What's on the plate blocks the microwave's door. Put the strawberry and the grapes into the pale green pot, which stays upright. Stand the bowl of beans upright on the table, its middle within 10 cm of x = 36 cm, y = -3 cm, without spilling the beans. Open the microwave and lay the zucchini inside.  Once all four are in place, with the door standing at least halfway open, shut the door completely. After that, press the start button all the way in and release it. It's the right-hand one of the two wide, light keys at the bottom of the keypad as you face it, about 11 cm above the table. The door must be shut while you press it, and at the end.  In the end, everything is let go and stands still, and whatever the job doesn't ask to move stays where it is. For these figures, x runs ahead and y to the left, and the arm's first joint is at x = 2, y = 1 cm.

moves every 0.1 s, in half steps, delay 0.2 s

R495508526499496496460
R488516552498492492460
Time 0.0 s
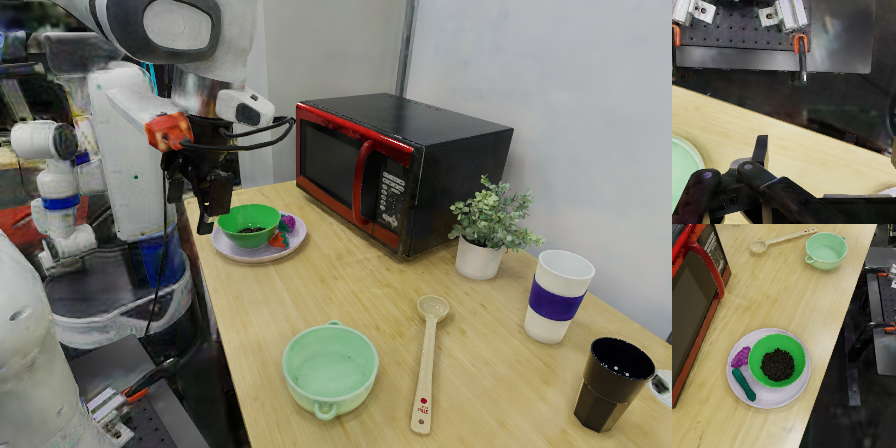C529 R443575385469595496433481572087e384485301

R483524575499488488460
R478528590497488486468
R478526597497490486477
R480524598498490488486
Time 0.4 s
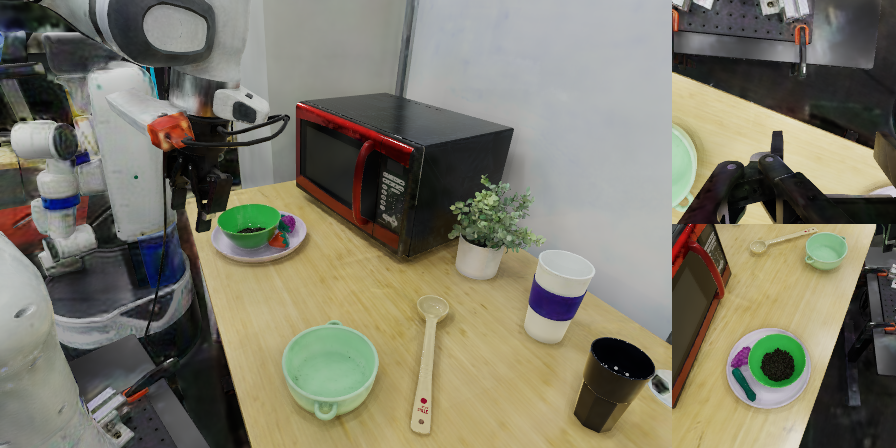C529 R441579392475597494428485568059e386483304

R482520600499490488495
R483520602499490488500
R483520602498490488500
R483520602498490488500
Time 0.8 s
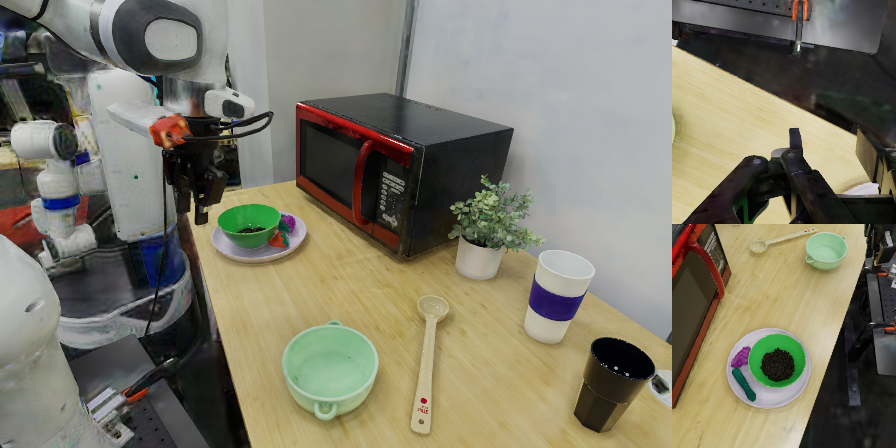C529 R438583405484598492422492562045e391480311

R485522603497490486500
R487524603497488486500
R489524601497488484500
R487524601495488485500
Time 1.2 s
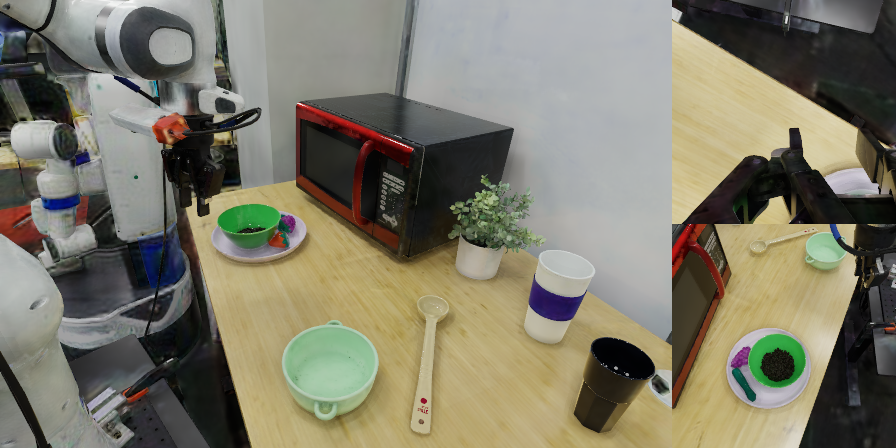C529 R434587420492599491418498557045e397477322

R487524603497488484500
R487524605497488486500
R486524605497488486500
R486526605497488486500
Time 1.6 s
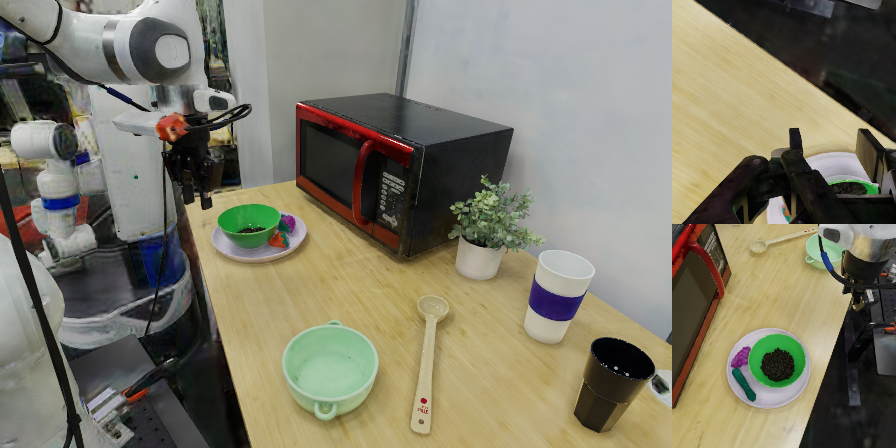C529 R432591431500600490414505551045e401477332

R486526605497488486500
R484526608497490486500
R484526608499490486500
R484526610499490486500
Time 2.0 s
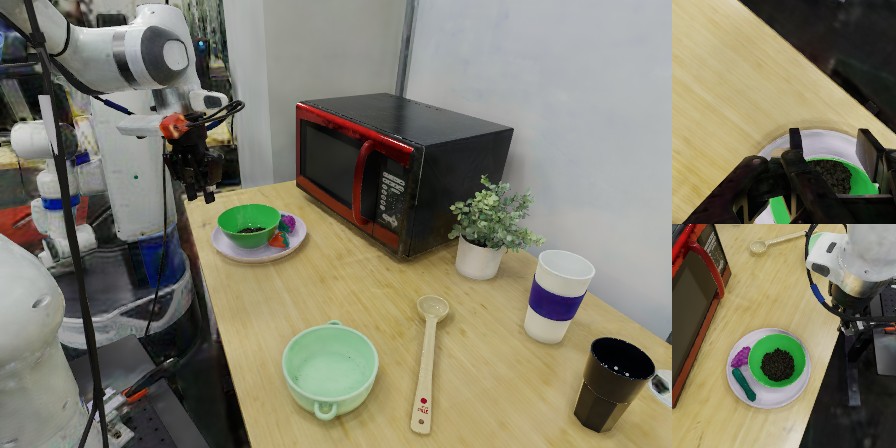C529 R430595444508599489411512545045e408478344

R482528608499488486500
R482528608499488486500
R482528606497490486500
R483526604497490486500
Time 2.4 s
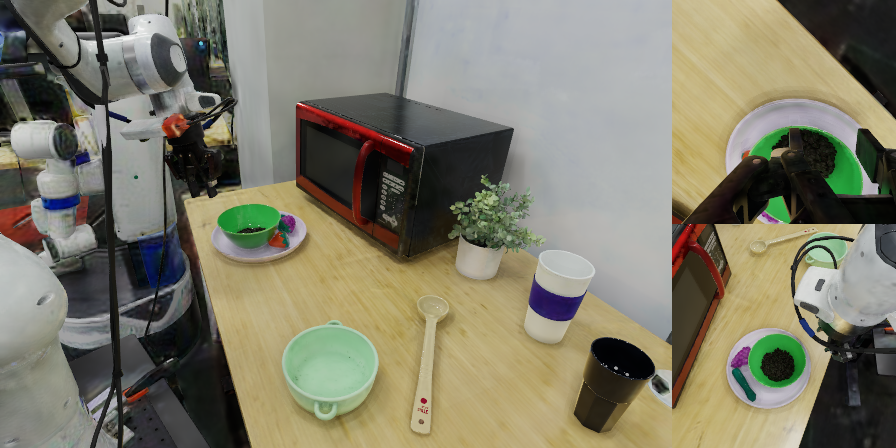C529 R427599458517598490410520538045e414481356

R489518576496494491500
R492514569496496491500
R496510560496496491500
R498506558496496489500
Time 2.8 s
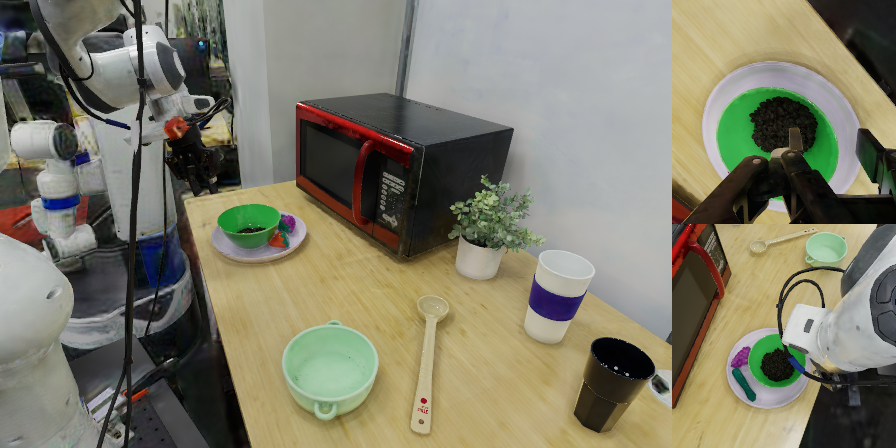C529 R424603470522597492409524533045e418486367

R498506549496498491500
R499506543496500491500
R502504536496500493500
R505502532496500493500
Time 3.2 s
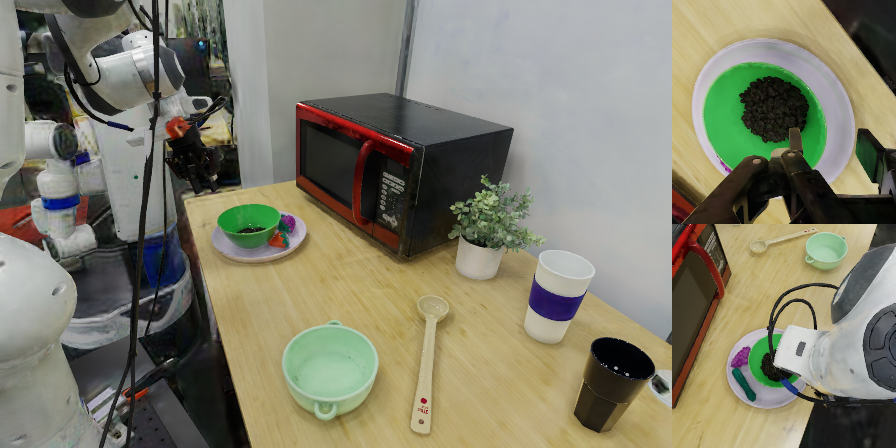C529 R422605477526596492408527529045e419490373

R506500529496500493500
R508500527496500493500
R506500527498500492500
R505500525498500492500
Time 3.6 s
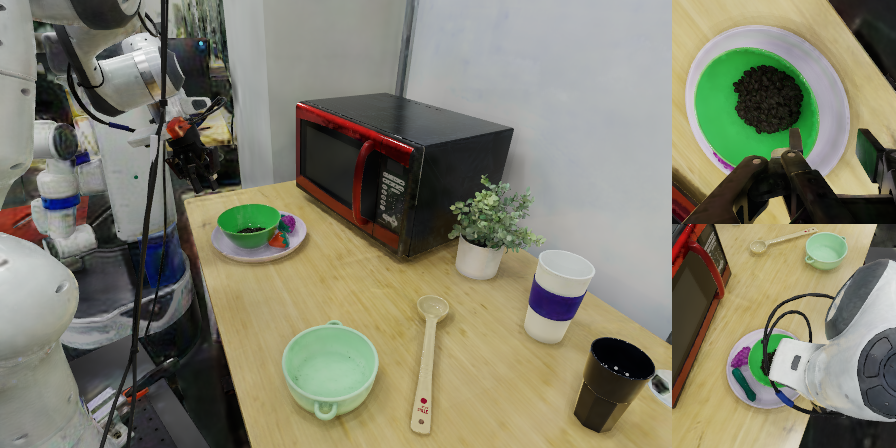C529 R421606480527596492408528528045e420492376

R506498519498502492500
R509498512496502493500
R510496510497502495500
R512494508497502495500
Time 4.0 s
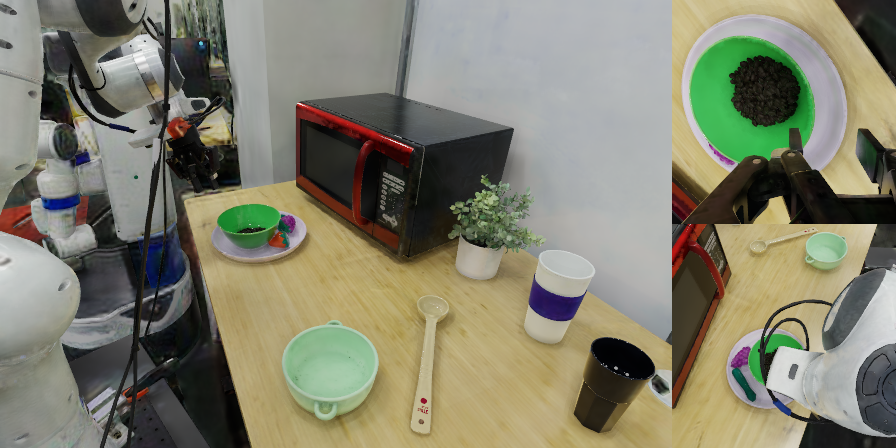C529 R421606482528596492408530527045e420494378

R512494508499502494500
R511494506499502494500
R507494505
R503496503
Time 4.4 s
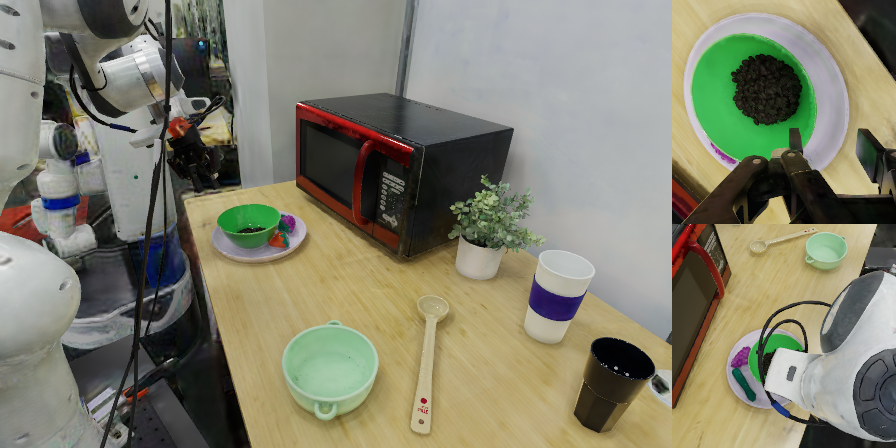C529 R422606482530595491409531527045e420494379

hold
hold
hold
hold
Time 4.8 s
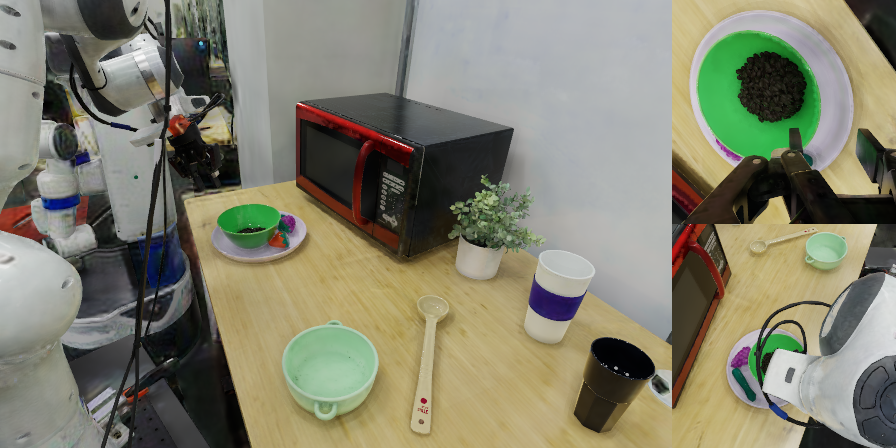C529 R422606483531595491409532528045e420495380

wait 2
R504524499
R510550500
R514572499
R515586501
R509568502
R506560501
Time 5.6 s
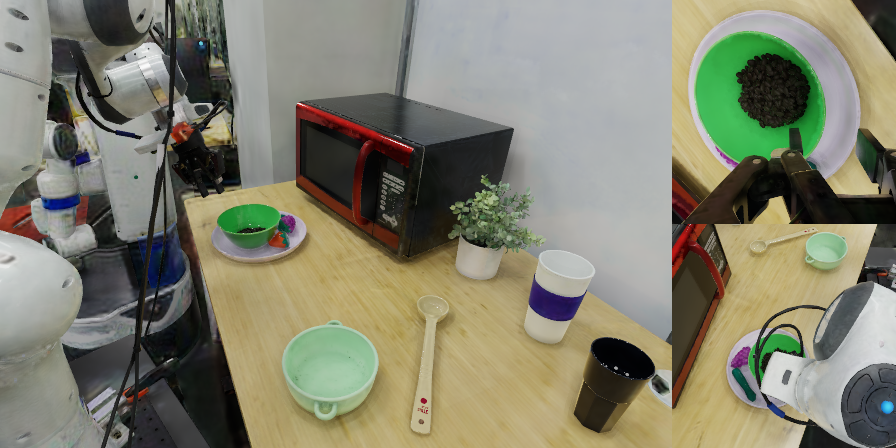C529 R425614483532594489410534528045e421498383

R506548499
R506542499
R503536497
R503532497
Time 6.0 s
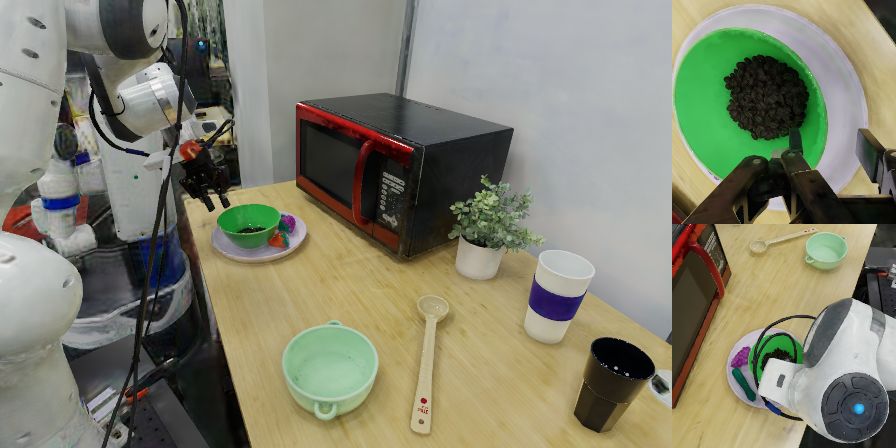C529 R427622483532594489410534528045e422501386

R501528496
R501524496
R501524494
R501524494
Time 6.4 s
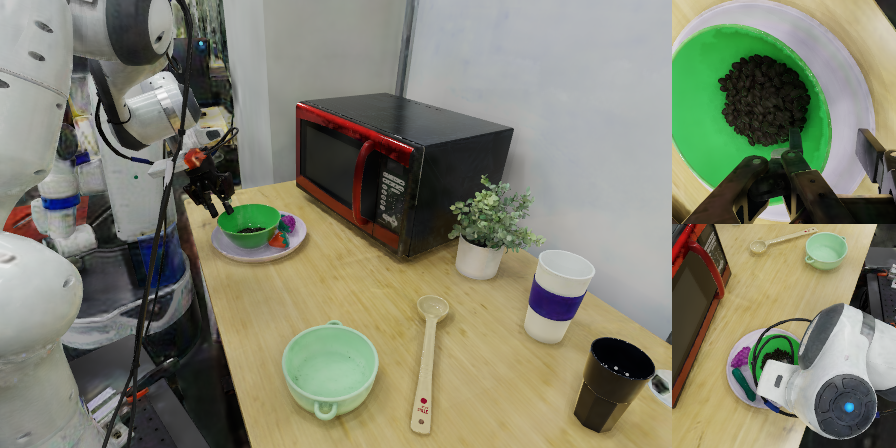C529 R428625483532594489410534528045e423502387

R499524494
R499518494
R495512497
R495508497
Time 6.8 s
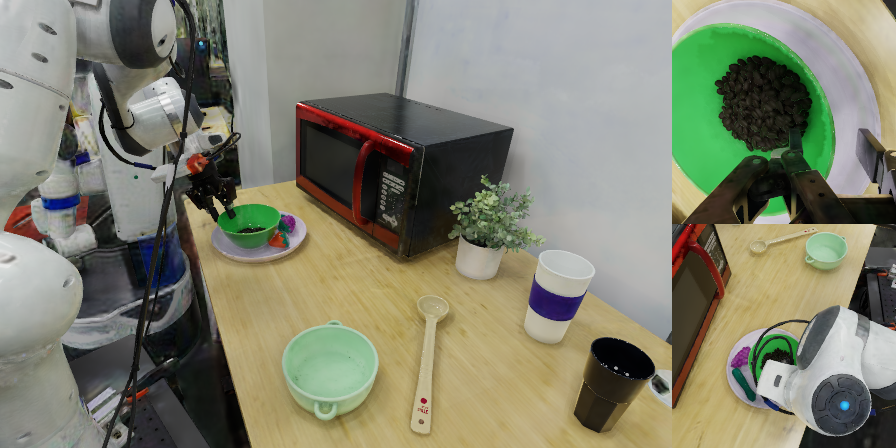C529 R429628482532594489410534528045e423503388

R493504497
R495504497
R495504497505498503460
R497502495502500502460
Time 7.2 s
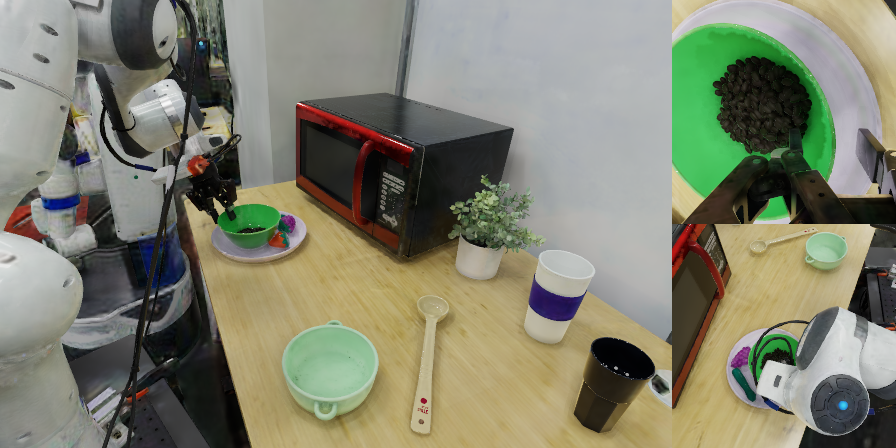C529 R429628483531594489410533528045e423503388

R498500492502500502460
R499496494500500500467
R501494496500500500476
R501492496500500500485
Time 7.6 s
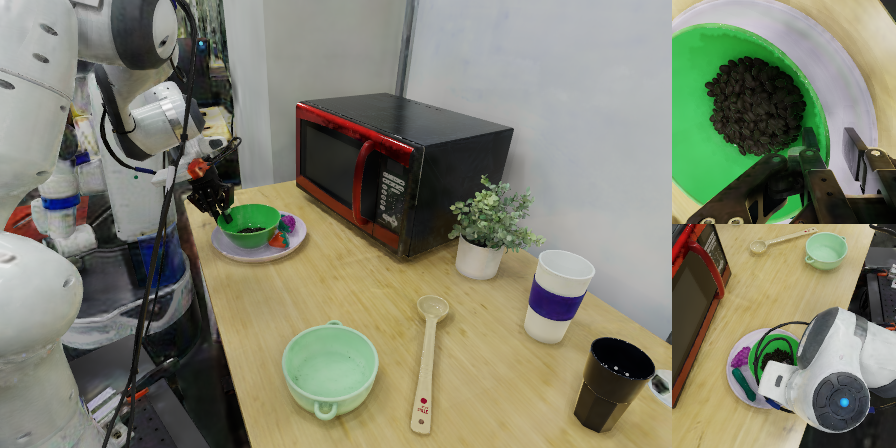C529 R428630482530595490409532528015e423503388

R501492496500500500494
R497496497
hold
R498496500
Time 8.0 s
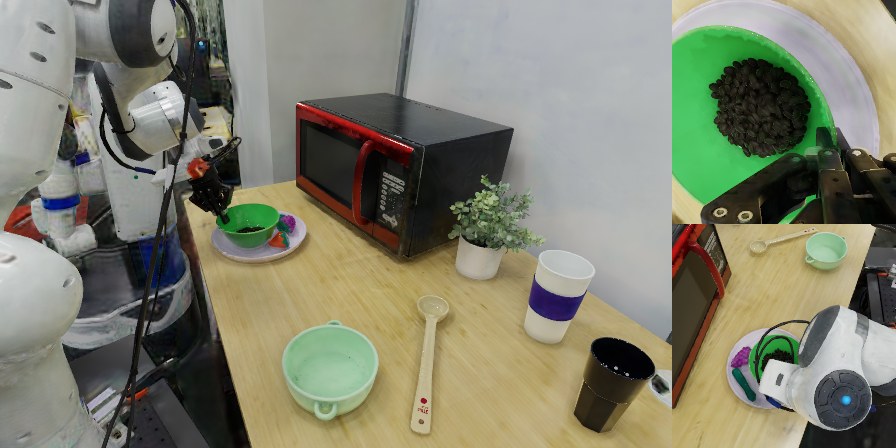C529 R428629482531595491409532528004e423503388

R498496502
R498496500
hold
hold
hold
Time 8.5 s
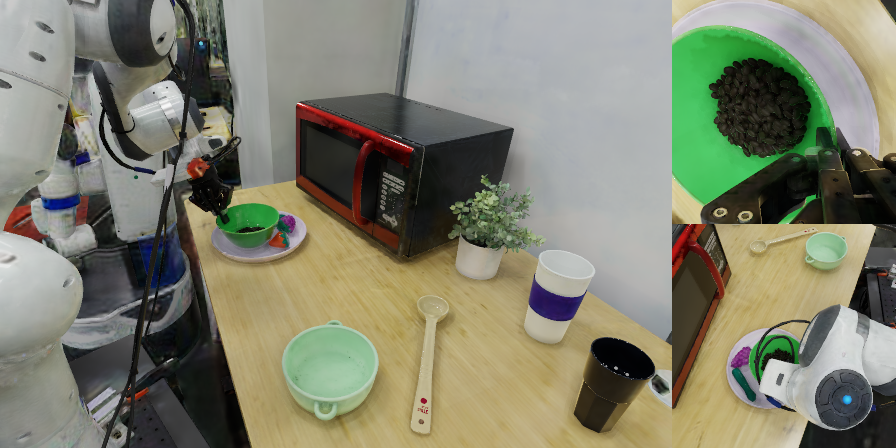C529 R428629482531595491410532528004e423502387

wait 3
R498460498
R500422500
R507386484498502500497
R514364468498504498497
R524390442498508498497
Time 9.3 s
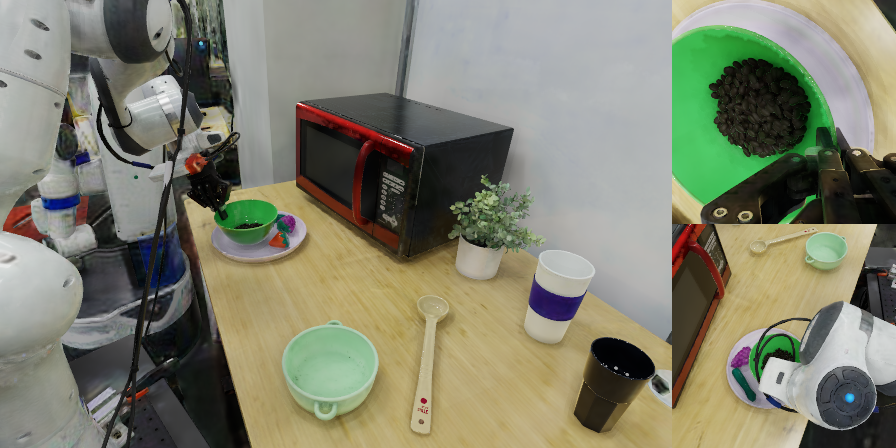C529 R427622482530595491410531530004e422499384

R534428417498510498497
R538472398496514499497
R540498389496514499497
R538510392498516500497
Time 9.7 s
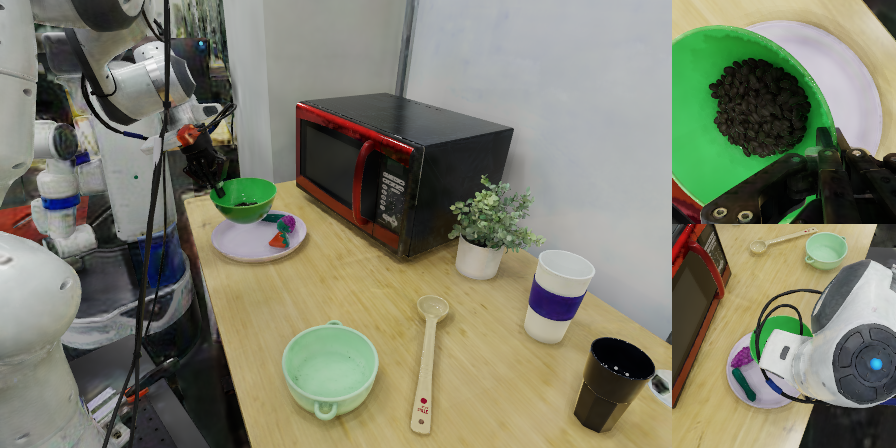C529 R431608472530595488412532536004e420491374

R536510398500518500497
R536508400502520500497
R537504404504520499497
R537502404506520499497
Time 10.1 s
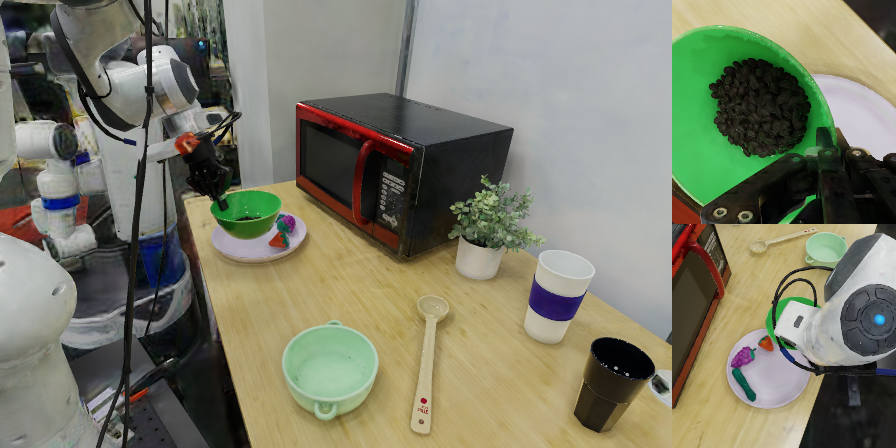C529 R436610459528594484415533542004e419486366

R537502406506520499497
R535500407506520499497
R535500407504520499497
R535500407504518499497
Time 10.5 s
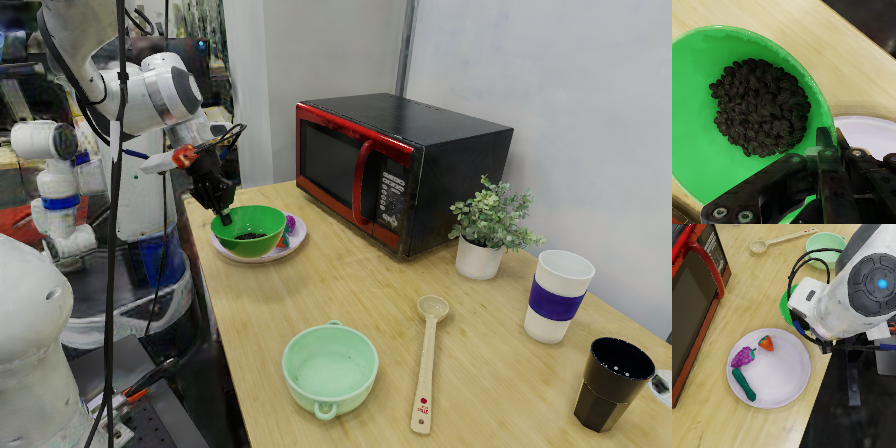C529 R440612445527594481420533550004e417482358

R536500409506518499497
R536502411506518499497
R536502411506520499497
R534506411505520497497
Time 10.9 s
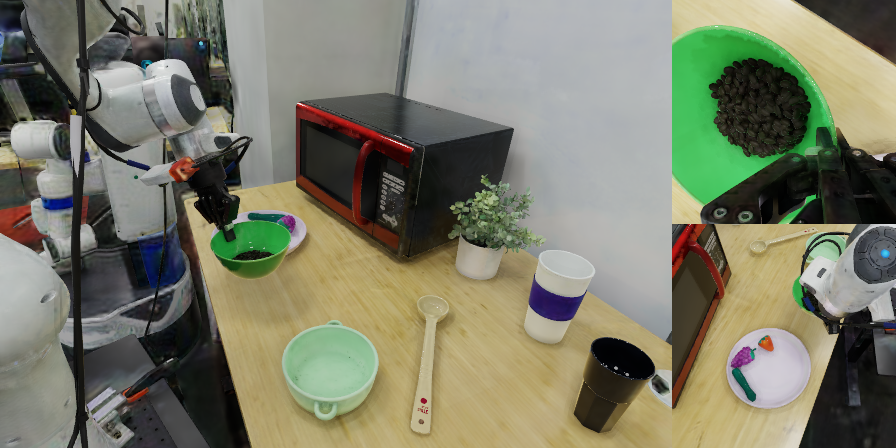C529 R445613430524594478425533558004e414479350

R535510413505518497497
R531524424506516499497
R528534437506514499497
R521532457504510499497
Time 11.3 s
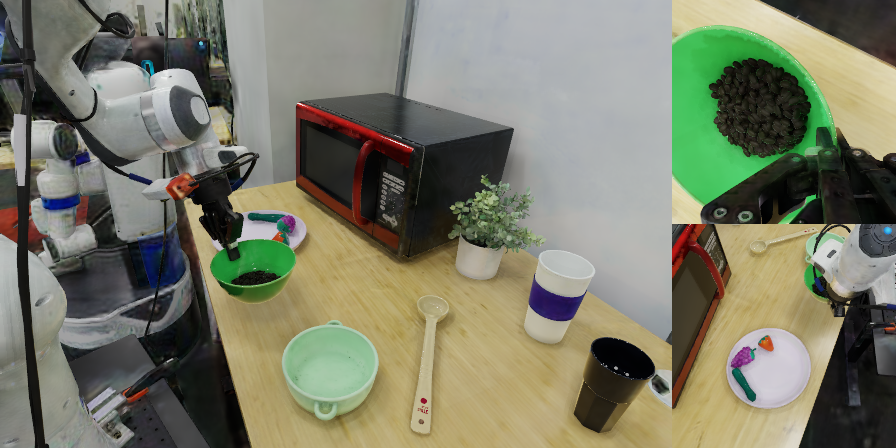C529 R450616415522594476432533566004e411477344

R517534476503506497497
R516532490
R518534500
R517534505
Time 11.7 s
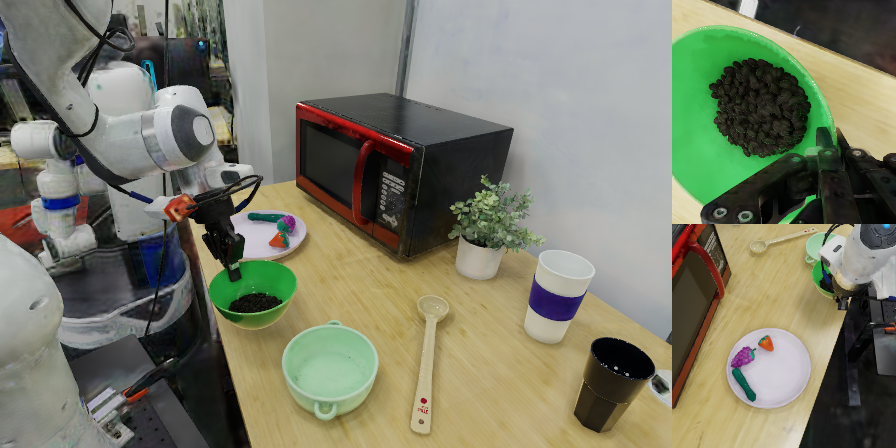C529 R451621409521595476435532569004e411477342

R516534507
R517528511502500500497
R515526513
R515524513
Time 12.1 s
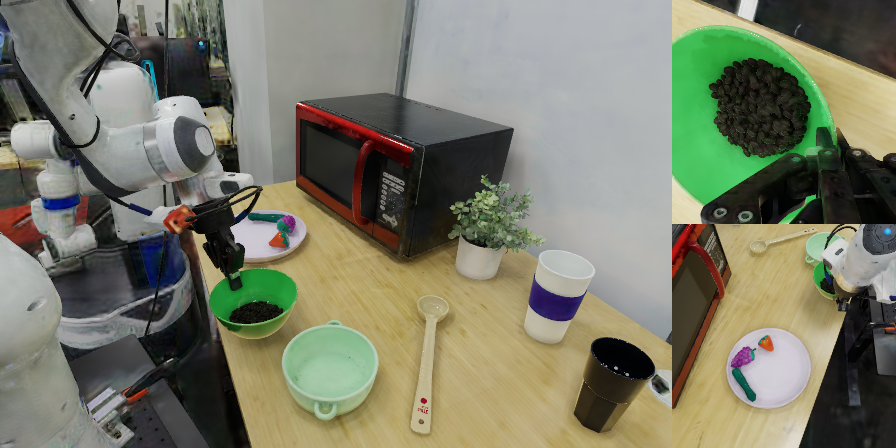C529 R451625407521595476436532569004e413478344

R515526515
R515526515
R515520515
R515516515
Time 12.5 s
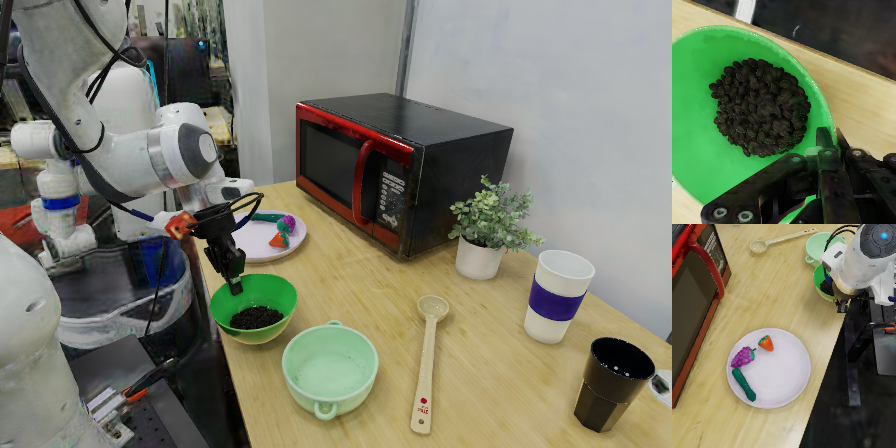C529 R451627407521595476436532570004e414478346

R515510515502498498533
R516508517502498498533
R516506517502498498531
R516506517502498498522
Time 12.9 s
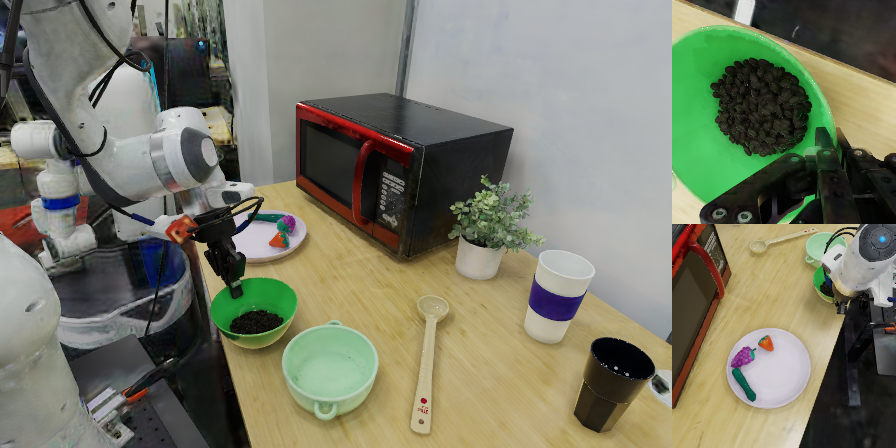C529 R451628407521595476436532570014e415478347

R514506516502498500514
R509508512500498500505
R506506509
R501506506
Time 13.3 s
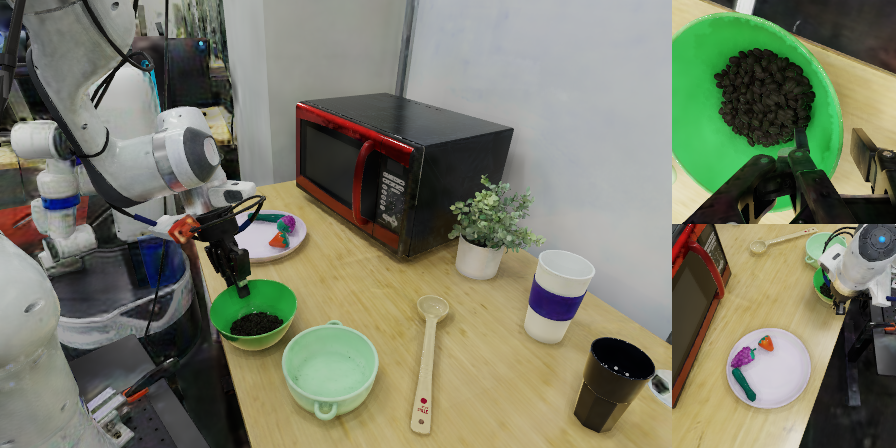C529 R453629409522595477436532569037e416479348

hold
hold
hold
R500496498
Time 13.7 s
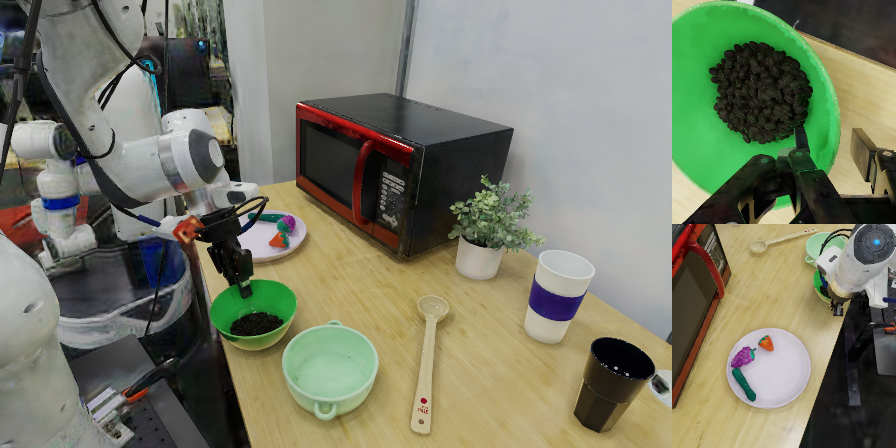C529 R453629409522595476435532569037e417479349

R500496498
R500496498
R500496498
R500496498
R500496498
R500496498
R500496498
R500496498
R500496498
R500496498
R499498496
R497498497
R497500495
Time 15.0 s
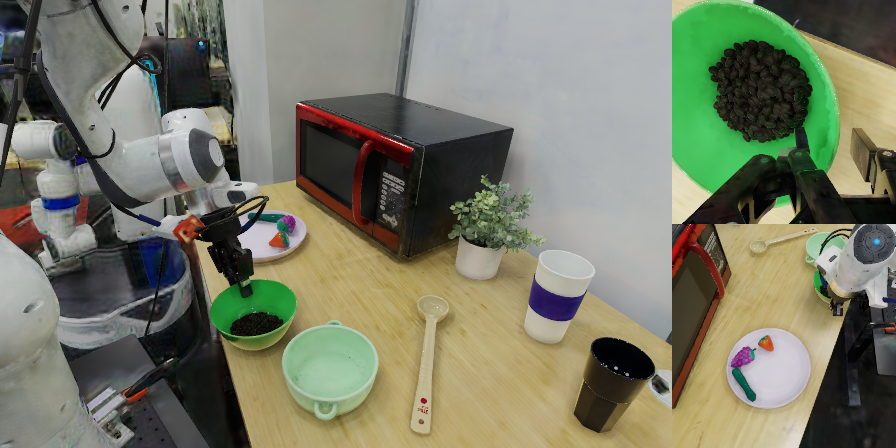C529 R453629410522595477435532569037e417479349

R497500495
R497500495
R497500497
hold
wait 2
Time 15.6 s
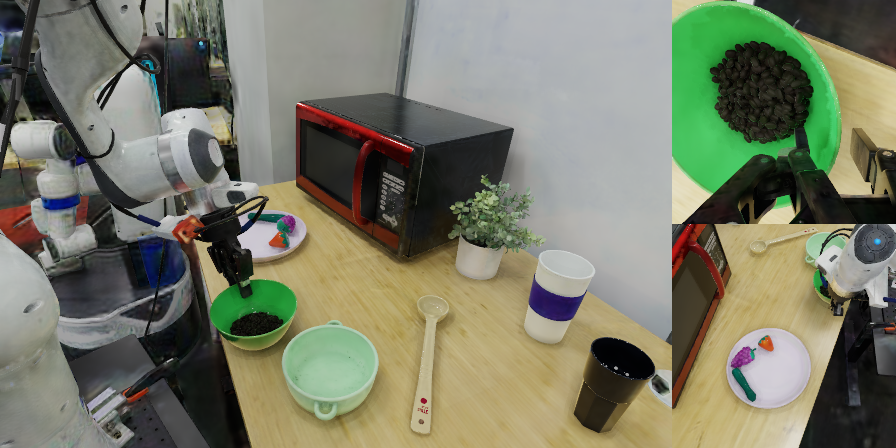C529 R453629409522595477435532569037e416479348

hold
R491466508
R483432518
R485404534
R490388549500496502500
R502406565503488505532
R510434578506480509532
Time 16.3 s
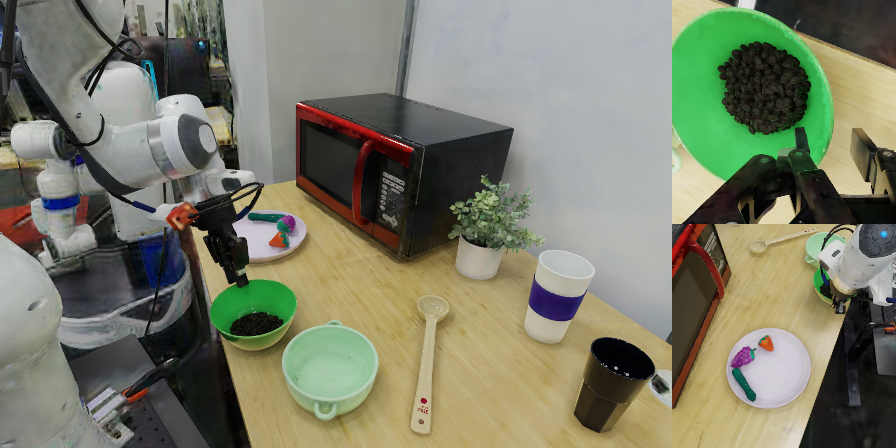C529 R451619412523595477436533570037e412478344

R516466585507472513530
R519490590505466515521
R521506598506462519513
R525518607508460521500
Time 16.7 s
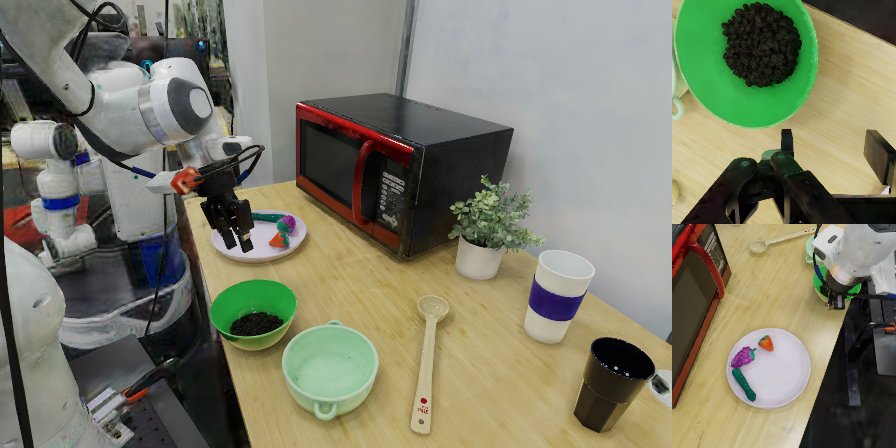C529 R453609422524596483427529562064e410477341

R528524613510460520500
R530526614510458520500
R530526614510458520500
R530526614510458520500
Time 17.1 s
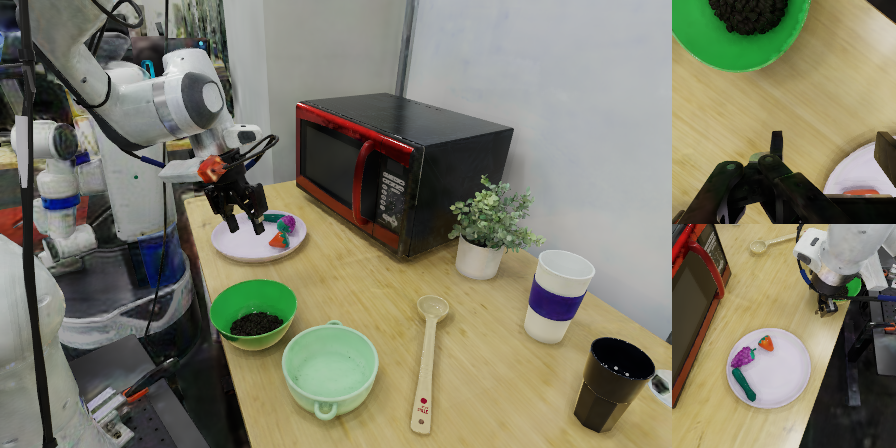C529 R455608435520598493414521547069e413478345

R532526614510458520500
R535526615512458520500
R537526615512460520500
R537528615512462518500
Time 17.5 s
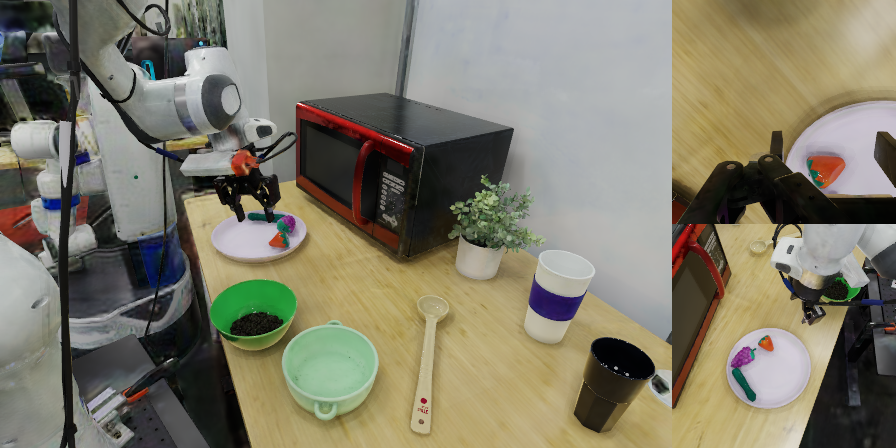C529 R458609450512599502404512525069e419481353

R535530615512466516500
R533532618510468516500
R529536619509474514500
R529538617509478512500
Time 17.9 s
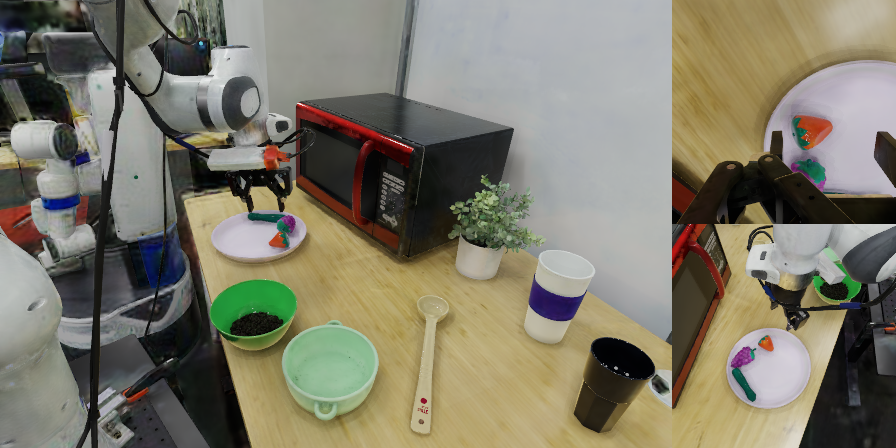C529 R461610462507599507401506510069e425484360

R523536591506486511500
R522538583504490509500
R522536573502494510500
R521534569502494510500
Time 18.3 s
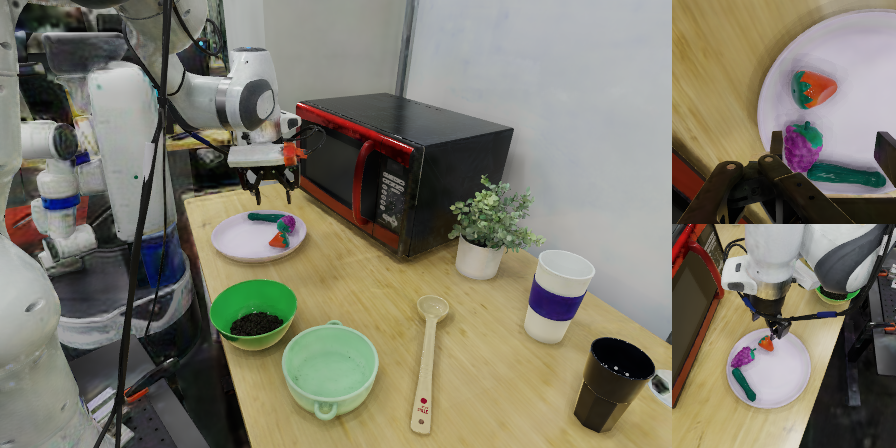C529 R463612474504599511400503502069e430489367

R519532559500496508500
R517530552500496508500
R514530546499498506500
R513528540499498506500
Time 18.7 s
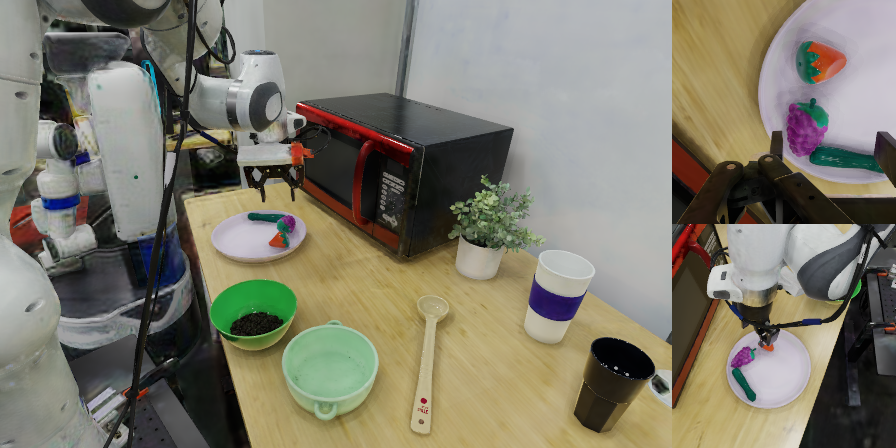C529 R465613481502599512400502500069e433492372

R512528538
R512528536
R513528534
R513530532
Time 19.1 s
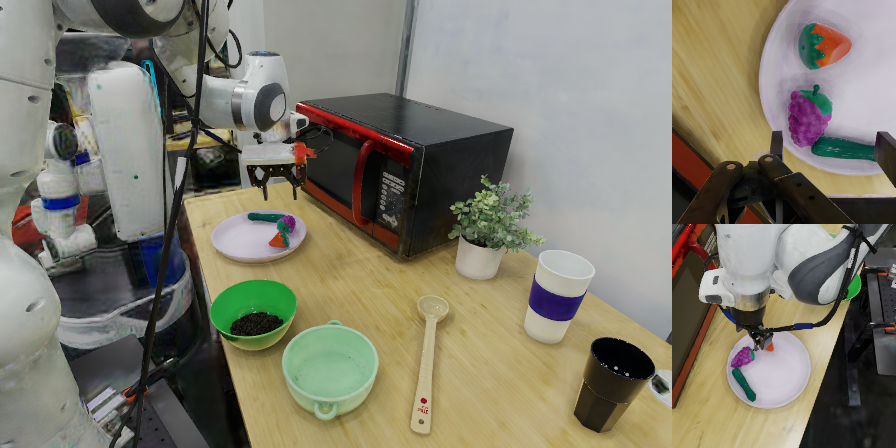C529 R465614484501599513400501499069e434495374

R514528526
R512526520
R514526516
R513524514
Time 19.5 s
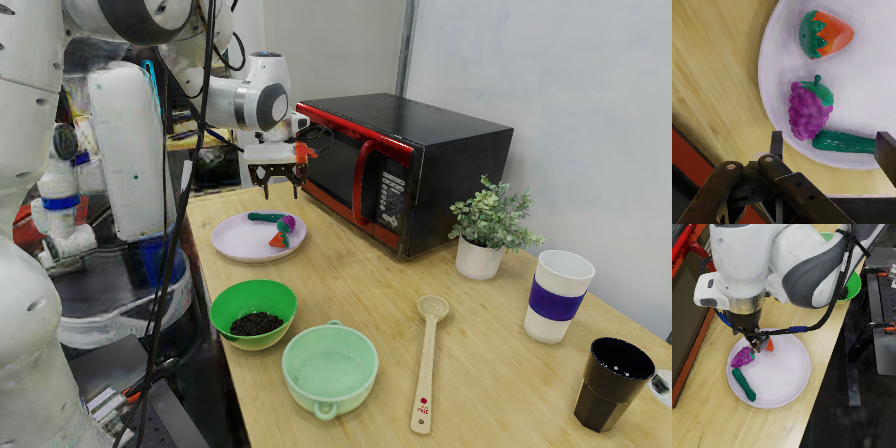C529 R466615487500599513400500499069e435496376

R511524514
R511524512
R511522512
R510516508
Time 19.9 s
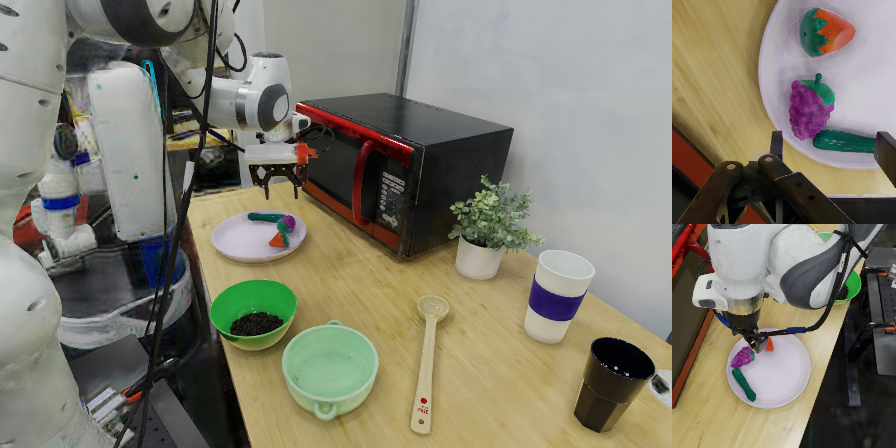C529 R466616487500599512400500499069e436497377

R507508505
R506500501
R503496497
R503494495
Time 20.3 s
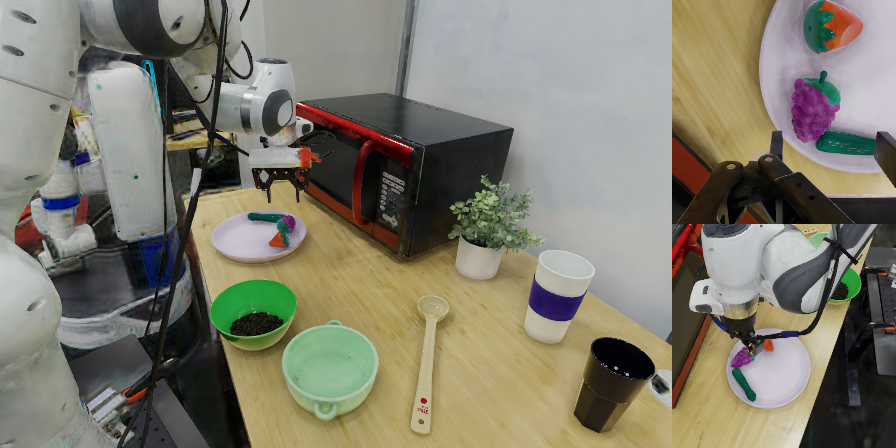C529 R467619489499599512400499499069e437499378

R501496496
R499496494
R499496494
R499496494
R499496494
R499496494
R499496494
R499496494
R499498494
R499500494
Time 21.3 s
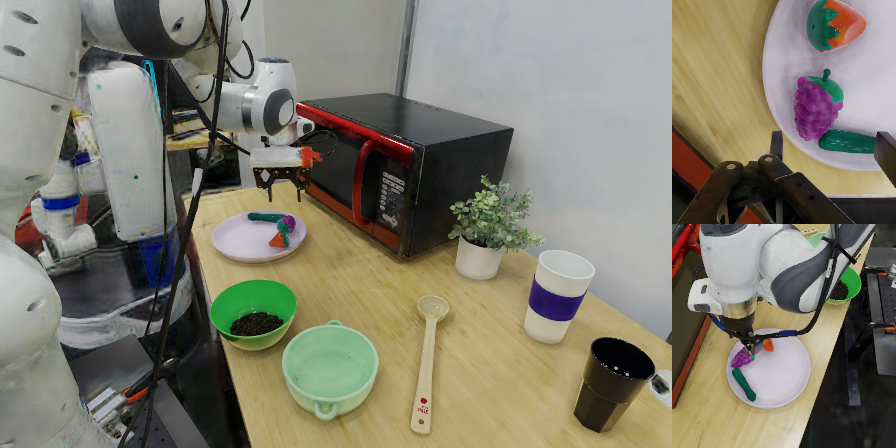C529 R467618489499599512400499499069e437499378

R497502495
R497502497
hold
hold
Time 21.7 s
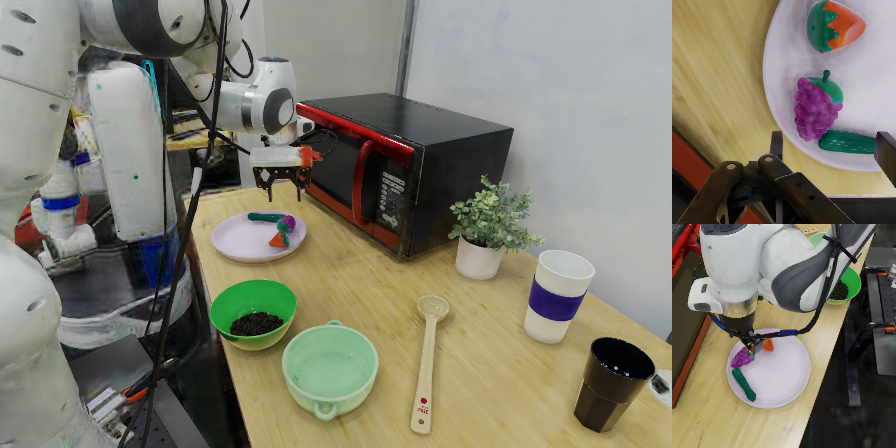C529 R467618488499599512400499499069e437499378

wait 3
R498518502502510500500
R498536502504520499500
R499556506504526499500
R496568511506524499500
R495566517506520499500
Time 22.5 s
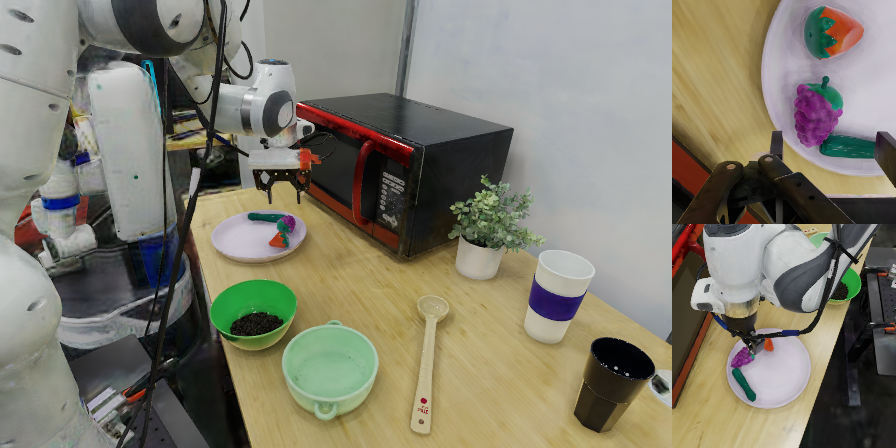C529 R467620487500599512400499505069e437500379

R498562521504512499500
R501554522503508497500
R503548524503506497500
R503542526
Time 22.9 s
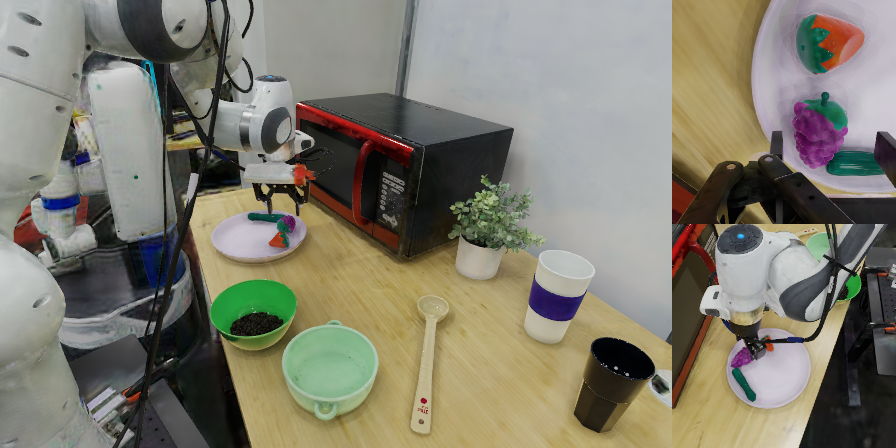C529 R466628486500599513401498511069e437502381

R503538526
R503530526
R503530526
R504530528
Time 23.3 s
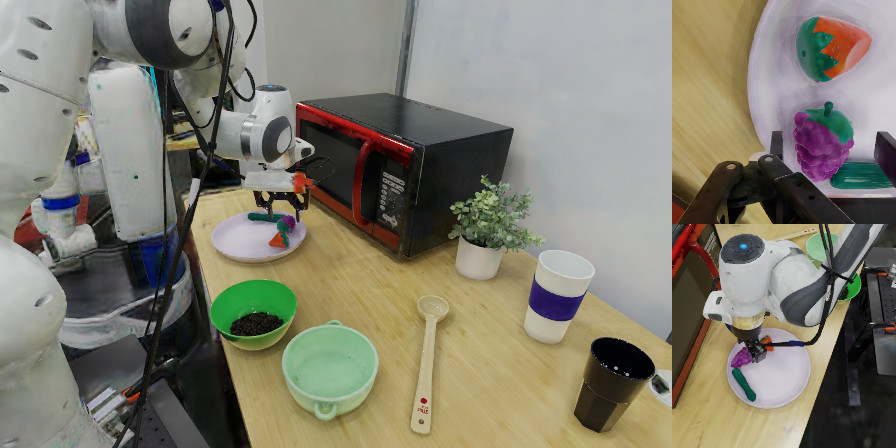C529 R466632486500599513401498512069e438503382

R504532528
R504530530
R506526529
R506520529
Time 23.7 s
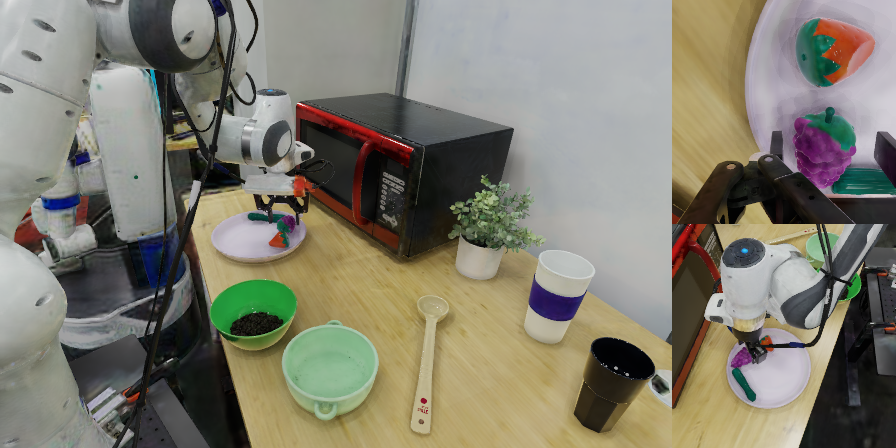C529 R466634486500599513401498512069e438504383

R506516529
R506516529
R506516529
R503516524
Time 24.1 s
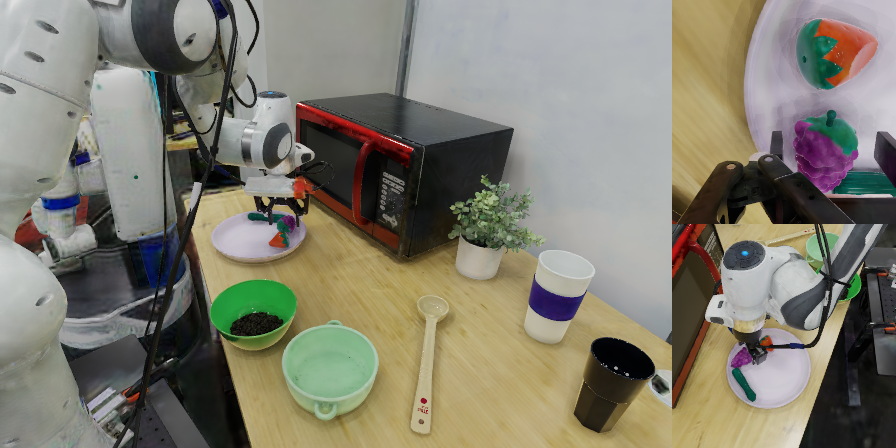C529 R467634487500599513401499512069e439505384

R502512518500502500460
R502508510500500500460
R503500503500500500460
R502496498500500500460
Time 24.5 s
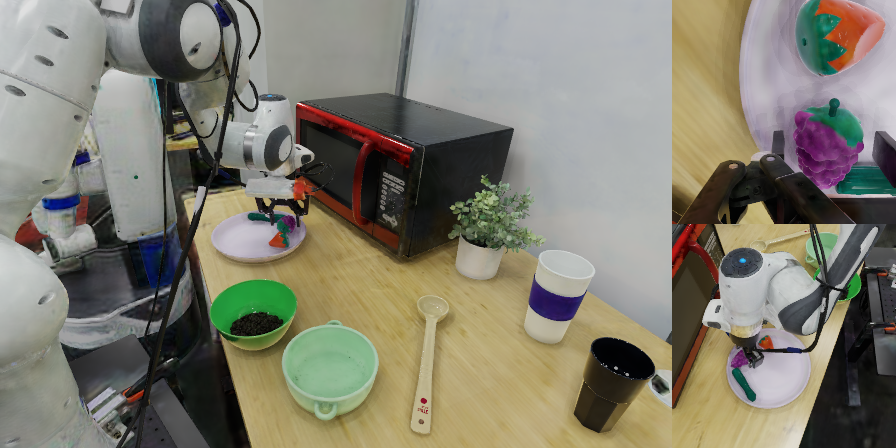C529 R467637490501599514401499513057e439507386

R501496496500500500460
R499496494498500500460
R499496494498500500460
R499496494498500500460
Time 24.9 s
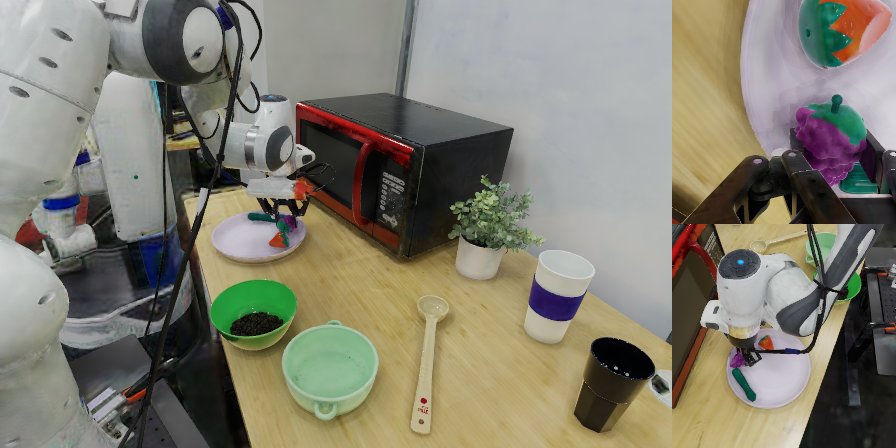C529 R467637491501599514401499513044e439508386

R499496494
R499496494
R499496494
R499496494
R499496494
R499496494
R499496496
R497496497
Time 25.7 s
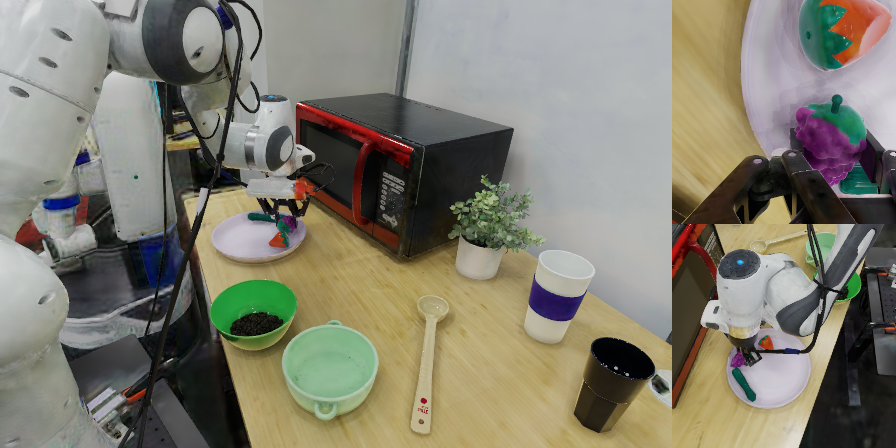C529 R467637490501599514401499513044e439508386

R498498498
hold
hold
hold
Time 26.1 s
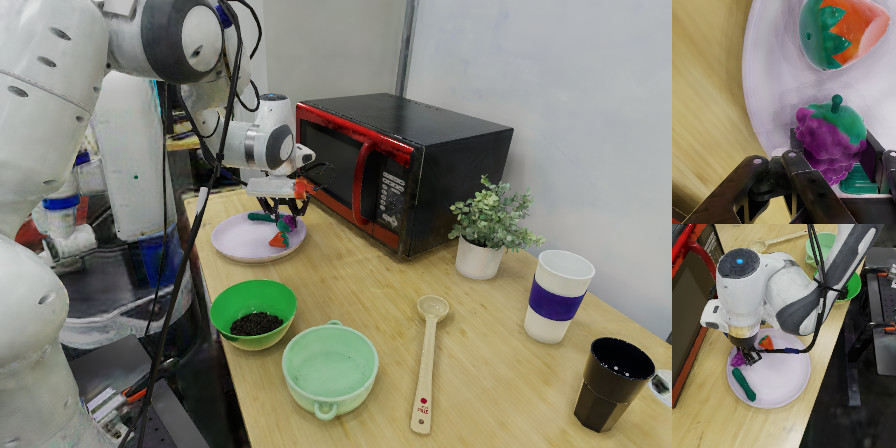C529 R467637490501599513401499513044e439507386

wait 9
R501462496
R503424493
R505384476
R506358460500504502490
R509374437500508502490
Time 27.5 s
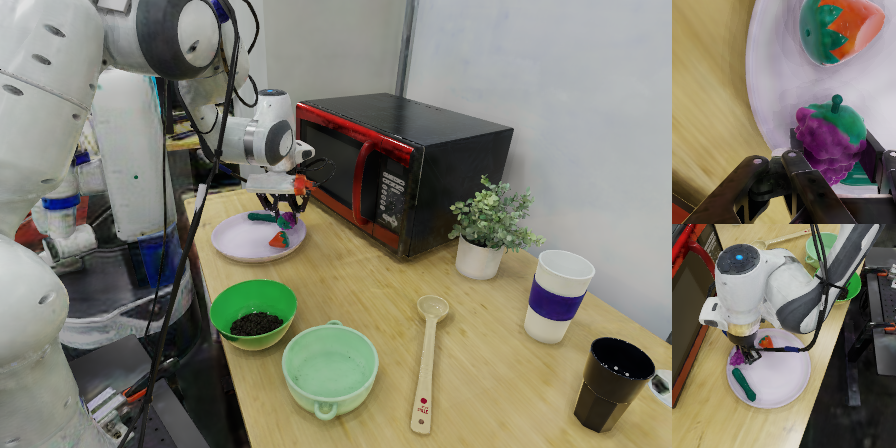C529 R468630490502599514401501513044e437504383

R511398418499510504490
R514438403499510504490
R513466399499512504490
R515486399499512504490
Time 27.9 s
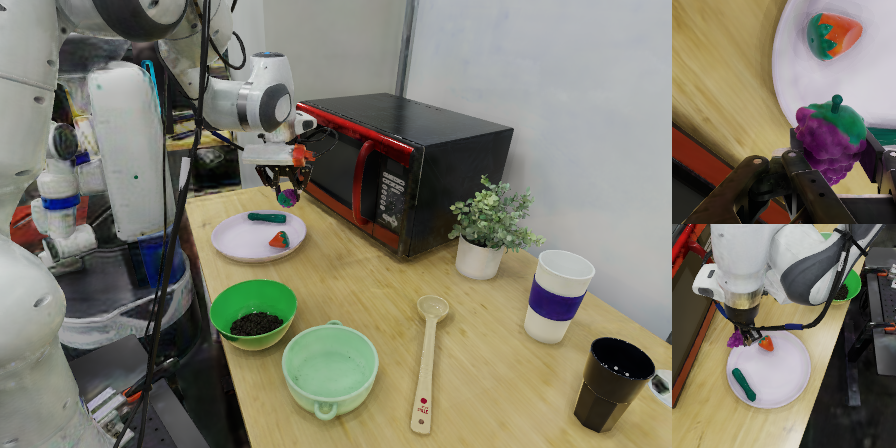C529 R471611480504599513402501520044e433493372

R516494401501514504490
R517496404503514503490
R521496408505514503490
R524494409504514501490
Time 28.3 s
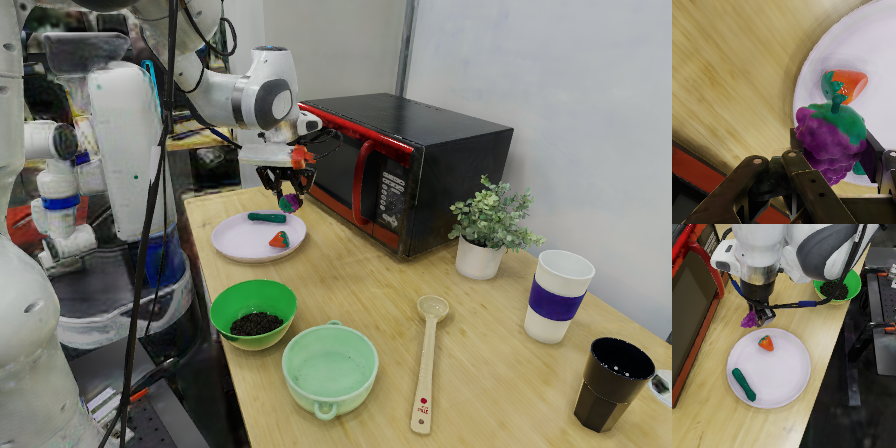C529 R473611466503599510404500526044e430488364

R526494411504514501490
R526492413506514501490
R526492413506514501490
R526492413506514499490
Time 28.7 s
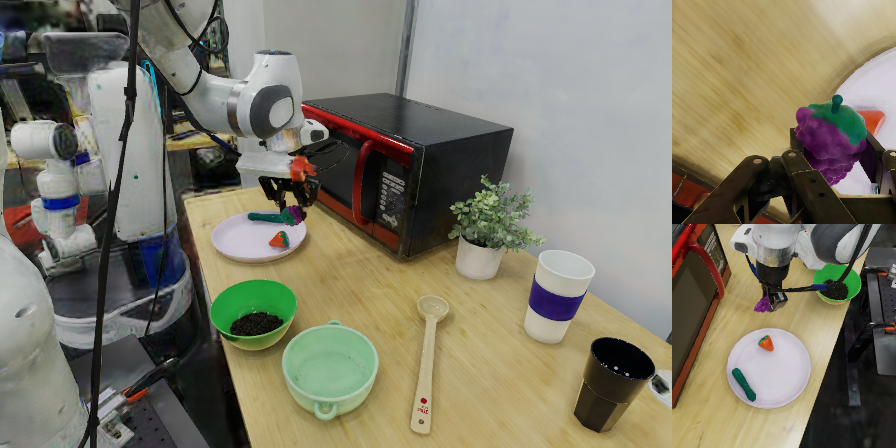C529 R477611452503600509406500535044e427484357

R526492413506514499490
R527490415506514499490
R527490415506514499490
R529490416506512499490
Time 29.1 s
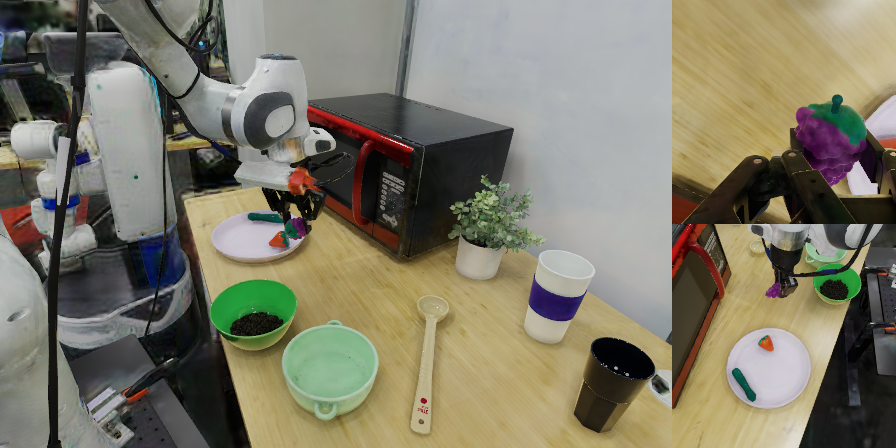C529 R480611438503600508410500544044e424481350

R531490416506512499490
R531490416506512499490
R531490416506512499490
R532490418506512499490
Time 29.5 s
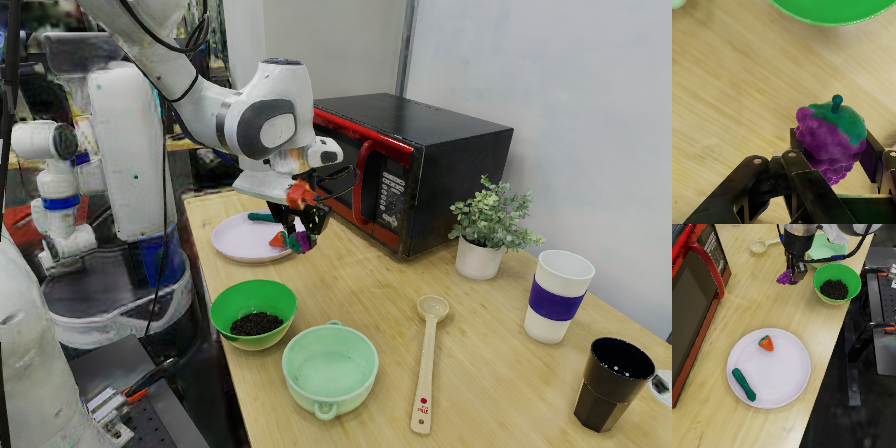C529 R484611422503600506415499553044e420478344

R532488418505512497490
R534488417505512497490
R534488417505512497490
R536488417505512497490
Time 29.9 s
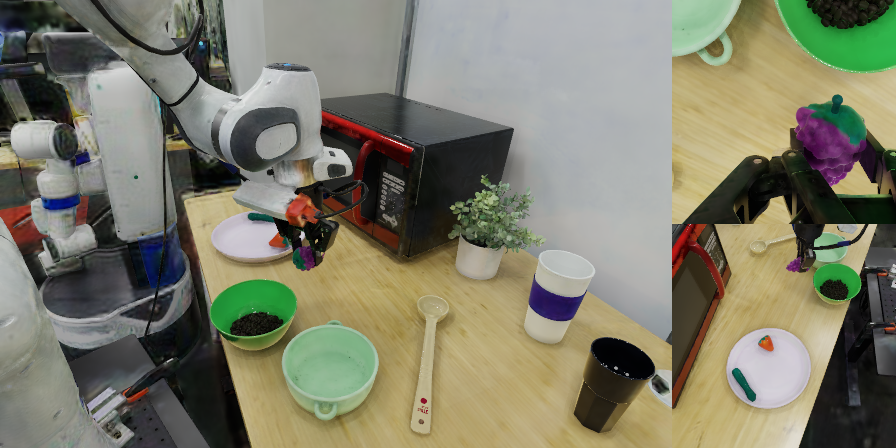C529 R487611410503600505419499559044e417477339

R536488417505514497490
R536488417505512497490
R535490415505512497490
R537488414505512495490
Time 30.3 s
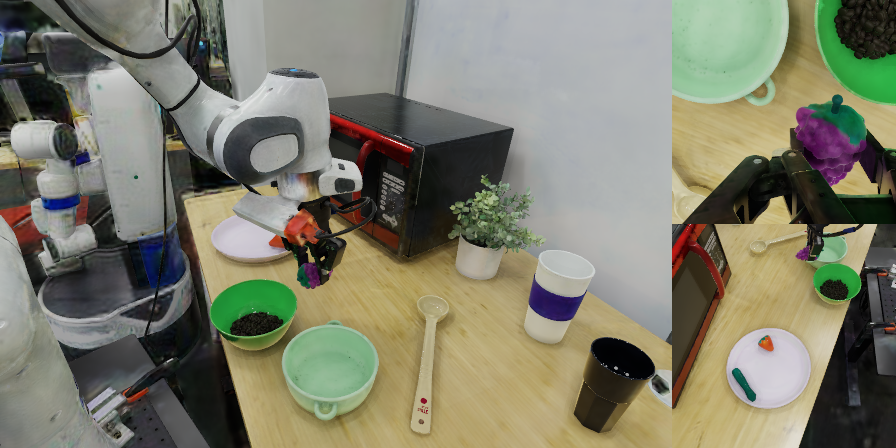C529 R490611396503600505425499566044e414476334

R537488414503512495490
R539488414503512495490
R541490412501510496490
R540500410501510496490
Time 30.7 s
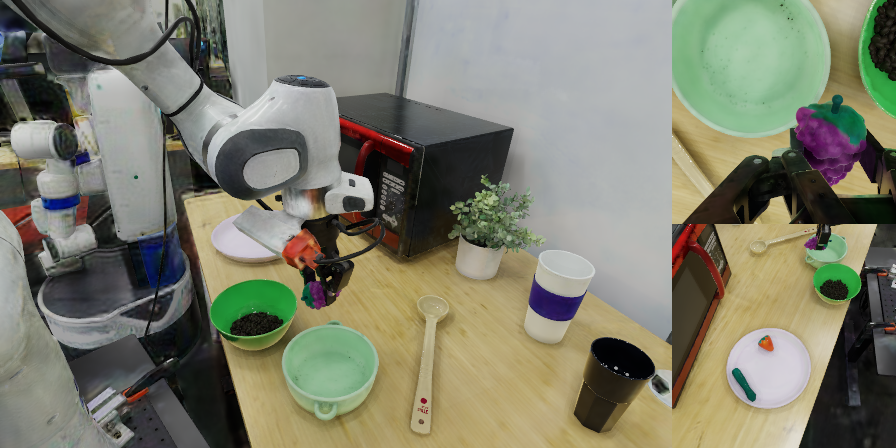C529 R494611381503600505433498574044e411476329

R541510412501510494490
R537530423501508494490
R535548435501506494490
R531568455
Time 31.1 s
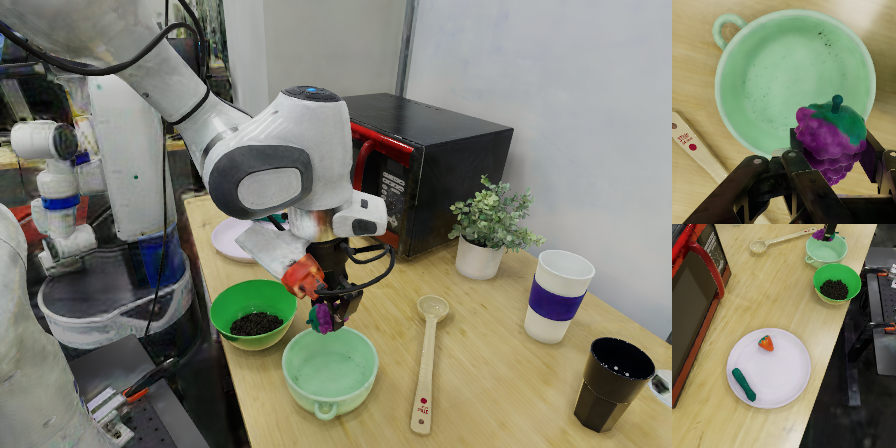C529 R497614369503600505439498579044e411476328

R531578471
R531568483
R531562493
R532552497
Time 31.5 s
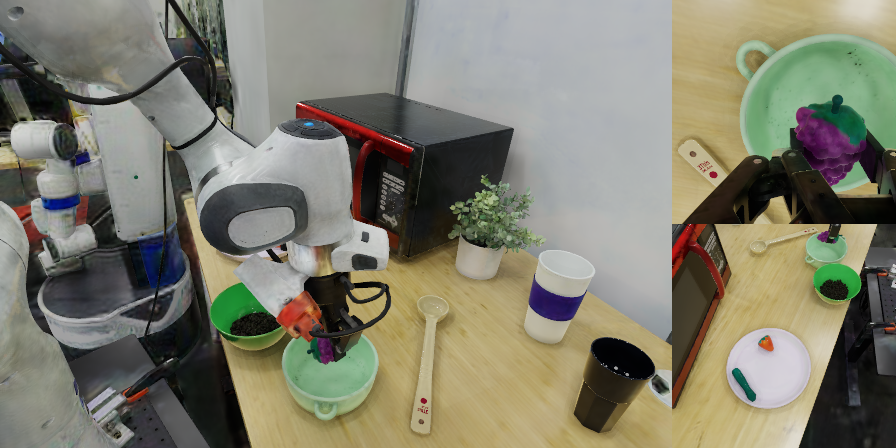C529 R497623364504600504440499580044e417477330

R531546502
R531540504
R531532504
R531522504
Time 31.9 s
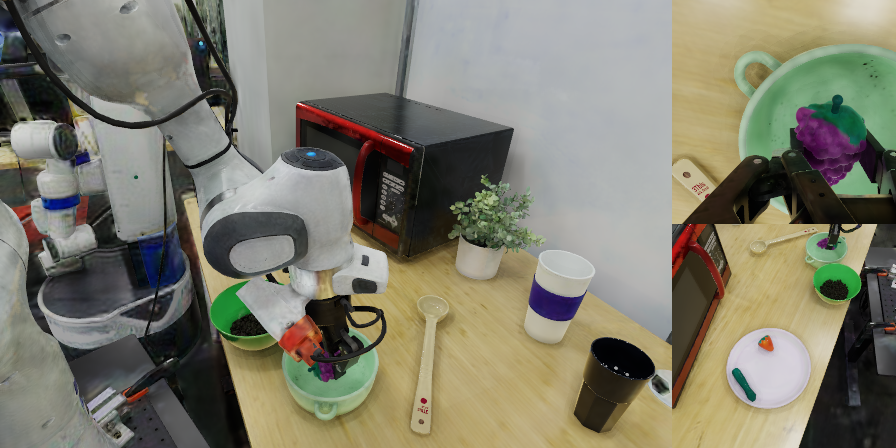C529 R497629364503600504440498580044e423478334

R533520503
R533520503
R535522503
R533524503
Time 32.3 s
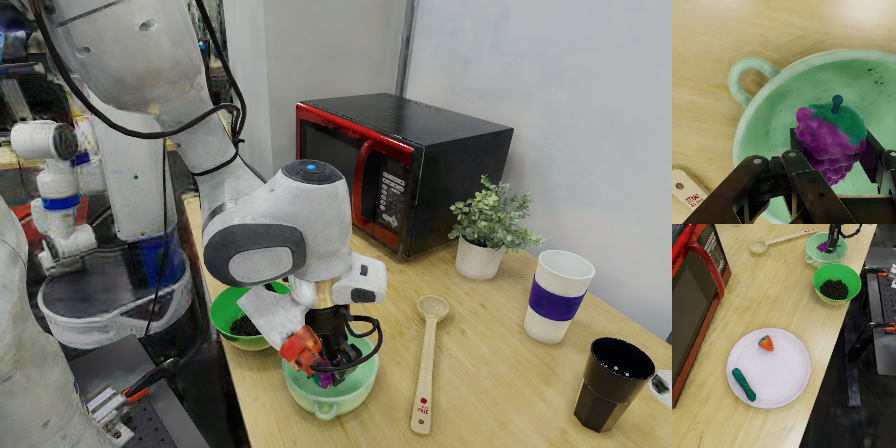C529 R496632363503600505440498580044e426478336

R533518503
R536514505
R536508507499496496490
R536504507501496496515
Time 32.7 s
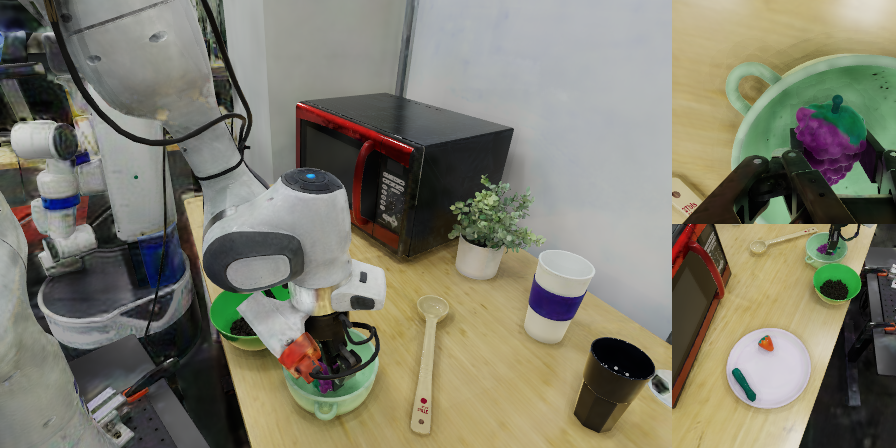C529 R496635363503600505440498580044e428479338

R536504507501496494515
R534504505501496496515
R529504504499498496509
R519506502
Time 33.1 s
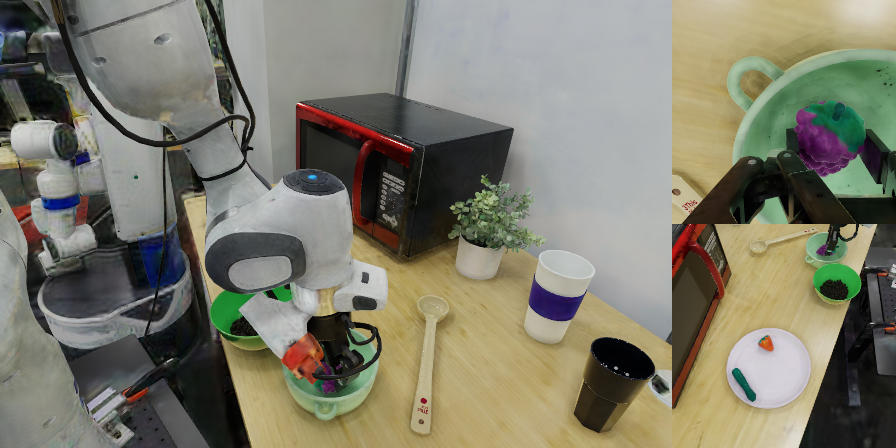C529 R498634364504600505439499580057e429479338

R510504500
R504502499
hold
hold
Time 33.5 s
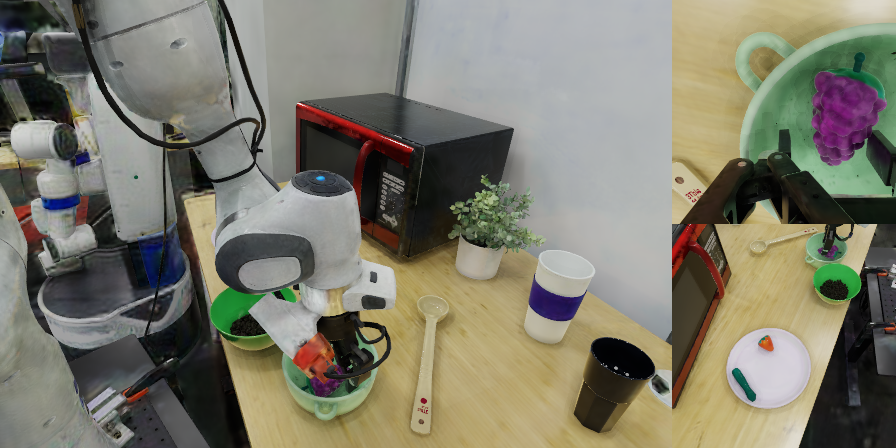C529 R501635364505600505439500579059e432480340

R498496498
R498496498
R498496498
R498496498
R498496498
R496496501
R496496501
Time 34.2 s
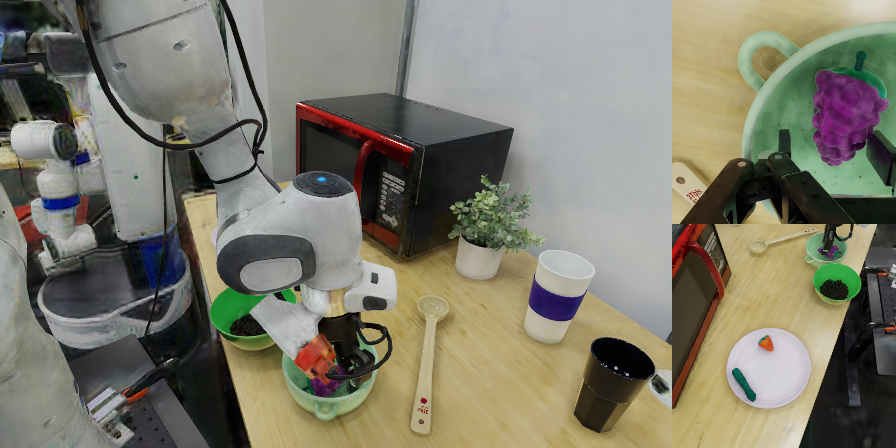C529 R501636364505600504439500579059e432480340

R496496501
R496496501
R496496501
R496498499
R494500499
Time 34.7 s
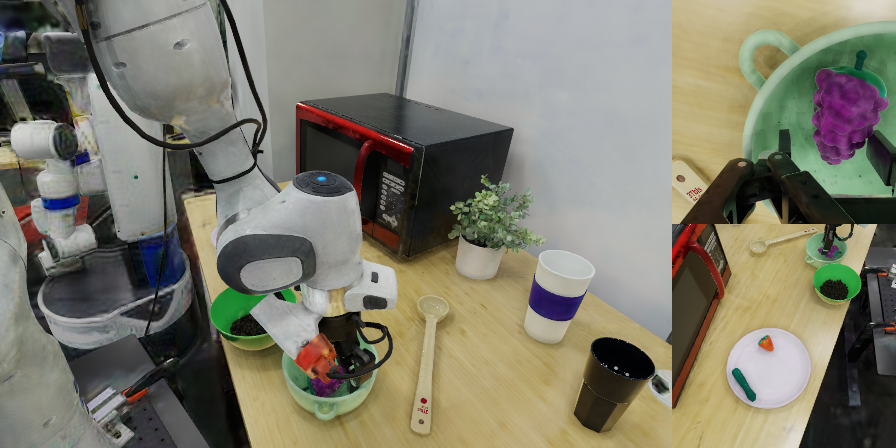C529 R501635364506600504439500579059e432480340

R494500499
R496500499
hold
hold
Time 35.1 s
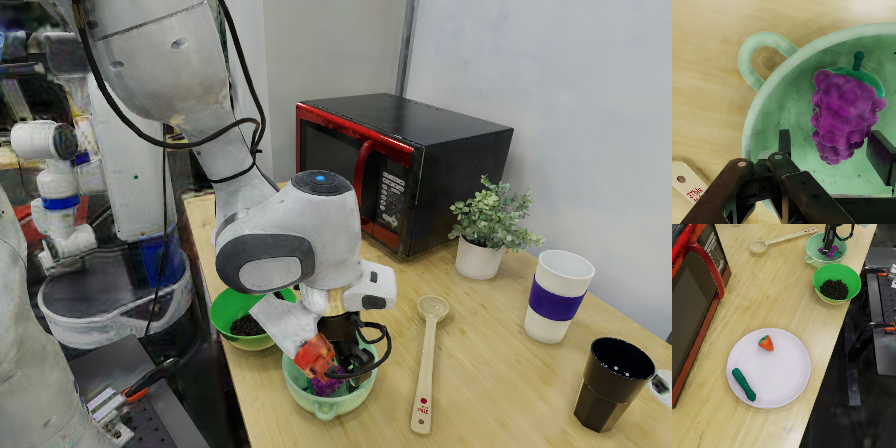C529 R501635364506600504439500579059e431480339

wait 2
R500462500
R500422500
R494380511500504502500
R490350521502508502500
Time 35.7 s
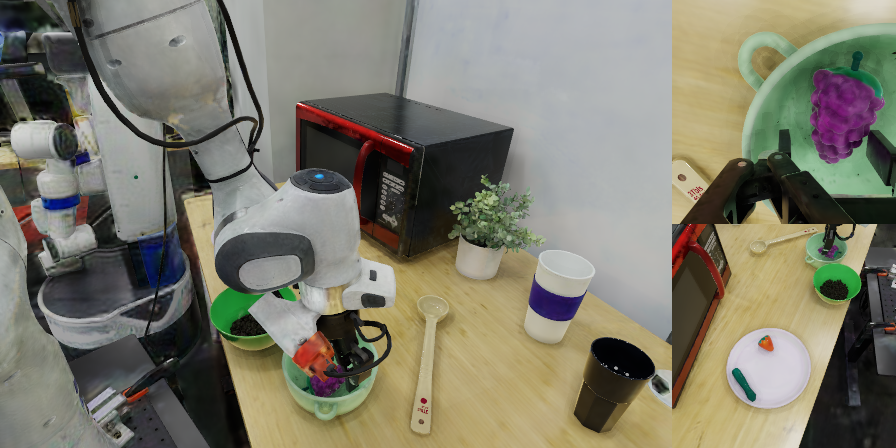C529 R501633364506600504439501579059e427479337

R484366542502514502508
R478394560502520502508
R482440549500516502507
R480474559497518503500
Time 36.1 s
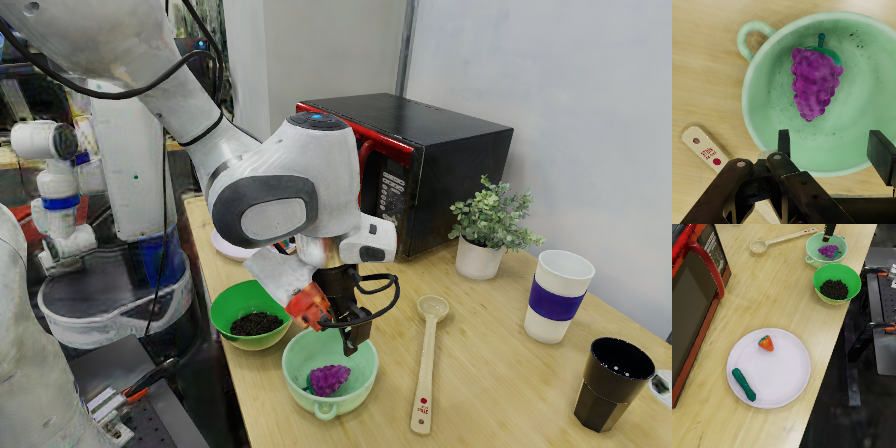C529 R499614369506600505444499583067e413476329

R478494570497524505500
R475502585497528505500
R474504598497530507500
R476506601497530507500
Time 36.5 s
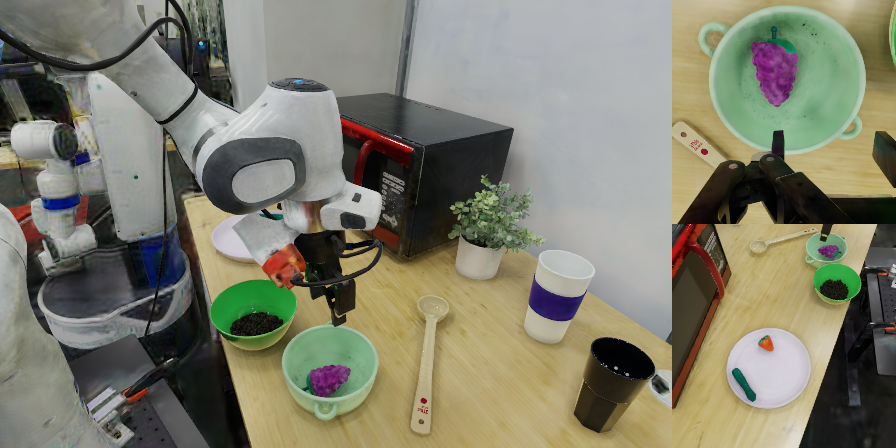C529 R495610378507600505454499589067e407476327

R477510605498530509500
R480512607498532509500
R478514609498532511500
R476514609498532511500
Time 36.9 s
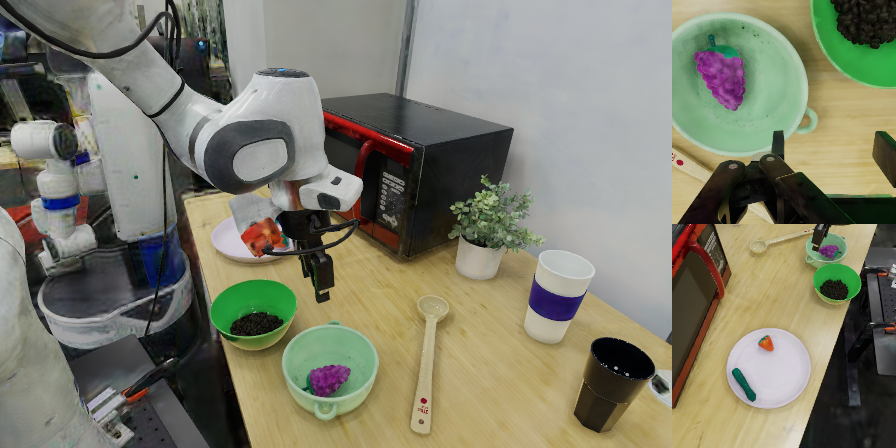C529 R490609391508600504468499595067e408476331

R477516611498532511500
R475516612498532511500
R475516612498532511500
R473518612496532511500
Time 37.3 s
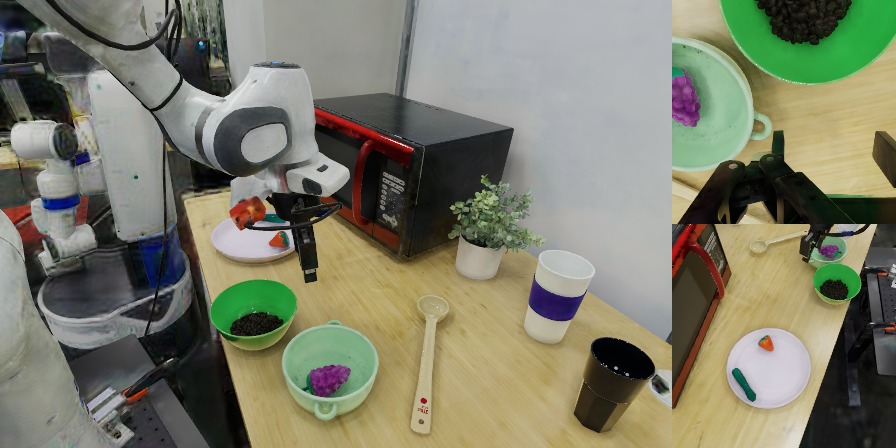C529 R486609405507600503484498599067e412476336

R473518612496532511500
R473518614496532511500
R473520614496532511500
R473520614496530509500
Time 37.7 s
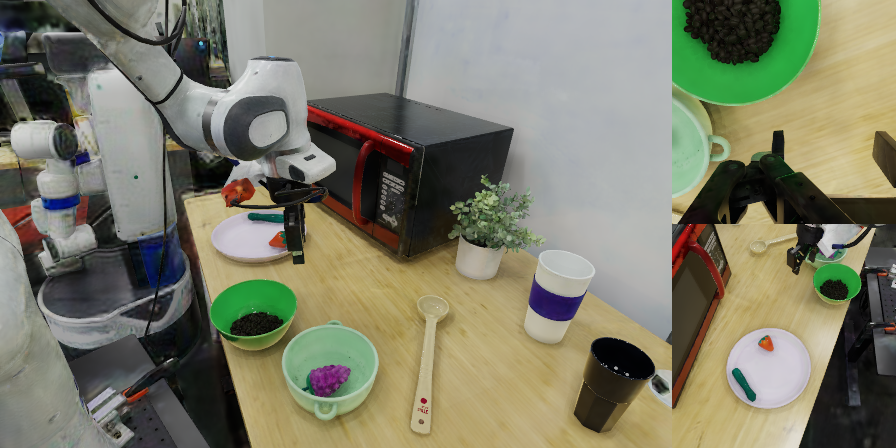C529 R481610418505600503501497600067e416477341

R471522614496530509500
R469524615498528509500
R467526615498526511500
R467530615496520511500
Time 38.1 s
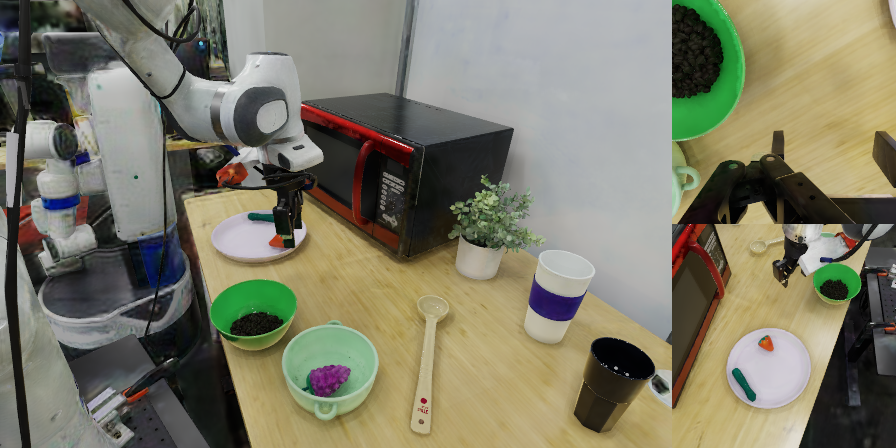C529 R476610434505600502519497598067e422480349

R469532613496518509500
R469536615496514509500
R469538613496510509500
R476536587496506509500
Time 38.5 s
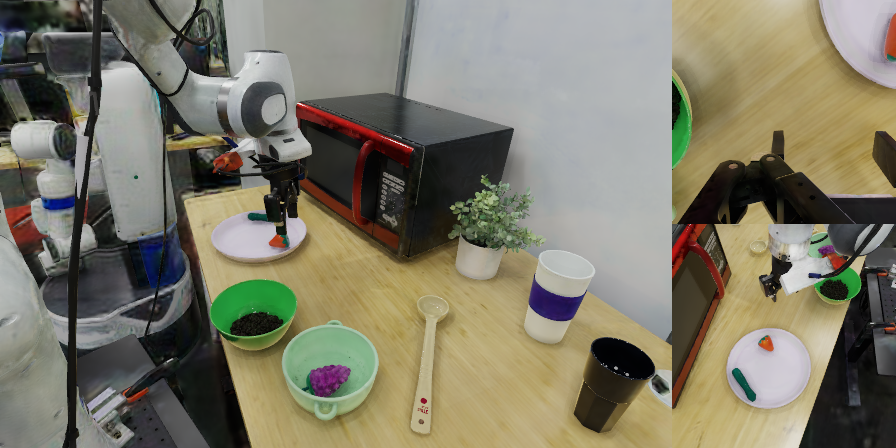C529 R472611446504600502527497596067e426482355

R476536581496504509500
R478534572495502507500
R478532568495500507500
R478530562497500507500
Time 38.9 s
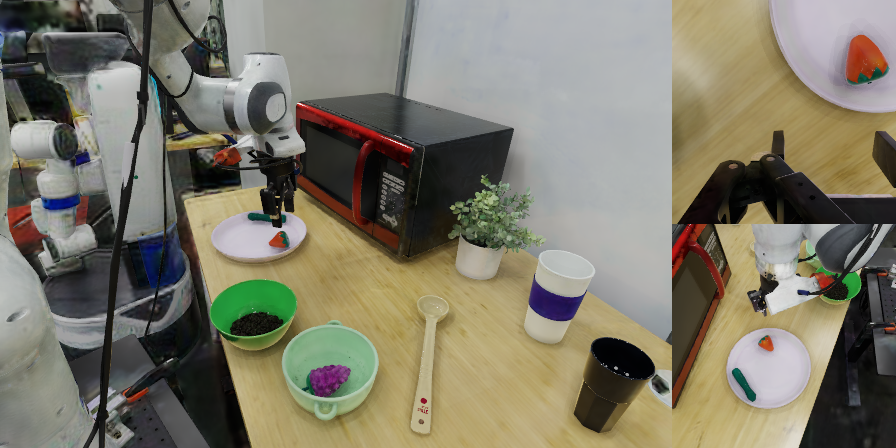C529 R469614457503600502529497596067e430486362

R481530555497500507500
R483528546495500507500
R484528542495500507500
R484526540495500507500
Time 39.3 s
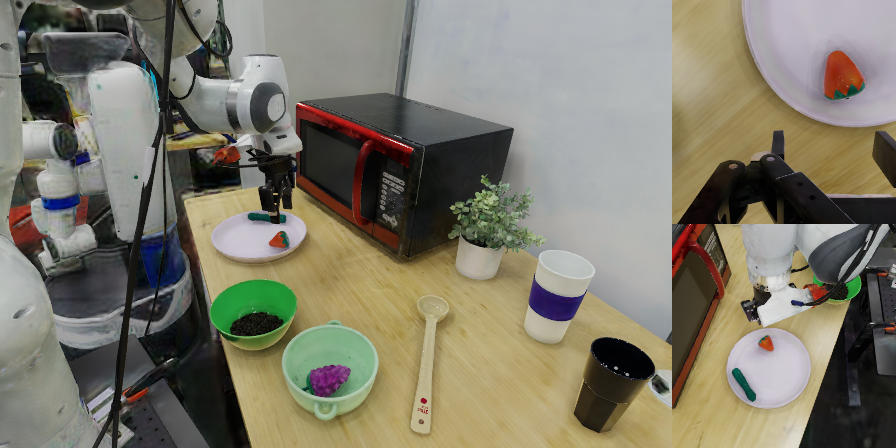C529 R468615462503600502529497596067e431488365

R484526538497500507500
R483526536497500507500
R483526536495500507500
R486526532495500507500
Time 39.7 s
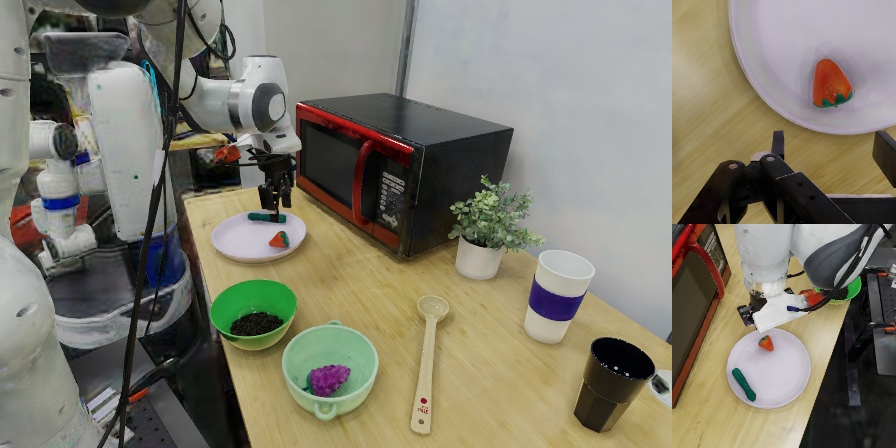C529 R467616466503600502530497595067e432490368

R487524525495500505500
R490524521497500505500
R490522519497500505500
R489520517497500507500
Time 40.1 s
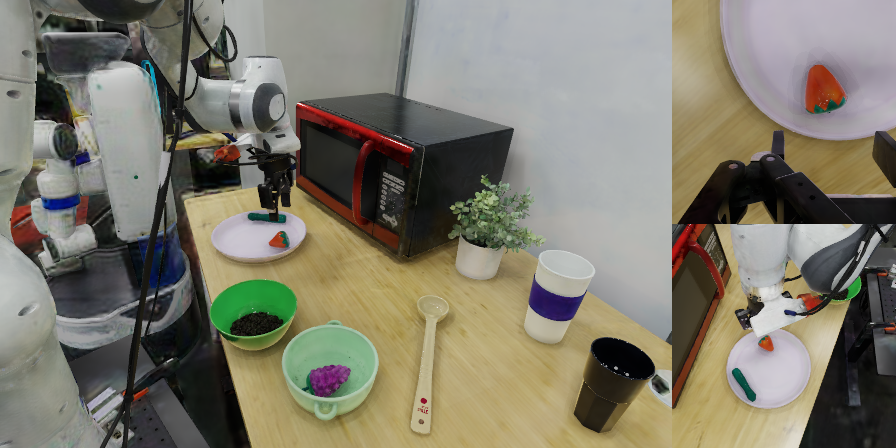C529 R466616467503600502530497595067e433491369

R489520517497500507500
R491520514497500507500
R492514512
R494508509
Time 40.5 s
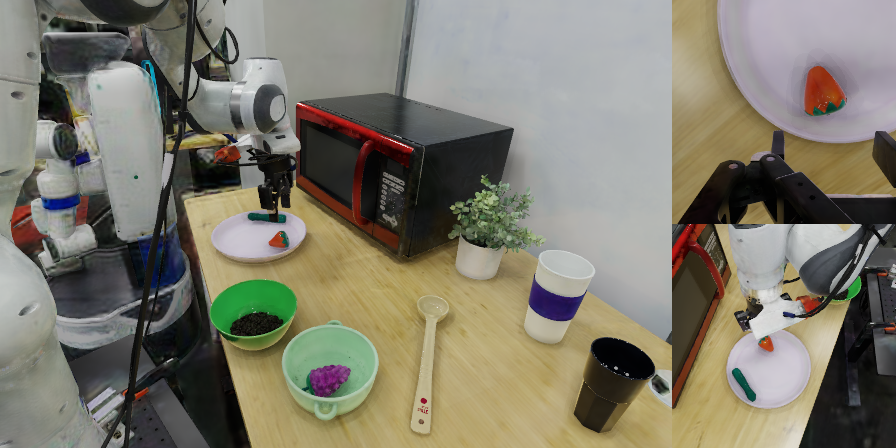C529 R466618468502600501530499596067e434492370

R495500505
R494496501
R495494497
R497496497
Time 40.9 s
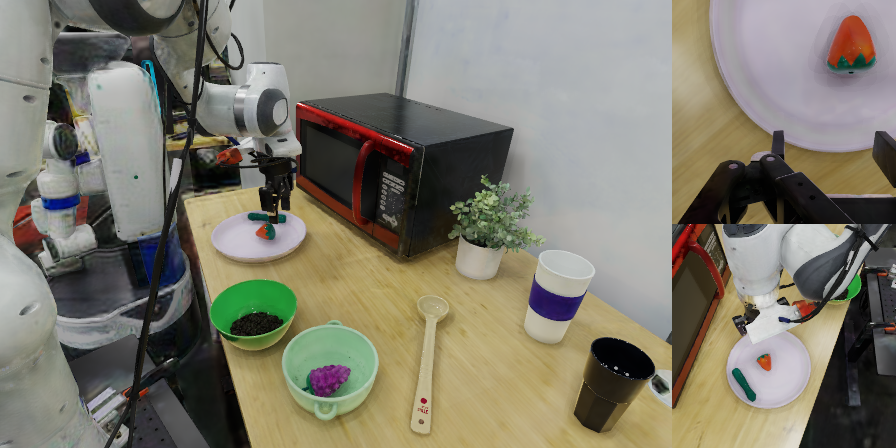C529 R465620470500600500530500595067e435494372

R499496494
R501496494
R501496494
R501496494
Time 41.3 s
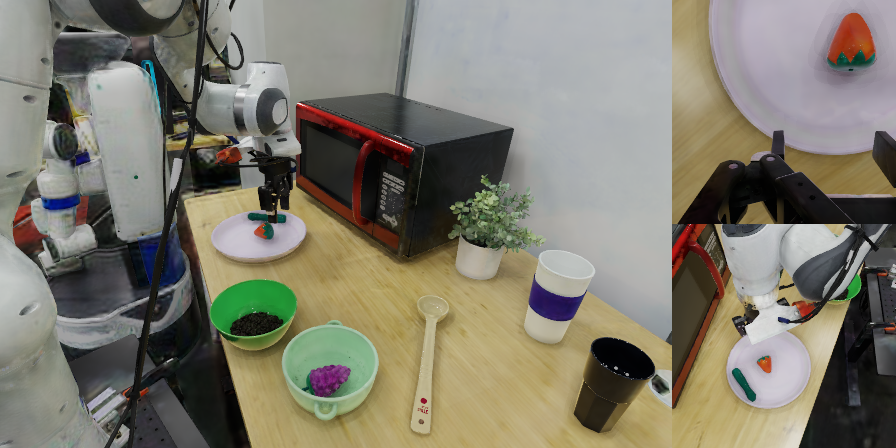C529 R465619470500600501530500595067e435493372

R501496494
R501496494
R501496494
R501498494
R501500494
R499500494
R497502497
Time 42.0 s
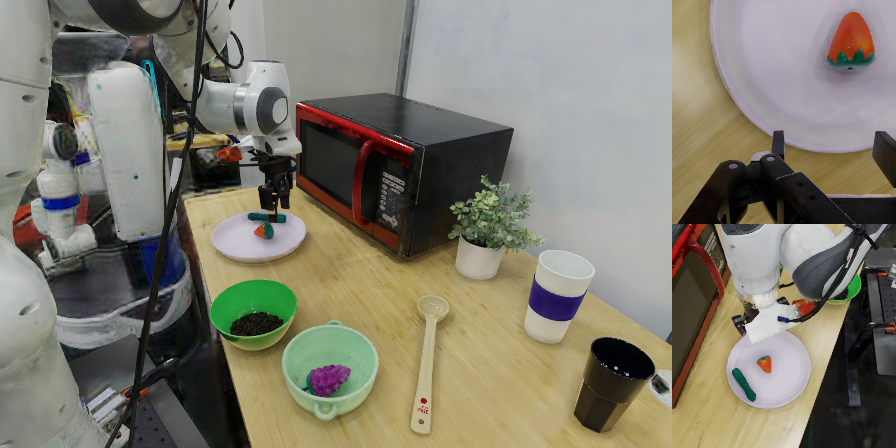C529 R465619470500600501530499595067e435493372

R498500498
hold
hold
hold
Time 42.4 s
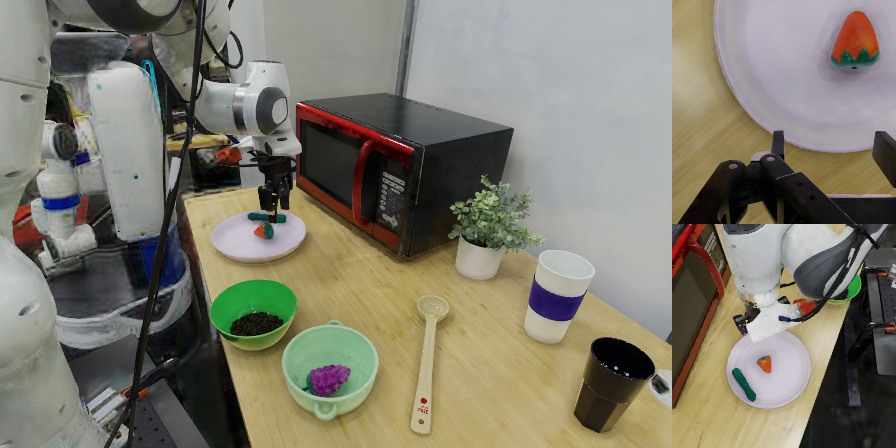C529 R465619469500600500530500596067e435493371

hold
R482500522500496500500
R466498540500492500500
R451496559500488498500
R446494573500486498500
R458516570498488498500
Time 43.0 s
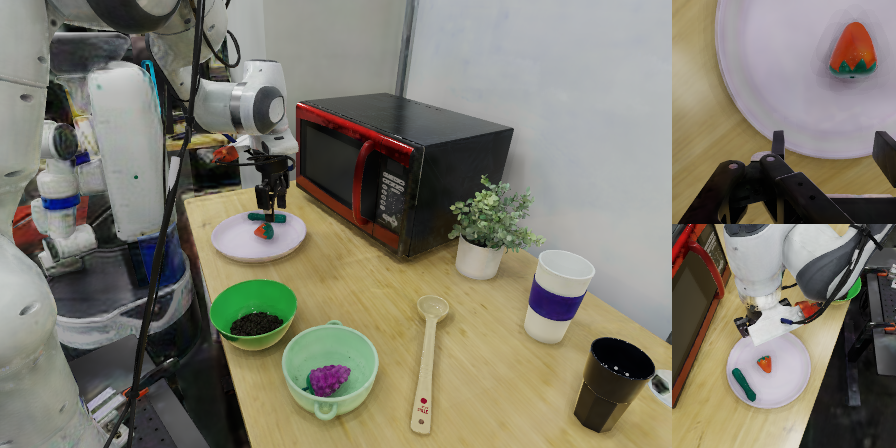C529 R461618472500600501527499596067e434493372

R471542565498490498500
R492572549498494498500
R506586536
R514580530
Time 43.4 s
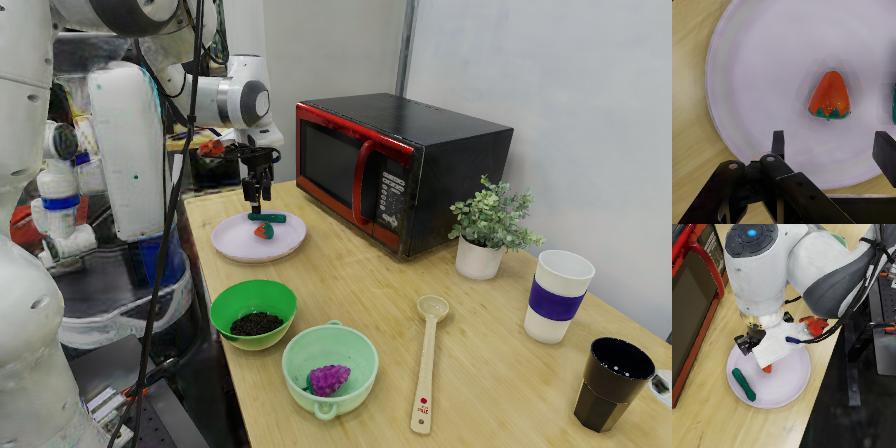C529 R452619478499600501521499598067e433495376

R518572529
R518560529501502494500
R518552529501502494500
R516546529501502494500
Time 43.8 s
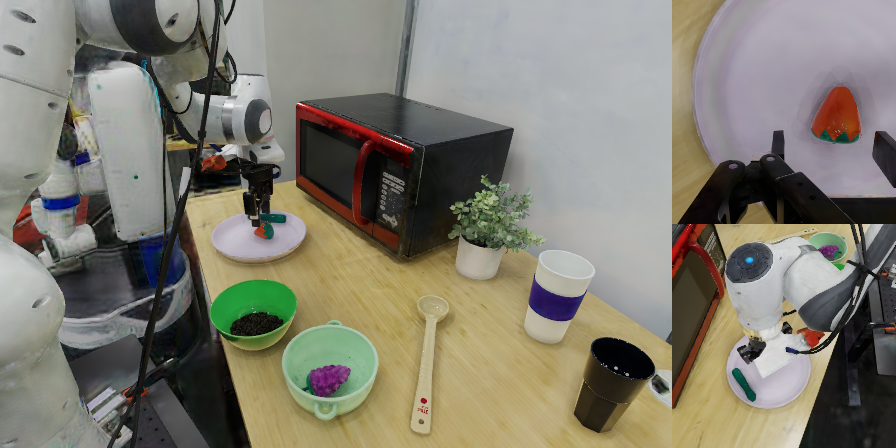C529 R452628478497600500520501598067e435499380

R516542529503504493500
R516536527503504493500
R516536525502502491500
R516536525502502491500
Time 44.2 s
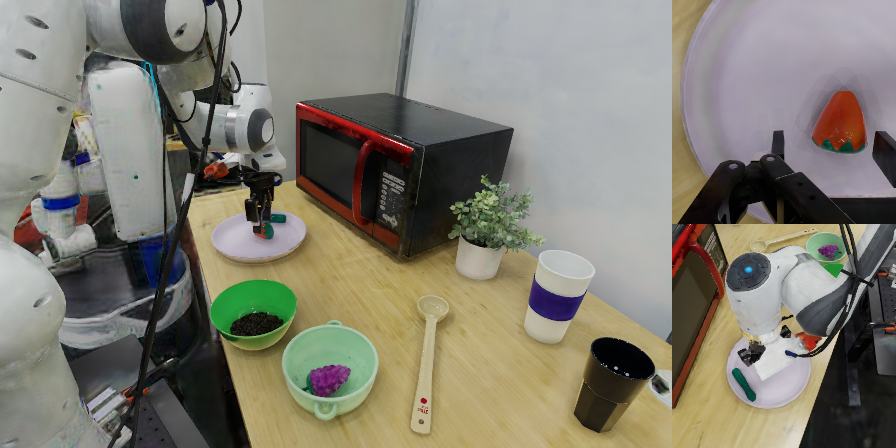C529 R453632478497600500520501598067e436502382

R514538526502502491500
R514536526501504494500
R515530523501504494500
R516524525501504494500
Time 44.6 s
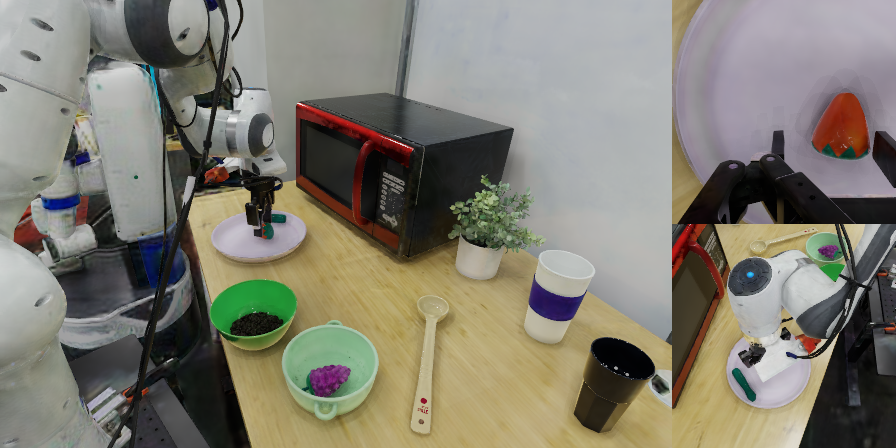C529 R452635478497600500519501598067e436503382

R516520525503502493500
R516520525503502493500
R513520524503502493500
R510518520501502494500
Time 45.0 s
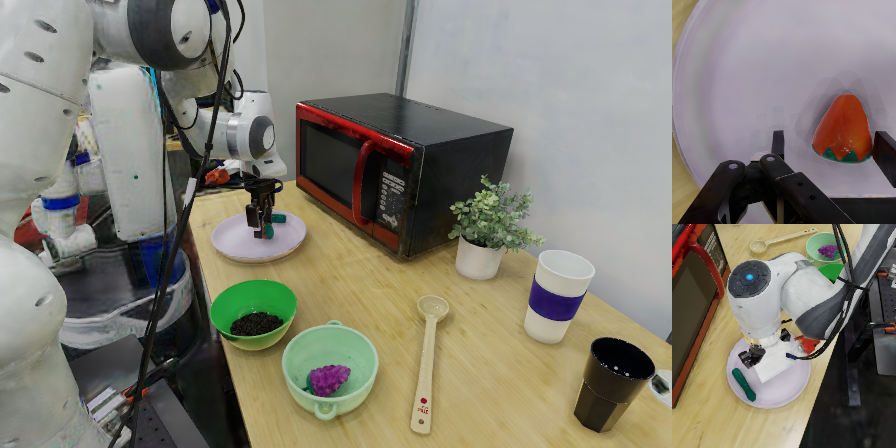C529 R453636479498600500520500598067e437504384

R507514515501502496460
R504508509500502498460
R503502503500500500460
R502498500500500500460
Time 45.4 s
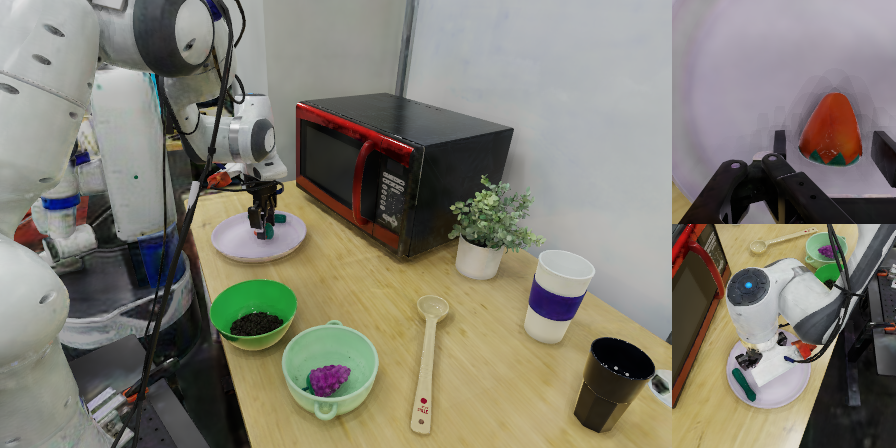C529 R454638482500600500521500598055e437506385

R502496498500500500460
R501496494500500500461
R499496494500500500461
R499496494500500500461
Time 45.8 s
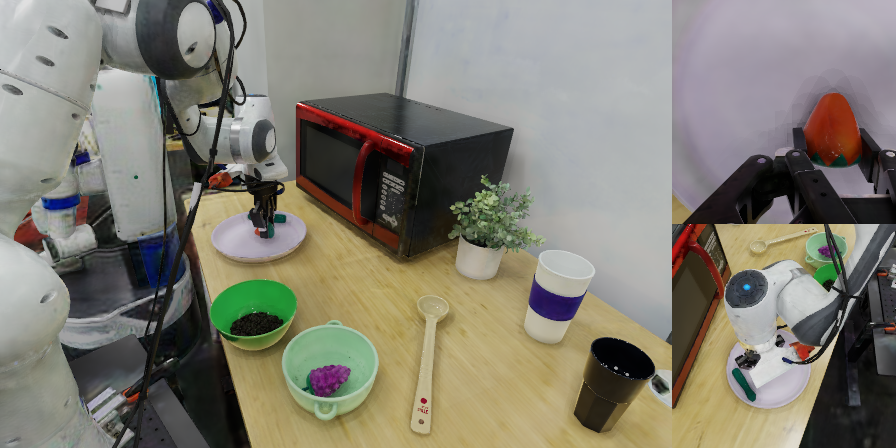C529 R455638482500600501521499598040e437506386

R499496494
R499496494
R499496494
R499496494
R499496494
R499496494
R499496494
R499498494
R499498496
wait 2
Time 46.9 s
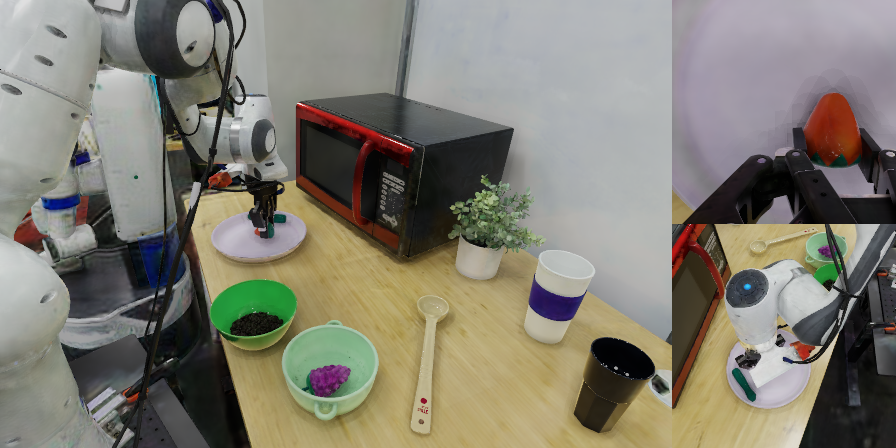C529 R454638482500600500521500598040e436506385

hold
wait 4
R500462498
R501424494
R504382479
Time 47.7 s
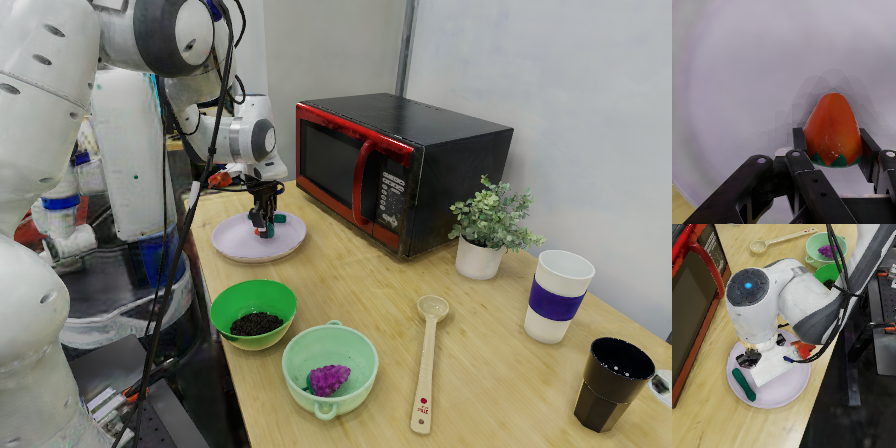C529 R455637482500600501521499598040e436504384

R504354460497502503490
R507366435495506503490
R511388416495508505490
R514428403495510505490
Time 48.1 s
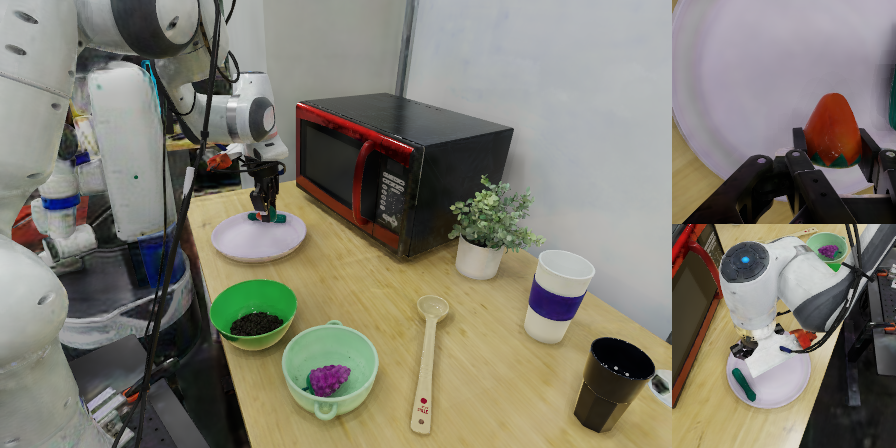C529 R458620480502600502524497597040e433497378

R514458395495512505490
R516480392495514505490
R515490397497514507490
R518494400499514504490
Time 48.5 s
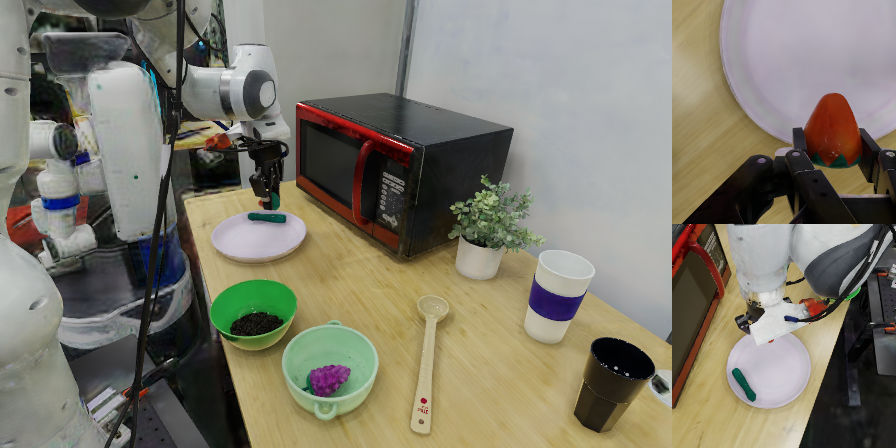C529 R462611467502600501531499595040e429489367

R521494406503514503490
R523494407503514503490
R523492407503516503490
R524490409503516503490
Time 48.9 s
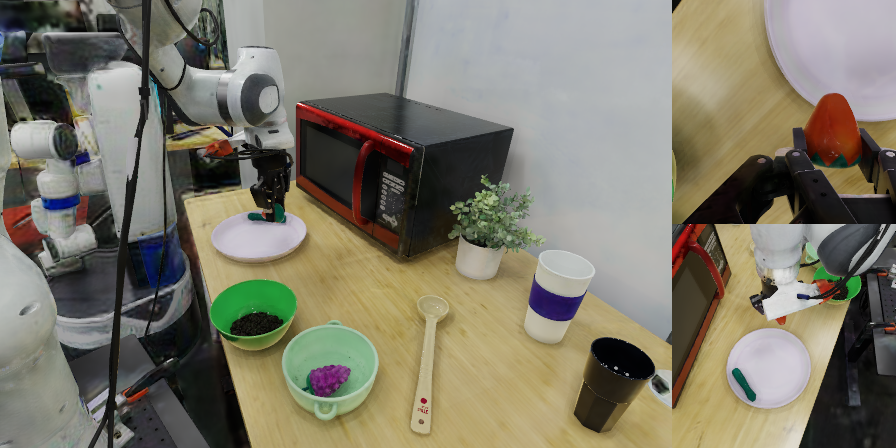C529 R466611452502600499540500592040e426484359

R524490411505514503490
R524488413505514503490
R524490413504514501490
R524488413504514501490
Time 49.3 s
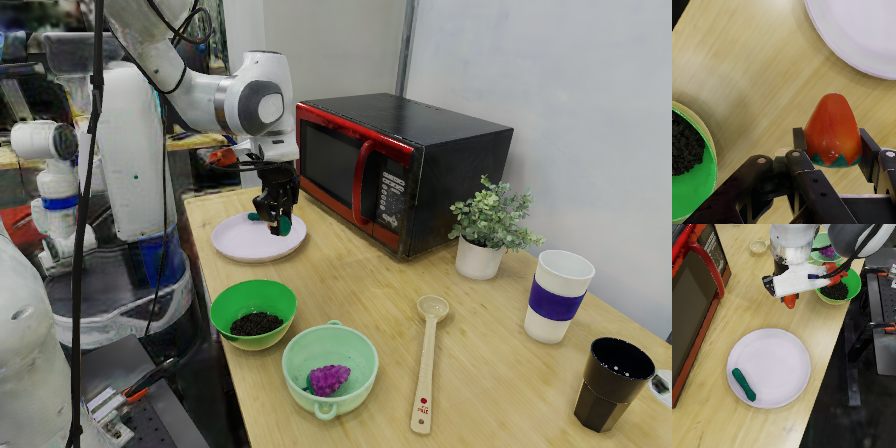C529 R472611436501600499550500587040e423481351

R524490413504514501490
R525488415505514503490
R527488415505514503490
R529488416504514501490
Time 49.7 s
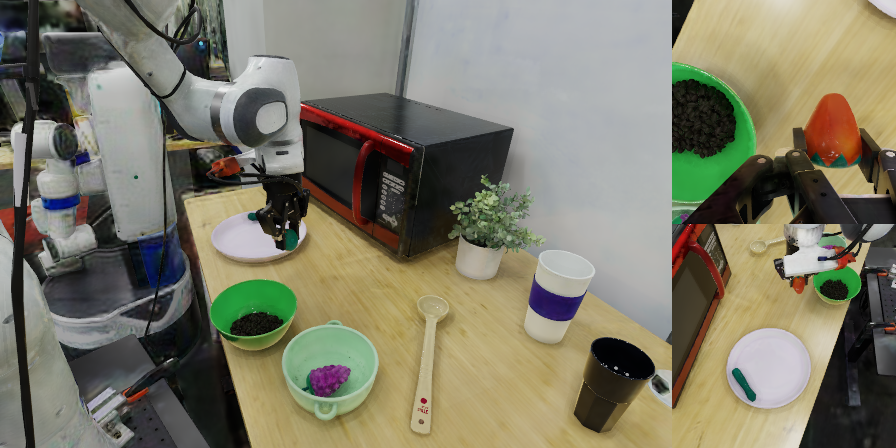C529 R476611424501600499557500582040e420479345

R530488418504514501490
R528488418504514501490
R528488418504514501490
R530488418504514501490
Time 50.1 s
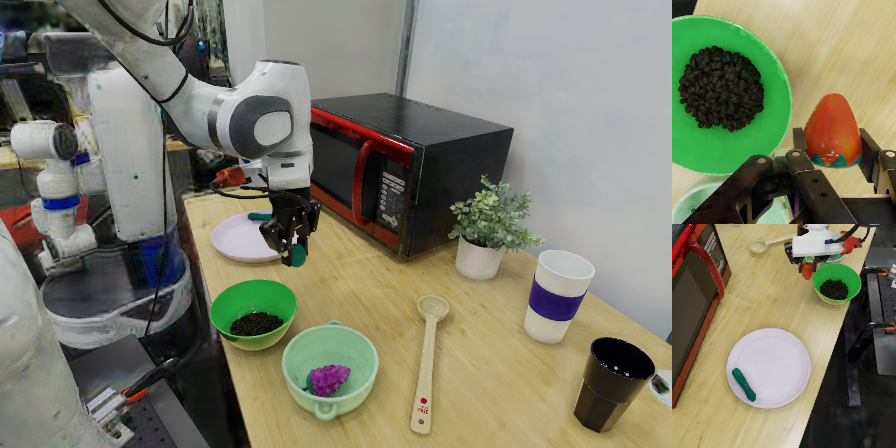C529 R481611410501600498565500576040e416477339

R530488420504514501490
R532488420504514501490
R532490420504514501490
R534490419504514501490
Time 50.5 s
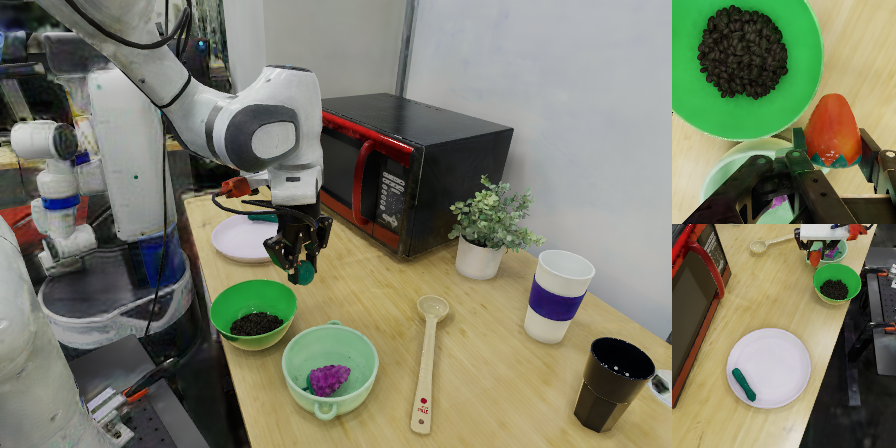C529 R486611395501600498573501569040e413476334

R536492419504514499490
R536500421504514499490
R536510421504512499490
R533532432502510500490
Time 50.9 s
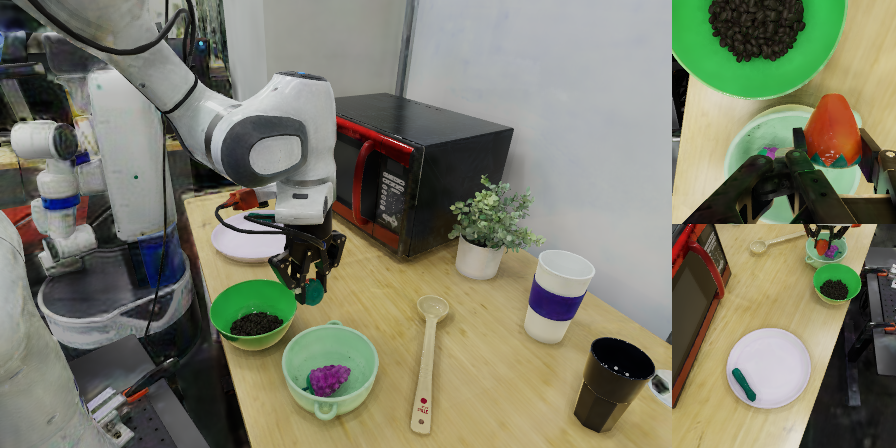C529 R490612382500600499579500561040e411476331

R530552440502506498490
R525570462
R522580477
R518570490
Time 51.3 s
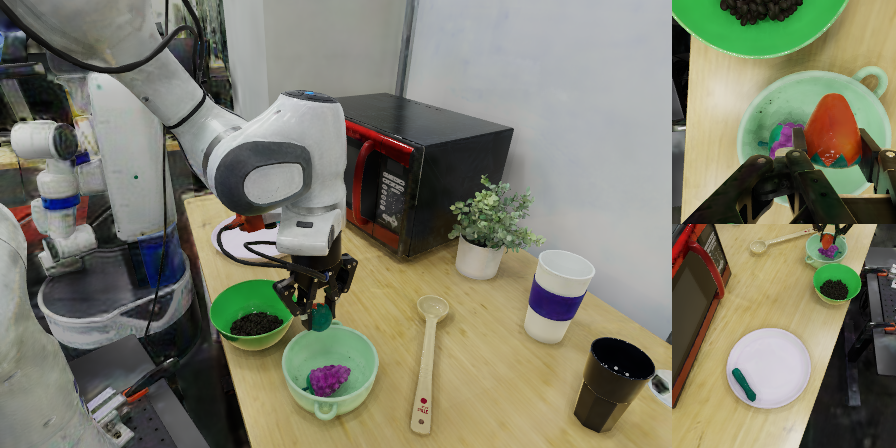C529 R492617373501600501583498556040e413476331

R520562498
R522554499
R523546501
R523540501
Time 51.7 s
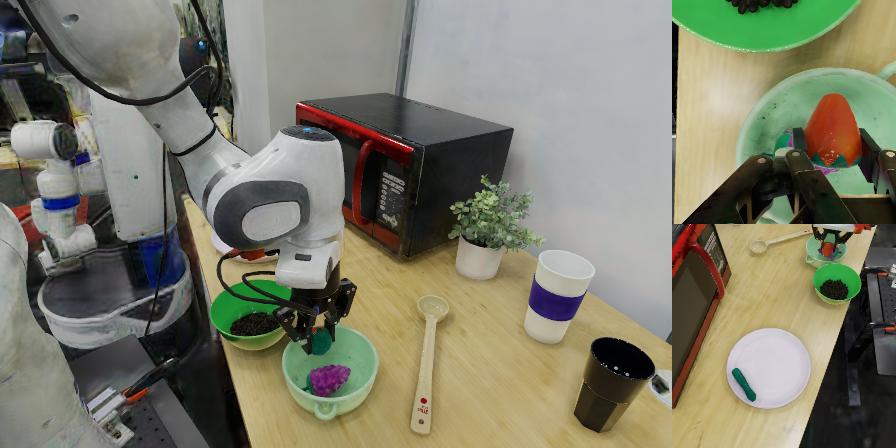C529 R492627372501600501583499556040e420477335

R523534501
R523524501
R523522501
R523520503
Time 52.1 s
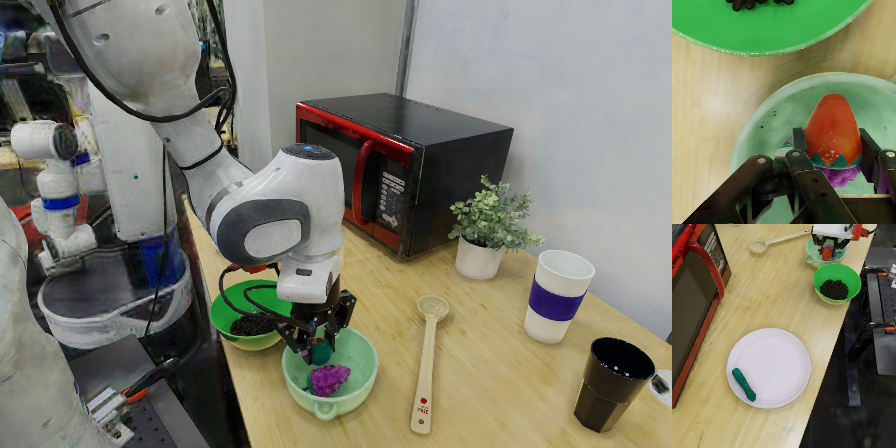C529 R491632372501600501583499556040e425478338

R523522503
R523524503
R523522503
R523516503
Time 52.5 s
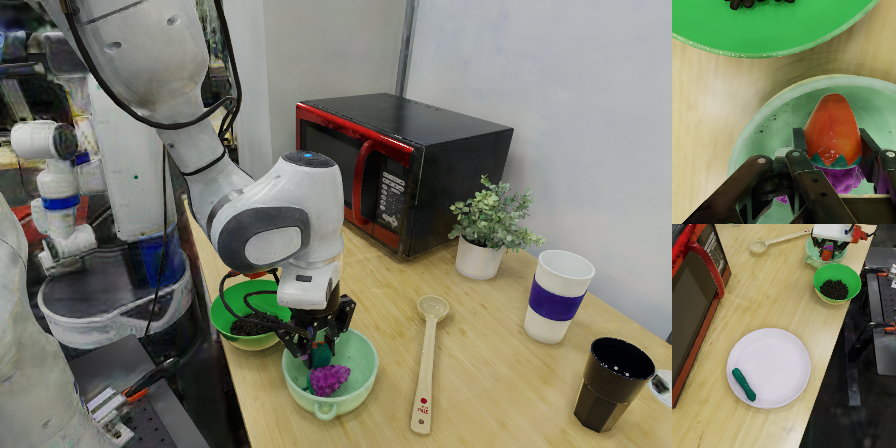C529 R491634372501600501583499556040e427479339

R525510503
R525506503498496502515
R526504505500496502515
R526504505500496502515
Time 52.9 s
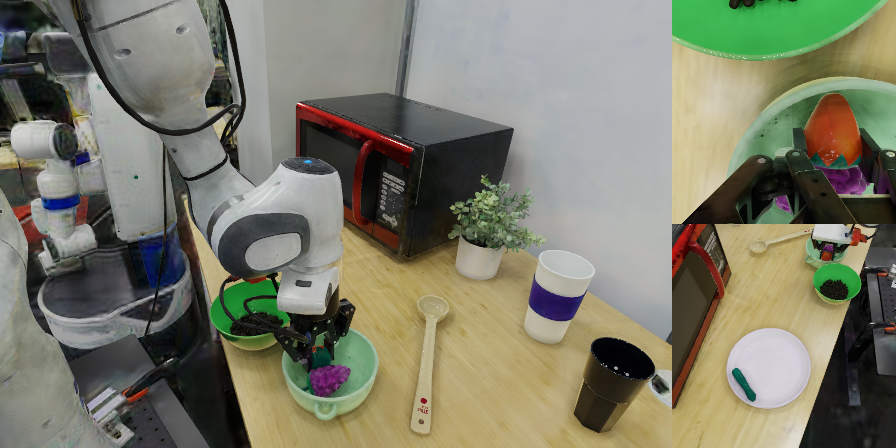C529 R491635371501600500583499556042e429480340

R521504504498498502509
R515506501
R506504501
hold
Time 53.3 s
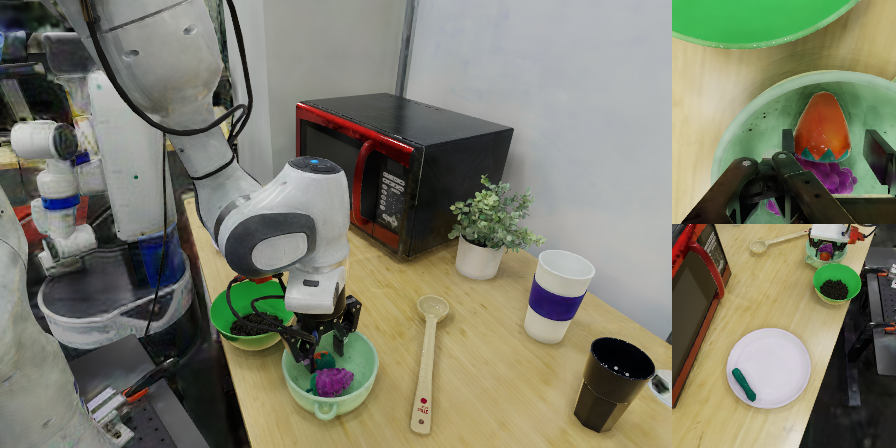C529 R494636372501600501582498557054e430480341

R496500499
R496496499
R496496499
R496496501
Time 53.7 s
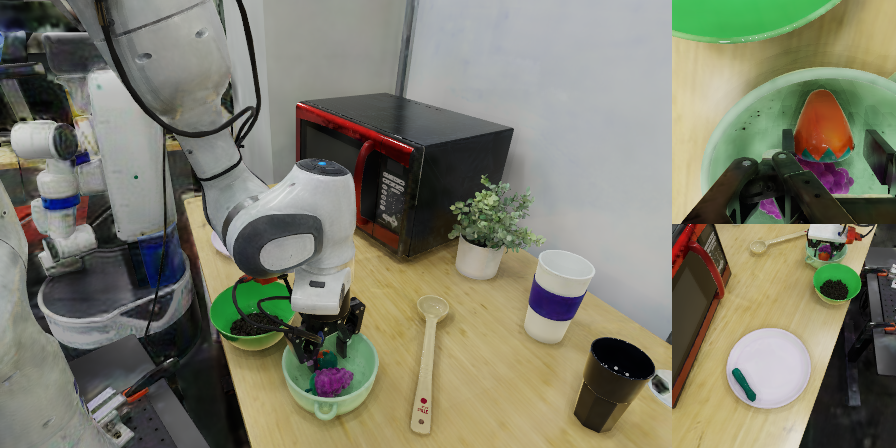C529 R495636372500600500582500557054e432481342

R496496501
R496496501
R496496501
R496496501
R496496501
R496496501
R496496501
R496496501
R496498501
R496500501
R496500499
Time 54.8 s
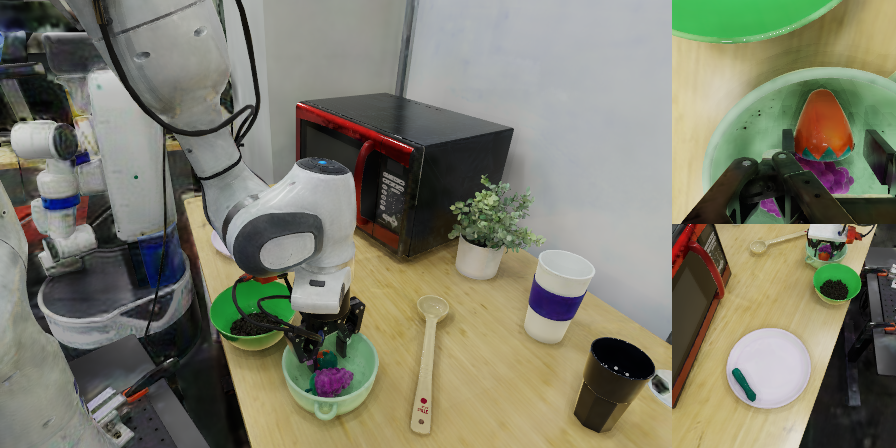C529 R495636372500600500582500557054e431480341

R496500499
hold
hold
hold
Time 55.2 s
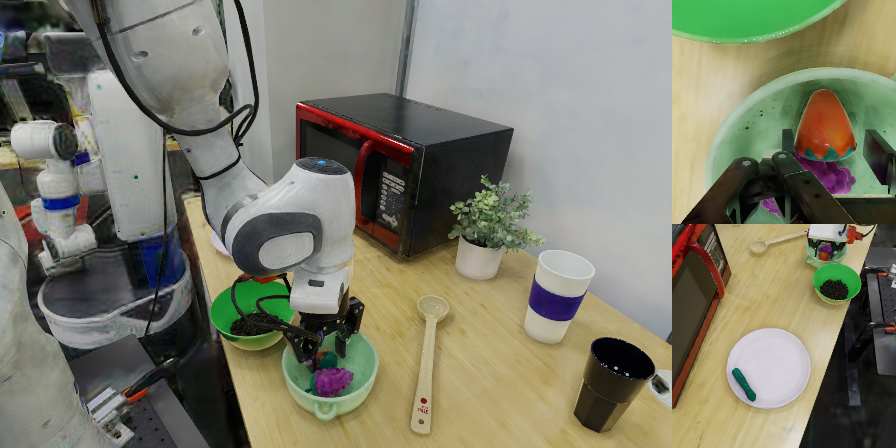C529 R494636372500600500582500557054e431480341

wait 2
R500464502
R500426502
R502382510502498498500
R503350516502494498500
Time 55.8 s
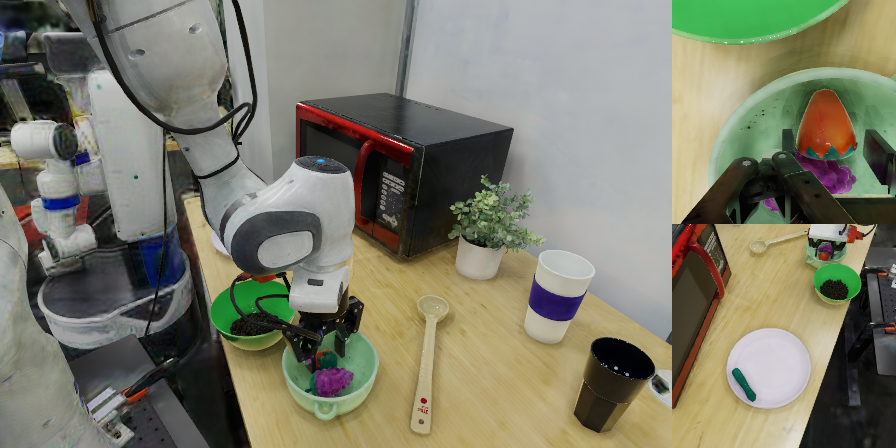C529 R494633372499600500582501557054e427479339

R506354540501482496500
R507368560499472496500
R510404576499462496500
R514436583497458497500
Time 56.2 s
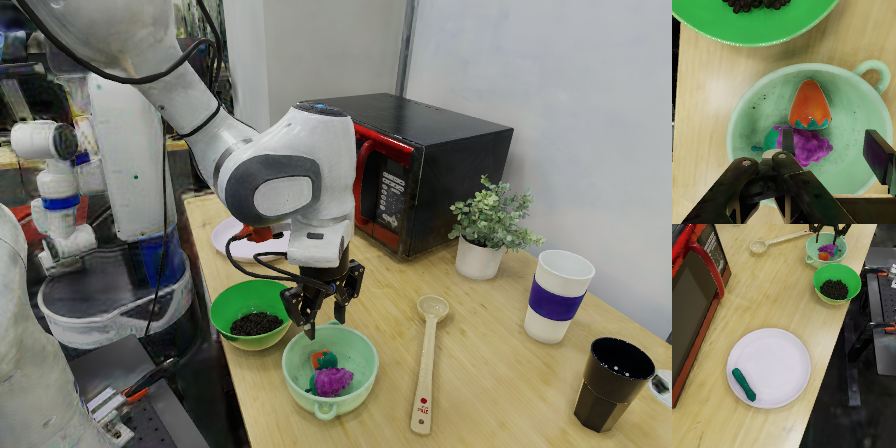C529 R494611378501600501577498563054e413476331

R518462586497456497500
R521474588495454497500
R523478591496452499500
R528482594494452499500
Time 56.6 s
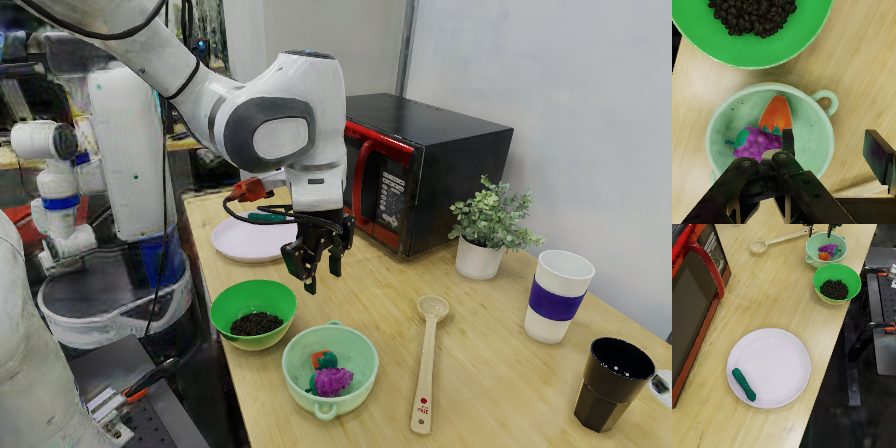C529 R494602390504600502562496578054e409476329

R531484596494450499500
R533486597494450499500
R533486597494450499500
R533486597493450497500
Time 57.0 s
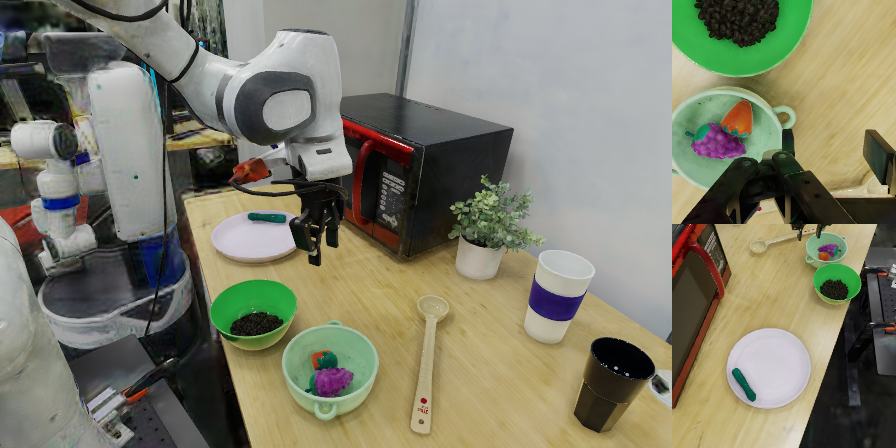C529 R494598402505600503544495589054e411476332

R531486600493450497500
R531488600493450497500
R533488599493448497500
R535488599493448497500
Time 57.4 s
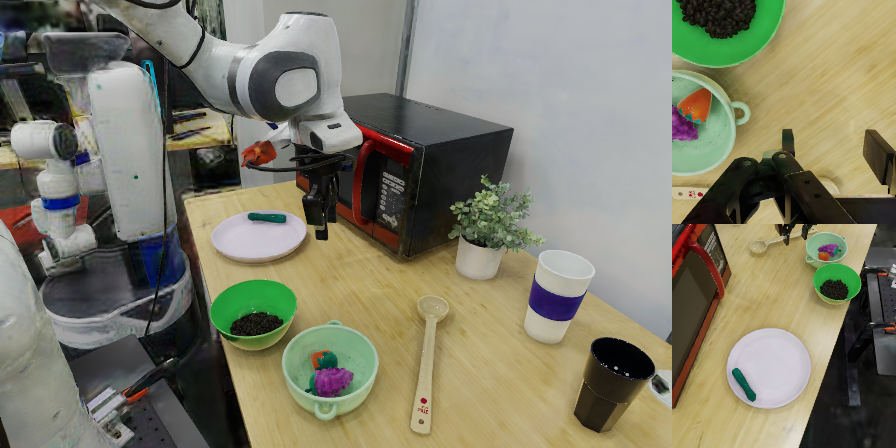C529 R495593417506600504519495598054e416477337

R536488601493448497500
R536490601493450495500
R536490603493450495500
R536492603493450495500
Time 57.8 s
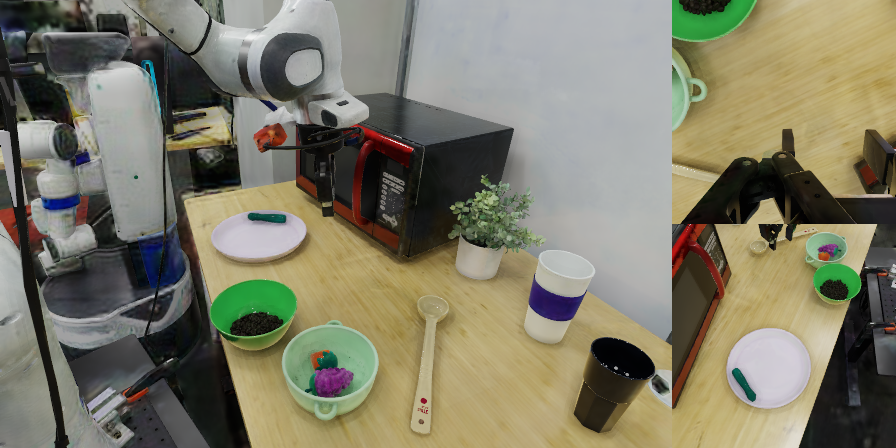C529 R496589429507600506497495600054e419478342

R536492603493450495500
R536492603493452495500
R537492605493452495500
R538492604493452495500
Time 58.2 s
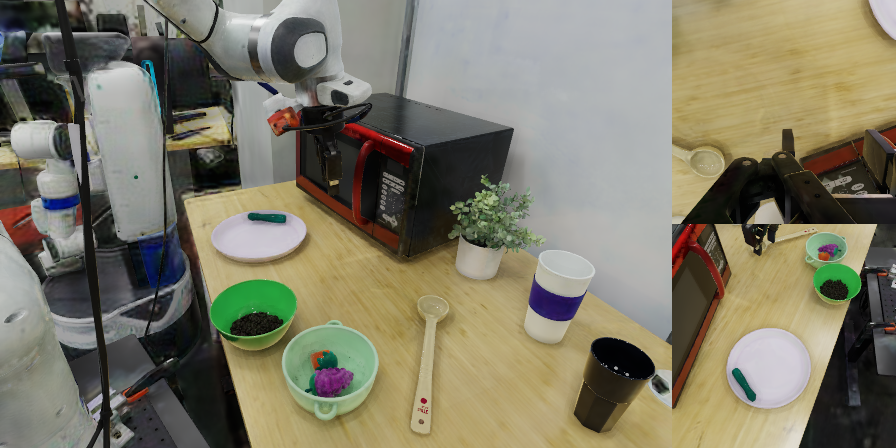C529 R497584442507599507474495596054e423480348

R543498605493454495500
R549502606493458495500
R562518601493466495500
R570530591493474497500
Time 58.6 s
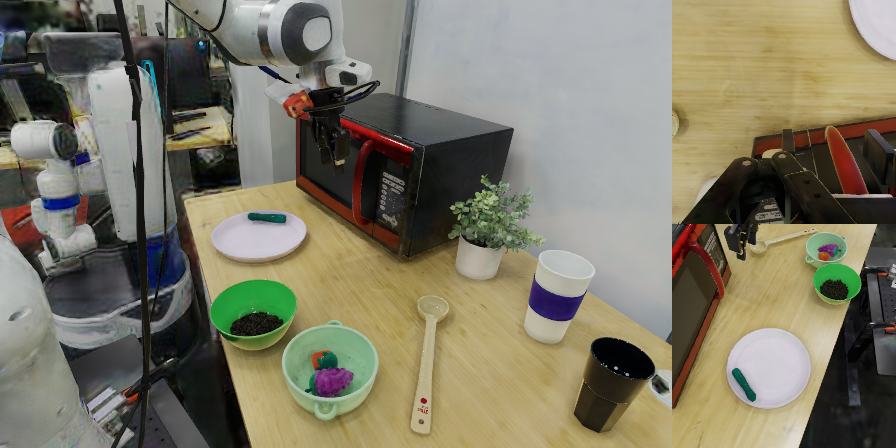C529 R499580455508599508453496588054e428483355

R568538571493482497500
R567544557493490497500
R563544546495494497500
R559542539495494497500
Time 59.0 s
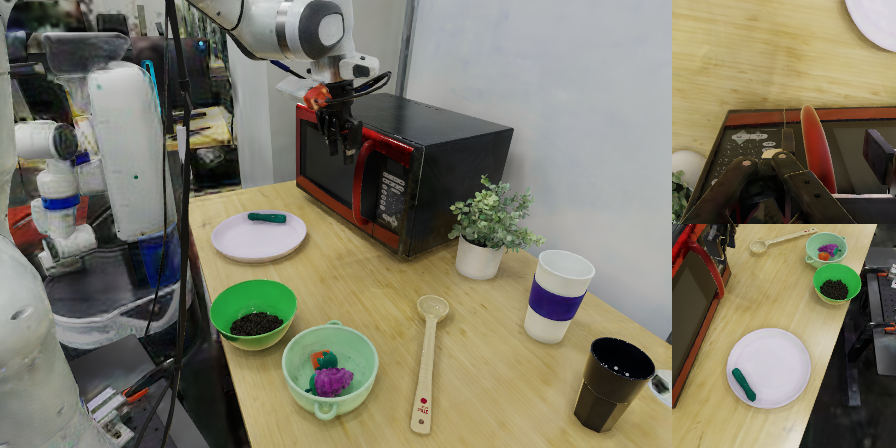C529 R504581465507599508445497583054e434487362

R556538531495496497500
R554536525495496497500
R549532520495496497500
R548532516495496497500
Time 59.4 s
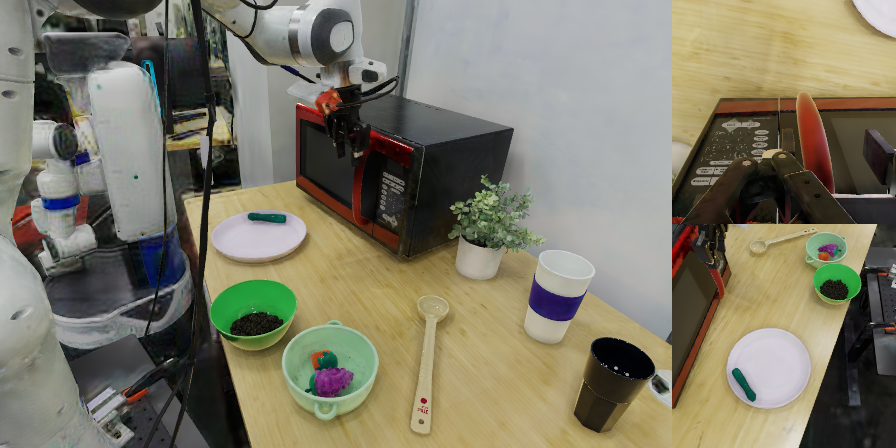C529 R508584469507599508444497583054e437491366

R546532517495498497500
R546534517495498497500
R546534517495498497500
R544532513493498497500
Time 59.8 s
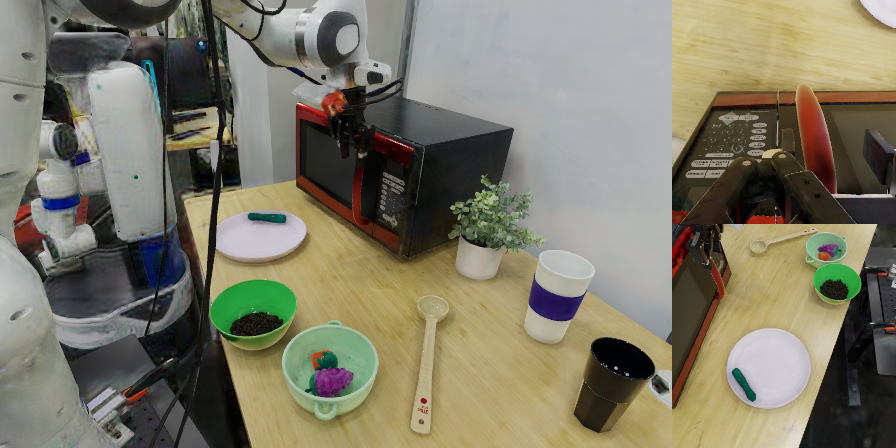C529 R510585471507599509444497583054e439493368

R539530510493496497500
R536528507495496497500
R534528505495496495500
R531526504495498495460
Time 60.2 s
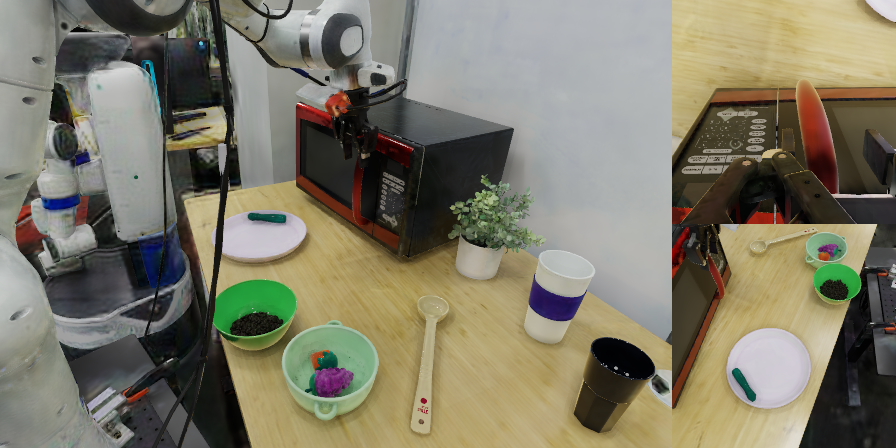C529 R512585472507599508444497583054e441494369

R531526504495498495460
R526526505495498497460
R520520506498498498460
R509510506500500500467
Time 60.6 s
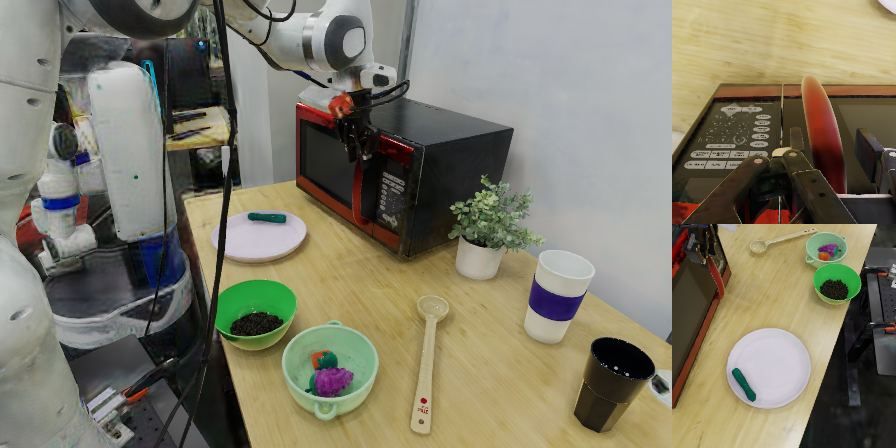C529 R514587472508599507443499582034e442495370

R506502501500500500475
R506502499500500500477
R506502499500500500477
R506502499500500500477
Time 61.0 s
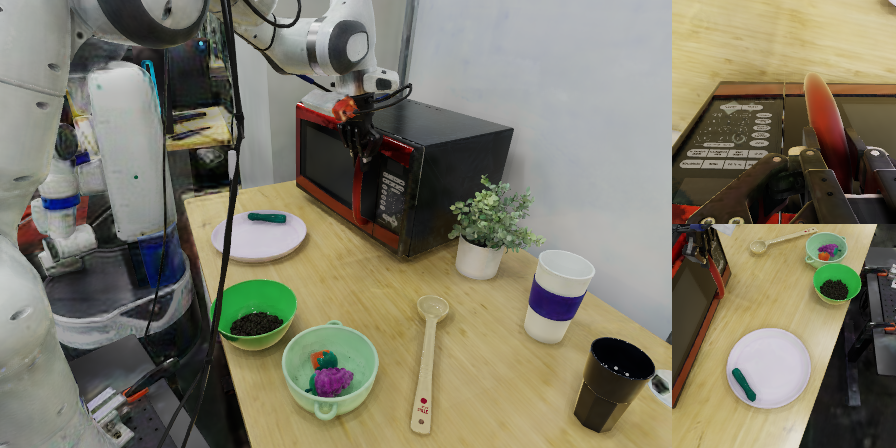C529 R515588473508600506443500582024e443497371

R506502499
R506502499
R506502499
R506502499
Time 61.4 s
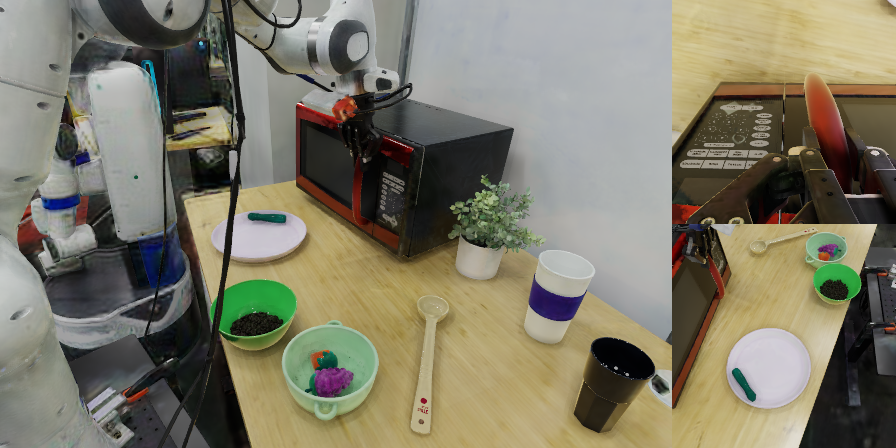C529 R515588473508600506443500582024e442497371

R506502499
R506502499
R506502499
R506502499
R506502499
R506502499
R506502499
R506502499
R479500488502508498490
R452498477502518498490
R425496467500526498490
R401496458500534498490
R384494455502538498490
R376494457503540497490
R373494461503540495490
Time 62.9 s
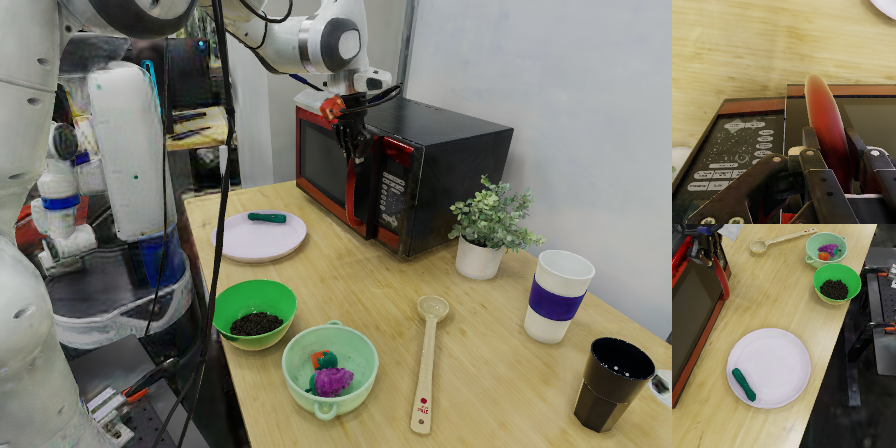C529 R508588469508600502452502588024e439493369

R372494466505540495490
R373496472505538495490
R375496478507536494490
R376496483507536494490
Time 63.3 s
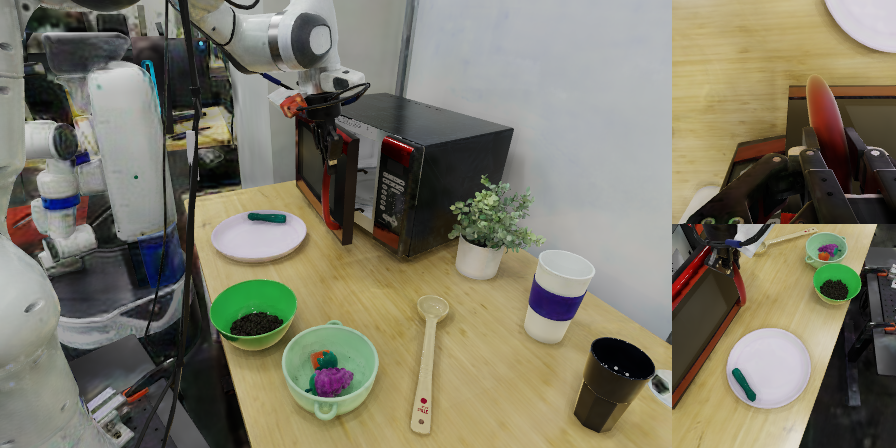C529 R493587465508600499470504595024e431488364

R375496488507536494490
R376496494507536496490
R375496498507536496490
R376496504505536497490
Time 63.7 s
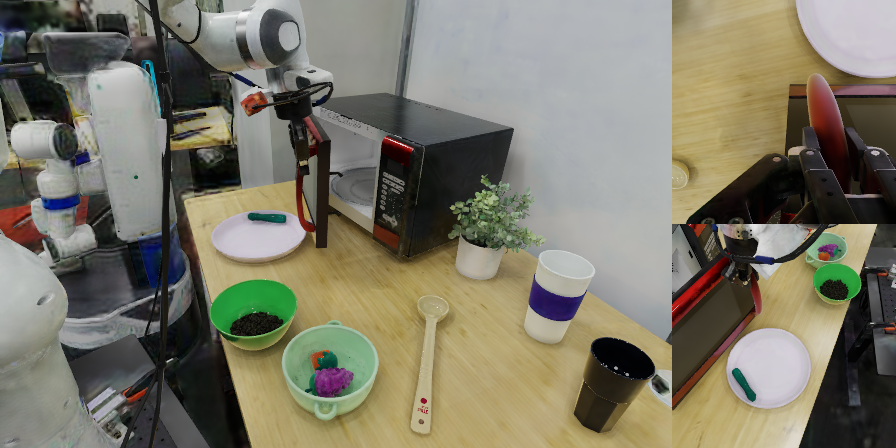C529 R476586463510599496488505599024e425484360

R377496508505536497490
R380498513505536497490
R383498517505534497490
R386498522505534497490
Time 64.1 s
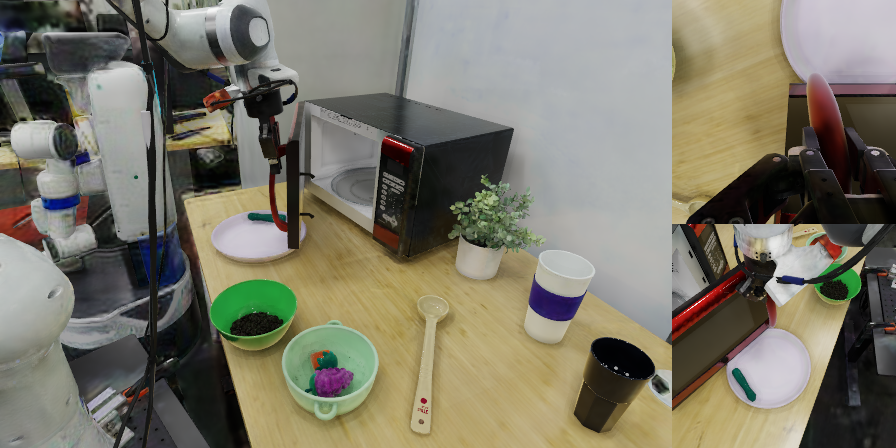C529 R463586463510599494504506600024e421483359

R389498526505534497490
R390498530506534499490
R393498533504534499490
R397498536502534500490
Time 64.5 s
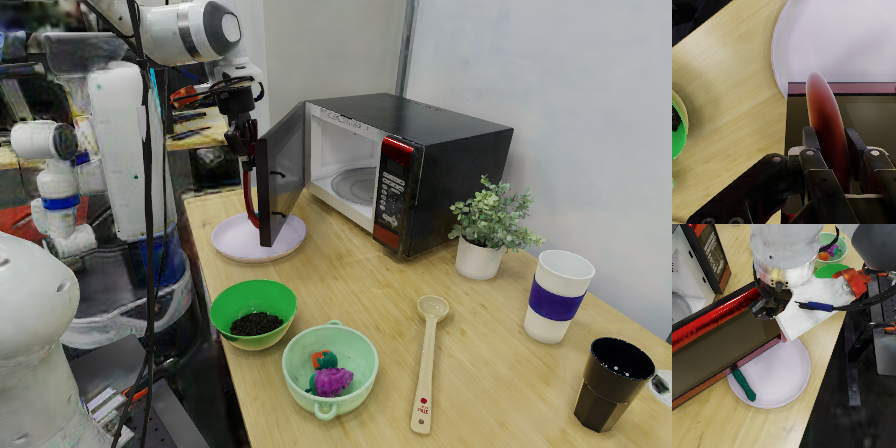C529 R446585467510599493522504597024e418483360

R400500540502534500490
R401500545500534500490
R404500547500536500490
R405500553500536500490
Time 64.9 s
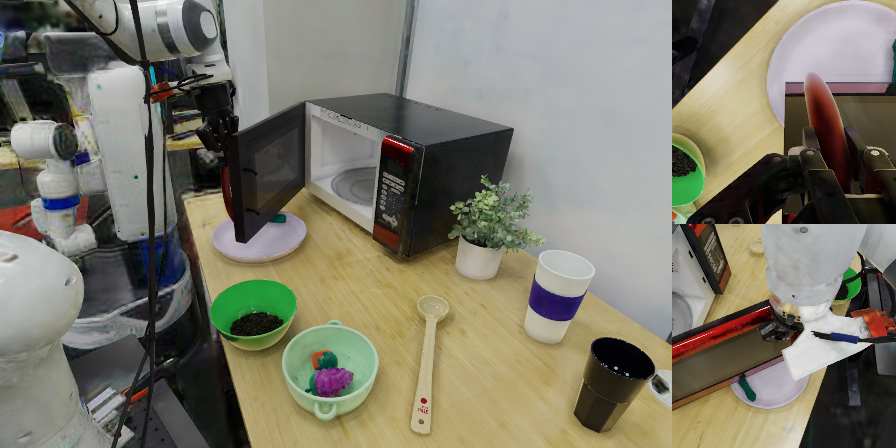C529 R434585472510599492536504593024e416484364

R409500554500536500490
R431502541500526500490
R439502540500524500490
R446502536500522500490
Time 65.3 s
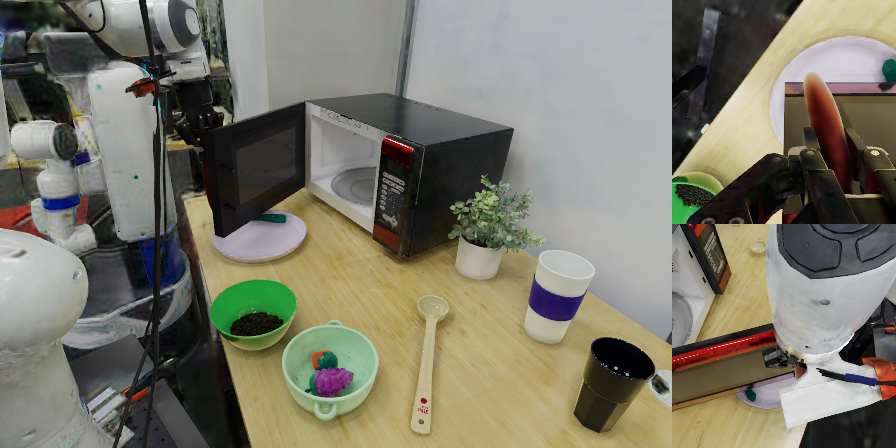C529 R422584480509599490551504586024e415488371

R448502536500522500490
R455502530500518500490
R461502527500516500490
R466502524500514500490
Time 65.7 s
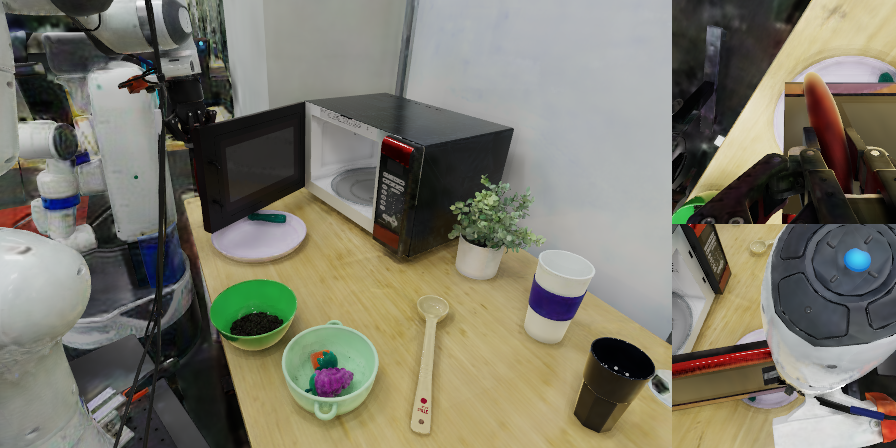C529 R417584484508599489558504582024e415491375

R470502521500512500490
R471502518500512500490
R473502518500510500490
R475502516500510500490
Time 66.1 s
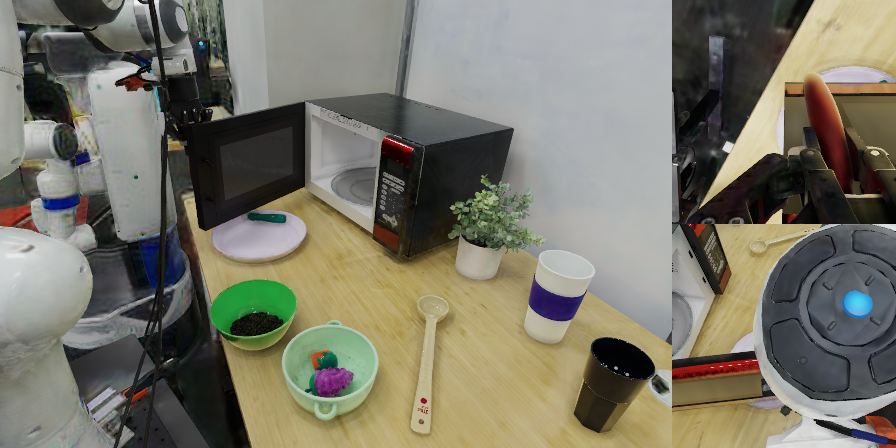C529 R413584488508599489562504578024e414493379

R475502516500510500490
R478502511500508502490
R483504508500506502490
R486504503
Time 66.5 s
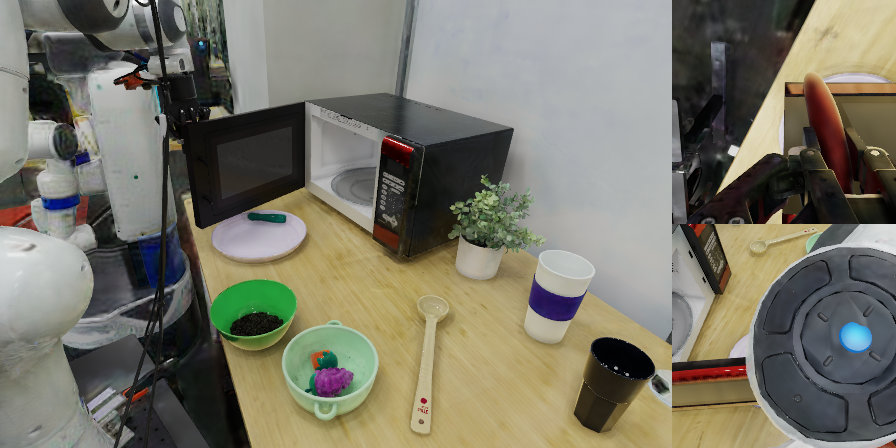C529 R411584490507599488565504576024e414495381

R488504502
R488504501
R488504501502504502532
R490504500502504502532
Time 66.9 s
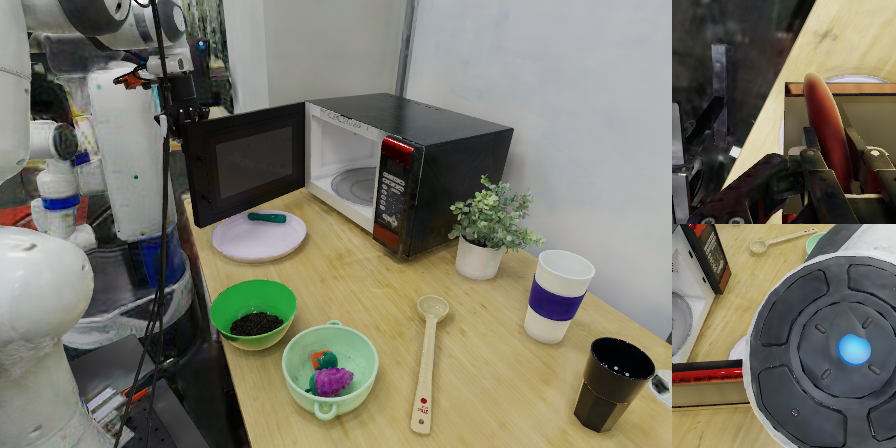C529 R411584490507599488565504576024e414495381

R490504500502504502532
R490502500502502502524
R492498502502500502515
R494494499502500502507
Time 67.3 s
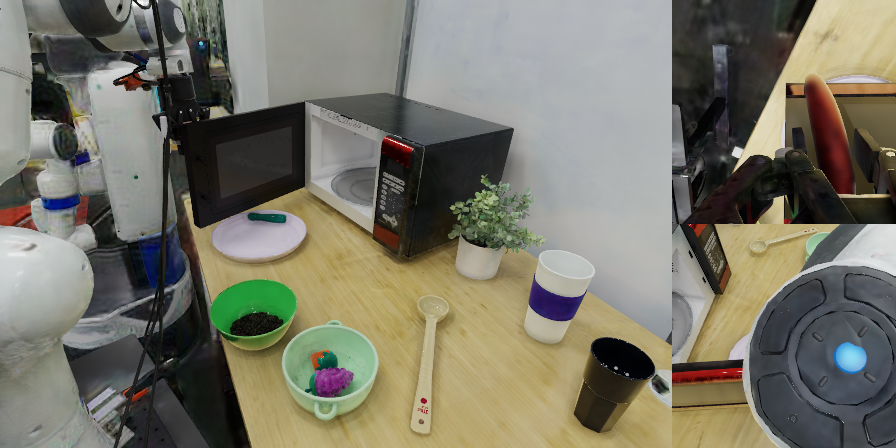C529 R410585490507599488566504575052e414495382

R498494498
R499496496
R499496496
R499496494
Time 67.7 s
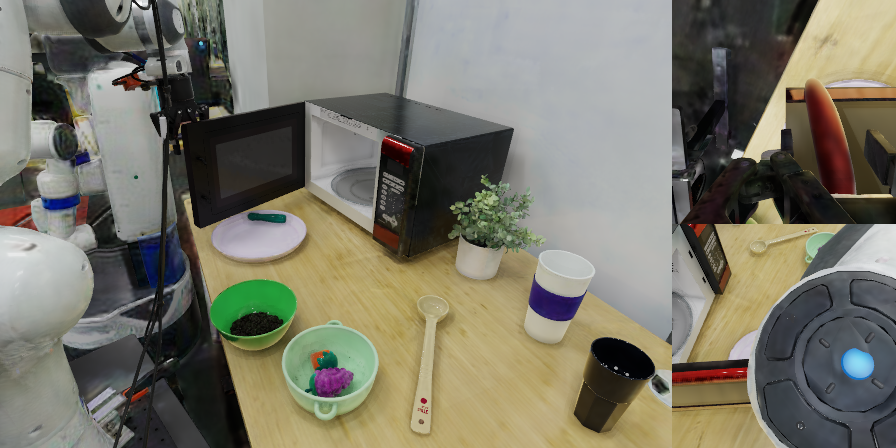C529 R410585491507599489566504575056e413495382

R501496494
R501496494
R501496494
R503498493
R503500493
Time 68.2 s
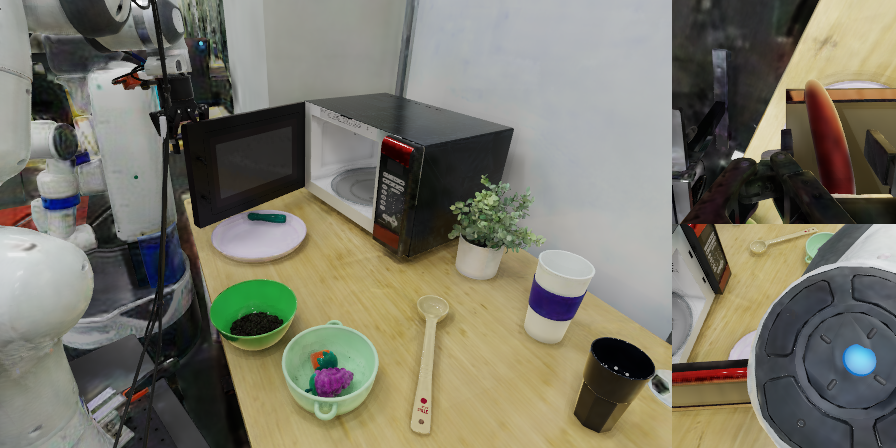C529 R410584491506599489566504575056e413495381

R503502493
R501502496
hold
hold
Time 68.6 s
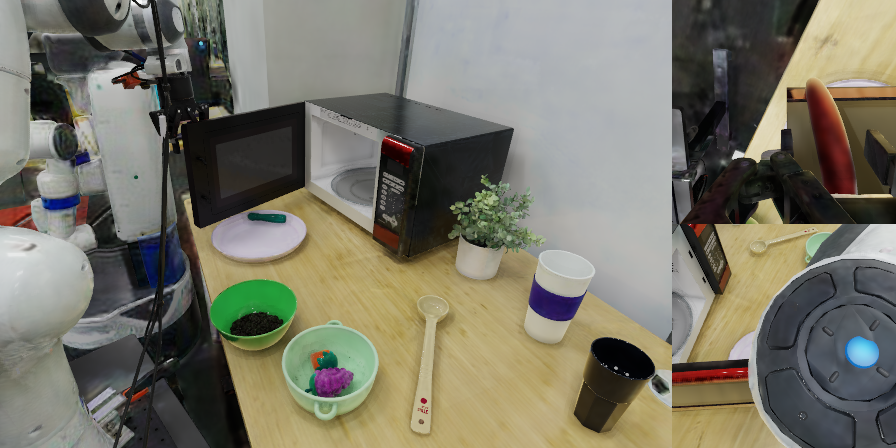C529 R410584490506599489566504575056e413495381

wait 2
R495480507510500508500
R490458512522500516500
R489424515532500524500
R488396511536498527500
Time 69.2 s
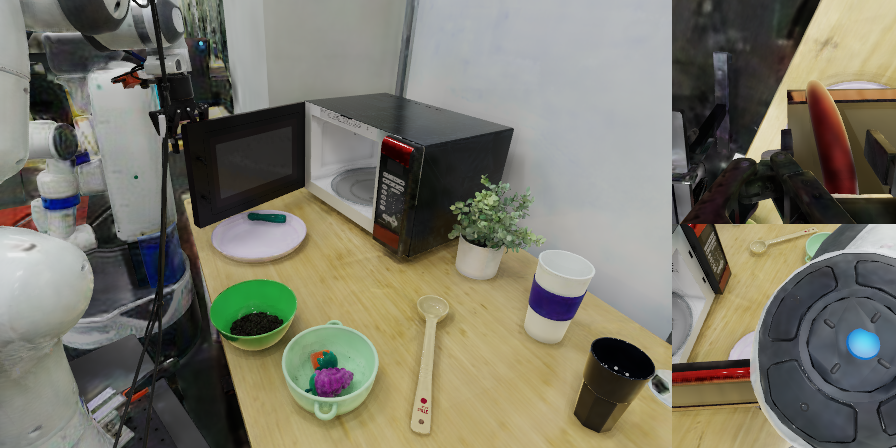C529 R408582492501600495567503574056e414492377

R496368501534496527500
R501354494530494524500
R522376479529482520500
R538406469532470516500
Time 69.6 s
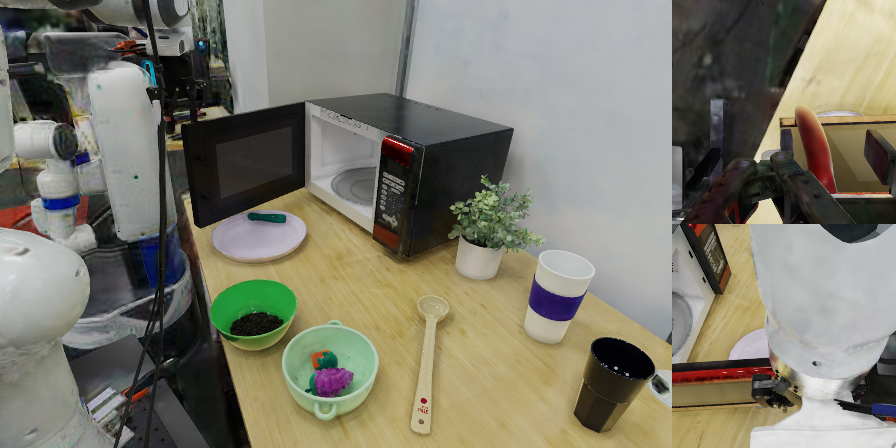C529 R408565495488599511567500574056e415487369

R554452458531462510500
R565484449532458506500
R568502447531456504500
R568506445531454502500
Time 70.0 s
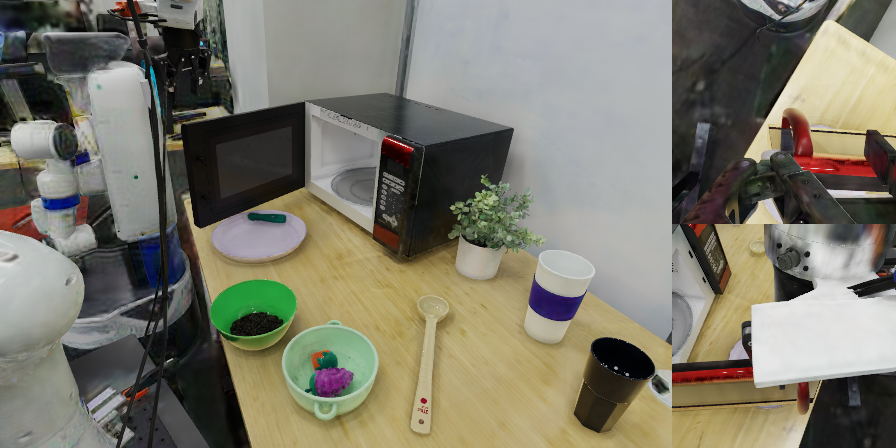C529 R415552491477594524554492583056e414481357

R570508444531454502500
R570508446533454501500
R570520454531454502500
R571530460531456500500
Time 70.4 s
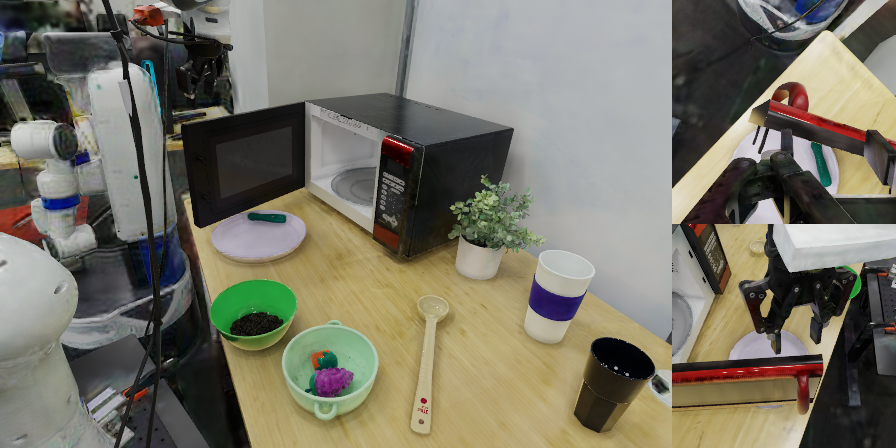C529 R426553483468589533535479591056e414479348

R566546476525464501500
R563558487520470500500
R552570503514478499500
R545580519510484498500
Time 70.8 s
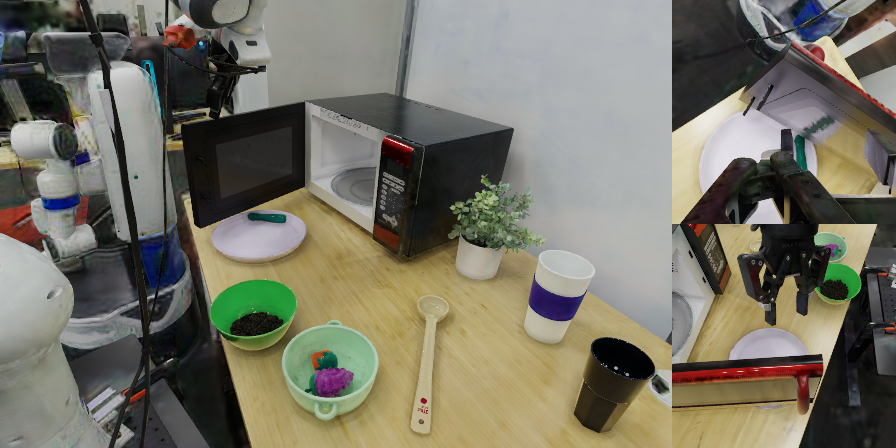C529 R438558477460583539519466592056e415478346

R537588531506488499500
R535592538502492500500
R537592539500494500500
R539592541
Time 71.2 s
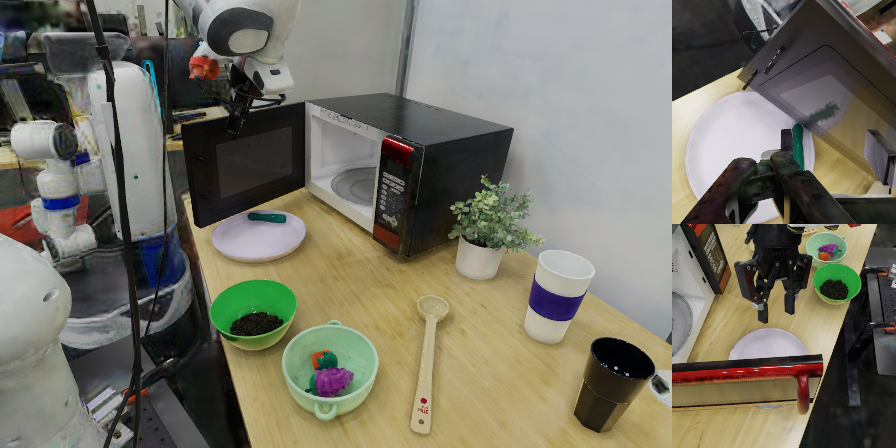C529 R444570478459582540514462592056e419480350

R540588545
R541586549502494502500
R542586552502494502500
R544588554502494502500
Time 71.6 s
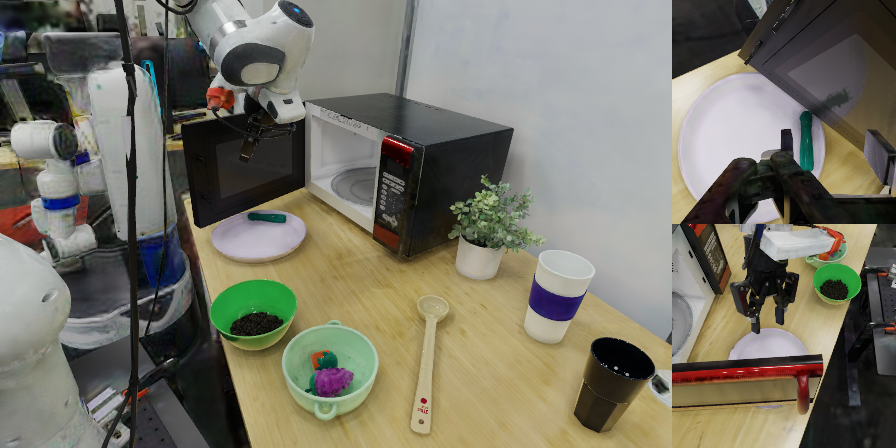C529 R449584479459582540514463592056e423483357

R544588554
R545590556
R543590556
R541590557
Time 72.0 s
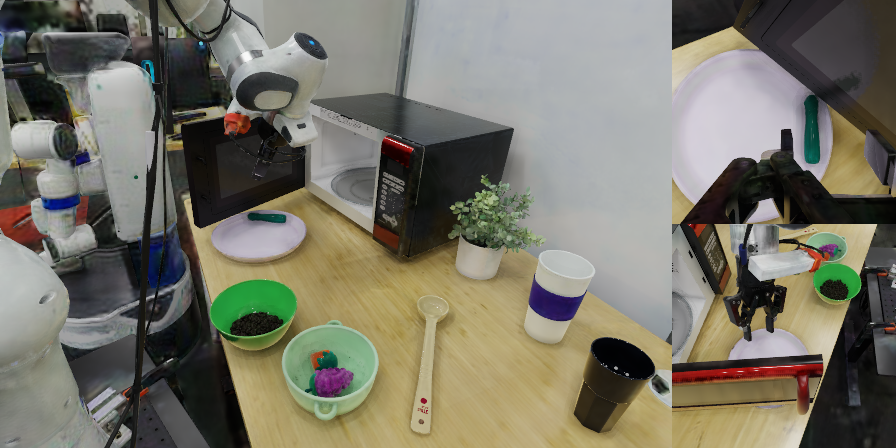C529 R455596483459582540514463592056e429487365

R529566551
R525560550502494500482
R521554549502494500482
R520550547502496500484
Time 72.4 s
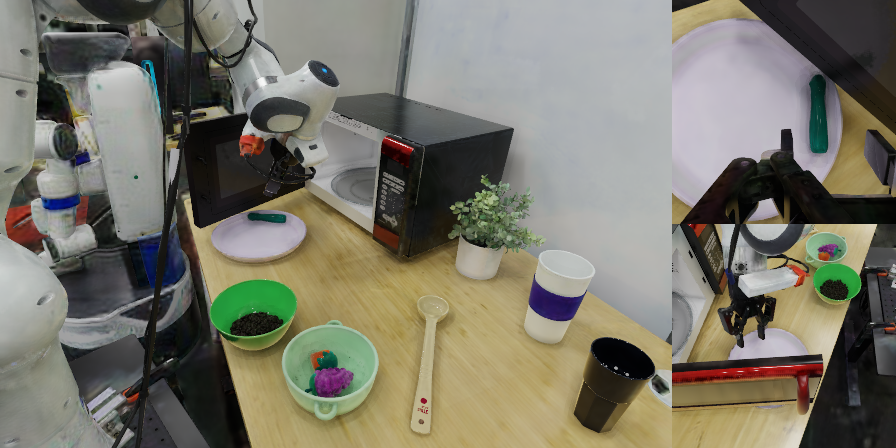C529 R459607486459582539514463592054e433493372

R517546543502496500493
R515542542
R512536538
R510532537
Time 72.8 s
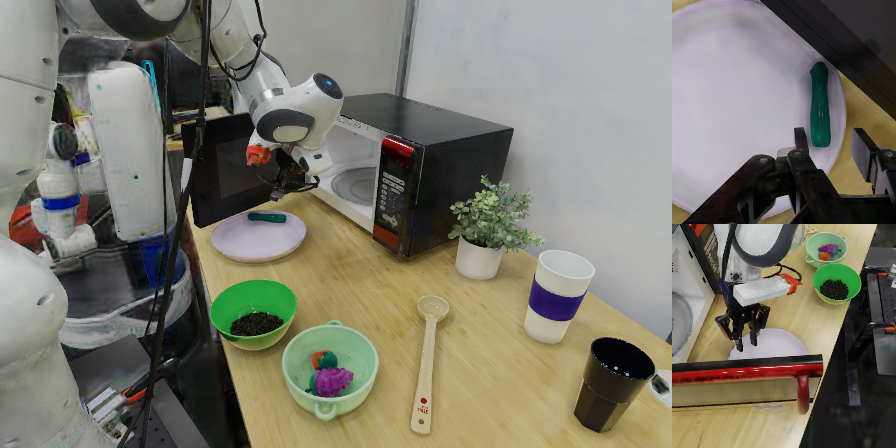C529 R461613488459582539514463592037e436497376

R507530535
R507530535
R507530535
R507530535
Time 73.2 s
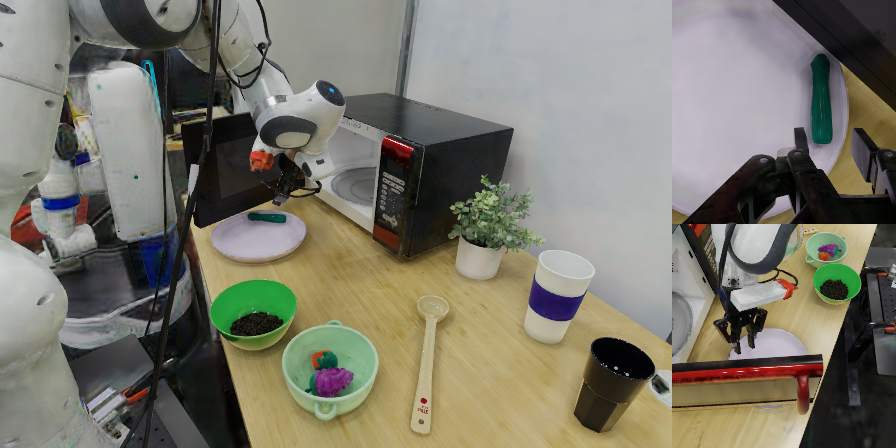C529 R462616490459582539514463592037e437499378

R505524532
R504518530
R502514528
R501512526
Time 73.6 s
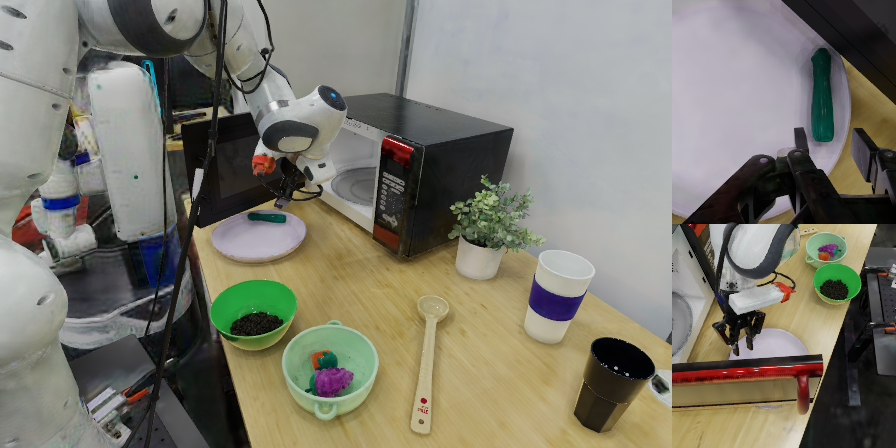C529 R463618491459582539514463592037e438501379

R501510526
R501512524
R501510522
R497508517
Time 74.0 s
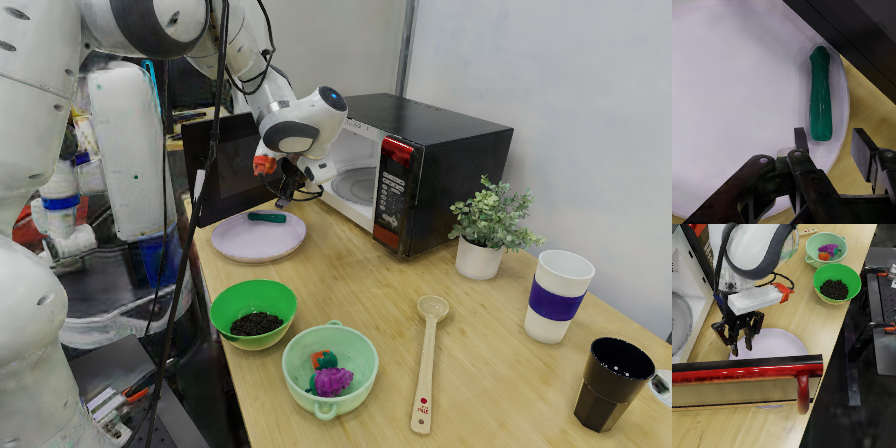C529 R463619492459582540513462592037e438502380

R494504511
R495500505
R496496499
R497494495
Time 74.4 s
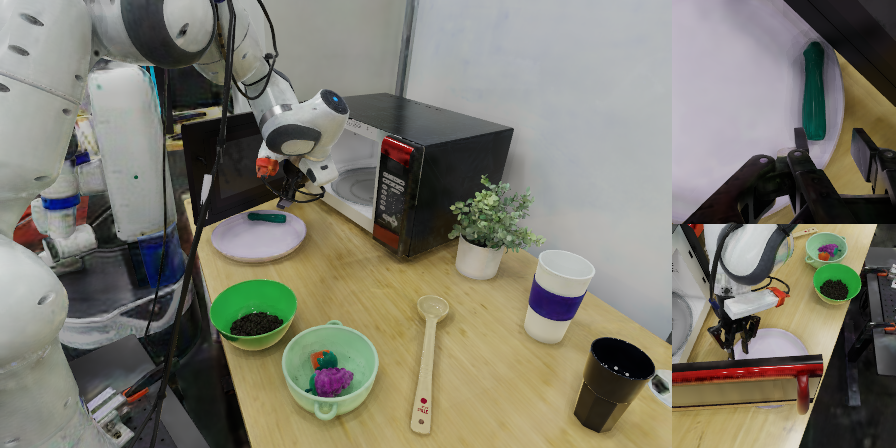C529 R463621495459582540512462592037e439504382

R498494492
R500496492
R500496492
R500496492
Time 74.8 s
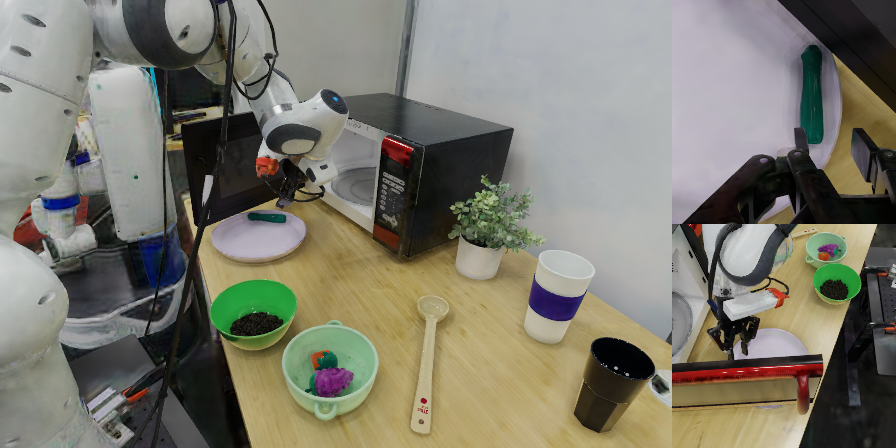C529 R463620495458582540512462592037e439504382

R501496494
R501496494
R501496494
R501498494
R501498494
R501500494
R499500494
R499502494
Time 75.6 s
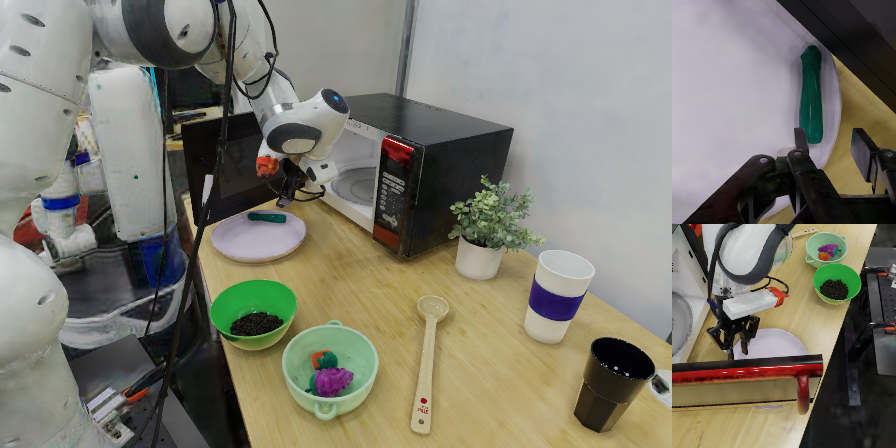C529 R463620495458582540512462592038e439504382

R499502494
R499502494
hold
hold
hold
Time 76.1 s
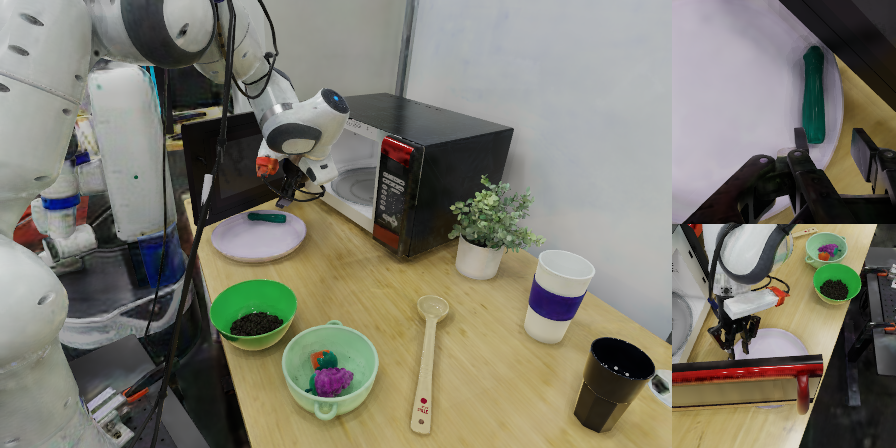C529 R463620494458582539512462592038e439503382

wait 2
R490522510502500500500
R481544516506500499500
R471562527506500499500
R469570537508500498500
R474566540508500500500
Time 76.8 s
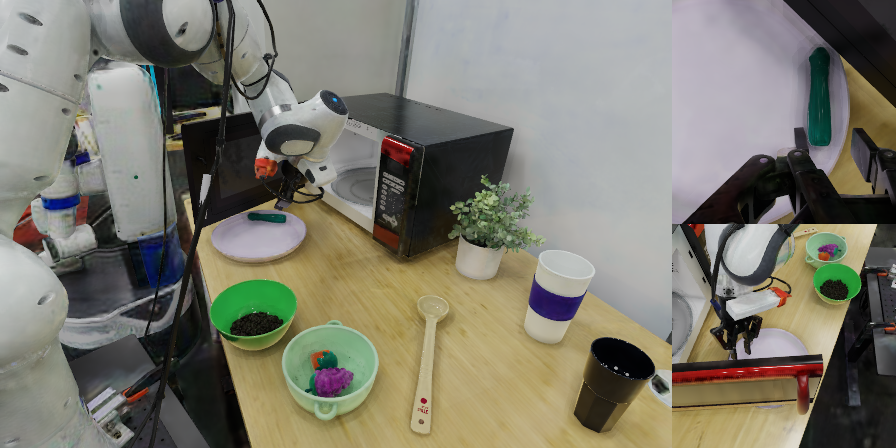C529 R461622493458582539512463592038e439504382

R479558543508500500500
R485548544510500500500
R490538547510502500500
R494534548510502500500
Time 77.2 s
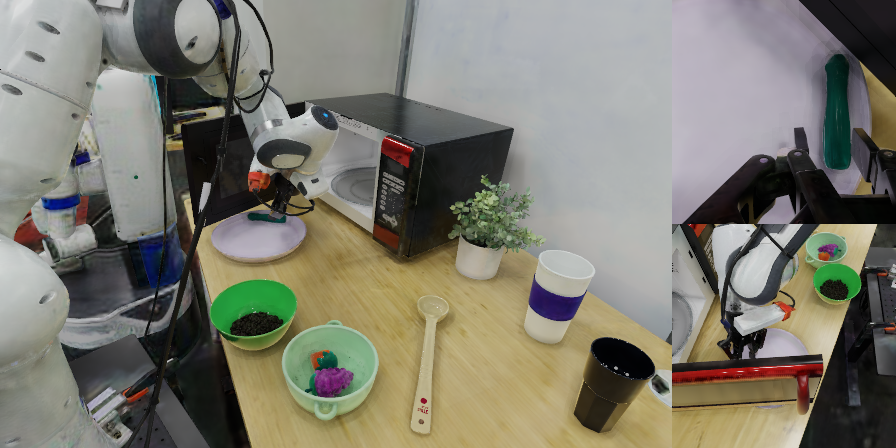C529 R456631494457582538511463592038e440507385

R496530548508502500500
R497526546508502500500
R497526544508502500500
R497526544508502500500
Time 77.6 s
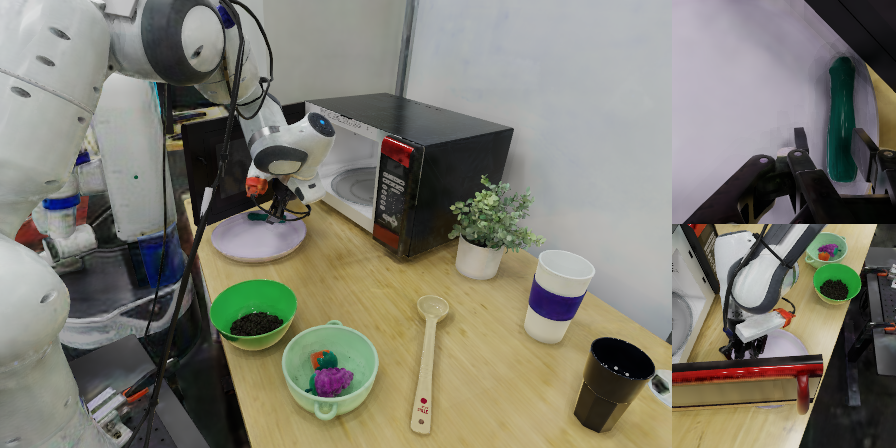C529 R455633496457582538510463592038e440509387

R495528544508502500500
R497526542508502500500
R499522541508502500500
R500518539508504500500
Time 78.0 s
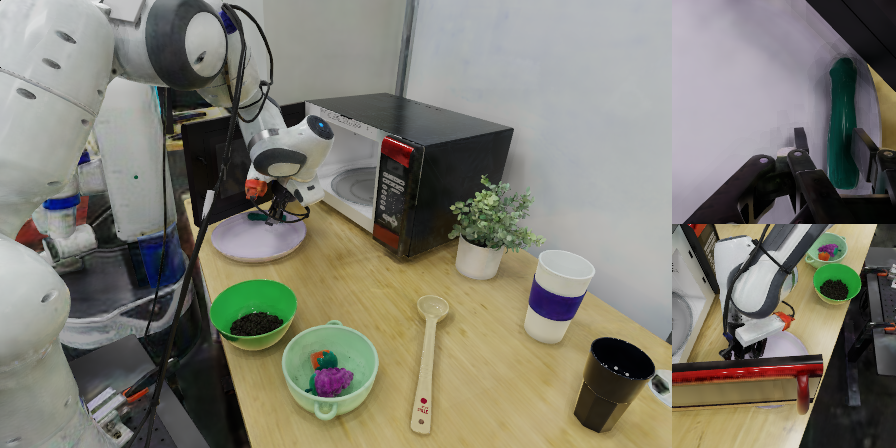C529 R454635497457582538510463592038e440511388

R502516536508504498500
R503514534508504500500
R501514535508502500500
R502514528506502501500
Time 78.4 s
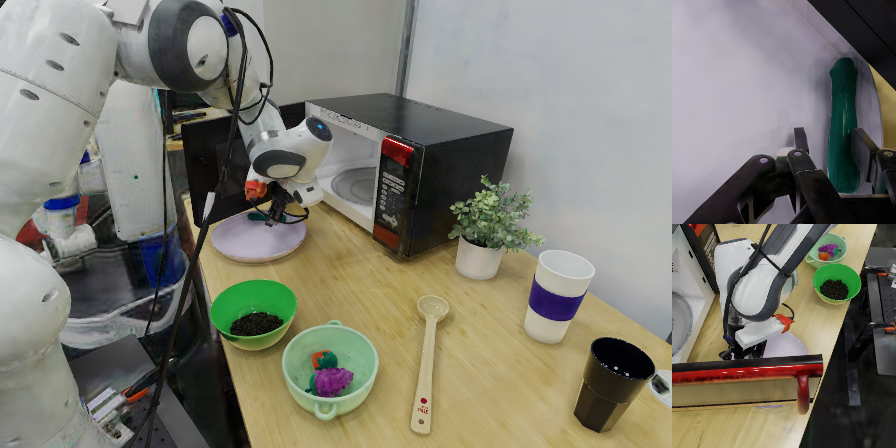C529 R454636498458582539511462592038e440512389

R502512520504500499463
R502506512504500499463
R501500506502500500465
R500496500500500500474
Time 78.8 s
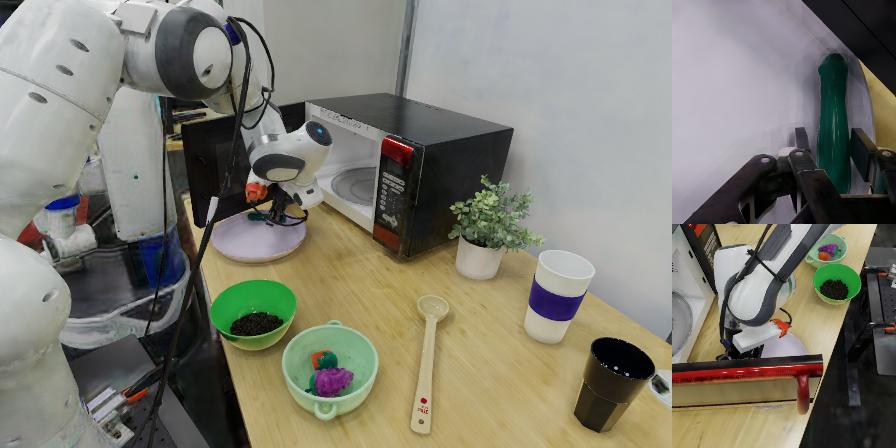C529 R454638502458581541511459591023e440514390

R500494498500500500481
R498498492498500500483
R498498492498500500483
R498498492498500500483
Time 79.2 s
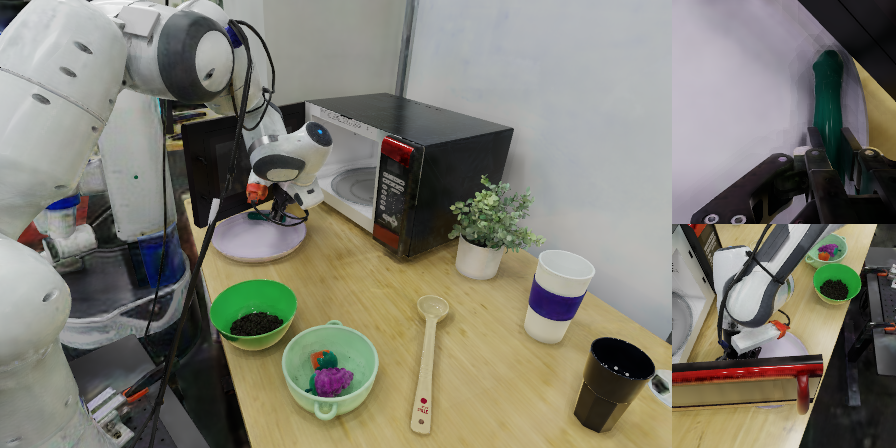C529 R454638502458580542511459590018e441515390

R498498492
R498498492
R498498492
R498498492
R498498492
R498498492
R499498494
R499496496
R499496496
R499496496
R499496496
R502496498
R502498498
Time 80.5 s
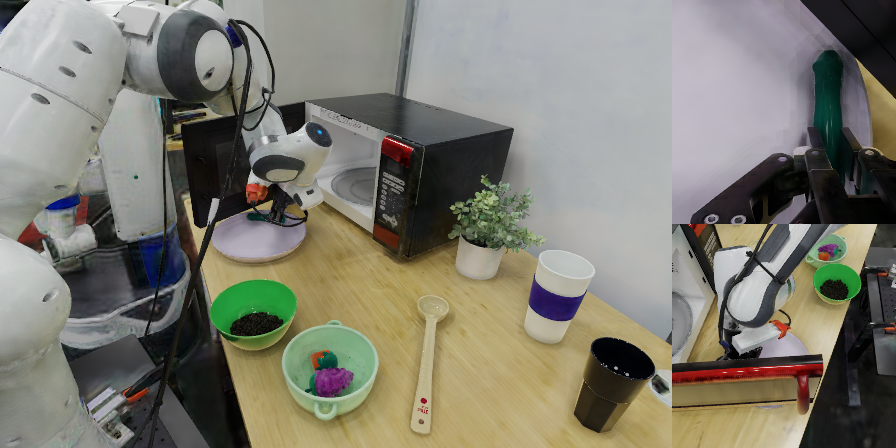C529 R454638502458580542512459591018e441514390

hold
hold
hold
hold
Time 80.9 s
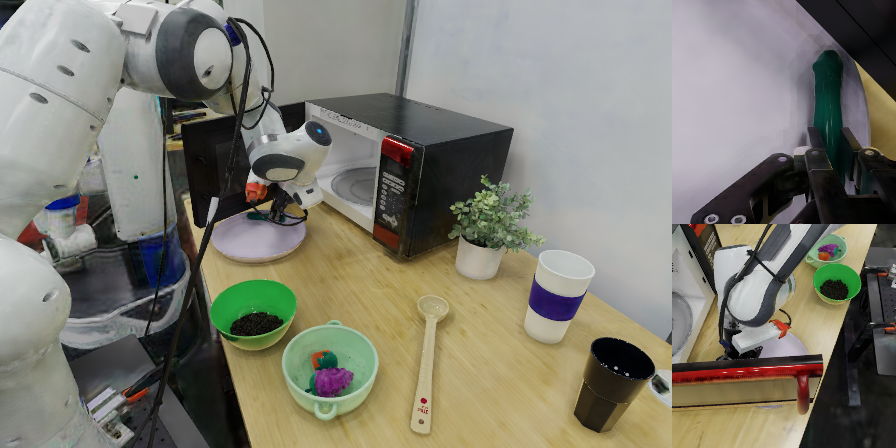C529 R454637501458581541512459591018e441514390

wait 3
R519494484
R540486467
R554452456
R557418451504500499490
R560398467509512496490
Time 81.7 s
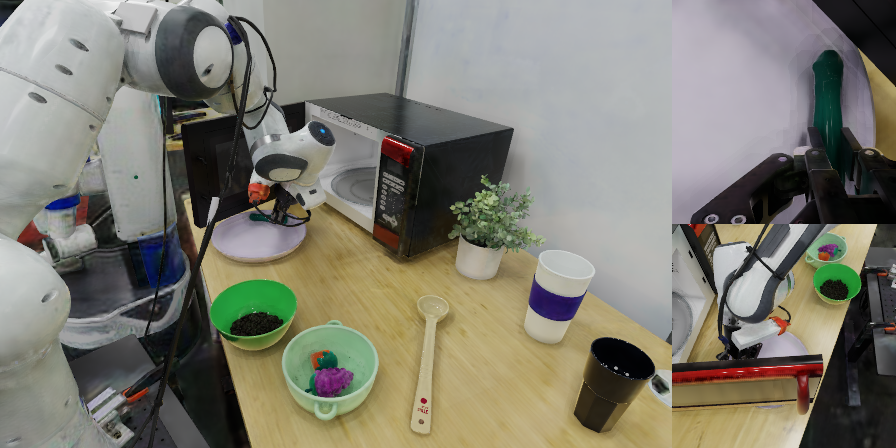C529 R459636499458581541513460591018e441512388

R559392479517524492490
R550414495520536490490
R548440506522544487490
R544464515524546487490
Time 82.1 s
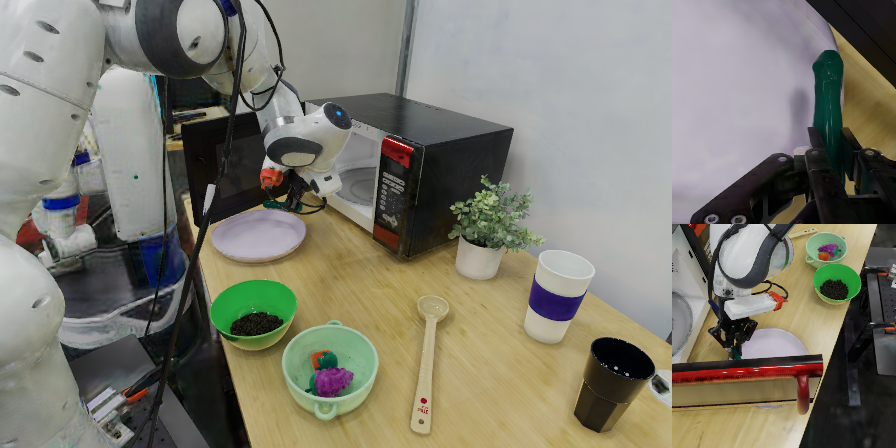C529 R470621496464579549521455587018e441505382

R545480519523546485490
R552486522523546485490
R560486524523548485490
R570488530523546485490
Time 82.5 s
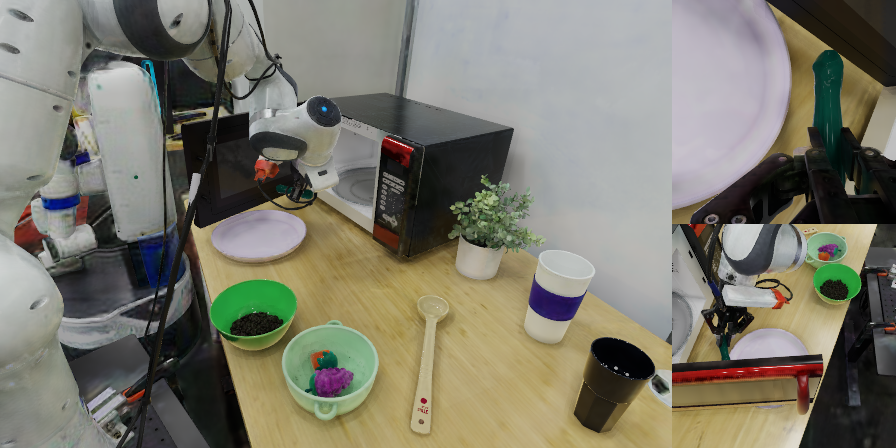C529 R477615499483574565538444574018e439500379

R580492538523546483490
R590500550521542483490
R599512561519538484490
R600526567514530487490
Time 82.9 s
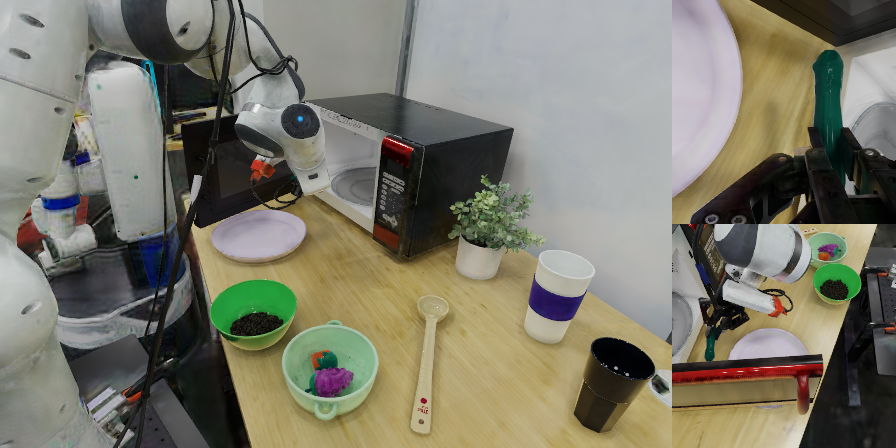C529 R487610503506564576550432554018e440503380

R600538569509524486490
R594546568505518487490
R588548569503516487490
R584550568501514487490
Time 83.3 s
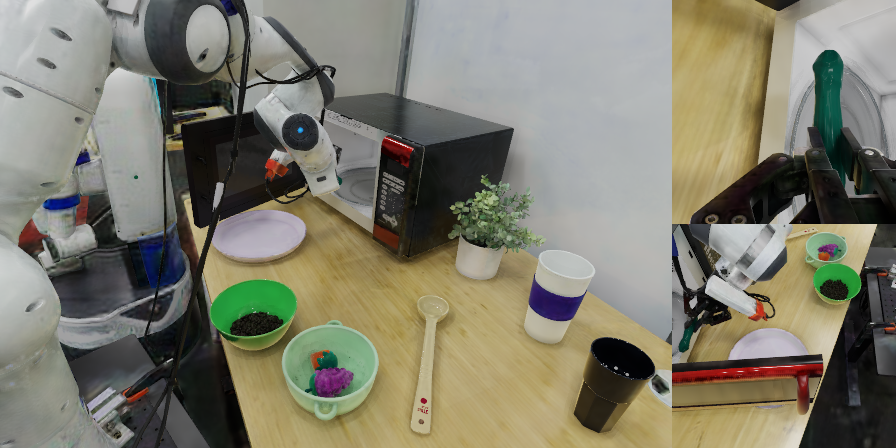C529 R499610509516558580551426543018e443509385

R579548563501512487490
R566546551500512490490
R558548543498510490490
R549548537496510493490
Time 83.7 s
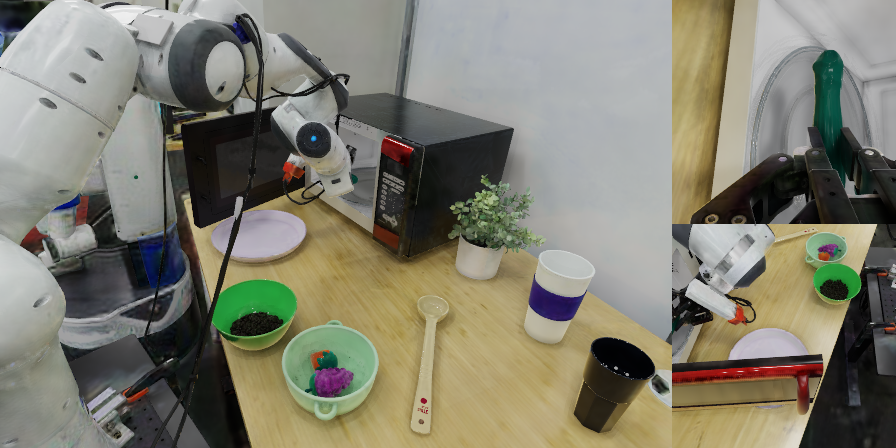C529 R509612517521554582550422539018e445519391

R544546532495508495490
R536544525495510497490
R529542520495510497490
R524540517498510498490
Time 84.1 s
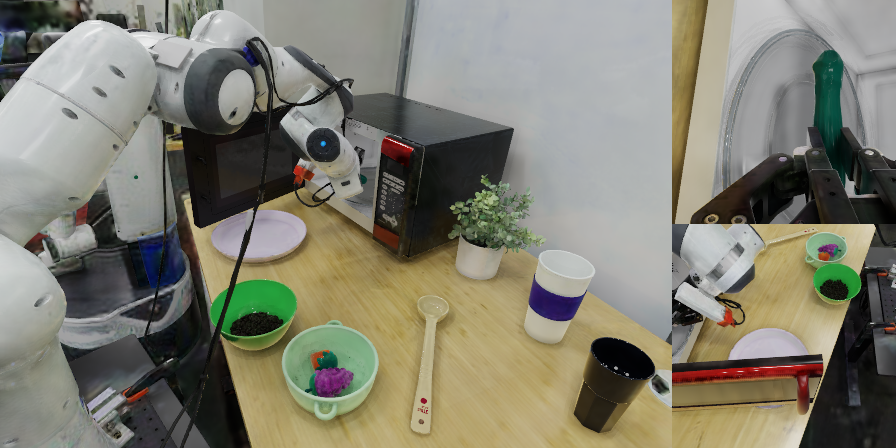C529 R515615521523553582548421538018e447526394

R524540515496508499490
R523540513496508499490
R523542513496508499490
R519538510498510498490
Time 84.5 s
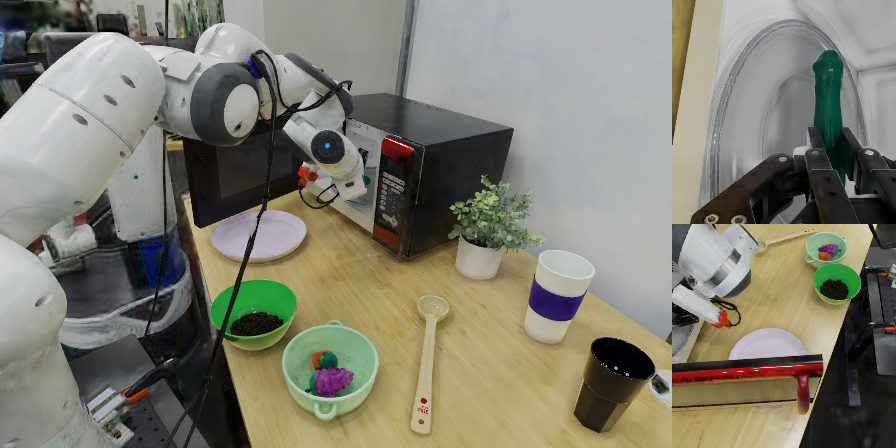C529 R517616523523553581547421539018e447530395

R516534507498510498490
R511532506498510498490
R509528504498508498518
R509528502498508498518
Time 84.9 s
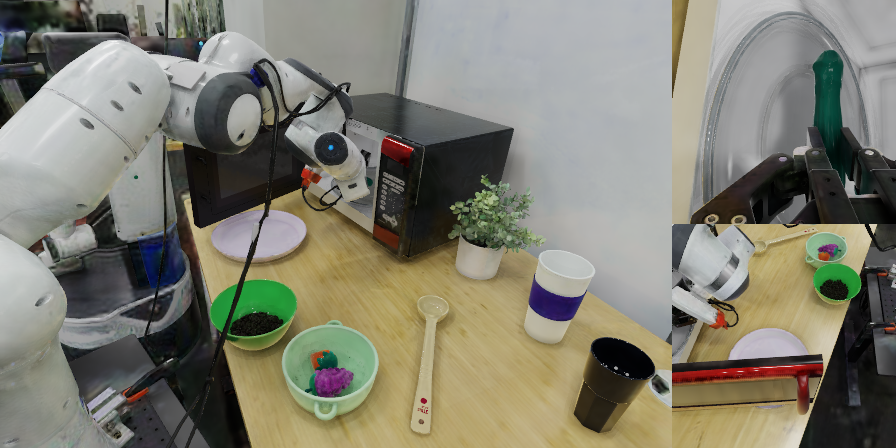C529 R518617524523553581547421538018e448532396

R508528500496508499518
R507524503498506498511
R507514503
R507504505
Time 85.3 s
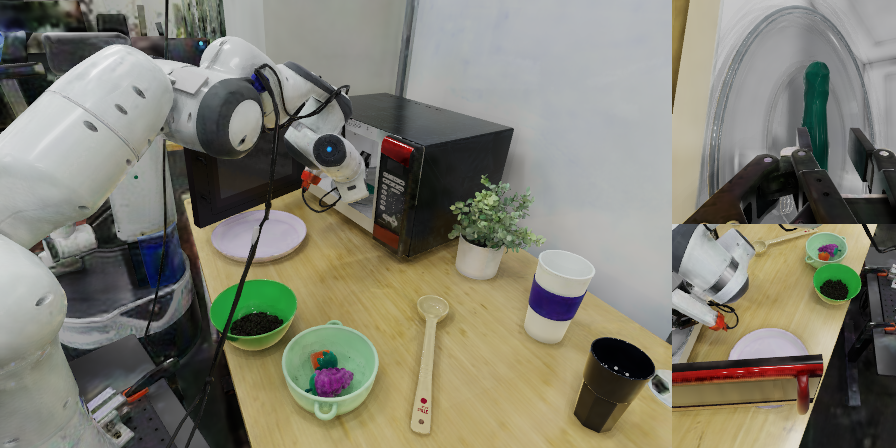C529 R519621524525554580548421538036e448535397

R507496503
R502494500
R500496498
R498498498
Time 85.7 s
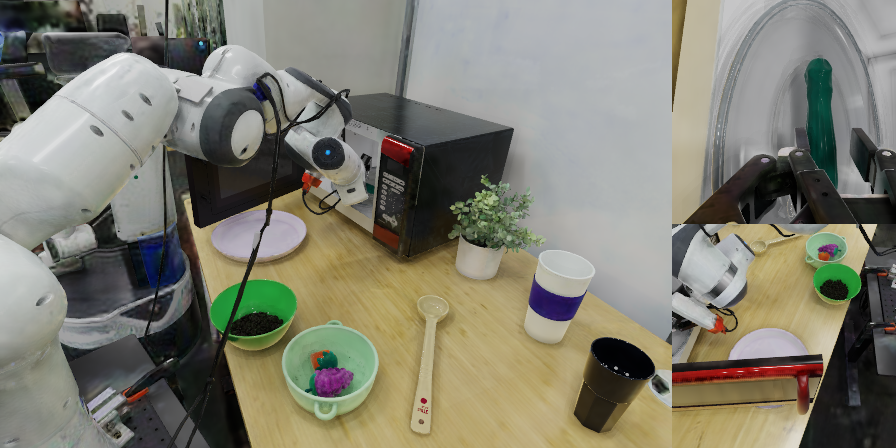C529 R520621525527554580548421537036e448537397

R497498497
R497498497
R497498497
R497498497
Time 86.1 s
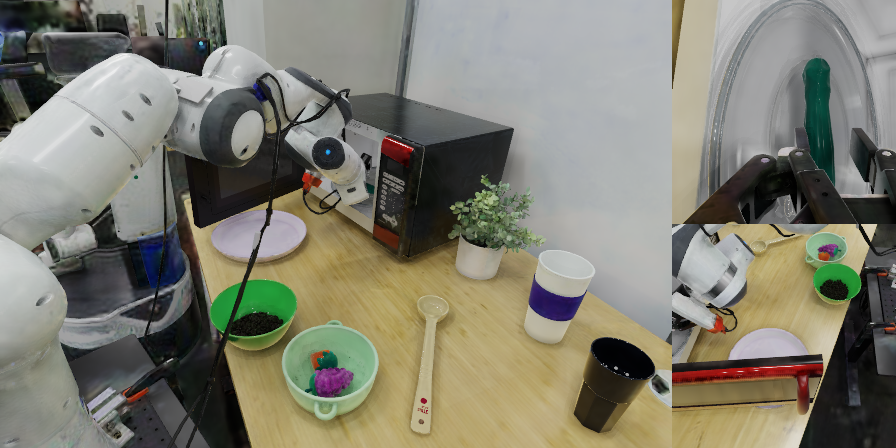C529 R520621525527554580548421538036e448537397

hold
hold
hold
hold
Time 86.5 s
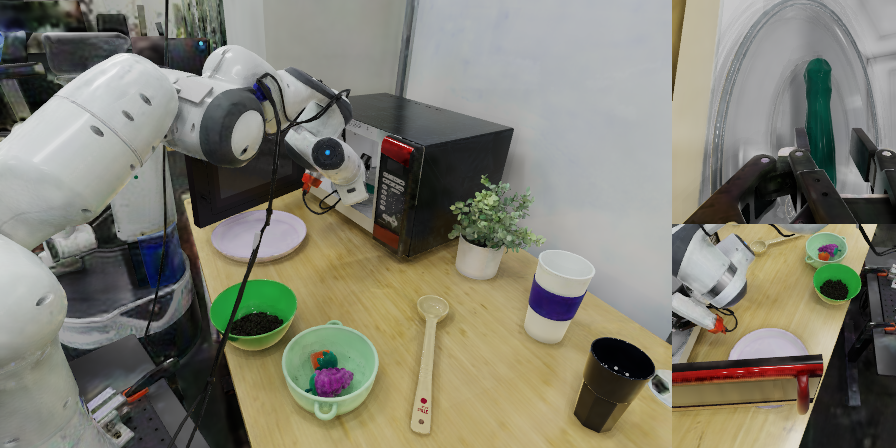C529 R520621525527554580548421537036e448537397

hold
hold
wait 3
R497502497
R498502498
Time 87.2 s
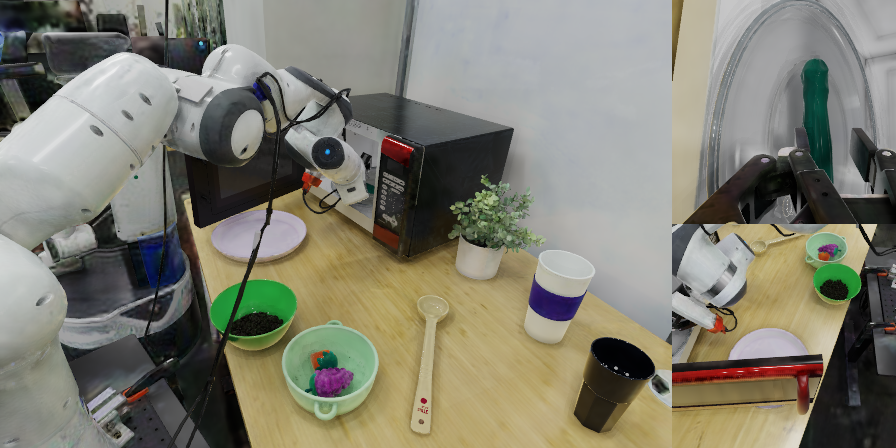C529 R520621525527554580548421537036e448537397

hold
hold
hold
hold
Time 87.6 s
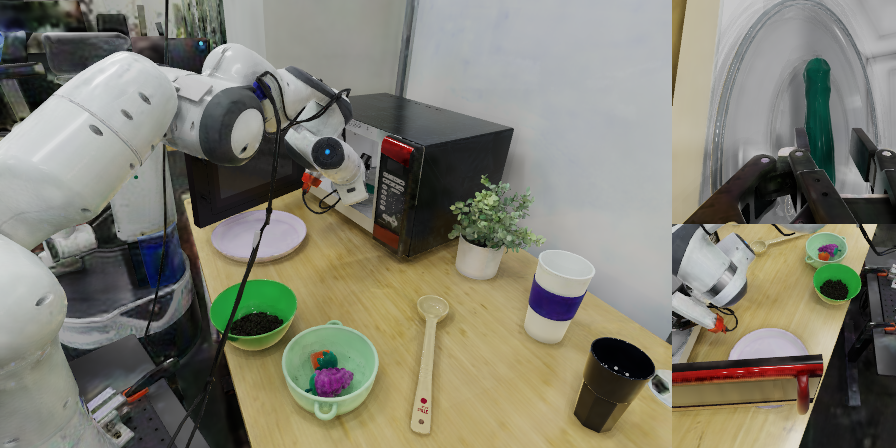C529 R520621524527554580548421538036e448536397

hold
R485486479498500502500
R470472457
R467466450498498502500
R451462443497496505500
R436464440495492507500
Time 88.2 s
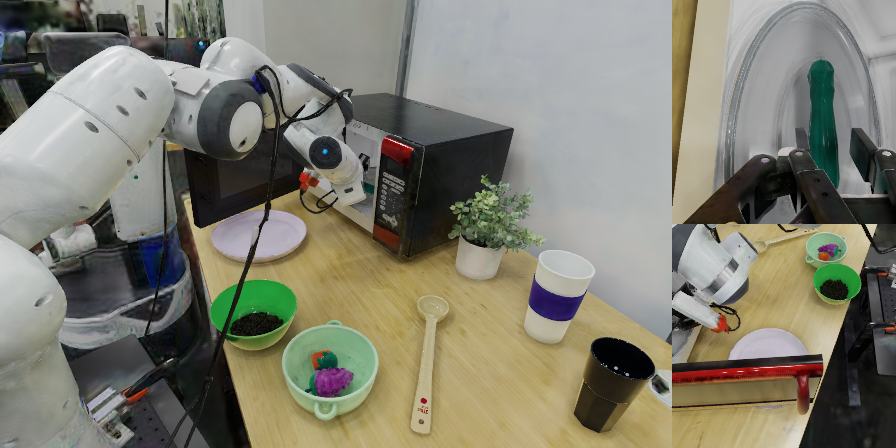C529 R517619521527555579549422538036e447531395

R422470439493492508500
R413472439492490510500
R411470437492490510500
R413468439492490510500
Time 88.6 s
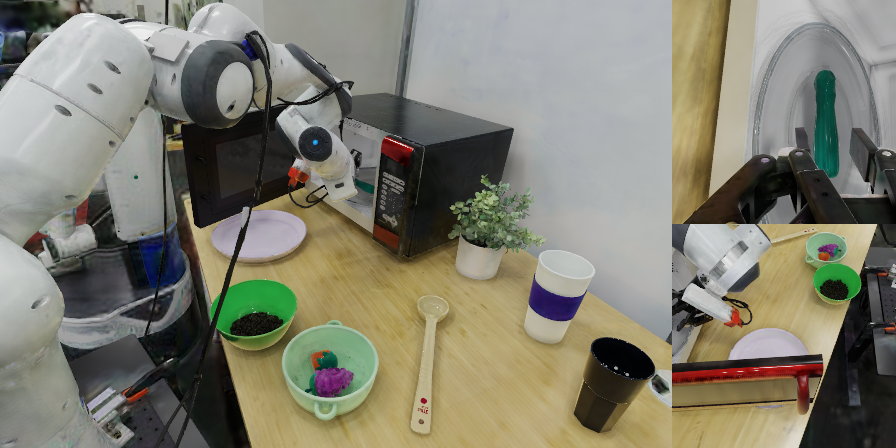C529 R508615514523558578550424542036e446519390

R420462439490492510464
R422456443486492511464
R425452444484494512467
R439448454484496512476
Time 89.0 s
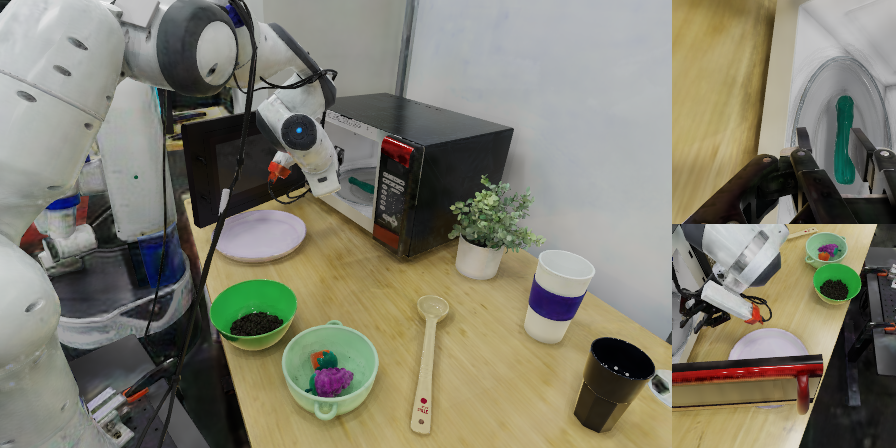C529 R494609506514564576551430549020e442507383

R444448459482496512485
R462462465486500509494
R452454467482498512500e428442468
R455458469482500512500
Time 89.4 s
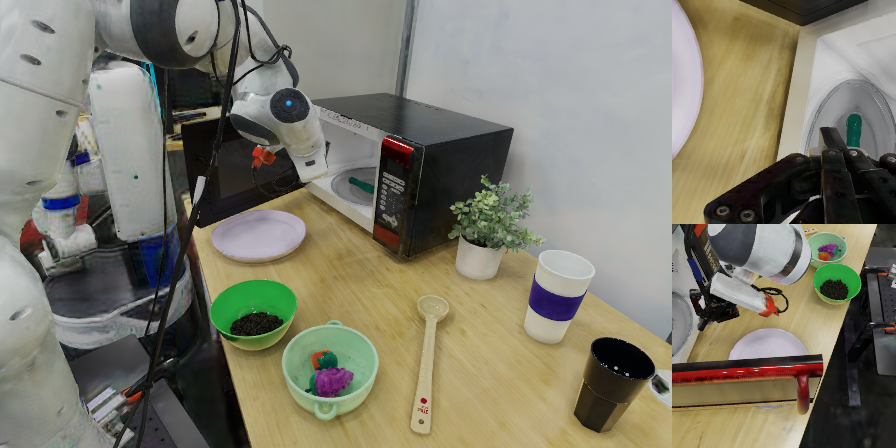C529 R486603501509570571551435557000e437498376

R447434470476498513500
R454436475478500513500
R441412472470496514500
R430394468463494518500
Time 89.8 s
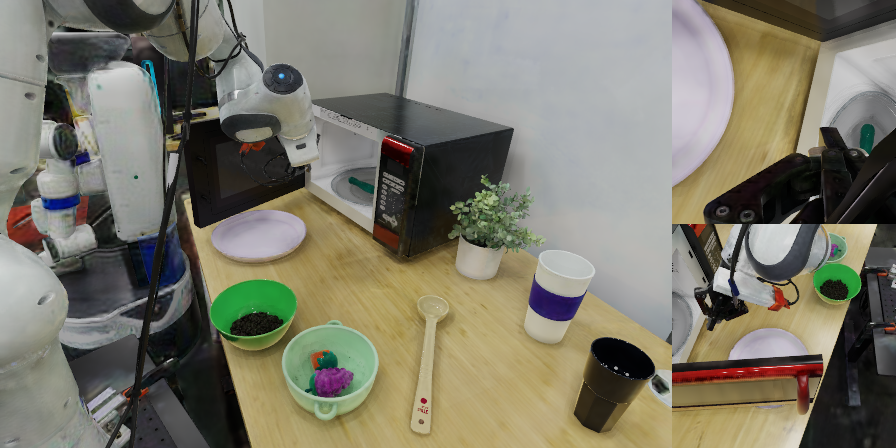C529 R478596497503578563551445566000e429491371

R421376466457492519500
R417364466453492520500
R420356472453492518500
R423360484454492516500
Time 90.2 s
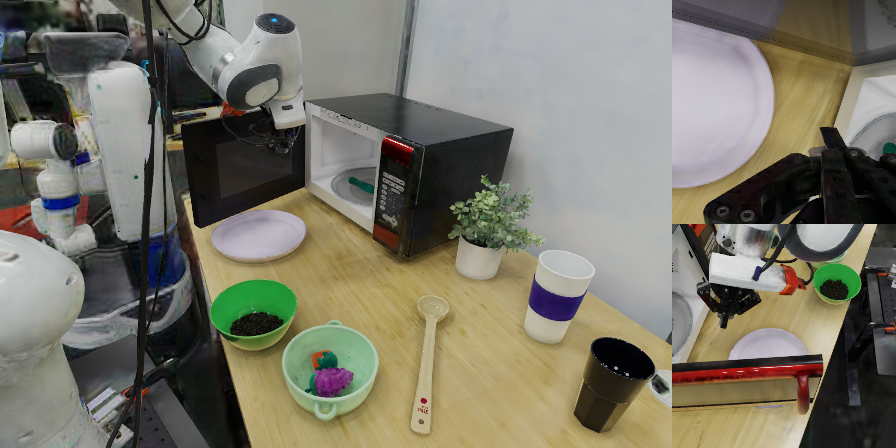C529 R465583491491588546550464579000e422485364

R425364493454492514500
R430394517461494510500
R437418538468494505500
R442442555476496501500
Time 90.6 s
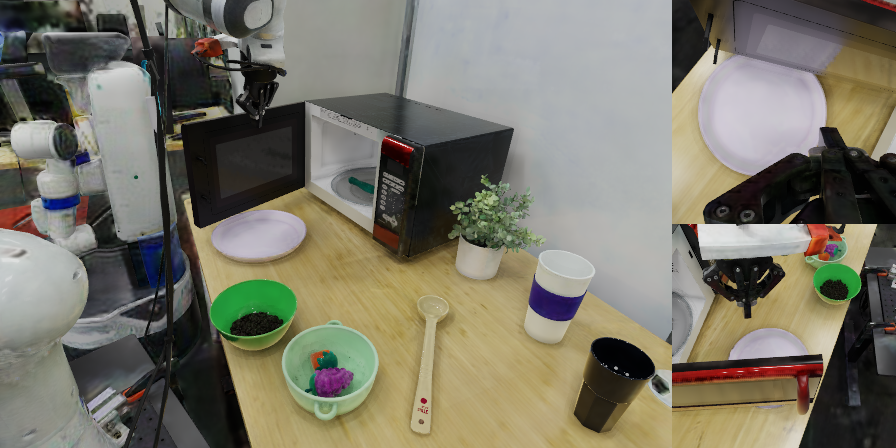C529 R448560484478595522546490588000e419483360

R442468576482496500500
R443484590487498497500
R445494596491498496500
R443498598495498495500
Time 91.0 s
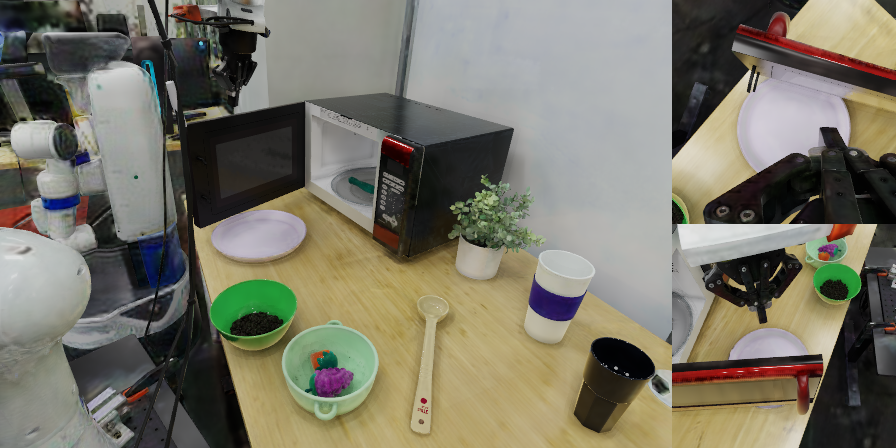C529 R438554488475596513542498591000e419485365

R442498600497498495500
R443498598497500495500
R441502598496498493500
R442508600498498492500
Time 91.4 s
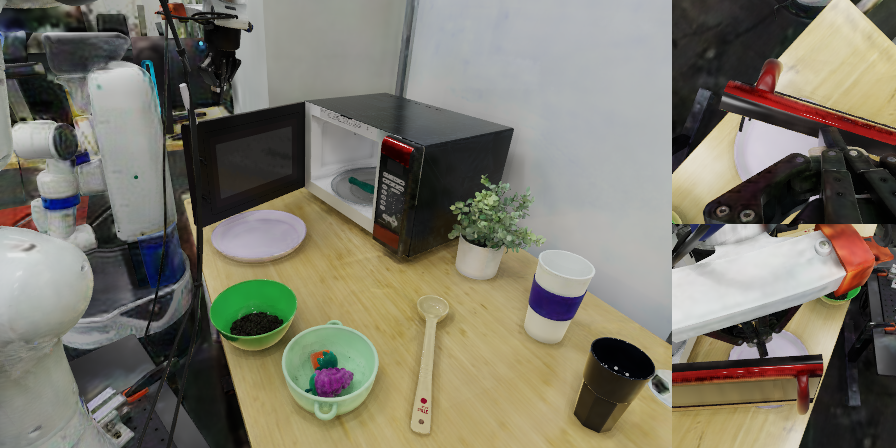C529 R426555498475596510539500592000e418491375

R441514598498498492500
R455540585498496488500
R468564570497494484500
R478578558497494484500
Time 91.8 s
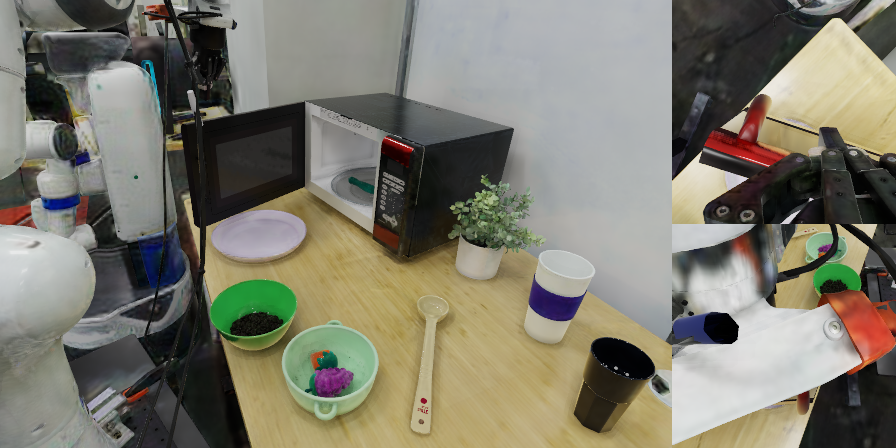C529 R417558507477597508535501594000e416497383

R496584540497494484500
R514584528501492484500
R522576518501492484500
R542554495503490485500
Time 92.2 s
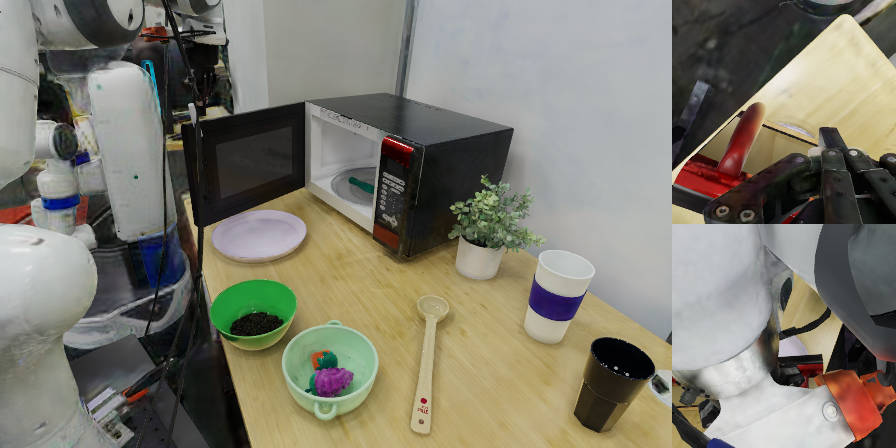C529 R416569509481598504532503595000e415500387

R557532478503490487500
R558514473504492489500
R567498459504492489500
R572492452504490489500
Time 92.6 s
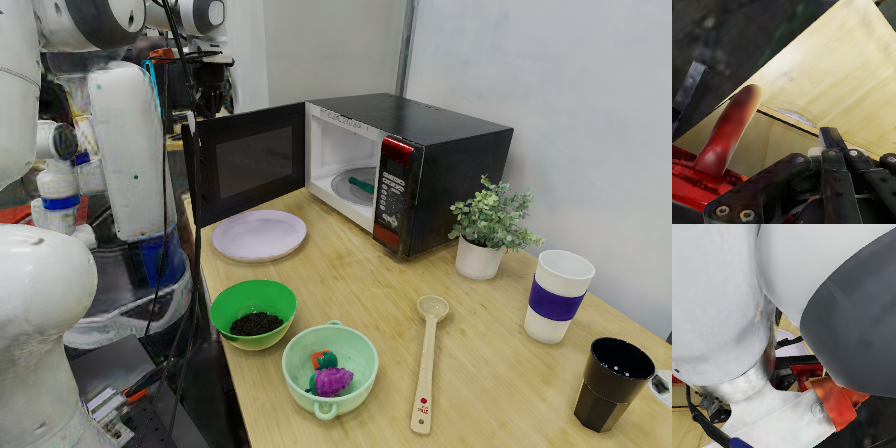C529 R421577505486599501528503596000e415500386

R564490456504490491500
R570494454503484487500
R574496456505480485500
R566498464505480485500
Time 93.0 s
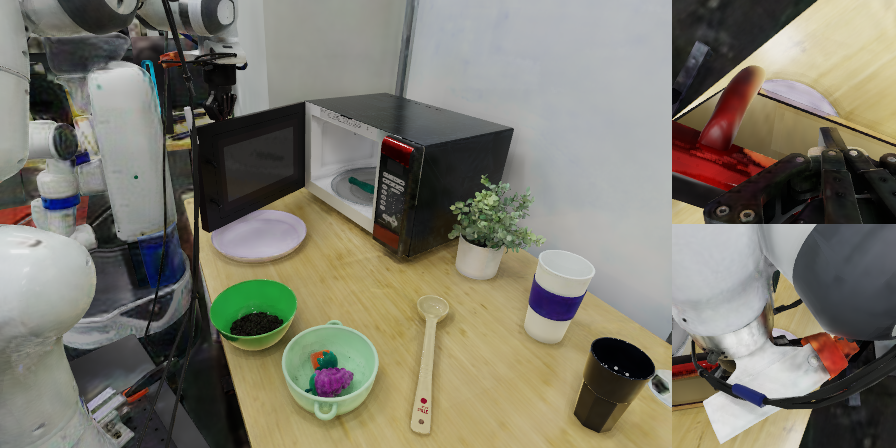C529 R431577497489599500523503597000e417495381

R572498464505476483500
R579498467504474481500
R572496474505476483500
R579496479505474483500
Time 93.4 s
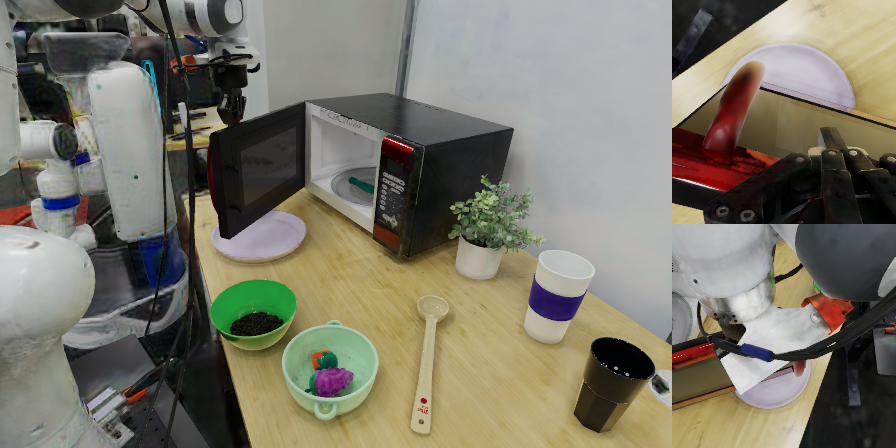C529 R442577489496600498510502599000e418491375

R586496482506472480500
R580496489506474482500
R584496492506474480500
R591494495506472480500
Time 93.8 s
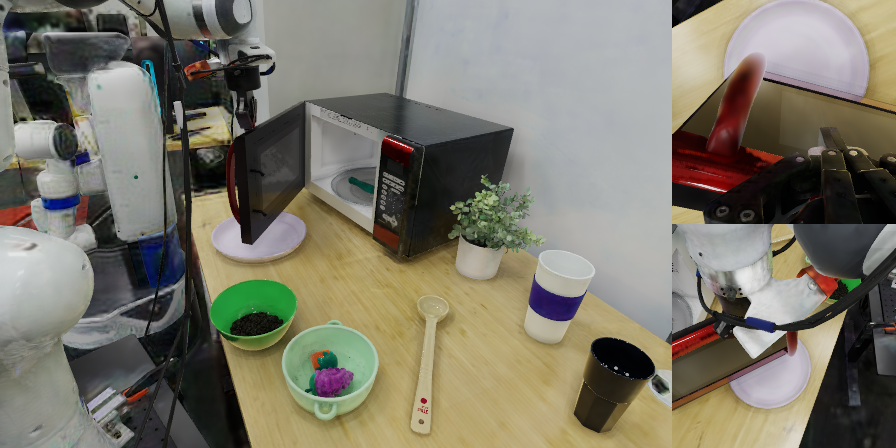C529 R454578484503600498498502600000e419489372

R582492499506474482500
R589492504508472482500
R594492509508470480500
R584492513508474482500
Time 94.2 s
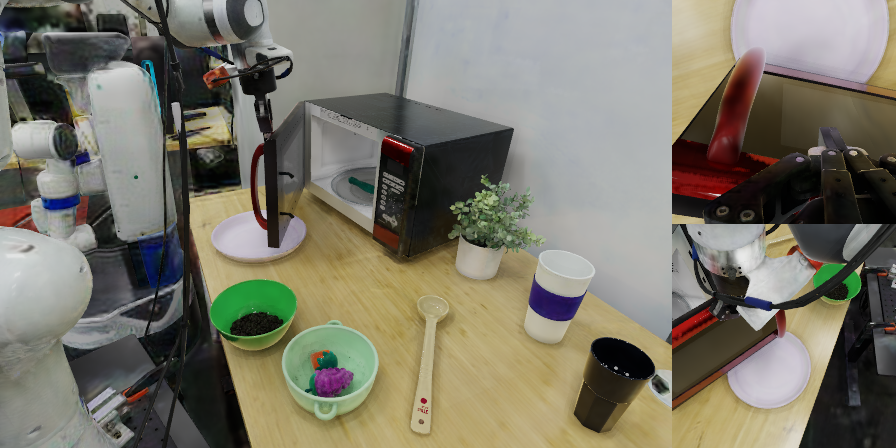C529 R466578481510599500485501599000e421488370

R590492518508474482500
R595492523508472480500
R585492525508474482500
R591494532508472482500
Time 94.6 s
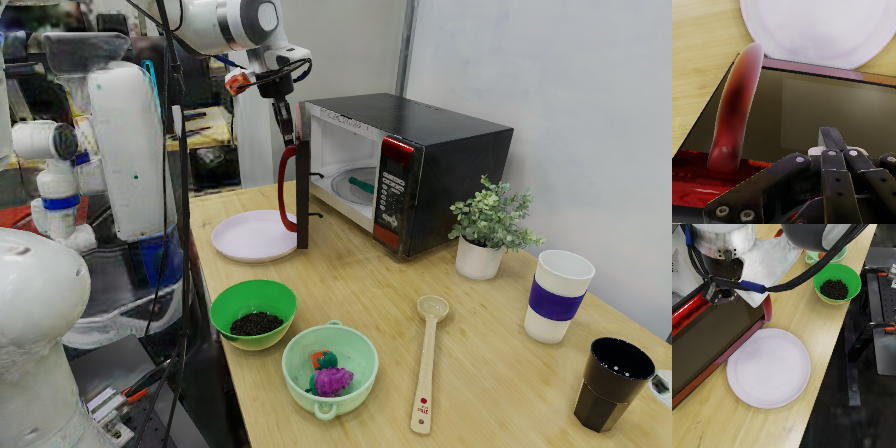C529 R478579481517598504472501596000e423488369

R594496539510470479500
R589496543510474481500
R588500547508474482500
R583500552508474482500
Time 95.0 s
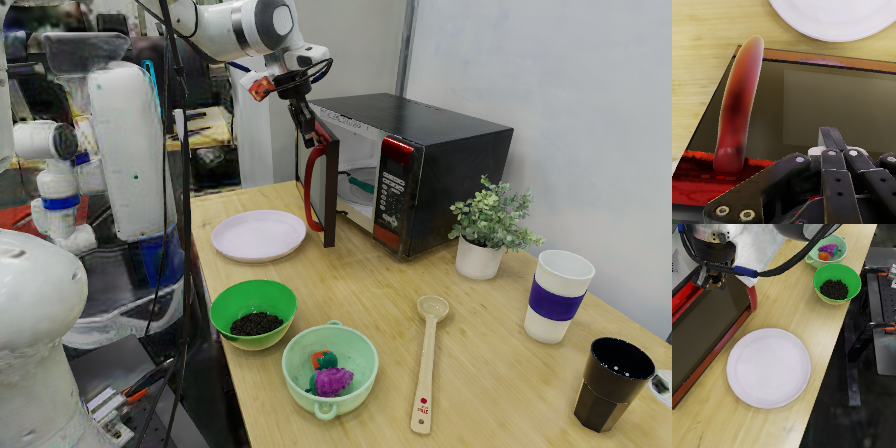C529 R488578482522597509462500592000e424488369

R577500555508476482500
R571498554507480484500
R563494554507484484500
R557492555507486486500
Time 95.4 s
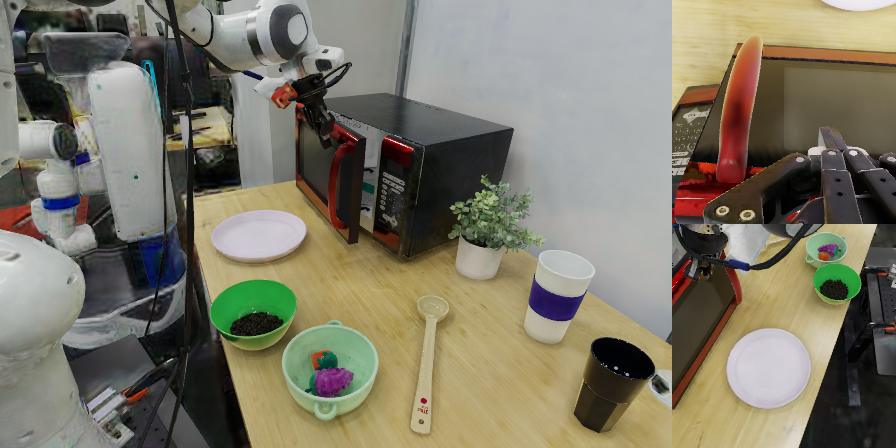C529 R497579484525596515451499587000e427490370

R550490555505488487500
R546492554506488489500
R544492552506490489500
R543492550506490489500
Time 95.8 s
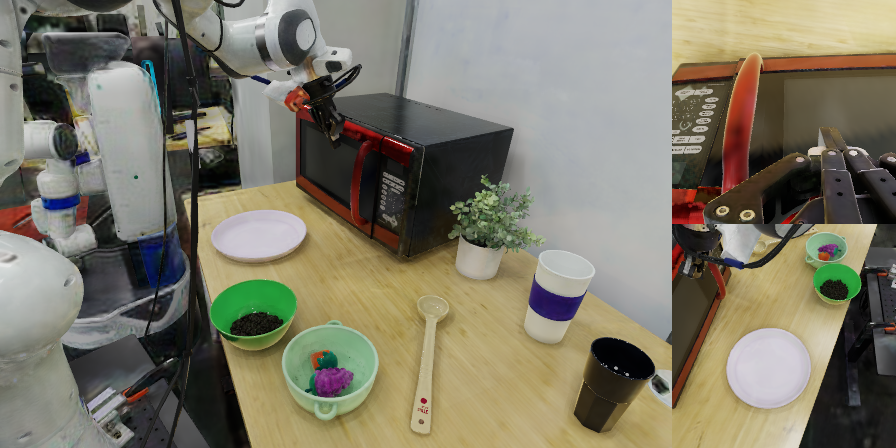C529 R501579486527595517447499585000e428491371

R541492551506490491500
R539492549506492491500
R532492546505494493500
R526492544505496493500
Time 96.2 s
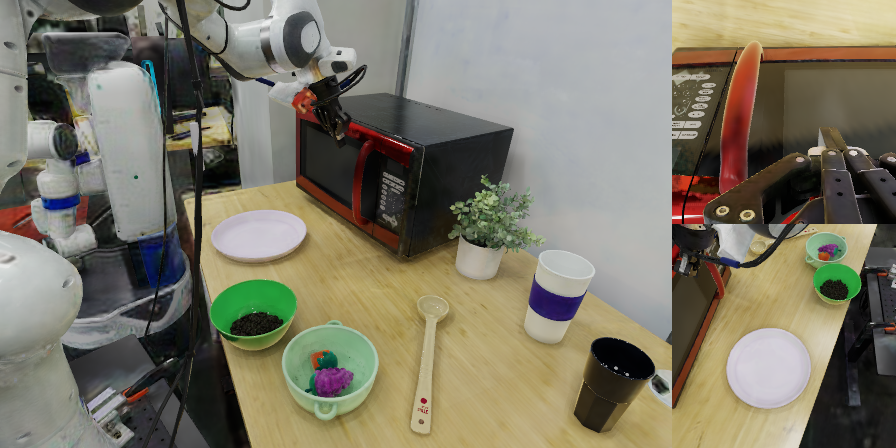C529 R504579487528594519444500583000e429492372

R521492543505496493500
R519492543505496493500
R519492541505496493500
R518492537505498495500
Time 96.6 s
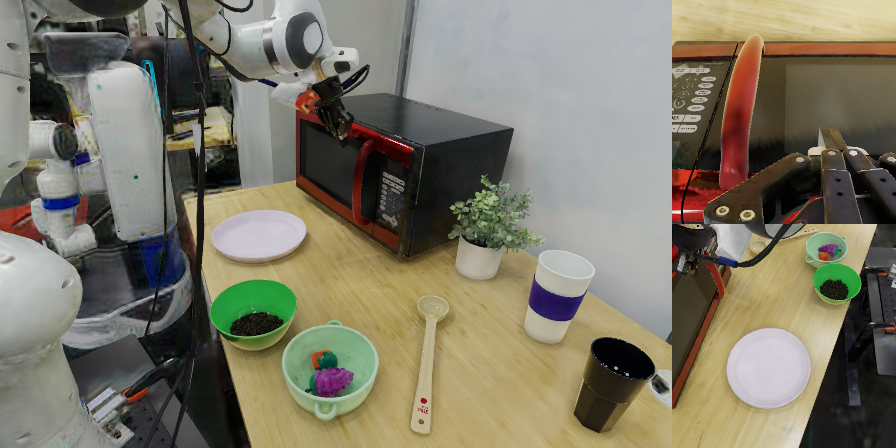C529 R505580488528594520444500583000e430493373

R515488532503498495500
R511486522
R506484511
R505486505
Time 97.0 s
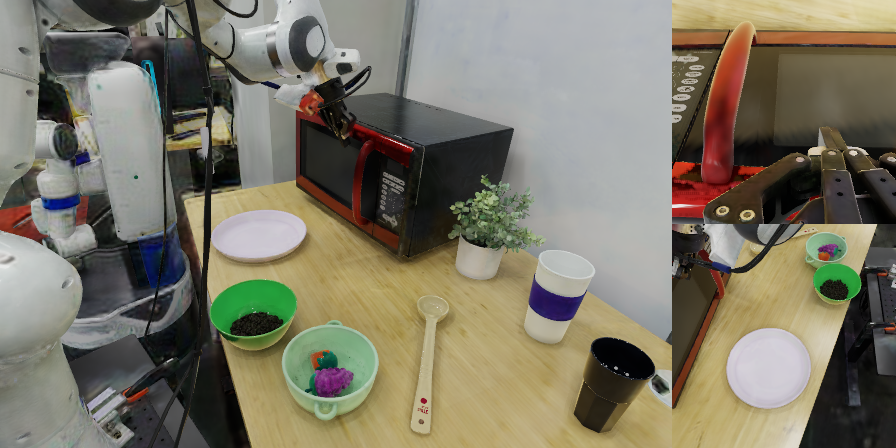C529 R507580492530593521443500582000e431494375

R507488503
R506490501
R508492500
R508492500
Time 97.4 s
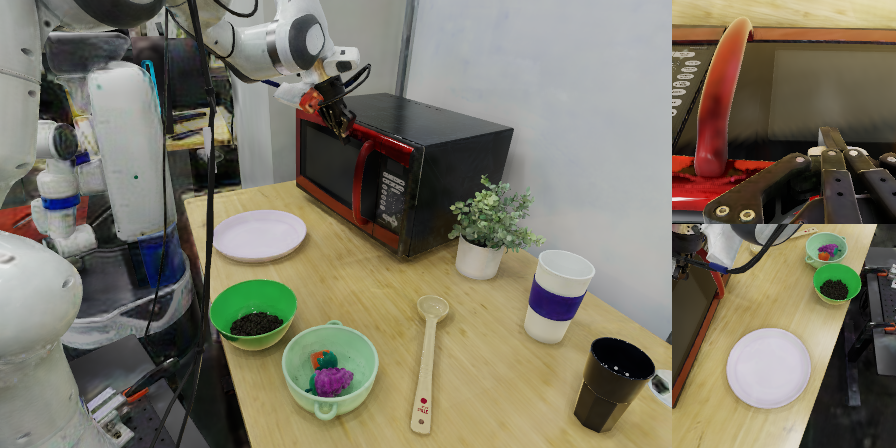C529 R506580492530593521442500582000e430494375

R491496477
R476500454
R461506431
R447512405
R441524386502504500500
R439534374
R451548373502504502500
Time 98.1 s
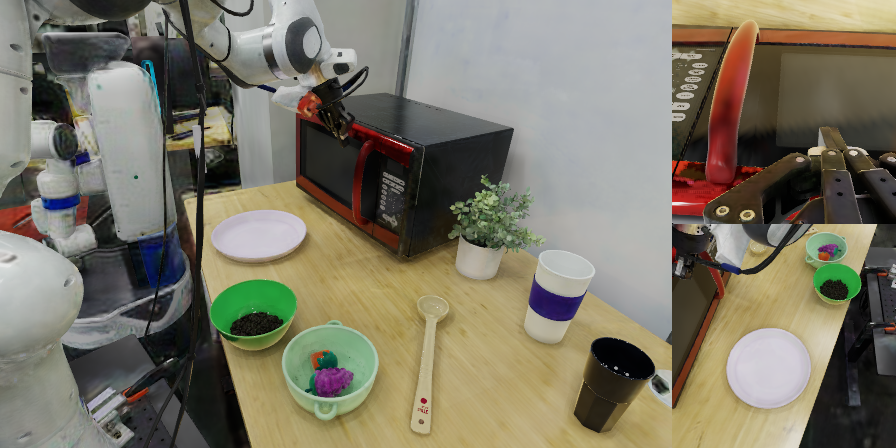C529 R505581486532592522441501581000e428491371

R463556373504504501500
R479564382504504499500
R489568388506504499500
R494570395506504499500
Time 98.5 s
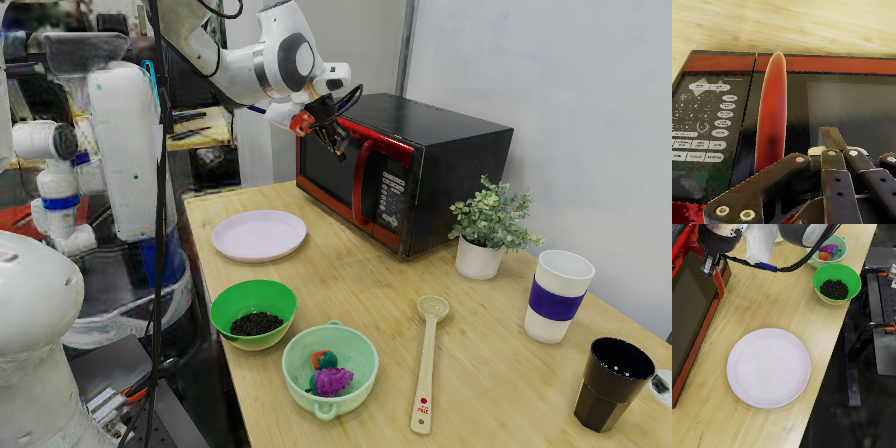C529 R504587475535591523441501581000e427487365

R497570400506504499500
R500568402506504499500
R500566406506504499500
R503568409506504501500
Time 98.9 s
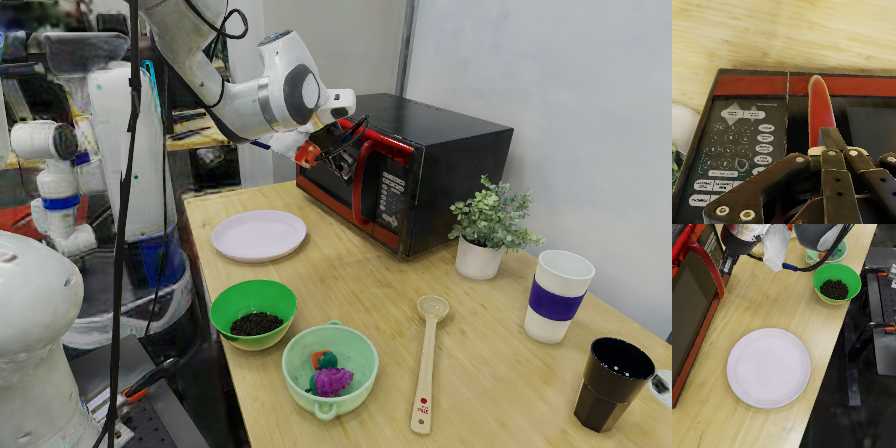C529 R509599463539589525441502581000e428486363

R505572415508504500500
R514572423508504500500
R522574432506504501500
R538562455505504503500
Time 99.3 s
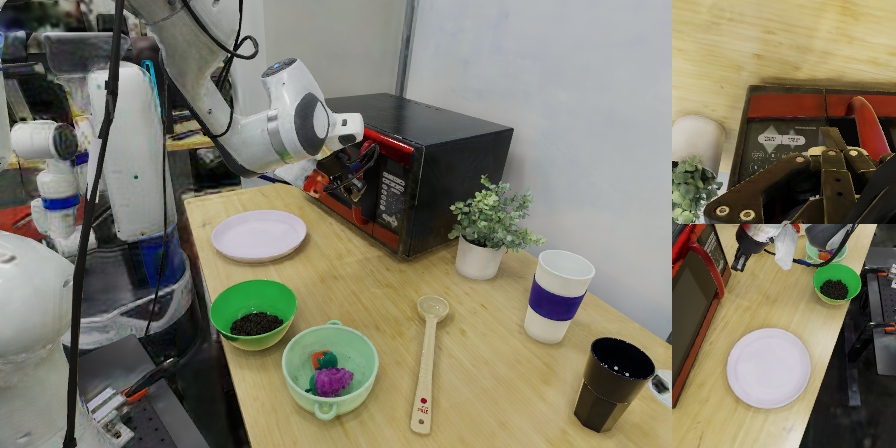C529 R515607453542587528441502581000e431488364

R546550476505504503500
R532532489
R533520509
R527514521503500505500
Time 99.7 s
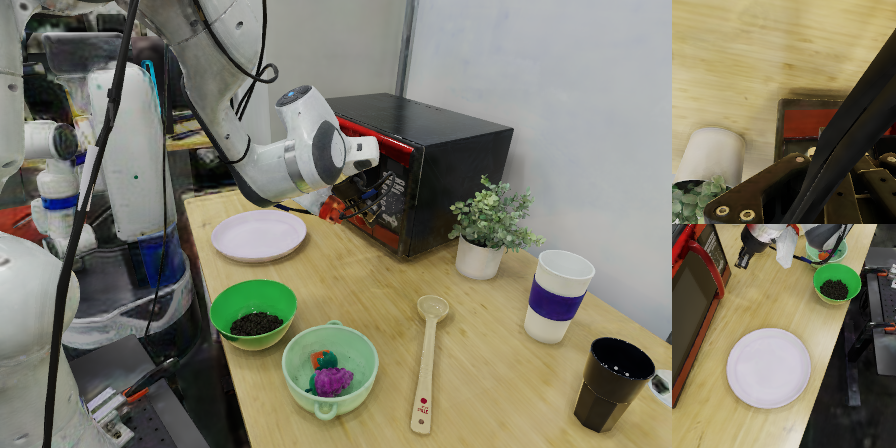C529 R524613449543586528442502582000e436491367

R519510521503500505500
R518510517501502506500
R513512512499502506500
R508512509499502506500
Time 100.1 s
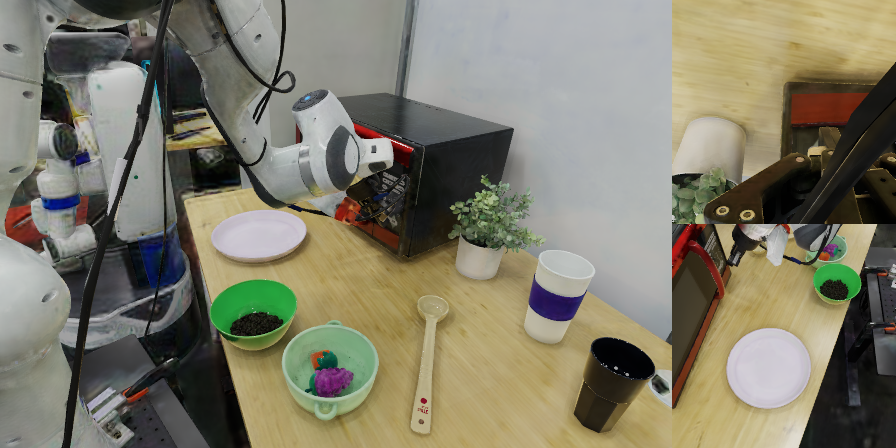C529 R530614453543585530442501581000e440494369

R501510504497502507500
R498510502497504507500
R498510500497504507500
R500508500499504506500
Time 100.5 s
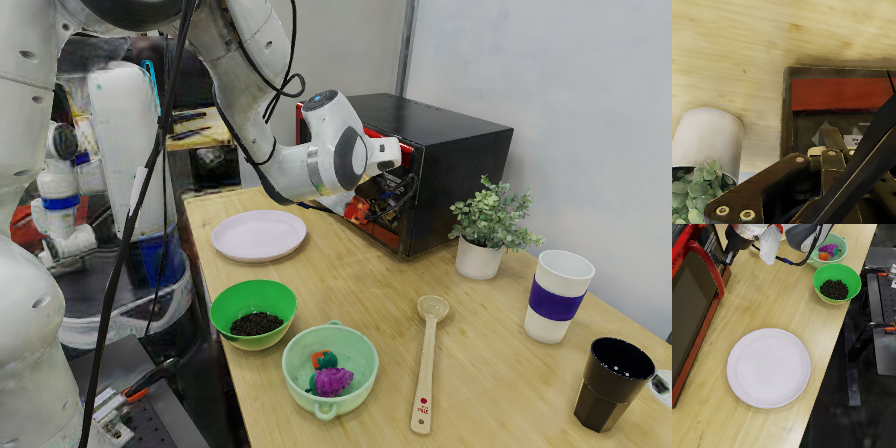C529 R532614455543585530442501581000e442495370

R505508505499502506500
R510506508
R512506508
R512504508
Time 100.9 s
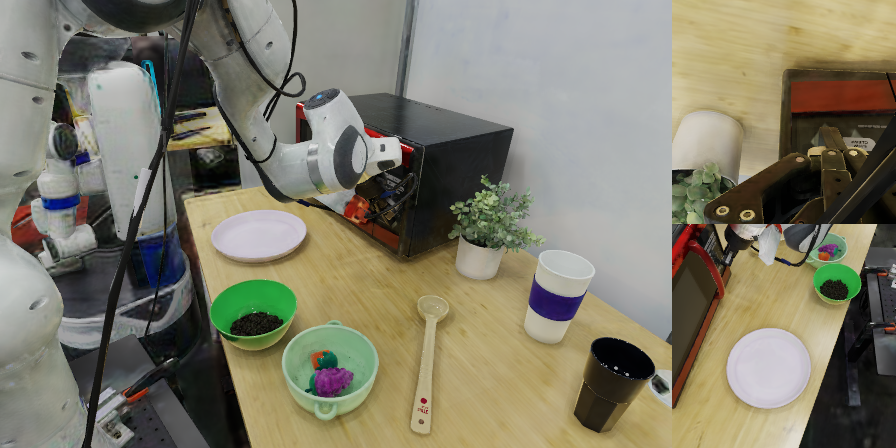C529 R532614455541586529442501581000e442495369

R512504508
R512502508
R512502508
R512502508
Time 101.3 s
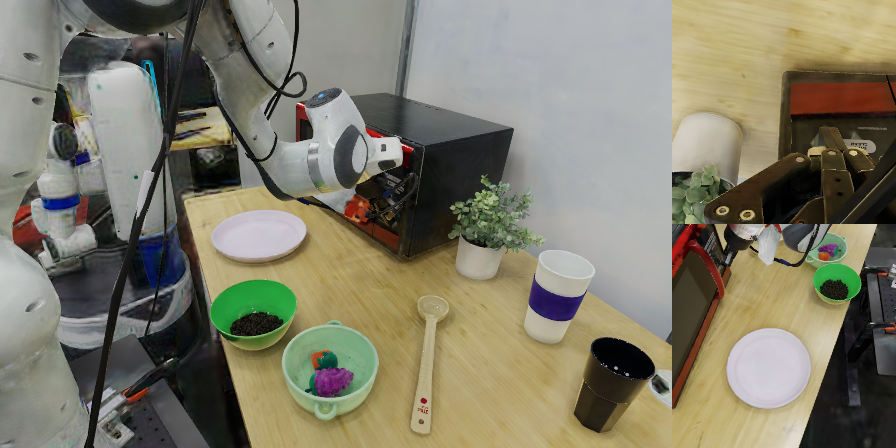C529 R532615455541586529441501581000e442495369

R512502508
R512502508
R512502508
R492502493
R473502479
R452496467
R433492453501504504500
R414474443498504509540
R401456437495504515540
R391428431490506522540
R382408427485506528540
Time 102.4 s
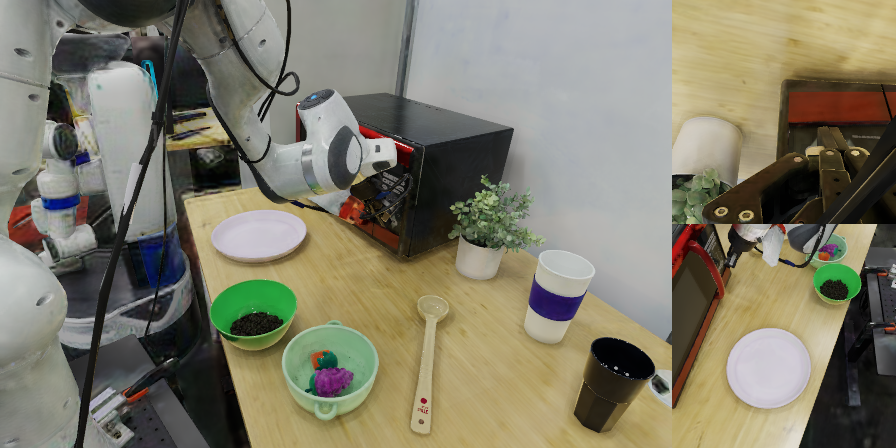C529 R527613453541587528441502581011e439492367

R389408429485502526540
R396420432487500523540
R418454440490500519540
R436484448493500514540
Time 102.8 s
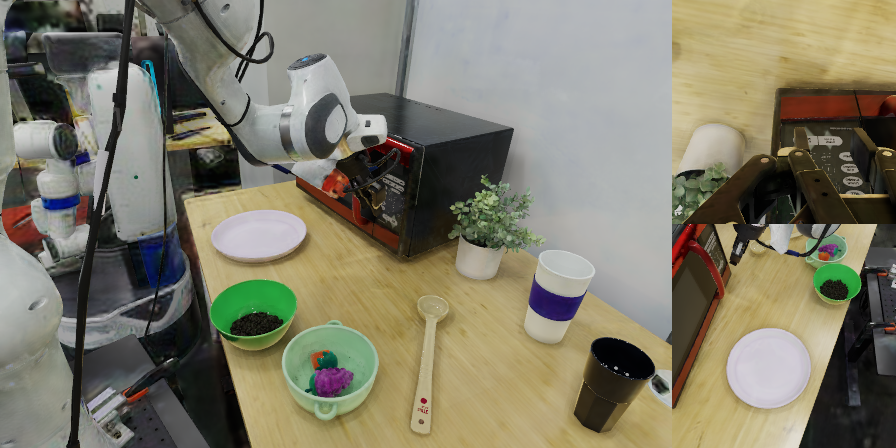C529 R518600449533592523443501582045e433486358

R450504455496500509534
R457514460496502509525
R460512464498502509517
R462508467497502507508
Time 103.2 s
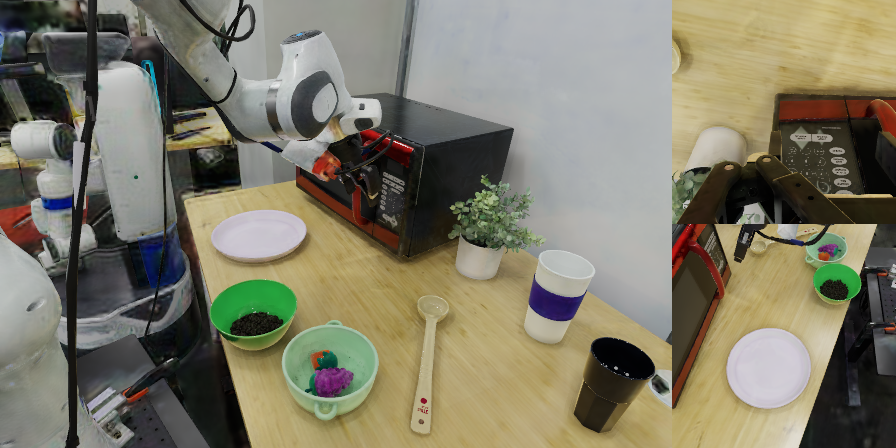C529 R515597446531593521442501582079e429482353

R465504471497500507500
R472502475
R482500483
R492500491
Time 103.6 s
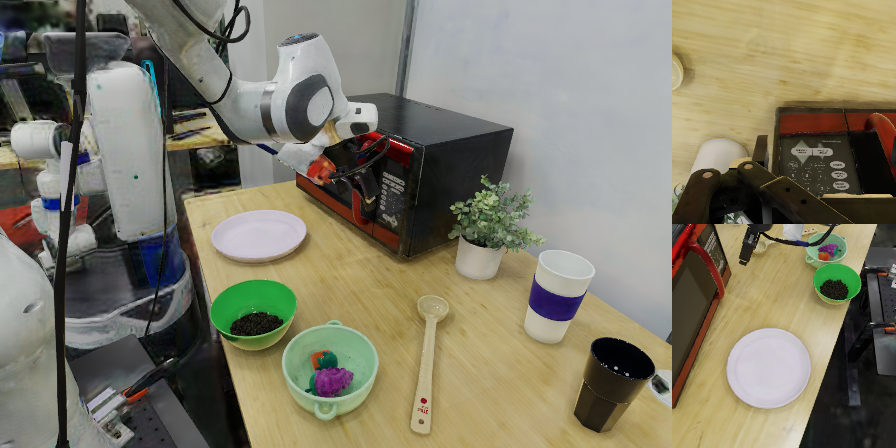C529 R510598443528594520443500582087e428482351

hold
R503504503
R505504505
R505504505
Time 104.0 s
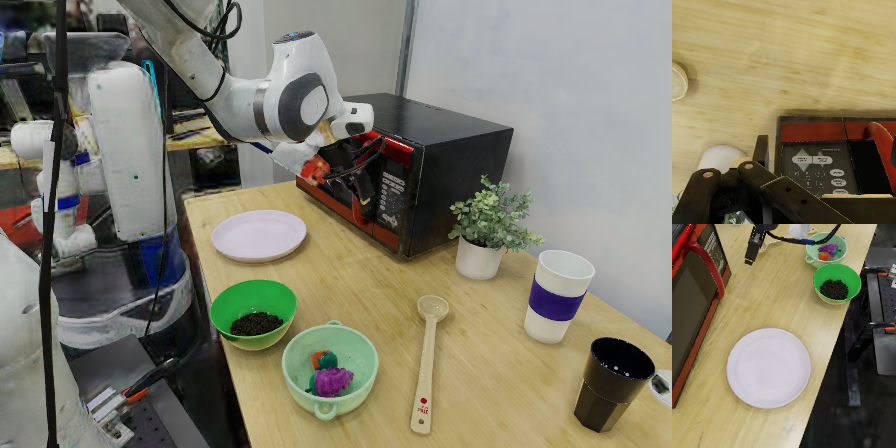C529 R509597442528594520443499582087e426481350

R505504505
R505504505
R505504505
R505504505
R505504505
R505502505
R505500505
R505498505
R505498505
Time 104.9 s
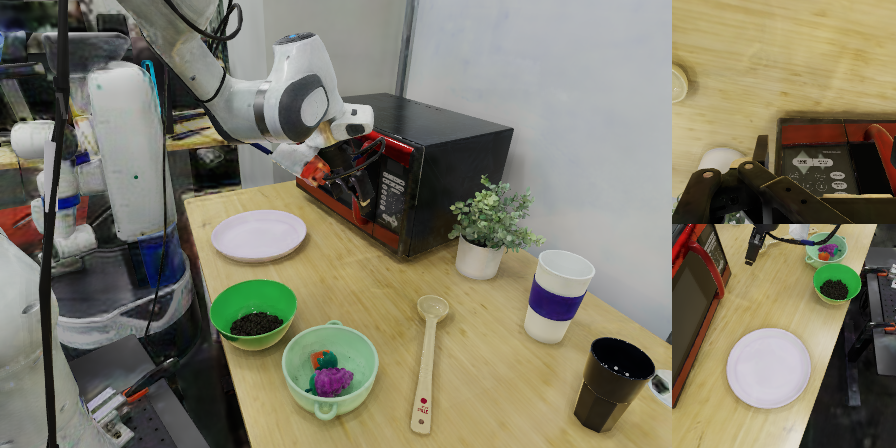C529 R509598442527594520443500582087e427481350

R503500503
hold
hold
hold
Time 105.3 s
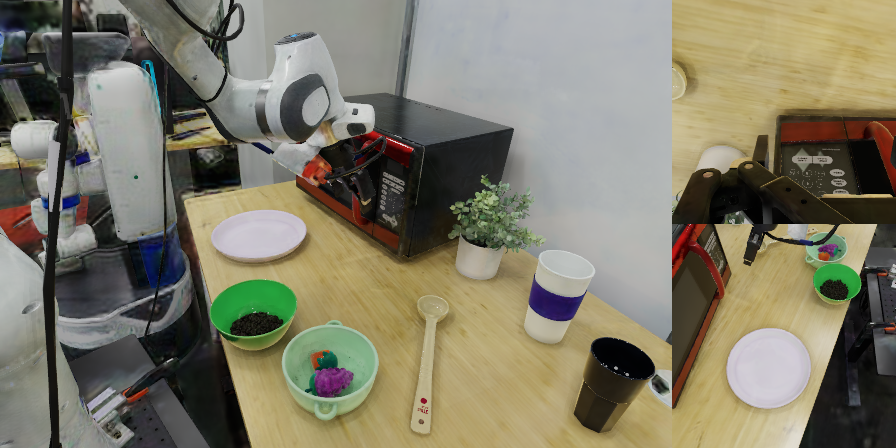C529 R510598442528594520443500582087e427481351

hold
hold
hold
hold
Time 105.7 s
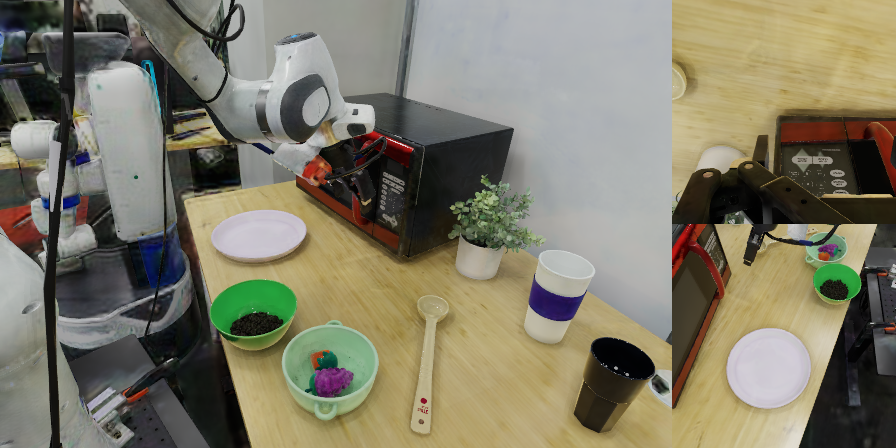C529 R510598442527594520443500582087e427481351

hold
hold
hold
hold
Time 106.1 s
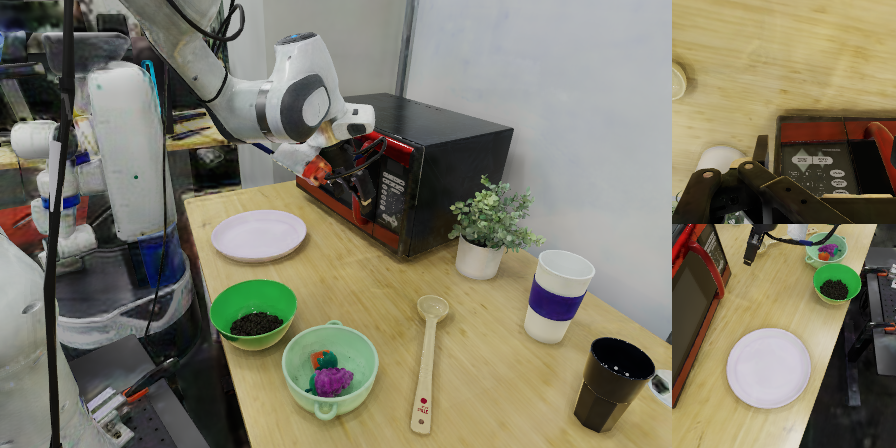C529 R510598442527594520443500582087e427481351

hold
hold
hold
hold
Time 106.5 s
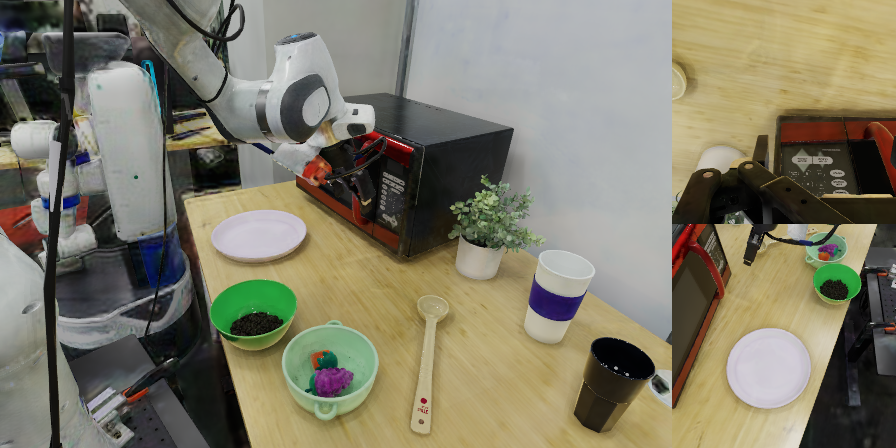C529 R510598442527594520443500582087e427481351

done
